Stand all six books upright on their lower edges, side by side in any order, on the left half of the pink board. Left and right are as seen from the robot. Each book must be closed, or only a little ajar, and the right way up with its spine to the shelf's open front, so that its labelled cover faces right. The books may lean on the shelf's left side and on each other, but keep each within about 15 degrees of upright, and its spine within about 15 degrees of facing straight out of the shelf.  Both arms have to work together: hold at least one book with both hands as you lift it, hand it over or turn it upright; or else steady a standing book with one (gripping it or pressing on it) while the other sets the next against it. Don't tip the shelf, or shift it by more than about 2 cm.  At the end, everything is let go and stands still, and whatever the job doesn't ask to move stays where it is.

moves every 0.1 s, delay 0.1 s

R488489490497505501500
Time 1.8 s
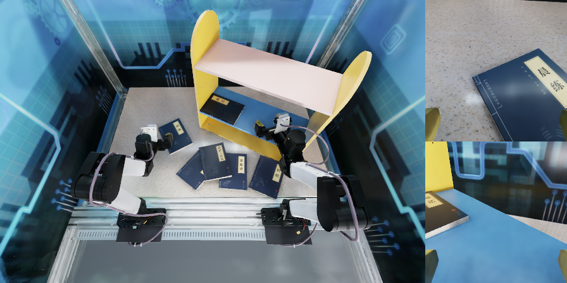C559 R562666381469507595595497532093 L433700377507542591599490497093

R477477481493509501500
R466463471490515502500
R469454470488522503500
R471464475482530503493
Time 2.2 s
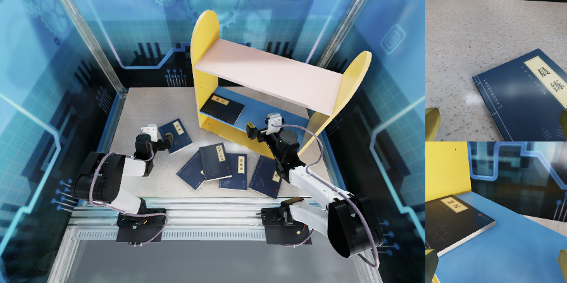C559 R545654372469510594595499531093 L433700377507542591599490497093

R473481478476536501493
R474500487473541499492
R475513494473543498500
R478526503475543497495
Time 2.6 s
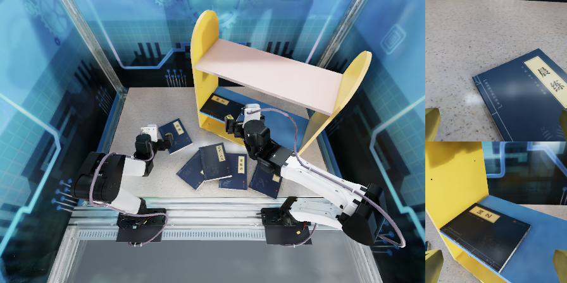C559 R523646368489532594599508508083 L433700377507542591599490497093

R479531508478541497500
R483537514481537497495
R485541517484533496500
R493537513487527495500
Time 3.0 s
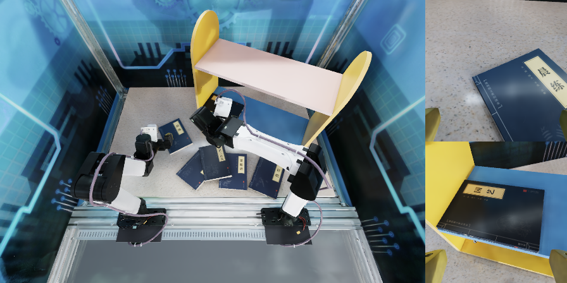C559 R507658376518554583596508474078 L433700377507542591599490497093

R498530510489522494500
R509515501493515494500
R515505494495509494500
R519501491496505493500
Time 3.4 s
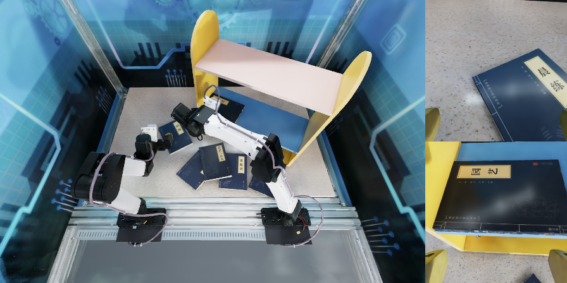C559 R503666379530559575591506459078 L433700377507542591599490497093

R515499494498504494500
R512498496499503495500
R511497497499503496500
R509497498499502496500
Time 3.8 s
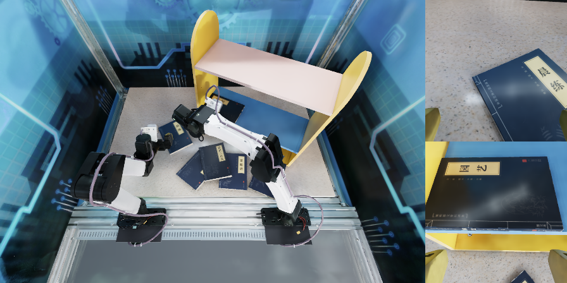C559 R504666378532560573590504457078 L433700377507542591599490497093

R507498500500501496500
R506500500500501497500
R504501501
R502501501
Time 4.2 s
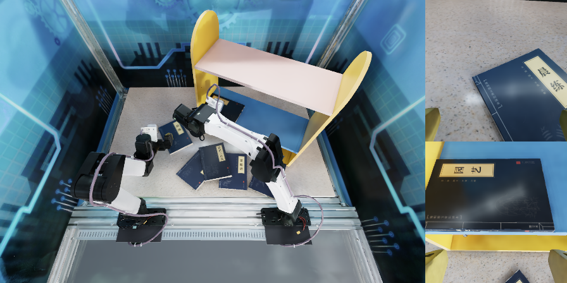C559 R506665378534560572590502456078 L433700377507542591599490497093

R501501501
hold
R500502501
R500502501
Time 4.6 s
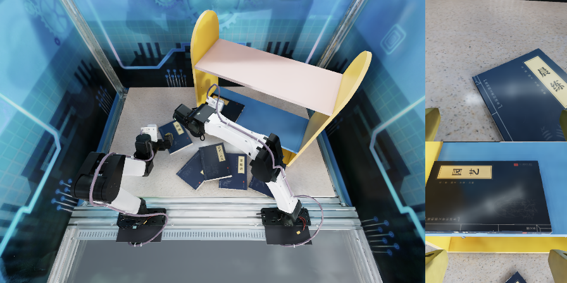C559 R507665378535559573590502456078 L433700377507542591599490497093

R499502501
R499502501
R499502500
hold
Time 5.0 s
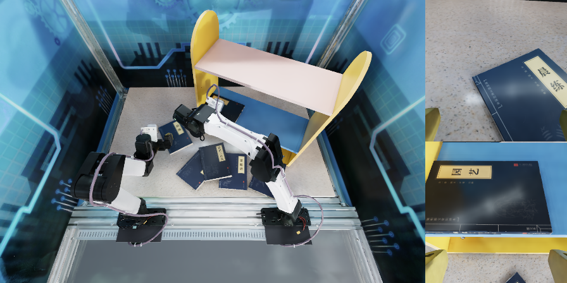C559 R507666378535559572590501456078 L433700377507542591599490497093

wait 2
R509503515
R519507531
R529508548500501500500
R530502558
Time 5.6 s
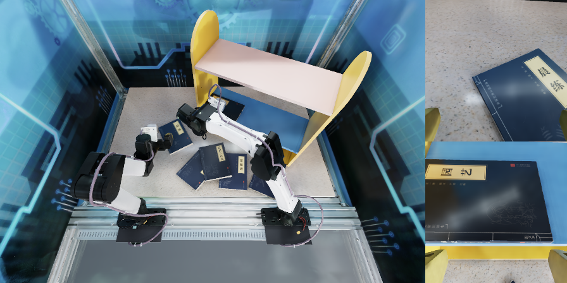C559 R514670385540559570588496453078 L433700377507542591599490497093

R524497560502497505500
R517500559501494504500
R512505558500493504500
R510507560500492504500
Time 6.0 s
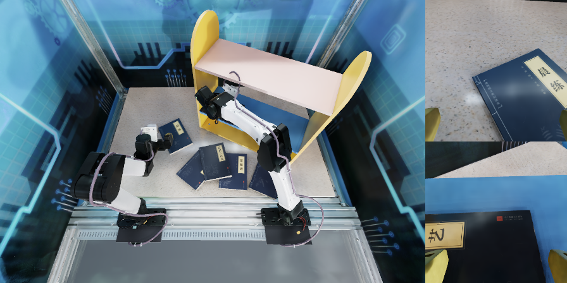C559 R527670403543558569586496449078 L433700377507542591599490497093

R505508554500492505500
R502507547501492506500
R493506531502492506500
R486508519503493506500
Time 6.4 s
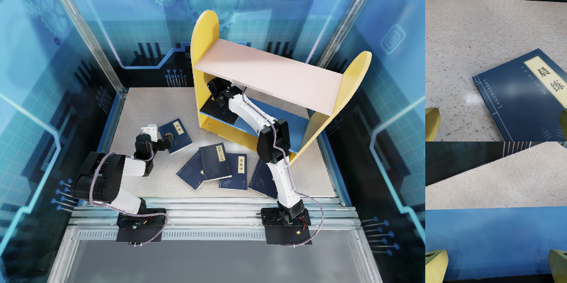C559 R535676417543560568586495450078 L433700377507542591599490497093

R483507511503493506500
R483510508502494506500
R485507505501494505500
R486506503500494504500
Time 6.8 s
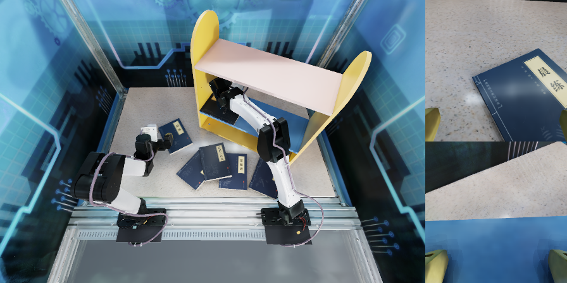C559 R534677419542558570587498450077 L433700377507542591599490497093

R487506501499494504500
R488505500498494503500
R488505499497494503500
R488505499497494503500
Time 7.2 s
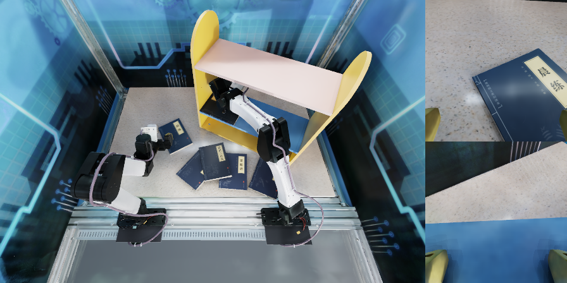C559 R534677420541557571587500450077 L433700377507542591599490497093

R489505499497494503500
R490505498497495503500
R491504497497495502500
R492504497497496502500
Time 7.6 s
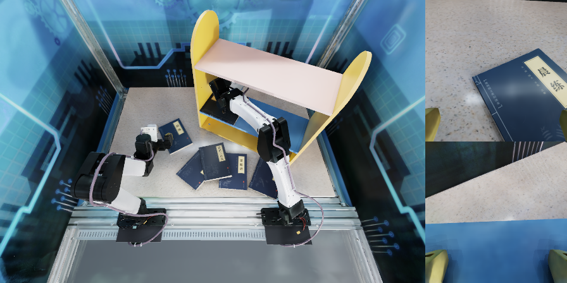C559 R533677421540557572588500452077 L433700377507542591599490497093

R493504497497497501500
R494504497497498501500
R495503497498498501500
R495503497
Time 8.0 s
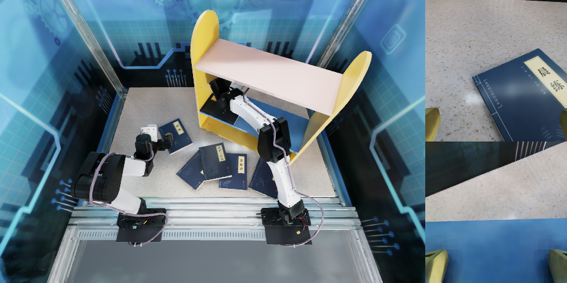C559 R532677421538558572588501453077 L433700377507542591599490497093

R495503497
R496503497
R496503497
R496502497
R496502498
R496502498
R497503498
R497502498
R496502497
R496502498
R497502498
R496500497
R496498497
R493498491
R490498485
R486498478
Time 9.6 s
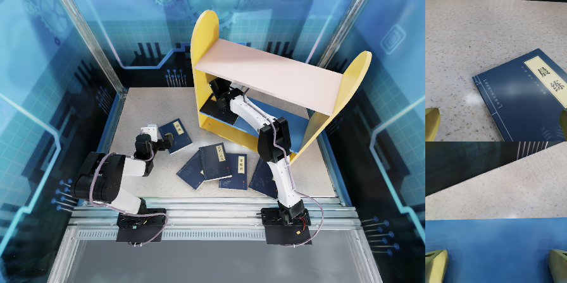C559 R531677420537558573589501454077 L433700377507542591599490497093

R485498473
R487499472
R491499472500503499500
R494500473499504498500
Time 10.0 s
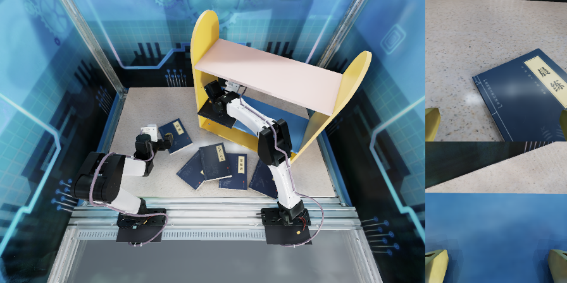C559 R525677413533559574591503458077 L433700377507542591599490497093

R496501473499505498500
R501502480499505498500
R504502485499504498500
R509491493499504498500
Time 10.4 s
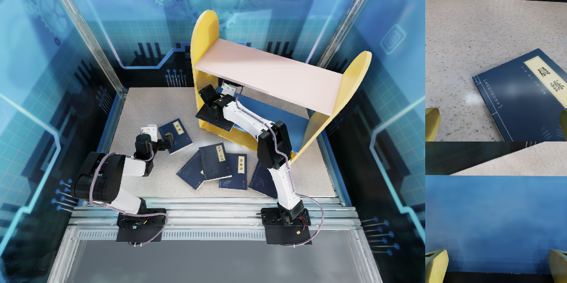C559 R521676408533559574591503458077 L433700377507542591599490497093

R512479498499505498500
R506474486500505498494
R499470477502505497494
R492473464506507497490
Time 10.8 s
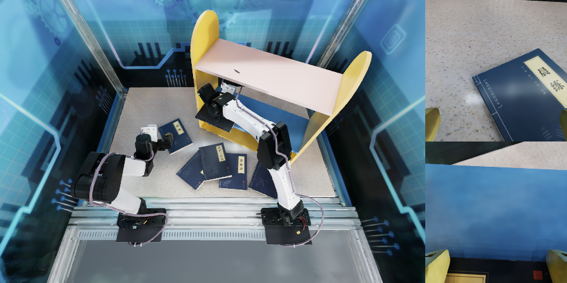C559 R519675404531564570592499460073 L433700377507542591599490497093

R487468456510508499492
R487466448511509499489
R490463446512510498492
R494461448514512498489
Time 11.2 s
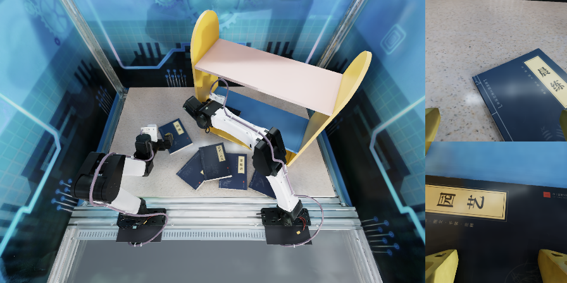C559 R505676384528567569594497465058 L433700377507542591599490497093

R497458452515513498492
R500456464517512499492
R503462476518512498495
R512474495516511496500
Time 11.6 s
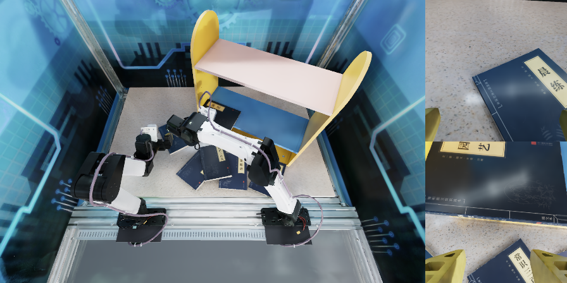C559 R498670366528568568593498463048 L433700377507542591599490497093

R515479509516510496500
R517479518516509496500
R515478521516508497500
R514478521516507497500
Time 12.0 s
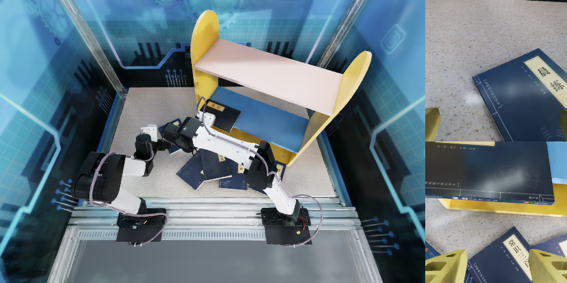C559 R498670361531567567592497460047 L433700377507542591599490497093

R512478522516506497500
R511479520515505497500
R510482517513504496500
R507486512510502496500
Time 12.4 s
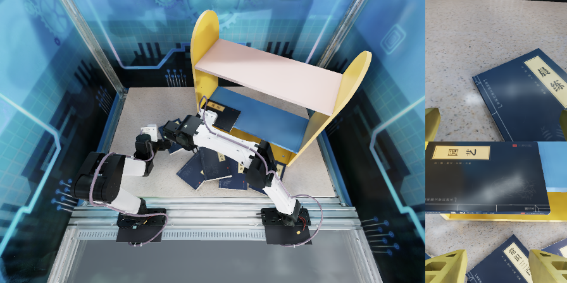C559 R500667364534563570589501455047 L433700377507542591599490497093

R504489508508500496500
R503492505506500497500
R502494503504500497500
R501497502
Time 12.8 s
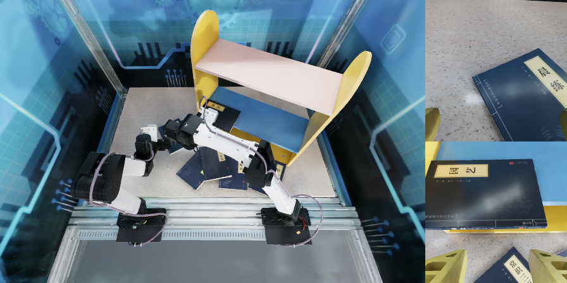C559 R501665366537557573589501454047 L433700377507542591599490497093

hold
hold
hold
hold
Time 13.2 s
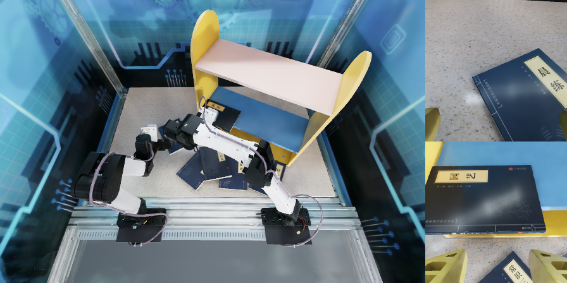C559 R502664366538556574589501454047 L433700377507542591599490497093

R501503498499496492500
R503505497498492483500
R506509496497487470500
R509513495496483460500
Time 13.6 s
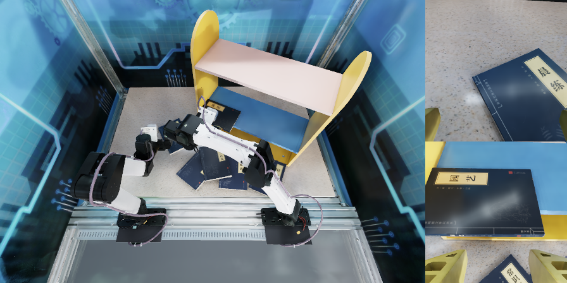C559 R503665367540552575590491458047 L433700377507542591599490497093

R508514493496480454500
R506512493496478453500
R504507495498478455500
R503501497499478458500
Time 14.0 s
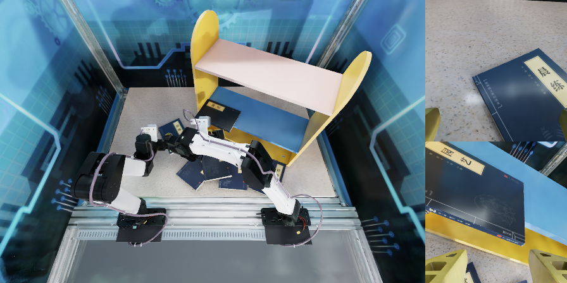C559 R507673365547535581579443479047 L433700377507542591599490497093

R501492498501480467500
R499483499502482476500
R496478499504485483500
R494480499505487485500
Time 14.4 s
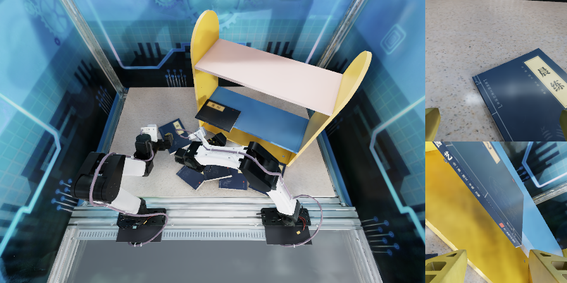C559 R510676364543524587557418494047 L433700377507542591599490497093

R492484500504489488500
R491486500503491491500
R491484500503492495500
R491482500503492497500
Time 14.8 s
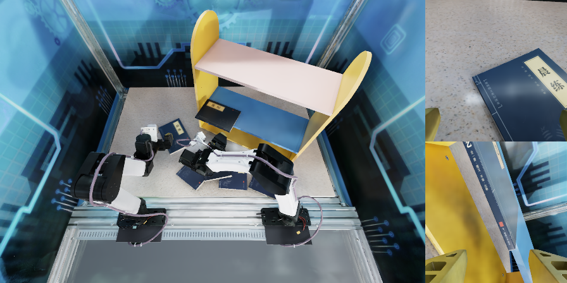C559 R511677364537517591537407502047 L433700377507542591599490497093

R493481499504492497500
R492480499504493498500
R492479499505494498500
R491477500506494499500
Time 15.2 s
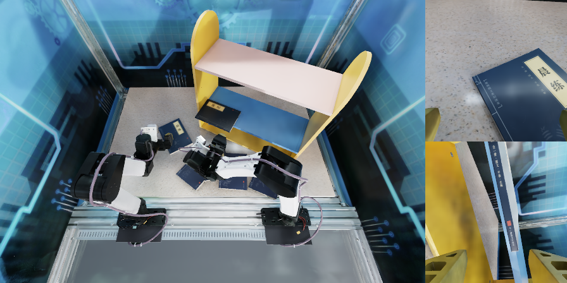C559 R511679364533513593523403506047 L433700377507542591599490497093

R495478499505493497500
R496478500504492495500
R497480501504491493500
R497484502504491491500
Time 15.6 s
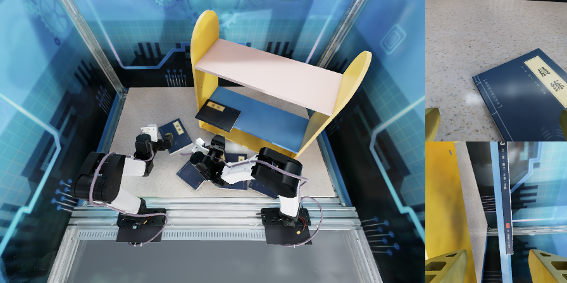C559 R512677364531508595509401506047 L433700377507542591599490497093

R496489506503493493500
R496490509503495497500
R497488512503497501500
R497489514504498503500
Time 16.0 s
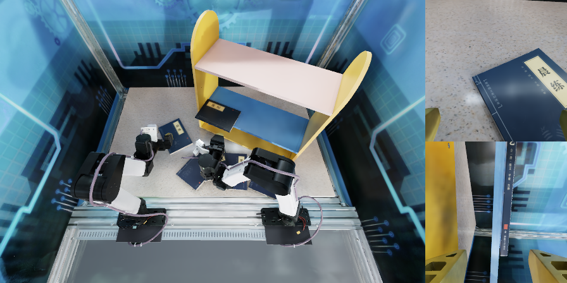C559 R513678365532506595496400507047 L433700377507542591599490497093

R498490522504499504500 L500487500
R500489529504499506500 L500474500
R502487532505498507500 L502470499497506504500
R501488531505495507500 L505469502496512508500
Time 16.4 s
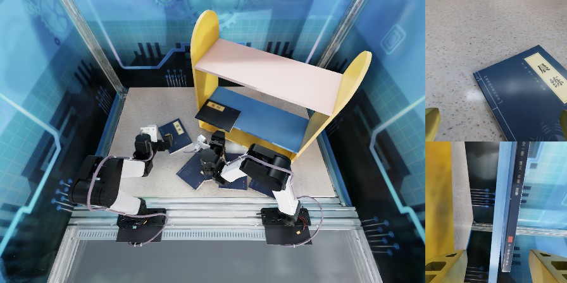C559 R516678372539505592495400507047 L433696375507543590600491496093

R495491521504492505475 L508483498488525516500
R490492512504491505475 L511498491480535523500
R486490507504490506466 L514505486477540526500
R486490505504491506477 L518507482477542526500
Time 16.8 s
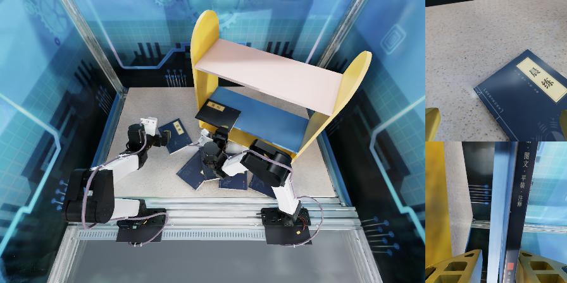C559 R518677376541505591497400506011 L434690377519556581596507473093

R487493504503491504490 L519510478477541525500
R488499504501490500493 L516515476476540524500
R488499504501490500493 L514518475475539524500
R488499504501490500493 L513517474474540524500
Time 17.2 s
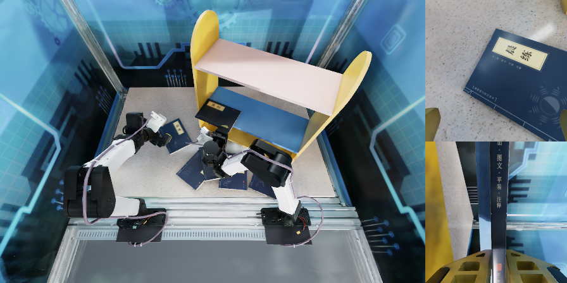C559 R518676376541504591501400504008 L436690376528573563579520443093

R489491496501489500493 L513514474475540524500
R489484488500489499493 L514512473475540524500
R489482465500483499493 L512512471475539524500
R488481443500478499493 L508512469475538525500
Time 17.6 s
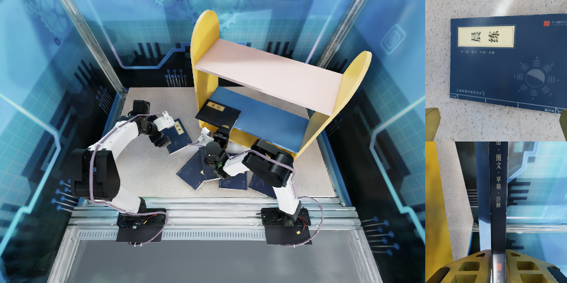C559 R518675374535504594500400504008 L440691374526591533544520412093

R489482427501475500493 L505510469475537525500
R493482425501475502493 L503509469475536525500
R499472436502480511493 L500506471478531522500
R504455446502485522493 L497505472480526519500
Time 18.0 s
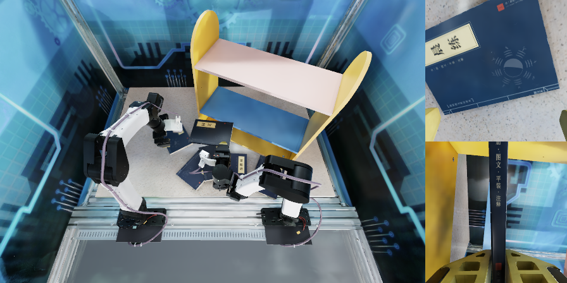C559 R513675349504506600488401507008 L443693373512599511508510401093

R507432464500492540493 L494503474484517514500
R511422475497496549493 L494501479488510509500
R513420483494499554493 L494500482490505506500
R510419484493500555493 L496499485492504504500
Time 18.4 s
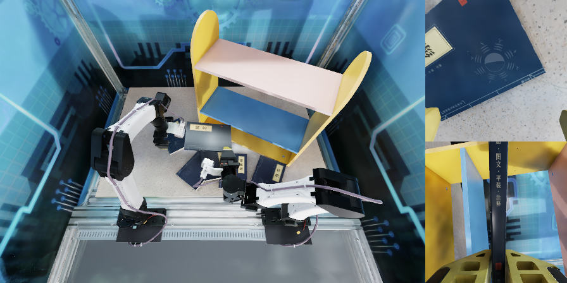C559 R514652339491506599526404508008 L443693370503600503496503400093

R510422483492499554493 L498499487493503503500
R513424483492498554493 L498500487493503503500
R516422484492499555493 L499500488493502502500
R519418484492499557493 L499501490494501502500
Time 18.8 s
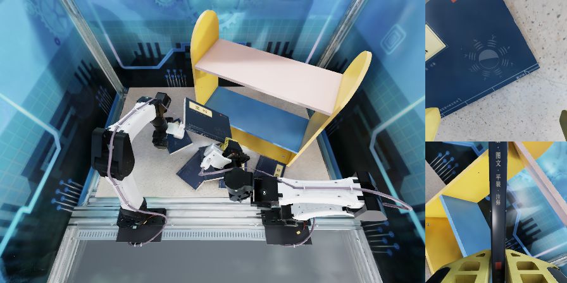C559 R513630334481508598566427519008 L442693369502600500493500400093

R519415484492499558493 L499501493496501501500
R521414485492499559493 L499500495
R519424498494504553493 L500500498
R516434510495508546493
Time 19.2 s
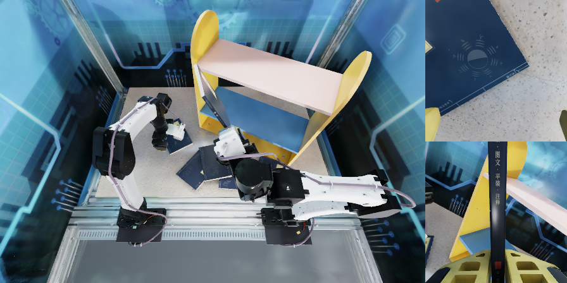C559 R513605329473504596592470527008 L442693367500600496492496400093

R504456533497516531493
R496473551499522519493
R491485563500526511493
R490487564502526508493
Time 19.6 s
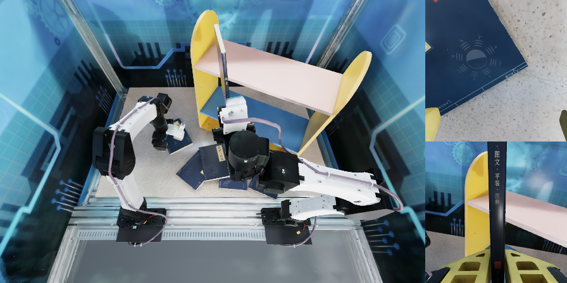C559 R509599344492503600598485508008 L442693367500600496492496400093

R494481552503522510493
R501476540505519512493
R510471519505513513493
R518471506506510513493
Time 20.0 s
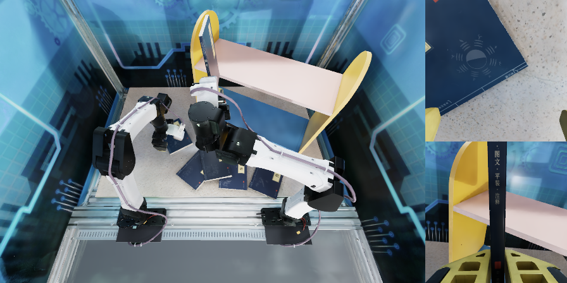C559 R501601361507504600598482494008 L442693367500600496492496400093

R521472498505509513493
R521475497505508512493
R521476497505508512493
R521478497504508511493
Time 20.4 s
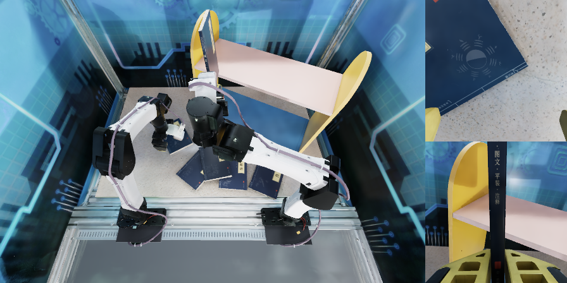C559 R502600361508503600598484493008 L442693367500600496492496400093

R520479497504508510493
R517483497503506508493
R512490497502504506493
R507494498501501503493
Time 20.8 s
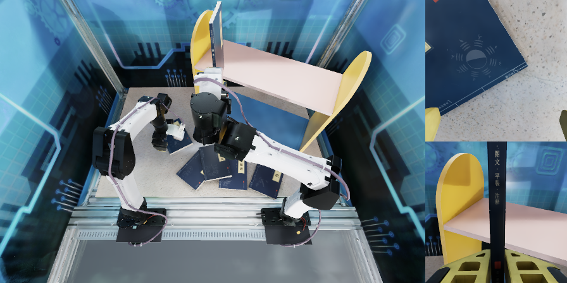C559 R505596361514501599599491486008 L442693367500600496492496400093

R505495498
R504496498
R503497499
R501499499
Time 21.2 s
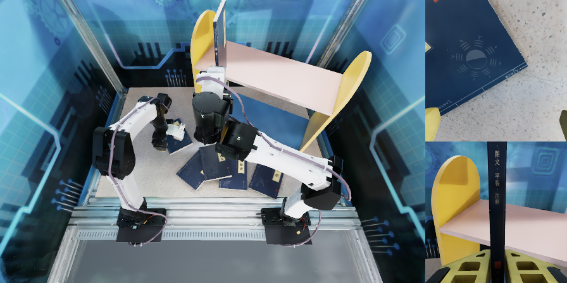C559 R507594360515500599599493485008 L442693367500600496492496400093

R498502500
R496503501
R496504501
R496504501
R496504501
R496504501
R497504501
R497503501
R491503506501502497493
R486503511503504497493
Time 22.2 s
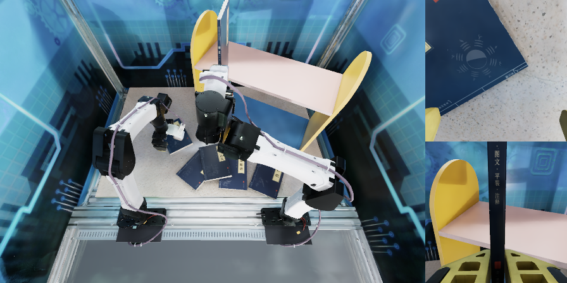C559 R508593360515500599599495485008 L442693367500600496492496400093

R481505515503506496493
R476510518503507493493
R477510517502507492493
R481506515503507494493
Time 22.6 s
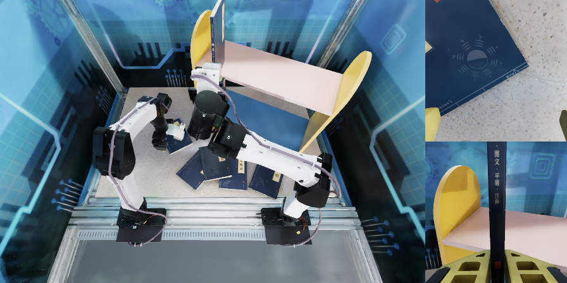C559 R502594365519495598598493480008 L442693367500600496492496400093

R486502513503507495493
R488498513504507497493
R488495512504507498493
R488495512504507498493
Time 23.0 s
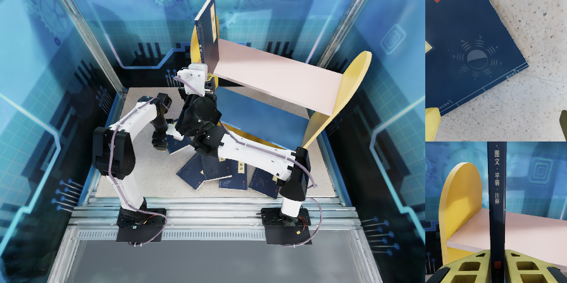C559 R497595369526491596596491474008 L442693367500600496492496400093

R487498514503507496493
R486501516503506494493
R485503519503506492493
R483505520503507490493
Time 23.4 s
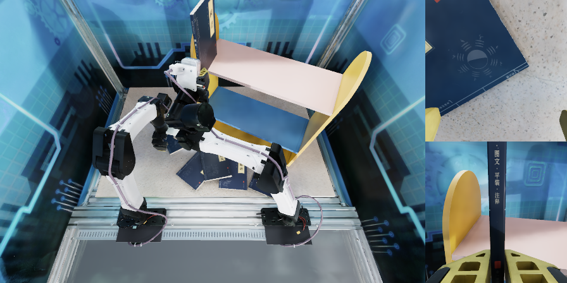C559 R494594373533488594594495467008 L442693367500600496492496400093

R488510529501506488493
R494518538499505485493
R499521545497503482493
R499521549498501483493
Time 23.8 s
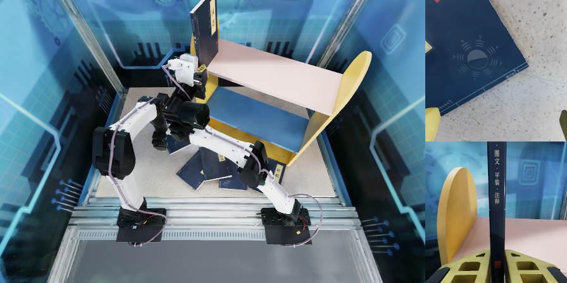C559 R495599383541488591591494458008 L442693367500600496492496400093

R496514543498498483493
R496502534500495487493
R495495524501493489493
R494495519500493490493
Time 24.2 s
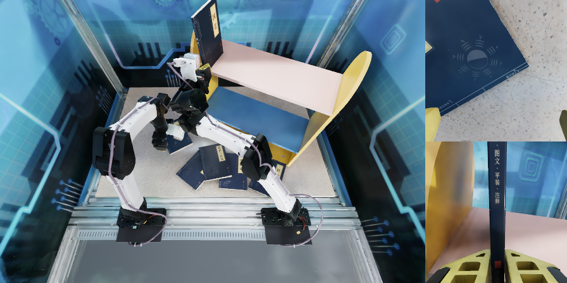C559 R497607395543487590588483456008 L442693367500600496492496400093

R494499512500494492493
R493503508500495493493
R493503504500495493518
R493503504499496493518
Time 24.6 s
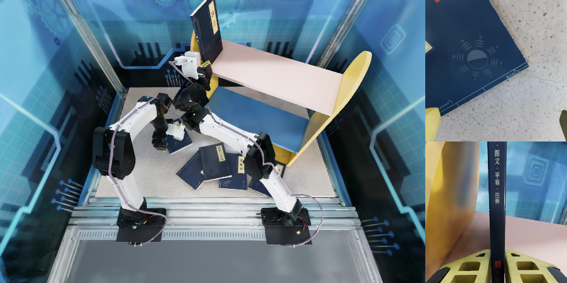C559 R497607397540485591589481458010 L442693367500600496492496400093

R493503504499497494514
R494501504499497494500
R495501504499498494500
R494502504498498494500
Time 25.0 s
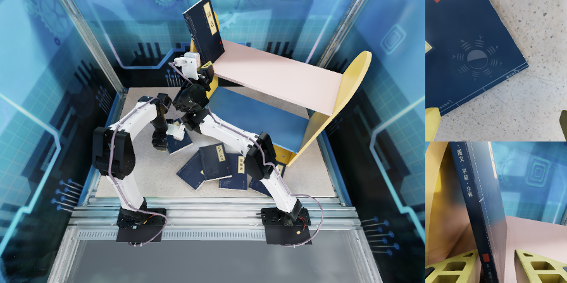C559 R497607398539484591589481459024 L442693367500600496492496400093

R495501503498498495500
R496501502498498495500
R492499490498499497500
R489497478
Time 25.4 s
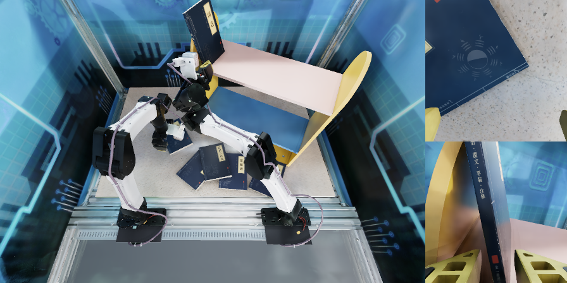C559 R496607398536484592589477461024 L442693367500600496492496400093

R487495469498499501500
R487493463498497505500
R495492470498495509500 L507500499500501500500
R506488479498494512500 L514501499500503500500
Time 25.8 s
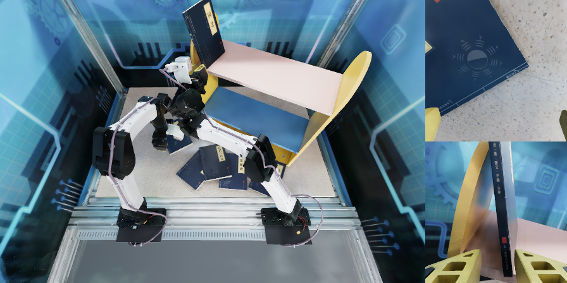C559 R489607391530485594590473467024 L442693367500600496492496400093

R512487487497494514493 L519502499500505500500
R511489492496493515493 L521502500500505500500
R506496495494492515491 L520503502500504500500
R502502498492492513494 L520504504500504500500
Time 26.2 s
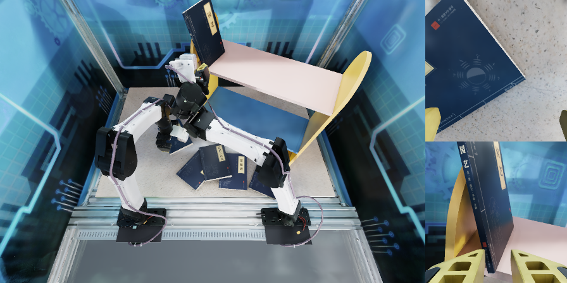C559 R493602387525491597595483474016 L449693365500600496485496401093

R505501502491486515484 L541506505500509500500
R512494504490481519487 L562506507501515500500
R522492514492478517500 L577506507502519499500
R527488523495477515500 L579506504501520500500
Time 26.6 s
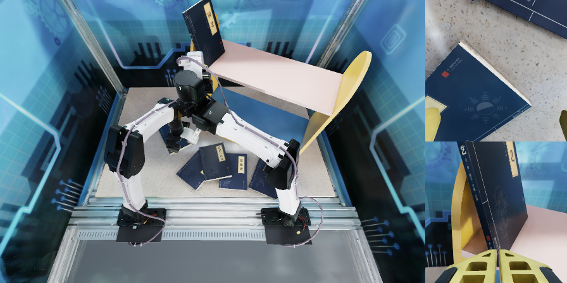C559 R495604390509504600599492492000 L467696366500600497468497405093

R524491533498479511500 L563506504500515500500
R515497541499481506500 L548505503499512501500
R502501544500486504500 L522503499497506502500
R496501544501490503500 L505502497497502503500
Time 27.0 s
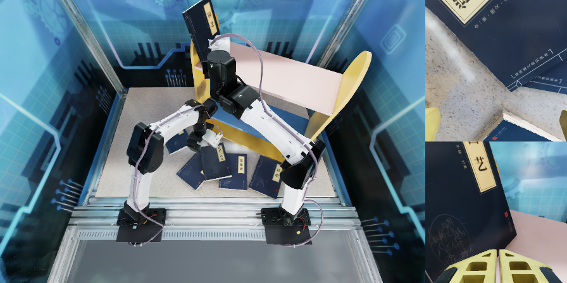C559 R508602402493509599600499507000 L487698368502600500453501412093

R483497537502494503500 L496501496496500503500
R474499531502496502500 L495501497497500503500
R472498522 L496501498497500503500
R476495517 L496501498497500502500
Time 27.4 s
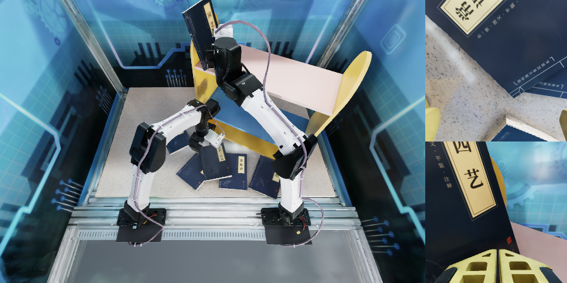C559 R504599412487508599599501513000 L487698367501600499453499412093

R483497510 L497501499498500502500
R486504507 L497501499
R488512505 L498501500
R488510505
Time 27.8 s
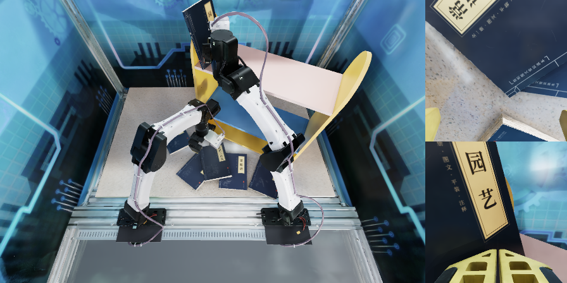C559 R503596414487508599599501513000 L486698367499600497453497412093

R488508505
R488508506
R489507506
R490508505
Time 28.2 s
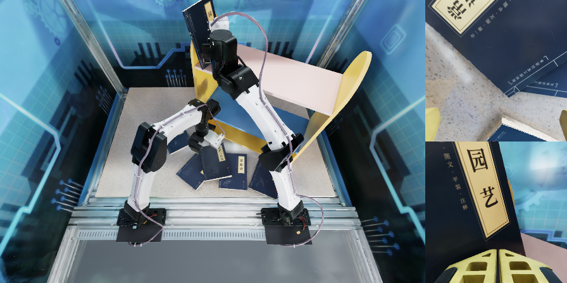C559 R502596414487507599599501513000 L486698367499600497453497412093

R500510496
R511512486
R509511464
R503499446
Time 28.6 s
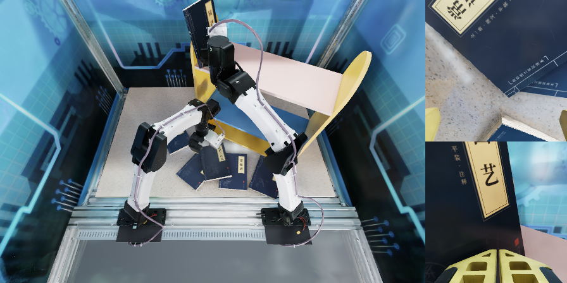C559 R502604413489510599599499512000 L486698367499600497453497412093

R500473428506499506500
R500500500500500500500 L500500500
R500500500500500500500
R506503529
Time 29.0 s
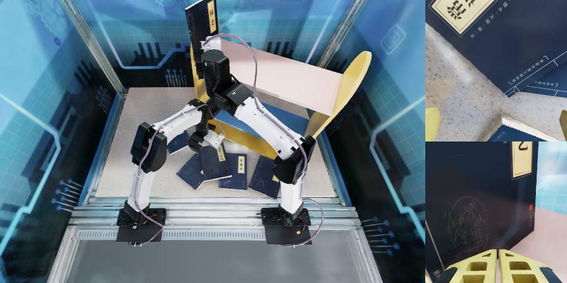C559 R496605405485509598599499516000 L486698367499600497453497412093

R515504523498503498500
R516502511498502498500
R513502504497501498500
R512502503497501498500
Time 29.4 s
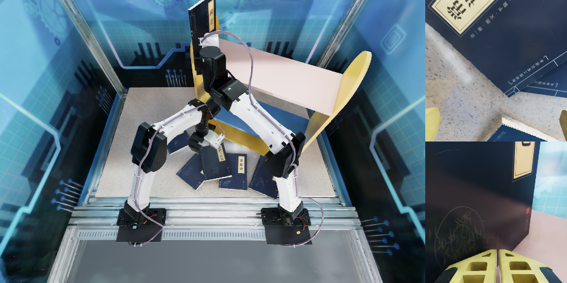C559 R496606411486508599599500514000 L486698367499600497453497412093

R512502503497501498500
R514500502498501498500
R516498500498502498500
R517496497498502498500
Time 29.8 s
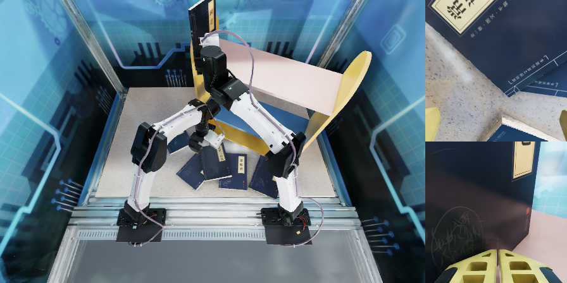C559 R496606411485509599599499515000 L486698367499600497453497412093

R518493495498502498500
R520490490498502498500
R523486486498502498500
R524483480499502499500
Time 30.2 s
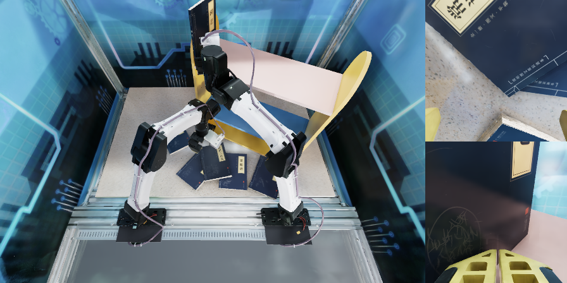C559 R497607411485510598599499515000 L486698367499600497453497412093

R525478476
R522476468 L496510495500501500500
R519474462502503502500 L492520491500503500500
R518471454504503504500 L493524492500503499500
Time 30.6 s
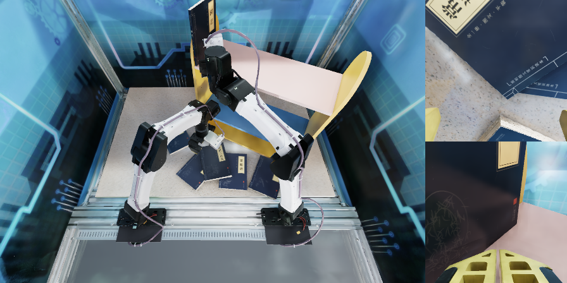C559 R501608406486515598599495515000 L484703364496600493453492412093

R516469448505504505500 L500516501503503497500
R516467443506504506500 L508505509506502495500
R518464441507504508500 L509503509506501495500
R517467440506504509500 L507503506505501496500
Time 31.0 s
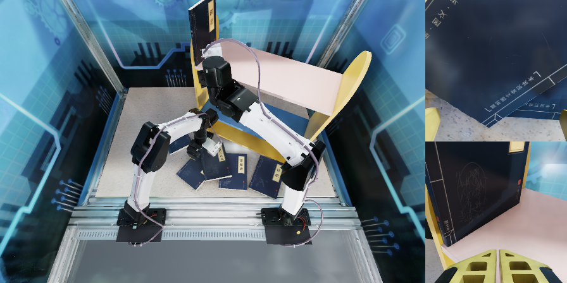C559 R499608392484517597598493518000 L483709363497600493451493413093

R515469439506503509500 L505504504503501497500
R514473445505503509500 L505503504503500498500
R514478451503503508500 L505503503503500498500
R518478469503505507500 L504503502
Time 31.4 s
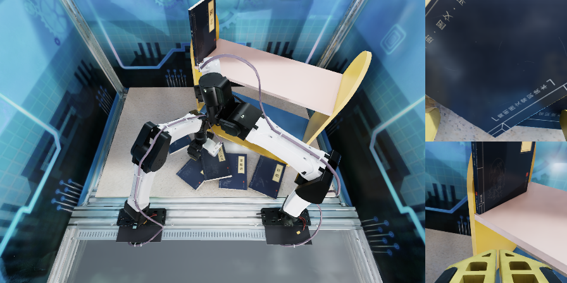C559 R496606375479516597597495522000 L484711364498600495451495413093

R521480482503505506500 L503502501
R523480490504506506500 L503501501
R523480491504505506500 L503501501
R523478491504505506500 L503501501
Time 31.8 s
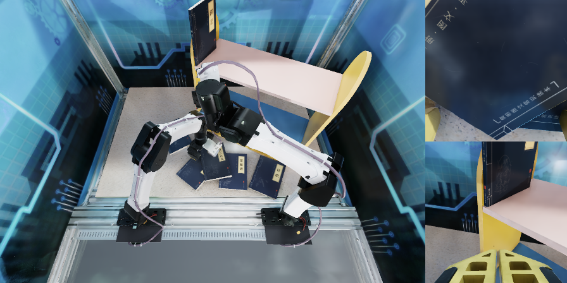C559 R495607373480517596598495521000 L484712364498600496451495413093

R523476491504505507500 L503501501
R520476492504504507500 L503501500
R514483495503503505500 L502501499
R505493498 L502501499
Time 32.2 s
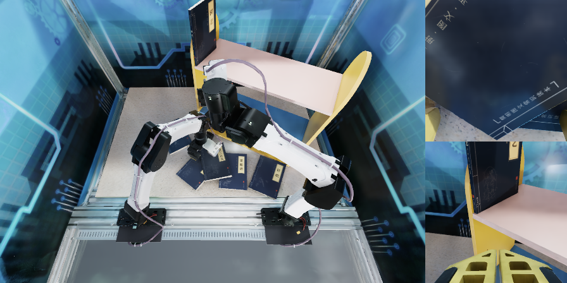C559 R502600370483512598599500517000 L484712364498600496451496413093

R498501501 L502501499
R495504502
R495504502
R495503502
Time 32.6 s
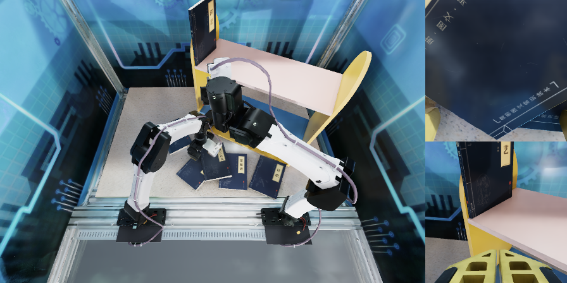C559 R502600370484512598599500516000 L484712364498600497451496413093

R495502501
R495502501
R495502501
R496503501
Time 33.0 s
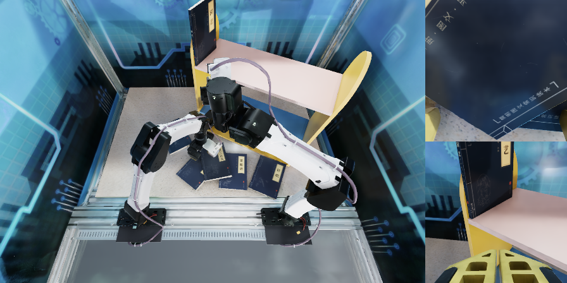C559 R502600370484511598599501516000 L484712364498600497451496413093

R496503501
R496503501
R497502501
R498501500
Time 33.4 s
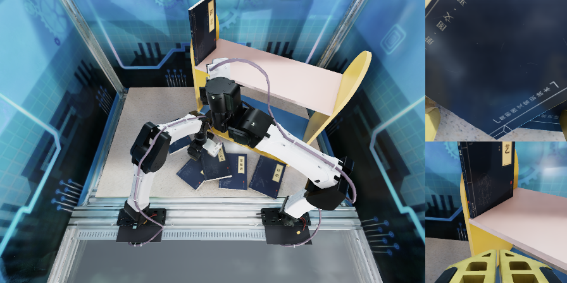C559 R501601371484512598599500516000 L484712364498600497451496413093

hold
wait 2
R508507489497500500500 L502499500
R515515479494500499500 L501496500
R524524469491501499500 L507497496
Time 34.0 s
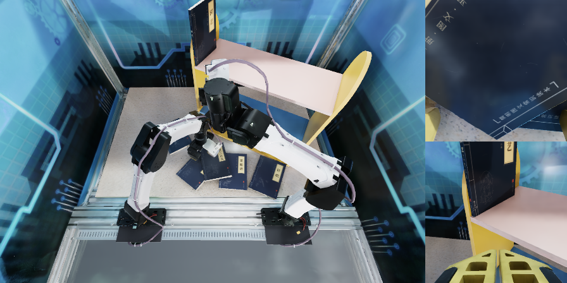C559 R500604369483514597598500518000 L484712364498600497451496413093

R536523462489502499500 L512497493
R544520459489504500500 L516497489499501499500
R547522460489506499500 L520498484
R545527462488506497500 L524498480497501496500
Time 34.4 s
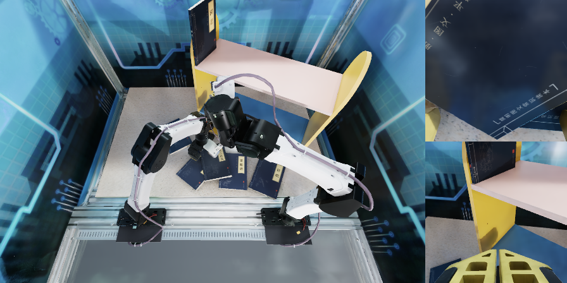C559 R506610357480524595598504519000 L485711363495600499449497414093

R543532465488506496500 L524498477497501496500
R540535466488506495500 L522498476496501496500
R540535466488507495500 L522498474495501495500
R539534467489507495500 L522499472495502495500
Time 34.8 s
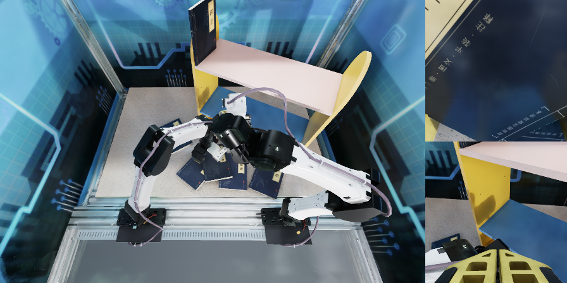C559 R513620346481536591598505518000 L490711360494600502447498416093

R539535468489507495500 L522499470494502495500
R538537470490507495500 L522499469494502495500
R536536471490507495500 L522500468493502495500
R534536472491507495500 L521500467493502495500
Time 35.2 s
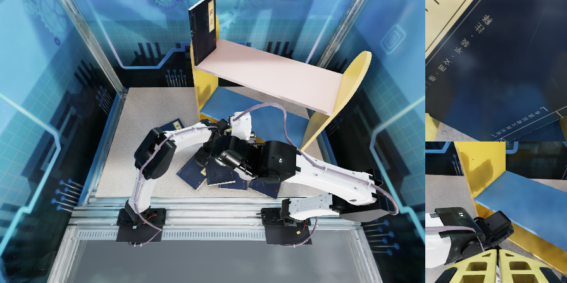C559 R517632336483547587599506516000 L494711355495600504444500417093

R532535473491507495500 L520500466492502496500
R531535474491506495500 L520500466492502496500
R531534475491506496500 L519500466492502496500
R530535474490505496500 L518500465491502496500
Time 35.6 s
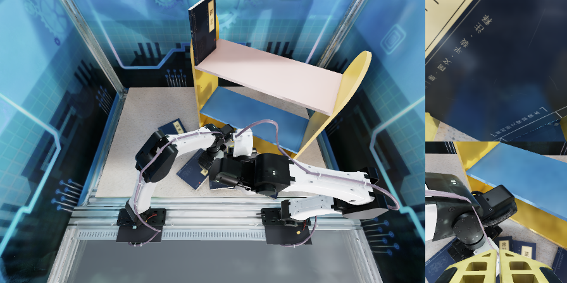C559 R520643327486555582599506513000 L498711350495600505441501419093

R530534474490505496500 L518500464491502496500
R529533475490505496500 L518501463491502496500
R528532476490505495500 L517501463491502497500
R526531478490504495500 L517500463491502497500
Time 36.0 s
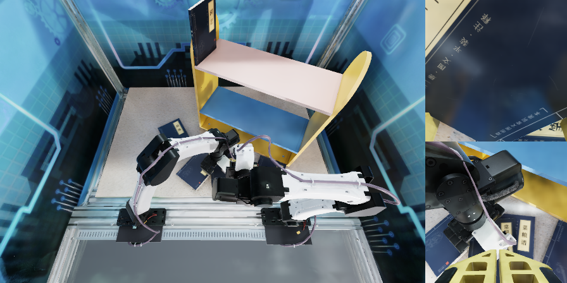C559 R522655318488564576599507510000 L502711344495600505438501421093

R525530478490504495500 L516500464491502497500
R522529479490504494500 L512501469491501497500
R519528480491504494500 L507500476491500498500
R515529481490504493500 L503499483492499498500
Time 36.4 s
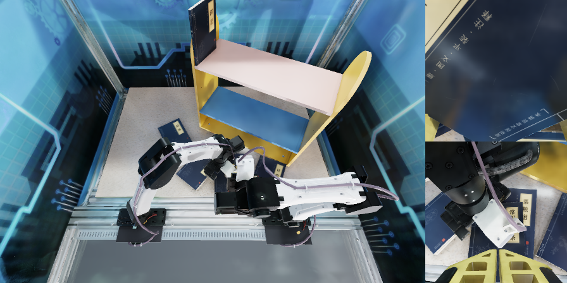C559 R523663312488570570599509509000 L506711339497600504436501423093

R512532481490504492500 L502499485492499498500
R507533481490503492500 L500493487492500498500
R503532481490503493500 L498488489492500498500
R501530482490503495500 L496478491492500499500
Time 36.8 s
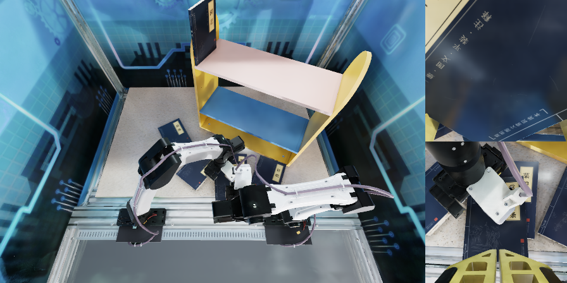C559 R522674304491579561600506506000 L506711338498600503437501422093

R500529483490503495500 L493468493493500499500
R500529483490502495500 L492464495490496498495
R499529483490502494500 L493461498488493496495
R500530486492502494500 L492461501481485492494
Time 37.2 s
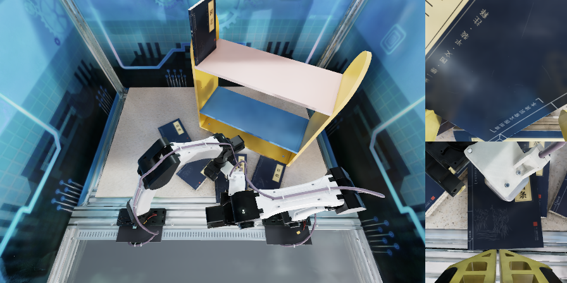C559 R518683298492585553600507504000 L506708336498600495438495422089

R500531489493502494500 L490463502474478489500
R502533494495502495500 L489466500469473488500
R502533498497501495500 L491469496467472487500
R502532502499501495500 L494471492467473487494
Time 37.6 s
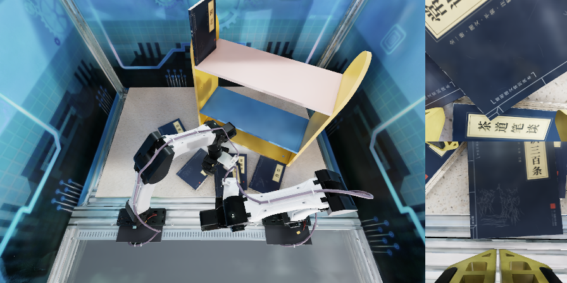C559 R515693295494588547600506502000 L502703338513595473456481412086

R501531505500501496500 L497473491466474487494
R504521505500500496500 L497475491466474488495
R508511505500500496500 L497477492465474488500
R510504505500500495500 L496480492464474489495
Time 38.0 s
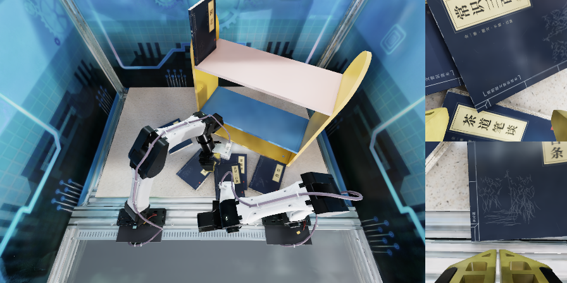C559 R512700294493588546600508502000 L501698338535582455474462411079

R513502505501500494500 L494482491463474489500
R515502505501500492500 L494483492460472488500
R516502506501500492500 L495482493458470487500
R516502505501500492500 L496482497459470486495
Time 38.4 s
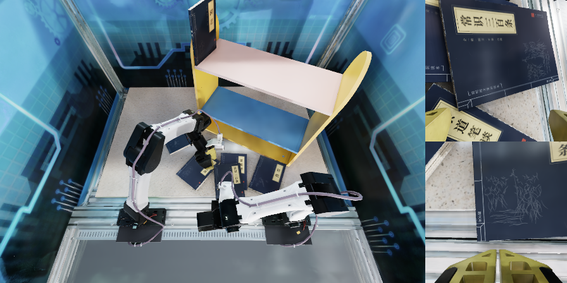C559 R511700295492588546600509501000 L498696335556561444491437423076

R515502504501499492500 L498482501462470485495
R512501502501499494500 L501485505470474486495
R508500501501500496500 L501487507476479487500
R505500501 L501493509486485489500
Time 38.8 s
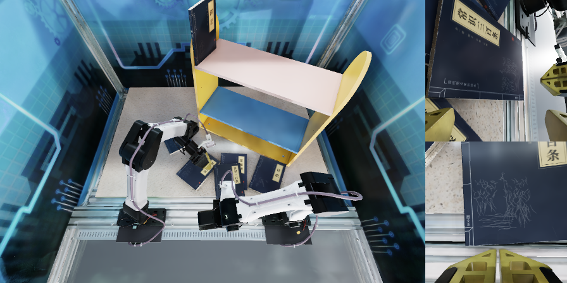C559 R515701296496588547600503502000 L496696331574537444503415448070

R502500501 L500499509492490490500
L499499509496493493500
L500496510497495494500
L501494510497496495500
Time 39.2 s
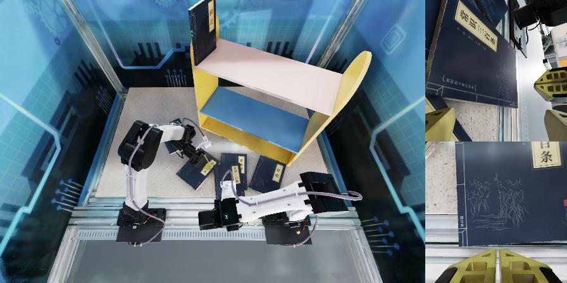C559 R516701296498588547600502502000 L496697331579531446501413451070

L500494509497496496500
L500495509497496496500
L499495509497496497500
L499496507497497497500
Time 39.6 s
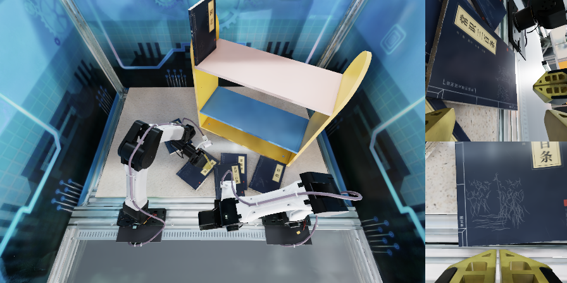C559 R516701296498588547600502502000 L496697331580529448500412452070

L500497505498498498500
L501497503
L501496502
L501497502
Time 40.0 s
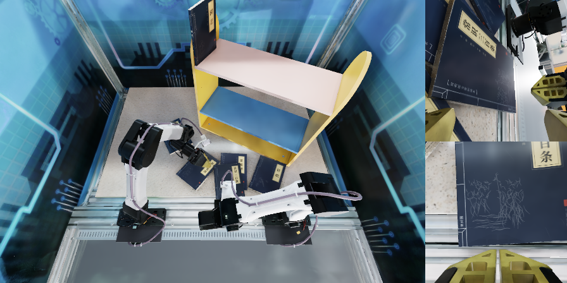C559 R516701296498588547600502502000 L496697332582526449500411454070

L500498500
hold
hold
hold
R498510502 L500502501497500501485
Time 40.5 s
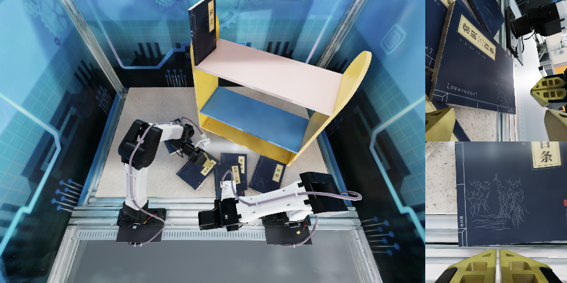C559 R516701296498588547600502502000 L496696333582526449500411454070

R497520505 L500504503494500501485
R496525505 L501505503495500500492
R492523503 L500503501496500500500
R489517501500498505500
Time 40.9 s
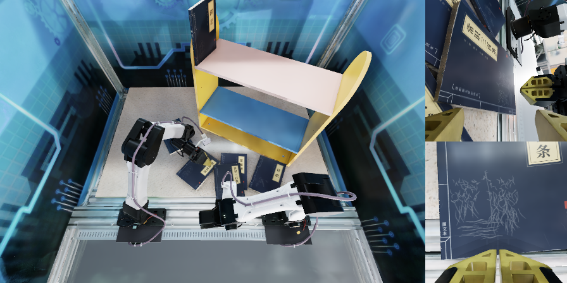C559 R518708297502588547600498500000 L497698334582525448500409458055

R488514500500498505500
R490513500500498504500
R490513500500498503500
R492513500500498503500
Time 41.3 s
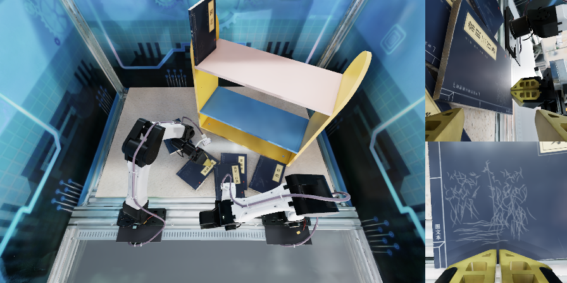C559 R517712297501588547600499500000 L497697334582524447500409458055

R492513500500498503500
R492512500500498503500
R492510500500498503500
R492509500500498503500
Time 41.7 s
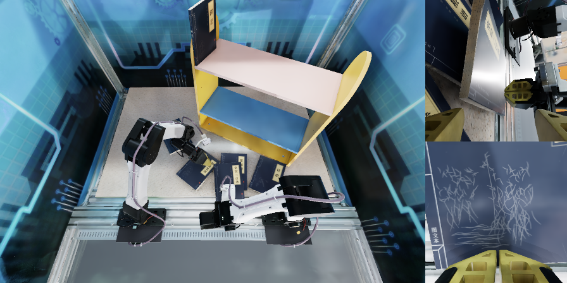C559 R517716297500588547600500500000 L497697334582524447500409459055

R493509500500498503500
R493507500500498502500
R494505500500498502500
R494504500500498502500
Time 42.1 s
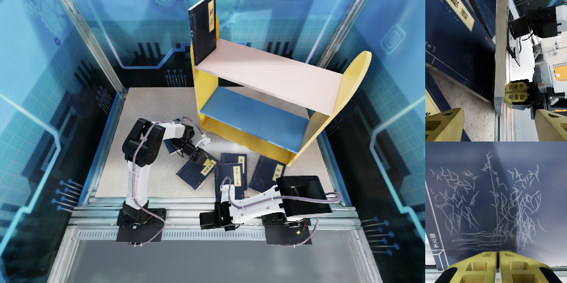C559 R516717297500588547600500500000 L497697334582524447500409459055

R494504499499498502500
R494504499
R494503499500498502500
R495503499
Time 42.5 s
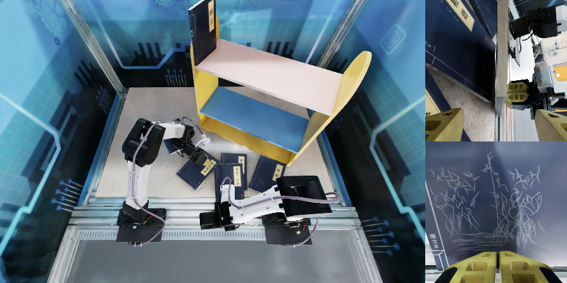C559 R516717297499588547600501500000 L497697334582524447500409459055

R495503499
R496503499
R497503499
R497503499
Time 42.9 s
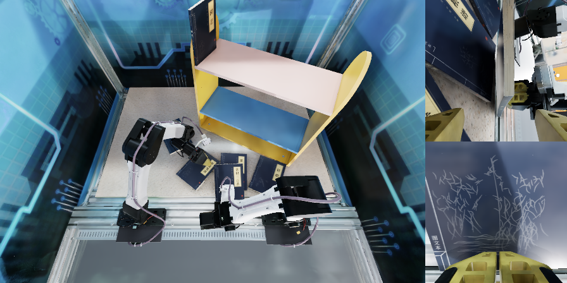C559 R516717297499588548600500501000 L497697334582524447500409459055

R497503498
R497503498
R497503499
R497503499
R497503498
R497503498
R497503499
R497503498 L506499496503501500500
R497502498 L512497491506502500500
R497503498 L519499486507502500493
R497503498 L524500481507502499493
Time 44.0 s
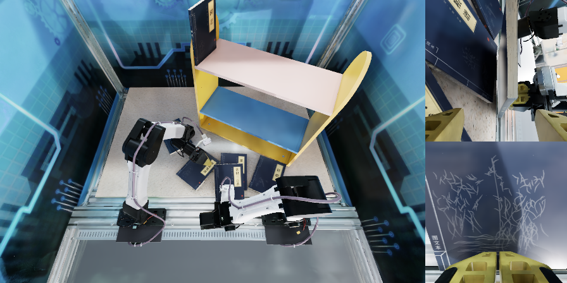C559 R516717297499588548600500501000 L498698332581525447501409459052

R497503498 L528500482507502498495
R497503499 L529500487507501498500
R497503499 L522498495507500497475
R497503498 L514493500507499497476
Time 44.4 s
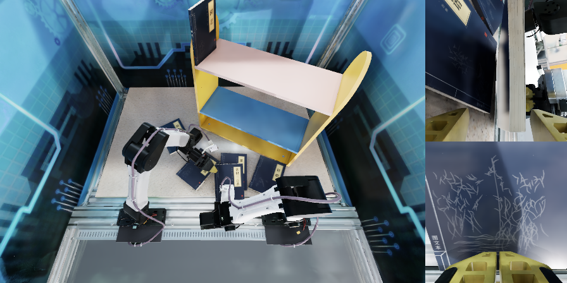C559 R516717297499588548600500501000 L504701327580526445502409459041

R497503498 L509490503507499496488
R497503499 L506491502507499496500
R497503499 L505492501507500496500
R497503498 L505492500507500497500
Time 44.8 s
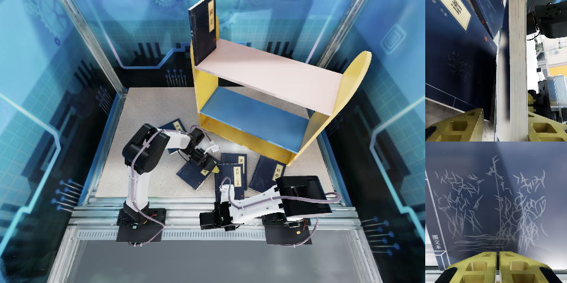C559 R516717297499588548600501502000 L506701327581526447502409459024

R497503498 L505493500507501497477
R498503498 L504496499505501498477
R498503498 L502500499503501500493
R498503499 L501500499500500500493
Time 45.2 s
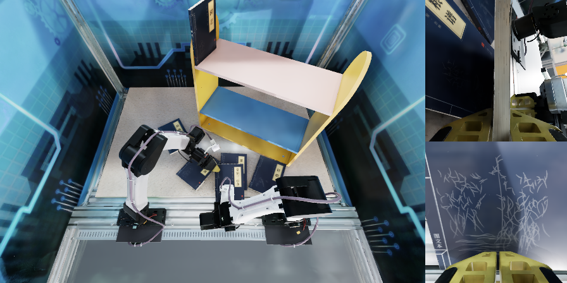C559 R516717297498588548600501502000 L507699327581527448500412453008

R498503499 L501500499500500500493
R498503499
R498503499
R498491492
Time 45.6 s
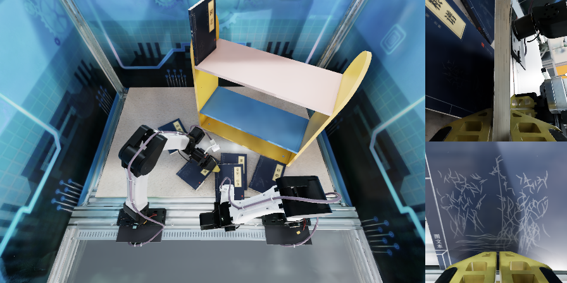C559 R516717297498588548600501502000 L506699327581527448500412453008

R498479486
R500469483499499501514
R504459482500499500506
R514455487502498498505 L498487505
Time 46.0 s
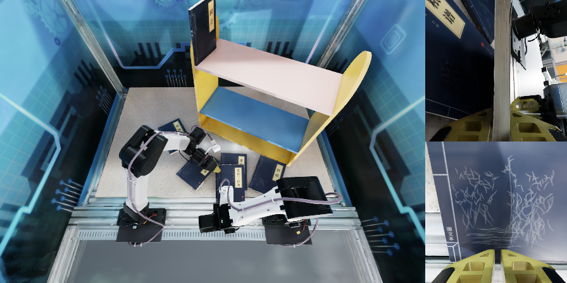C559 R514714294497587549600501505008 L507699326580528448500411454008

R522454494505498497500 L498475509
R529456500507497495508 L497465513499494501493
R531457504509496495506 L498457516499489503493
R531457507511495495509 L495456517497480509493
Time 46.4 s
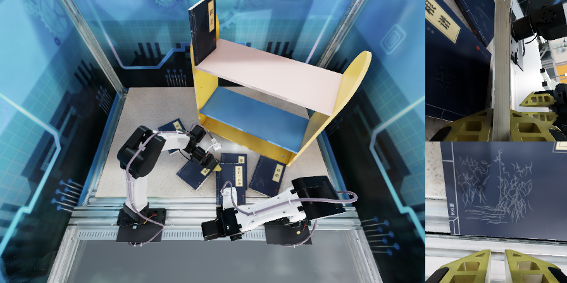C559 R519705292496586551600499510011 L508692328581529450503412453008

R532458509512495495506 L492462518494472513493
R534459510513495494509 L492470521493466516493
R535460511513495493506 L494473526493463517493
R536460512513495493509 L497478527494467515493
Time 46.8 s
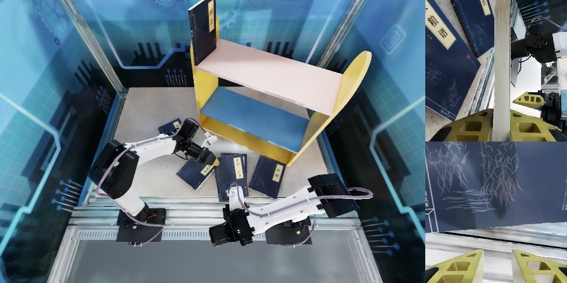C559 R525697293495582557598495517022 L505680329587539471527412462008

R536460512513495493506 L498483525496472513493
R536459513514494493509 L499489520496476511493
R536458514514494493506 L499490517497478510493
R532458518515493493508 L496482519498473512493
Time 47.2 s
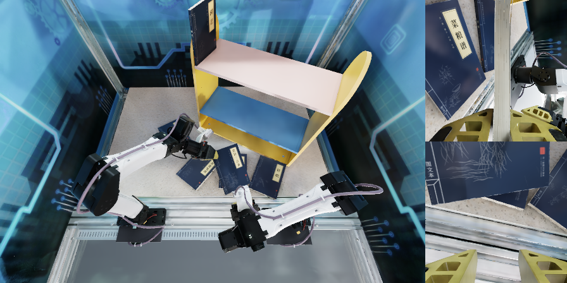C559 R532689294494577564597488523033 L505675332587549490545414475008

R528458522516493493506 L494474520498469515493
R519460526517491492507 L492468522497465517493
R511461528518490492500 L492462526498462517493
R501462532519487491506 L489464527498460518493
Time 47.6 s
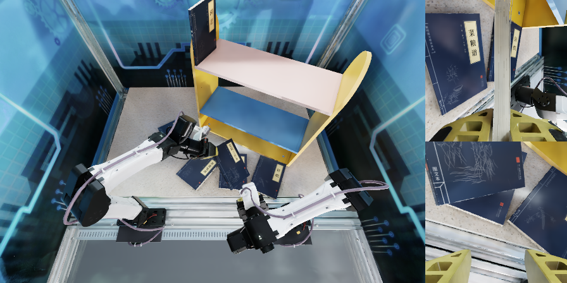C559 R535682298493569572594480528042 L505667334579561509562422494008

R493462536520486490500 L485468526497459520493
R486462540521484490505 L482470525497459520493
R479462539521483491500 L481473526497459521493
R474463537521481493505 L481484525497464520493
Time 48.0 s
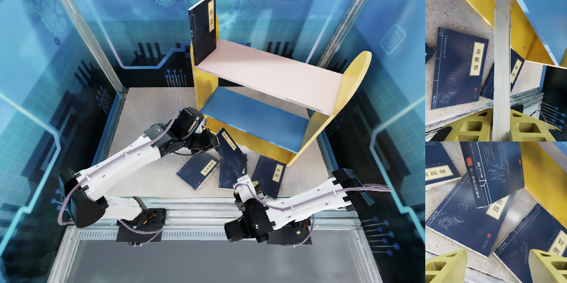C559 R533677308493559580588466533047 L506655337565571528570430515008

R473463536521481492500 L481494522497469519493
R474466533520482493505 L481502517498477515493
R474466530520483493500 L484503514500485511493
R480471519515488496500 L489502513502490508493
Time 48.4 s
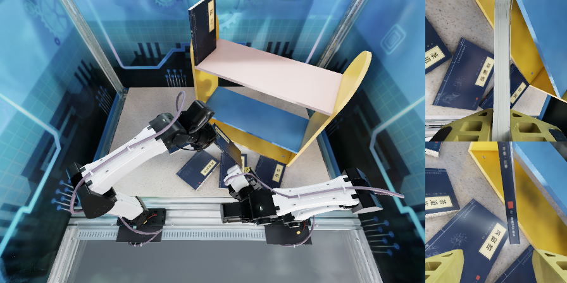C559 R526671321483546587576450541054 L503652340546581537572442538008

R486474510511492500500 L493500513504493505493
R491477503507496503500 L497497515505495504493
R497481502505498504500 L498497514505496503493
R501483502504500505500 L499497513504497503493
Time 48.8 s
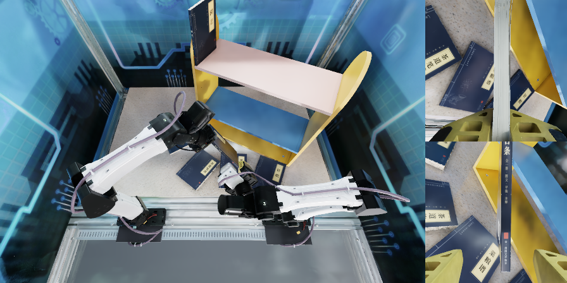C559 R521669323478542588570444544054 L502652341542582539573444540008

R502484502503501506500 L499498509503498502493
R503486502503501506500 L499498506
R502491501502501504500 L498499503
R500495500
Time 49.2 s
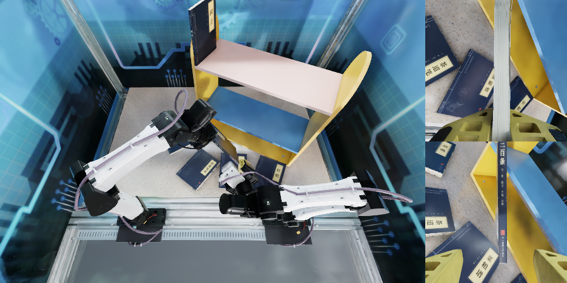C559 R522665323477538590573446542054 L502652343540582542573444540008

hold
hold
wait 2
R499506509
R499511519498501500500
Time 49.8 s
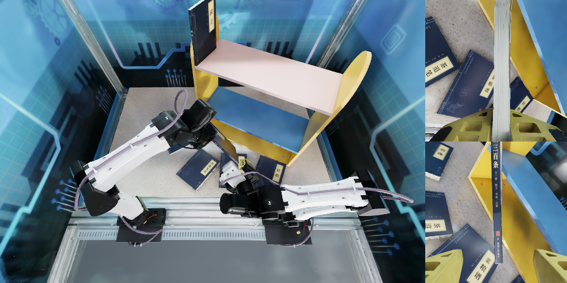C559 R522664324477537590573446541054 L502652343539582542573444540008

R498516526
R493516525497497500500
R486513521497494501500
R482511519497493502500
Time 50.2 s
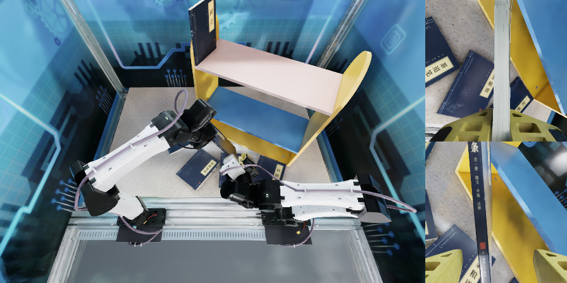C559 R525669333484537591575444536054 L502652343539582542573444540008

R483507511498493502473
R485507504498493501473
R487507500498493500486
R491506500498495500500 L499504498
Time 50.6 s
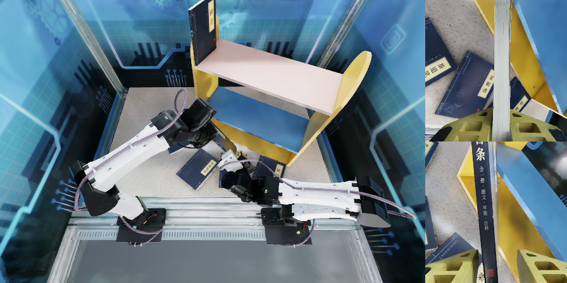C559 R522669336481537591575446538028 L502651344540581542572443539008

R493507500498496500500 L499504498
R494508499497496500500 L499503498
R495508499497496500472 L499503498
R496506499498497499472 L500503499
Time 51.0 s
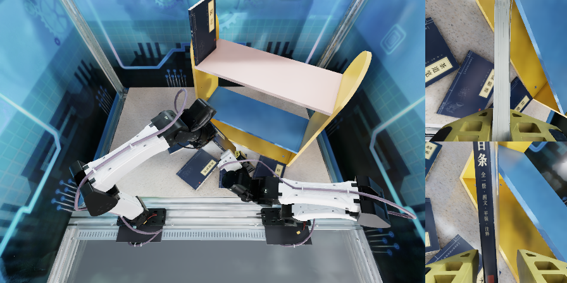C559 R520670336477539589574447542010 L502651344540581542572443540008

R500502500500500499491 L499503498
R500502500500500499493 L499503498
R501502500500500499493 L499503498
R501501500500500499493 L499503498
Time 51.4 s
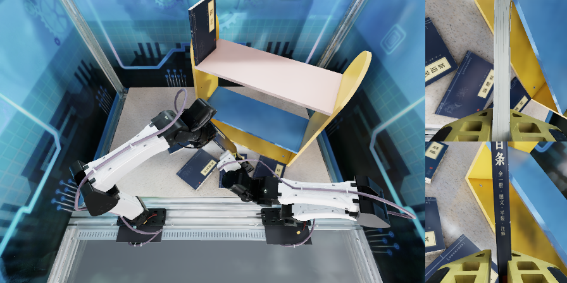C559 R520670336477538589574447542008 L502651344540581542572443540008

L499503498
L499503498
L499503499
L499503499
L498503499500500501517
L499503499500500501517
L499502499500500501513
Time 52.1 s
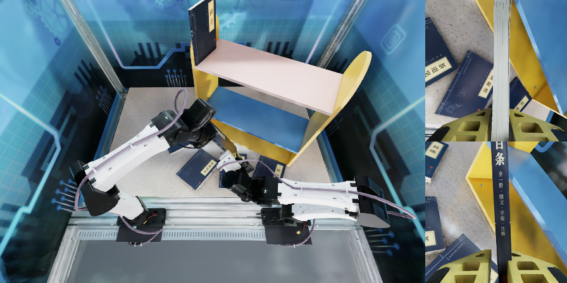C559 R520671336477539589573446542008 L502652343540582541573445540023

R500498500
R499497500 L500497501
R499497500 L500497502
R499497500 L500498502501499499525
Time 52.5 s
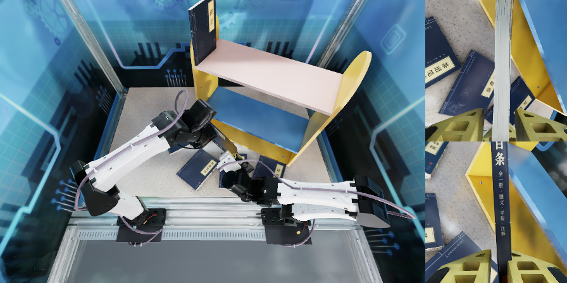C559 R520671336477539589572445542008 L502652343539582541573445540023

R499497500 L500498501501499499525
R499497500 L501498501501499499512
R499497500 L500498501
R499497500 L500498502
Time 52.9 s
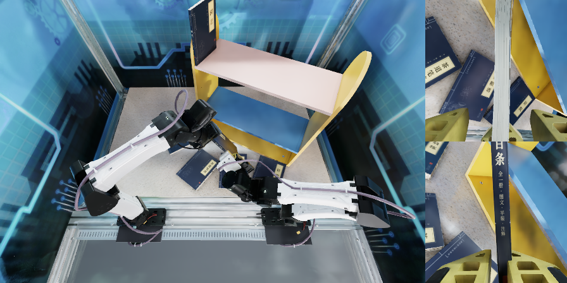C559 R520671336477539589572446542008 L502652343539582541573445540048

R499497500 L500498502
R499497500 L495486496
R499497500 L490475490
R499497500 L477465485
R500497501 L468455482
R500476498502501506493 L453459483502501498500
R500456494503502512493 L442469485
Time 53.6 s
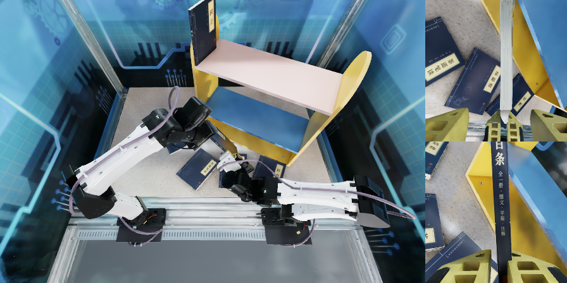C559 R520671336477539589573446542008 L495643339540581543572443540048

R501430491505503519493 L448492493502510496500
R505415488507504523493 L463513495502520493500
R509412488508505523493 L485534500504531489507
R512416488507506521493 L506534509509539482507
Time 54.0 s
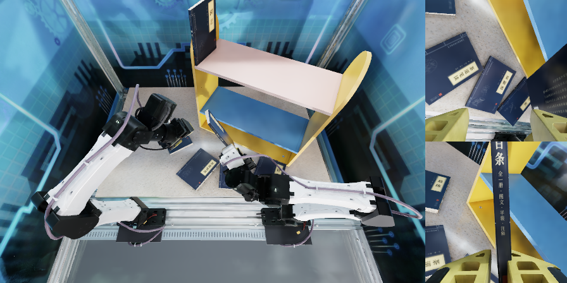C559 R518646333470528591584463540008 L475647338544581540573442537051

R512419488507506520493 L518529514514544477507
R512419488507507520493 L522521516518545473500
R512420489507507520493 L523516516520546471505
R511421489507507519493 L521519517520546471500
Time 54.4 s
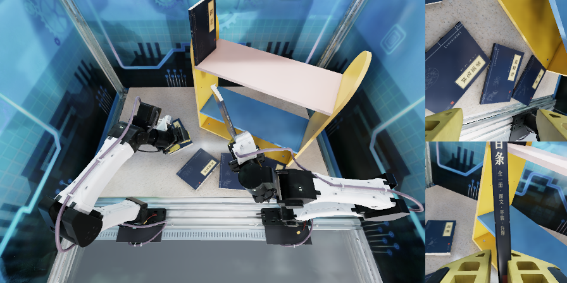C559 R519618328467514593592484535008 L474662342568569523569428511058

R505430497507509516493 L518523516519545471505
R500437504506510513493 L515524513519544471500
R491455526505516507493 L512523510519542470506
R483469543504520503493 L510521510519540470500
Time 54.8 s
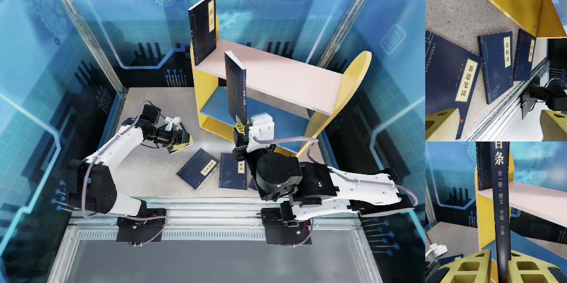C559 R519596329475503597597499525008 L475678348585552497551416481065

R477485561503525498493 L507510508517533472500
R471494567502525495493 L505503504514527475500
R474496559501520496493 L503492496509517480500
R480495548501516497493 L503485494504509485500
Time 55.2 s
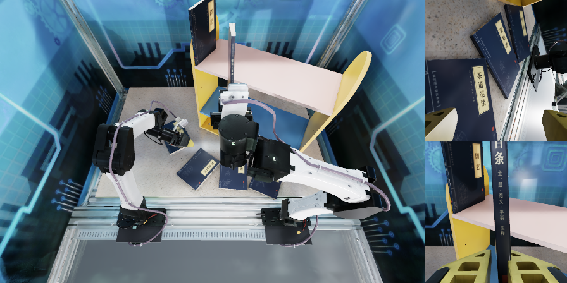C559 R511594351505502600600495495008 L476687352589540476526414456066

R491493525502509499493 L502482494499503489500
R499491510502504500493 L502483498497500491500
R501493502 L502485500496498492500
R501495501 L502486501495498492500
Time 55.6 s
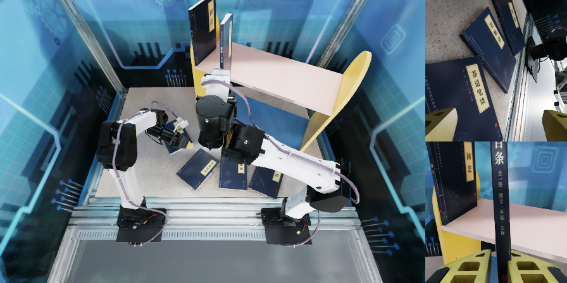C559 R508594357513501599599494487008 L476686351589537474520415451066

R500496501 L502489501495498494500
R499497501 L502492500495498495500
R499498501 L501496498495499498500
L500499499496499499500
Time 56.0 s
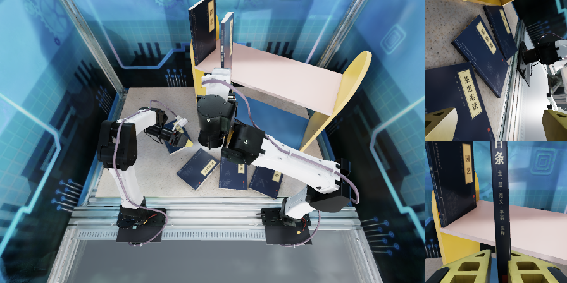C559 R509593357513501599599494487008 L476683351591531474517413453066

hold
hold
hold
hold
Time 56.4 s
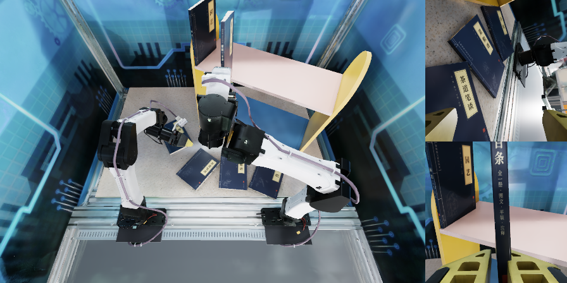C559 R509592357514500599599494486008 L476683351592530474516412456066

hold
R496497504501500499493
R492494508503501499493
R489493511504502498493
R484496513505503497493
R482502513505503495493
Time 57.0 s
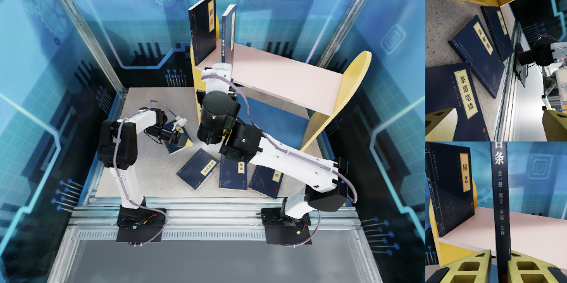C559 R508589359516497599599495484008 L476682351592530474516412456066

R482505513505503495493
R481507516506504495493
R480507518507504495493
R478509520508505494493
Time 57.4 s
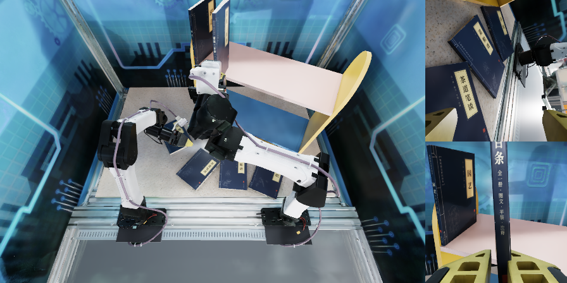C559 R503591364521491597597493479008 L476682351592530474516412456066

R478508519509506493493
R476505526512507493493
R476501531515508493493
R486500538514509494493
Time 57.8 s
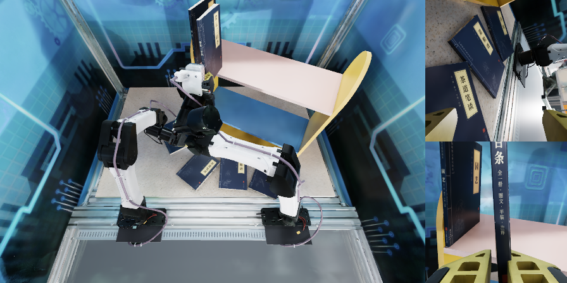C559 R496597373530485594594490469008 L476682351592530474516412456066

R495501542511509493493
R502501543508509492493
R503501543506508492493
R498504539504504489493
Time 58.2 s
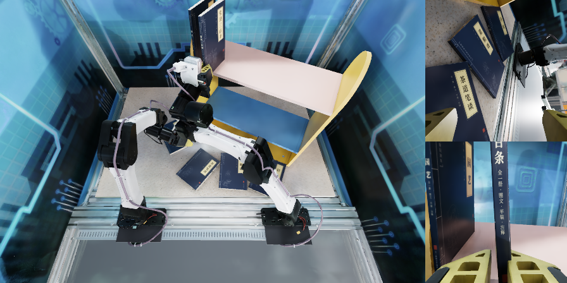C559 R500599387543480588589495455008 L476683351592530474516412456066

R492508536501501486493
R486511530498498483493
R482512526498496484493
R478515520499495485493
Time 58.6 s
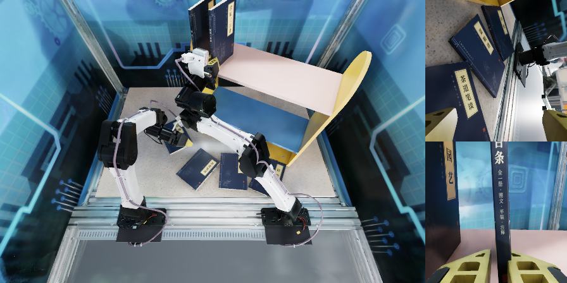C559 R504601395548478585586493450008 L476683351592530474517412456066

R477517515499495487493
R479512510500495489518
R481511509499495490518
R482510508499496491514
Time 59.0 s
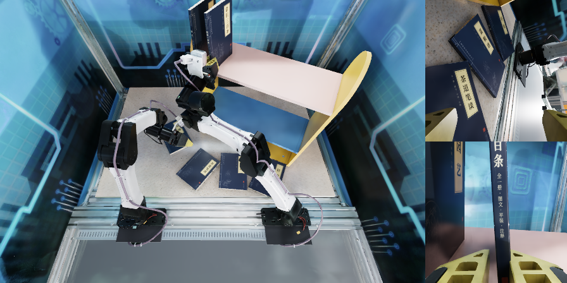C559 R503603397546476586586489451024 L476683351592530474517412456066

R484508507499496492500
R485505506500496492500
R485504506500496492500
R486505506499497492500
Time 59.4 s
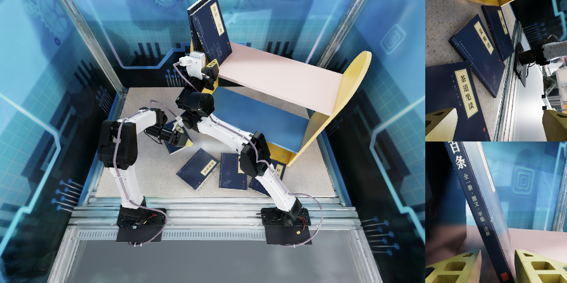C559 R501604397544475586587488452024 L476683351592530474517412456066

R489505505498498494500
R492505504498499495500
R494506503498499497500
R496506502
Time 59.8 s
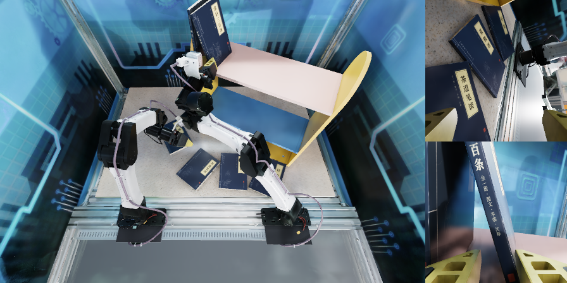C559 R499603398541473587587484454024 L476683351592530474517412456066

R497506501
R499506501
R500506501
R500505501
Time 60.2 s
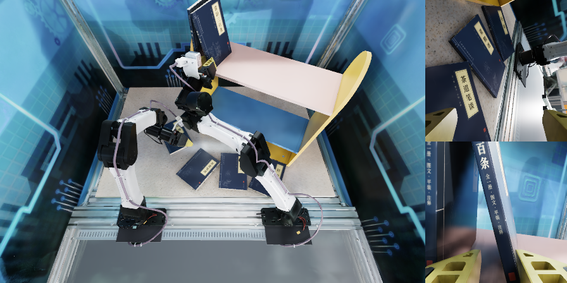C559 R499604399540472587587483455024 L476683351592530474517412456066

R501504500
R502502500
R502502500
R502502500
R501502500
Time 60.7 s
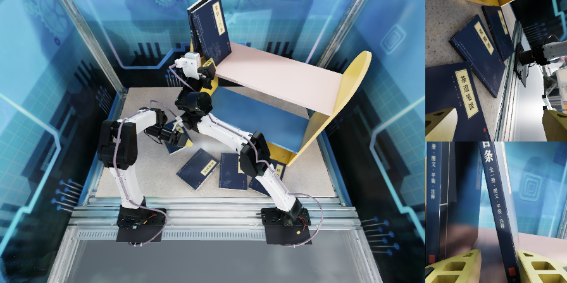C559 R498604399540473588587482455024 L476683351592530474517412456066

R502501500
R501501500
R501501500
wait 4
R500500496
R498500494
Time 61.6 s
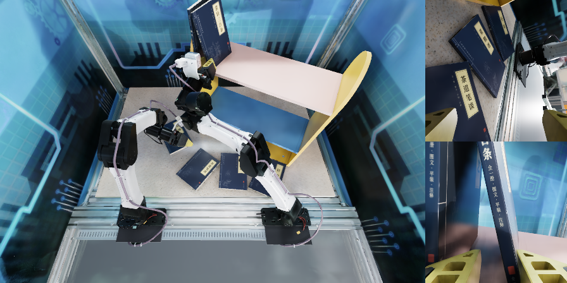C559 R499605399540474588587483454024 L476683351592530474517412456066

R497499491
R497498490
R498497491
R499495494
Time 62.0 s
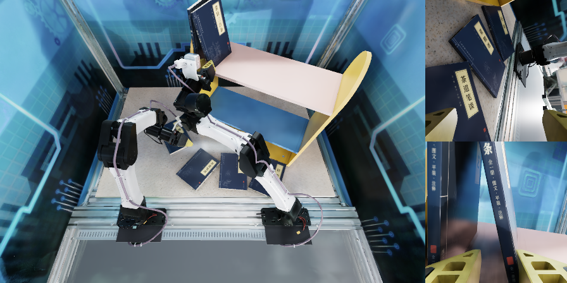C559 R498606397541476588587481454024 L476683351592530474517412456066

R500493495503500500500
R500493496503499500500
R500493496504499500500
R500493496504499500500
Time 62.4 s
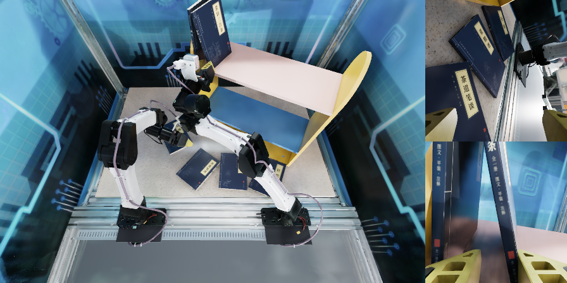C559 R498606397542476588586480454024 L476683351592530474517412456066

R500493496504499500500
R499494497503499500500
R498495498503498500500
R497495499503498500500
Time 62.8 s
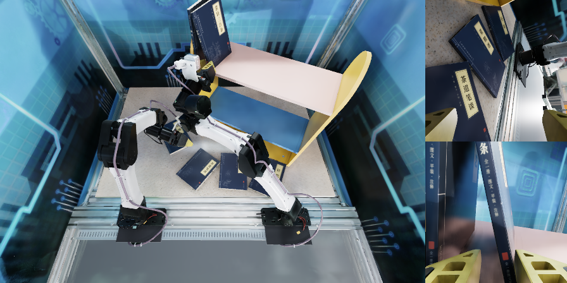C559 R498606396542476587586481453024 L476683351592530474517412456066

R497495499
R498496499
R499497500
R499498500
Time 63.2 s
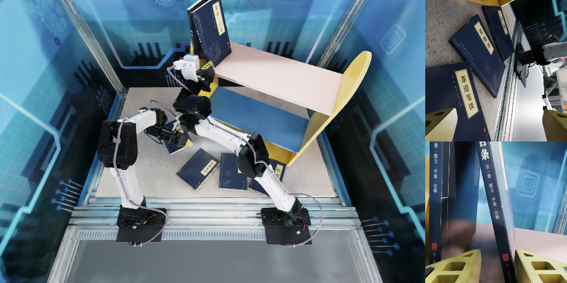C559 R498605396541474587587482454025 L476683351592530474517412456066

hold
hold
hold
hold
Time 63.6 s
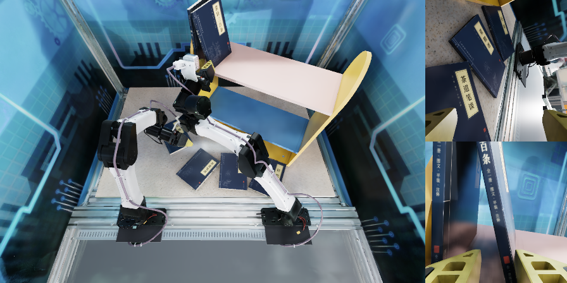C559 R498604396541473587587482454025 L476683351592530474517412456066

R496498490
R492497480
R491496473498499501500
R492496470496497502500
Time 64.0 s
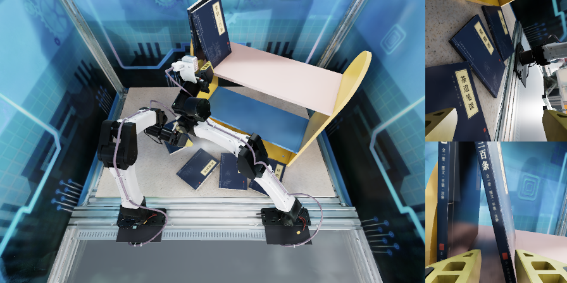C559 R495603391539472588588484456024 L476683351592530474517412456066

R502497480494496504500
R513494488492495505500
R524481490493495510495
R529473490494495514495
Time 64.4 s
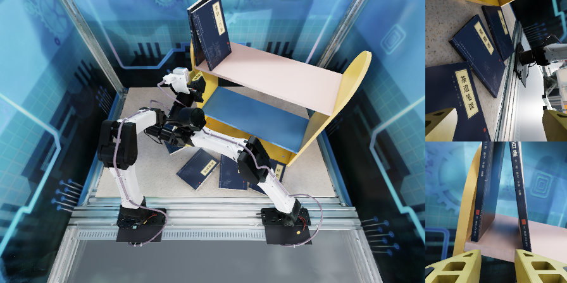C559 R490608387530477593591478465023 L476683351592530474517412456066

R527476491493496514493
R522487494491497512500
R519497497490496508494
R518501497491496506500
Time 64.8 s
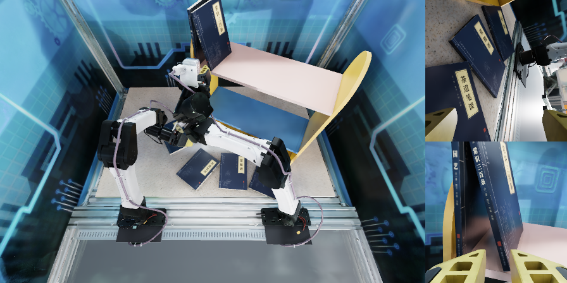C559 R494601385524484596596489474015 L476683351592530474517412456066

R521500497491495506494
R522495496492494507500
R524491496492494508500
R525490495491495509500
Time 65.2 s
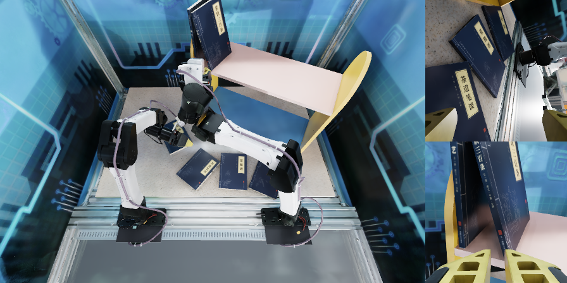C559 R495604385518493598598490481009 L476683351592530474517412456066

R529488500490490510491
R536484505491486511491
R544482518494482509500
R547480528497480508500
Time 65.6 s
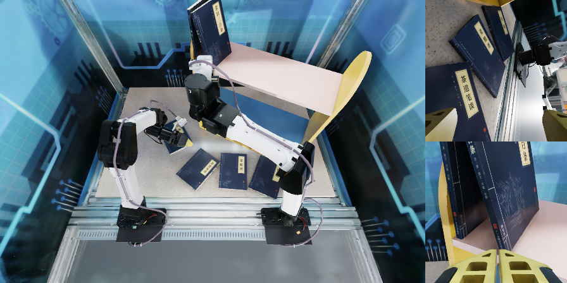C559 R499606387505505600600495495000 L476683351592530474517412456066

R539485536499484505500
R526490540500487503500
R511491536501491502500
R503489534502494502500
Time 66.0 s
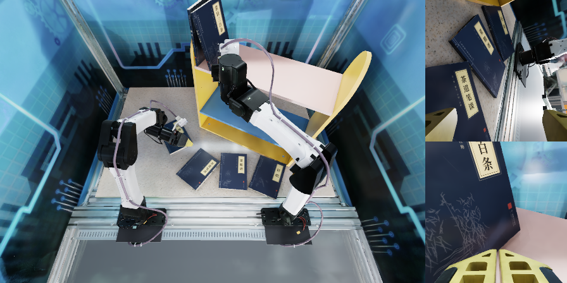C559 R513604403490509599600500510000 L476683351592530474517412456066

R492487526502497502500
R489487519
R489483513
R491483510502503501500
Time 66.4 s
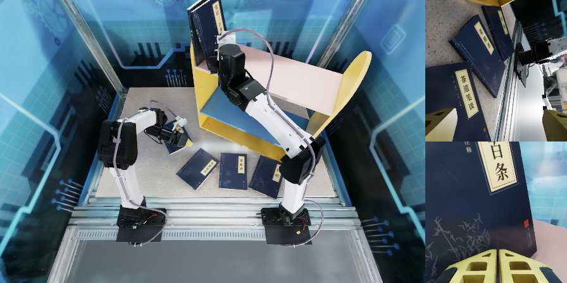C559 R507603410485508598599501515000 L476683351592530474517412456066

R491485510502503500500
R489487509501503500500
R494491505501504500500
R500495501500504499500
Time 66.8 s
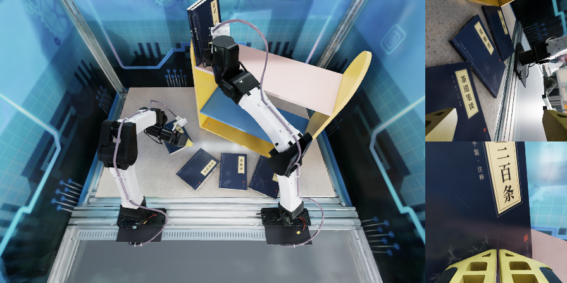C559 R501599414483507598599502516000 L476683351592530474517412456067

R506498499500505499500
R508495500501505500500
R508492500502505501500
R508491500502505501500
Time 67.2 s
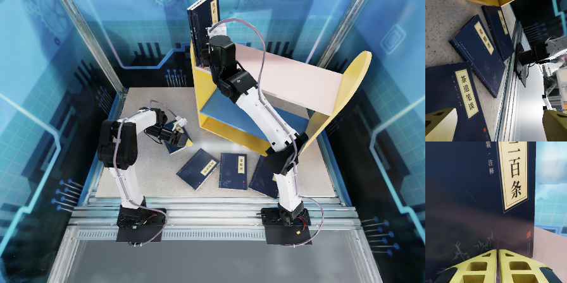C559 R501601413483509598599501517000 L476683351592530474517412456067

R508491500503505501500
R507493500502504501500
R506496500502503500500
R504496500
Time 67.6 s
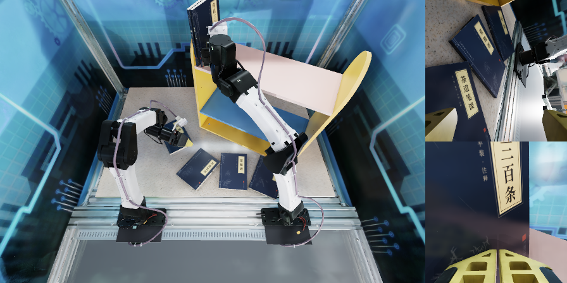C559 R502600414486508599599501514000 L476683351592530474517412456067

R503496500
R502496500
R501497500
R501497499
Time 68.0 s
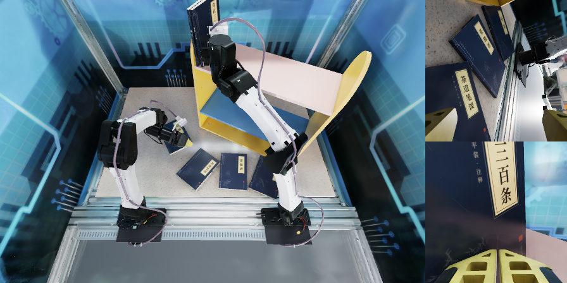C559 R502600414487508599599501513000 L476683351592530474517412456067

R501496499
R502494498
R502494498
R502494498
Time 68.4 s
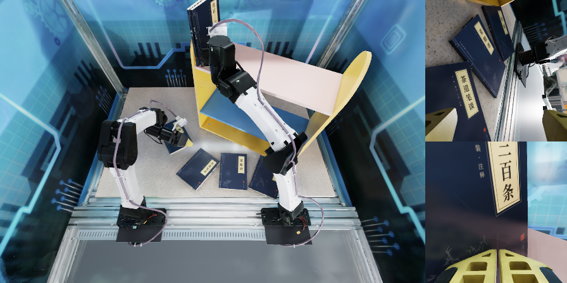C559 R502600414487507599599501513000 L476683351592530474517412456067

R502495498
R502495498
R502495498
R505495495
R508494492
R511494490
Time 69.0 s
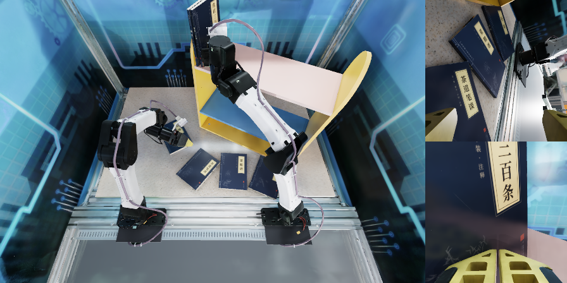C559 R502601414487508599599500513000 L476683351592530474517412456067

R512491489
R512490487
R510491486
R507493482
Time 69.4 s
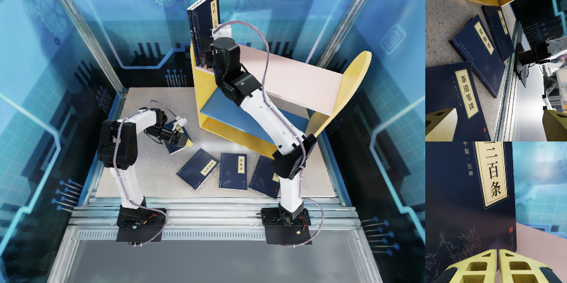C559 R506599409487508599599500513000 L476683351592530474517412456067

R504494479
R502495472
R498495466
R494496458
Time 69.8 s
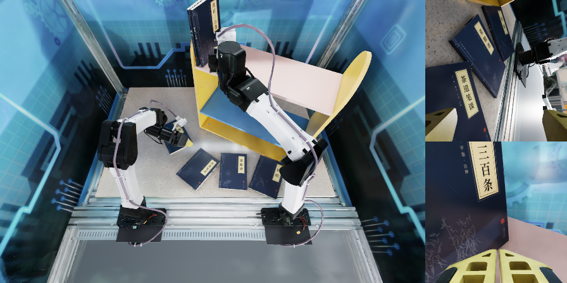C559 R507599403486508599599500514000 L476683351592530474517412456067

R493497455
R493500450500502502500
R493503447499502502500
R495509446498500501500
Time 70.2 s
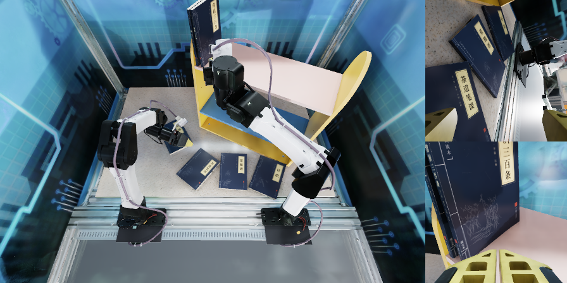C559 R502598385483507598598499517000 L476683351592530474517412456067

R498513445497498500500
R506522453495493492514
R511529460493488485508
R516538469492483476512
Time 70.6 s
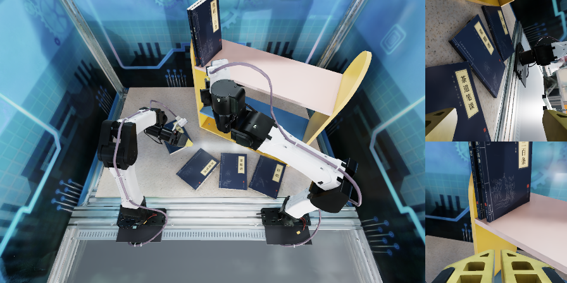C559 R503602367476510597597496524010 L476683351592530474517412456067

R513546473490477469505
R510554476489472464512
R509559478488470461508
R508563478487469459512
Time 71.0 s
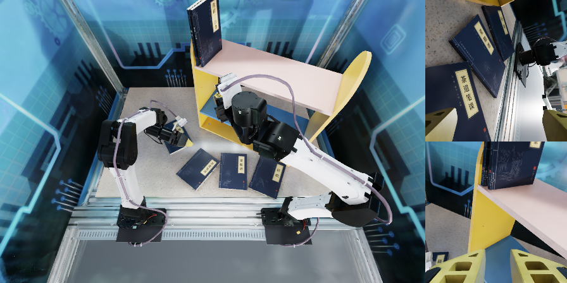C559 R510611360462523590586473543021 L476683351592530474517412456067

R507565477487468459509
R509567477486467459512
R511568477486467459508
R513568478485466460512
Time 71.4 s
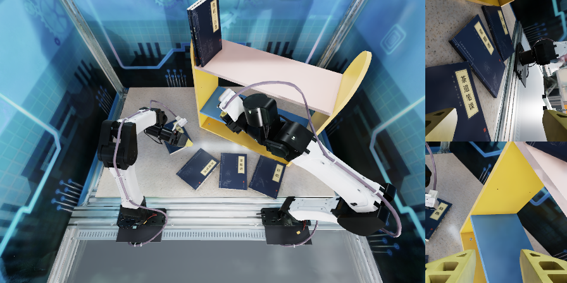C559 R514625357454546576557451565036 L476683351592530474517412456067

R514568478485466461509
R515569480485466461512
R515571482484466461509
R515575485483467461512
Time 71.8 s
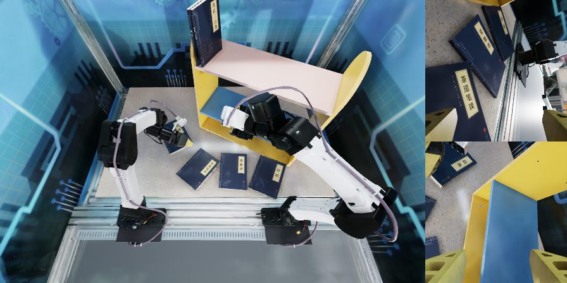C559 R520639354455567559518442579052 L476683351592530474517412456067

R517576487482467461508
R519574489482468461512
R521573490482468461509
R523572493482468462513
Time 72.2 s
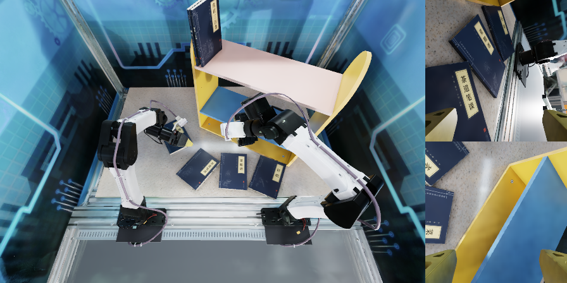C559 R525657354470586541474451584068 L476683351592530474517412456067

R525569495483469462508
R529569498484470462512
R531570500484471461508
R533573500485474462510
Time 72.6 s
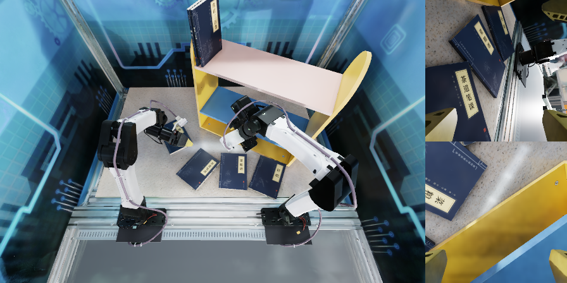C559 R528675357490596528438472574083 L476683351592530474517412456067

R532575499486477464507
R527567496488484474500
R519558496491490483500
R512538496494495490500
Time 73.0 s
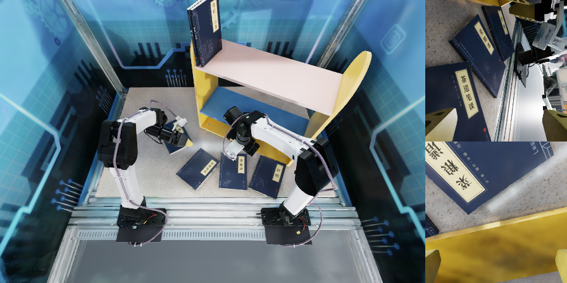C559 R534694358510597520421496562089 L476683351592530474517412456067

R510524496495498493500
R510516495494499493500
R511515492493500493500
R512516489492500493500
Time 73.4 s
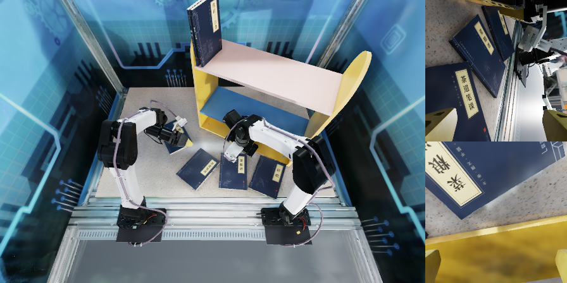C559 R534696360510597523420494560089 L476683351592530474517412456067

R512516489492501493500
R512514489492501493500
R510510489493501494500
R509505490495501496500
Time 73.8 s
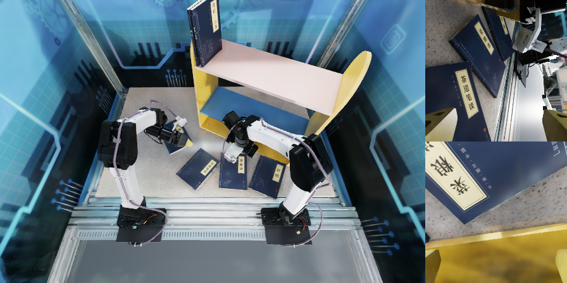C559 R535700359514597519420500560089 L476683351592530474517412456067

R506502492497500498500
R504500495
R502499497
R500498500
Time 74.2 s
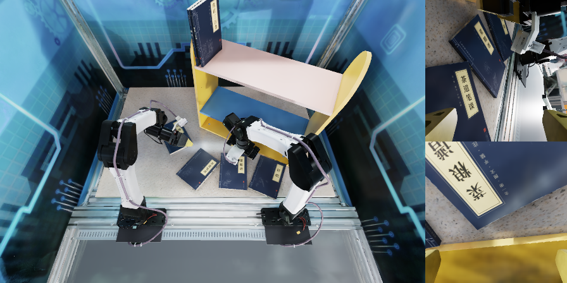C559 R537701357516597516420504560089 L476683351592530474517412456067

R499497500
R499497501
R499497501
R499498501
R499498501
R499498501
R499498501
R499498501
R502507505
R504517510501498500500
R503524510
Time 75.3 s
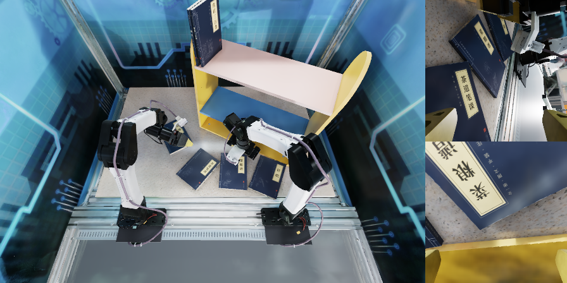C559 R539702357517597515420505560089 L476683351592530474517412456067

R498528510502498501500
R494529509
R494529509
R493525508
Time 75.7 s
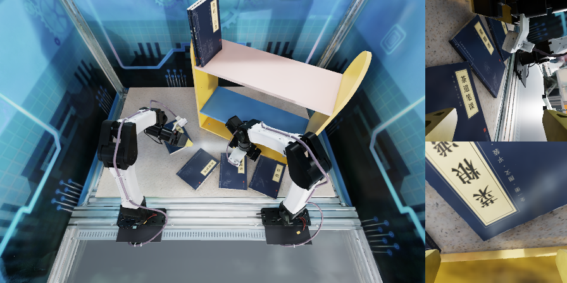C559 R540708357517597515419505559089 L476683351592530474517412456067

R493521507
R493519505
R493519504
R493519503
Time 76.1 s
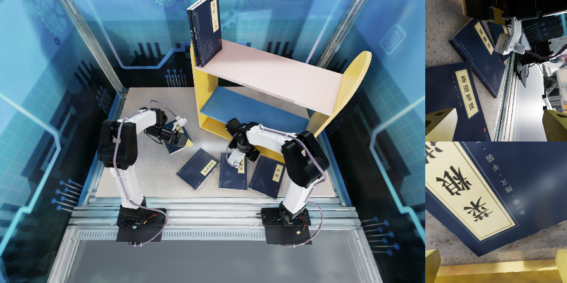C559 R539711358516597516419504559089 L476683351592530474517412456067

R493519502
R494516502
R494513503
R493511503
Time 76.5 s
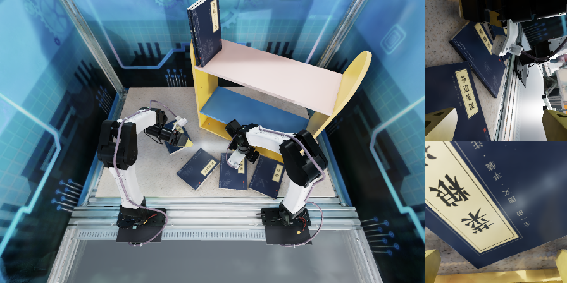C559 R540713358516597516419504559089 L476683351592530474517412456067

R494511503
R494511503
R494511502
R495509502
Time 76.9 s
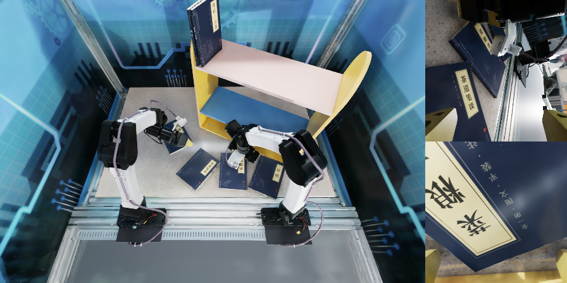C559 R539715358516597516419504559089 L476683351592530474517412456067

R496504502
R498503501
R499503500
R500503500
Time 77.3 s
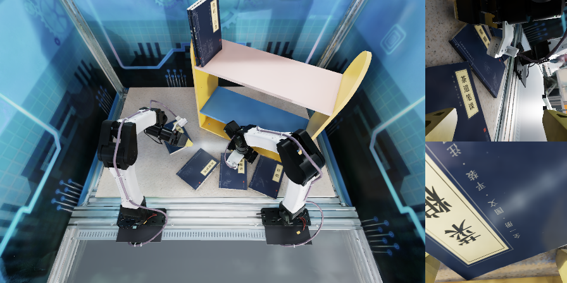C559 R538715358516597517419503559089 L476683351592530474517412456067

R500503500
R500503500
R500503499
R500503499
R500503499
R500503499
R500503499
R500500499
R500496499
R496497494
R492499489
R490499481
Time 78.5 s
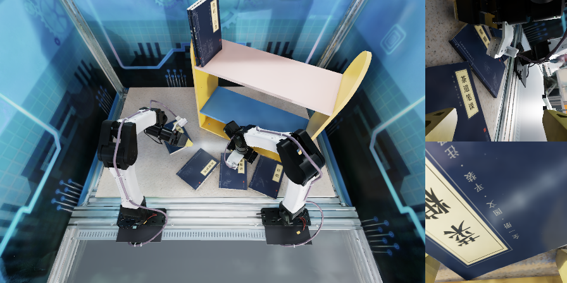C559 R537715358516597518419503559089 L476683351592530474517412456067

R491500475
R494500467
R493500458496499502500
R492500452494499504500
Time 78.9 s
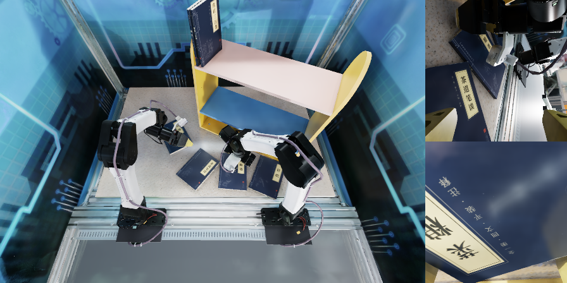C559 R535715354520595523419503558089 L476683351592530474517412456067

R493500451493499504500
R494500451493500504500
R495500452492500504500
R497500461492501504500
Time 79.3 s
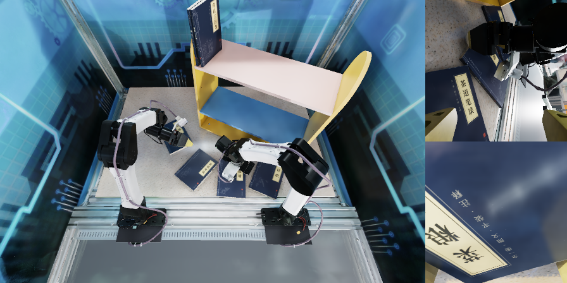C559 R532715344519595525417502556089 L476683351592530474517412456067

R500500471491502504500
R502501477491502504500
R502501478491501503500
R504495481491501503500
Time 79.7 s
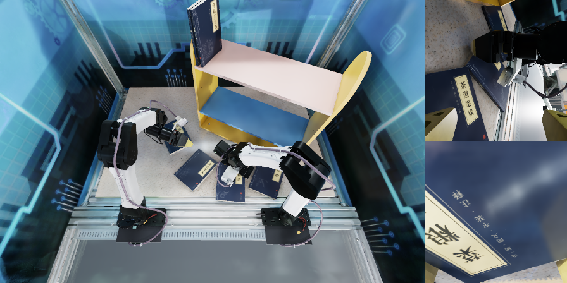C559 R532715342519595526417501556090 L476683351592530474517412456067

R506489484491501503500
R507479487491501503500
R508469489491501503500
R507462485494508506494
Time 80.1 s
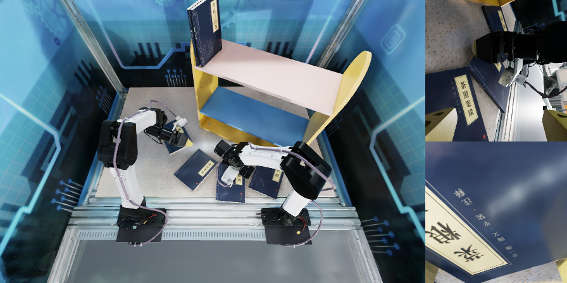C559 R533714340519596521418503557090 L476683351592530474517412456067

R504457483498517510494
R500460475501531516486
R498466469502542519489
R496471463503549522484
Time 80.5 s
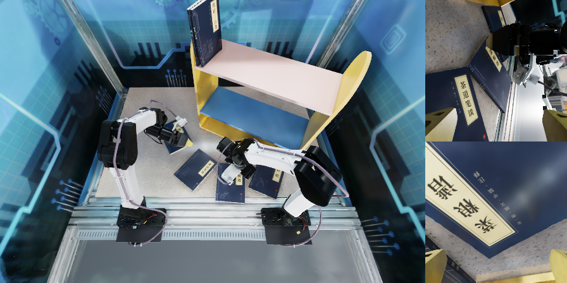C559 R533706337514597520429495571077 L476683351592530474517412456067

R499477459502553522489
R501479458502555523485
R501479461502557523490
R500479463503558524484 L518503491500506500500
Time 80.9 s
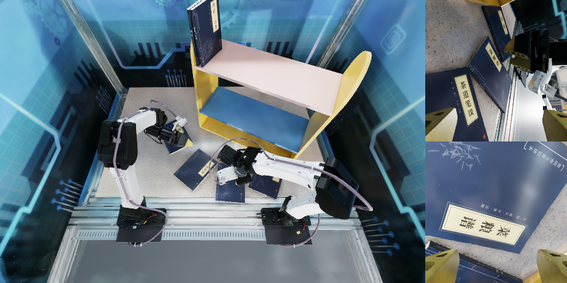C559 R530701327503597522472480594057 L476683351592530474517412456067

R501479464503559524489 L536506482500513501500
R502480465504560524484 L556511471500520501500
R505480469505561523489 L569515466500524501500
R506480472506562522484 L566519469499523501500
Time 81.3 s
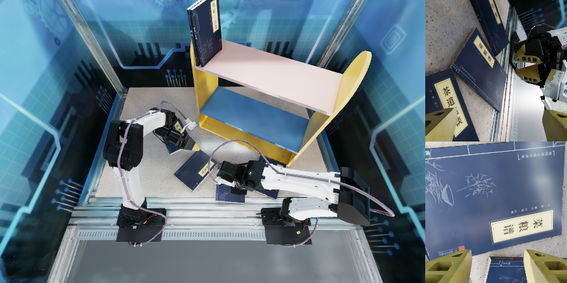C559 R527697312493596526533477592034 L490684342585531457508412454067

R508479475507563522489 L559521474499520501500
R508478476507563522484 L535526483500512501500
R507475478508564523489 L514532488500506501500
R505476481509562524488 L502525495
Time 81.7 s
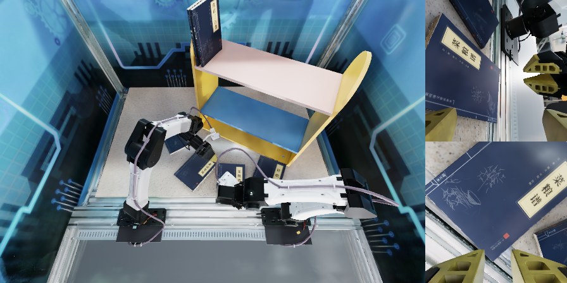C559 R527695302493594533574483565016 L504689335576531442500412453067

R504481484510560523493 L499520498
R507494492508550518492 L499514499
R507502498508541514500 L499511499
R507511506506527510500 L499511498
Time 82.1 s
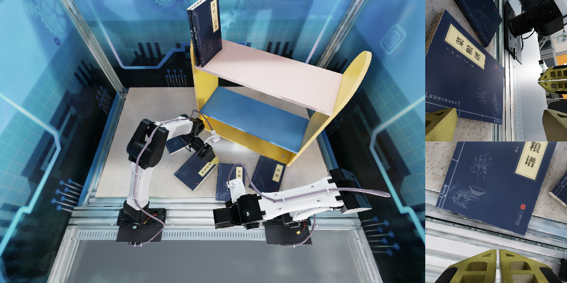C559 R526695294496591542599498515000 L504692335575531442500412453067

R507519509506516506500 L499511498
R505513509504509504500 L499510498
R500503508504505504500 L499507498
R496494507503502505500 L499504499
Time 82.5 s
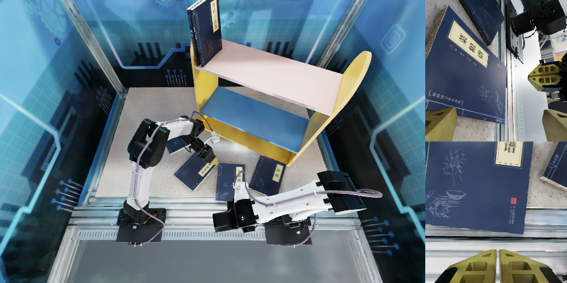C559 R528701294500590544600499502000 L504695335575531442500412453067

R499493507504501504500
R501492507504501502500
R502492507504501502500
R503493506503500501500
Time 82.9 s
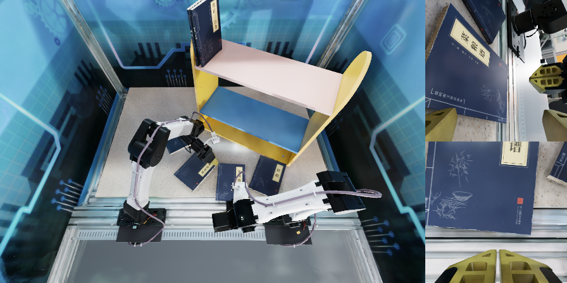C559 R527701294498589545600501502000 L504695334575531442500412453067

R503494504
R503495503
R504496502
R504498502
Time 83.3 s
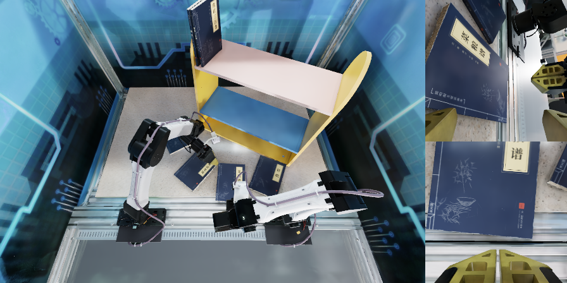C559 R526700295496588547600504502000 L504695334575531442500412453067

R504499501
R504500500
R502500500
hold
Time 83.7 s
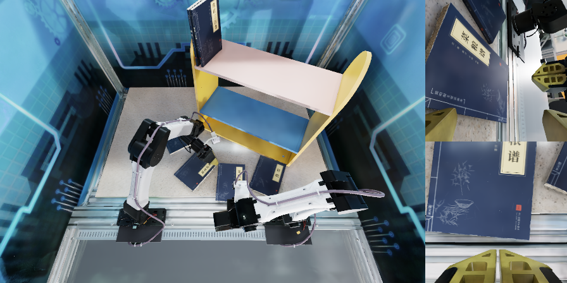C559 R527700296497588547600503501000 L504695334575531442501412453067

hold
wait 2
R501512503 L498492501503503502492
R503523506 L495485503507506503492
R501531507 L496484503507505503495
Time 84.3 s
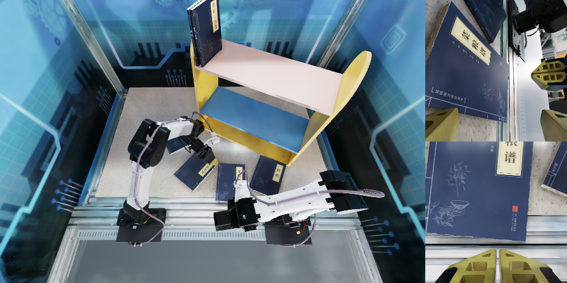C559 R530702297501588547600499501000 L503695334573534441502412452060

R493532506499499504500 L497486503505504501500
R486527502499499506500 L497490500502502501500
R485524500499499505500 L498490500
R484521498499499505500 L499490501503501499500
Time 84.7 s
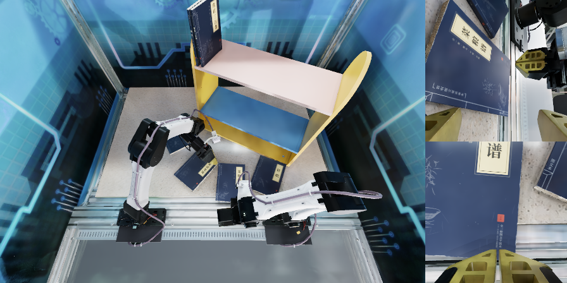C559 R532710299501588547600498501000 L503694335571537440502414450059

R486520498500499505500 L500489502503501499500
R488518498500499504500 L500489502503501498500
R489516498500500504500 L501490502502501498500
R490516498499500503500 L500492501
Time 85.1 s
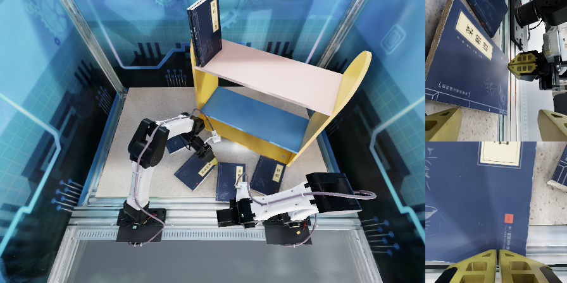C559 R531714299500588547600499501000 L503693335571537440501414449059

R490517498499500503500 L500494501
R491514498499500503500 L500496501
R491512498499500503500 L500497501
R492510498499500503500 L500497501
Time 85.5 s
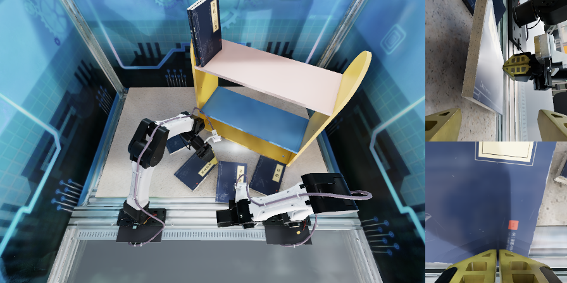C559 R531716299500588547600500501000 L503692335570537439501414449059

R492509498 L501497501
R492509498 L500498501
R492509498 L500497501
R493507498 L500498501
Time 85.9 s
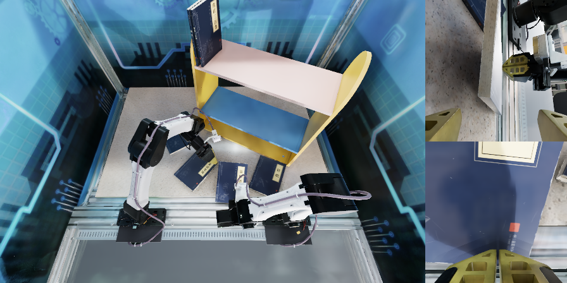C559 R530716299500588547600500501000 L503692335571537440501414449059

R493506498
R494505498
R495505498
R495505498
R495505498
R495505498
R495505498
R495505498
R495505498
R495505498
R495505498 L506502496500500500491
R495505498 L511504492500501500491
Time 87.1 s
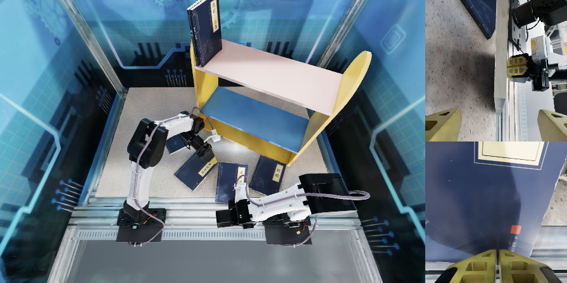C559 R530716299500588547600500501000 L503692335571537440501414448057

R495505498 L517508487500501500493
R495505498 L522512482
R495505498 L524515478
R495505498 L524515480
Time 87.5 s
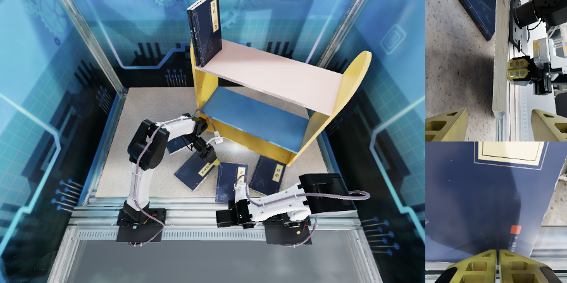C559 R530716299500588547600500501000 L506693332570538439501415448049

R495505498 L518510488500499499475
R495505498 L512506495501499498475
R495505498 L508503499501499498487
R494505498 L506502497
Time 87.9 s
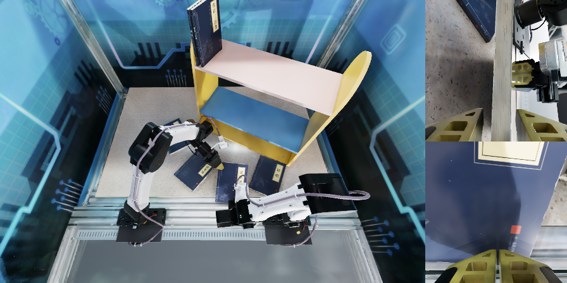C559 R530716299500588547600500501000 L510696329570539440502415447024

R495505498 L504502496
R495505498 L504502495
R495505498 L503502495499500499476
R494505498 L503502496499501499477
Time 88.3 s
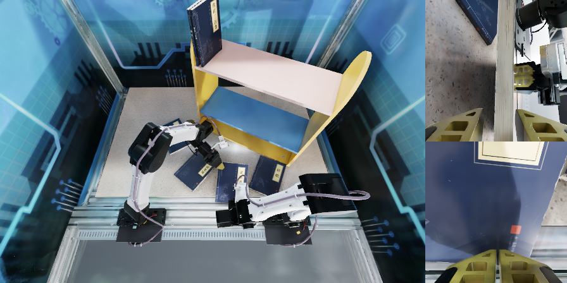C559 R530716299500588547600500501000 L511696329571538440501415448010

R495506498 L501501498500500499492
R495505498 L501502499500500500492
R495505498 L501502499500500500492
R495505498 L501502499
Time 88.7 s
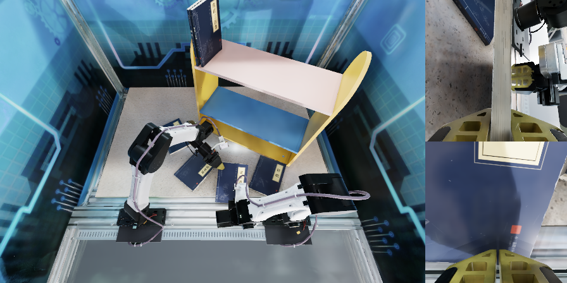C559 R530716299500588547600500501000 L511696329571538440501415448010

R494505498 L501502499
R495505498 L501501498
R495505498 L501501498
R495493491 L501501499
R495480485 L501502499
R496469483501499502514 L501490503
R499458483502499501507 L499478508
R507455490505498498507 L496468513499494503492
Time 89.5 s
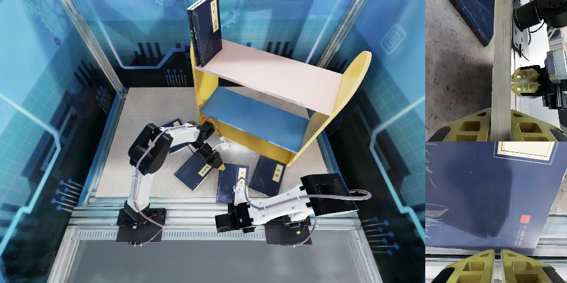C559 R529713295497588548600501504006 L512695328571537440501415448010

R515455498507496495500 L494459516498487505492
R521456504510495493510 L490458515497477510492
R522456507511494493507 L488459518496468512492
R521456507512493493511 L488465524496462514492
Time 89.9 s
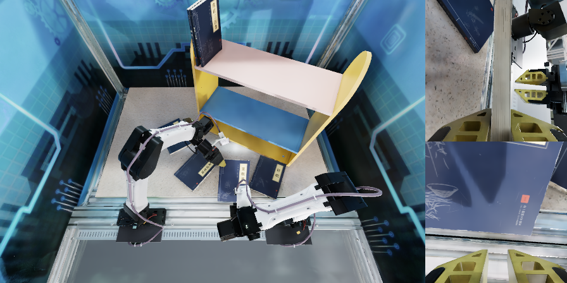C559 R532701293497585553599496511016 L510683328576541450514414450010

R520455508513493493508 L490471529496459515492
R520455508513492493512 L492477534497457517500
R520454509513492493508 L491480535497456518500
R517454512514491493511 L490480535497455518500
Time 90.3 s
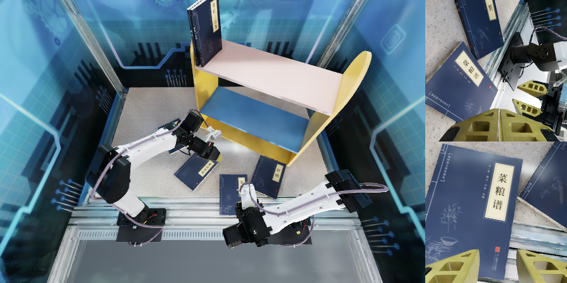C559 R536691294497579561597488520031 L508672330583550476541416465000

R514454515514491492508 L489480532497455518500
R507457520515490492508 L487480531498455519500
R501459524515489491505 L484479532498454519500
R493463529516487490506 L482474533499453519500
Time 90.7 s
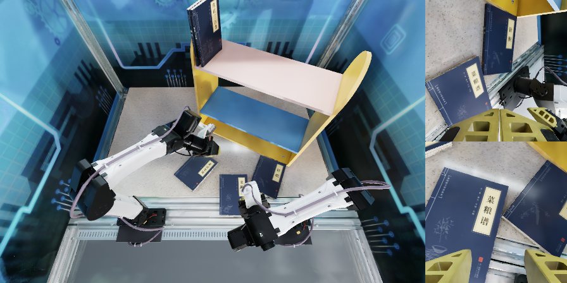C559 R537682298497572570594479526042 L508665333577563502563423489000

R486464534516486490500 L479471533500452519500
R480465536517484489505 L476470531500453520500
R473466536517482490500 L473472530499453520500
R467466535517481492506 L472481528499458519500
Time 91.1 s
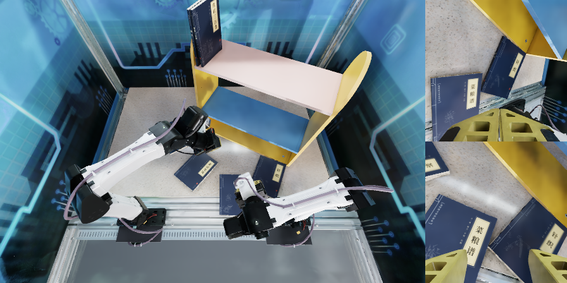C559 R534675310498562579587462532048 L508653337564573526571432517000

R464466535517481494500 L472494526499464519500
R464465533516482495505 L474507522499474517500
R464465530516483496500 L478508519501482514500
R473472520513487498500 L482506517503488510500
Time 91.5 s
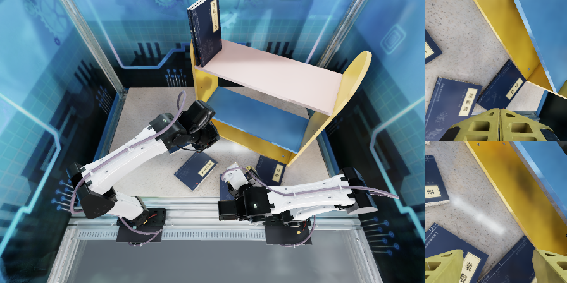C559 R526669320491552585577449540054 L505651339548580536572441537000

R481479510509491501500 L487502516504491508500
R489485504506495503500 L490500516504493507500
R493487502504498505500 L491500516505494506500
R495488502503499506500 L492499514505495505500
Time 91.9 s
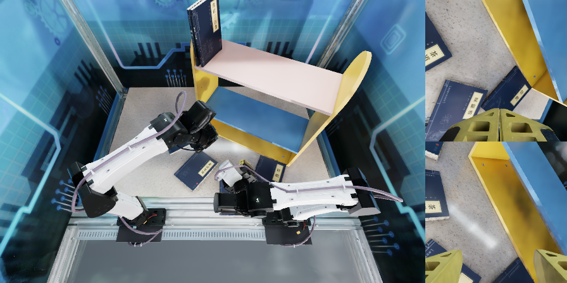C559 R522667323487548586571444543054 L504652340544581537572443539000

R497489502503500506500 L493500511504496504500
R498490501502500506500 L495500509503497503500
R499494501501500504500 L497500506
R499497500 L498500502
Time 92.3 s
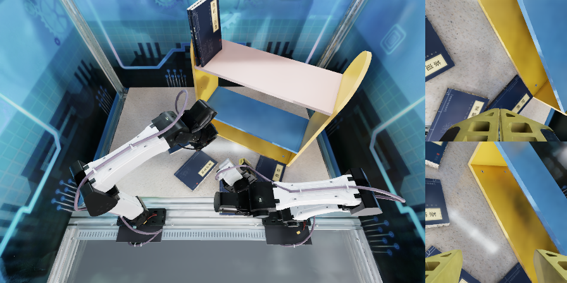C559 R522664323484546587573446542054 L502652343540582541573444540000

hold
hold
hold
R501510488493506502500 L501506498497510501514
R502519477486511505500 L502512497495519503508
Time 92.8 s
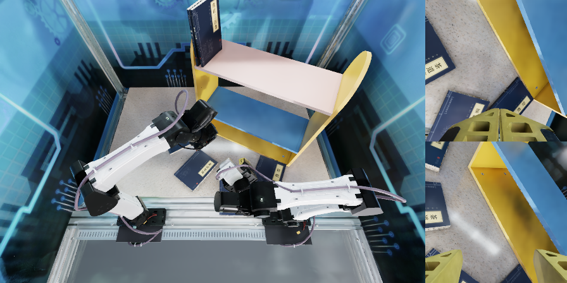C559 R522664323484545588575448541054 L502652343539582542573445539004

R503529463477517507506 L505521494491531505509
R507537453470520509506 L508527490489541506500
R514541449466524509506 L510528485488546503511
R518543446464527508500 L510527481488549499509
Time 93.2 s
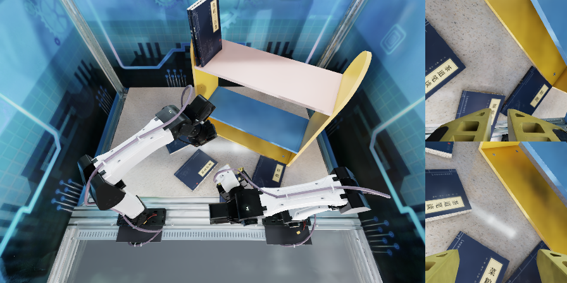C559 R519672312488562578585465540061 L501660345542588523586454521016

R518544444463528507505 L510524479488549494512
R517543442463528507500 L511522479488549490509
R517542440462528506505 L512522479488547484513
R516543439462528505500 L512522479488545480509
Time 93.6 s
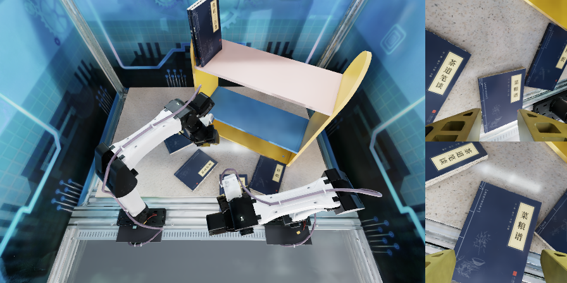C559 R521684297494583556596489527067 L502669343548588494587452489032

R515545441464526505505 L511521478489542475512
R513545442465524505500 L511521478490540471509
R509543452471519504500 L511521477491536466513
R505541461477515504500 L510523476491532464509
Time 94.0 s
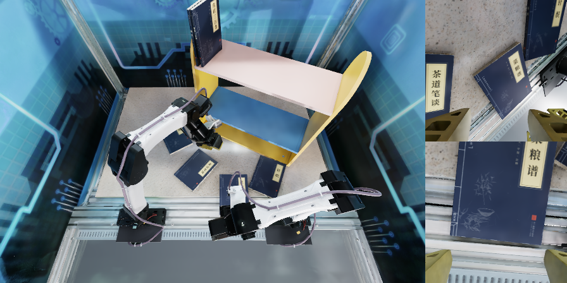C559 R525697283498595531600500507071 L503677341558575469566434463048

R502539473483510502500 L510524477492527460512
R501538480488506501500 L512521481495522456509
R500533486491504500500 L512521484497517454512
R501530489493503498500 L511520487499513454508
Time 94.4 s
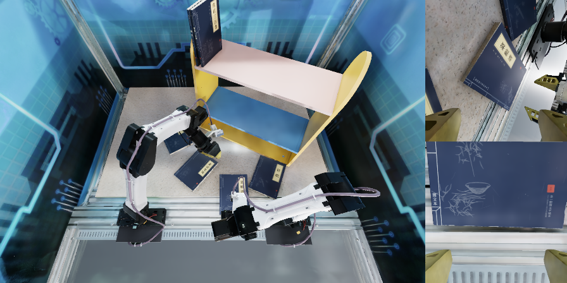C559 R525708279495597523600505501071 L503688337567553449533416456064

R502523493493502497500 L507520489500509463500
R504519496494502496500 L502520489500505473500
R506514503494502495500 L501509492499502481500
R508511508495500495500 L502500494498500486500
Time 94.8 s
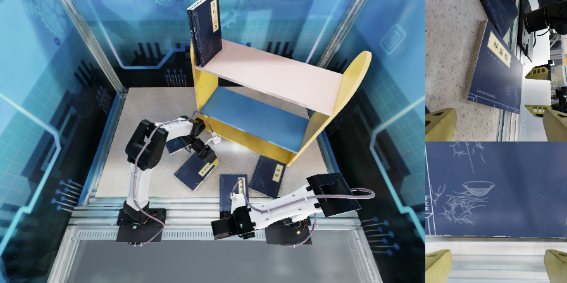C559 R523712281493597522600507498071 L503697334573538443509413452067

R510508513495499494500 L502496496496499489500
R510507515495497494500 L502495496495498491500
R510506518496496494500 L501496495494498492500
R511507521498495494500 L500497495493498493500
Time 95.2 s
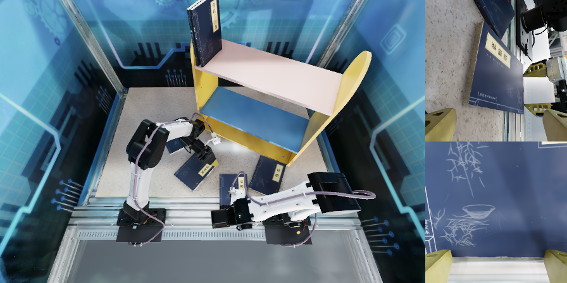C559 R523713286494598518600507496071 L504697334574536444504413450067

R512507522499495494500 L500497496494498495500
R512507522500495494500 L501497497495498496500
R511507515500495495500 L501496497496499497500
R511507508500495495500 L501497499
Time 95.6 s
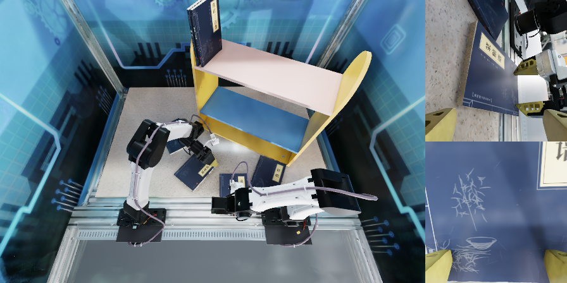C559 R523713292494598517600507497071 L504697333576531443501411454067

R511501500500496495500 L501498500
R511495496500497495500
R511487497505499495479
R510480497509499495479
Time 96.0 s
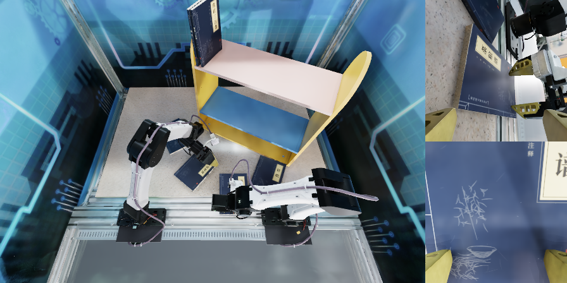C559 R524712293493598519600507500066 L504696333577528443499411455067

R510472499516500495460
R508467503521502496467
R510469506521503496464
R512473508519505495479
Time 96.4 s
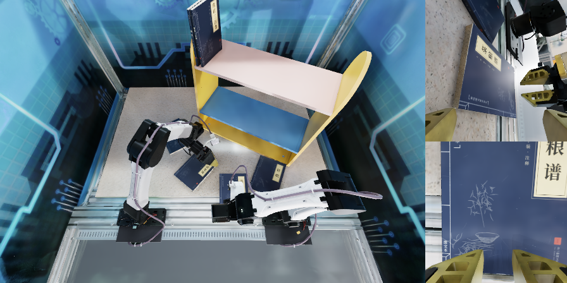C559 R523705293492593536600507505005 L504696333577528443499411455067

R513481508513505495495
R512488505508504495500
R512493503504503494500
R511495501502502494500
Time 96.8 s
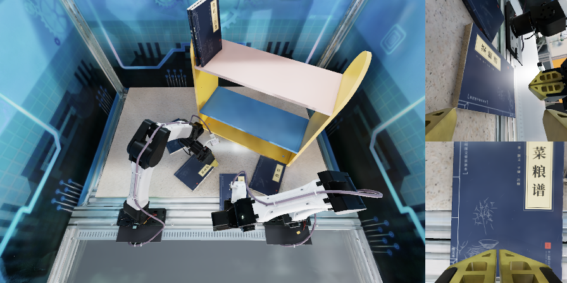C559 R524701295493588546600507502000 L504696333577528443500410456067

R510496499501501494500
R509496498500501495500
R508497498500501495500
R507499499500501496500
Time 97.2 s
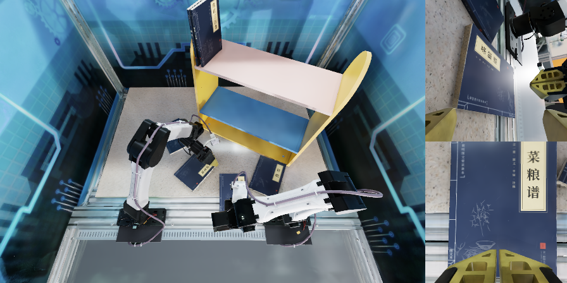C559 R525700295495588547600505501000 L504696333577528443500410456067

R506501499500500496500
R504502499
R502502499
hold
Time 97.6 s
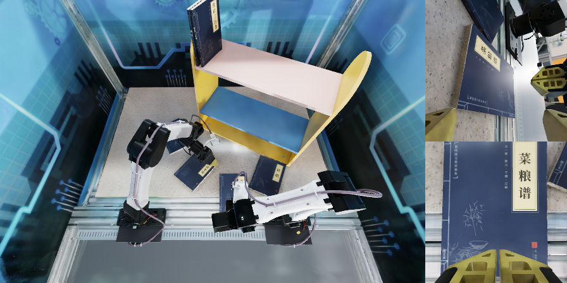C559 R526700295498588547600502501000 L504696333577528443500410456067

hold
hold
R498504492492500500517
R498507485486500501517
R498510478479500500532
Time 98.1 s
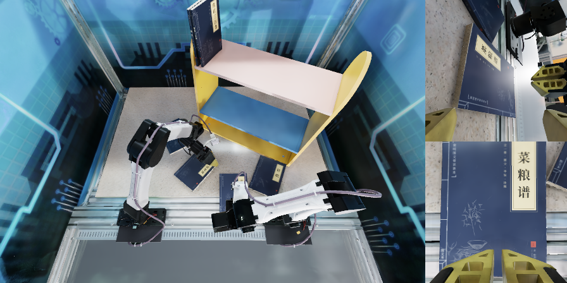C559 R526700294498590545600501501016 L504696333577528443500411455067

R497511473475499501520
R494511471472499502529
R492511468470499504520
R490513469472499505527
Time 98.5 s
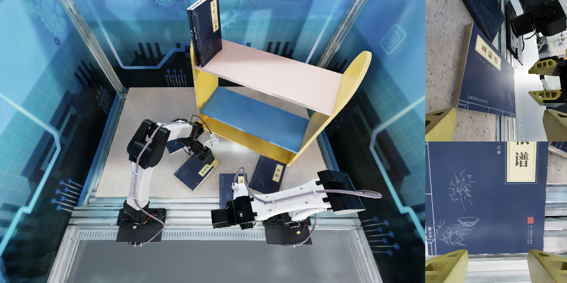C559 R528704287503597524600498499054 L504696333577529443500411455067

R490515470474498505517
R492520475480498505508
R495525481485498504500
R496527487489498503500
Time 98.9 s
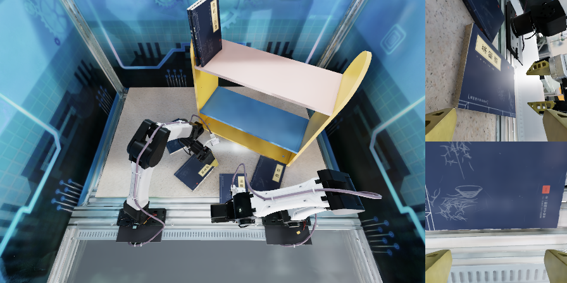C559 R527707281501600507600499499071 L504696333577529443500411455067

R494525490492498504500
R492520493494499504500
R493516494495499505500
R494515495495499504500
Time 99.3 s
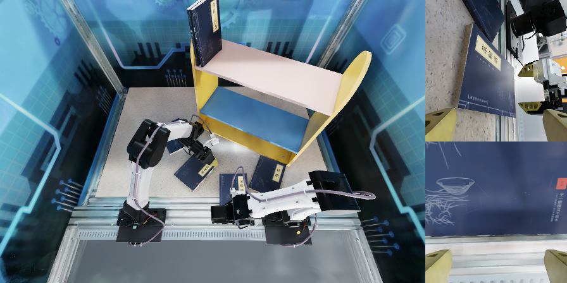C559 R526713280501600504600499499071 L504696333577529443500411455067

R496515495495499504500
R496512495495499503500
R496509496495499503500
R497507496496499503500
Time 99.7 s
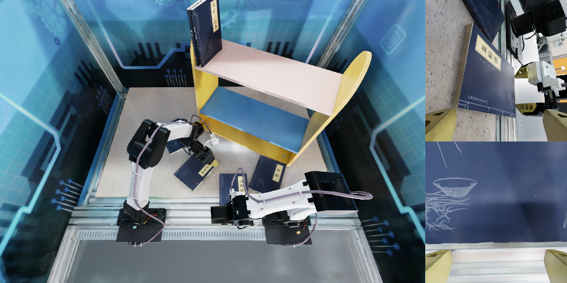C559 R526715280500600504600500499071 L504696333577529443500411455067

R498506496496499503500
R498506496496499502500
R499506496496499502500
R499505497497499502500
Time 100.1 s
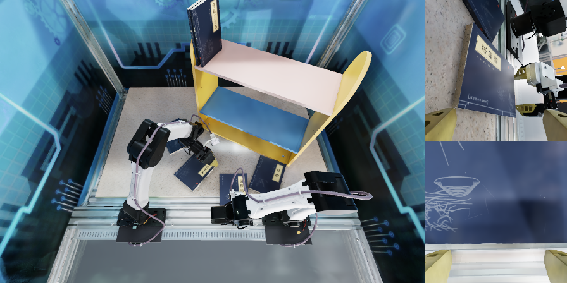C559 R526715279499600503600501499071 L504696333577529443500411455067

R499503498497499502500
R499503498
R499503499
R499503499
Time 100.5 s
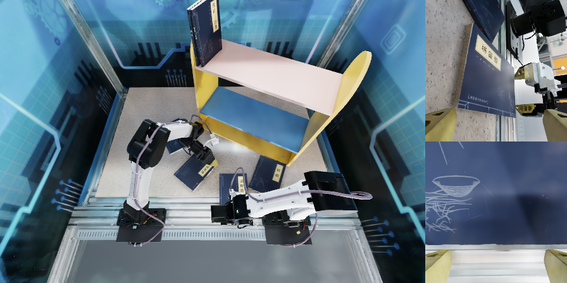C559 R526716279499600501600501500071 L504696333577529443500411455067

R499503499
R499503499
R499503498
R499503499
R499503499
R500503498
R500501499
R499499499
R499499504
R499499509
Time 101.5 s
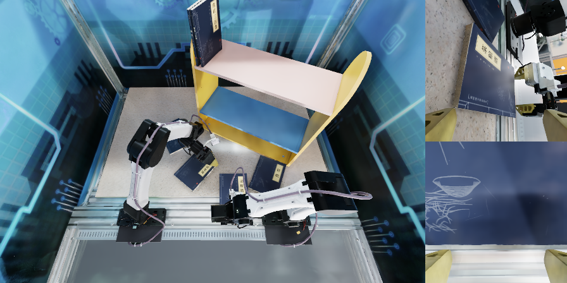C559 R526716279499600500600501500071 L504696333577529443500411455067

R499500513
R499500517
R500499518
R500499523503499501500
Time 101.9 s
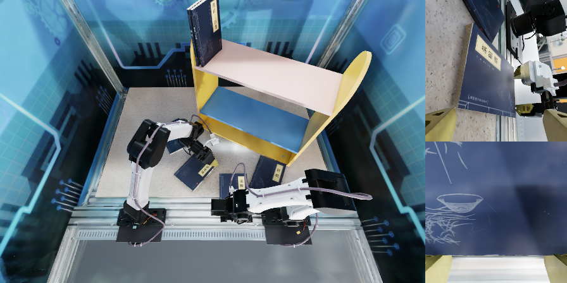C559 R525716282498600495600502500071 L504696333577529443500411455067

R500500526505499500500
R500499525505498500500
R500499525505498500500
R499499526505498500500
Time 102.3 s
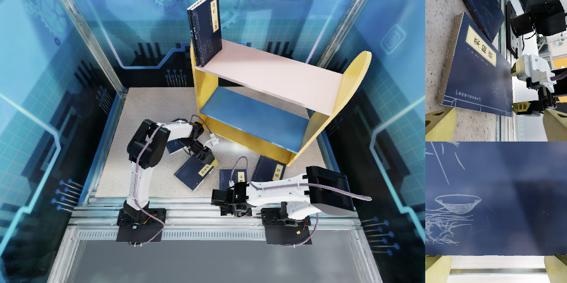C559 R525716288497600495600503499071 L504696333577529443500411455067

R499499520505498500500
R498499515505498500500
R497493509505498500500
R497487506505499500500
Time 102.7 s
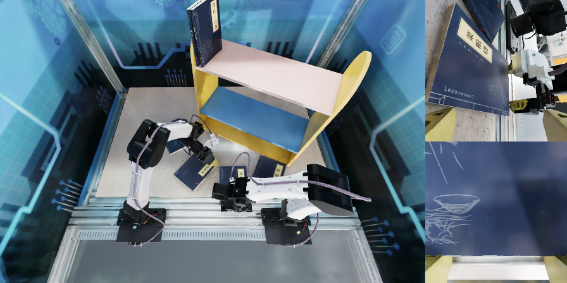C559 R526716290497600495600503499071 L504696333577529443500411455067

R497480506510499500487
R498474506515500500487
R499469508523500500470
R501467510529502500476
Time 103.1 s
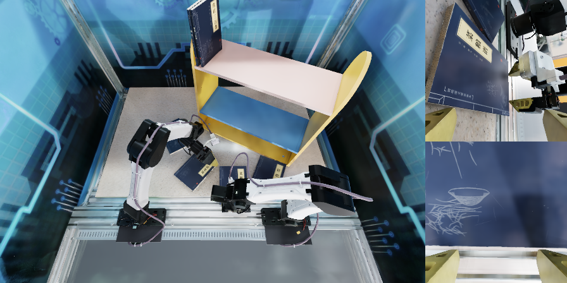C559 R525712290497600504600503503047 L504696333577529443500411455067

R502466514533504500465
R503466517535506501476
R503468519532506502476
R503470519528506502487
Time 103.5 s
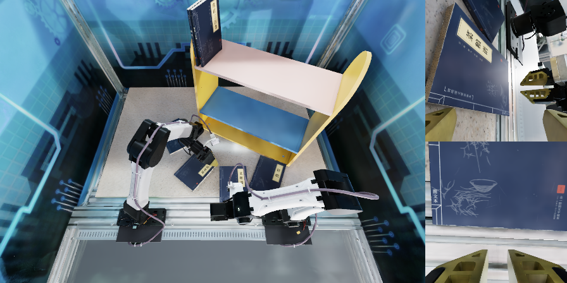C559 R524706291497595530600501506002 L504696333577529443500411455067

R503476517521506502500
R503481514515505502500
R503486512510504501500
R502487509508503500500
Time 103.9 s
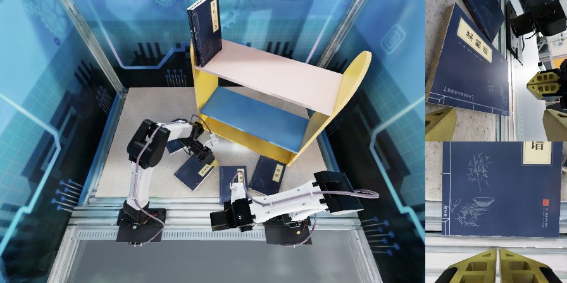C559 R525703293497591541600502502000 L504696333577529443500411455067

R502488508507502500500
R501488507506501500500
R501491506505501500500
R501494504503500500500
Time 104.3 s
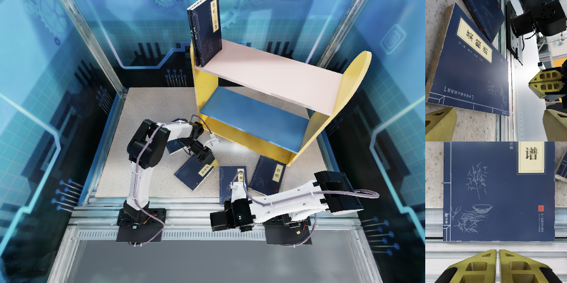C559 R525701295498589545600502501000 L504696333577529443500411455067

R501496502
R500498500
hold
R498499499
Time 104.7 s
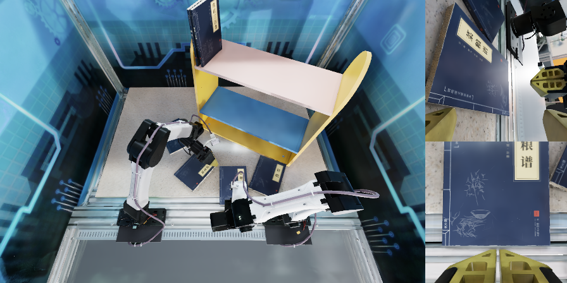C559 R525700295499588547600501501000 L504696333577529443500411455067

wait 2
R500512500 L500502500499500501491
R502524501 L499504499497500501491
R503533501 L499504499497500501495
R503538502 L499503499
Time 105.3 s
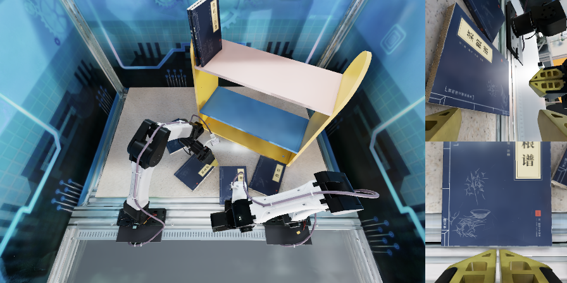C559 R527703295499588547600501501000 L504697333577528443500410456059

R498534501
R496530500
R495526499
R497525500
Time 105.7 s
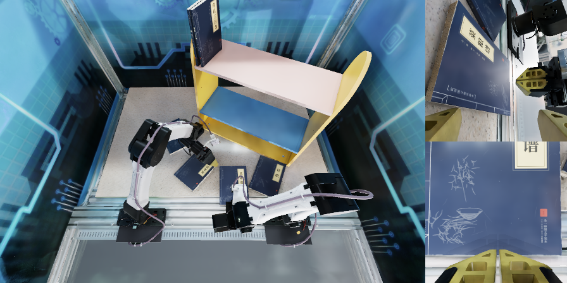C559 R526710295498588547600502501000 L504697333577528442501410457059

R499524500
R500522501
R501520501
R501520501
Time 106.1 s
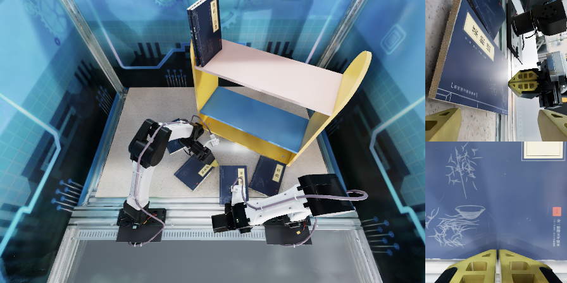C559 R526714295497588547600503501000 L504697333576528442501410457059

R502518501
R503516501
R503513501
R503513501
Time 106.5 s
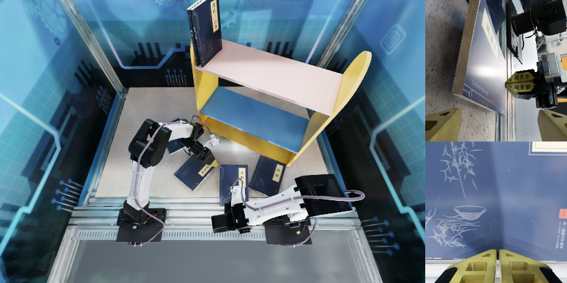C559 R525715295497588546600503501000 L504697333576528442501409458059

R503512501
R503512501
R503511500
R504509498
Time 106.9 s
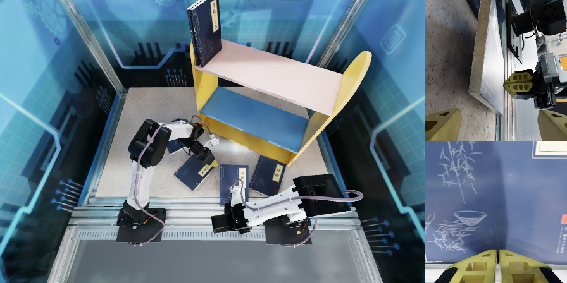C559 R525716296496587549600504501000 L504697333577528442501409458059

R504508496497500498500
R504507495496500498500
R504506495496500498500
R504506495496500498500
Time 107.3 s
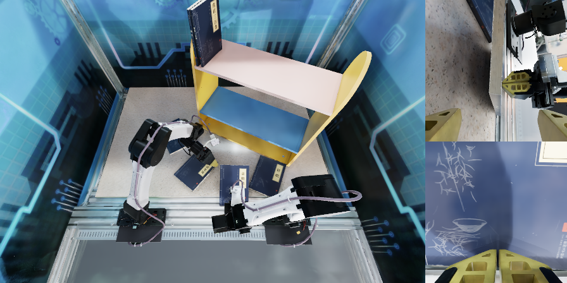C559 R525717297496587550600504502000 L504697333577528442501409458059

R504506495496500498500
R504506495496500498500
R504506494496500498500
R504506494496500498500
R504506495496500498500
R504506495496501498500
R504506495496500498500 L507503498499501500489
R504506495496500498500 L513506496498503500489
R504506494496500498500 L520509490498503500491
R504506494496500498500 L525510483
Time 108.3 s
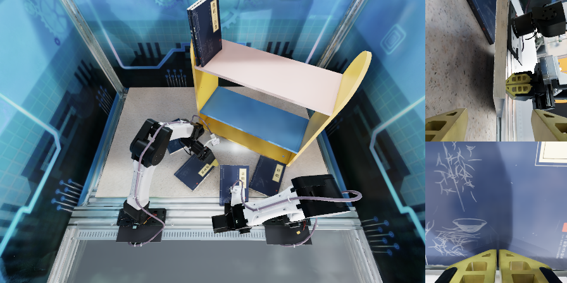C559 R525717297496587550600504502000 L505699334577527442501409459047

R504506495496500498500 L527509478500502500495
R504506495496501498500 L526509478
R504506495496500498500 L519502488502499498478
R504506495496500498500 L513497497505499497480
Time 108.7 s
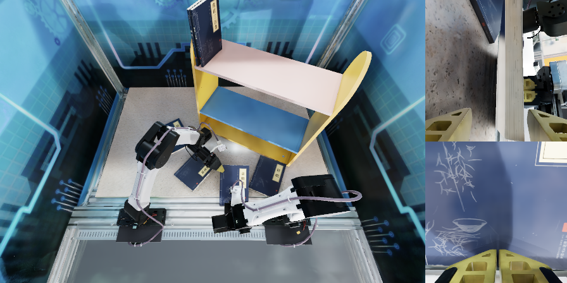C559 R525717297496587550600504502000 L512703327575525439502407464033

R504506495496500498500 L508494500505500497490
R504506495496501498500 L506494500507500498500
R504506495496501498500 L505494500507500498500
R504506495496500498500 L505494500508501498500
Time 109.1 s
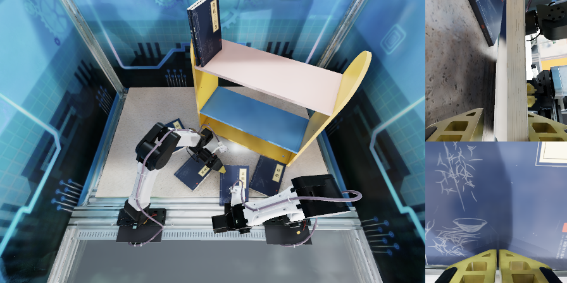C559 R525717297496587550600504502000 L513703327576524439502406466024

R504506495496500498500 L505495500507501498489
R504506495496501498500 L503496499505501499489
R504506495496501498500 L501498499503501500494
R504506495496501498500
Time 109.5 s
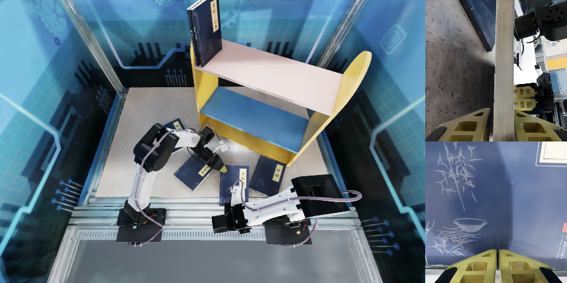C559 R525717297496587550600504502000 L514701327576526440500408460013

R504506495496501498500 L499501499
R504506495496500498500
R504506495496500498500 L499500499500500500495
R504506495496501498500 L499500499500500500495
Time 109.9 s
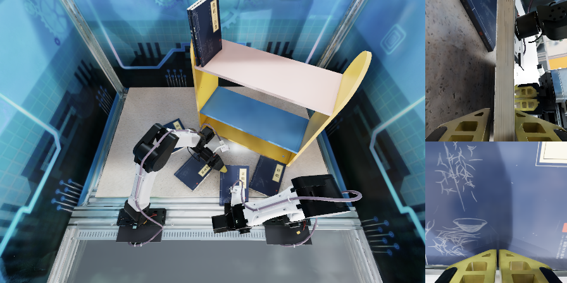C559 R525717297496587550600504502000 L514701327576527440500409459010

R504506495496501498500
R504506495496501498500 L499502499
R504506495496500498500
R504506495496500498500 L499502499500500500491
R504506495496501498500 L499502499500500500491
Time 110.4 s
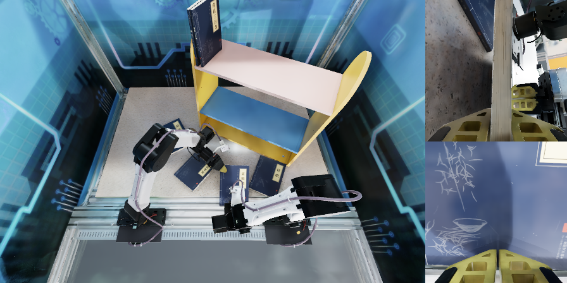C559 R525717297496586550600504502000 L514701327576527440500409459010

R504506495496501498500 L499502500499500500492
R504506495496501498500
R504506495496501498500
R504506495496501498500
R504506495496500498500
R504506495496500498500
R504506495496501498500
R504506495496501498500
R504506495496501498500
R504506495496501498500
R504506495496501498500
R504506495496500498500
R504506495496500498500
R504506495496501498500
R504506495496501498500
R504506495496501498500
R504494488496501498500
R504483482496501498500
R506473480496500498514
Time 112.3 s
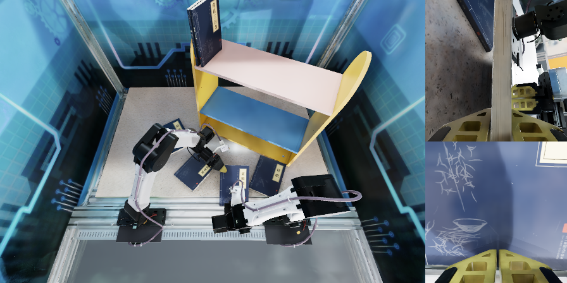C559 R525716296496586550600503502000 L514701327576526440499408460010

R506466479497500498506
R510462486499499497505 L501489504
R514459494502499496500 L501479506
R519461501504498495507 L500469509501496503492
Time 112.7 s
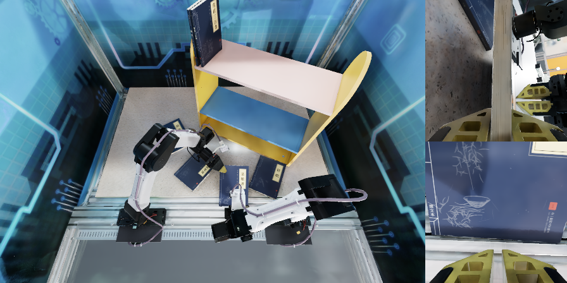C559 R526709291496587549600501506006 L514701327575526440500408460010

R520462504506497494505 L500460511500492504492
R519463506508496494507 L497451514500482507492
R517462508509495495505 L494444517500474509492
R517460510510495496508 L494442522500467511492
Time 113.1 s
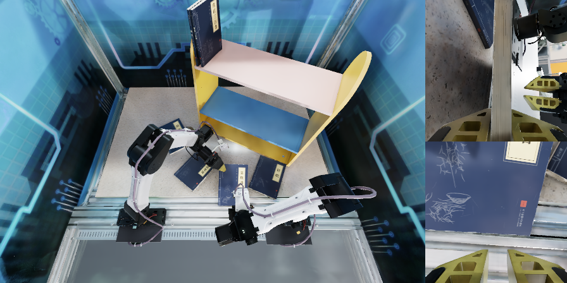C559 R530703291499585552599495511015 L511695326577534447516408464010

R517459511510494496506 L498444529501463511492
R517459511511494496508 L499447532501460512492
R517459511511494495506 L497449531500458513492
R517458512511493495508 L497449530501458513492
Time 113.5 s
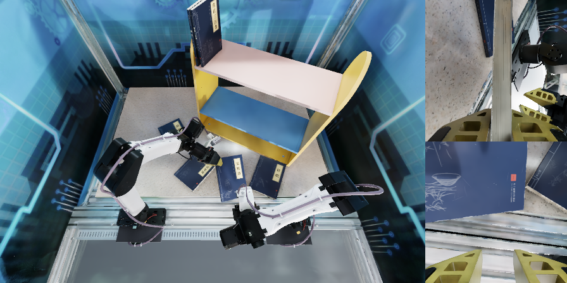C559 R534696292499582558598491516025 L508683330583550474543414474010

R517457513511493495506 L495449528501458513492
R517456515512492495508 L494449524501458513492
R516456517513491494505 L492447525501457513492
R512458520513491493508 L491441527503456512492
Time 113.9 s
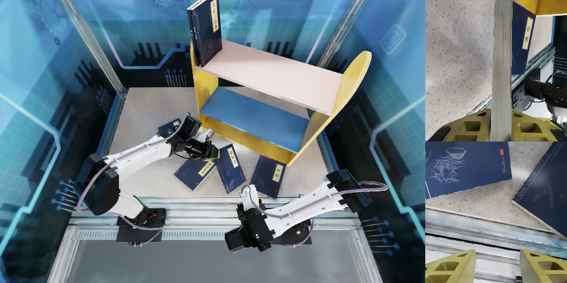C559 R537688294498577563597486521034 L506675334574567500567426494010

R508459522514490492506 L489438527504455512492
R502461524514489492506 L486438526504455512492
R498462527514489492500 L483440524505455512492
R491462532515488492505 L483450522505459509492
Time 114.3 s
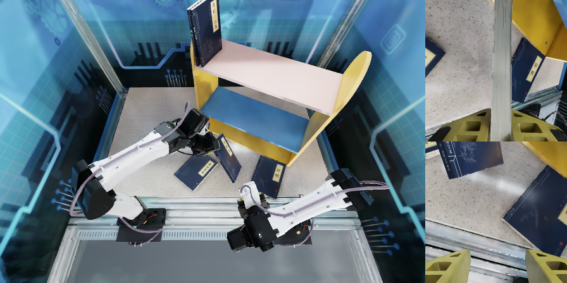C559 R536682299497571570593477527042 L505661338556579524578439518010

R485462535516486491500 L484463520503463508492
R480462537517484491505 L487477516503473505492
R474462537518483492500 L491480514504481500492
R470462536518482493505 L496479512506487496492
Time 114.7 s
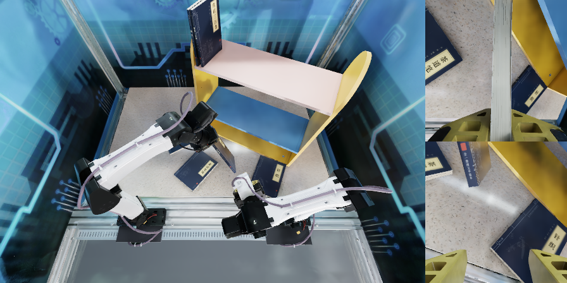C559 R533676310498562578586462533048 L502658341538586533579451537010

R468461536518482494500 L500476512508490494492
R469460534517483496505 L504474513509491492492
R470460532517484497500 L506473513509492492492
R478467521514488499500 L507475511508493492492
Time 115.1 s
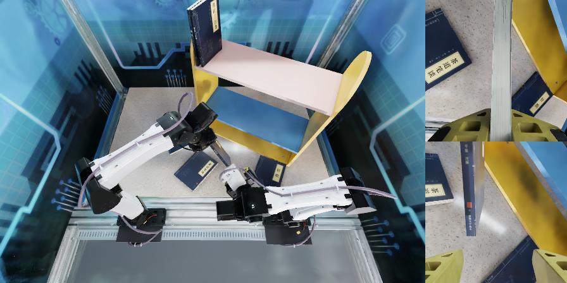C559 R524670320490553584577450541054 L500658341535587535578452541010

R487475512510492500500 L507478509507496492492
R494480506507496502500 L505484506506498494492
R498482505506499504500 L503488504504499495492
R501483505505500505500 L502490502503500496492
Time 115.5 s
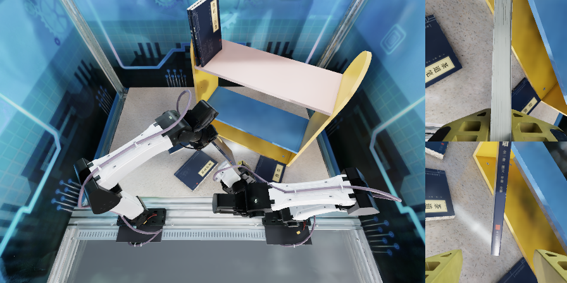C559 R521668322485550585571445544054 L502654344537584540574447541010

R502483504504501505500 L501493500502501497492
R502486503503501505500 L501497499
R501490502502501503500
R500494501 L500503499
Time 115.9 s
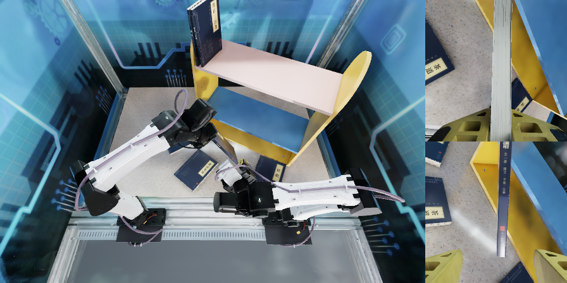C559 R521665323484547587572446543054 L502652344540581543572444540010

R499496501 L500504499
R499497500 L500504499
R499497500 L500504499
R498497500 L500504499
R498497500 L500504499
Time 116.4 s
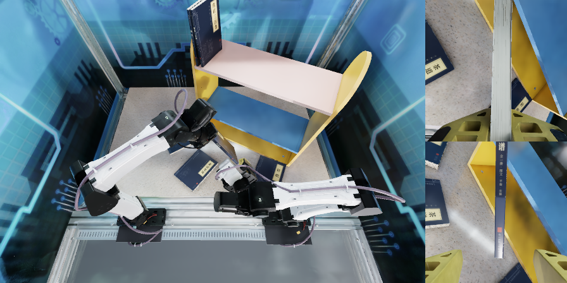C559 R521664323484546587573446542054 L502651344540581543572444540010

R499498500 L500503499
L500503499
L500503499
L500503499
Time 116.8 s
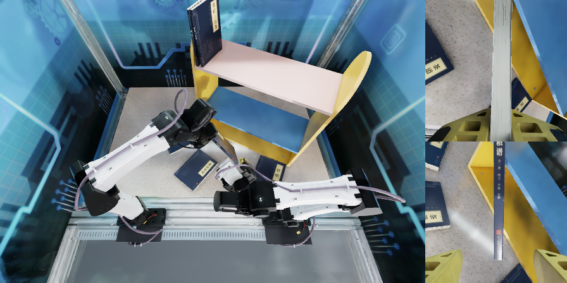C559 R521664323484546587573446542054 L502651344540581542572444540010

L499503499
L499503499
L499503500
hold
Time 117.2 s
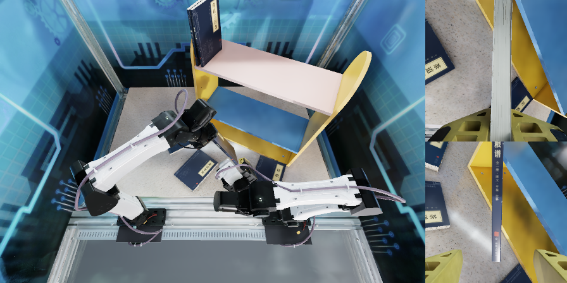C559 R521664323484546587573446542054 L502652344540582542573444540010

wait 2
R499508508499500500495
R498514517499501500495
R497520523498500499492
R494525522498498498494
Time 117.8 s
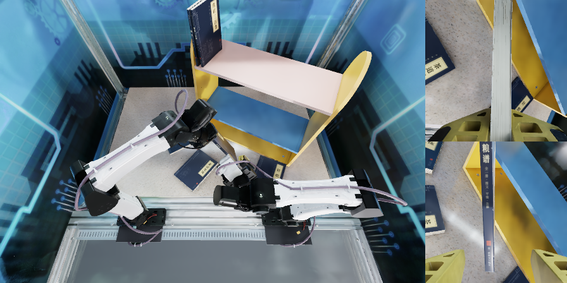C559 R522664328486545588575447539049 L502652344540582542573444540010

R490523519497496499492
R488520518498495500495
R488515510498495501480
R490512503498495501481
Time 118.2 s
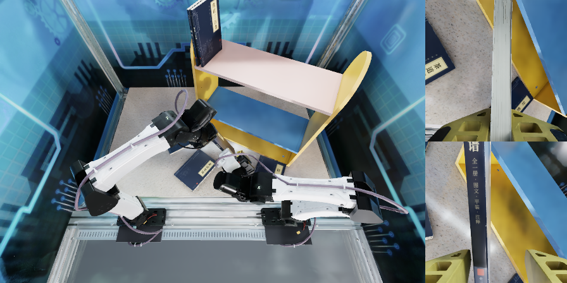C559 R522669336488545588575445538032 L502652344540581542573444540010

R491510498498496501490
R495510498498497500500 L499502499
R497511498497498500500 L499502499
R497511498497498499500 L499502499
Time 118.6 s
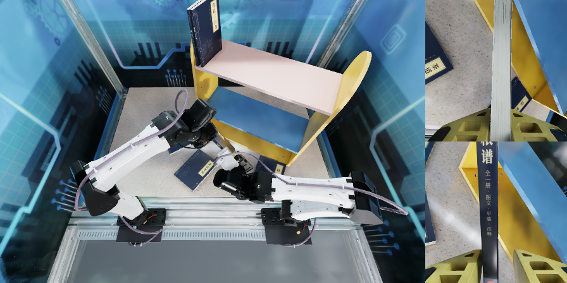C559 R520669336486545588574446539022 L502652344540581542572443539010

R498510498498498499490 L498502499
R499509498498499499490 L499502499
R499506499499499499494 L499502499
R499503500 L499502499
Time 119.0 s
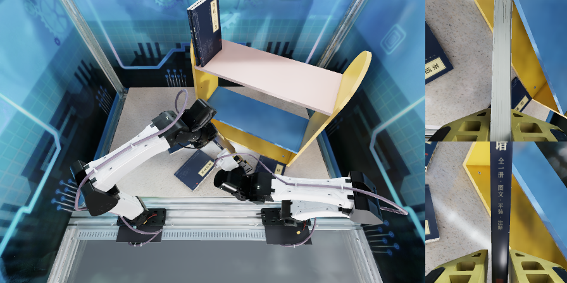C559 R520671335485547587574447541013 L502652344540581542572443539010

R499502500 L499501499
L499501499
R500501500500500499495
R500501500500500499495
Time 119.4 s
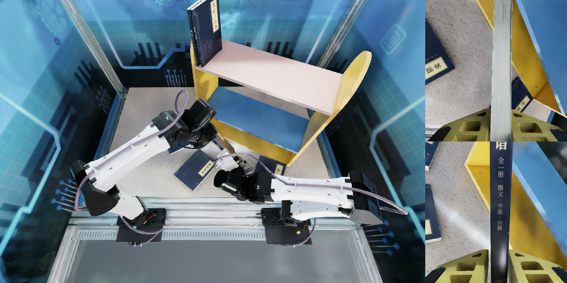C559 R520671335484547587574447542010 L502652344540582542573444540010

hold
hold
hold
R501500500500500500490
R501500500500500500490
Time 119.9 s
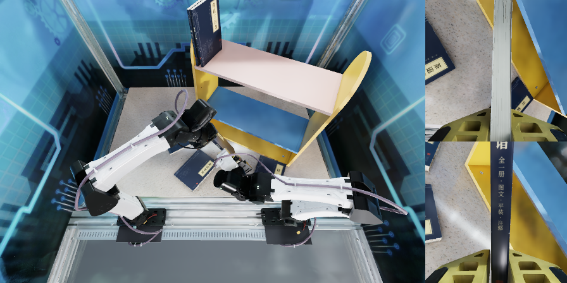C559 R520671335484547587574447542010 L502652344540582542573444540010

R501500500500500499491
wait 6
L500500500500499500516
L500500500500499500516
L500500501500499500512
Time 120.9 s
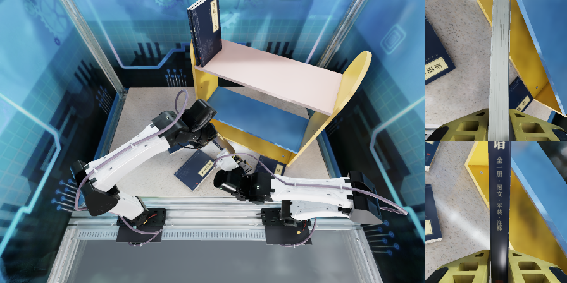C559 R520671335485547587573446542010 L502652344540582542573444540018

hold
R500498501
R500498501
R500498501 L500500500500500500525
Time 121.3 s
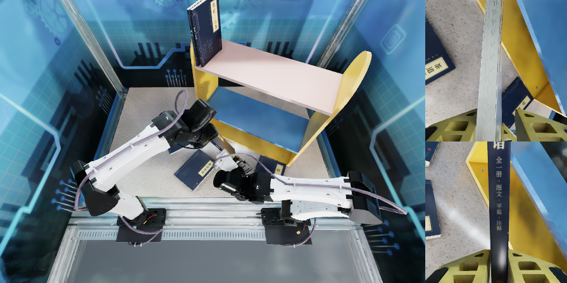C559 R520672335485548586572445543010 L502652344540582542573444540024

R500498501 L500500501500500500525
R500498501 L500500501500500500512
R500498501
R500498500
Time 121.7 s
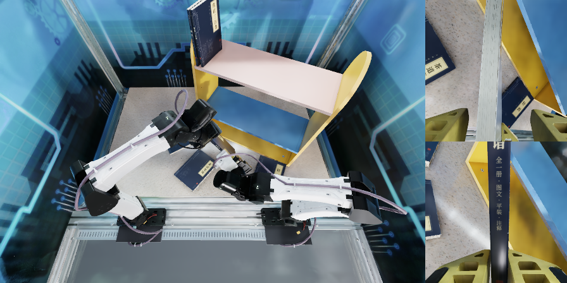C559 R520672335485548587572445543010 L502652344540582542573444540048

R499498500
R499498500 L495488494
R499498500 L490477488
R499498500 L478468484
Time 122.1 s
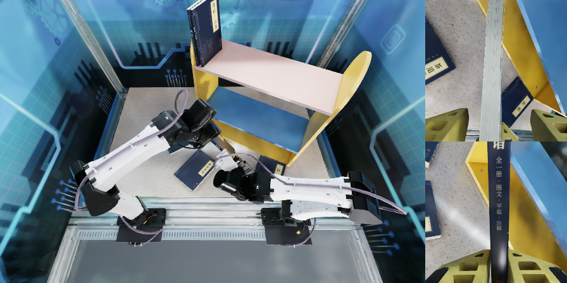C559 R520672335485548587573446542010 L501650343540582542573444540048

R500498500 L467465480
R500498500 L449471480500501501500
R500498500 L437474481500503501500
R502479497503500506491 L437491487502515505500
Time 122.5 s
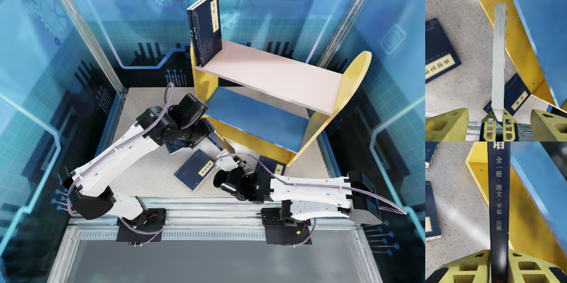C559 R520672335485548587573446542010 L491640340540581544571443541048

R505460493504499511491 L446510489502528510500
R509436489507499518491 L461534491502543515509
R511419486508498522491 L472544493503553517509
R513411486509499523491 L478545493505560516510
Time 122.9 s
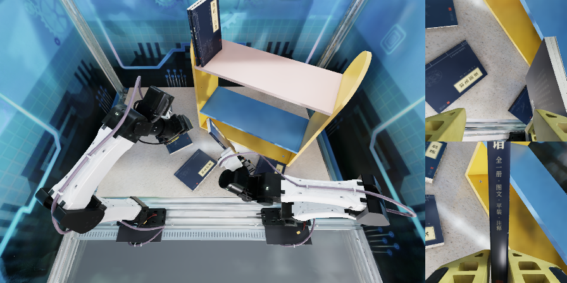C559 R521662333478543588578454542010 L475643342540583538582449525054

R516414487509500521491 L481541494506562515505
R517418487509500519491 L482542496506563515507
R517421486508500519491 L482545496505563515505
R518420486508500519491 L480545495505562514508
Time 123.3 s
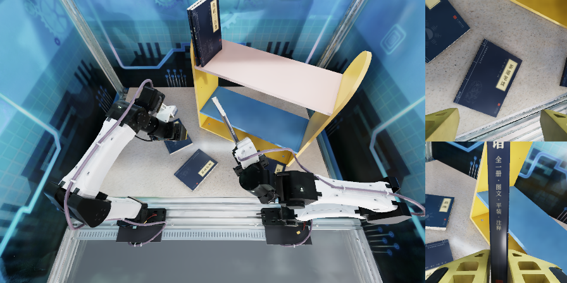C559 R523631328465525590588476541010 L464657344540590519589467469065

R519419486508500520491 L478544494504561514506
R518422490508501519491 L477543494504561513508
R516425494509502518491 L475543495504560514505
R505437510508508514491 L472545495504559515507
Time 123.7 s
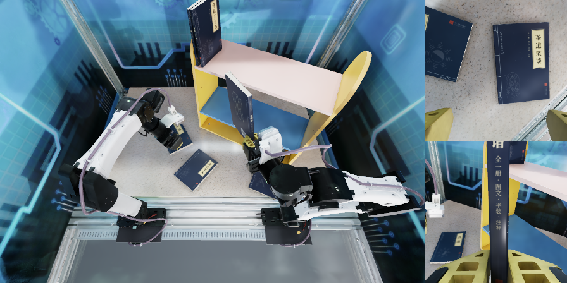C559 R527607324460510591591493540010 L457669348533594505563482424075

R496448524507513510491 L470544496504559516506
R483463543505520505491 L469544499504558516508
R468479556504524499491 L469544502505558516505
R458490561502524495491 L471541504505554515506
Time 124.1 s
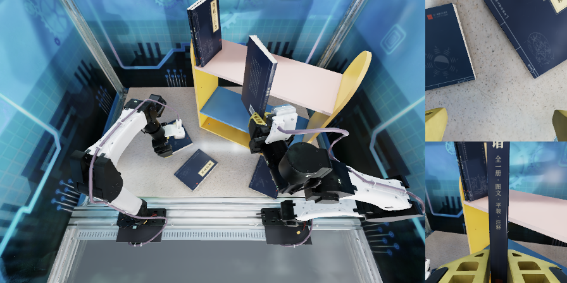C559 R527595336483502599599501517010 L448681350517598495516493402084

R458493563502524495491 L472538505505550514505
R468490552502519497491 L477531504504541511505
R482484541503517501491 L480526503503534509500
R494481521503510503491 L486518501501522506500
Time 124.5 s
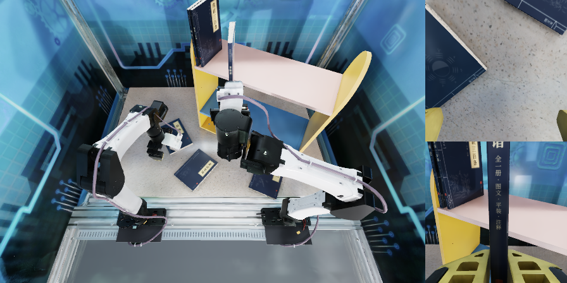C559 R514599355509503600599491492010 L442690353503600498475499403090

R498483509503505503491 L491513498499514504500
R499489502 L493510495497507502500
R497491502 L494509492496504501500
R496493502 L495509490495503501500
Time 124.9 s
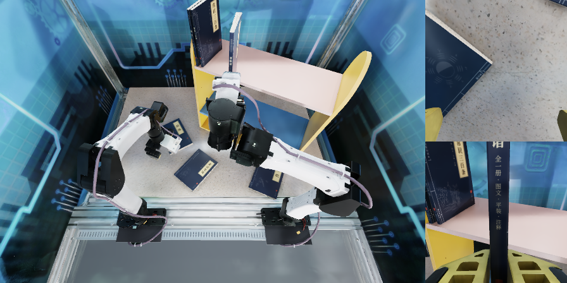C559 R515596357515501599599495485010 L441691355501600501465501406090

R495494503500497499491 L495509490495502501500
R495495503500497499491 L496508491496501501500
R494498503500497499491 L497505493497501501500
R494502502499498497491 L499502496
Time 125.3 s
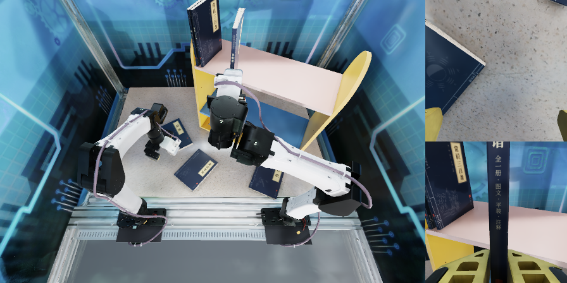C559 R515593357515500599599496485010 L440693354500600497464497407090

R493504502499497497491 L500500498
R495503501500497498491
R497501500 L500500498
hold
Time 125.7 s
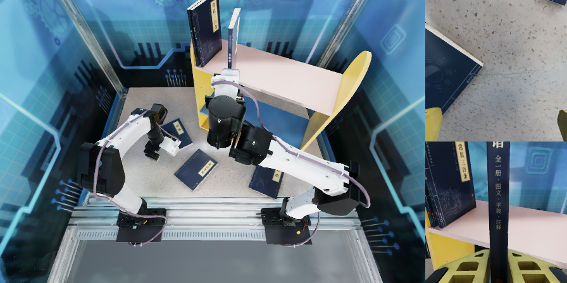C559 R514594357513500599599493487010 L440693354500600497463497407090

L500500498
hold
R501501500
R502501499
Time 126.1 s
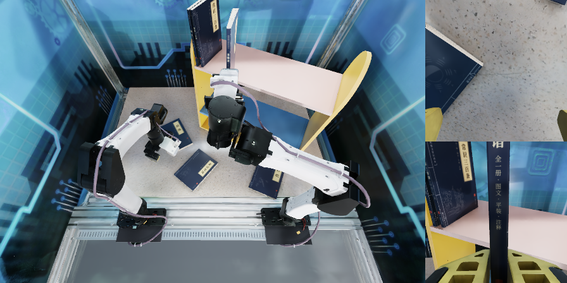C559 R513594358513500599599493487010 L440693354500600497463497407090

R502500499
R503499499
R503497499
R503497499
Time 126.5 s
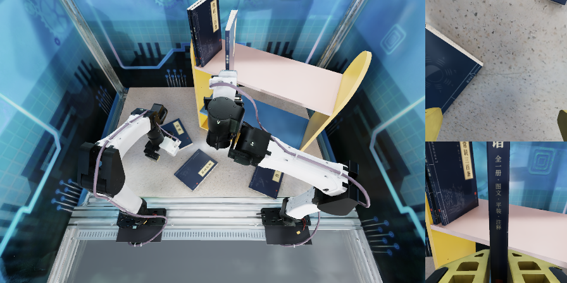C559 R513595358513500599599492487010 L440693354500600497463497407090

R503497499
R498494504501502500491
R492491508503504499491
R487490513504506499491
R481492516504507498491
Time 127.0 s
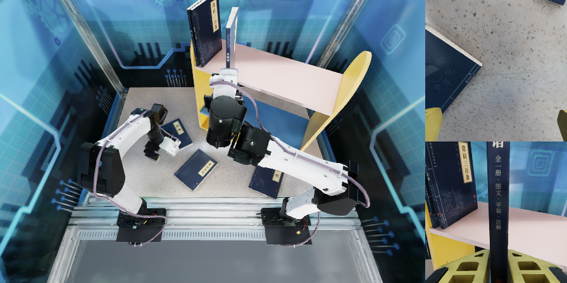C559 R512593359514498599599493486010 L439693353500600497463497407090

R478496518504508497491
R479497518505508496491
R481497517506509498491
R482496517506509499491
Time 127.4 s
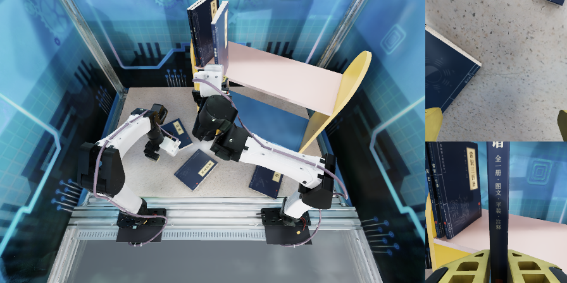C559 R505593365520492598597488479010 L439693353500600497463497407090

R479498523506511498491
R477500529507513496491
R485508538505513494491
R495516542501513492491
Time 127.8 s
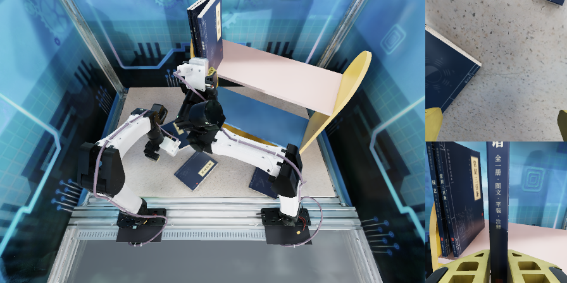C559 R498594374532486594594491467010 L439693353500600497463497407090

R503516544499512490491
R504512546498512492491
R500514542497508490491
R495520539495504488491
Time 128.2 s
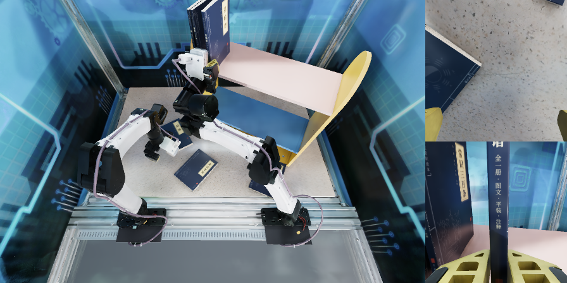C559 R504595387545484588588491453010 L439693353500600497463497407090

R490523533493501485491
R486524530493498486491
R482526524494497487491
R481525517496496488491
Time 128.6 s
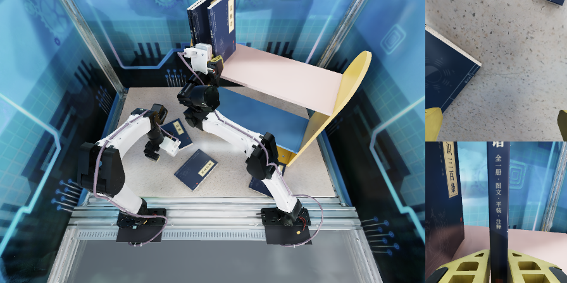C559 R506601394548486587585482450010 L439693353500600497463497407090

R484514510498496491516
R486507507500496493516
R488503506500496495513
R488504506500497495500
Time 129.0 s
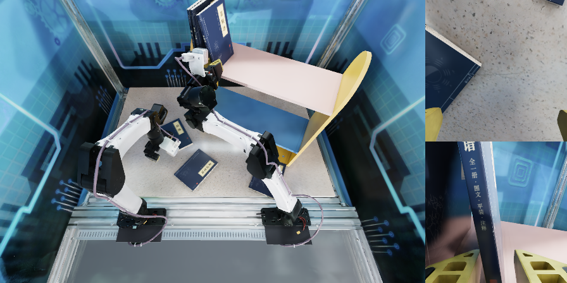C559 R505603395547486587585479451024 L439693353500600497463497407090

R489504505499497495500
R489504505499497495500
R489505505499497495500
R491506504498498495500
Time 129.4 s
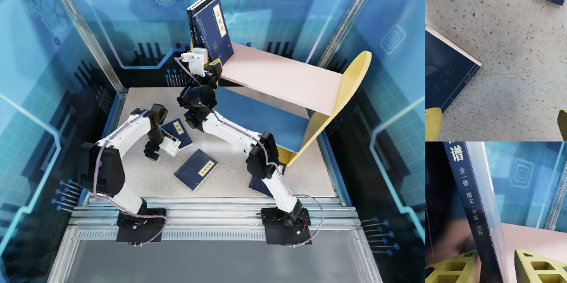C559 R504603396545484588585479452024 L439693353500600497463497407090

R486504492498499496500
R482503481498500497500
R480500472499499499500
R478502466498499501500
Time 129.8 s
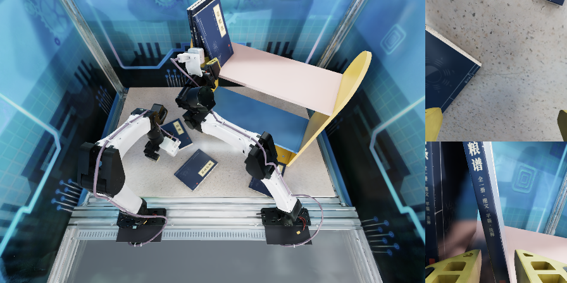C559 R500601392543482589586476454024 L439693353500600497463497407090

R488506475497498503500
R499508486497497505500
R506510494495496506500
R514499494496495509500
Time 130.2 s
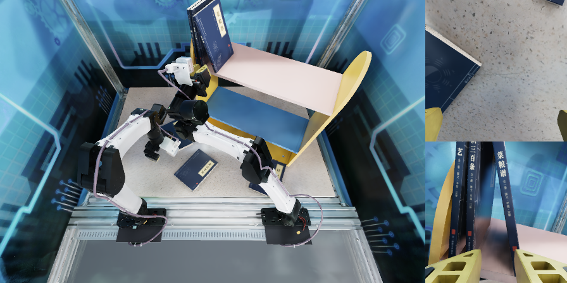C559 R493605387536483592587472461024 L439693353500600497463497407090

R518487492498495513495
R518486492498496514495
R513493495496496513494
R508501497494496510500
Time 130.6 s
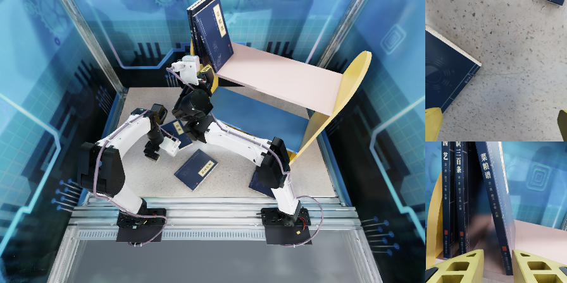C559 R497600384531488594593482467019 L439693353500600497463497407090

R509504498494493509492
R512501498495489511493
R517495497495487514493
R520493496493486517500
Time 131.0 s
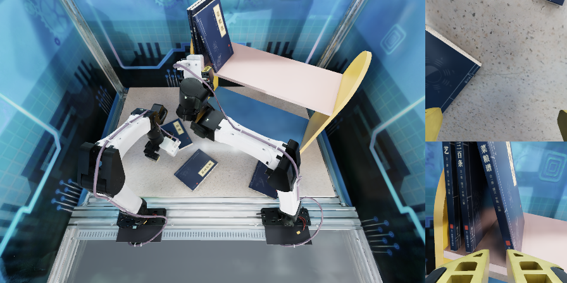C559 R497602385521497598597486479008 L439693353500600497463497407090

R523495504493484515492
R524496511494481513494
R529495525496480510500
R530495535498479507500
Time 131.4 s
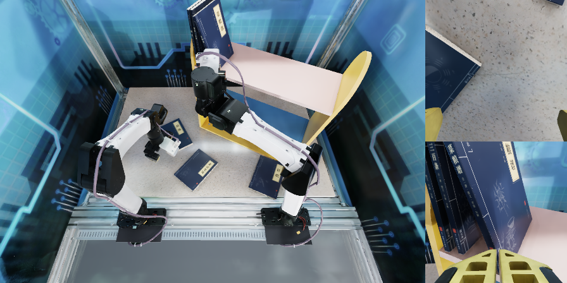C559 R505602389502507600600496498000 L439693353500600497463497407090

R523493543500483505500
R515493546502488504500
R499490538503492504500 L513504495500505500500
R488489534504495503500 L526507490500510500500
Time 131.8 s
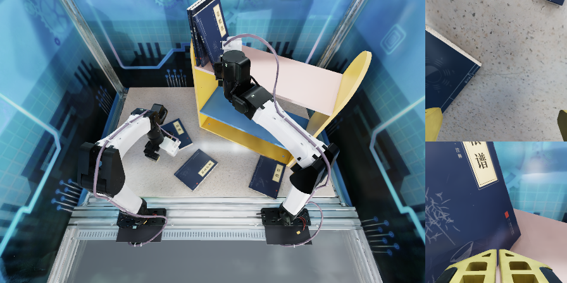C559 R515602403490510599600499510000 L440693353499600496463496407090

R480490526503497502500 L540511485500516500500
R480491520503500501500 L548513485502519499500
R479492516 L543511491503517498500
R480493516 L536510497504513497500
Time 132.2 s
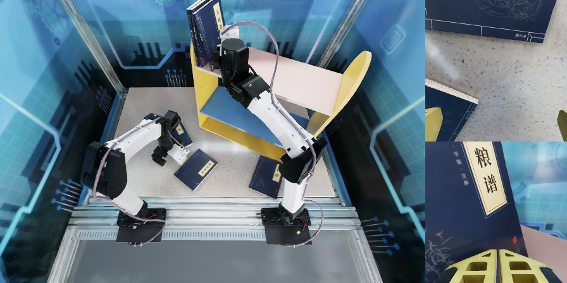C559 R509599410486508599599501514000 L453697345497600493445492417090

R485497511 L523506504504507497500
R490501506 L514504506504503497500
R495504504 L508502507504501498500
R496503504501503500500 L507502507503501498500
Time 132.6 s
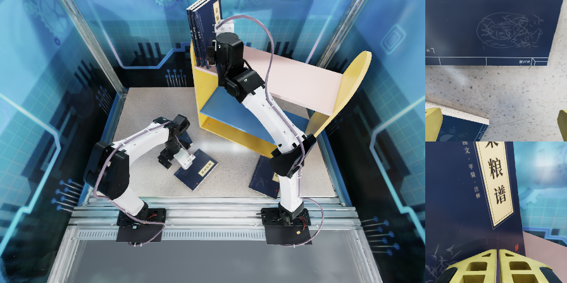C559 R506598411485508599599501515000 L456698345497600494440493420090

R496501504502503500500 L507501507503501498500
R496499504503503501500 L507501507503501498500
R496499504503503501500 L506501506503501498500
R497499504502502501500 L505500504
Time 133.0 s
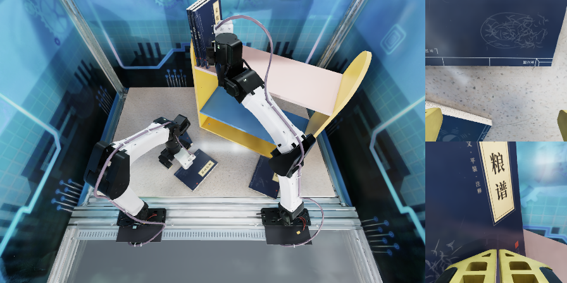C559 R505598412486508599599501514000 L458698346498600496440495420090

R498499504 L503500502
R501498502
R503496500
R503494499
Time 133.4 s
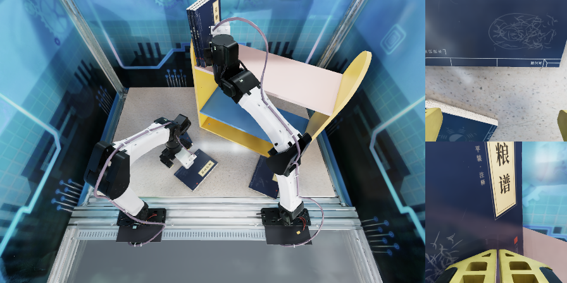C559 R504599413486508599599501514000 L458698347499600497439497420090

R503494499
R503495499
R503495499
R503496499
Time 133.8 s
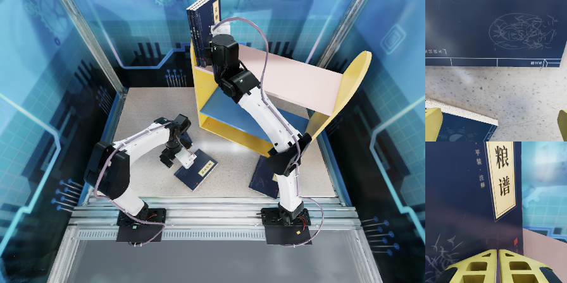C559 R504599413486507599599501513000 L458698347499600497439497420090

R503497499
R503497499
R506497496 L497511500
R509497493 L495522501
R512497491 L496527501
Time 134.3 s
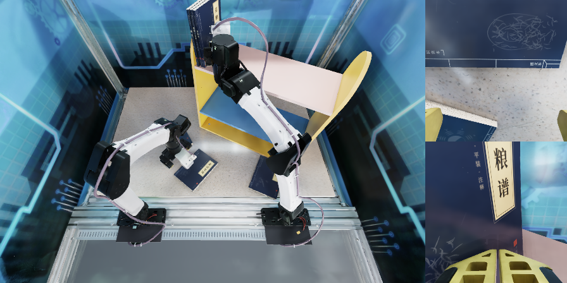C559 R504600413487508599599501513000 L458701345498600496439496421090

R516490487 L498527505
R519481483503500502500 L501522508
R521475480504500503500 L502519509503501498500
R518475477504500503500 L502515508503501498500
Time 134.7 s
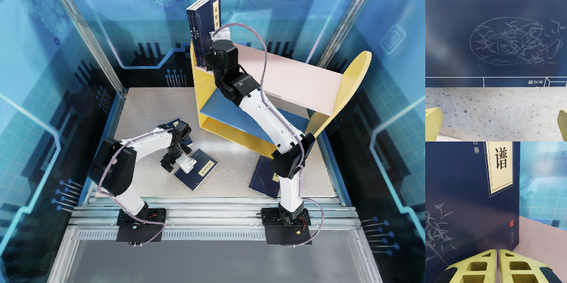C559 R505603411487511599599499513000 L457709344497600495440494421090

R515478475504500503500 L501514507
R512482469503500502500 L501512506
R509485463503500502500 L501512506
R506484470503500502500 L501508505
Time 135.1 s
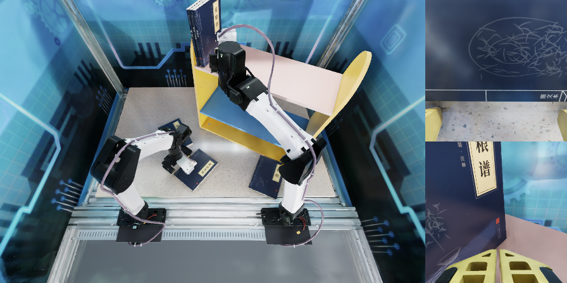C559 R508601404487510599599499513000 L457713345498600496439496421090

R507483480503500502500 L500505505
R510484491503501502500 L499505504
R510490494 L499505504
R510490494 L499505504
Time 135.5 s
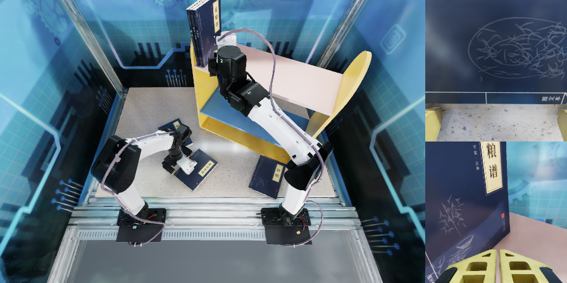C559 R508599401487508599599500513000 L457713345498600496439496421090

R509490494 L499505504
R508490494 L499505504
R506492495 L500505504
R503497497 L500505504
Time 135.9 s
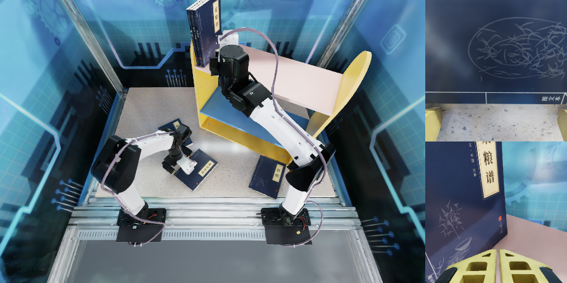C559 R509596399487506599599501513000 L457713345498600496439496421090

L499505503
R499505502 L499505504
R499504502 L499505504
R499502501 L499505504
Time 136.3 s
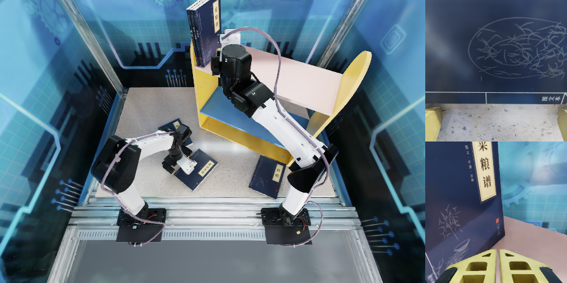C559 R510596398487506599599501513000 L457713345498600496439496421090

R499502501 L499505504
R499502501 L500505503
R499502501 L500505503
R499502501 L499505504
R499501501 L499505504
R499502501 L499505504
R496502487 L499501504
R493503473 L499497504
R492502457 L505498499
R490494445 L511499496501500499500
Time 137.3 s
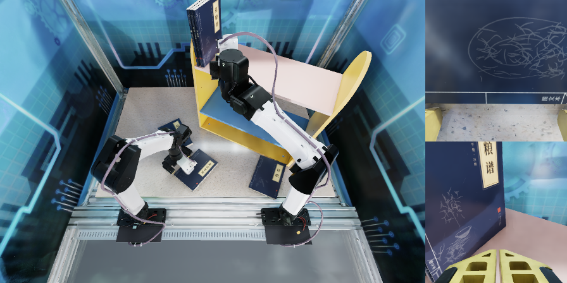C559 R507601393486510599599498514000 L457713345498600496439496421090

R495490441502499504500 L516499488501494499500
R500492442501500505500 L520499480501488499500
R507501446498500504500 L522499474500482499500
R510509447495501503500 L524499469499478498500
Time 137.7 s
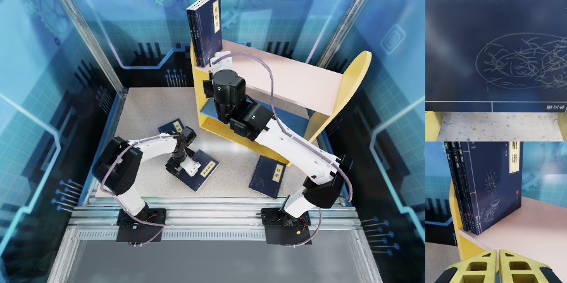C559 R503600374481508598598499519000 L463713341497600498445497417090

R522520452490502502500 L526499469498475498500
R533528455486504500500 L526499469498473497500
R542536457483505498500 L528499471498472497500
R545540456482506497500 L531499472498471497500
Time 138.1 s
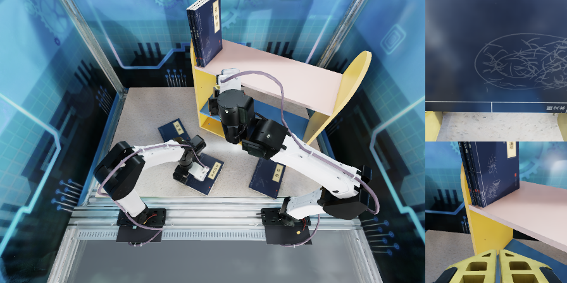C559 R510604359480516597598504520000 L470713332496600499463498407090

R544545456481505495500 L533499475498470496500
R543549456480505494500 L535499479498470497500
R539554457480506494500 L535499485498471497500
R537558458480506493500 L537499489499473497500
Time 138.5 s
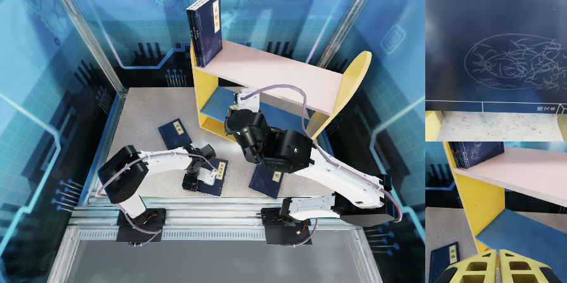C559 R520614345480532593598507518000 L479713324497600498486497401090

R532563459480507493500 L527499495499480496500
R531564461481507492500 L519499499499487496500
R529563461481508493500 L509492502500492496500
R529561460481508494500 L504485503500495496500
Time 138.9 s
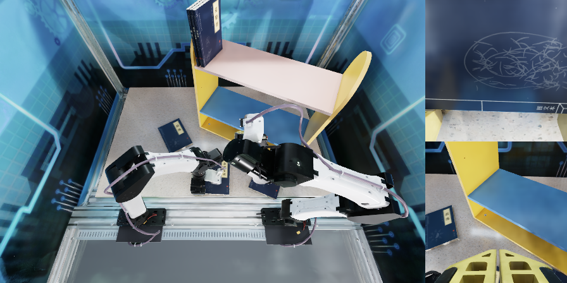C559 R525632332484549585599506515000 L483713321497600497501497400090

R528559459481507495500 L503474504500495497500
R529559459481507495500 L502463506500494497500
R529552465483507495500 L510461517502480495500
R527544470485507495500 L516463528503465494500
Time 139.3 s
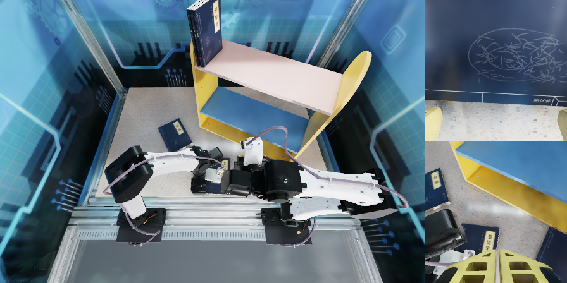C559 R528650319487564576599506512000 L484709322498600497506497400090

R523527481489506496500 L520472536504451494500
R520514489493505496500 L520480539503443496500
R518505495497504495500 L520489539501439497500
R518503496498503494500 L518491540501437498500
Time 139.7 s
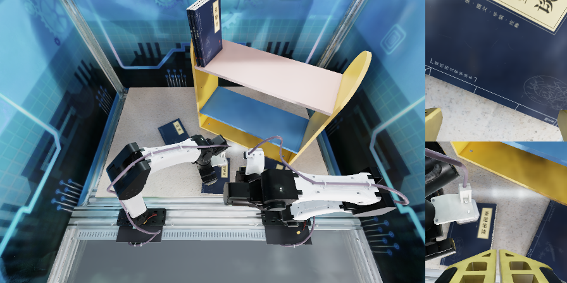C559 R529656315487570571599510508000 L493703332505600502551499414090

R517503497499502492500 L518489542503436498500
R517503498499501492500 L518487544504436497500
R515502498500501492500 L515488542504440498500
R513501499500500493500 L510490539503444499500
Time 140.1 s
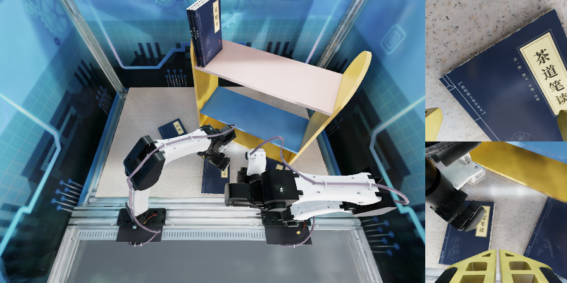C559 R531657315490570570599509506000 L503701342507599507590496457090

R510501500500500495500 L504492532503453501500
R507501501500500496500 L500493526502462502500
R504500500 L495493518502474502500
R502500500 L492494514502484503500
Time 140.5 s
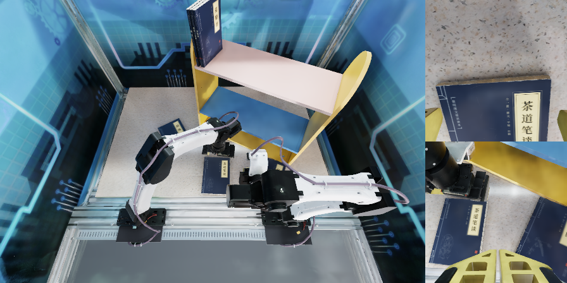C559 R534657314493571570600504506000 L508700348506599510600495494090

L490495511502490503500
L492495511502494503500
L493495512503496502500
L493495512503497502500
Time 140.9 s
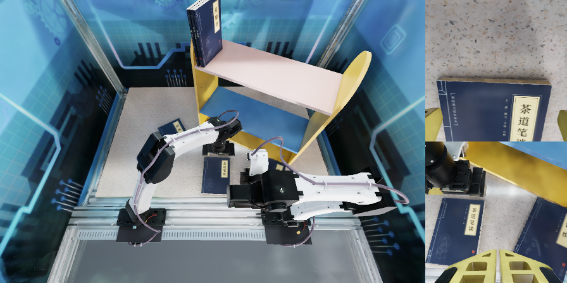C559 R534657314493571570600503506000 L507700348504599510600496500090

L494496510502497502500
L496497507
L498499503
hold
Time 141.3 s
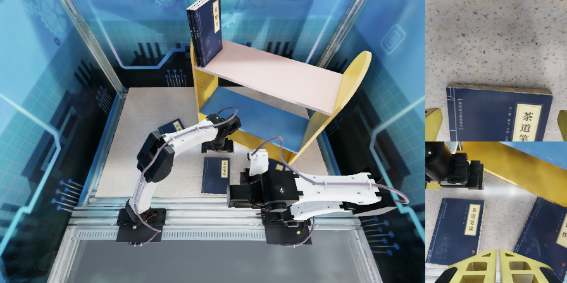C559 R534657314493571570600503506000 L506699351502599512600497503090

hold
hold
hold
R489511493497501500500 L503510503500504500500
R478522485494501500500 L505518507500507500500
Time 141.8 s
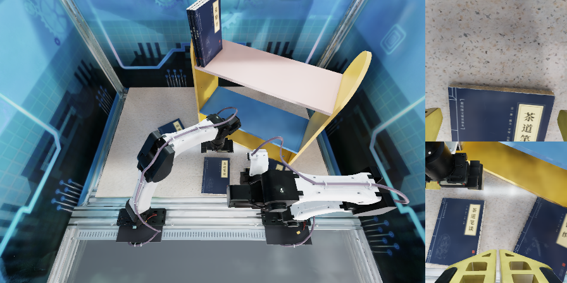C559 R534657314493571570600504506000 L506699351502599512600498503090

R464537476490501499500 L505526510500507500500
R455547470487502500500 L506529513501506498500
R451552468485503502500 L507526513502504497500
R449553466484504503500 L506525511502504496500
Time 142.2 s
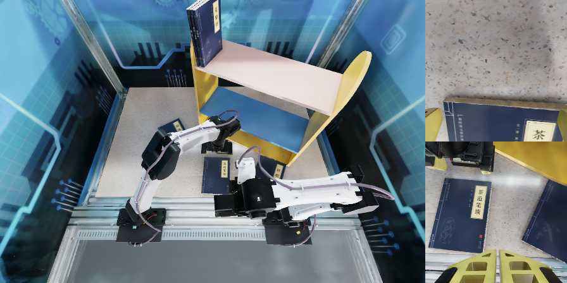C559 R524669306497578562600499506000 L506706353500599510600501500090

R451552467484504504500 L506522507502503497500
R451551467485504504500 L505520505502503497500
R459551475488503505500 L505518503502503497500
R466552481490503506500 L505517502502503497500
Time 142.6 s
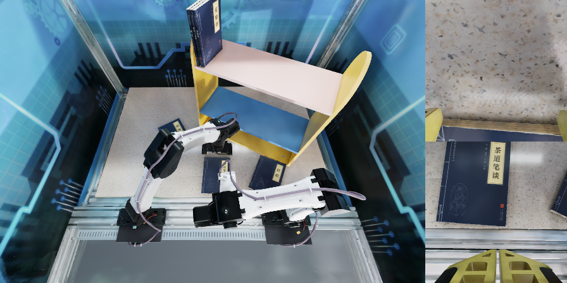C559 R512685298501586552600497503000 L506711354500599510600500499090

R476536489493502506500 L504513502501503497500
R485523493496501504500 L504510502501503498500
R489511496497501503500 L504507502501502498500
R493508497 L503506501501502498500
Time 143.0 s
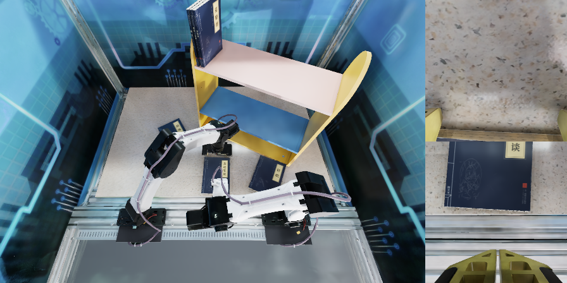C559 R507692295498588548600502502000 L506713354500599511600500499090

R496508498 L503506501501502498500
R496508498 L504506501501502498500
R497507499 L503506501
R499505499 L503506501
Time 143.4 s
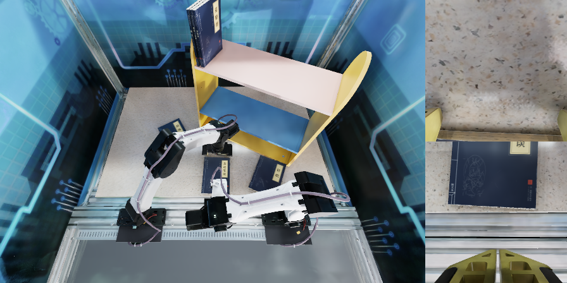C559 R506694295497588547600502502000 L506713355501599511600499498090

R500503500 L502506500
L502506500
L502506500
L502506499
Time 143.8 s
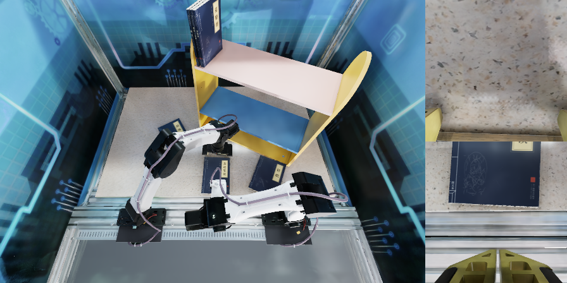C559 R506694294497589546600502501000 L506713355501599511600499497090

L501506499
L501506499
L501506499
L501506499
L501506499
R500511501 L501501499
R500522503 L501497499
R499519502 L501499493
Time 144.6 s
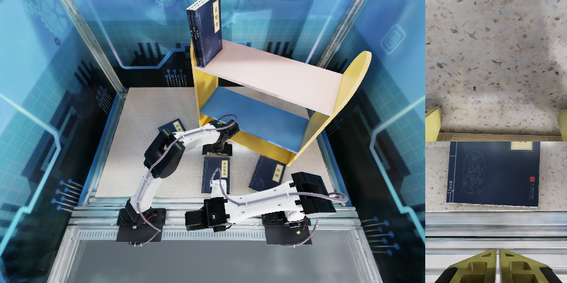C559 R507697295499589546600501501000 L506713355501599512600499497090

R496510501 L501501486
R493500501500500503500 L500501478
R495498502 L498502472499499500500
R497498502 L497501463498498501500
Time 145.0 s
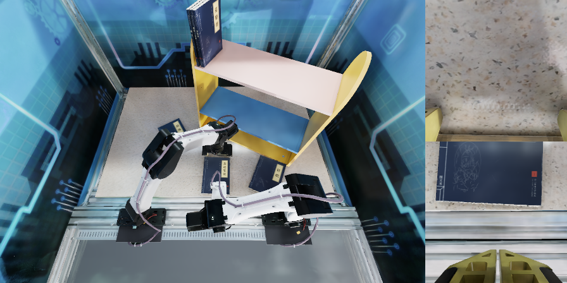C559 R507700295499589546600501501000 L506714354504599516600497497090

R497498502 L496501455497496501500
R498498502 L496501450495496501500
R498498501 L496501449494495501500
R499498501 L497501459493496501500
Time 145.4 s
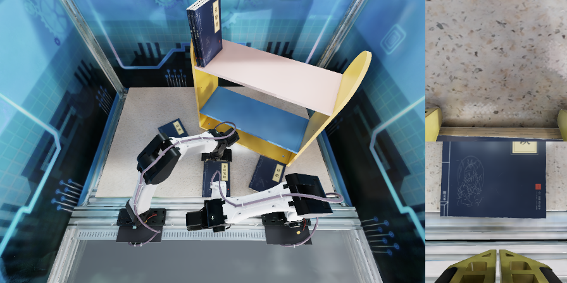C559 R507700295498589546600501501000 L506714346503598519600497500090

R499498500 L497501469493497501500
R499498500 L497501476493498501500
R499498500 L497501477492499501500
R499498500 L496495480492499501500
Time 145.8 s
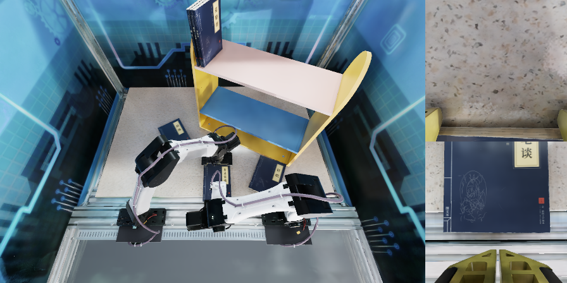C559 R507700295498589546600501501000 L506714344503598519600497502090

R499498500 L496489483492499501500
R499498500 L497479486493500501500
R499498500 L497468489493500501500
R499498500 L495462492494506494500
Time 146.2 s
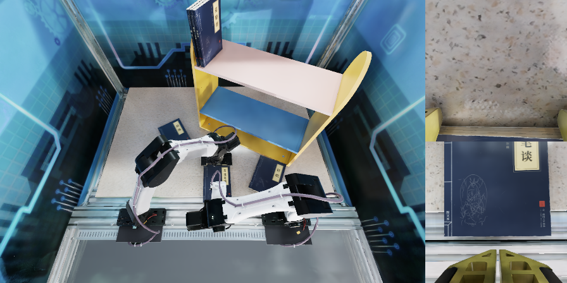C559 R507700295498589546600501501000 L505713342501599514600498503090

R499498500 L495458495495511486500
R499498500 L491459495496518477495
R499498500 L490462498496523470495
R499498500 L496466500498527465494
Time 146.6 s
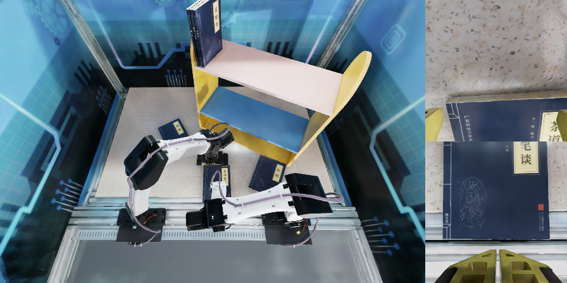C559 R507700295498589546600501501000 L498706338514599504599487494086

R499498500 L504468502499529461500
R499498500 L509467501500530459495
L509465500501531458500
L509463499502531458495
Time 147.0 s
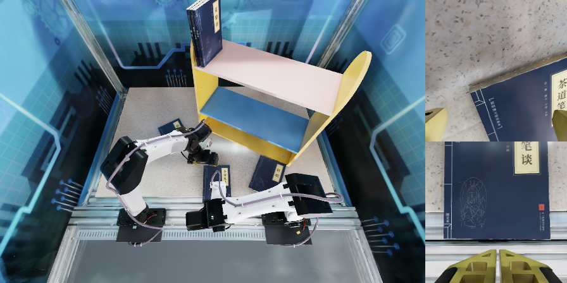C559 R506700295498589546600502501000 L492703337542590489587456478080

L507462498503531457500
L505461496503531457495
L502462493502531457500
L497467489499531458495
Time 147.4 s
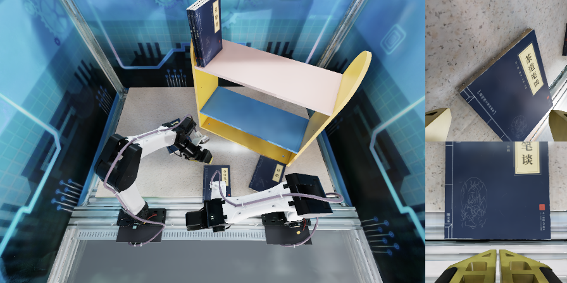C559 R506700295498589546600502501000 L490698338567570475558429460075

L495468488497531458500
L494469489498528459495
L492471487498524462500
L492480485499517471500
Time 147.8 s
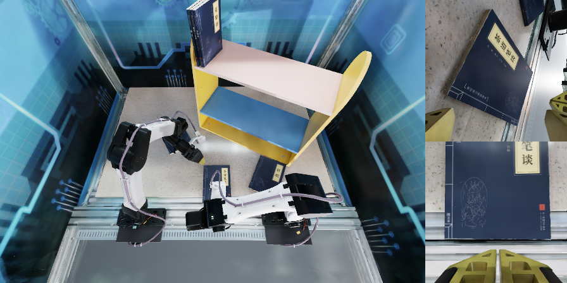C559 R506700295498589546600502501000 L486698336574545451520414453069

L493489487499509479500
L497487492500504485500
L500485497499500490500
L501485499498499493500
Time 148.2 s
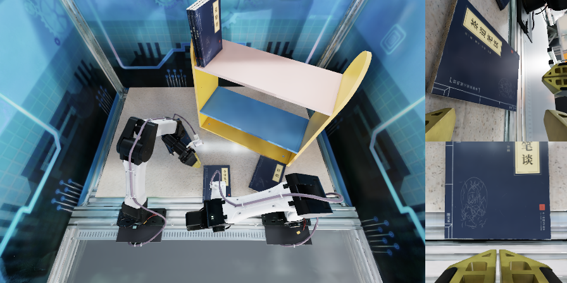C559 R506700295498589546600502501000 L484699333575535444503414450069

L501486500496498495500
L501486500496497496500
L501486501495497496500
L501488501496497497500
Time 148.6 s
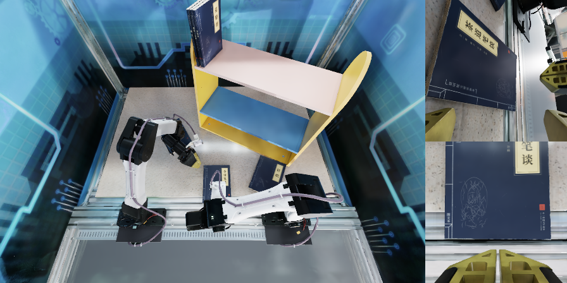C559 R506700295498589546600502501000 L484697333576533444501413450069

L501491501497498498500
L501494501
L501497501
L500499502
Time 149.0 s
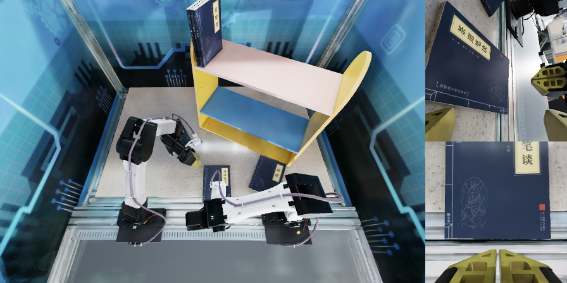C559 R506700295498589546600502501000 L484695332577530444500411453069

L500499502
L500500502
hold
hold
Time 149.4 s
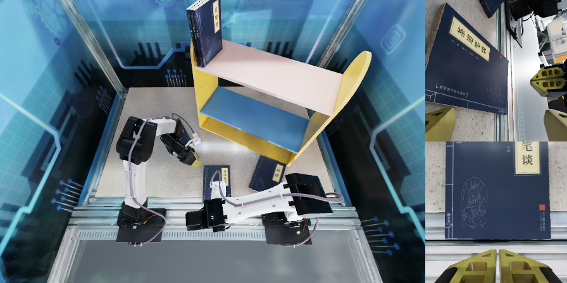C559 R506700295498589546600502501000 L484695333577530444500412453069

hold
R502512503 L501499501501501501490
R503525506 L502497502503501501490
R504534507 L502497502502501501494
R504540508 L501498500
R499536505 L501498499
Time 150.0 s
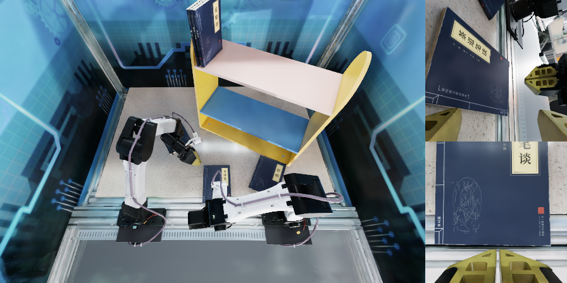C559 R508705296498589546600501501000 L485695334578530445500413452059

R497533503 L501499498
R497532501 L501499498
R500531501 L501499498
R501530501
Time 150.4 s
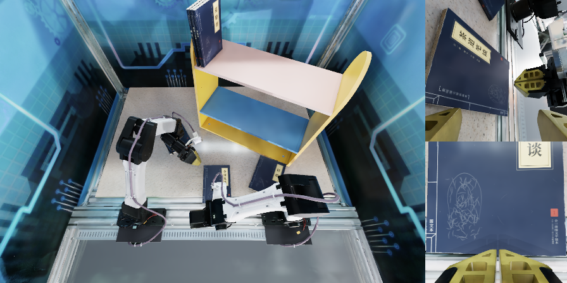C559 R507710297496589546600504502000 L485694334578530445500412452059

R502528501
R503526502
R504526502
R505523502
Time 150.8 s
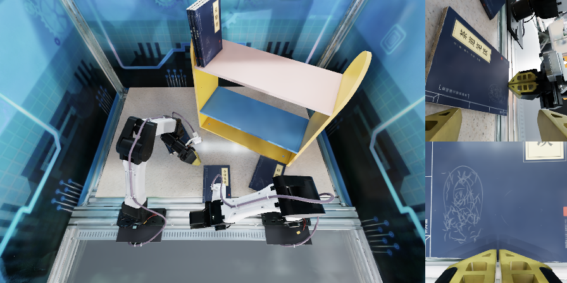C559 R506713297495589546600504502000 L484695334577531444501412453059

R505521502
R505520502
R505520502500500497500
R505520502
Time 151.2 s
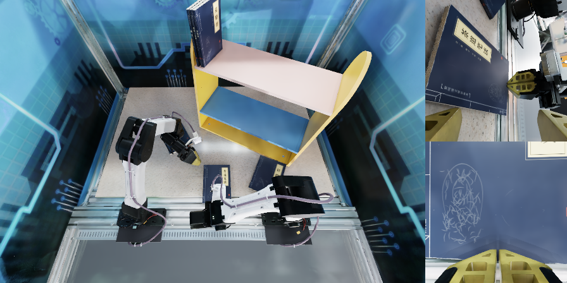C559 R506714297495589546600505502000 L485694334577531444501412452059

R505520502
R506516502
R505509501
R503505499
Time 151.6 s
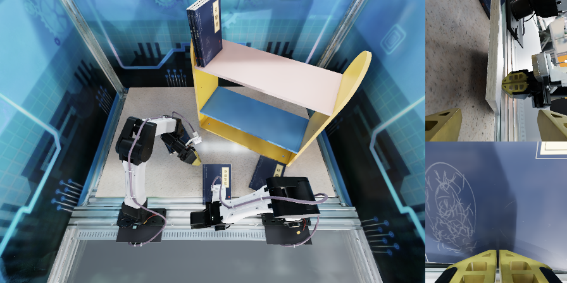C559 R507717297496588547600503502000 L485694334577531444501412452059

R503504498
R503504499
R503504499
R503504498
R503504498
R503504498
R503504498
R503503498
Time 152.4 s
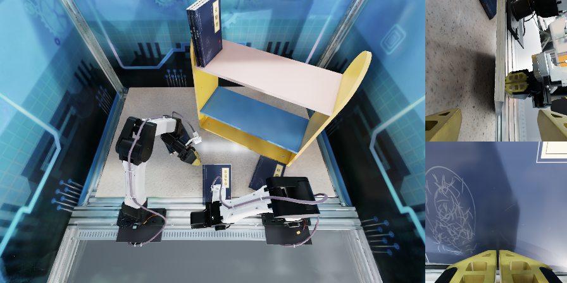C559 R507717297496588547600503502000 L485694334577531445501413451059

R503503498
R503504498 L505503496500500500489
R503503498 L510505492500500500489
R503504498 L517508487499500500491
R503503498 L521509485
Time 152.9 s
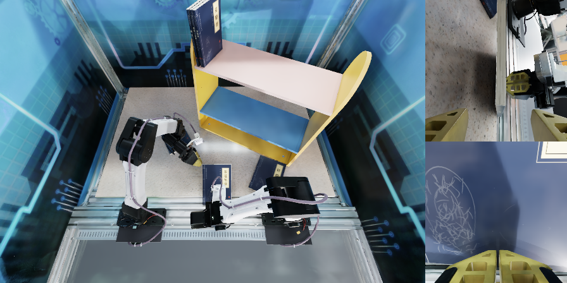C559 R507717297496588547600503502000 L487696331575533443500413450047

R503503498 L522509487498497499500
R503504498 L522508490498496498500
R503504498 L516503497499496498477
R503504498 L511500502499496497477
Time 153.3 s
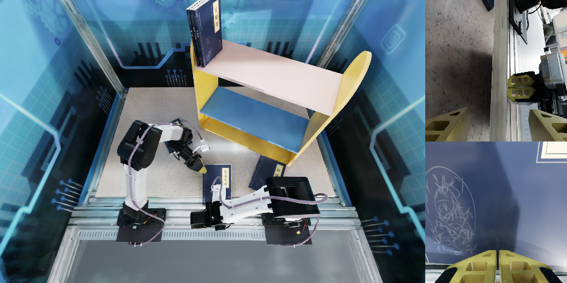C559 R507717297496588547600503502000 L493699326574534442501413450034

R503503498 L506498505499496497489
R503503498 L503498503498496497500
R503503498 L502497501497497497500
R503504498 L502497500497497497500
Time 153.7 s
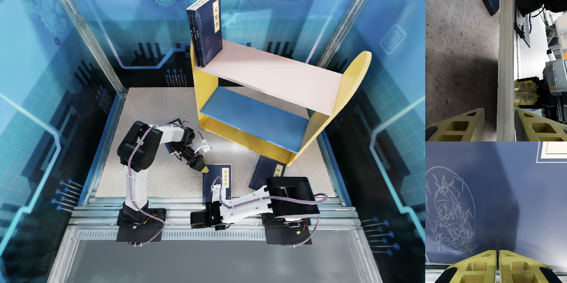C559 R507717297496588547600503502000 L494699327575534444502413450023

R503504498 L501497501498498498489
R503504498 L500498501499499498489
R503503498 L500498501499499499495
R503503498
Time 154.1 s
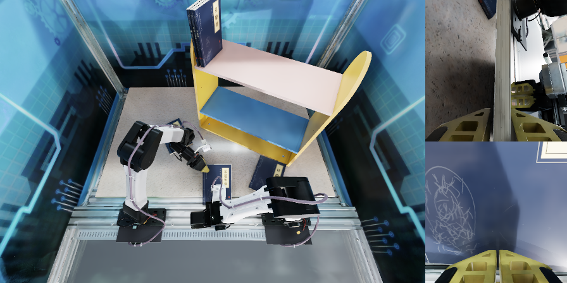C559 R507717297496588547600503502000 L494699327577531444501412452013

R503504498
R503504498
R503503498
R503504498
R503503498
R503504498
R503504498
R503503498 L499501500500500500488
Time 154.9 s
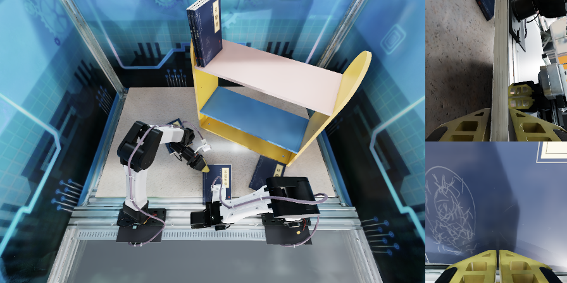C559 R507717297496588547600503502000 L494698327577531444500412452013

R503504498 L499501500500500500488
R503504498 L499500500500500501493
R503503498 L499500499499500501493
R503503498 L499500499499500501493
R503504498
R503504498
R503503498
R503503498
R503503498
R503503498
R503503498
R503504498
R503503498
R503503498
R503504498
R503503498
R503503498
R503491492
R503479485
R506469482500500498514
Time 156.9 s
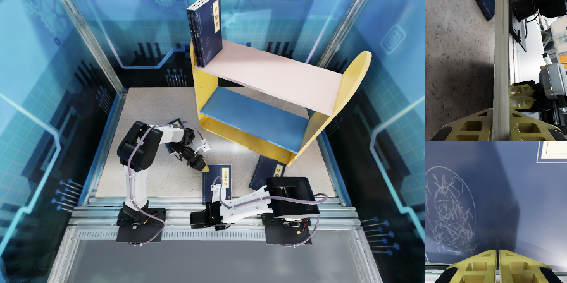C559 R507717297497588548600503502000 L494699327577531444500413451008

R509460481500499498506
R514455485502498499505 L501490504
R519452491503497500500 L502480508
R523453497505497499507 L503470512502496500493
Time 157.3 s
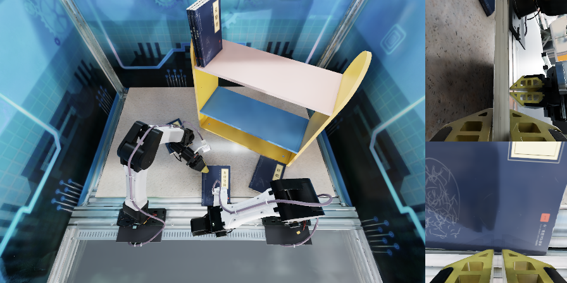C559 R511711293499587549600498505005 L493698325575532443503411455008

R526456501507496498506 L505463517503492500493
R529459504508495497508 L506460519502483504493
R532460506509495497505 L508463520500476508493
R534460507510495496507 L509468522499469511493
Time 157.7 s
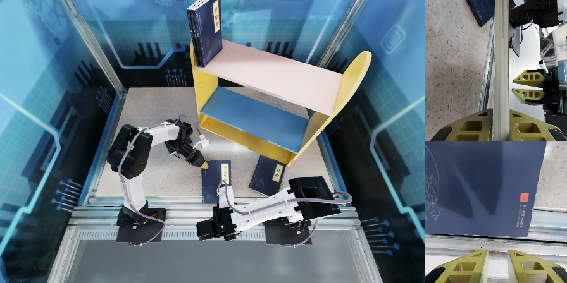C559 R517703293499586552599495510015 L493686327580537452514411456008

R534460507510494496505 L512471527499465513493
R534461507511494496508 L516472533499462513493
R534461508511494496506 L518470534500461513493
R534461509511494496508 L519468535500461512493
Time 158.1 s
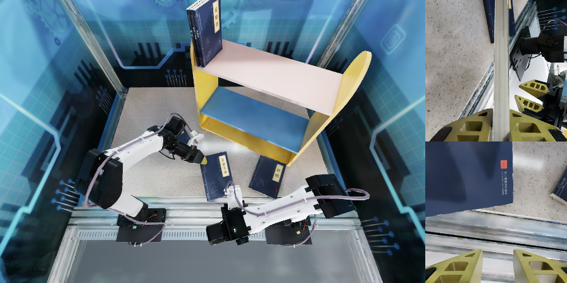C559 R525695293499582557598490517025 L493677328583551478544415471008

R535461510511495496506 L517466535501460512493
R535460511511494496508 L515464536502459513493
R535460512511494496505 L515458539505458512493
R530460516512493495508 L515451540507458512493
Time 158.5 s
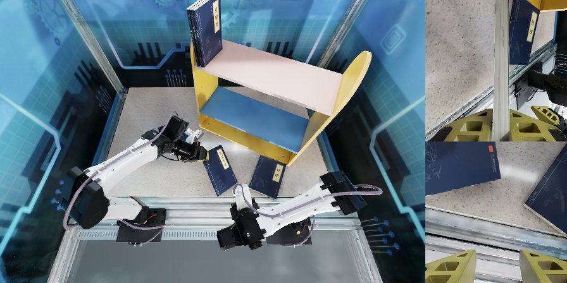C559 R532688294498578563596485522034 L496672331574568502568426496008

R526461519513493494506 L512450538506457512493
R516463524514491494506 L509452536506457512493
R508463526515489493500 L507457536505457513493
R497463531516487493505 L506470534504462512493
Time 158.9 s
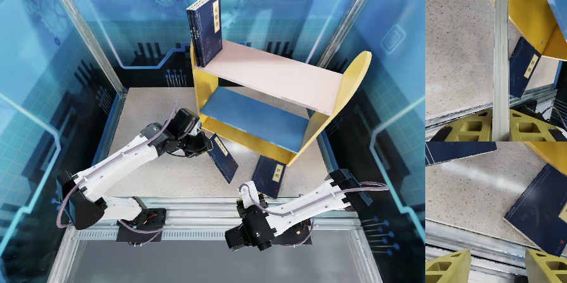C559 R536682299498572570593477527042 L500657336557578526576438521008

R489462536517486492500 L504478531503467511493
R481460538517484492506 L503486525505477506493
R473459536517482494500 L504488522507485502493
R467459535517481496505 L508489519508492499493
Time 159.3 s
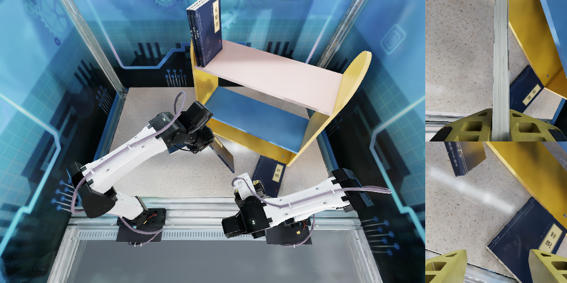C559 R534677310500562578586460532049 L498655339539586534576450541008

R465458535517480497500 L513487519509495497493
R466458533517481498505 L516485520510497495493
R467458530517482499500 L518484520511498495493
R476465520514487501500 L518485519510499494493
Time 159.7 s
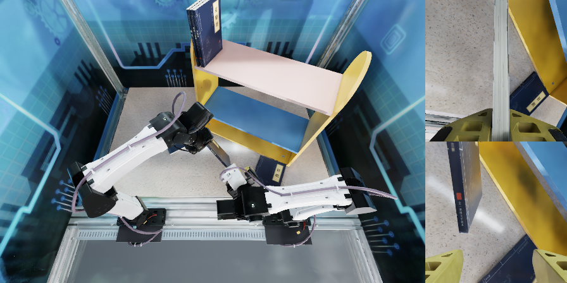C559 R525671320491554584576449541054 L497655340535587535576451543008

R484472511510492502500 L517486516509499494493
R491475504507495505500 L514488514507499494493
R495477502506498506500 L511490510505500494493
R498478502505499507500 L509492507504500495493
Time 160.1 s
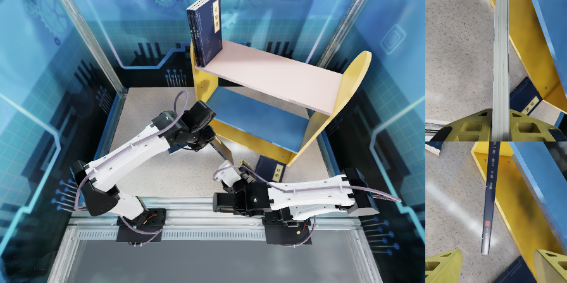C559 R522669323487550586569443544054 L500654343537584540574448541008

R499479502504500508500 L506495504502500497493
R499481501503500508500 L503497502
R498486501502500506500
R497491500501500504500
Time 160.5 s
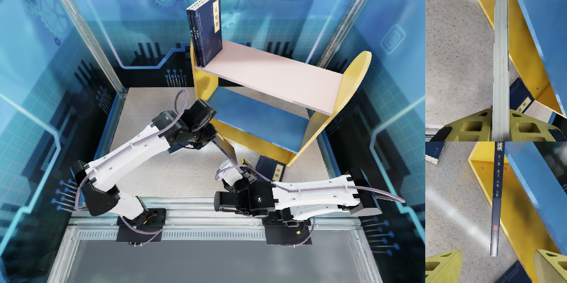C559 R522665323485546587572445542054 L502652344539582542573445540008

R497494500
R497496499
R498498500
hold
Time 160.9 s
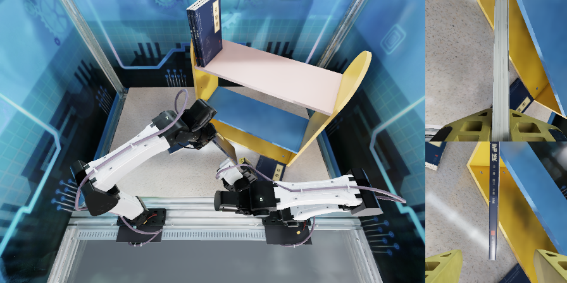C559 R522664324484546588573446541054 L502652344539582542573445540008

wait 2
R499508508499500500495
R497515517499501500495
R497521524499500499491
R496526524498499498494
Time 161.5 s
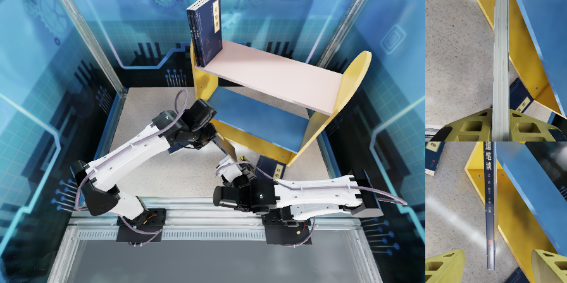C559 R522665328487544589575446538047 L502652344539582542573445540008

R492524521497496499493
R489521519497495500495
R489517511497495500479
R490513504497495500481
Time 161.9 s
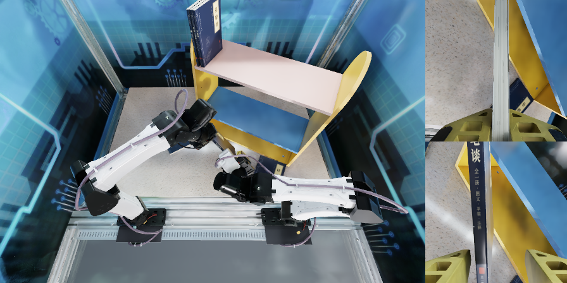C559 R522669336488544589575445537032 L502652344539582542573444541008

R492512499496495500491
R495513499497496499500 L499503499
R497514499496497499500 L499503499
R498515498496497498500 L499503499
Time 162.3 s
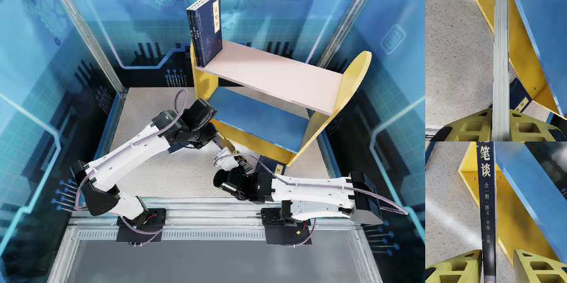C559 R520668336485543589575446539023 L502652344539582542572444541008

R499513498496498498489 L499502499
R499509498497498499489 L499502499
R499506499498499499494 L499502499
R500504500 L499502499
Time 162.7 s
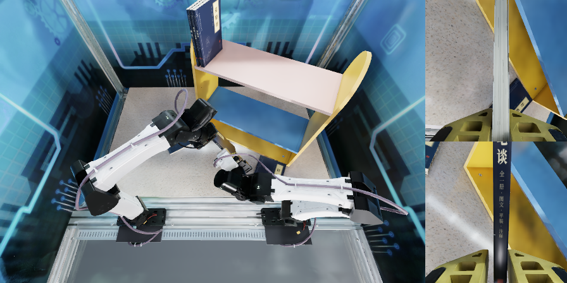C559 R519671336484546587574447542012 L502652344539582542572444541008

R500502500 L499502499
hold
hold
hold
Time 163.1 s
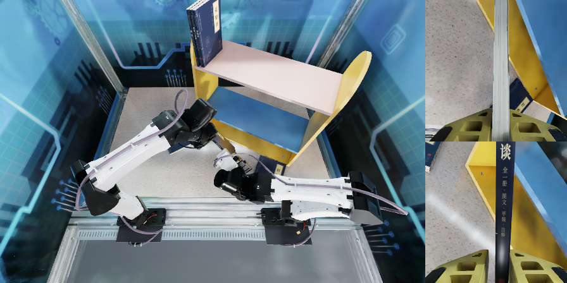C559 R519672336484547587573447542012 L502652344539582542572444541008

hold
hold
hold
R501500500501500500488
R501500500501500500488
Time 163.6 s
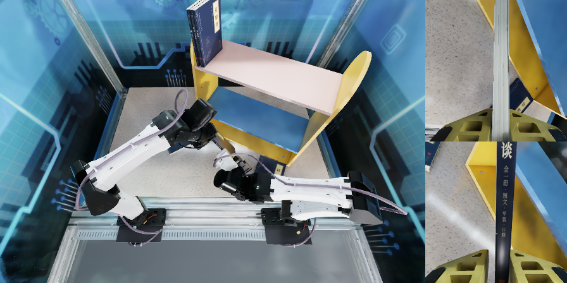C559 R519672336484547587574447542010 L502652344539582542573445541008

R501500500501500499493
R501499500501500498493
R501499500501500498493
hold
hold
R502499501
R502499501
R502499501
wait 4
L500500500500500499517
L500500500500500499517
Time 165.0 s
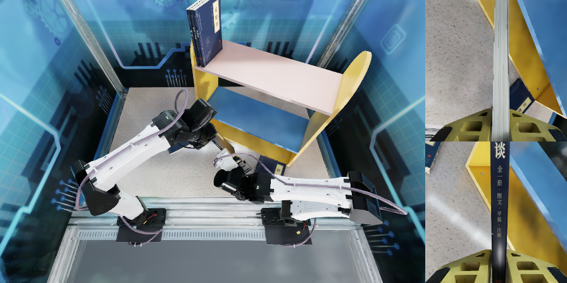C559 R519672336484546587574447542008 L501652344539582542573445540011

L500500500501500499513
R499498500500501504493
R498498500500502506493 L499497500
R498498500500502506493 L499496500
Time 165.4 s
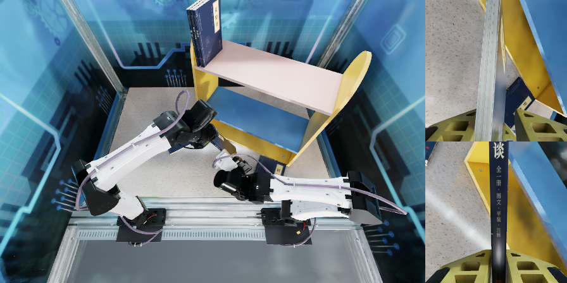C559 R520672336485547587570443543008 L502653344539582541573445540023

R499498500500502506493 L498496500501500500525
R499498500500502505493 L498496500501500500525
R499498500500501504493 L498496500501500500512
R499498500500501503493 L498496500
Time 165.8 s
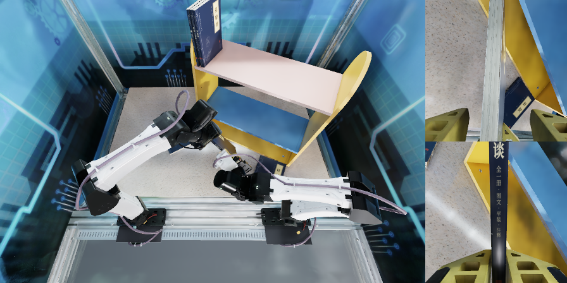C559 R520672336485547587572445542008 L502653344539582541573445540047

R499498500 L498496500
L498497500
L493486494
L488476489
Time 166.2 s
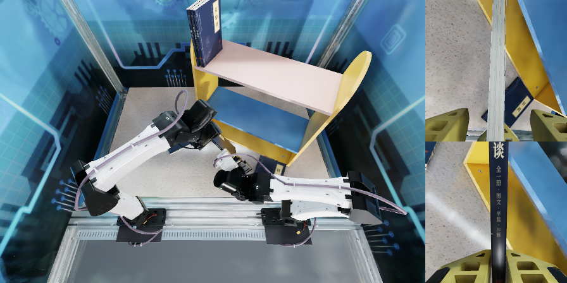C559 R520672336485547587573446541008 L502652343540582542573444540048

L476467484
L466463481
L449473483499501503500
L437484487498503505500
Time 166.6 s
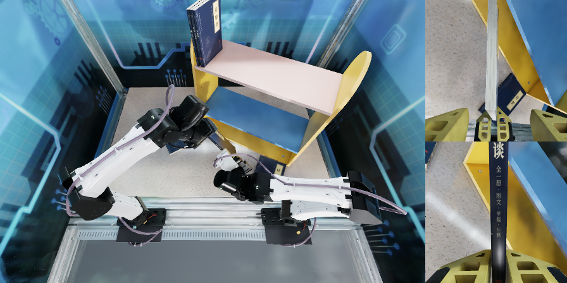C559 R520672336485547587573446541008 L495640340543578545570440538048

R502480497502499506493 L436505501498516510505
R505460493504498511493 L446523509498530514505
R509437488506498518493 L459543518498544519508
R512421485507498521493 L471551523498554521506
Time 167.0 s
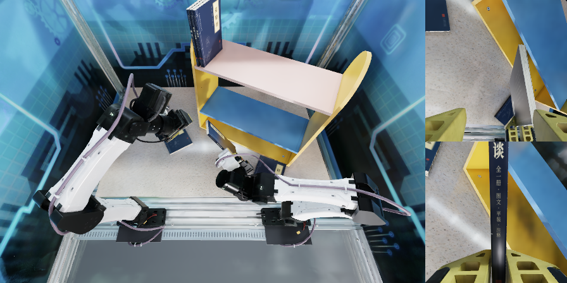C559 R521664334480542588577452541008 L472638346541580545579445528054

R515416485507498522493 L477554526499560520508
R517420485507498520493 L478552528500563519505
R519425484507498518493 L476545528501564516508
R518426484507498517493 L475538529503564514506
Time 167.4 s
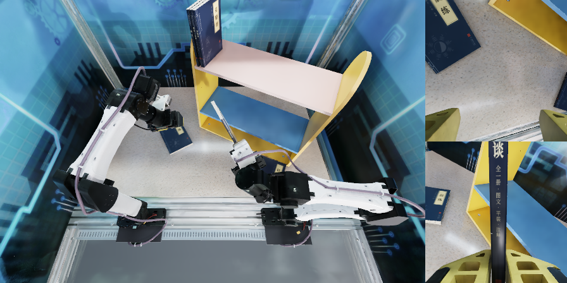C559 R524636329467527591587471540008 L460655358538589523592465484064

R518425484506499518493 L474537529503563513508
R519424485506499519493 L472540527502562514505
R517427489507500518493 L470541527501561514508
R517430492507501517493 L466543527500559516506
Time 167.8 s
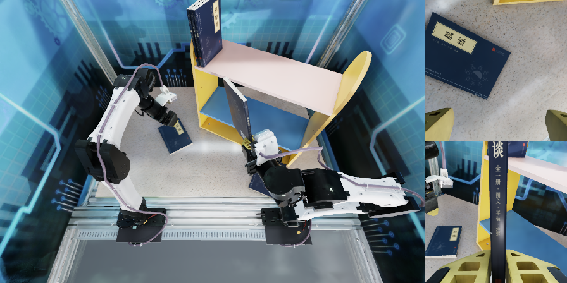C559 R527611324461512591591490540008 L450665373533594510572482434074

R506442508507507513493 L463544527499558517508
R495451522506512510493 L461546527498557518506
R483468543505519504493 L460547526497557518508
R466483555503522498493 L459548525496557519506
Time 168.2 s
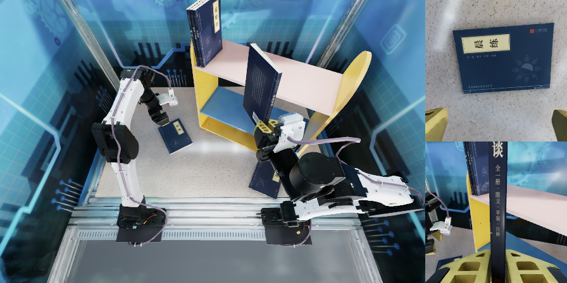C559 R532595330476501597597502524008 L438675389518598505530499405084

R456493561502522494493 L463552520495551517506
R454495563501522495493 L466557515494546515500
R464493553502518497493 L476558506493532510500
R477487542503515500493 L485558502494521506500
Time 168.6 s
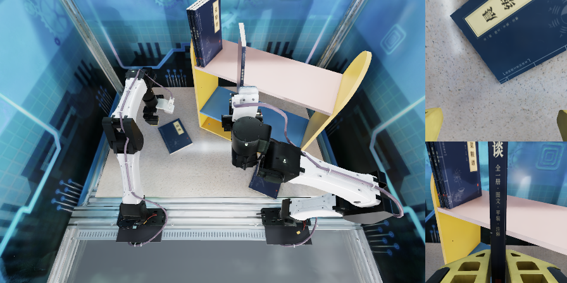C559 R517598351506503600599491495008 L429686398503600503487503401089

R491484523503508502493 L492548497493511503500
R497485511502503503493 L496534497494506501500
R498490504 L497521498495504500500
R496493503 L497520494493502500500
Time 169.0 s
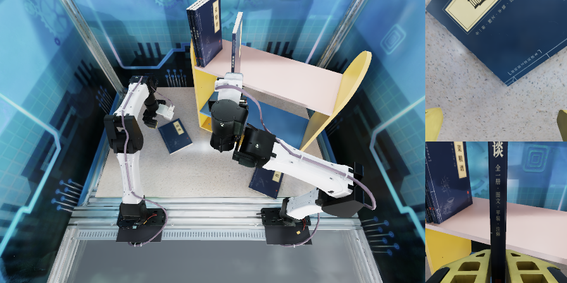C559 R517595356516501599599494484008 L427693399500600503478503402089

R493497504500496499493 L498520491492502500500
R493497504500496498493 L497520491492501500500
R492498504500496498493 L498519491492501500500
R492500503500496498493 L498515491493500500500
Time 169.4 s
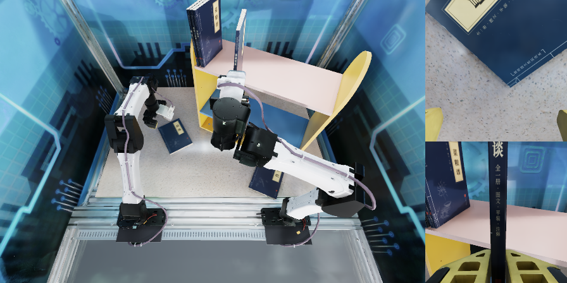C559 R517594356517500599598495483008 L427696399500600501477501403089

R492501502500496498493 L498508492495500500500
R493500502500497499493 L499502493497500500500
R496500501 L500499493
R498500501 L500499494
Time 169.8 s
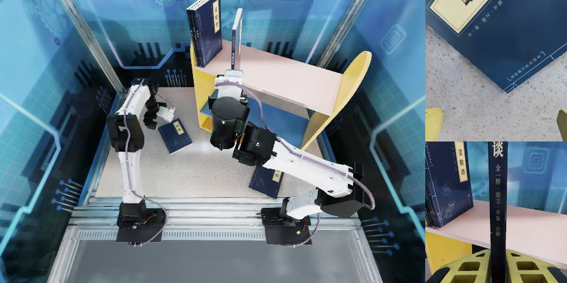C559 R515594357514500599599493486008 L427699398500600498477498403089

L500498495
L501498497
L501498498
L501497500
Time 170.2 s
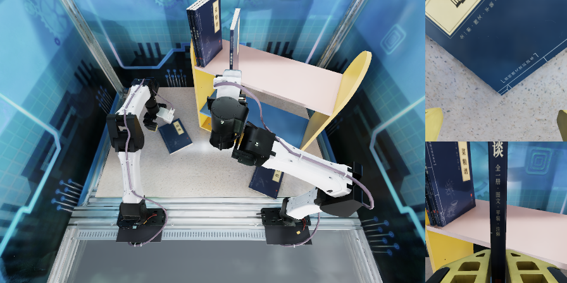C559 R515594357513500599599493487008 L427699397500600496477496403089

L501497501
L501496501
L501497501
L501497501
L501497501
L501497501
L501497501
R495497504502502500493 L497507501
R490494509503503499493 L494517501
R484494513504505497493 L494522504
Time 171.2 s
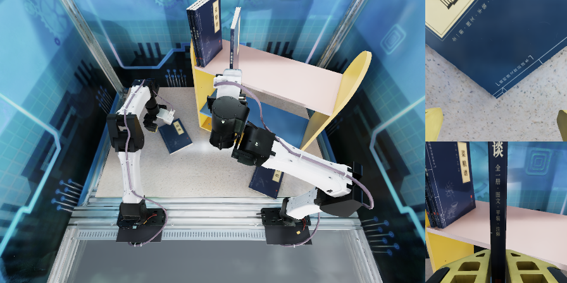C559 R514593358514499599599494486008 L426703394500600491477492403089

R482496514504506496493 L495520511505499500500
R481497515504507495493 L497516515507499500500
R484496514505508496493 L498516515507500500500
R485496515506508497493 L498516513506500500500
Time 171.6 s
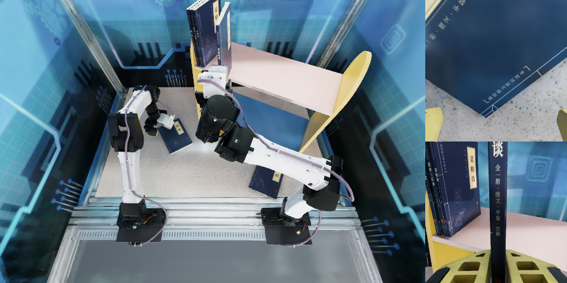C559 R508593363518495598598490482008 L426708394500600491477491403089

R486497514506508498493 L499514513506500500500
R483499521506510497493 L499513513506500500500
R479501527507512495493 L499513512505500500500
R486502520505509495493 L499509511505500500500
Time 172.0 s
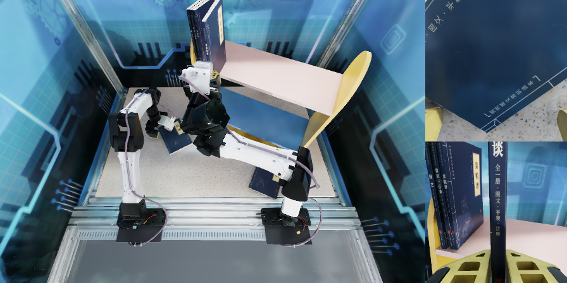C559 R501593369527488596596491472008 L426712394500600492477493403089

R495503508502505494493 L499506511504500500500
R502498498501501494493 L499505510504500500500
R503491496502499497493 L499504509503500500500
R499493497501499496493 L499504509503500500500
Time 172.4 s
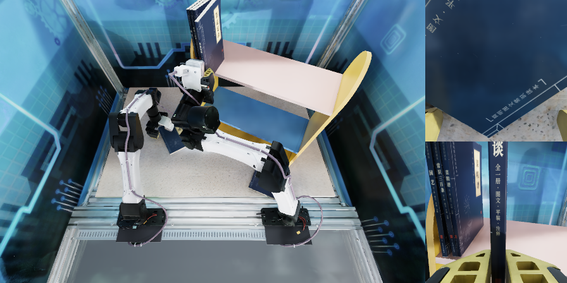C559 R499596373533486593593490465008 L426713394500600493477494403089

R498494498501499495493 L499504509503500500500
R498494498501499496493 L499504508
R498495498501498497493 L499504506
R498495499 L499504504
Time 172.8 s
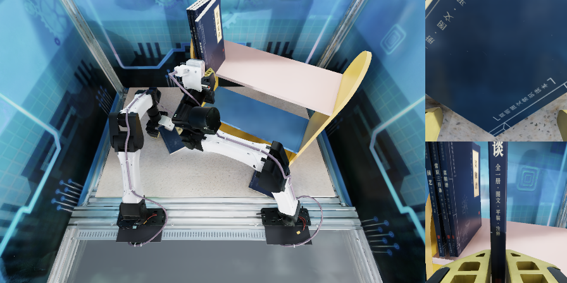C559 R499595373534486593593488465008 L426713396500600496477496403089

R498495499 L499504502
R499496499 L499504501
R499496499 L499504500
L500503500
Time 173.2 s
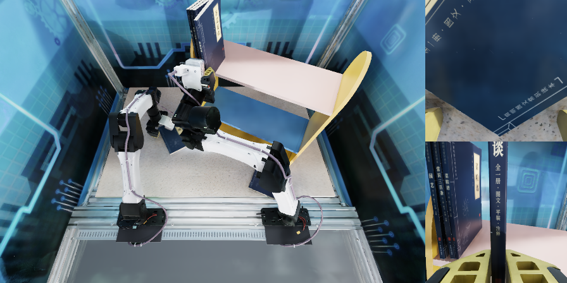C559 R499594373533484593593488465008 L425714397500600496477497403089

hold
R499502501
R499503501
hold
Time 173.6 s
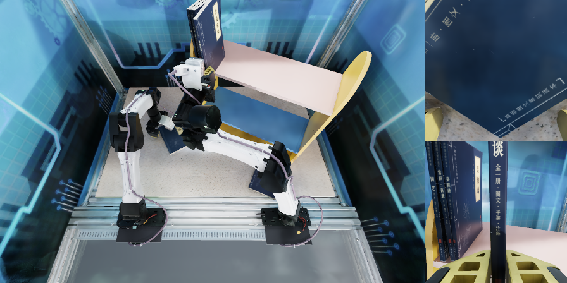C559 R499594373532484593593487466008 L425714397500600497477497403089

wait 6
R502505515500504499493 L500497499
R504511531500507498493 L500494499
R505514544499509497493 L506495497
R501523554498510494493 L512495494
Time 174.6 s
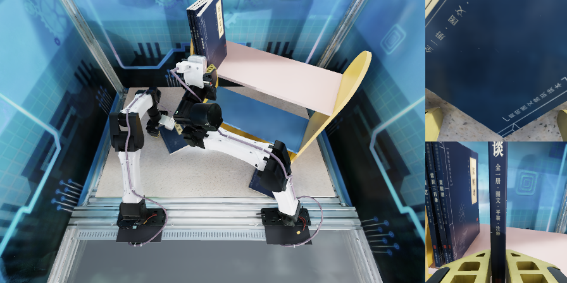C559 R503592378537483591592491461008 L425714398500600497477497403089

R493530551495507491493 L520496489
R488531544494503489493 L526496484
R488528534495500490493 L534497478
R489524529496499492493 L540497472499502498500
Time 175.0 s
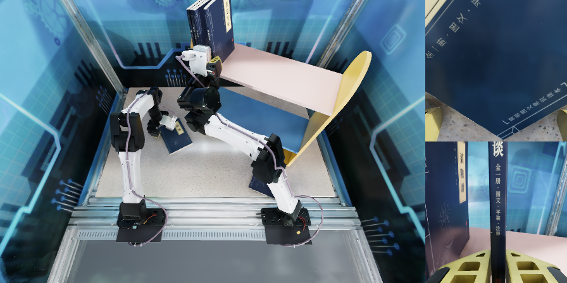C559 R505596390543483589588484455008 L428713396498600498477497403089

R489527522497499494493 L542497469499502497500
R489529516497499495493 L542497468498501497500
R489528512497500496518 L543497468498501496500
R491522509498500497518 L543497467498501495500
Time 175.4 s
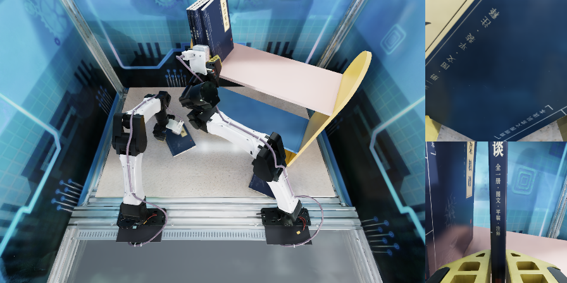C559 R504600394541483590587479456010 L437713390495600498475497403089

R493516508499500499514 L543497465498501495500
R494517507 L544497465498500495500
R489516496497502499500 L544498465497500494500
R484515485497502499500 L543497465497500494500
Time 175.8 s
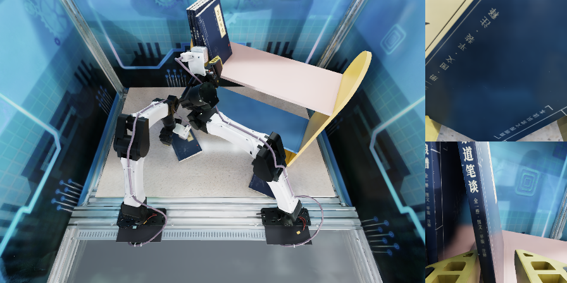C559 R504599394540482590588480457024 L446713384494600499473497404090

R481514477497501500500 L543497464497500494500
R478513471496501501500 L543497462497500494500
R486513478495499504500 L543498461497500494500
R496515489494497505500 L541498461497500494500
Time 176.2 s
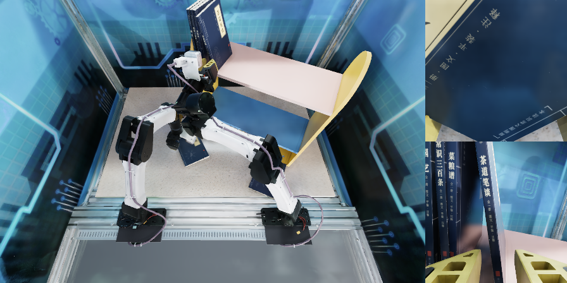C559 R498598386536480591590480460024 L455713377494600499471497404090

R503516496492496506500 L540498462497500494500
R509507496492495508500 L540498462497500494500
R513498494493496512492 L540498461497500494500
R512501495492496512492 L540498461497500493500
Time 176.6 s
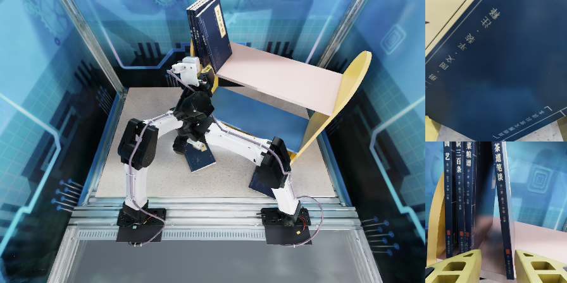C559 R497600384530486594593481468023 L463713371494600499469497405090

R509508498492493510489 L539498460497500493500
R507513501492490508493 L539498461497499493500
R509511502491488510493 L539498460497499494500
R511509501490487511500 L539498460496499494500
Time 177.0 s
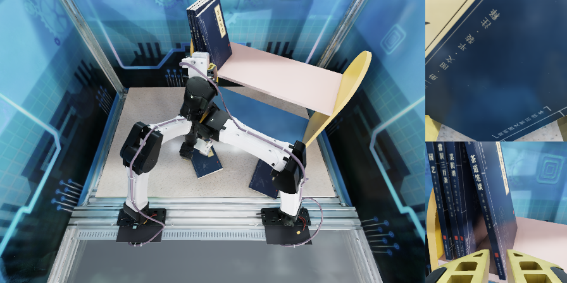C559 R500599383519495598598490480008 L473713363494600500466498406090

R500500500500500500500 L500500500500500500500
R500500500500500500500 L500500500
L497500502
R500505501 L498500501
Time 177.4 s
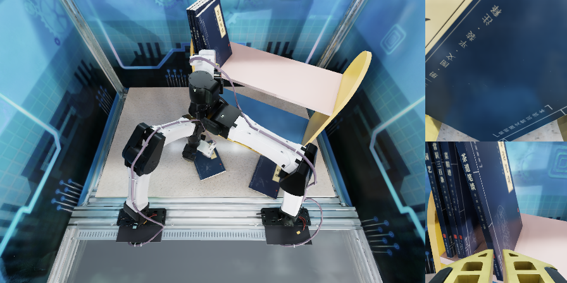C559 R500599384513498599599492486005 L474713362494600500467498406090

R501505501499503500500
R502505501499503500500
R502504501500504500500
R502503500500504500500
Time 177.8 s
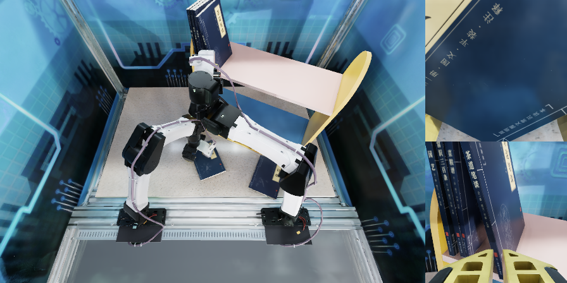C559 R500599384513498599599492487005 L474713362494600500467498406090

R502503500500504500500
R511506501497500505495 L499498501498500496500
R520509500493496510495 L499497500496500493500
R528508513493488509500 L507497492496500493500
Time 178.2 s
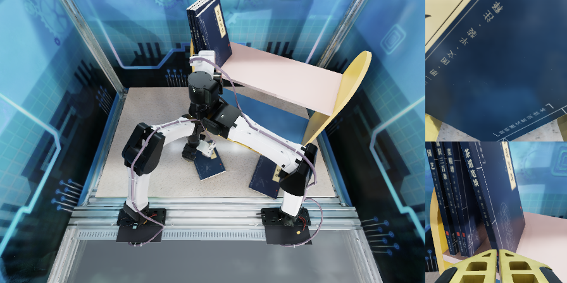C559 R500602384512501599599494488000 L473713363495600499467497406090

R537501524494481507500 L517497482497501495500
R535496536497481505500 L524497473498501496500
R524494541499481504500 L529497466498501496500
R507498540499483502500 L533497461498501496500
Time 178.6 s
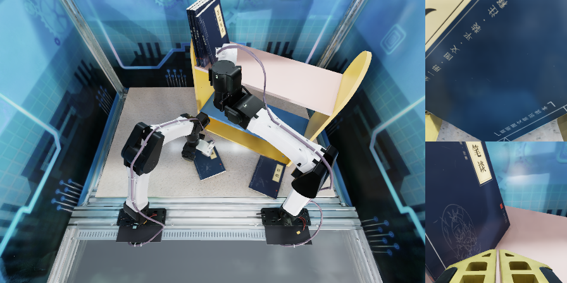C559 R516602396502506600600499498000 L476713361496600499467497406090

R497500540499486501500 L533497459497500496500
R485498532500490501500 L526498467497499495500
R500500500500500500500 L500500500500500500500
R500500500500500500500 L500500500
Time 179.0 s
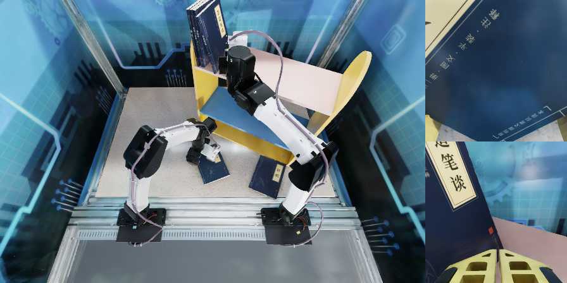C559 R517602406495507600600501505000 L480713357495600500465498406090

R503497498
R504486499503501502500
R502486498503500502500
R499481499504497503500 L500493500498501497500
R496476500505494504500 L498485501496501495500
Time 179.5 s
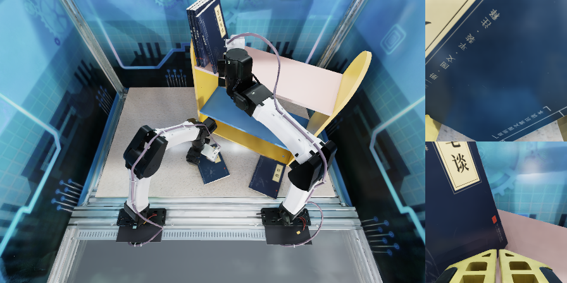C559 R517605405494509599600499506000 L480713357495600500465498406090

R492474502506493504500 L497473501497499495500
R489477506505494504500 L498462499497497495500
R487484509504496502500 L503455497499484495500
R484491513502497501500 L506449496501470494500
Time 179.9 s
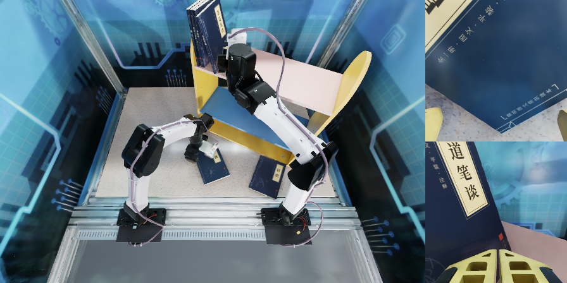C559 R515597405489503599599503511000 L478709360497600497468497405090

R482498514 L507447498504457493500
R480498512 L508446498505450492500
R482497510 L509451499506444491500
R482495509 L509456500506440491500
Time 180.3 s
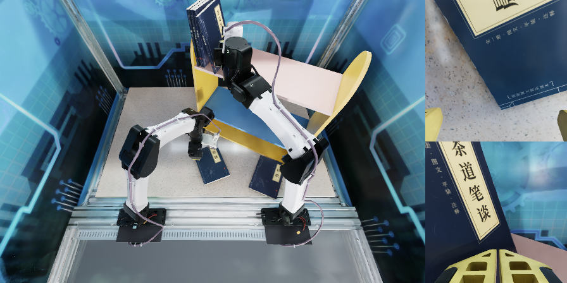C559 R512595409489503599599504511000 L480700360502600501509501400090

R485498506 L509462500506440492500
R488503504 L509465501507441492500
R491507502 L510468502509440492500
R491507502 L511472502510438493500
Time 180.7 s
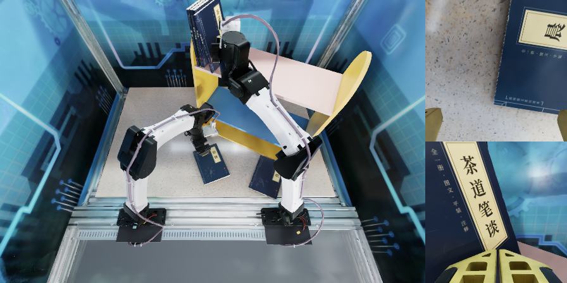C559 R510593410489502599599504511000 L482697361504600505556502417090

R491507502 L512476504511436492500
R491507502 L513479507512434492500
R495507500 L512486509512437492500
R499506497 L513492510512440493500
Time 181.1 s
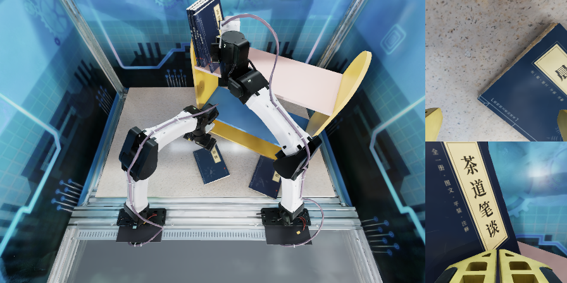C559 R510592410489502599599504511000 L485696360500599513595504470090

R503506494 L512500510511446494500
R506506491 L512506509510450495500
R508503489 L511504509510459495500
R510497487 L511499510510466495500
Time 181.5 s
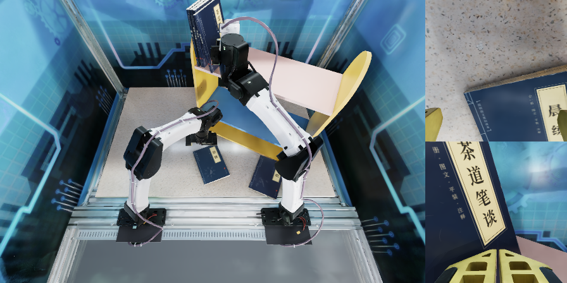C559 R510596410489505599599502511000 L487699361494599515599504513090

R509491488 L511492509510477495500
R508486489503498502500 L511490508509486496500
R508480490504499503500 L510489507508493497500
R508480490504499503500 L510489506507496498500
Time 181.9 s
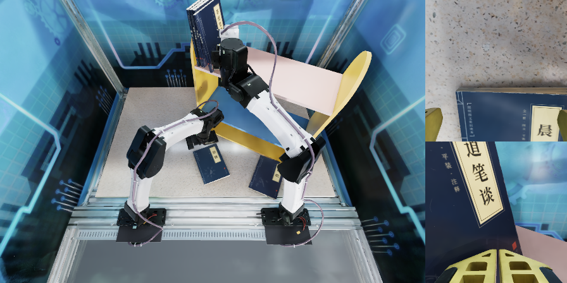C559 R511599409489508599599500511000 L488701362492598517594501534090

R508479490504499503500 L509489505507497499500
R508479490504499503500 L509489505506498499500
R508480490504499503500 L508491504505499499500
R508483492504499503500 L504493503504499499500
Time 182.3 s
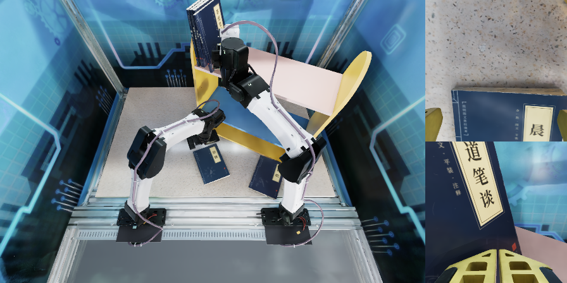C559 R511598408489507599599501511000 L490700363492598520593500536090

R505490495503500502500 L501496502
R501497501 L500497501
R499502505 L500497500
R498504505 L500497499
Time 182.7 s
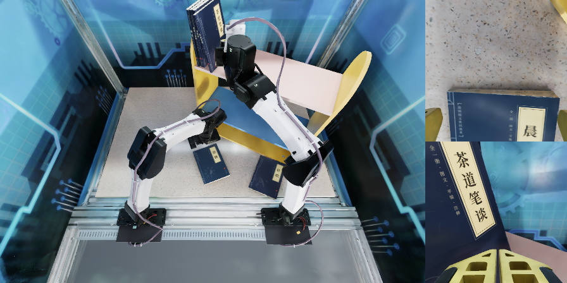C559 R513593405488503599599503512000 L491699364492597523593499538090

R498505505 L500498499
R498506504 L500498499
R498506504 L500498499
R498506504 L500498499
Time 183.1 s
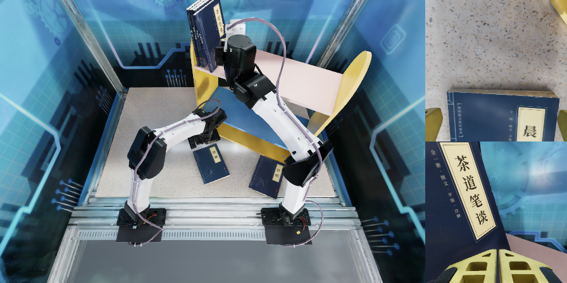C559 R513593405488503599599504512000 L491699364492597523593499537090

R498505503 L499498499
R498505503 L499498499
R498505503 L499498499
R500514504496500498500 L499498499
R502523506494500496500 L499498499
R501528506493499496500 L499498499
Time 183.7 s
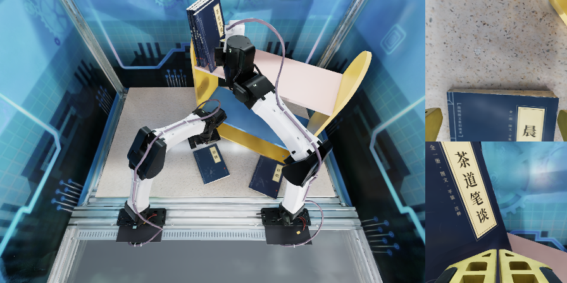C559 R512594406488504599599503512000 L491699364493597523593498537090

R501530507492499496500
R498520508494500497500 L499501498
R493512508496500498500 L499502498
R489508509496500499500 L499502499
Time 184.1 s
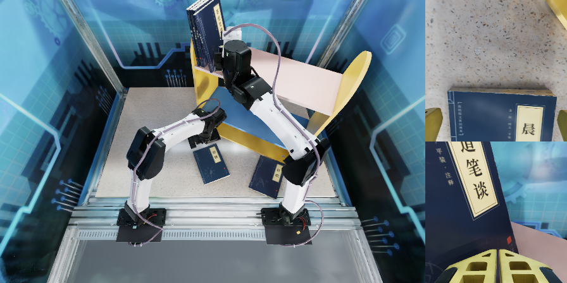C559 R511601409488508599599500512000 L490699364493597523593498537090

R489501507497500499500
R490498505
R489500504497500499500
R491502500497500499500
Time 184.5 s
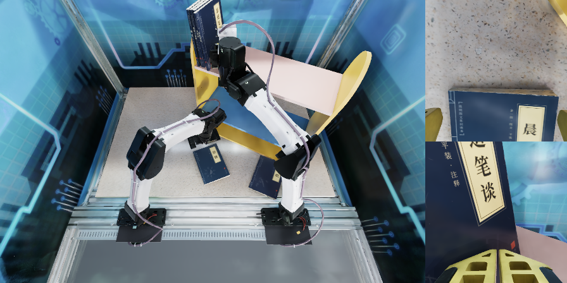C559 R508600413488508599599501512000 L490699364493597523593498537090

R494505498496500499500
R497506496496500498500
R498506496496500499500
R498506496496500499500
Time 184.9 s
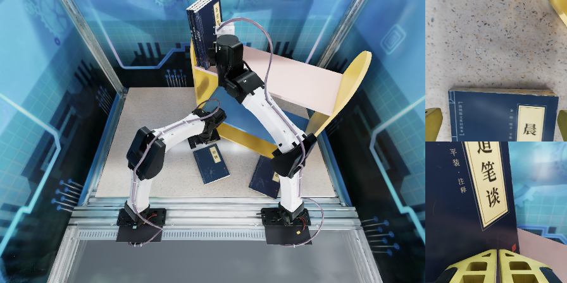C559 R507599413487508599599500513000 L490699364493597523593498537090

R498506496497500499500
R502503494
R507500493
R510498491
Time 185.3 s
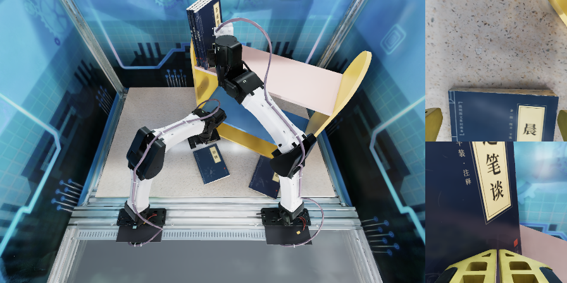C559 R507601412487510599599499513000 L490699364493597523593498537090

R514496488
R518487483
R521477480502500503500
R520471482504500504500
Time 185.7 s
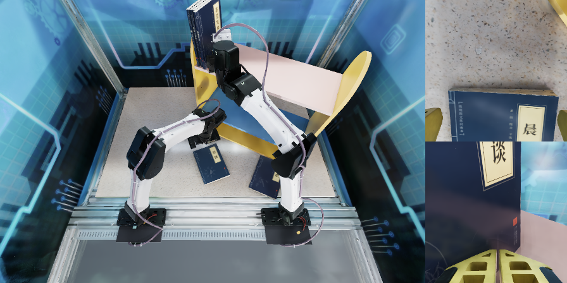C559 R507607411488515598599496513000 L490699364493597523593498537090

R517472485504500504500
R514478488503500504500
R512483490503500503500
R512484491503501503500
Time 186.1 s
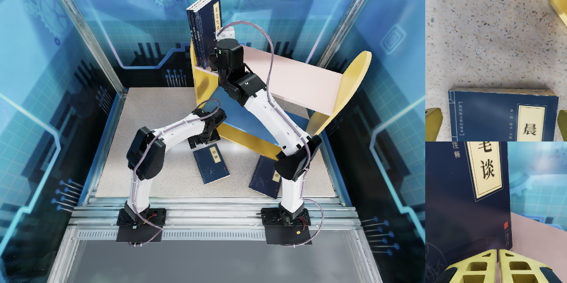C559 R508604410487514598599497513000 L490699364493597523593498537090

R512483491503500503500
R511480491503500504500
R508482492503500503500
R505490497
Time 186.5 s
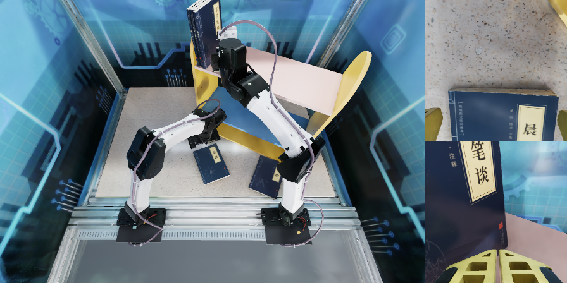C559 R511599407487512598599499513000 L490699364493597523593498537090

hold
R499504504
R499505504
R498504503
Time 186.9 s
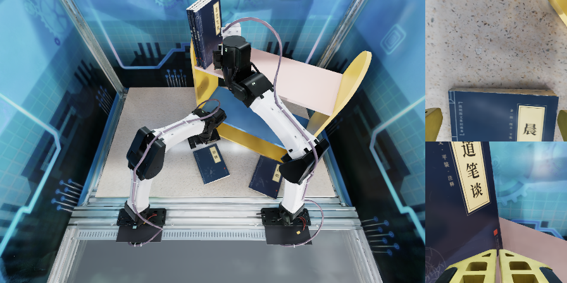C559 R512598407487511599599500513000 L490699364493597523593498537090

R498504503
R497504503
R498504503
R498504503
R497504503
R498504502
R497503497500500500500 L497508510499502500500
R498502492 L494515521499503500500
R498502487502500500500 L495524520
R500500483 L496532517
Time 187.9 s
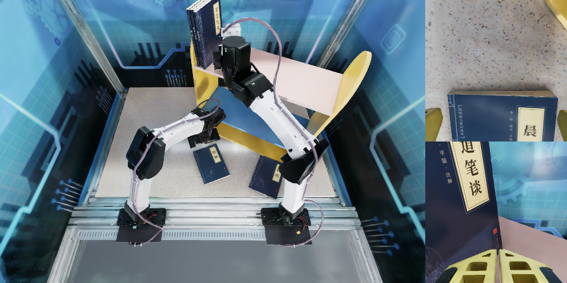C559 R511601407488513598599499513000 L489700366494597523594498535090

R501489473505500502500 L500534510
R503473465508501504500 L501534504
R506466459510502506500 L501531503
R508467459510503506500 L501528503
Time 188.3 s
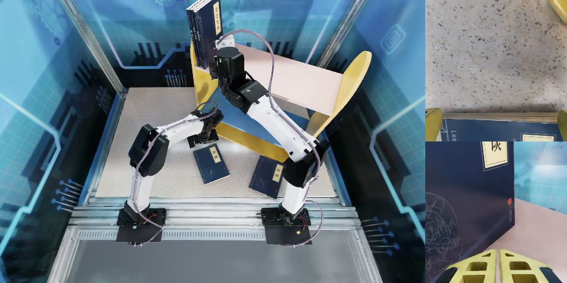C559 R508605401485515598599497516000 L489707368494597523594497534090

R507474458508504504500 L501525502
R505480458506504503500 L501524501
R506483469505504503500 L500521501
R510484480505505503500 L500518500
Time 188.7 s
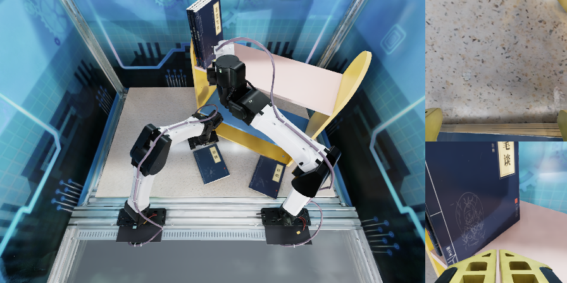C559 R505602390483511598598498517000 L489710368495597524594497534090

R514485489504505503500 L500515500
R514487491504505503500 L499514499
R514487491504504503500 L499514499
R513486491504504503500 L499514499
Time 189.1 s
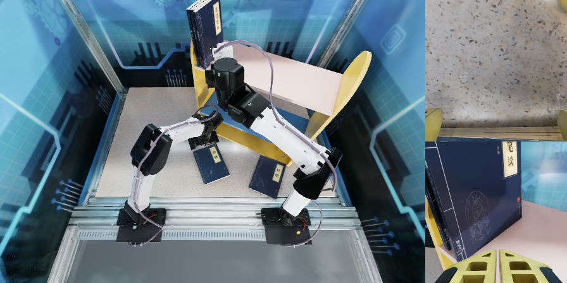C559 R506602390485511598599498516000 L490711369495597524594496534090

R512485492504503503500 L498512498
R508487494503502502500 L499507499
R503495497 L500502500
R498502499
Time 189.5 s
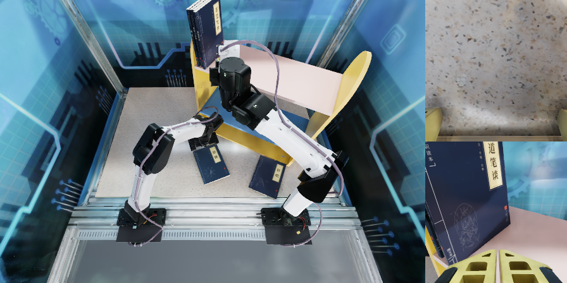C559 R510597388488506599599502512000 L489714368494597523594498534090

R496506501
R495506501
R496506501
R496506502
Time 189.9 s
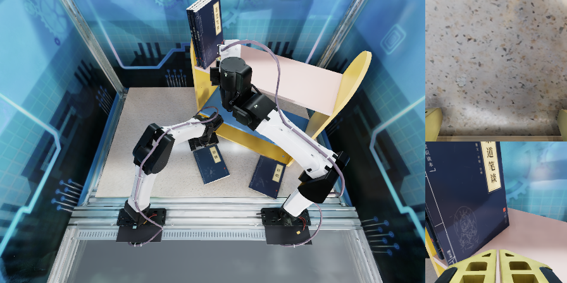C559 R509597387488506599599501512000 L489714368494597523594498534090

R497506502
R497506502
R497506502
R497505502
R494508483 L499498500
R490510465498498499500 L500494500
R491511448497497499500 L502496494
R502499440498498503500 L504498487
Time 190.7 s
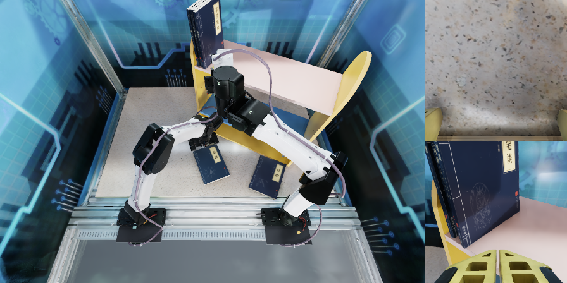C559 R502605380483511598598495518000 L489714368494597523594498534090

R523496442496501505500 L508499481500501499500
R536503447493504505500 L511499473500503500500
R545516453488506503500 L517499466499507500500
R548528456484507501500 L520499460498509500500
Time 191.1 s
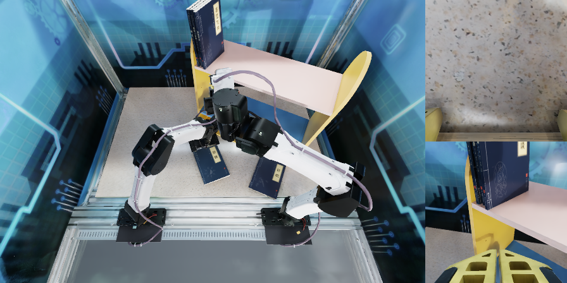C559 R506605361479515597598499521000 L491714367494596527594496534090

R550536457482508500500 L520499455496511500500
R551540456481508498500 L520500450494512500500
R549545455481508498500 L519501447492513500500
R546547456481508497500 L517502446491513500500
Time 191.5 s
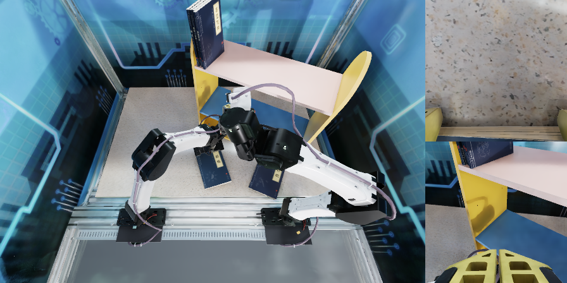C559 R516615347480532593598503520000 L497713360496595532596495527090

R541553458481509497500 L515503444491513501500
R537555460482509497500 L514504442490513501500
R535558461482510497500 L512505441489513501500
R534556461482509497500 L510506441489514502500
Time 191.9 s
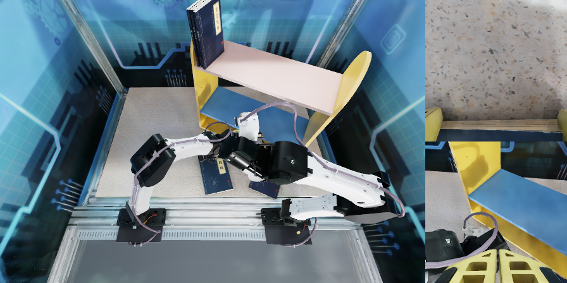C559 R523633333485550585599502517000 L502712351499594535598495518090

R532555460482509499500 L506507450488511502500
R531554460482509499500 L502508458488507501500
R523554460481509499500 L499508465487504500500
R515553461481509499500 L498508467487503500500
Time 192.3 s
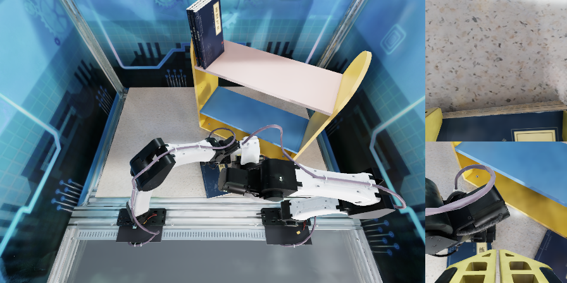C559 R526649322488563577599502514000 L504712347499593536599496511090

R498551463482509499500 L498502470487503500500
R483552465483509497500 L498497474487503500500
R468554466483509496500 L498486477487503500500
R460554466483508498500 L498476479487503500500
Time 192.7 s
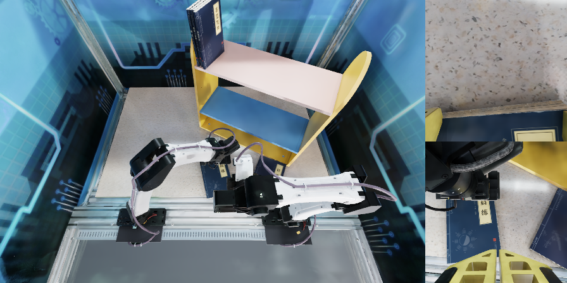C559 R521667308493577564600501509000 L504711346500594534599496510090

R455551466484508500500 L495470482488506496500
R451547466484507502500 L494465489492508492500
R457546472486506503500 L491462492494515483500
R466548479488506504500 L486461494495521475500
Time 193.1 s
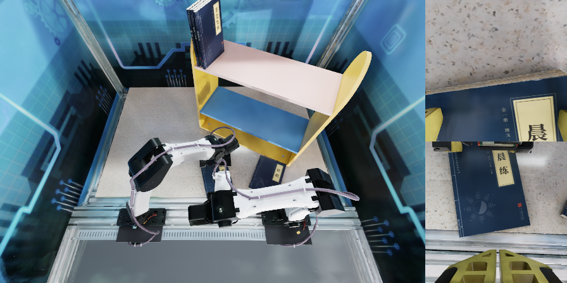C559 R506686298499585552600498506000 L502708341506598521600493503090

R482545489492505503500 L487466495496525470494
R493544496496504501500 L498468497498527466494
R501531500498504499500 L506468497499529464493
R502517501499504499500 L509468496500530463500
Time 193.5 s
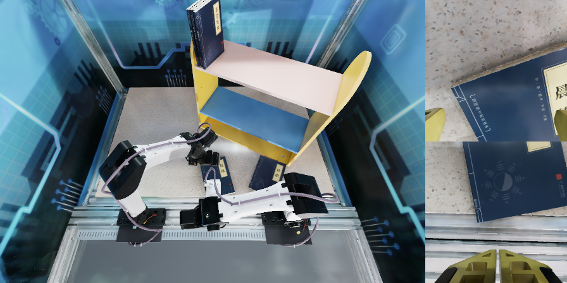C559 R502698296497588547600501504000 L493704339528595510596473490084

R502506501499503500500 L508465496500530462495
R505504502500503498500 L507464495501530462500
R508504502500503497500 L506463493502531461500
R509503502500503497500 L504462490502531461500
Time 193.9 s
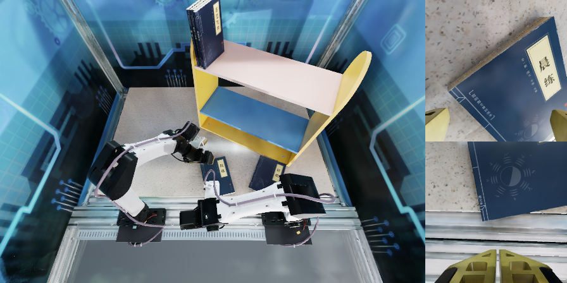C559 R500700295494589546600504504000 L490701338559581492576442472079

R509503502500503496500 L502464488501531461495
R508502502500502496500 L498469485498531463495
R507502502500501496500 L495470483496531463494
R507501502500501497500 L494465484496530461500
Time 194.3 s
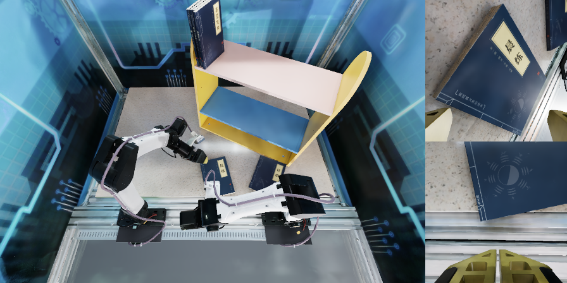C559 R500701295496589546600504502000 L487698338575562475549424458074

R505500502 L493466483496527463500
R504500501 L491470481495523466500
R503500501 L491479479496514475500
L491485482497507482500
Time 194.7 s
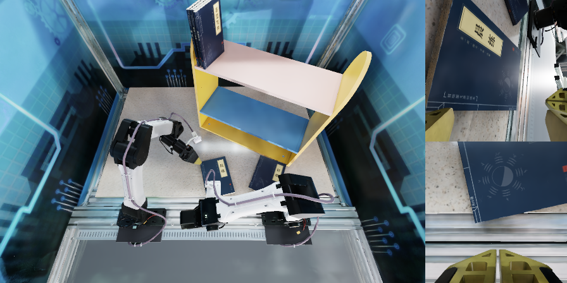C559 R502701295498589546600502501000 L483699336579536450509413452071

L495483488498502488500
L498483492496499492500
L500483494494498495500
L500483495493497496500
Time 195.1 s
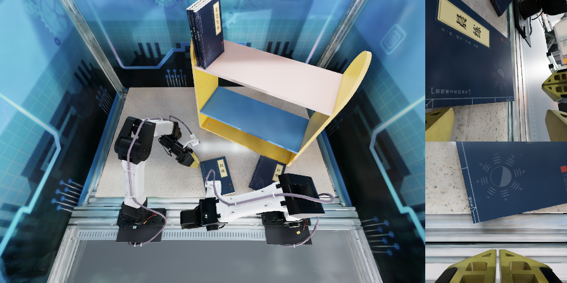C559 R502701296498589546600501501000 L482699334579532447500415448071

L500483495492497497500
L500484496492497497500
L500486496492497498500
L500489497493497499500
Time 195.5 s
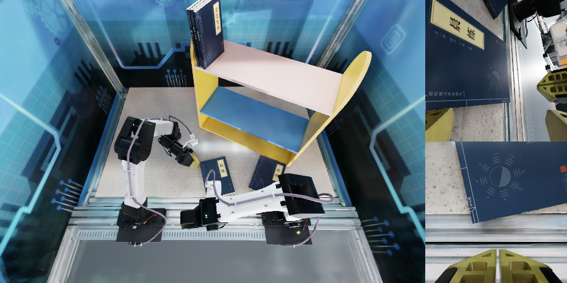C559 R502701296498589546600501501000 L482697333580528448498413450071

L500492497495498500500
L500496498497499501500
L499498498
hold
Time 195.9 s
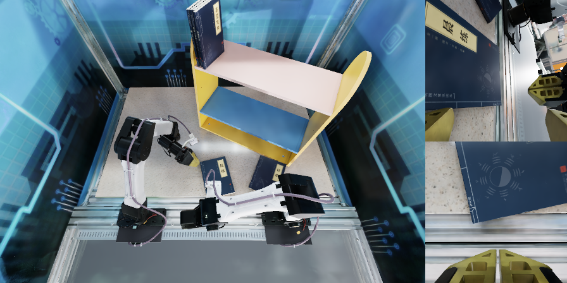C559 R502701296498589546600501501000 L482695333581526448499411454071

hold
hold
hold
hold
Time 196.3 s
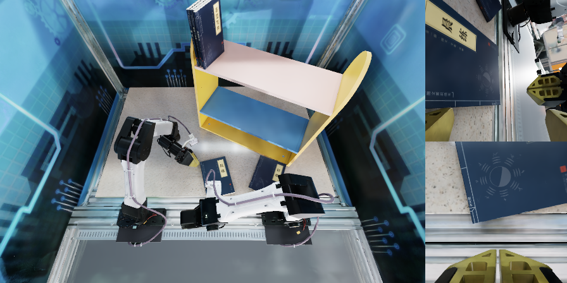C559 R502701296498589546600501501000 L482695332581525448499411455071

L503500505502495507500
L506502509502489513500
L510503515505483521500
L514506523508480526500
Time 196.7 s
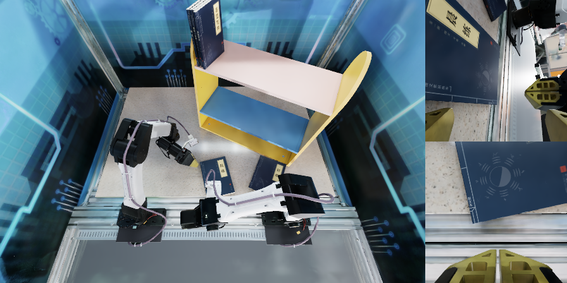C559 R502701296498589546600501501000 L482694331583532454513409460071

L517511529508477529504
L519514533507475530500
L518515536507473531506
L518512538508472531500
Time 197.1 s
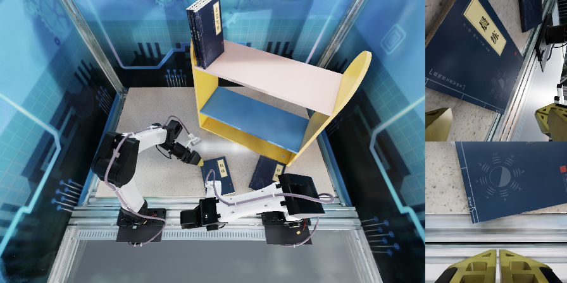C559 R502701296498589546600501501000 L486695334576558470548419465076

L517509538510471531505
L516506539511471531500
L517501543513470530500
L518496547515471529500
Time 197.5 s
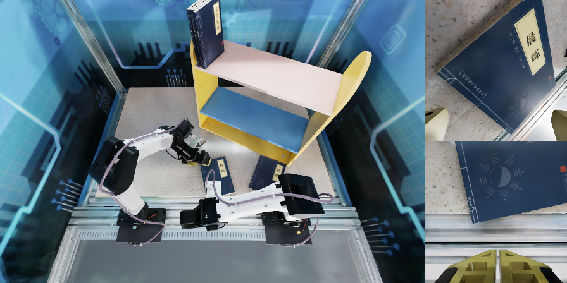C559 R502701296498589546600501501000 L489700335559579481576438479080

L517497544514470530506
L513503539511470531506
L509509534508470533506
L506510531508470534500
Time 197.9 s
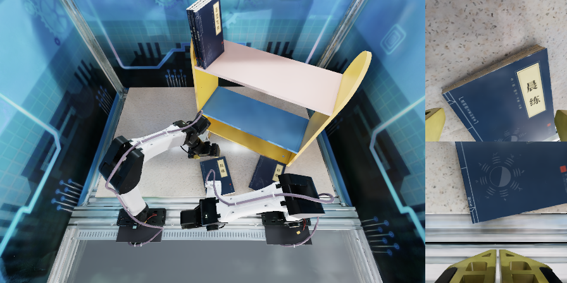C559 R502701296498589546600501501000 L496698344536593500593464495086

L504511527508474530500
L501512523509478526500
L497516517508484519500
L497519515508489513500
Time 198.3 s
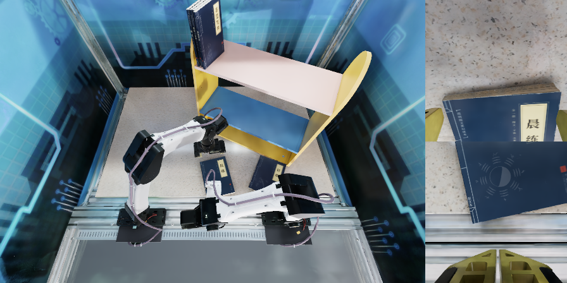C559 R502701296498589546600501501000 L499702349507600506598492519088

L500522513507494508500
L504525513508498505500
L506526512507500503500
L508525512508501502500
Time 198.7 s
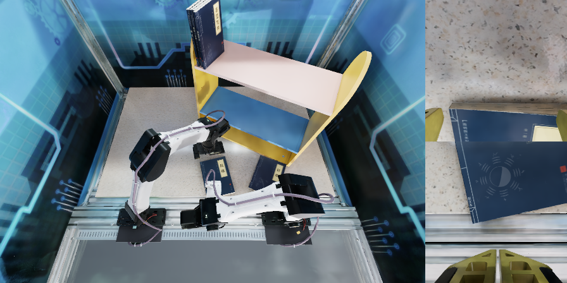C559 R502701296498589546600501501000 L496707349500600505597499524088

L510523514509501501500
L511521515509501500500
L512517515509501500500
L512513515509501500500
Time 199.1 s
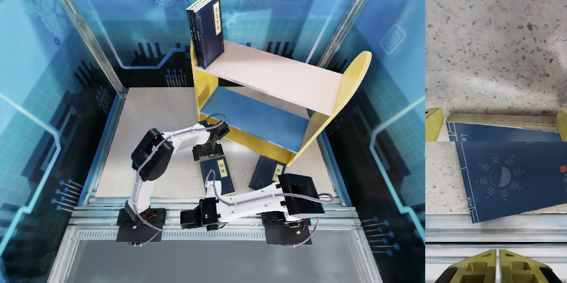C559 R502701296498589546600501501000 L496711349499600505597499525088

L511511514509501500500
L510510514509501500500
L510510513508502501500
L510509513508502501500
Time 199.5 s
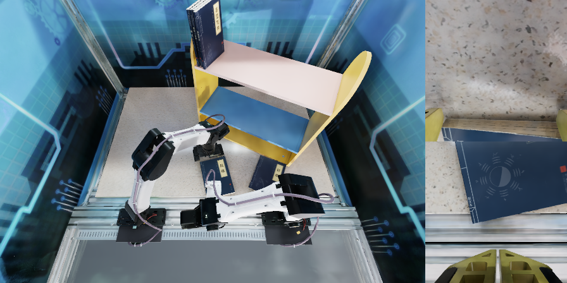C559 R502701296498589546600501501000 L496712349500600505597499525088

L509507512507501500500
L508503511506501499500
L507503510505500499500
L507503509505500499500
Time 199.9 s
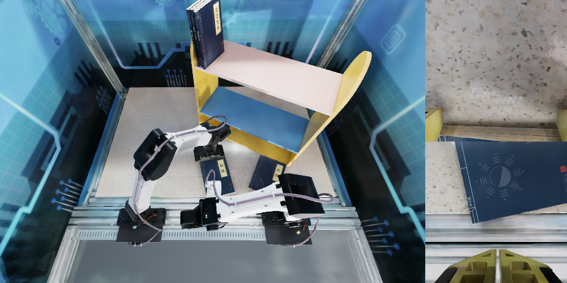C559 R502701296498589546600501501000 L497713350498600508597500524088

L507503509505500499500
L507503509504500498500
L507503509504500498500
L507503509504500498500
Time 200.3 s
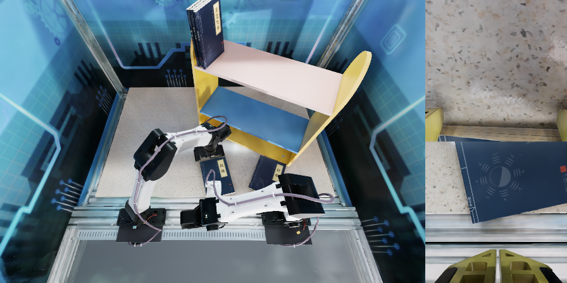C559 R502701296498589546600501501000 L497713350497600509597501523088

L507504509504500498500
L506503509504500498500
L504503506
L501503502
L500502500
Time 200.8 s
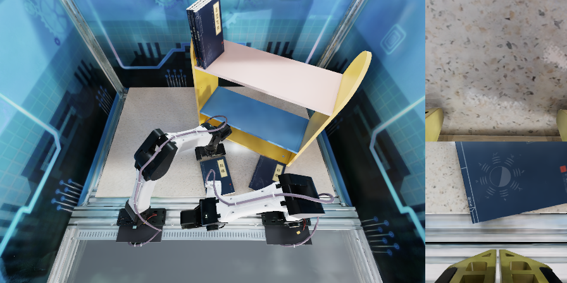C559 R502701296498589546600501501000 L498713352500599512597497523088

L499502500
L499502499
L499502499
L499502499
L499502499
L499502499
L499502499
L499502499
L499502499
L499498499
L499494499
L500496494
L502498489
L504498484499501500500
L506499478498503500500
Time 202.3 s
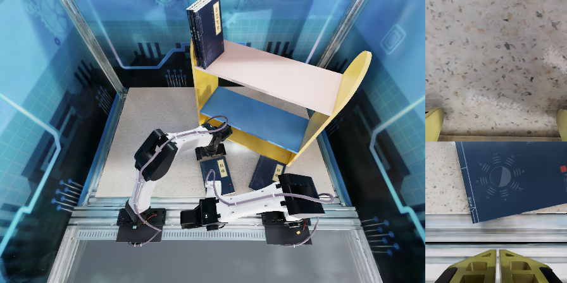C559 R502701296498589546600501501000 L499713352498599515597498524088

L508500473497505500500
L509500469496508499500
L510500466495509499500
L509500464493510499500
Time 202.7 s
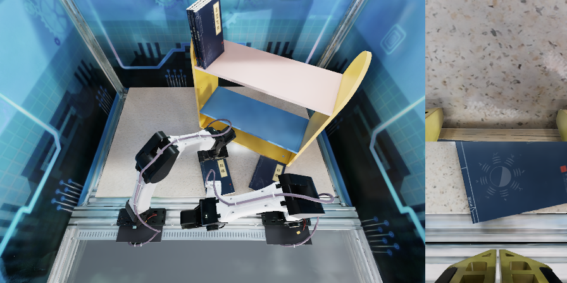C559 R502701296498589546600501501000 L502714350498598520598497521088

L508500461492511499500
L507499458491512500500
L504500461490511500500
L501499465489509500500
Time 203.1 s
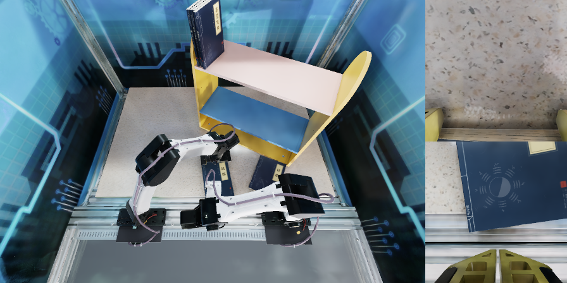C559 R502701296498589546600501501000 L505714346499597523599497515088

L497500469488507500500
L496500470488506500500
L496500470488506500500
L496499470488506500500
L496500470488506500500
L496500470488506500500
L496499470488506500500
L496500470488506500500
L496499470488506500500
L496500470488506500500
L496500470488506500500
L496499470488506500500
L496500470488506500500
L496500470488506500500
L496499470488506500500
L500500500500500500500
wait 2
L500500498
L498500496494501500500
L496500493489501500500
L496499492484502499500
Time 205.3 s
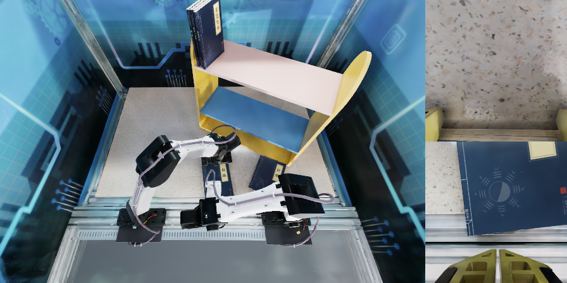C559 R502701296498589546600501501000 L506714346500597523599497514088

L494499489480503499500
L493499485482503499500
L494498481485504500500
L495498478488504500500
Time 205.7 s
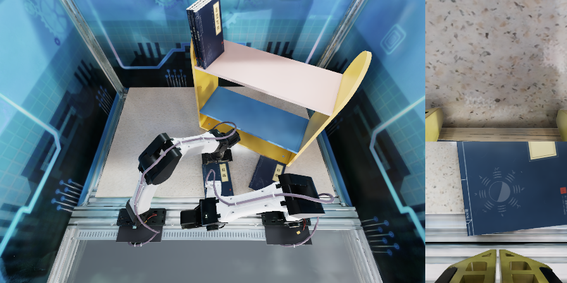C559 R502701296498589546600501501000 L506714346501599515599497513088

L496498474489505501500
L496498471489505501500
L496499467489506501500
L496498467489506501500
L496499468489506501500
L495498469489505501500
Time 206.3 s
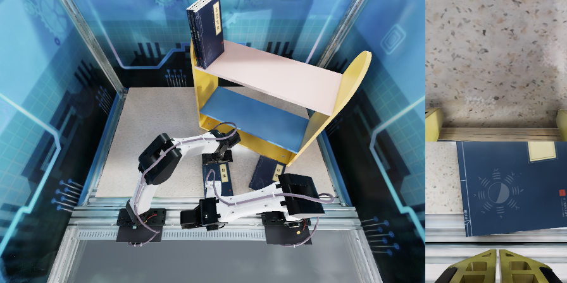C559 R502701296498589546600501501000 L507714345501599515599497511088

L494498471489504501500
L494499471489504501500
L494499471489504501500
L494499471489504501500
L494498471489504501500
L494498471489504501500
L494499471489504501500
L494499471489504501500
L494498471489504501500
L494498471489504501500
L494499471489504501500
L494498471489504501500
L494499471489504501500
L494498471489504501500
L500500500500500500500
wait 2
L500500498
L497499496496501500500
L494498495493501500500
L492497494491501500500
L490496494488501500500
L490496493489501500500
L490496493490501501500
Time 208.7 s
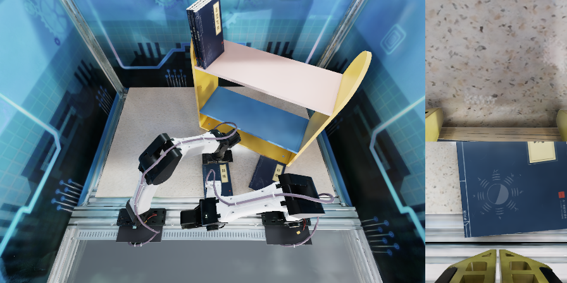C559 R502701296498589546600501501000 L507713345502599512599497511088

L490496493492501501500
L490496493493500501500
L490496493493500501500
L490496493493500501500
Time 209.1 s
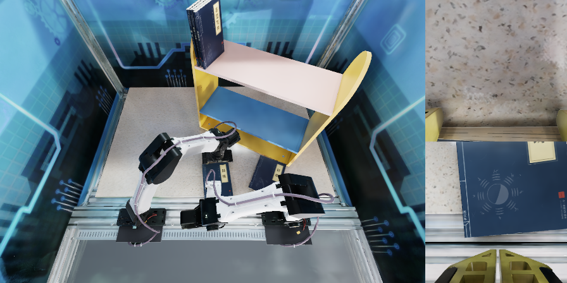C559 R502701296498589546600501501000 L507713345503599511599496510088

L490496493494500502500
L491496494495500502500
L494496495497500502500
L496496496
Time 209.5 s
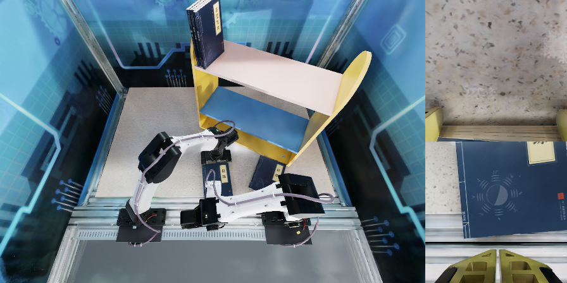C559 R502701296498589546600501501000 L505713344502600506599497511088

L498496498
L499496499
L500496499
L501496500
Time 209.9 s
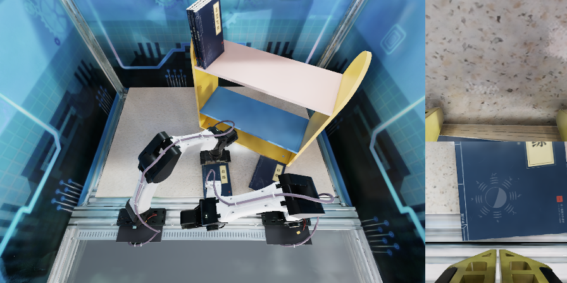C559 R502701296498589546600501501000 L504713343501600505599499511088

L501496501
L502497501
L503497502
L503497502
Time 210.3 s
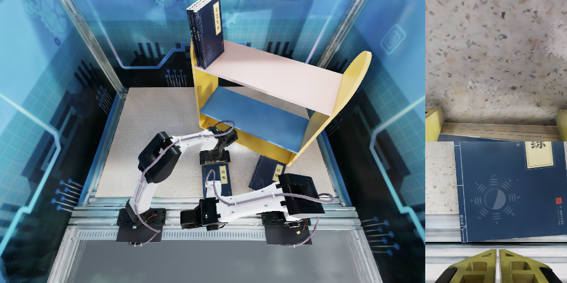C559 R502701296498589546600501501000 L503713343500600504599499511088

L503497502
L503497502
L505496500
L507495497503501497500
L508495494503501497500
L508496490503502497500
L509496487502503497500
L508496485502503497500
L507497489502502497500
L506498493502501497500
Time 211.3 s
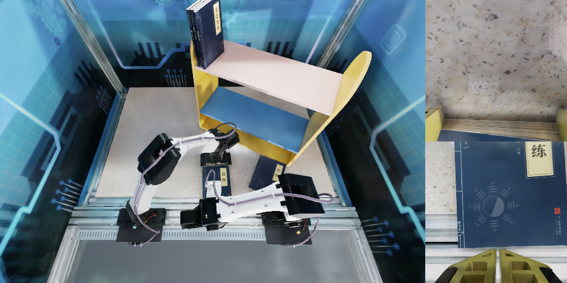C559 R502701296498589546600501501000 L504712339500600504600500507088

L505498496502500497500
L505498497502500497500
L505498497502500497500
L505498497502500497500
L505499498502500497500
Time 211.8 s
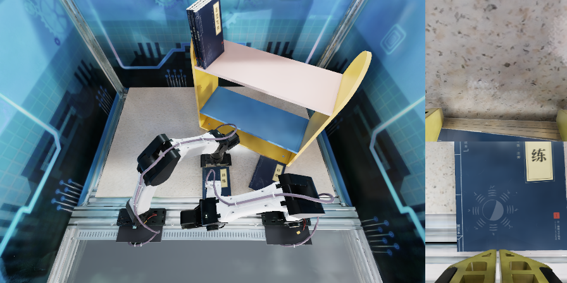C559 R502701296498589546600501501000 L504712338500600505600499507088

L505499500502499498500
L504500502
L504500502
L503500502
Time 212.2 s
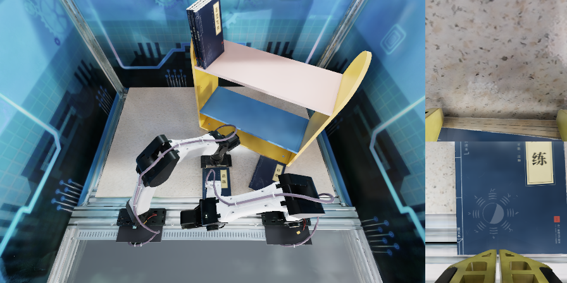C559 R502701296498589546600501501000 L505712338501600505600498507088

L502500502
hold
hold
hold
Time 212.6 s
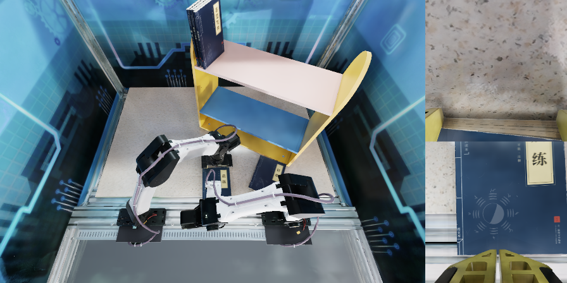C559 R502701296498589546600501501000 L506712338502600506600497508088

hold
R504508493493500500500 L499493503
R509517485486500500500 L499487506
R513525479481500500500 L499476507500501499500
R512529476478499500500 L499466508500502498500
R505529479482499501500 L494463505499509490500
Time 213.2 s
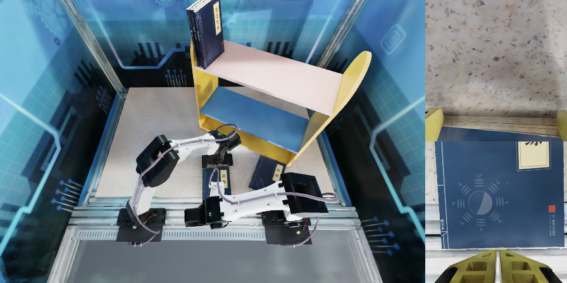C559 R507706292500594534600500500000 L507709339504600506600496507088

R499527483487499502500 L487464503498515483500
R495522488492499502500 L481473500497520477500
R495520491495499501500 L484482500497524473500
R497516494497499500500 L492488500498527469493
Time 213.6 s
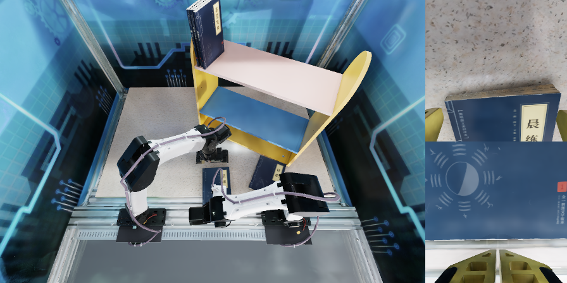C559 R507712289497597525600503500000 L499700338522598501597478496088

R500514495498499498500 L498488500499529466493
R502513500498499497500 L501484500500530464493
R502512504498499497500 L502481500501531463500
R503512508498499496500 L501479499502531462495
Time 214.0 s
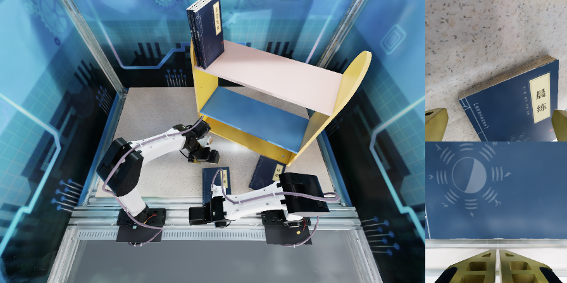C559 R506712289495597525600505500000 L494698337548587488584450477080

R503511510498498496500 L499479496502531461500
R503511510498498496500 L497478493501530461495
R503511509498498497500 L495479491500530461500
R503511505498498497500 L492484488497531462500
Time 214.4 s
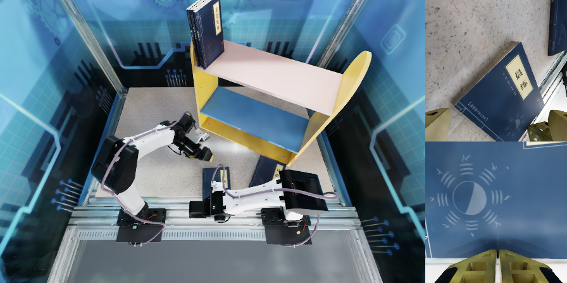C559 R506713293496597525600504499000 L491693338570567475554427457074

R503511500498498497500 L489485487495531462500
R501501495498498497500 L489485488496527464495
R502492492498498497500 L488486485495523466495
R501480494506498497500 L489494483495515474500
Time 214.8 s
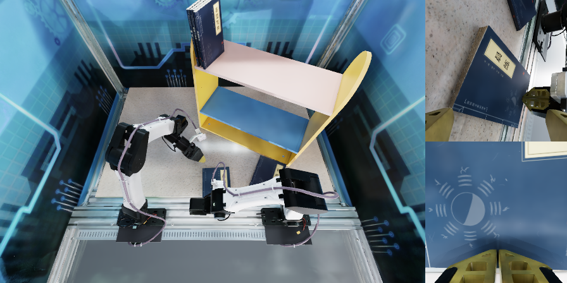C559 R506713294497597525600504499000 L487694337576544452516416448070

R500468498513499497500 L489503485495508482500
R499462501519499498500 L493500490495503489500
R502463508523501498500 L495498494494500493500
R507475510519503497500 L497498495492498495500
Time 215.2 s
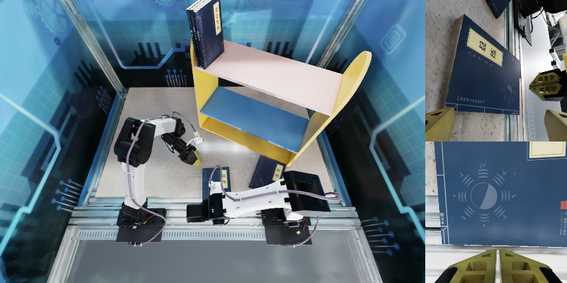C559 R504705292495594533600504503000 L485695334576536446501416445070

R508484510513503497500 L497498496490497497500
R507490509508503497500 L497499496489497498500
R504492506506502498500 L497499496489497499500
R502493504505501499500 L497499497490497499500
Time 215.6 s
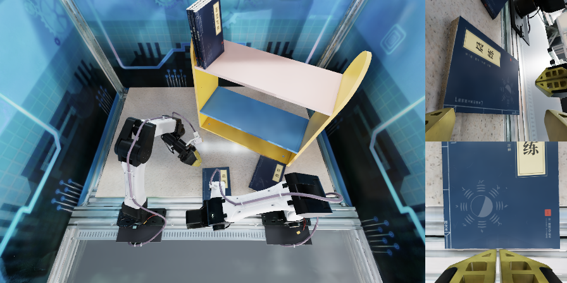C559 R506702294497590543600502502000 L485696334577533445499415447070

R501493504504501499500 L498496497493498500500
R501495502503500499500 L499496498496499500500
R501497501 L500498498
hold
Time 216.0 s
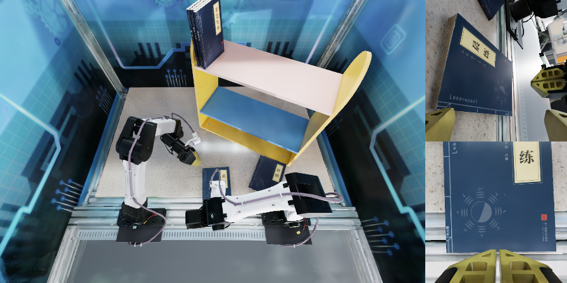C559 R506700295498589545600502501000 L484695333578530445499413452070

hold
hold
hold
hold
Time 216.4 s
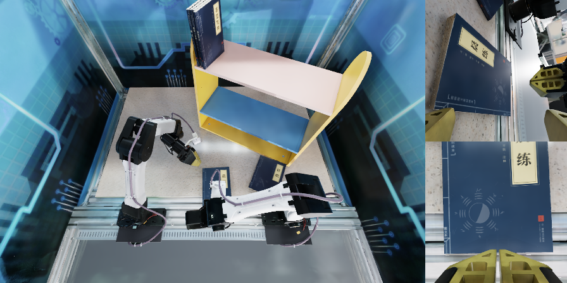C559 R506700295498589546600501501000 L484695333578529445499412452070

R499505495492500500519
R499509491485500500519
R498513486476500500537
R497516482470499501524
R495517478467499502535
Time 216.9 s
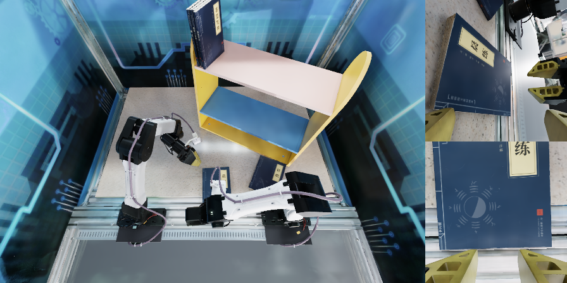C559 R507702294502594534600499498041 L484695333578529445499412452070

R493518475466498504524
R493521475470497504519
R494525478475496504508
R496528481482496503500
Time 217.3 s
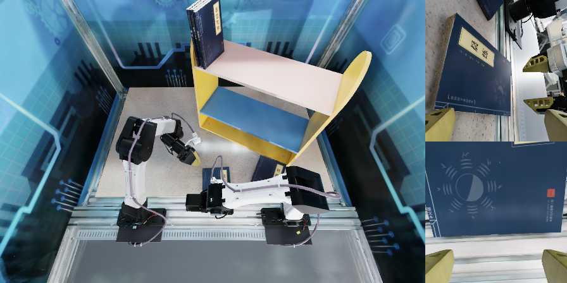C559 R507706290501599510600500498071 L484695333578529445499412452070

R496530485487497503500
R495529488491498502500
R496528491493498501500
R496525492493498501500
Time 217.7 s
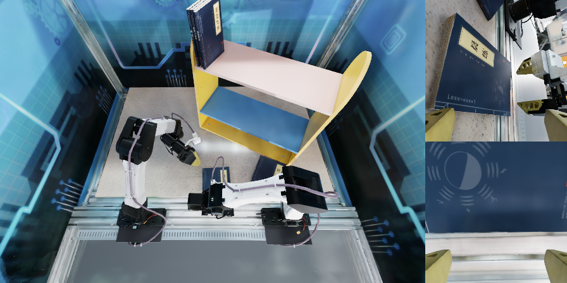C559 R506711288499600505600501499071 L484695333578529445499412452070

R497523493494498501500
R498519493494498501500
R499517493494498500500
R500515493494498500500
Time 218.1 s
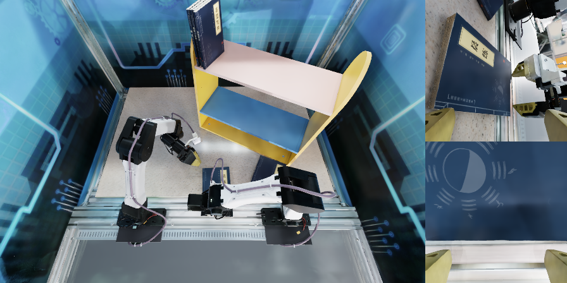C559 R505713288498600505600502499071 L484695333578529445499412452070

R501515493494498500500
R501515493494498500500
R501514493494499500500
R501511494495499499500
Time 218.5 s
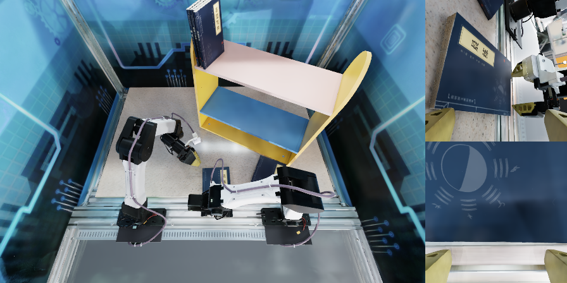C559 R506715287498600503600502500071 L484695333578529445499412452070

R499506497496500500500
R499504498
R499503499
R499503499
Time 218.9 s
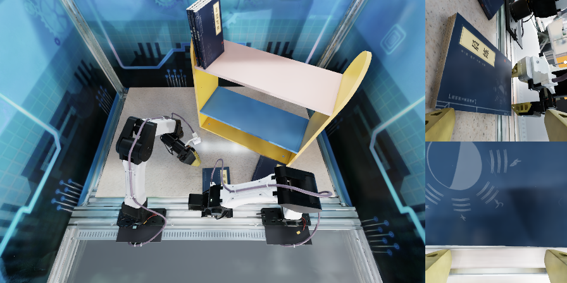C559 R506716286498600500600502500071 L484695333578530445499412452070

R500503499
R500503499
R500503499
R500503499
R500503499
R500503499
R500503499
R500500500
R500497500
R500497504
R499498509
R499498513
R499498516
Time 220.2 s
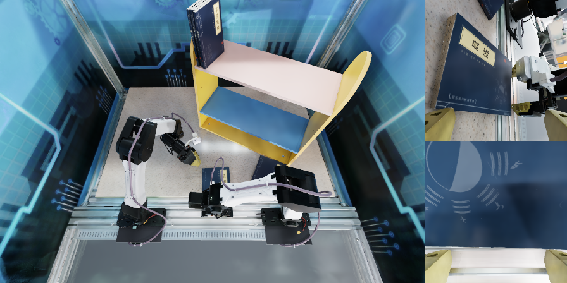C559 R506716287498600497600502500071 L484695333578530445499412452070

R500498518
R500498519
R500498516504500499500
R500498514505500499500
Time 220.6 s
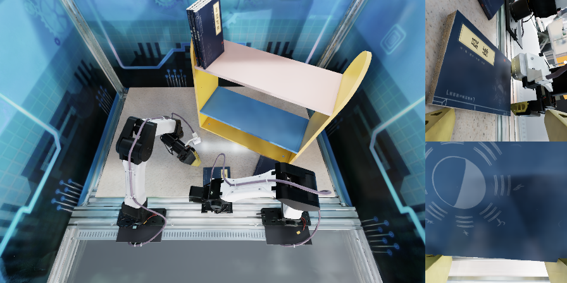C559 R506716290497600494600503500071 L484695333578530445499412452070

R500498512505500499500
R500498512505500499500
R500498512505500499500
R500498512505500499500
R500498511505500499500
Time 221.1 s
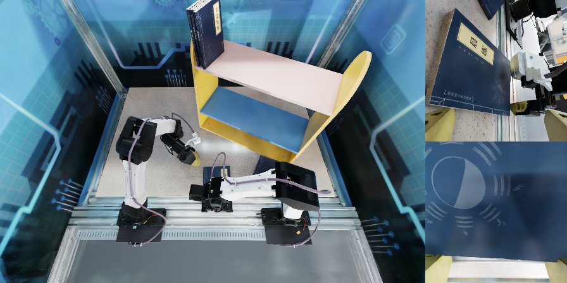C559 R506716290497600494600503500071 L484695333578530445499412452070

R500498510505500499500
R500498509505501499500
R500498507504501499500
R500498506504501499500
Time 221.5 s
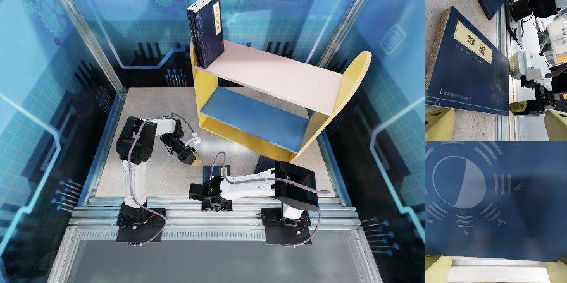C559 R506716292497600497600503501071 L484695333578530445499412452070

R500498504
R501498501
hold
R501499498
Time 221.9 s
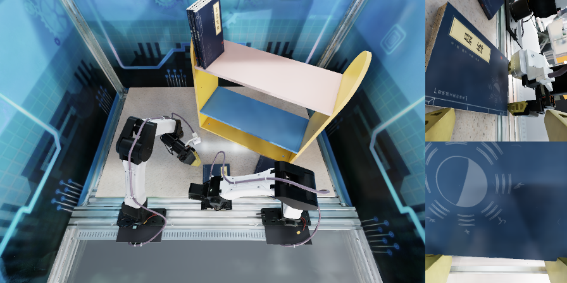C559 R505716293498600500600502501071 L484695333578530445499412452070

R501499498
R501499498
R501499498
R501499498
R501499498
R501499498
R501499498
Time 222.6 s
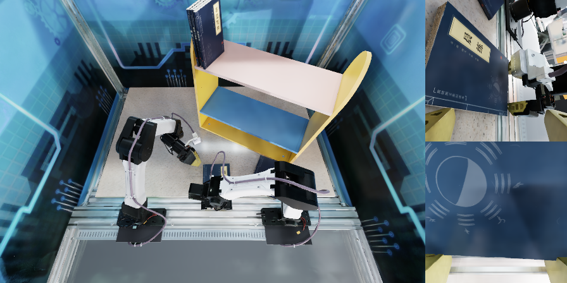C559 R505716293498600500600502500071 L484695333578530445499412452070

R501492495
R501484493
R500479495504500501486
R499475496510499501486
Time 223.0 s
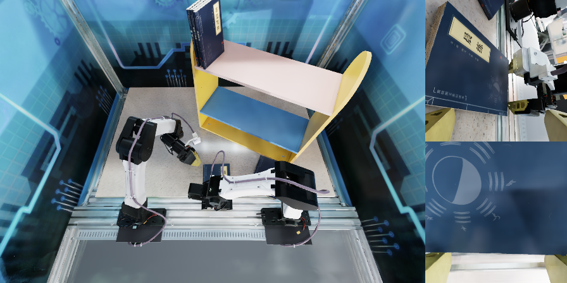C559 R506714293500600501600500499066 L484695333578530445499412452070

R499473499518499502470
R499471504523499503477
R500471508527500503467
R501471512528501503477
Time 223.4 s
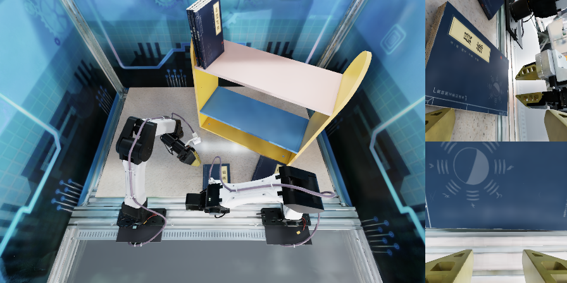C559 R506708292501598520600499502025 L484695333578530445499412452070

R500472513526502504475
R500474513524502504485
R501479510516501504500
R501484507510501503500
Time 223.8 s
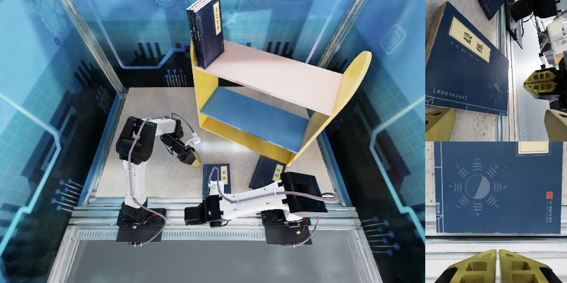C559 R506703295500591542600499502000 L484695333578530445499412452070

R501489505505501503500
R500490503503500503500
R499491501502499503500
R499491500
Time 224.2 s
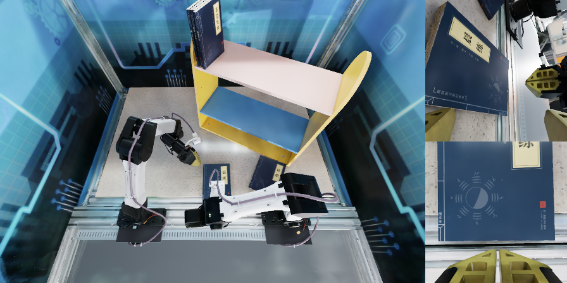C559 R506702296501589546600499500000 L484695333578530445499412452070

R499492499
R499495499
R500498500
hold
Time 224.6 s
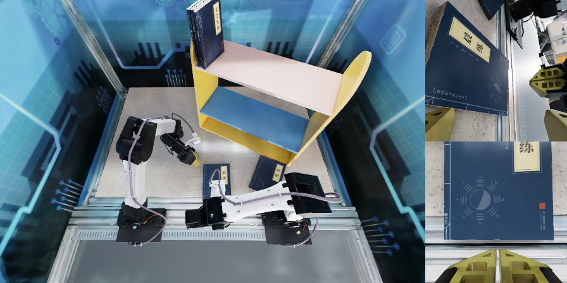C559 R506700296498589546600502501000 L484695333578530445499412452070

hold
hold
R499513502 L498493498505500500489
R498525505 L496486496511500501489
R498534506 L496486497511500500494
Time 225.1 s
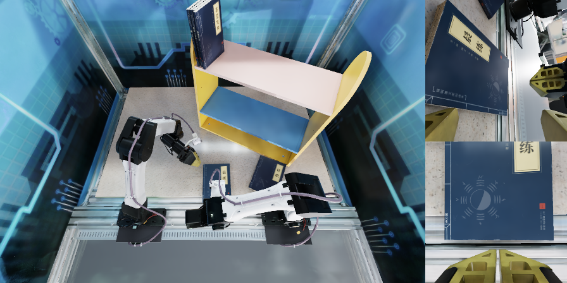C559 R506701296498589546600502501000 L484695332578530445500412452059

R497540507 L498484502511500499500
R495538506 L500489505508500499500
R494534505 L500495504505500500500
R495530503 L500494504505500500500
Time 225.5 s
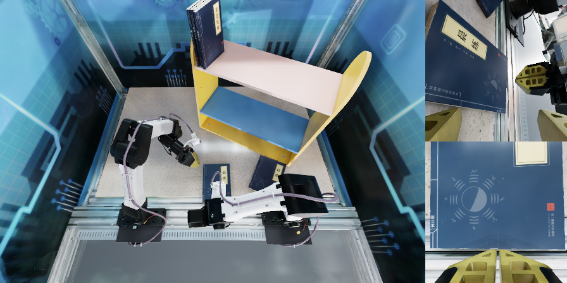C559 R506708297498589546600502501000 L483693331578533446500415448059

R496529502 L500494503504500500500
R498528502 L500494503504500500500
R499527502 L500494503504500499500
R500525503 L501496502
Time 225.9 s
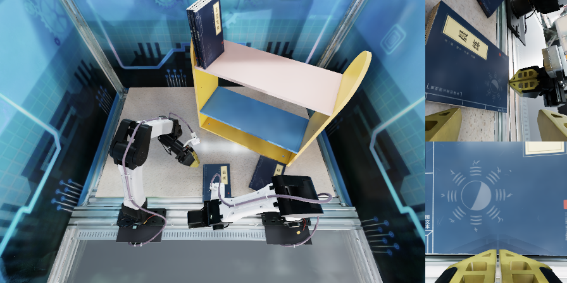C559 R505713297497589546600503501000 L483692332577535447500416445059

R501524503 L501498502
R501522503
R501521503
R502520503
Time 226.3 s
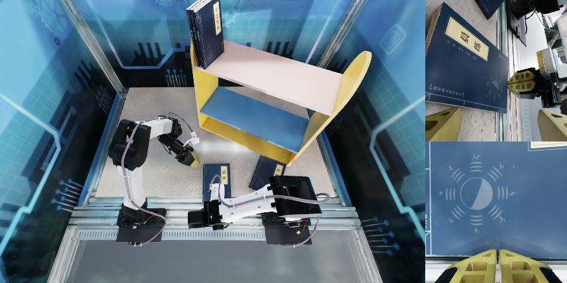C559 R505714297496589546600504501000 L483692332577535447500417444059

R502520503
R502520503
R502520503500500497500
R502517503
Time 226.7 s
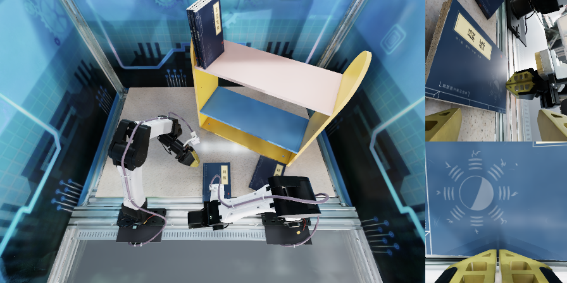C559 R505716297496589546600503502000 L483692332578535447500417444059

R502510502
R502505500
R502504500
R502504500
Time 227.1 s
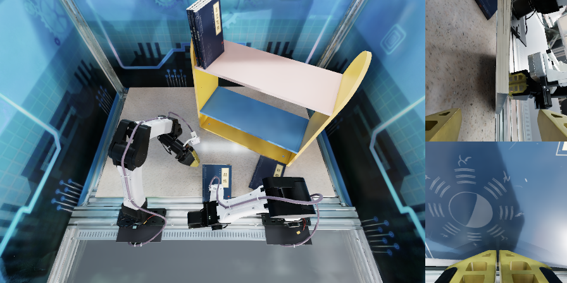C559 R505718298497588547600503502000 L483692332578535447500417444059

R502504499
R502504500
R502504500
R502504500
R502504500
R502504500
R502504500
R502504499 L507501497500501500489
R502504499 L514502494501502500489
R502504500 L520506489501502500491
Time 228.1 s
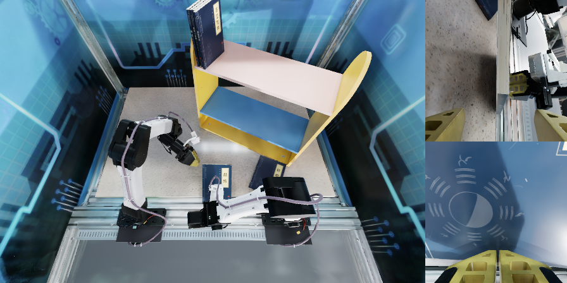C559 R505718298497588547600502502000 L484692332577536448500417444049

R502504500 L525508484
R502504500 L525510482500500500495
R502504500 L524511482
R502504500 L517508489498497499478
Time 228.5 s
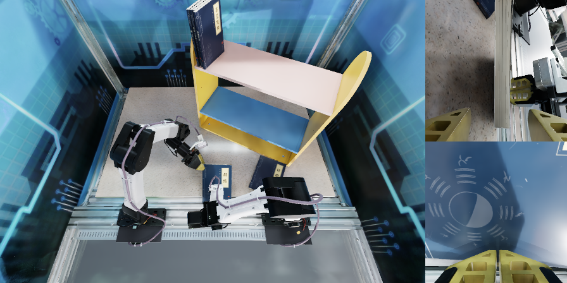C559 R505718298497588547600502502000 L491695327575538446499419442043

R502504500 L510504495498497498480
R502504500 L505501499498498498490
R502504500 L503500497498499498500
R502504499 L502500496498499498500
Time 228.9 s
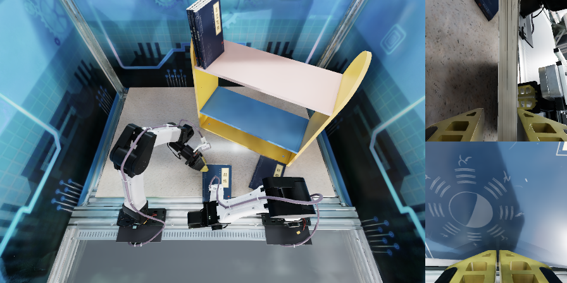C559 R505718298497588547600502502000 L493696327576539447500419441023

R502504500 L502500496498499498500
R502504500 L501500495498499498490
R502504500 L501499496499500499490
R502504500 L501498497500500499494
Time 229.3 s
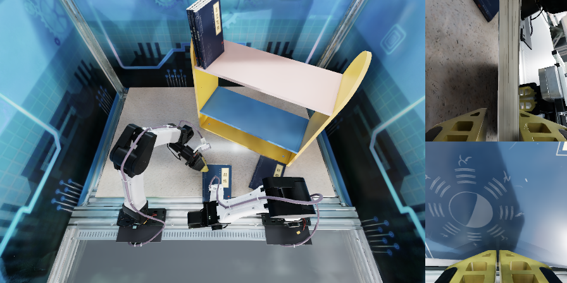C559 R505718298497588547600502502000 L493696327577537447500418443016

R502504500
R502504500
R502504499
R502504499
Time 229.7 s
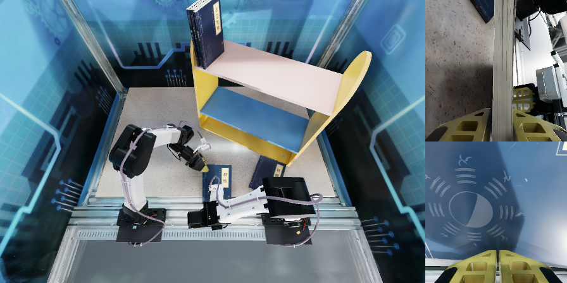C559 R505718298497588547600502502000 L494696326577536447499418443013

R502504500
R502504500
R502504499
R502504500
R502504500 L500500500500500500488
R502504499 L500500500500500500488
R502504499 L500501500500500500492
R502504500 L500501500500501500492
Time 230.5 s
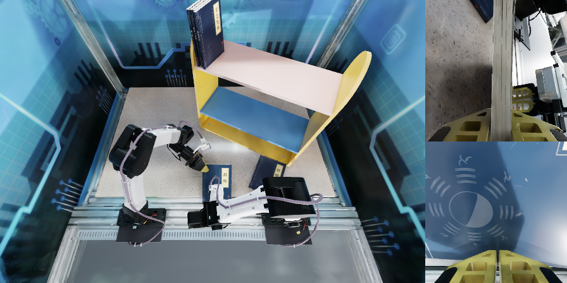C559 R505718298497588547600502502000 L494696326577536447499418443009

R502504500 L500501500500500500492
R502504499
R502504500
R502504500
R502504500
R502504500
R502504500
R502504499
R502504499
R502504500
R502504500
R502504499
R502504499
R502504500
R502492493
R502479486
R506469483499499498514
R509460482500499498506
R515456486502498499505 L500490503
R521453491503497499500 L500480506
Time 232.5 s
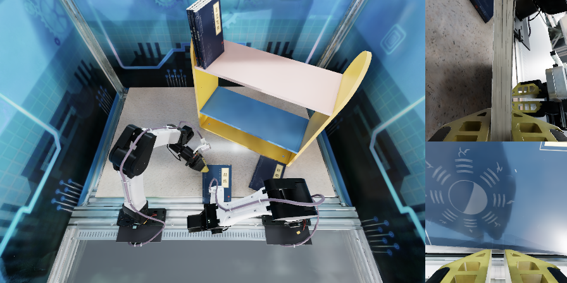C559 R507713294499588548600498504004 L494696326577536447499418443009

R526454497505497498507 L500471509499497502492
R531457501507496497506 L501462512498493503492
R535461503508496496508 L501457513496483507492
R537463504508495495505 L502456514493474511492
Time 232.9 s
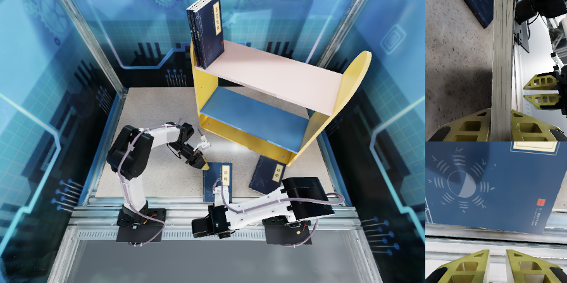C559 R513704293498586551600497509013 L495689328578538451503419442009

R537463505509495495507 L503460517492467513492
R536463505509495495505 L505466521490461515492
R537464505509495495508 L508470525489459515492
R538464506509495495506 L510470528490457515492
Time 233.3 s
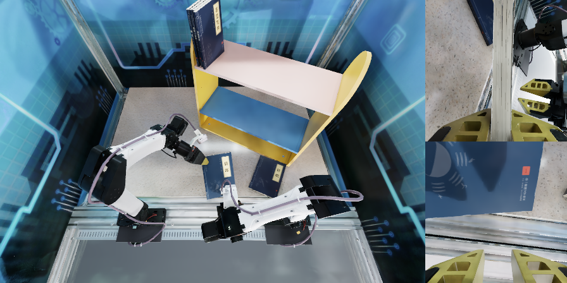C559 R521697294498583556599492515022 L495678328584548474532418453009

R538464507509495495508 L509469530491456514492
R539463507509495495506 L507468532492454514492
R539463508510495494508 L505467533493453514492
R539463509510495494505 L504461535496453514492
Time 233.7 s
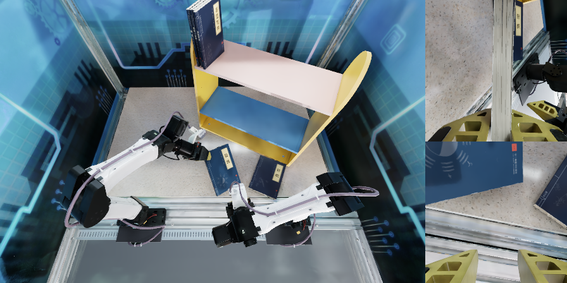C559 R529689294497579561597487521032 L498672330579561498560423479009

R535464513511494493507 L503455537498452514492
R531464517512493493505 L499454535498451514492
R522465522513492493507 L495457532498451514492
R514466525514490492500 L493464531497452515492
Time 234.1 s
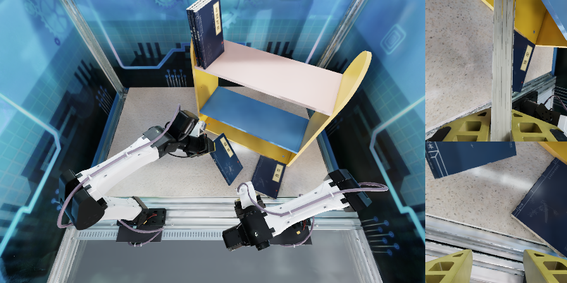C559 R535682297497574567595481525040 L503659336565572523573432507009

R502467530515488490505 L491476530497457515492
R493466535516487489500 L488484527497462514492
R485465537517485490506 L485490522500472510492
R477464536517483491500 L486491518502481506492
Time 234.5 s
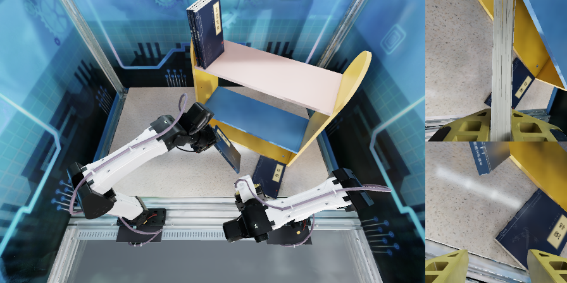C559 R535677307499565576589465530047 L504654340546582534575443534009

R470463535516481493505 L489491515504487503492
R466462534516481495500 L494489515505490501492
R466461532516481497505 L497486516507492500492
R467460530516482498500 L499486516507493499492
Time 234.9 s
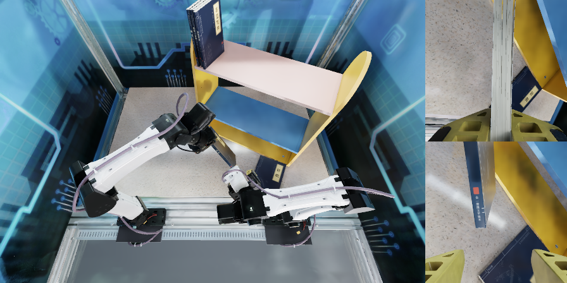C559 R527672318494555583578451538052 L502655340541584535575447539009

R476467519512487500500 L500487514506494499492
R485475510509491501500 L500493511505496500492
R491480503506495503500 L500497507503498500492
R496482501504497505500 L500499504
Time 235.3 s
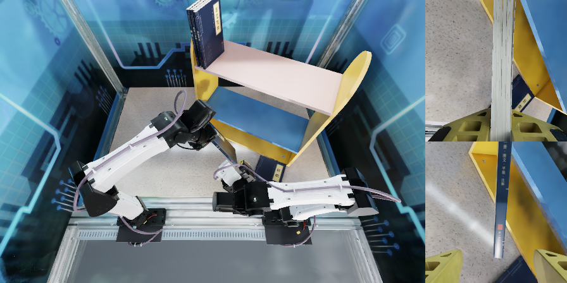C559 R522668323487550586571444543054 L501652343540582541573445540009

R498483501503499506500 L501499502
R500484501503500507500 L502499502
R500486500502500507500 L502499502
R499489500501500505500 L502499502
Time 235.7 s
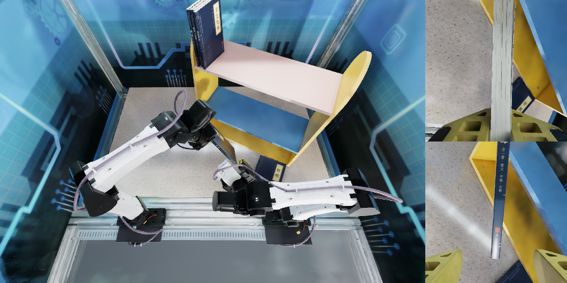C559 R522666324485547587572444542054 L501653343539582541573445540009

R499494500501500503500 L502499502
R498497500 L502498501
R498498499 L502499501
R498498499
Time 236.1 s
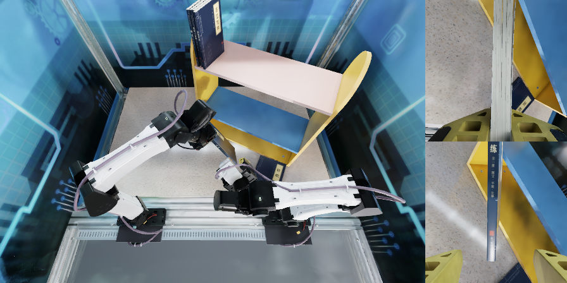C559 R522664324485546587573445541054 L501652343540582542573444540009

R499498500
hold
hold
hold
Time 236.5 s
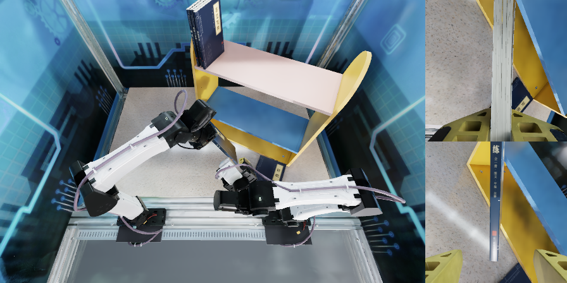C559 R522664324485546587573445541054 L502652344540581542573444540009

hold
hold
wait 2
R499508508499500500495
R498515516499501500495
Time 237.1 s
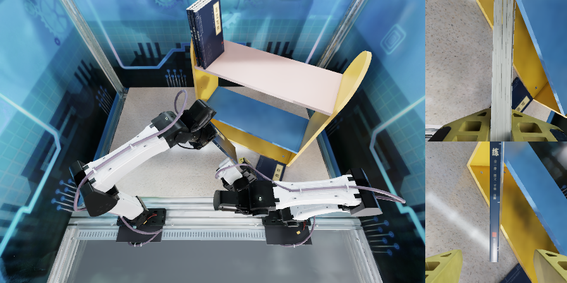C559 R521664324484546588574446541053 L502652344540581542572444540009

R497520523499500499492
R496525524498498498494
R492524521497496498492
R489521519497495500495
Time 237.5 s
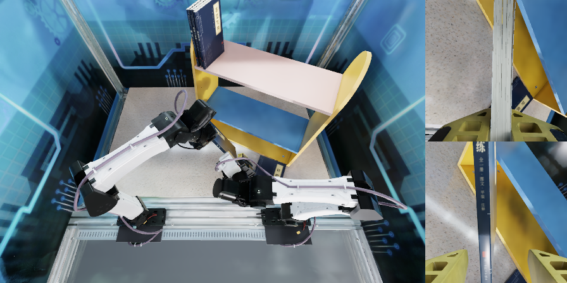C559 R522668333489544589575445537043 L502652343540581542573444540009

R489516511497494500479
R490514504497494500481
R492512499497494499491
R495512499497496499500 L498502499
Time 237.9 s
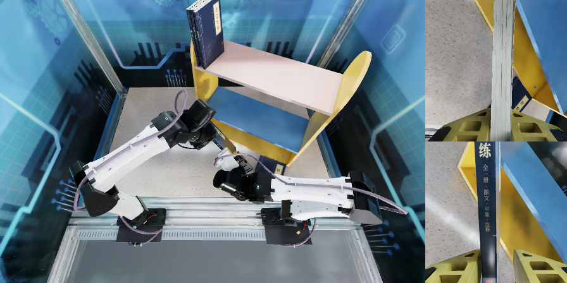C559 R520669336486544589575446538022 L502652344541581542572443539009

R497513498496497499500 L498501499
R498514498496497498500 L499501498
R499512498496497498490 L499501498
R499509499497498499490 L498501499
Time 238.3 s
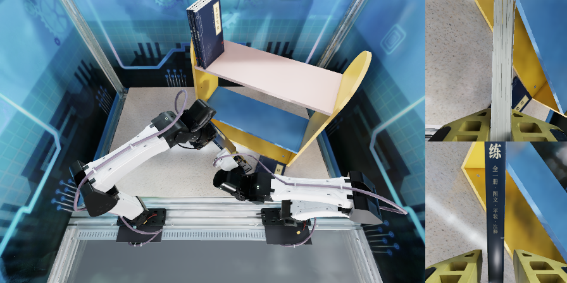C559 R520670336485545588574446540020 L502652344541581542572443539009

R499505499499499500494 L498501499
R499502499 L498501499
hold
hold
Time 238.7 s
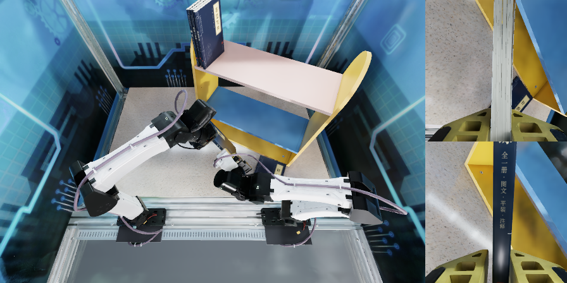C559 R520672336484547587573446542013 L502652343541581542573444539009

R500500499500500500495
R500500500500500500495
hold
hold
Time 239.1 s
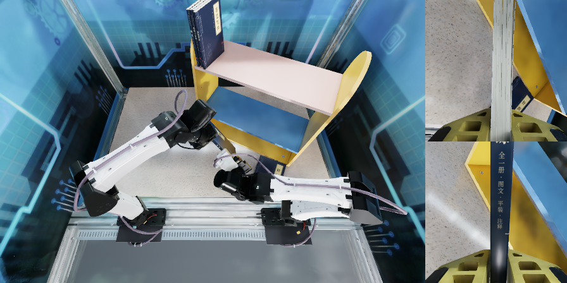C559 R520672336484547587573447542010 L502652343540582542573444539009

hold
R500500500500500499491
R500500500500500499491
R500500500500500499491
hold
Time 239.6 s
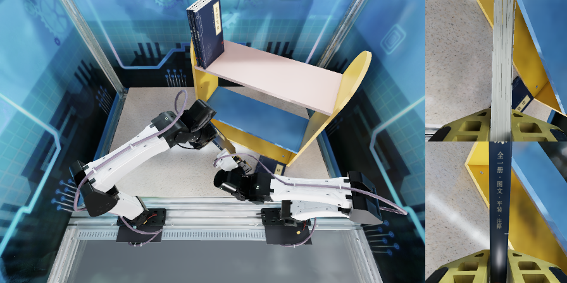C559 R520672336484547587574447542009 L502652343540582542573444539009

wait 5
L500500500500500500516
L500500500500500500516
L500500500500500500512
R500498501
R500497501
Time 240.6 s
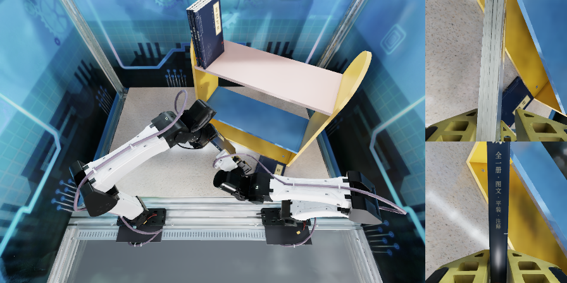C559 R519673335484548587572446543009 L502652343540582542573444539024

R500497501
R500497501 L500500500500500500525
R500497501 L500500500500500500525
R500497501 L500500500500500500512
R500497500
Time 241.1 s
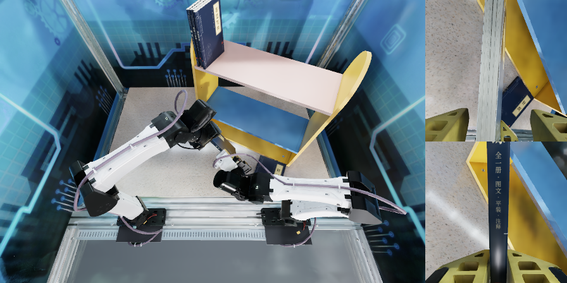C559 R520673335485548586572446543009 L502652343540582542573444539048

R500497500
R500497501
R501497501 L495488494
R500497501 L489477488
R500497501 L476467484
R500497501 L464462480
R500497501 L444470480499499502500
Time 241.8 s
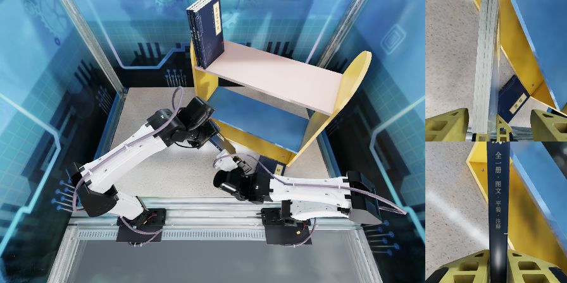C559 R520673335485548586572446543009 L499645341542580543572442539048

R500497500 L430479483498499504500
R504478497503500506492 L428511495493500510509
R507460493504499511492 L436541501489502516509
R512437488506499518492 L448571508483504522515
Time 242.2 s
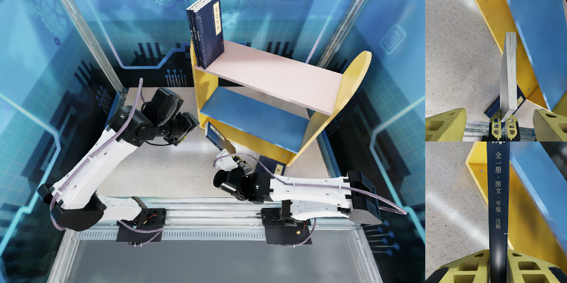C559 R520669335483546587574448542009 L478640342537580546569443544056

R514422485508498522492 L455583513480505524511
R517420484508499522492 L458583517481505523515
R519425484507499520491 L457582520482505522510
R519429484507499518492 L458578522484504521514
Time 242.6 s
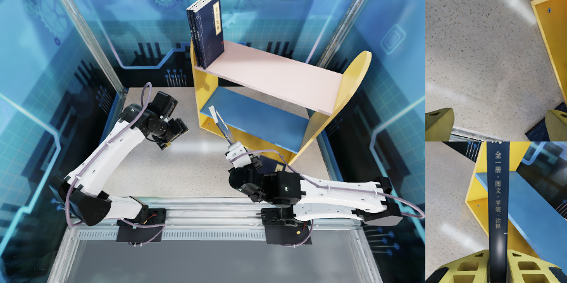C559 R523642330470532590585467540009 L464665348517595527579470554075

R519430485507499518492 L459573526486504520510
R519429485507499519491 L463563523489504519510
R519428485507499519492 L466554518491504517506
R518430488507500519492 L476534509495504512500
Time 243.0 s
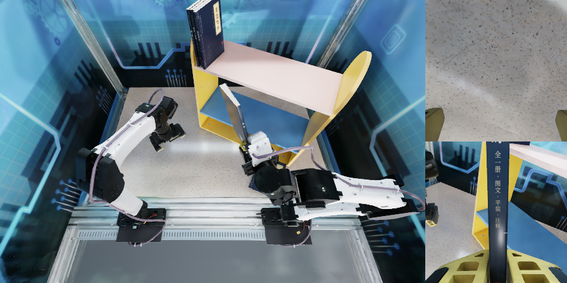C559 R526620325463519591590482540009 L455683355504599515582488556088

R516433491508501517491 L483519503497503508500
R506447508507507512491 L488510498498502506500
R495456522506512509491 L490509496497502505500
R482472543505519504491 L489509494496501505500
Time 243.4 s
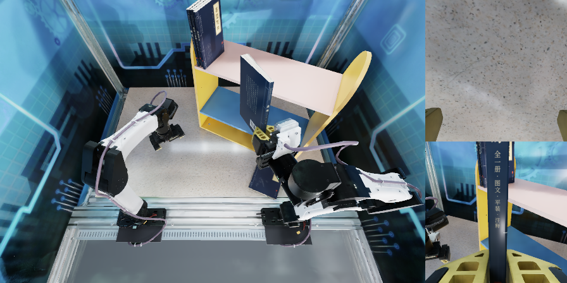C559 R533597326468504595595500532009 L453688358500599515584492554090

R465486555504522499491 L489509493496501505500
R454497561502522494491 L491508493496500505500
R452499563502521494491 L493506494496500504500
R463496553502517498491 L496504496497500502500
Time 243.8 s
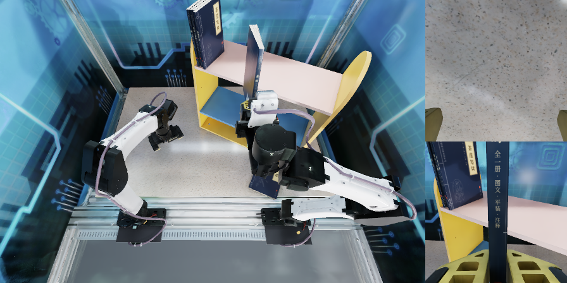C559 R521597346500503600600492501009 L451690358497599514584495554090

R476492542503515501491 L498502497
R490487522503508503491 L499501497
R496488510503503503491 L499500497
R498493503 L499500496
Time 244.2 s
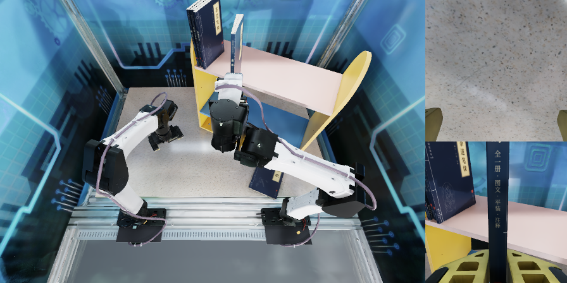C559 R517596356515502599599492485009 L450690358496599513584496553090

R496496503 L500500496
R495498503501497500491 L500500497
R494498503500496499491 L500500498
R494500503500496499491
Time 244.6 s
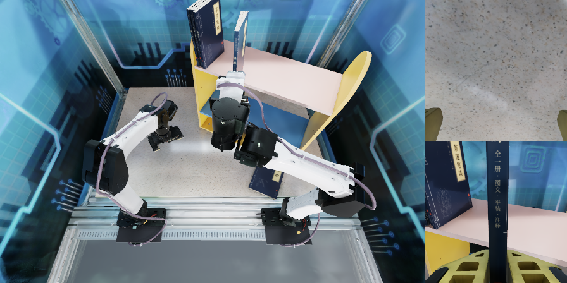C559 R517594356516501599598494484009 L450690357496599512584497553090

R494500502500496499491
R494500502500496499491
R494501501500497499491
R495501501
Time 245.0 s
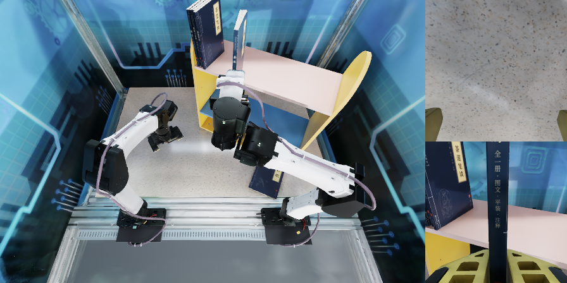C559 R517594356515501599599493486009 L450690357496599512584497553090

R497502501
R498502501
R499502500
R499502500
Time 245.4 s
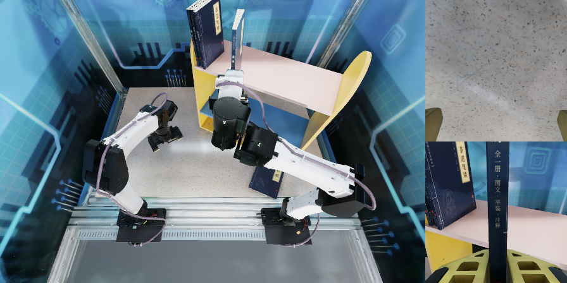C559 R516594356513501599599493487009 L450690357496599512584497553090

R499502500
R499502500
R499502500
R499502500
R499502500
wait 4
R495498505501502499491
R490495509503504498491
R485494513504505498491
R487491514505507498491
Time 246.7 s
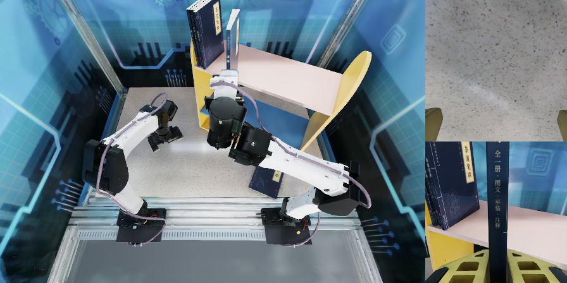C559 R511595359514499599599490486009 L450690357496599512584497553090

R490489514506508499491
R492488514507508499491
R492489515507509500491
R491490514507509500491
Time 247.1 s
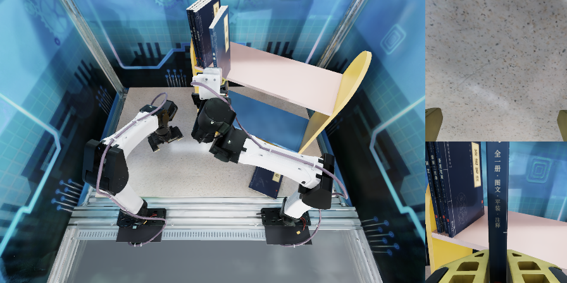C559 R505596364521493598597486478009 L450690357496599512584497553090

R489491521508510499491
R488490526509511498491
R499493534507512497491
R509498539504512495491
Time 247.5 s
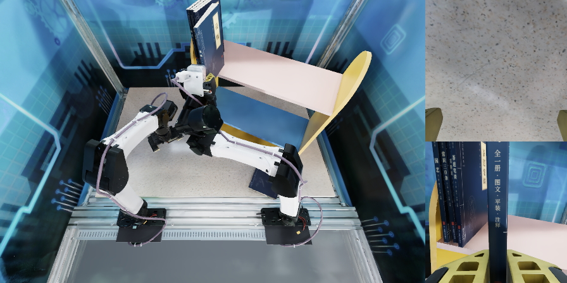C559 R498599374532488594593485467009 L450690357496599512584497553090

R516498541502510493491
R515496542501509493491
R509497537500505492491
R501501534498501489491
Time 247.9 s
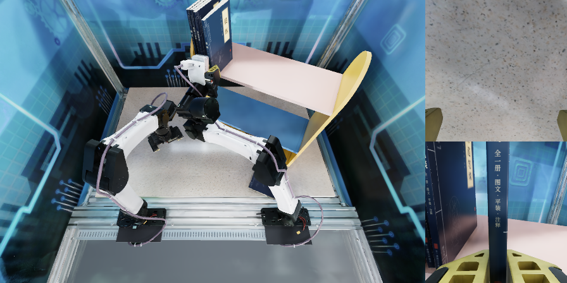C559 R506601387545487589587485454009 L450690357496599512584497553090

R495505528497498488491
R492505525498496489491
R490506518500495490491
R488508513500494491491
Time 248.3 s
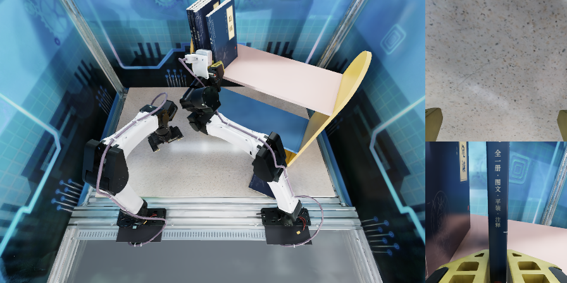C559 R508603393547488588585479452009 L450690357496599512584497553090

R488506509501494492516
R489505507500495493516
R491505506499496493513
R492501505499497494500
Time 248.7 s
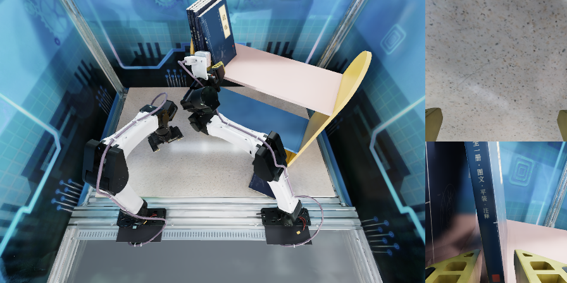C559 R507605394545486588586478453024 L450690357496599512584497553090

R493500505499497494500
R493500505499497494500
R493501505499497495500
R495501503499498496500
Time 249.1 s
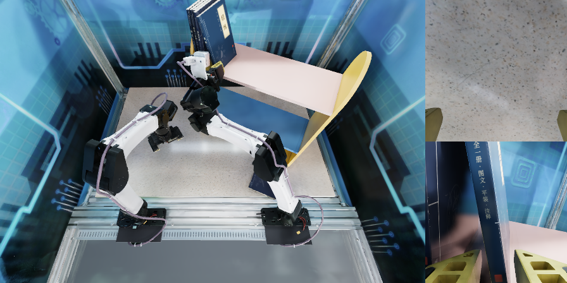C559 R505605394543485589586476455024 L450690357496599512584497553090

R492499492499499497500
R487497480
R483496471499499498506
R480495464500499501506
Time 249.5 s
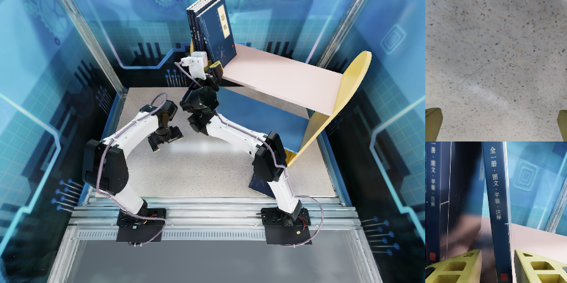C559 R503604392540484590585472456026 L450690357496599512584497553090

R488498471499497505500
R499500482498496508500
R509501489496496510492
R516491490497495514492
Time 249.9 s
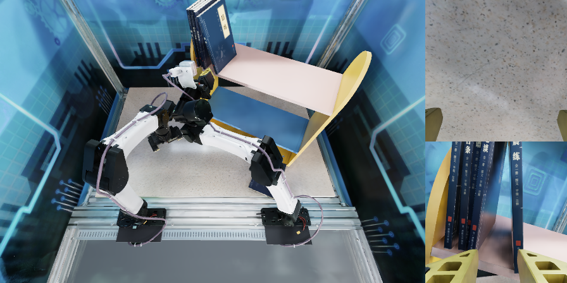C559 R496606386534484593588469463027 L450690357496599512584497553090

R519483488497495517492
R517484488496495517500
R515490491496493516491
R513495494496489514493
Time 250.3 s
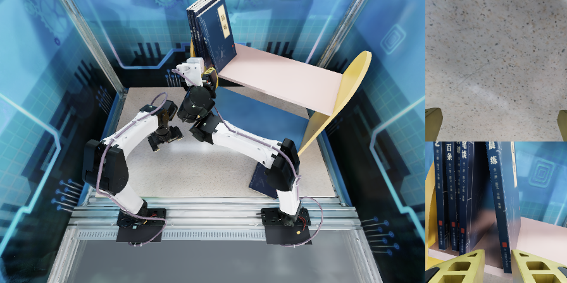C559 R499603384528492596593479471015 L450690357496599512584497553090

R514495495494487516492
R517492495493487518495
R521490500493485518491
R524486504495483517495
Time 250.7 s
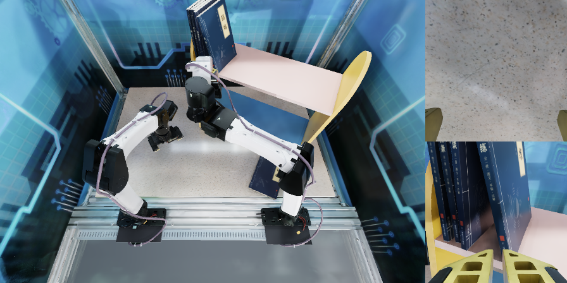C559 R501605384513503599598488487000 L450690357496599512584497553090

R530485518497481514500
R533485528499479511500
R527487537501483507500
R517487541503486505500
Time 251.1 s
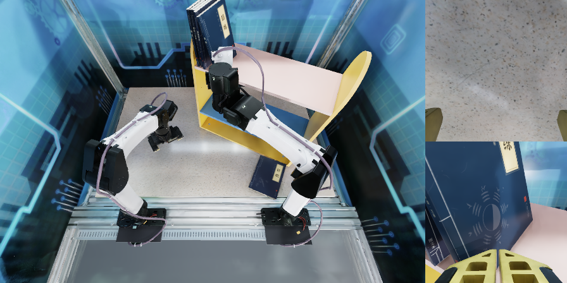C559 R513605395497511599600496504000 L450690357496599512584497553090

R503485535504490505500
R494483533505494504500
R485482525505496503500
R484482518505499502500
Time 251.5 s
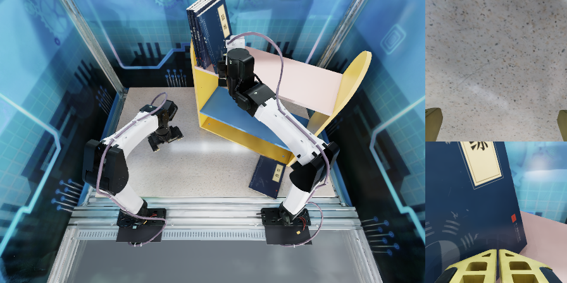C559 R514604406488511599599500512000 L450690357496599512584497553090

R483484513504500502500
R484484511504501501500
R490488508504502501500
R493491504503502501500
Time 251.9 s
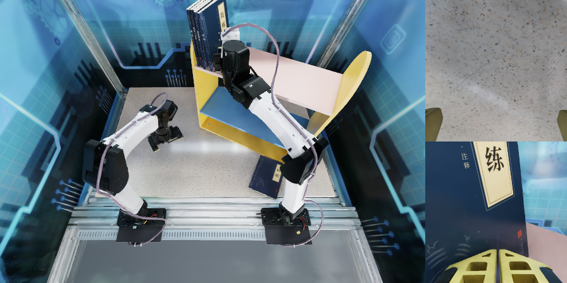C559 R511601410486510599599500514000 L450690357496599512584497553090

R495493502503502501500
R495492502503502501500
R499490499504502501500
R502489496504502501500
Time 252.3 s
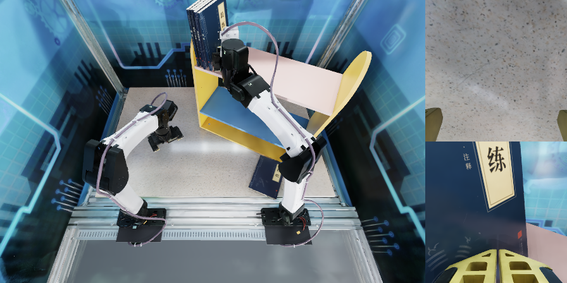C559 R510602410486511598599500514000 L450690357496599512584497553090

R506489493504502501500
R509488490504502501500
R512485488504502502500
R516475484506502503500
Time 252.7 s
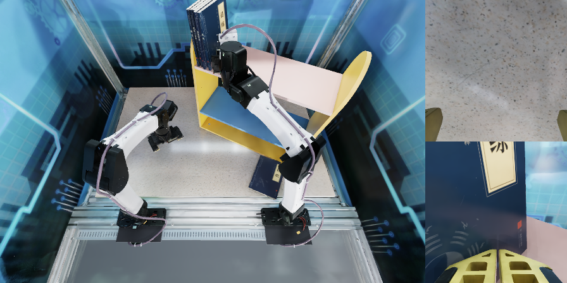C559 R510607410487515598599497514000 L450690357496599512584497553090

R516467484508502504500
R515465485509503505500
R513466488509503505500
R511471491508503504500
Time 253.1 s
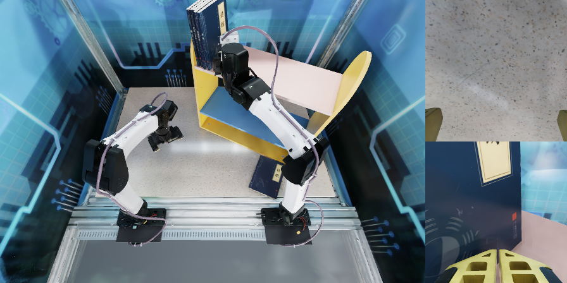C559 R511606408486514598599498514000 L450690357496599512584497553090

R511472491508503504500
R511471491508503504500
R510472492508502504500
R508475494507502504500
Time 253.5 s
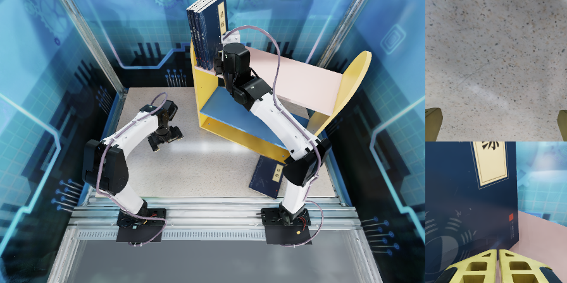C559 R513602407486512598599499514000 L450690357496599512584497553090

R505484497505502502500
R502495501
R500502502
R499505502
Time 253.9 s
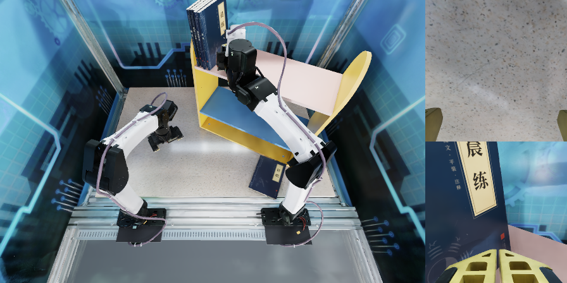C559 R514597405487506599599501513000 L450690357496599512584497553090

R499505502
R498505502
R498505502
R498505502
R498505502
R498505502
R498505502
R498505494
R498504487
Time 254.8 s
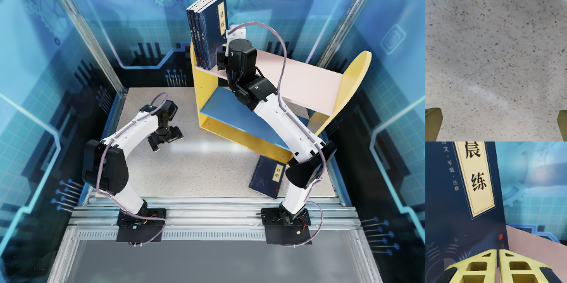C559 R514597405488506599599500512000 L450690357496599512584497553090

R498503479
R503492470
R507480463503501504500
R509475460504502505500
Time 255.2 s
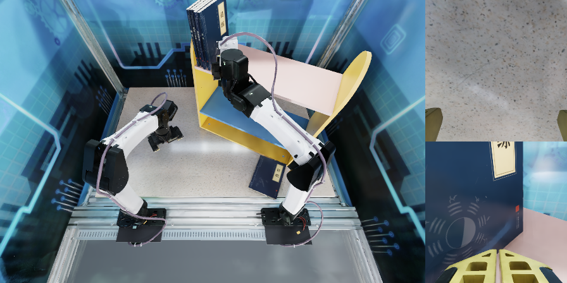C559 R510604399486512598599496515000 L450690357496599512584497553090

R506478456504502505500
R503487454503502504500
R501493451502502504500
R501495450501501504500
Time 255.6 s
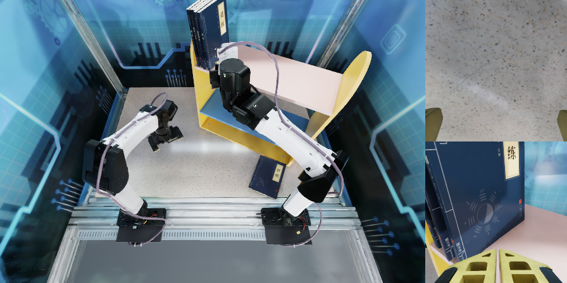C559 R507602385484510598599496516000 L450690357496599512584497553090

R505497447500501505500
R508499445498500505500
R516509443494498501514
R523520444489497496508
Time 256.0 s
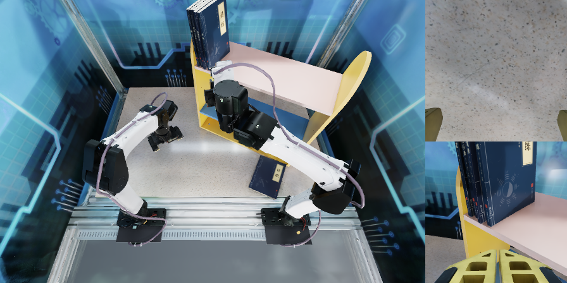C559 R504603367479511597598498522003 L450690357496599512584497553090

R531536443483495490510
R534546442479493486500
R538556442477492482512
R540562442475491480509
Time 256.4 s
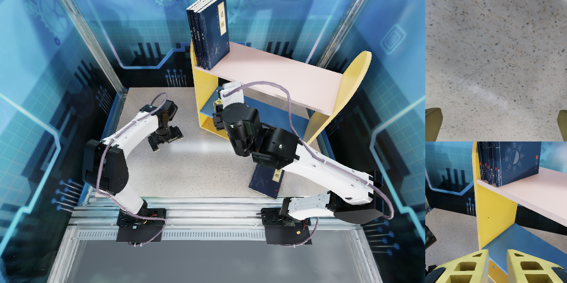C559 R510611348471526592595493532016 L450690357496599512584497553090

R543567444473490478514
R545569445472489477510
R550571448471488477514
R554571449470488477509
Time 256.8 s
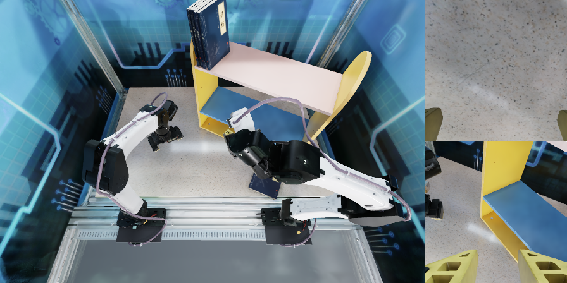C559 R519625334468548581589485544032 L450690357496599512584497553090

R558570453469487476514
R560568455469486476510
R563569460468485476515
R565568465468484475510
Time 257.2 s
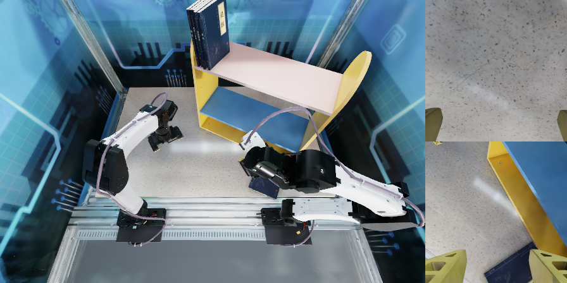C559 R536647321472576559577482561052 L450690357496599512584497553090

R566566469468482476515
R563563469468479477510
R551552472472479481509
R537541474475478485505
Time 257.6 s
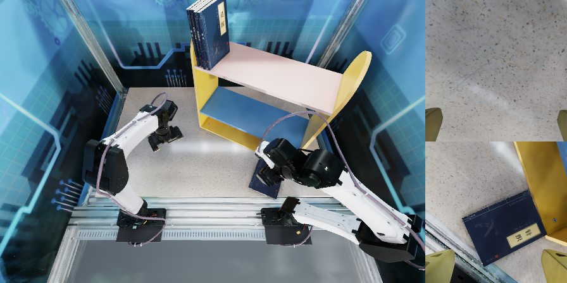C559 R558666318490593535571482569068 L450690357496599512584497553090

R528532478478479490507
R528530480479481492505
R540537484476482490511
R548544487473480488509
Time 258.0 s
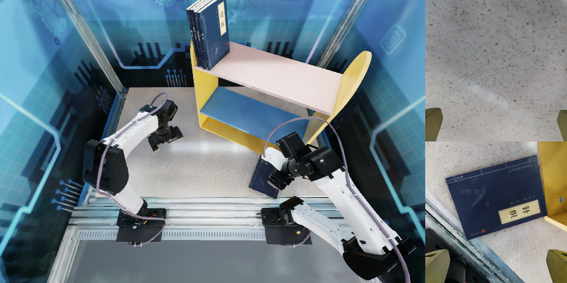C559 R569675317497598520560485578079 L450690357496599512584497553090

R547553490472479488511
R540555493475478491507
R524549496485481495500
R513542497493487498500
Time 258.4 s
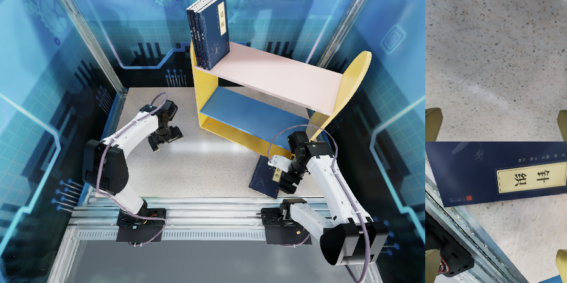C559 R583694315508599492548503587089 L450690357496599512584497553090

R505524498498492499500
R503511497498496500500
R502502496497499500500
R501502491495500500500
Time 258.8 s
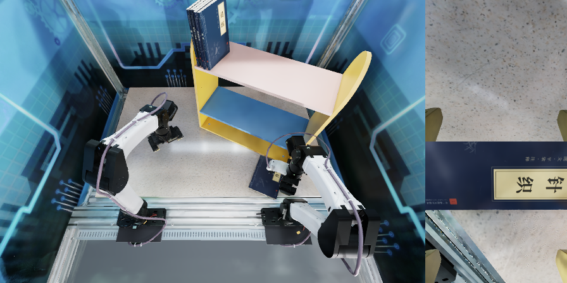C559 R584700318509599496541500591089 L450690357496599512584497553090

R501501488494501500500
R501501487494501500500
R501501487494501500500
R501501487494501500500
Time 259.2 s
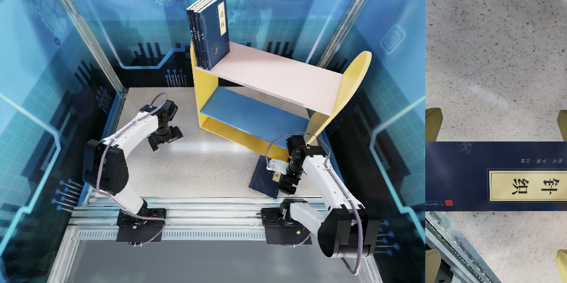C559 R584700318510599496542500591089 L450690357496599512584497553090

R500501488495500500500
R500501490496500500500
R500500493
R500500497
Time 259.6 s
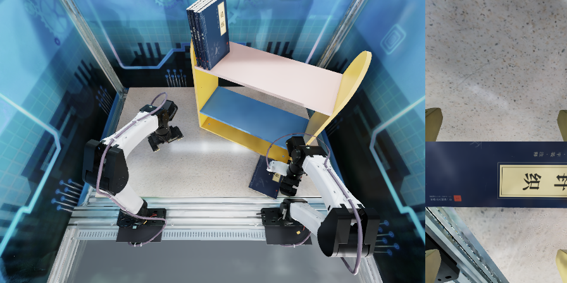C559 R584700315510599492542504591089 L450690357496599512584497553090

hold
hold
hold
R503511501500501500500
R505522501500503499500
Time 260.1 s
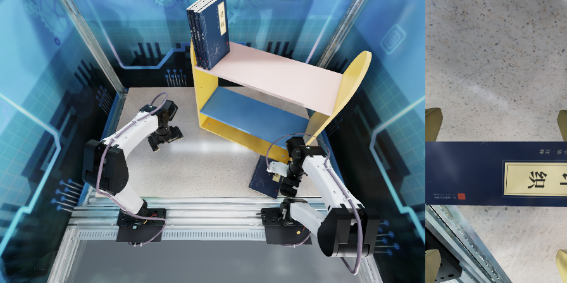C559 R584701314510599490542505591089 L450690357496599512584497553090

R504528502501502498500
R501528506504501498500
R500523509507500498500
R499520512508501499500
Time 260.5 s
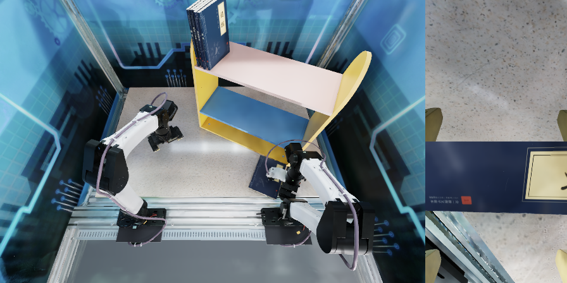C559 R585710310511598485543509590089 L450690357496599512584497553090

R498515515508501499500
R498512517508501499500
R498508517507501499500
R498505515507502500500
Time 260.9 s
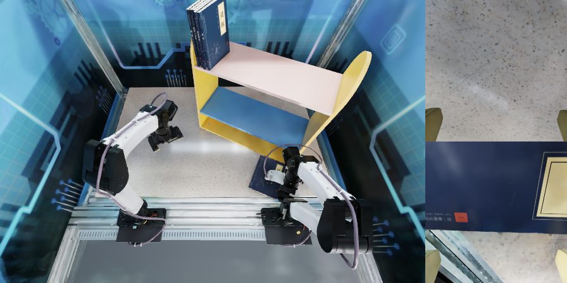C559 R585714310511599487543507590089 L450690357496599512584497553090

R494502516506502500500
R490502517505502500500
R485502520505500500500
R483500525505500500500
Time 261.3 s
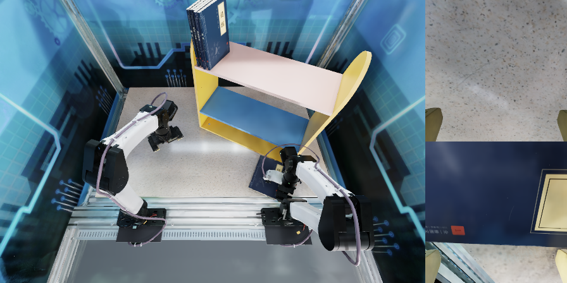C559 R584715311513598486541507591089 L450690357496599512584497553090

R480499529506499501500
R476499532507498503500
R473500533507497504500
R470500533507496505500
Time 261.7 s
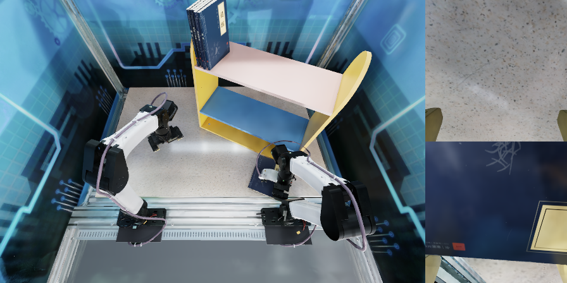C559 R580715314518597485536507593089 L450690357496599512584497553090

R465500535507495507500
R460500535507494508500
R456501535507494508500
R453501535507494508500
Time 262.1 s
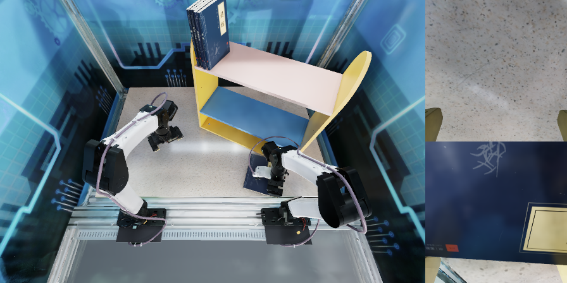C559 R573715320520597487527507596089 L450690357496599512584497553090

R452501533506494508500
R451501531505494509500
R450501528505494509500
R449501526505494509500
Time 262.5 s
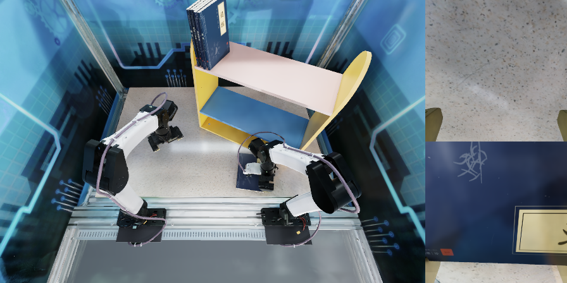C559 R564715326521597490517507598089 L450690357496599512584497553090

R448501524504493509500
R448501523504493509500
R448501521503493509500
R448501519503493508500
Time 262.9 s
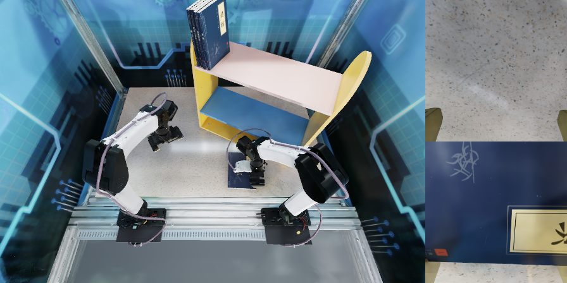C559 R554715330521598492507506600089 L450690357496599512584497553090

R447501517502493508500
R448501515502493508500
R448501512501493507500
R449501510501493507500
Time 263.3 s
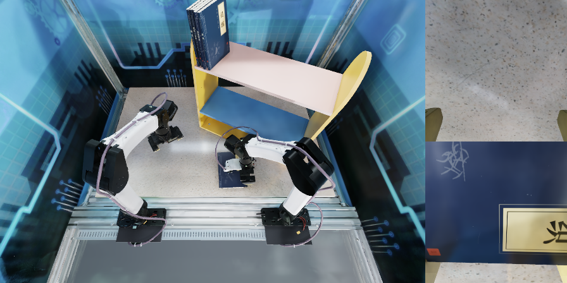C559 R541715334520598496496505600089 L450690357496599512584497553090

R449501508500493506500
R451501505499492506500
R453501503499493505500
R455501500498492505500
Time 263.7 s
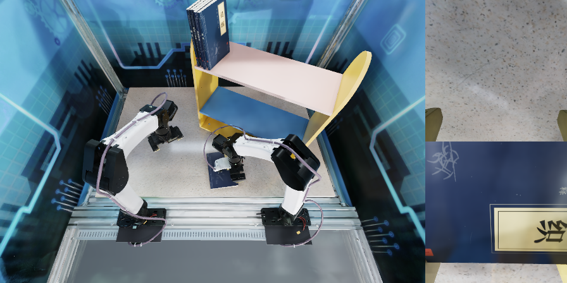C559 R528715337518598500486503599089 L450690357496599512584497553090

R466501498498495504500
R477502498498497504500
R489496498497499503500
R493490498497500503500
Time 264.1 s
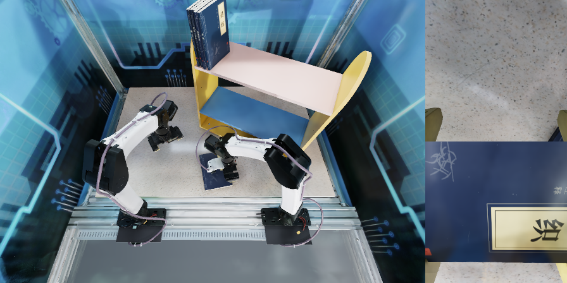C559 R523715337518598501482502598089 L450690357496599512584497553090

R495478499497500503500
R495467500498500504500
R490464492502510508491
R486463483505521512491
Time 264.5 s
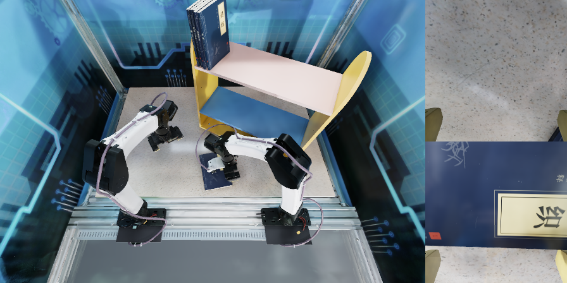C559 R524711337519598499482504598088 L450690357496599512584497553090

R481470471509534516481 L517503500501504501500
R478479461510543518485 L534506500502507501500
R476487457511550520479 L554509501504511502500
R470488462513554523486 L566510503506513502500
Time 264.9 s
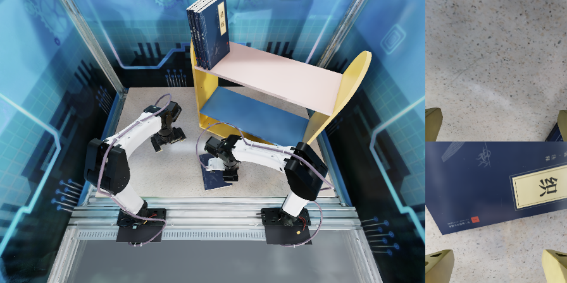C559 R523703326511599506513493599060 L458692355496599511588498547090

R466487468515557525479 L569509507508513502500
R465486470517559526485 L569509509509512502500
R466485473518560526479 L567509510510511502500
R468485473518561526486 L566509509509510502500
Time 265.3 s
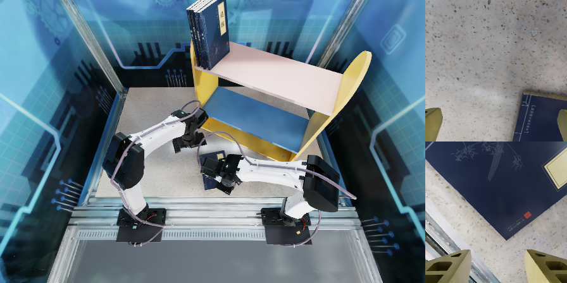C559 R517701312501599517558486580033 L481696355497599516595498530090

R470484474519561526479 L554507508508508502500
R472483474519561526486 L543505508508506502500
R473486477517557525481 L523503506506503502500
R475489480516553522487 L510501506505501502500
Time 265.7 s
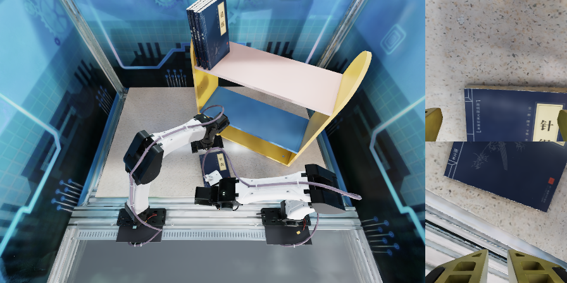C559 R510698300496594534591490540002 L496698355498598521598497521090

R481502487512542517500 L503500506504499501500
R484511491510531513500 L502500505504499501500
R489508498507521509500 L502500505503499501500
R489502500505513507500 L502500505503499501500
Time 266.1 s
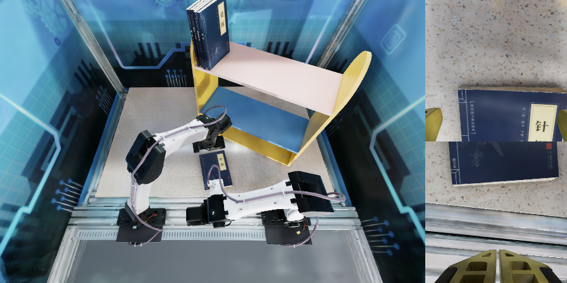C559 R507701295501590543600496508000 L496698356498598522598498521090

R488497501504508507500 L502500504
R488495501504504506500 L502500502
R489496501503503505500 L502500501
R489496500503502505500 L502500500
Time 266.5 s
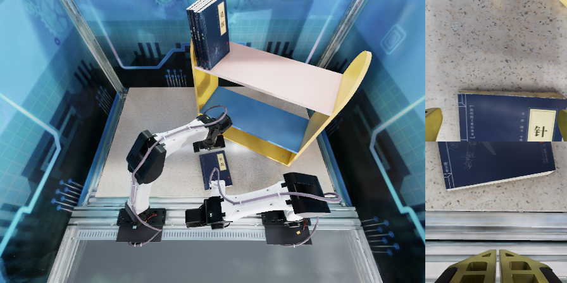C559 R507701295501590544600498502000 L497699357497597524598498521090

R490497500502501504500
R493499500502500502500
R495500500
R497500500
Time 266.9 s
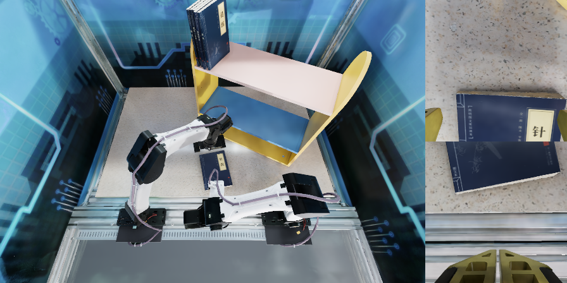C559 R505700296499589546600500501000 L497699357497597524598498521090

R498500500
R498500500
R498500500
hold
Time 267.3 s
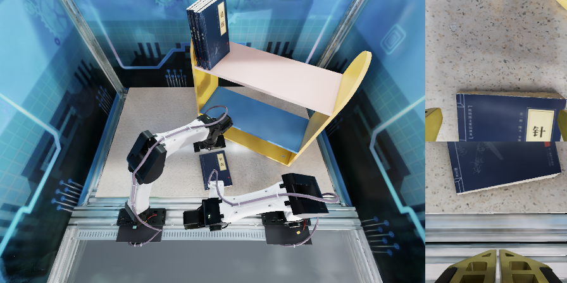C559 R505700296499589546600501501000 L497699357497597524598498521090

hold
hold
hold
hold
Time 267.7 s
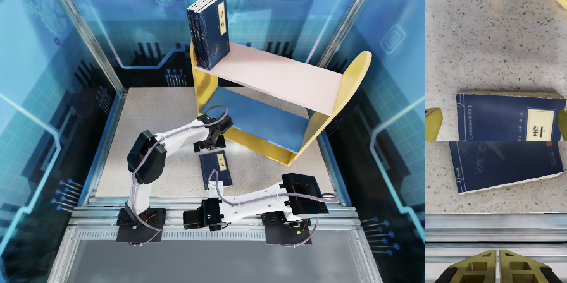C559 R504700295498589546600501501000 L497699357497597524598498521090

L505508506497501499500
L509516512493503499500
L508525513493503499500
L503531509493503499500
L496529504494502499500
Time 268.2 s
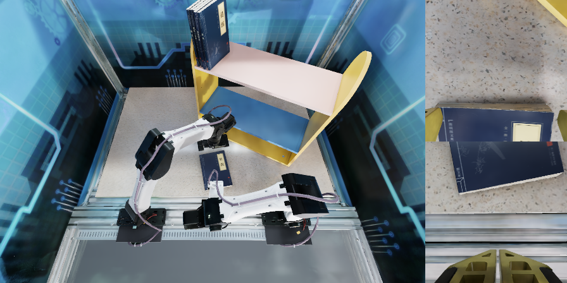C559 R504700295498589546600501501000 L501705360497598520598499520090

L496526503496501498500
L496522500497501498500
L494522497497501499500
L494517492496501500500
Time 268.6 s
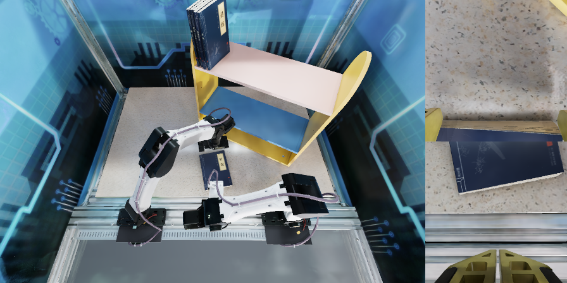C559 R504700295498589546600501501000 L502710361499598520598497519090

L495513487496501500500
L497510482496502500500
L498509478495503500500
L503505474495505499500
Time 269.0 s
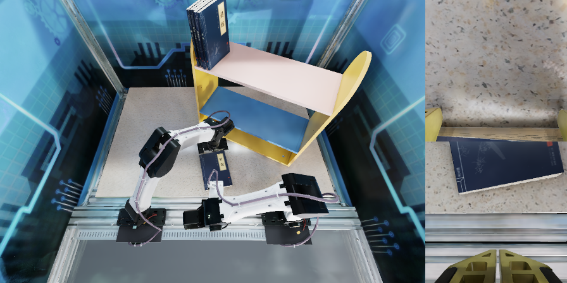C559 R504700295498589546600501501000 L500713359497598519598499519090

L506500472495506498500
L505499468494507499500
L504499464493508499500
L503499461492508499500
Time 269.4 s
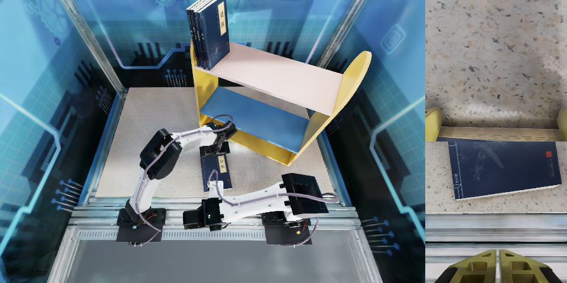C559 R504700295498589546600501502000 L503714356499598520599498515090

L501499460492508500500
L500499460491509500500
L499499461491509500500
L496499468492507500500
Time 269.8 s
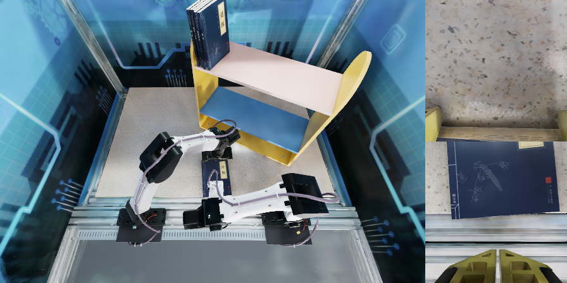C559 R504700295498589546600501502000 L507714349501598518600497509090

L494499474492505500500
L493499479493504500500
L492499481493503501500
L492499481493503501500
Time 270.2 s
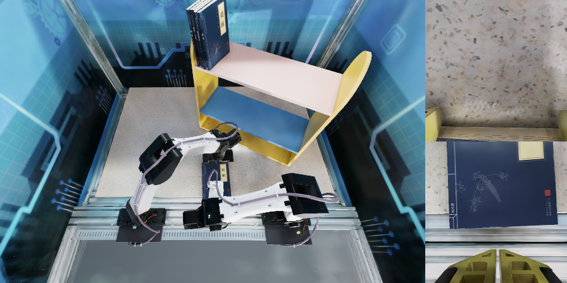C559 R504700295498589546600501502000 L507714347502599517600497507090

L492499481493503500500
L492499483494503501500
L494498488495502501500
L495498494497501501500
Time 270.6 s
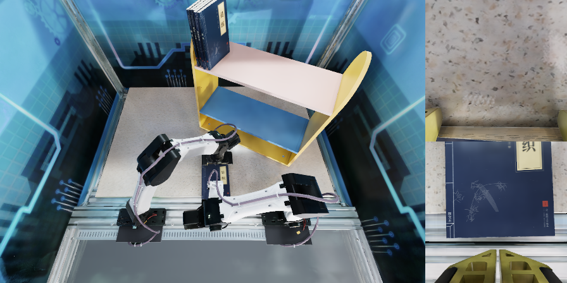C559 R504700295498589546600501502000 L506713343503599512600497505090

L496498497
L496498499
L497498501
L498498502
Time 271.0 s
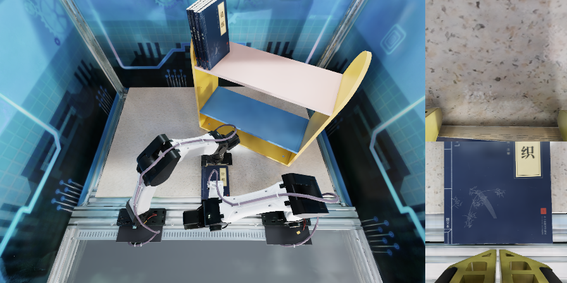C559 R504700295498589546600501502000 L505713341502599510600497504090

L498498503
L499498503
L500499503
L500499503
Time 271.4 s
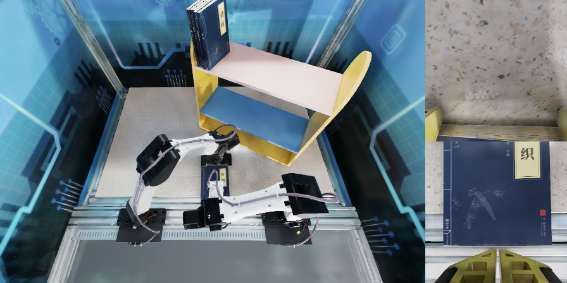C559 R504700295498589546600501502000 L505713341502600509600498504090

L501499503
L501499503
L501499504
L501492506
L501485509
L501475509
L502466511502501497500
L499464510501508488500
L495467507499514480500
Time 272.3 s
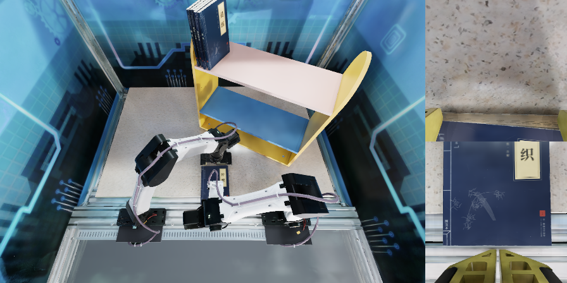C559 R504700295498589546600501502000 L504707341503600509600497502090

L492476502496519473495
L497485500496523469495
L506490500496526465494
L511488500497527462500
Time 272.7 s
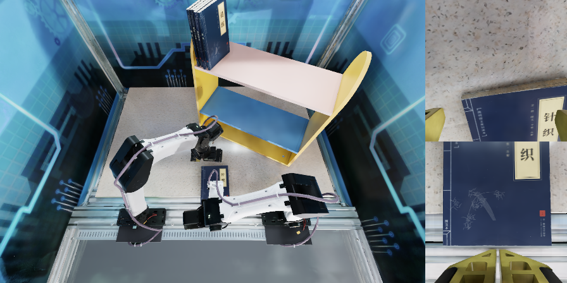C559 R504700295498589546600501502000 L494701339525597499596475488085

L513484501499528460495
L512481501500528459500
L511479500500529458495
L509478499500529458500
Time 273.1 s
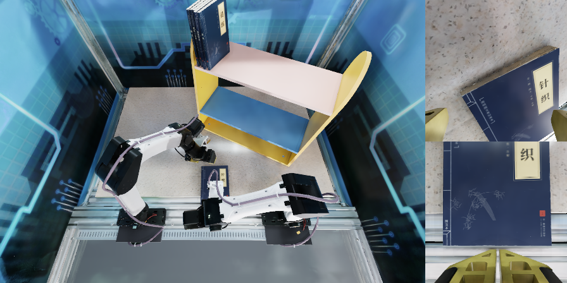C559 R504700295498589546600501502000 L491699338552584484579446472079

L506478497500529458495
L503482492498529459500
L499487488494529460495
L497485488493529459500
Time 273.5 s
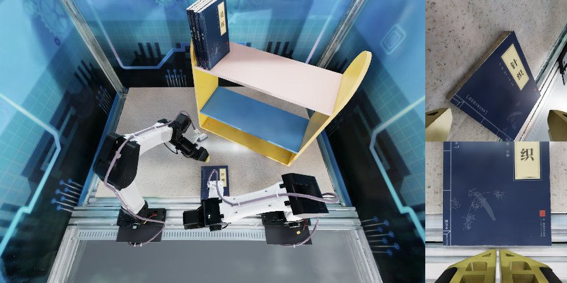C559 R504700295498589546600501502000 L488695337571562466547423457073

L496484490494525461495
L494486489495521464500
L494496487495514473500
L494505490495507480500
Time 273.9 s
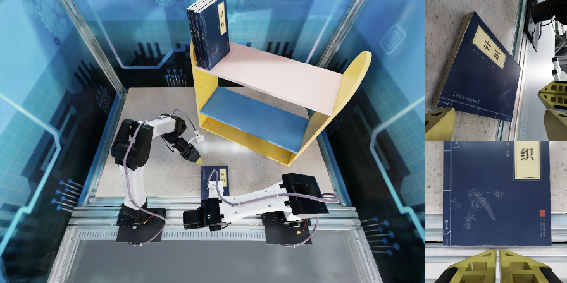C559 R504700295498589546600501502000 L485695335574538445511412453069

L497504495496502487500
L500502500496499491500
L502500501495497494500
L503501502494496496500
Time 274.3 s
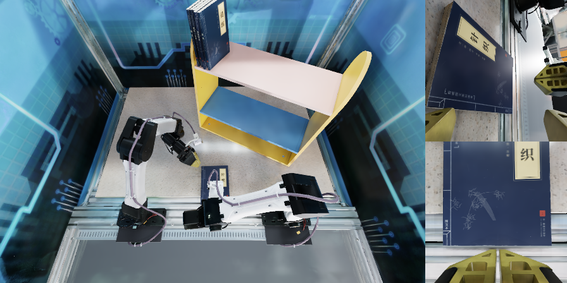C559 R504700295498589546600501502000 L483696333574533442500413450069

L503501502493496497500
L503501502492496497500
L502502502493496498500
L501501502495497499500
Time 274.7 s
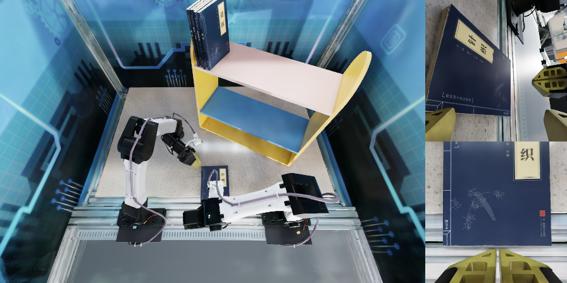C559 R504700295498589546600501502000 L484697333576529442500411454069

L501499502
hold
hold
hold
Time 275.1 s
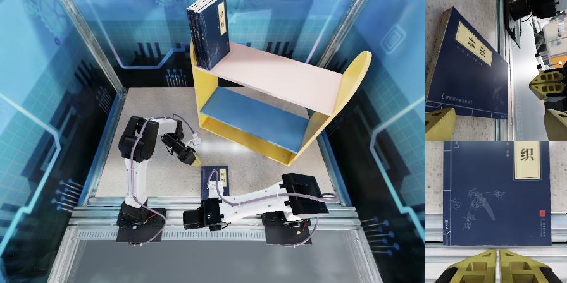C559 R504700295498589546600501502000 L484696333578527443500410456069

hold
R499512500 L495502501499500500490
R498524501 L490504501498500500490
R498533501 L491504501499500500495
R498537501 L494502500
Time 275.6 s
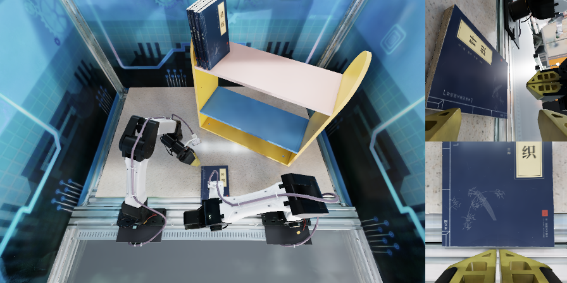C559 R504703295498589546600502502000 L483697333579526444500409458060

R497534500 L498500499
R496528500 L499500498
R496524500 L499500498
R497524500 L499500498
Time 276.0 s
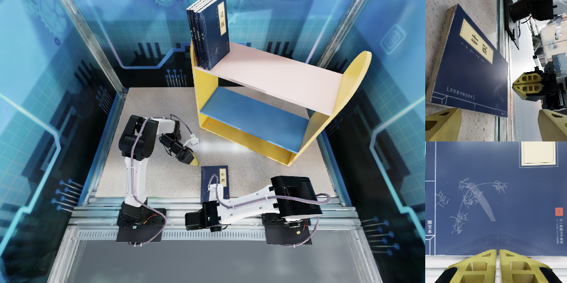C559 R504710295497589546600502502000 L482697334579525444500409458060

R500523500
R501522500
R501519500
R501520500
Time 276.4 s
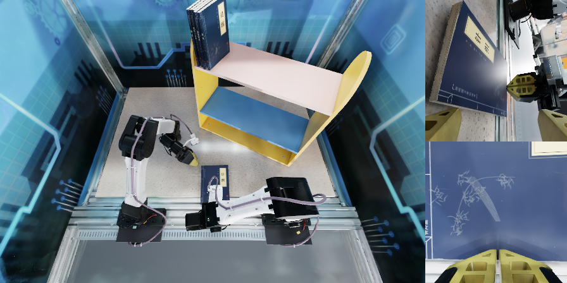C559 R503714295496589546600503502000 L482697333579526444500409458060

R502518500
R503516500
R503514500
R504513501
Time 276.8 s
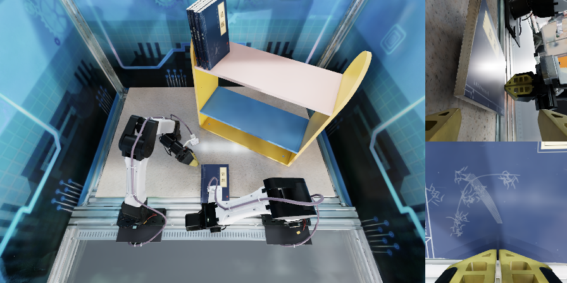C559 R503715295496589546600504502000 L482697333578526443500409458060

R504513501
R504513501
R504512500
R504510499
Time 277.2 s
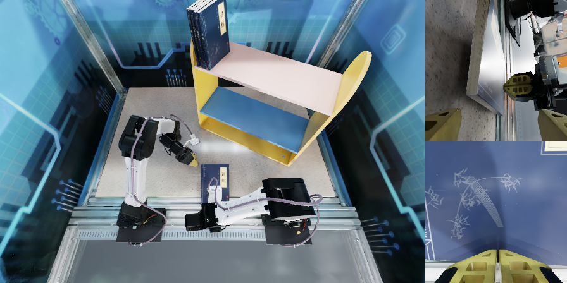C559 R503716296496588548600503502000 L482697333578526443500409458060

R504509497498500498500
R504508496497500498500
R504507496497500498500
R504507495496501498500
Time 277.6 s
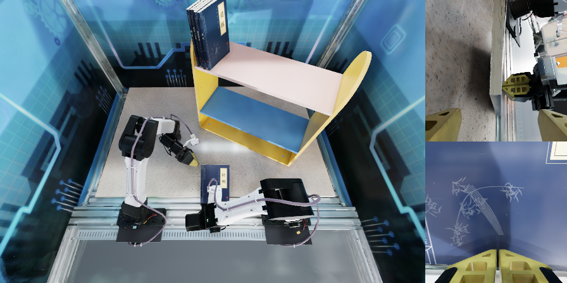C559 R503717297496587549600503502000 L482697333578526443500409458060

R504507495496501498500
R504507495497500498500
R504507495497500498500
R504507496497501498500
R504507496496501498500
R504507496496501498500
R504507495496500498500
R504507495497500498500 L507502499499501500489
R504507495497500498500 L513505497497502500489
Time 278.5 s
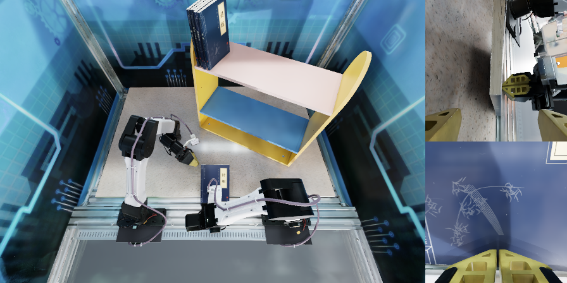C559 R503717297496587549600503502000 L482697333578526443500409458054

R504507495497501498500 L520508491497502500491
R505507496496501498500 L524512484496501501500
R505507496496501498500 L525515483496499501495
R504507496496501498500 L525516484498498500500
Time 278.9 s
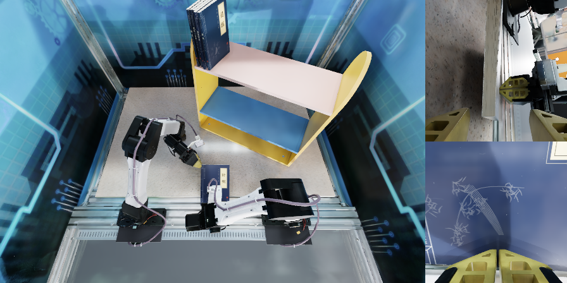C559 R503717297496587549600503502000 L487698330575526439499409459045

R504507495497500498500 L518511492500497498478
R504507495497500498500 L512506499502496497479
R504507495497501498500 L507504503502496497490
R505507496496501498500 L505503503501496497500
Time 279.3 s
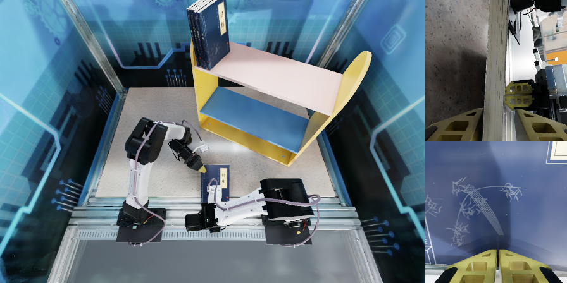C559 R503717297496587549600503502000 L491700327574527439501408460023

R505507496496501498500 L504503502501497497500
R504507496496501498500 L504503501500497497500
R504507495497500498500 L503502501501498498489
R504507495497500498500 L502501501501499498489
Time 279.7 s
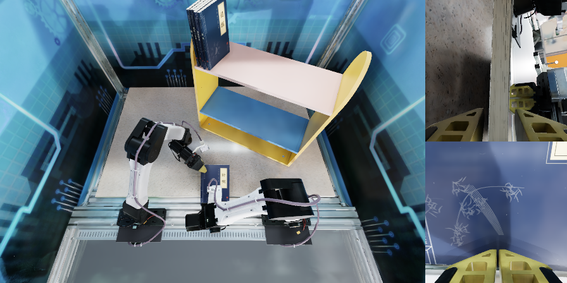C559 R503717297496587549600503502000 L491701327576526440501408461021

R504507495496501498500 L502500501501500499494
R504507496496501498500
R504507496496501498500
R504507495497500498500
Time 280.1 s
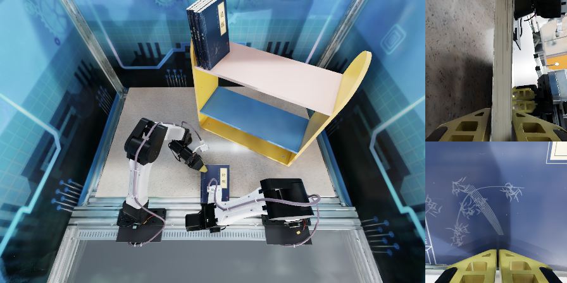C559 R503717297496587549600503502000 L492701327577525441500408460013

R504507495497500498500
R504507495497500498500
R504507496496501498500
R505507496496501498500
R504507496496501498500
R504507495497501498500 L500500500500500500488
R504507495497500498500 L500500500500500500488
R504507495496500498500 L500500500500500500492
R504507496496501498500 L500500500500500500492
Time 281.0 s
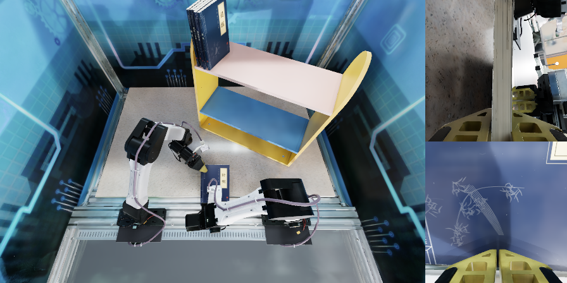C559 R503717297496587549600503502000 L492701327577525441500408460009

R504507496496501498500 L500500500500500500492
R504507495496500498500
R504507495496500498500
R504507495496501498500
R504507495496501498500
R504507495496501498500
R504507495496501498500
R504507495496501498500
R504507495496501498500
R504507495496501498500
R504507495496501498500
R504507495497501498500
R504507495496501498500
R504507495496501498500
R504495489496501498500
R504483483496500498500
R508473481497500497514
R510464479498500497506
R517460483500499498500 L500491502
R521457490501498499500 L500483505
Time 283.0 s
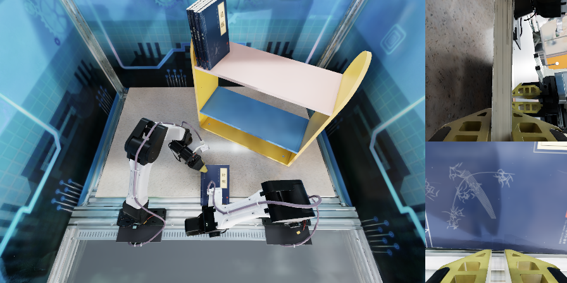C559 R505714292499588548600498505003 L492701327577525441500408460009

R526455500504498499507 L500475507500497501492
R530458505506498498507 L500467509499495503492
R535462508508497496509 L500464509497489506492
R536463510509496495506 L501466509495484509492
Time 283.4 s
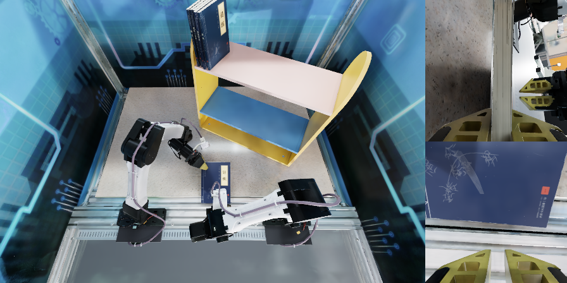C559 R511705290498588548600497509011 L493694329578528444501410457009

R534462512511496496508 L502471510494478512492
R533461513512495496505 L504475513494473514492
R534461514512494496507 L506478519494470515492
R535461514512495496505 L509478524495467515492
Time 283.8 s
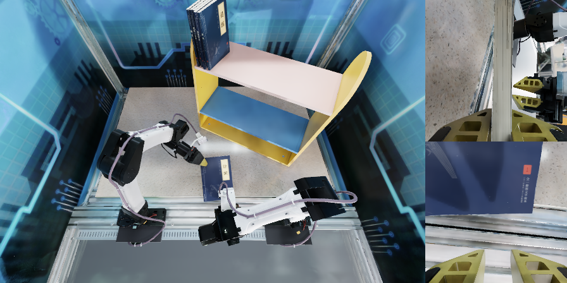C559 R518700291499585552599493513019 L493684328583535458519410462009

R535461515512495496507 L511478526496467514492
R535461515512494496505 L512478526496466514492
R535462516513494496507 L511476528497465514492
R536462516513494496505 L509476528498464514492
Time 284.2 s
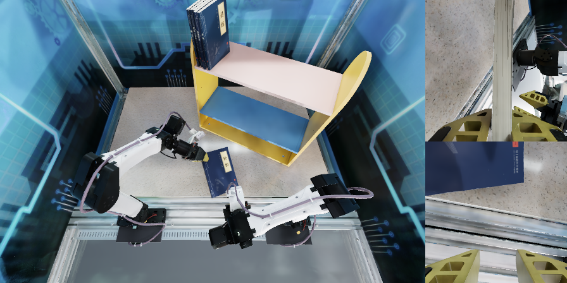C559 R527692292498582557597488520029 L495675330585550483546414477009

R535461517513494496507 L507475529499464514492
R534461519514495496505 L507472531501463514492
R529461523515494495507 L507466534503463514492
R524462526516493494505 L505462533503462514492
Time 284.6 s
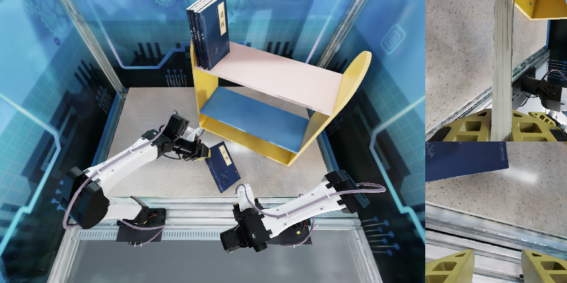C559 R534686294498578563595483525037 L498669333576565504565424497009

R514463530516491494506 L502463532503462514492
R507463532517489493500 L500465530503461514492
R496463537518487492505 L498469530502462514492
R489462540519486492500 L498475530502463515492
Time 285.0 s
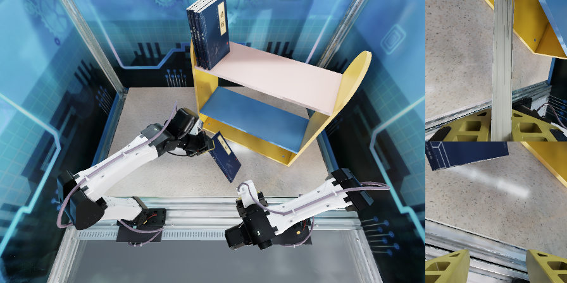C559 R536681300498571570592473530044 L502657336562574524573434516009

R481460541519484493505 L496483530502466514492
R473459540519483495500 L495488527502470513492
R468458539519482496506 L494492524503478509492
R467456539520482497500 L495495521505484505492
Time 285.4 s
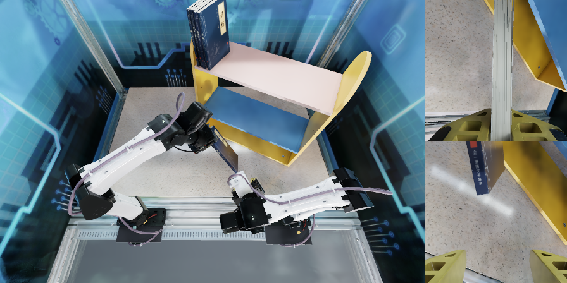C559 R531676312498562578583457537050 L502653339545583534575444535009

R467456536519482498505 L497497519506489503492
R469456534519484499500 L500496518506492501492
R478462524516488501500 L503494518507494500492
R488469515513493502500 L505493518507494499492
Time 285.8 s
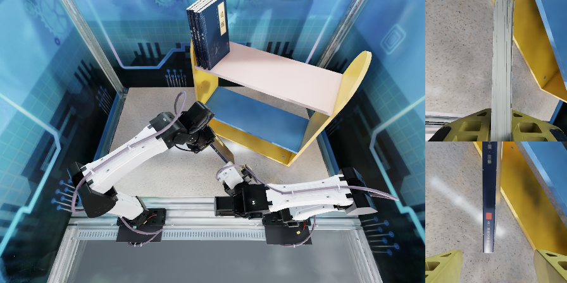C559 R522670321488554583573448544054 L500654339540584535575447540009

R495474508510497504500 L505493517507495499492
R499476507508500506500 L506493514506497498492
R502477506507501507500 L506493510505498497492
R502478506506501507500 L506494507503499497492
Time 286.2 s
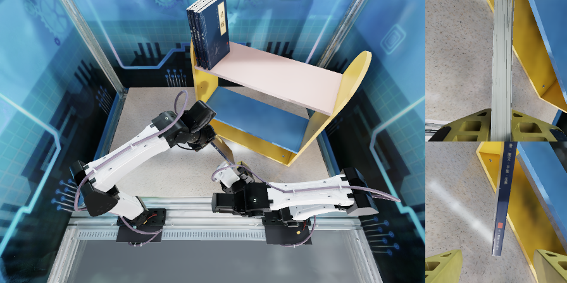C559 R521669322485551585569444546054 L501653343538583540574447541009

R503481505505502507500 L504495504502500498492
R502487504504502505500 L503497502
R500493502502501502500
R499496501
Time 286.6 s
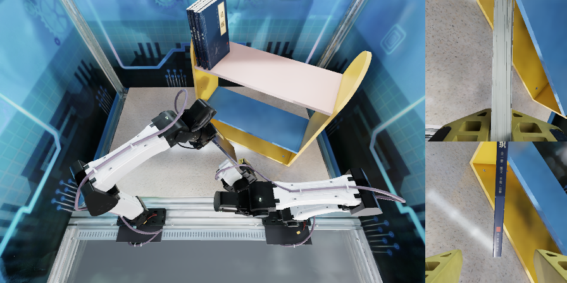C559 R521665323484546587572445542054 L502652344539582542573444540009

R499497500
R499498500
R499498500
R499498500
R499498500
R498498499
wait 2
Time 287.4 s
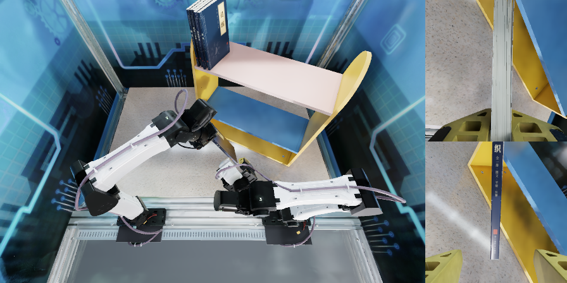C559 R521664324484546587573446542054 L502652344539582542573444540009

hold
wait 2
R499508509499500500495
R498515518499501500495
R497520524499500499491
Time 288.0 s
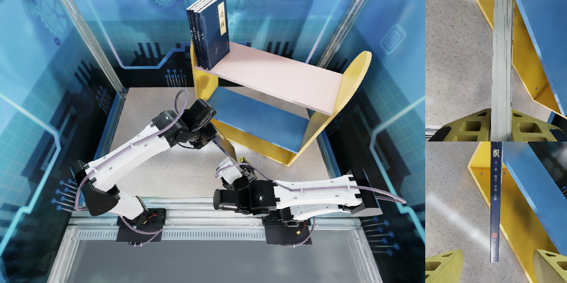C559 R521663326485545588575447540050 L502652344539582542573444540009

R494525523498498498494
R490523521497496499493
R489520519498495500495
R489516511498495500479
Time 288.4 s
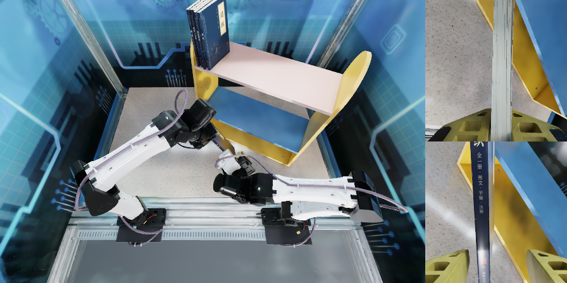C559 R522668335488545588575446538041 L502652344539582542573444540009

R490513504498495500481
R492510499498496500490
R495511499498497500500 L499503499
R497512499497498499500 L499503499
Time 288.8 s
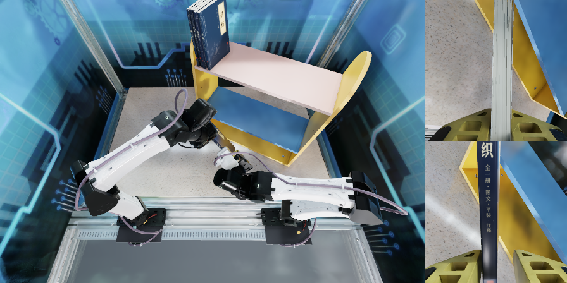C559 R520668336486545588574446539022 L502651344540581542573444540009

R498513498497498499500 L499503499
R499512498497498499490 L499502499
R499510499498499498490 L499502499
R499505499499499499494 L499502499
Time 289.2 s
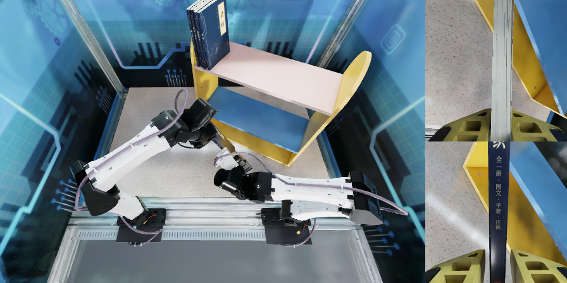C559 R520671336484547587573447542013 L502652344540581542573444540009

R499502500 L499502499
L499502499
L499502499
L499502500
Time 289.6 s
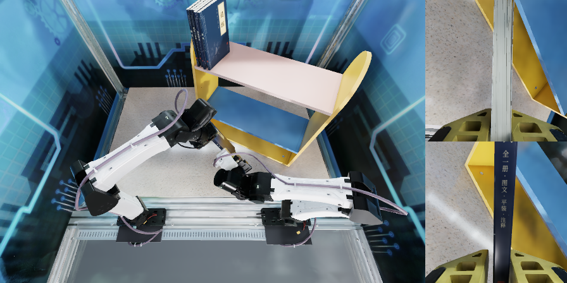C559 R519671336484547587573447542012 L502652344540582542573444540009

L499502500
L499502499
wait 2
R501501500500500500488
R501501500500500500488
R501500500500500499491
R501500499500500498492
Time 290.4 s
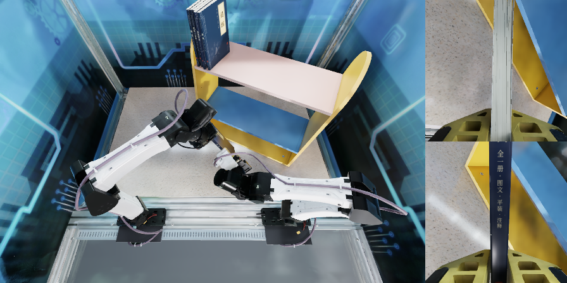C559 R519672336484547587574448542009 L502652344539582542573445540009

R501500499500500498492
hold
hold
hold
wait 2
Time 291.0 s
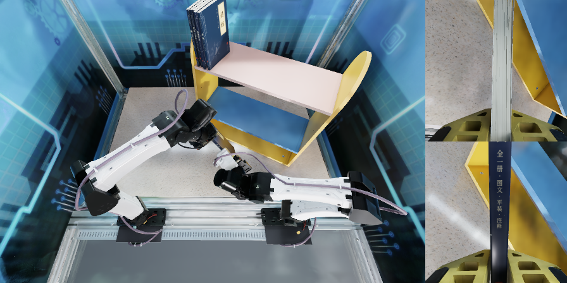C559 R519672336484547587575448542009 L502652344539582542573445540009

hold
hold
L500499500500500500516
L499499500500500500516
R500498501 L500499500500500500513
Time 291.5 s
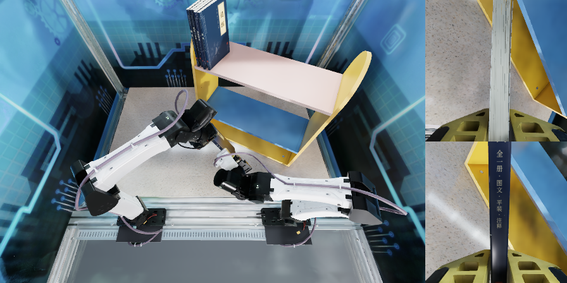C559 R520673336486548586571444543009 L502653344539582542573445540023

R498494501501500504492
R497494501501500505492 L500498500
R497494501501500504492 L500498501
R497494501501500504492 L500498501501500499525
R497494501501500504492 L500498500501500500525
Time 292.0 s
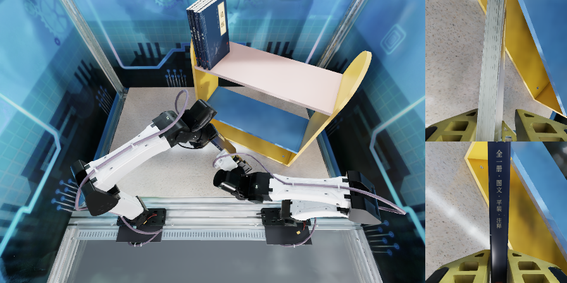C559 R520673336486548586571444543009 L502653344539582542573445540030

R497494501501501505492 L500498500501500500512
R497494501501501505492 L500498501
R497494501501501505492 L500498501
R497494501501501505492
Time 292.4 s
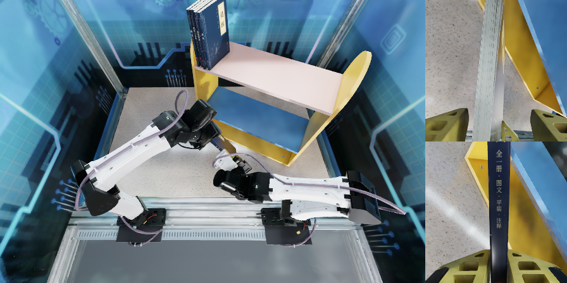C559 R520673336486548586571444543009 L502653344539582542573445540048

R498495501500501504492 L494486495
R499496500500501504492 L488475489
R499498500 L476465484
L463459480
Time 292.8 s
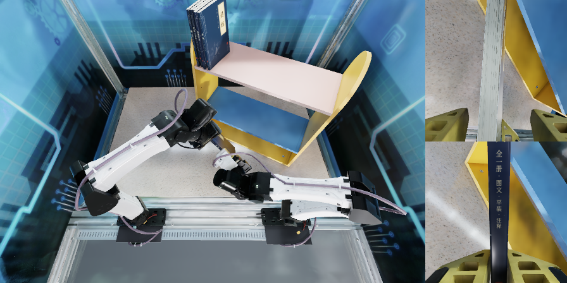C559 R520672336485547587573446542009 L501648342540581542573444539048

L443468481499499501500
L429479484498498502500
R505482495502499505492 L422505493497493503500
R509463491504499510492 L425529495495490504500
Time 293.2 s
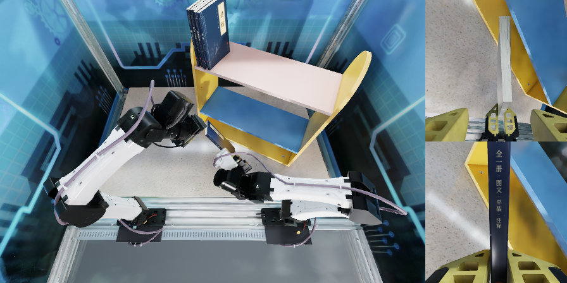C559 R520671336484547587574447542009 L482636340541577549568439540048

R515441486506498516492 L432550499493487505507
R518430483507499517492 L439553505495485503507
R523429483507500515492 L444550511498484500507
R526432484508501513492 L447544515502484498500
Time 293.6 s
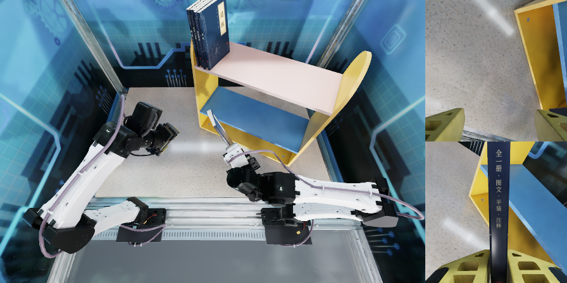C559 R521647331468535588584468543009 L459655339527584548562447558056

R527436484508502512492 L457532516504487497500
R527437484508502511492 L466525515504491498500
R526435485508502512492 L484511512504496498500
R526435486509503512492 L494504509504500498500
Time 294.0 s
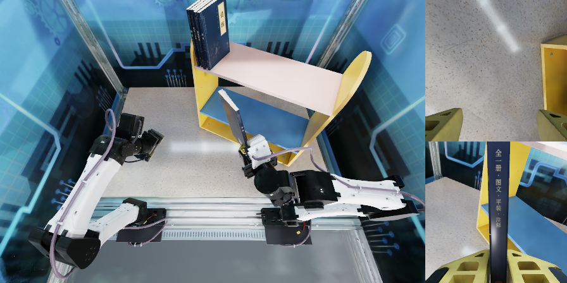C559 R527621324459520589589486544009 L446665342519584552553447566057

R525437489509504511492 L501499506503501498500
R522440492509506510492 L500500504502501498500
R511453509509512505492 L499502502
R499464522508517501492 L499502502
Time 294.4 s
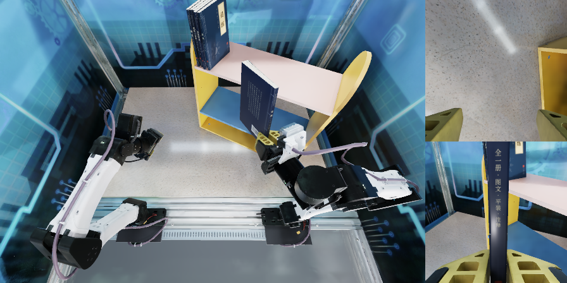C559 R534599321458505591591504542009 L446664343521582553553445564057

R484480543506524496492
R466491555504526492492
R452501563502526488492
R447506565500523488492
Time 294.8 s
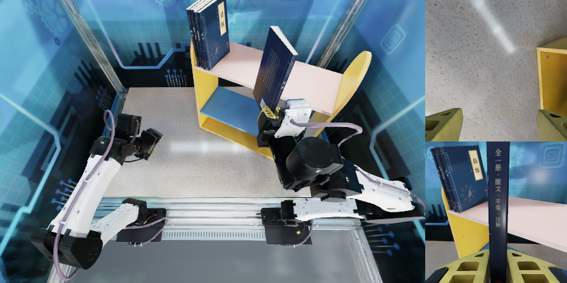C559 R533593338493501600600503507009 L446665344522582554553444564057

R455504555500518490492
R466503545500515493492
R484498525501509496492
R494497512501505497492
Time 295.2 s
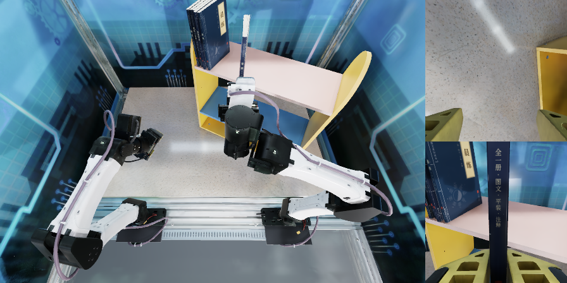C559 R520594353511501599599496489009 L446665344522582554553444564057

R496502504500502496492
R495504504499500495492
R494506504498500494492
R493507504498499493492
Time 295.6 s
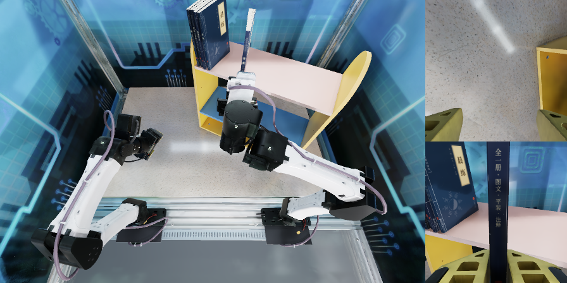C559 R521593354513500599599499487009 L446665344522582554553444564057

R493507504498499493492
R493509504498499493492
R493508503498499495492
R495506502499499497492
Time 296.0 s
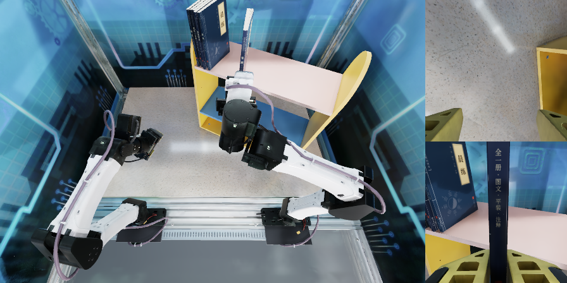C559 R520594354514500599599495486009 L446665344522582554553444564057

R497504501
R499502500
R499502500
R499502500
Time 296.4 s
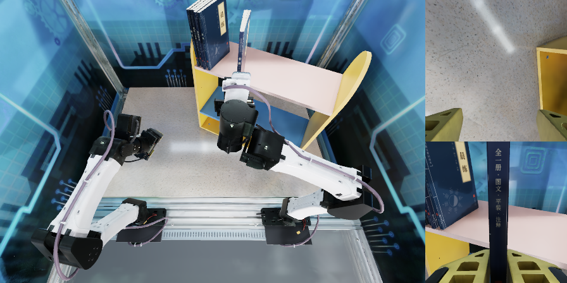C559 R520594354514500599599494486009 L446665344522582554553444564057

R499502500
R499502500
R499502500
R499502500
R499502500
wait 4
R497498509501501499492
R494496518502503498492
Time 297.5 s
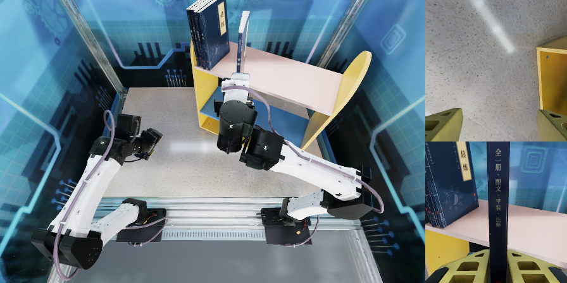C559 R519595355514501599599493486009 L446665344522582554553444564057

R490494527504505497492
R486492530505505498492
R486488530506505500492
R489484529508505502492
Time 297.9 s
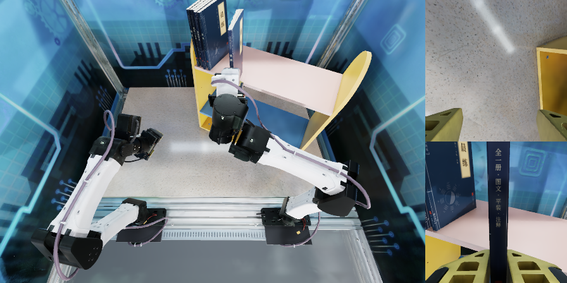C559 R516598364520499598596482480009 L446665344522582554553444564057

R492482527509506503492
R493482526509506504492
R492484527509507503492
R492486527509507503492
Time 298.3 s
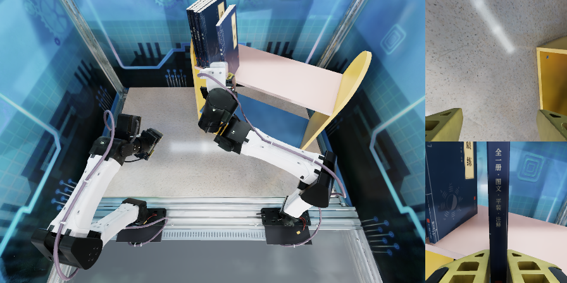C559 R513599373526495596594479473009 L446665344522582554553444564057

R493489527508507502492
R495491526508508502492
R497491524507508502492
R498493524506508501492
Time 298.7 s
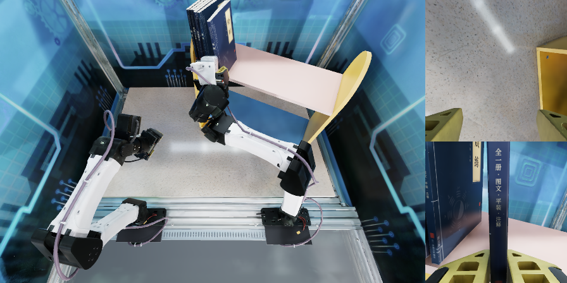C559 R509601384535489593590476464009 L446665344522582554553444564057

R500494520505508501492
R500496517504507501492
R501497513503506501492
R501499510502505501492
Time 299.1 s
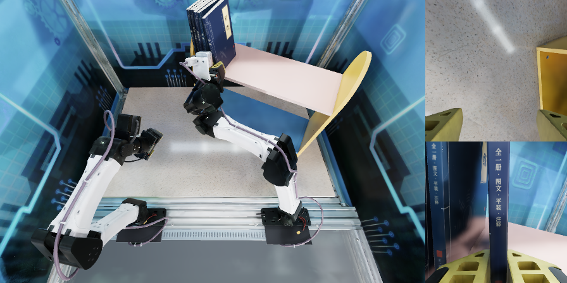C559 R507603391541487590586473457009 L446665344522582554553444564057

R502500506502504502492
R502502503502503503492
R502501501502502503492
R501501502502501503492
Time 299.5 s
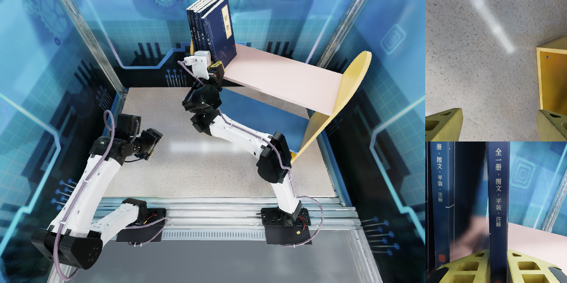C559 R508604393543486589585472455009 L446665344522582554553444564057

R500501502
R500501502
R500501502
R499501502
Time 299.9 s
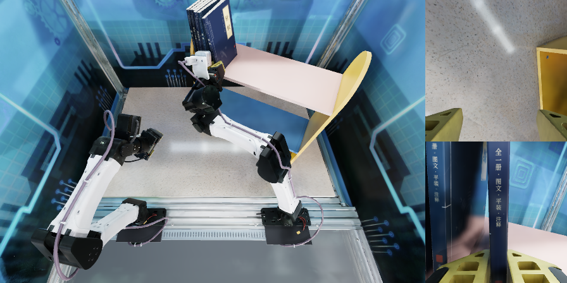C559 R508604392544486589585473454009 L446665344522582554553444564057

R499501502
R499501502
R499501502
hold
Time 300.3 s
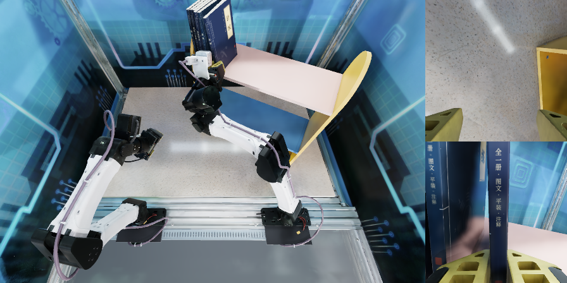C559 R508604393544486589585475454009 L446665344522582554553444564057

hold
hold
hold
R499501501499500499516
R499501500499500499516
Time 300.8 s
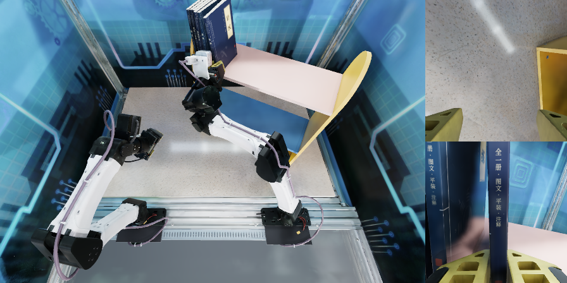C559 R508604393544486589585475454011 L446665344522582554553444564057

R499501500499500499512
hold
hold
hold
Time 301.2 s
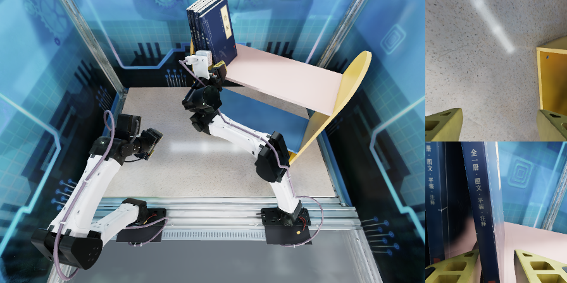C559 R508604393544486589585475454023 L446665344522582554553444564057

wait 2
R497500494500499500500
R495499489500497500500
R493498483500496501500
R493497478500494501500
R493490470500491506500
R497482464500488510500
R505477468501488512500
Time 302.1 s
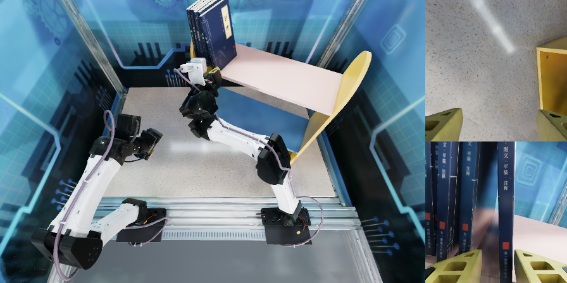C559 R503607388537488592588472461023 L446665344522582554553444564057

R511479475501489513500
R513485484500490513494
R509492488498489511494
R508496490496488510491
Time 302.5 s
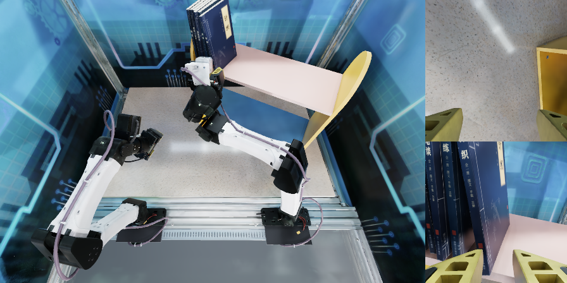C559 R505603383531492595593482468020 L446665344522582554553444564057

R509496489495488511494
R517492490494482515484
R525487492493477519487
R535483506494474518500
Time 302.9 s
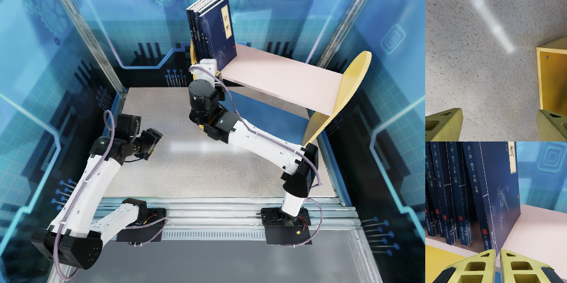C559 R506605383516502599598487485000 L446665344522582554553444564057

R538484518496474514500
R528493529498477509500
R514501534498478504500
R502502533499482503500
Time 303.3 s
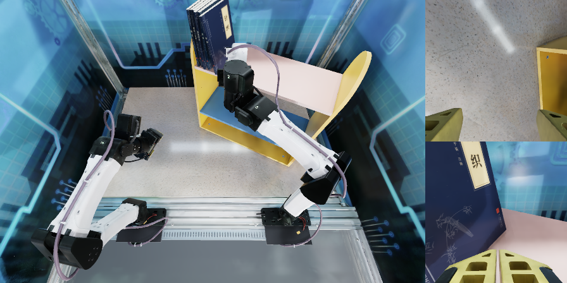C559 R521601393499508600600498501000 L446665344522582554553444564057

R499499532501487503500
R489496527502491503500
R483491522503494503500
R481484513503495504500
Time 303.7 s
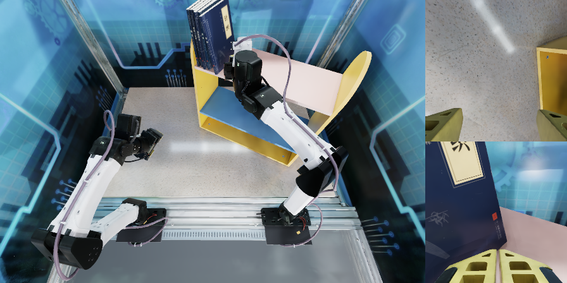C559 R520606404490512599599497510000 L446665344522582554553444564057

R483479507504497504500
R485479504503498504500
R486481504502499504500
R483485504501499503500
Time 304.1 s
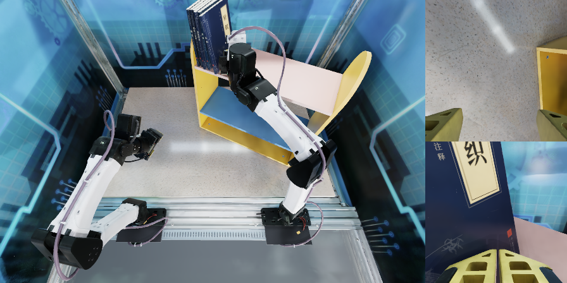C559 R516602408489511599599498511000 L446665344522582554553444564057

R481488504
R486491501
R491494498
R495495496
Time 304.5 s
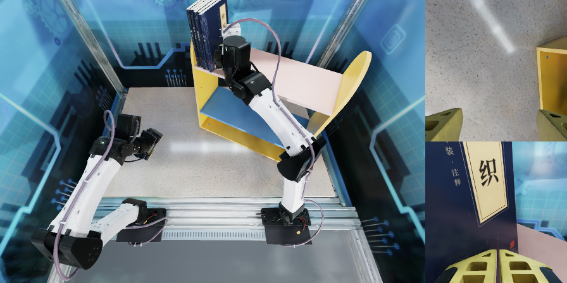C559 R512601410488513598599499513000 L446665344522582554553444564057

R495493496502500502500
R499491493502500503500
R503488490503500503500
R507488488503500503500
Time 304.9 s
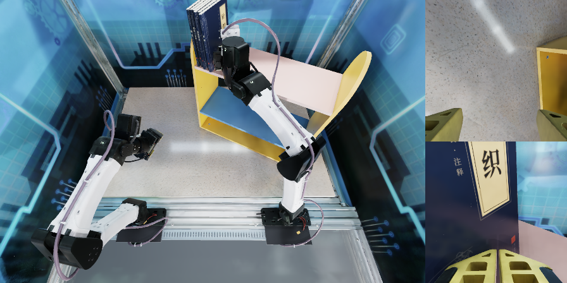C559 R512602410487514598599498513000 L446665344522582554553444564057

R511487485503501503500
R514482482504500504500
R517473479505500505500
R516469480507500506500
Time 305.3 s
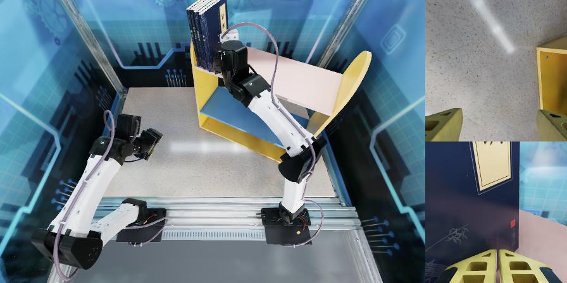C559 R512606409488517598599496513000 L446665344522582554553444564057

R514468483507501506500
R511473487506501505500
R509476490506501505500
R509476490506500505500
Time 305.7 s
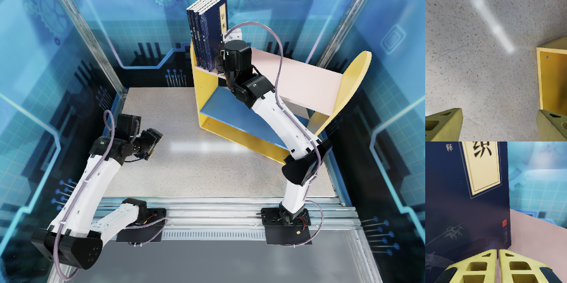C559 R514604407488516598599497513000 L446665344522582554553444564057

R509476490506500505500
R508477490506500505500
R505480493505500504500
R503487497504500503500
R500496501
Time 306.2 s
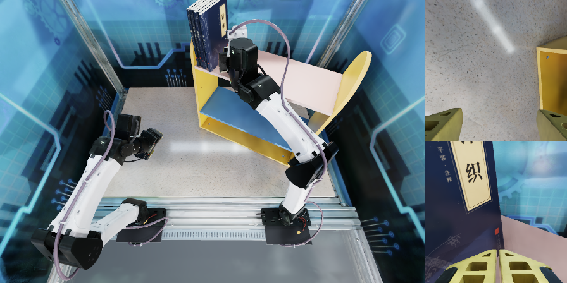C559 R516598404487511599599500513000 L446665344522582554553444564057

R499502502
R498503502
R499504502
R499503501
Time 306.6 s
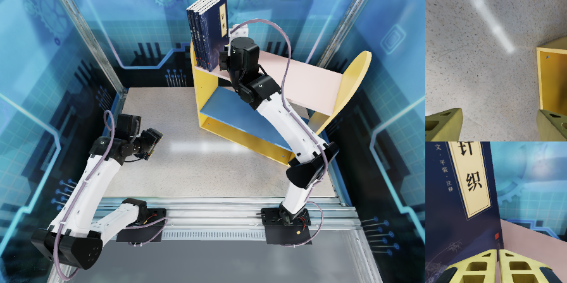C559 R516597404487510599599501513000 L446665344522582554553444564057

R499503501
R499503501
R499503501
R499503501
R499503501
R500503494
R501502486501500499500
R503499478
R504488470505501502500
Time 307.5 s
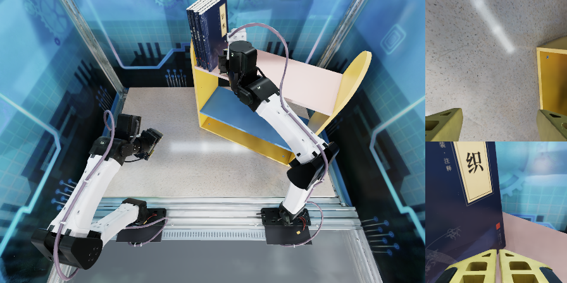C559 R515603403486514598599498514000 L446665344522582554553444564057

R506478465507502503500
R507478464507503503500
R504483461506503502500
R500489459504504501500
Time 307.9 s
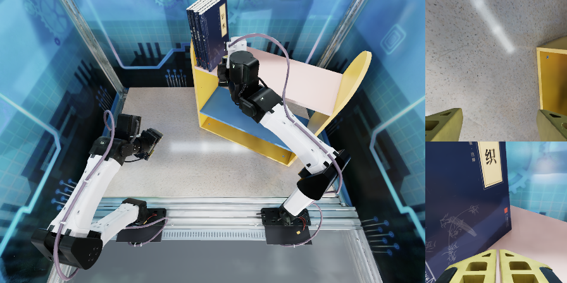C559 R514600392484510598599500516000 L446665344522582554553444564057

R499493454503506500514
R501494452504508500510
R508496449505512499536
R514496448506516499528
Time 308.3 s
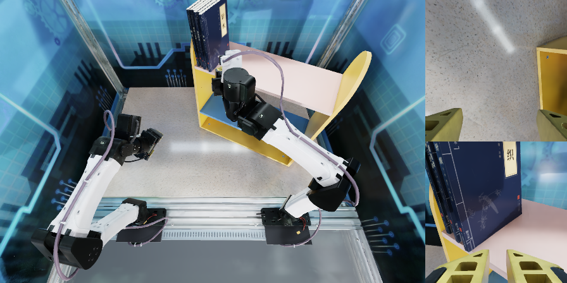C559 R509601376484508598599499516024 L446665344522582554553444564057

R518495453506518498535
R520495458506519498522
R520495475504516498511
R519494488503513499500
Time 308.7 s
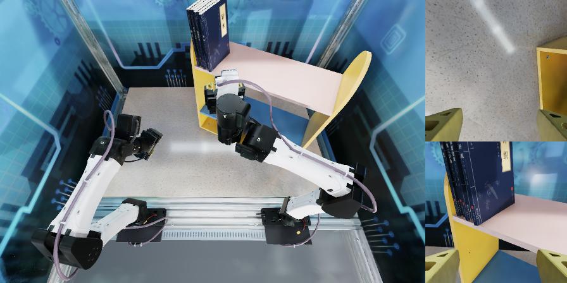C559 R509601362494503600600497506059 L446665344522582554553444564057

R517494496501509499500
R513496497501507498500
R511498498500505497500
R509498498500504497500
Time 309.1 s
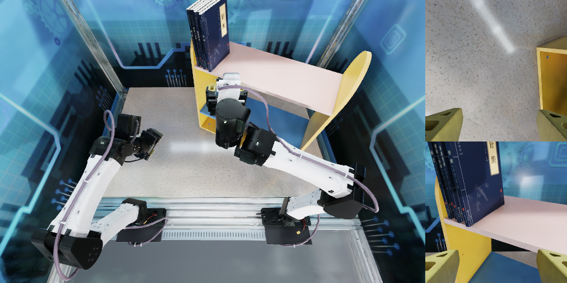C559 R512600361501501600600498499059 L446665344522582554553444564057

R508498498500503498500
R505499498
R502500499
hold
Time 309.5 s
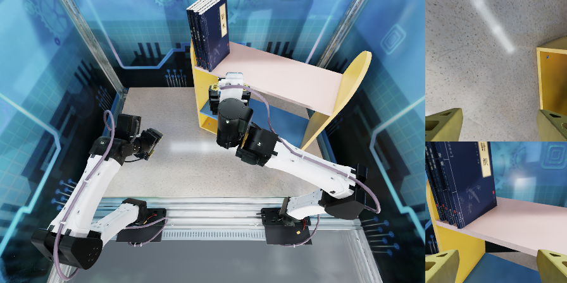C559 R514599361504501600600497496059 L446665344522582554553444564057

R498502501
R498502501
R498502501
R498502501
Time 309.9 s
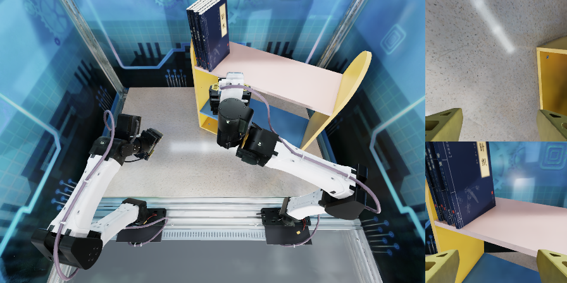C559 R514599361504501600600497496059 L446665344522582554553444564057

R498502500
R498502500
R498502500
hold
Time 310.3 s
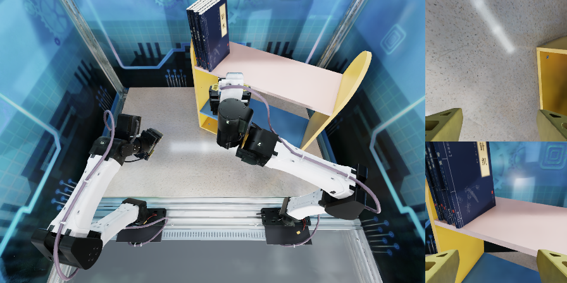C559 R514599361504501600600497496059 L446665344522582554553444564057

hold
hold
hold
hold
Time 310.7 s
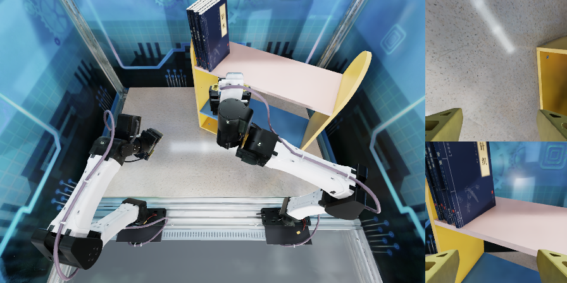C559 R514600361504501600600497496059 L446665344522582554553444564057

done
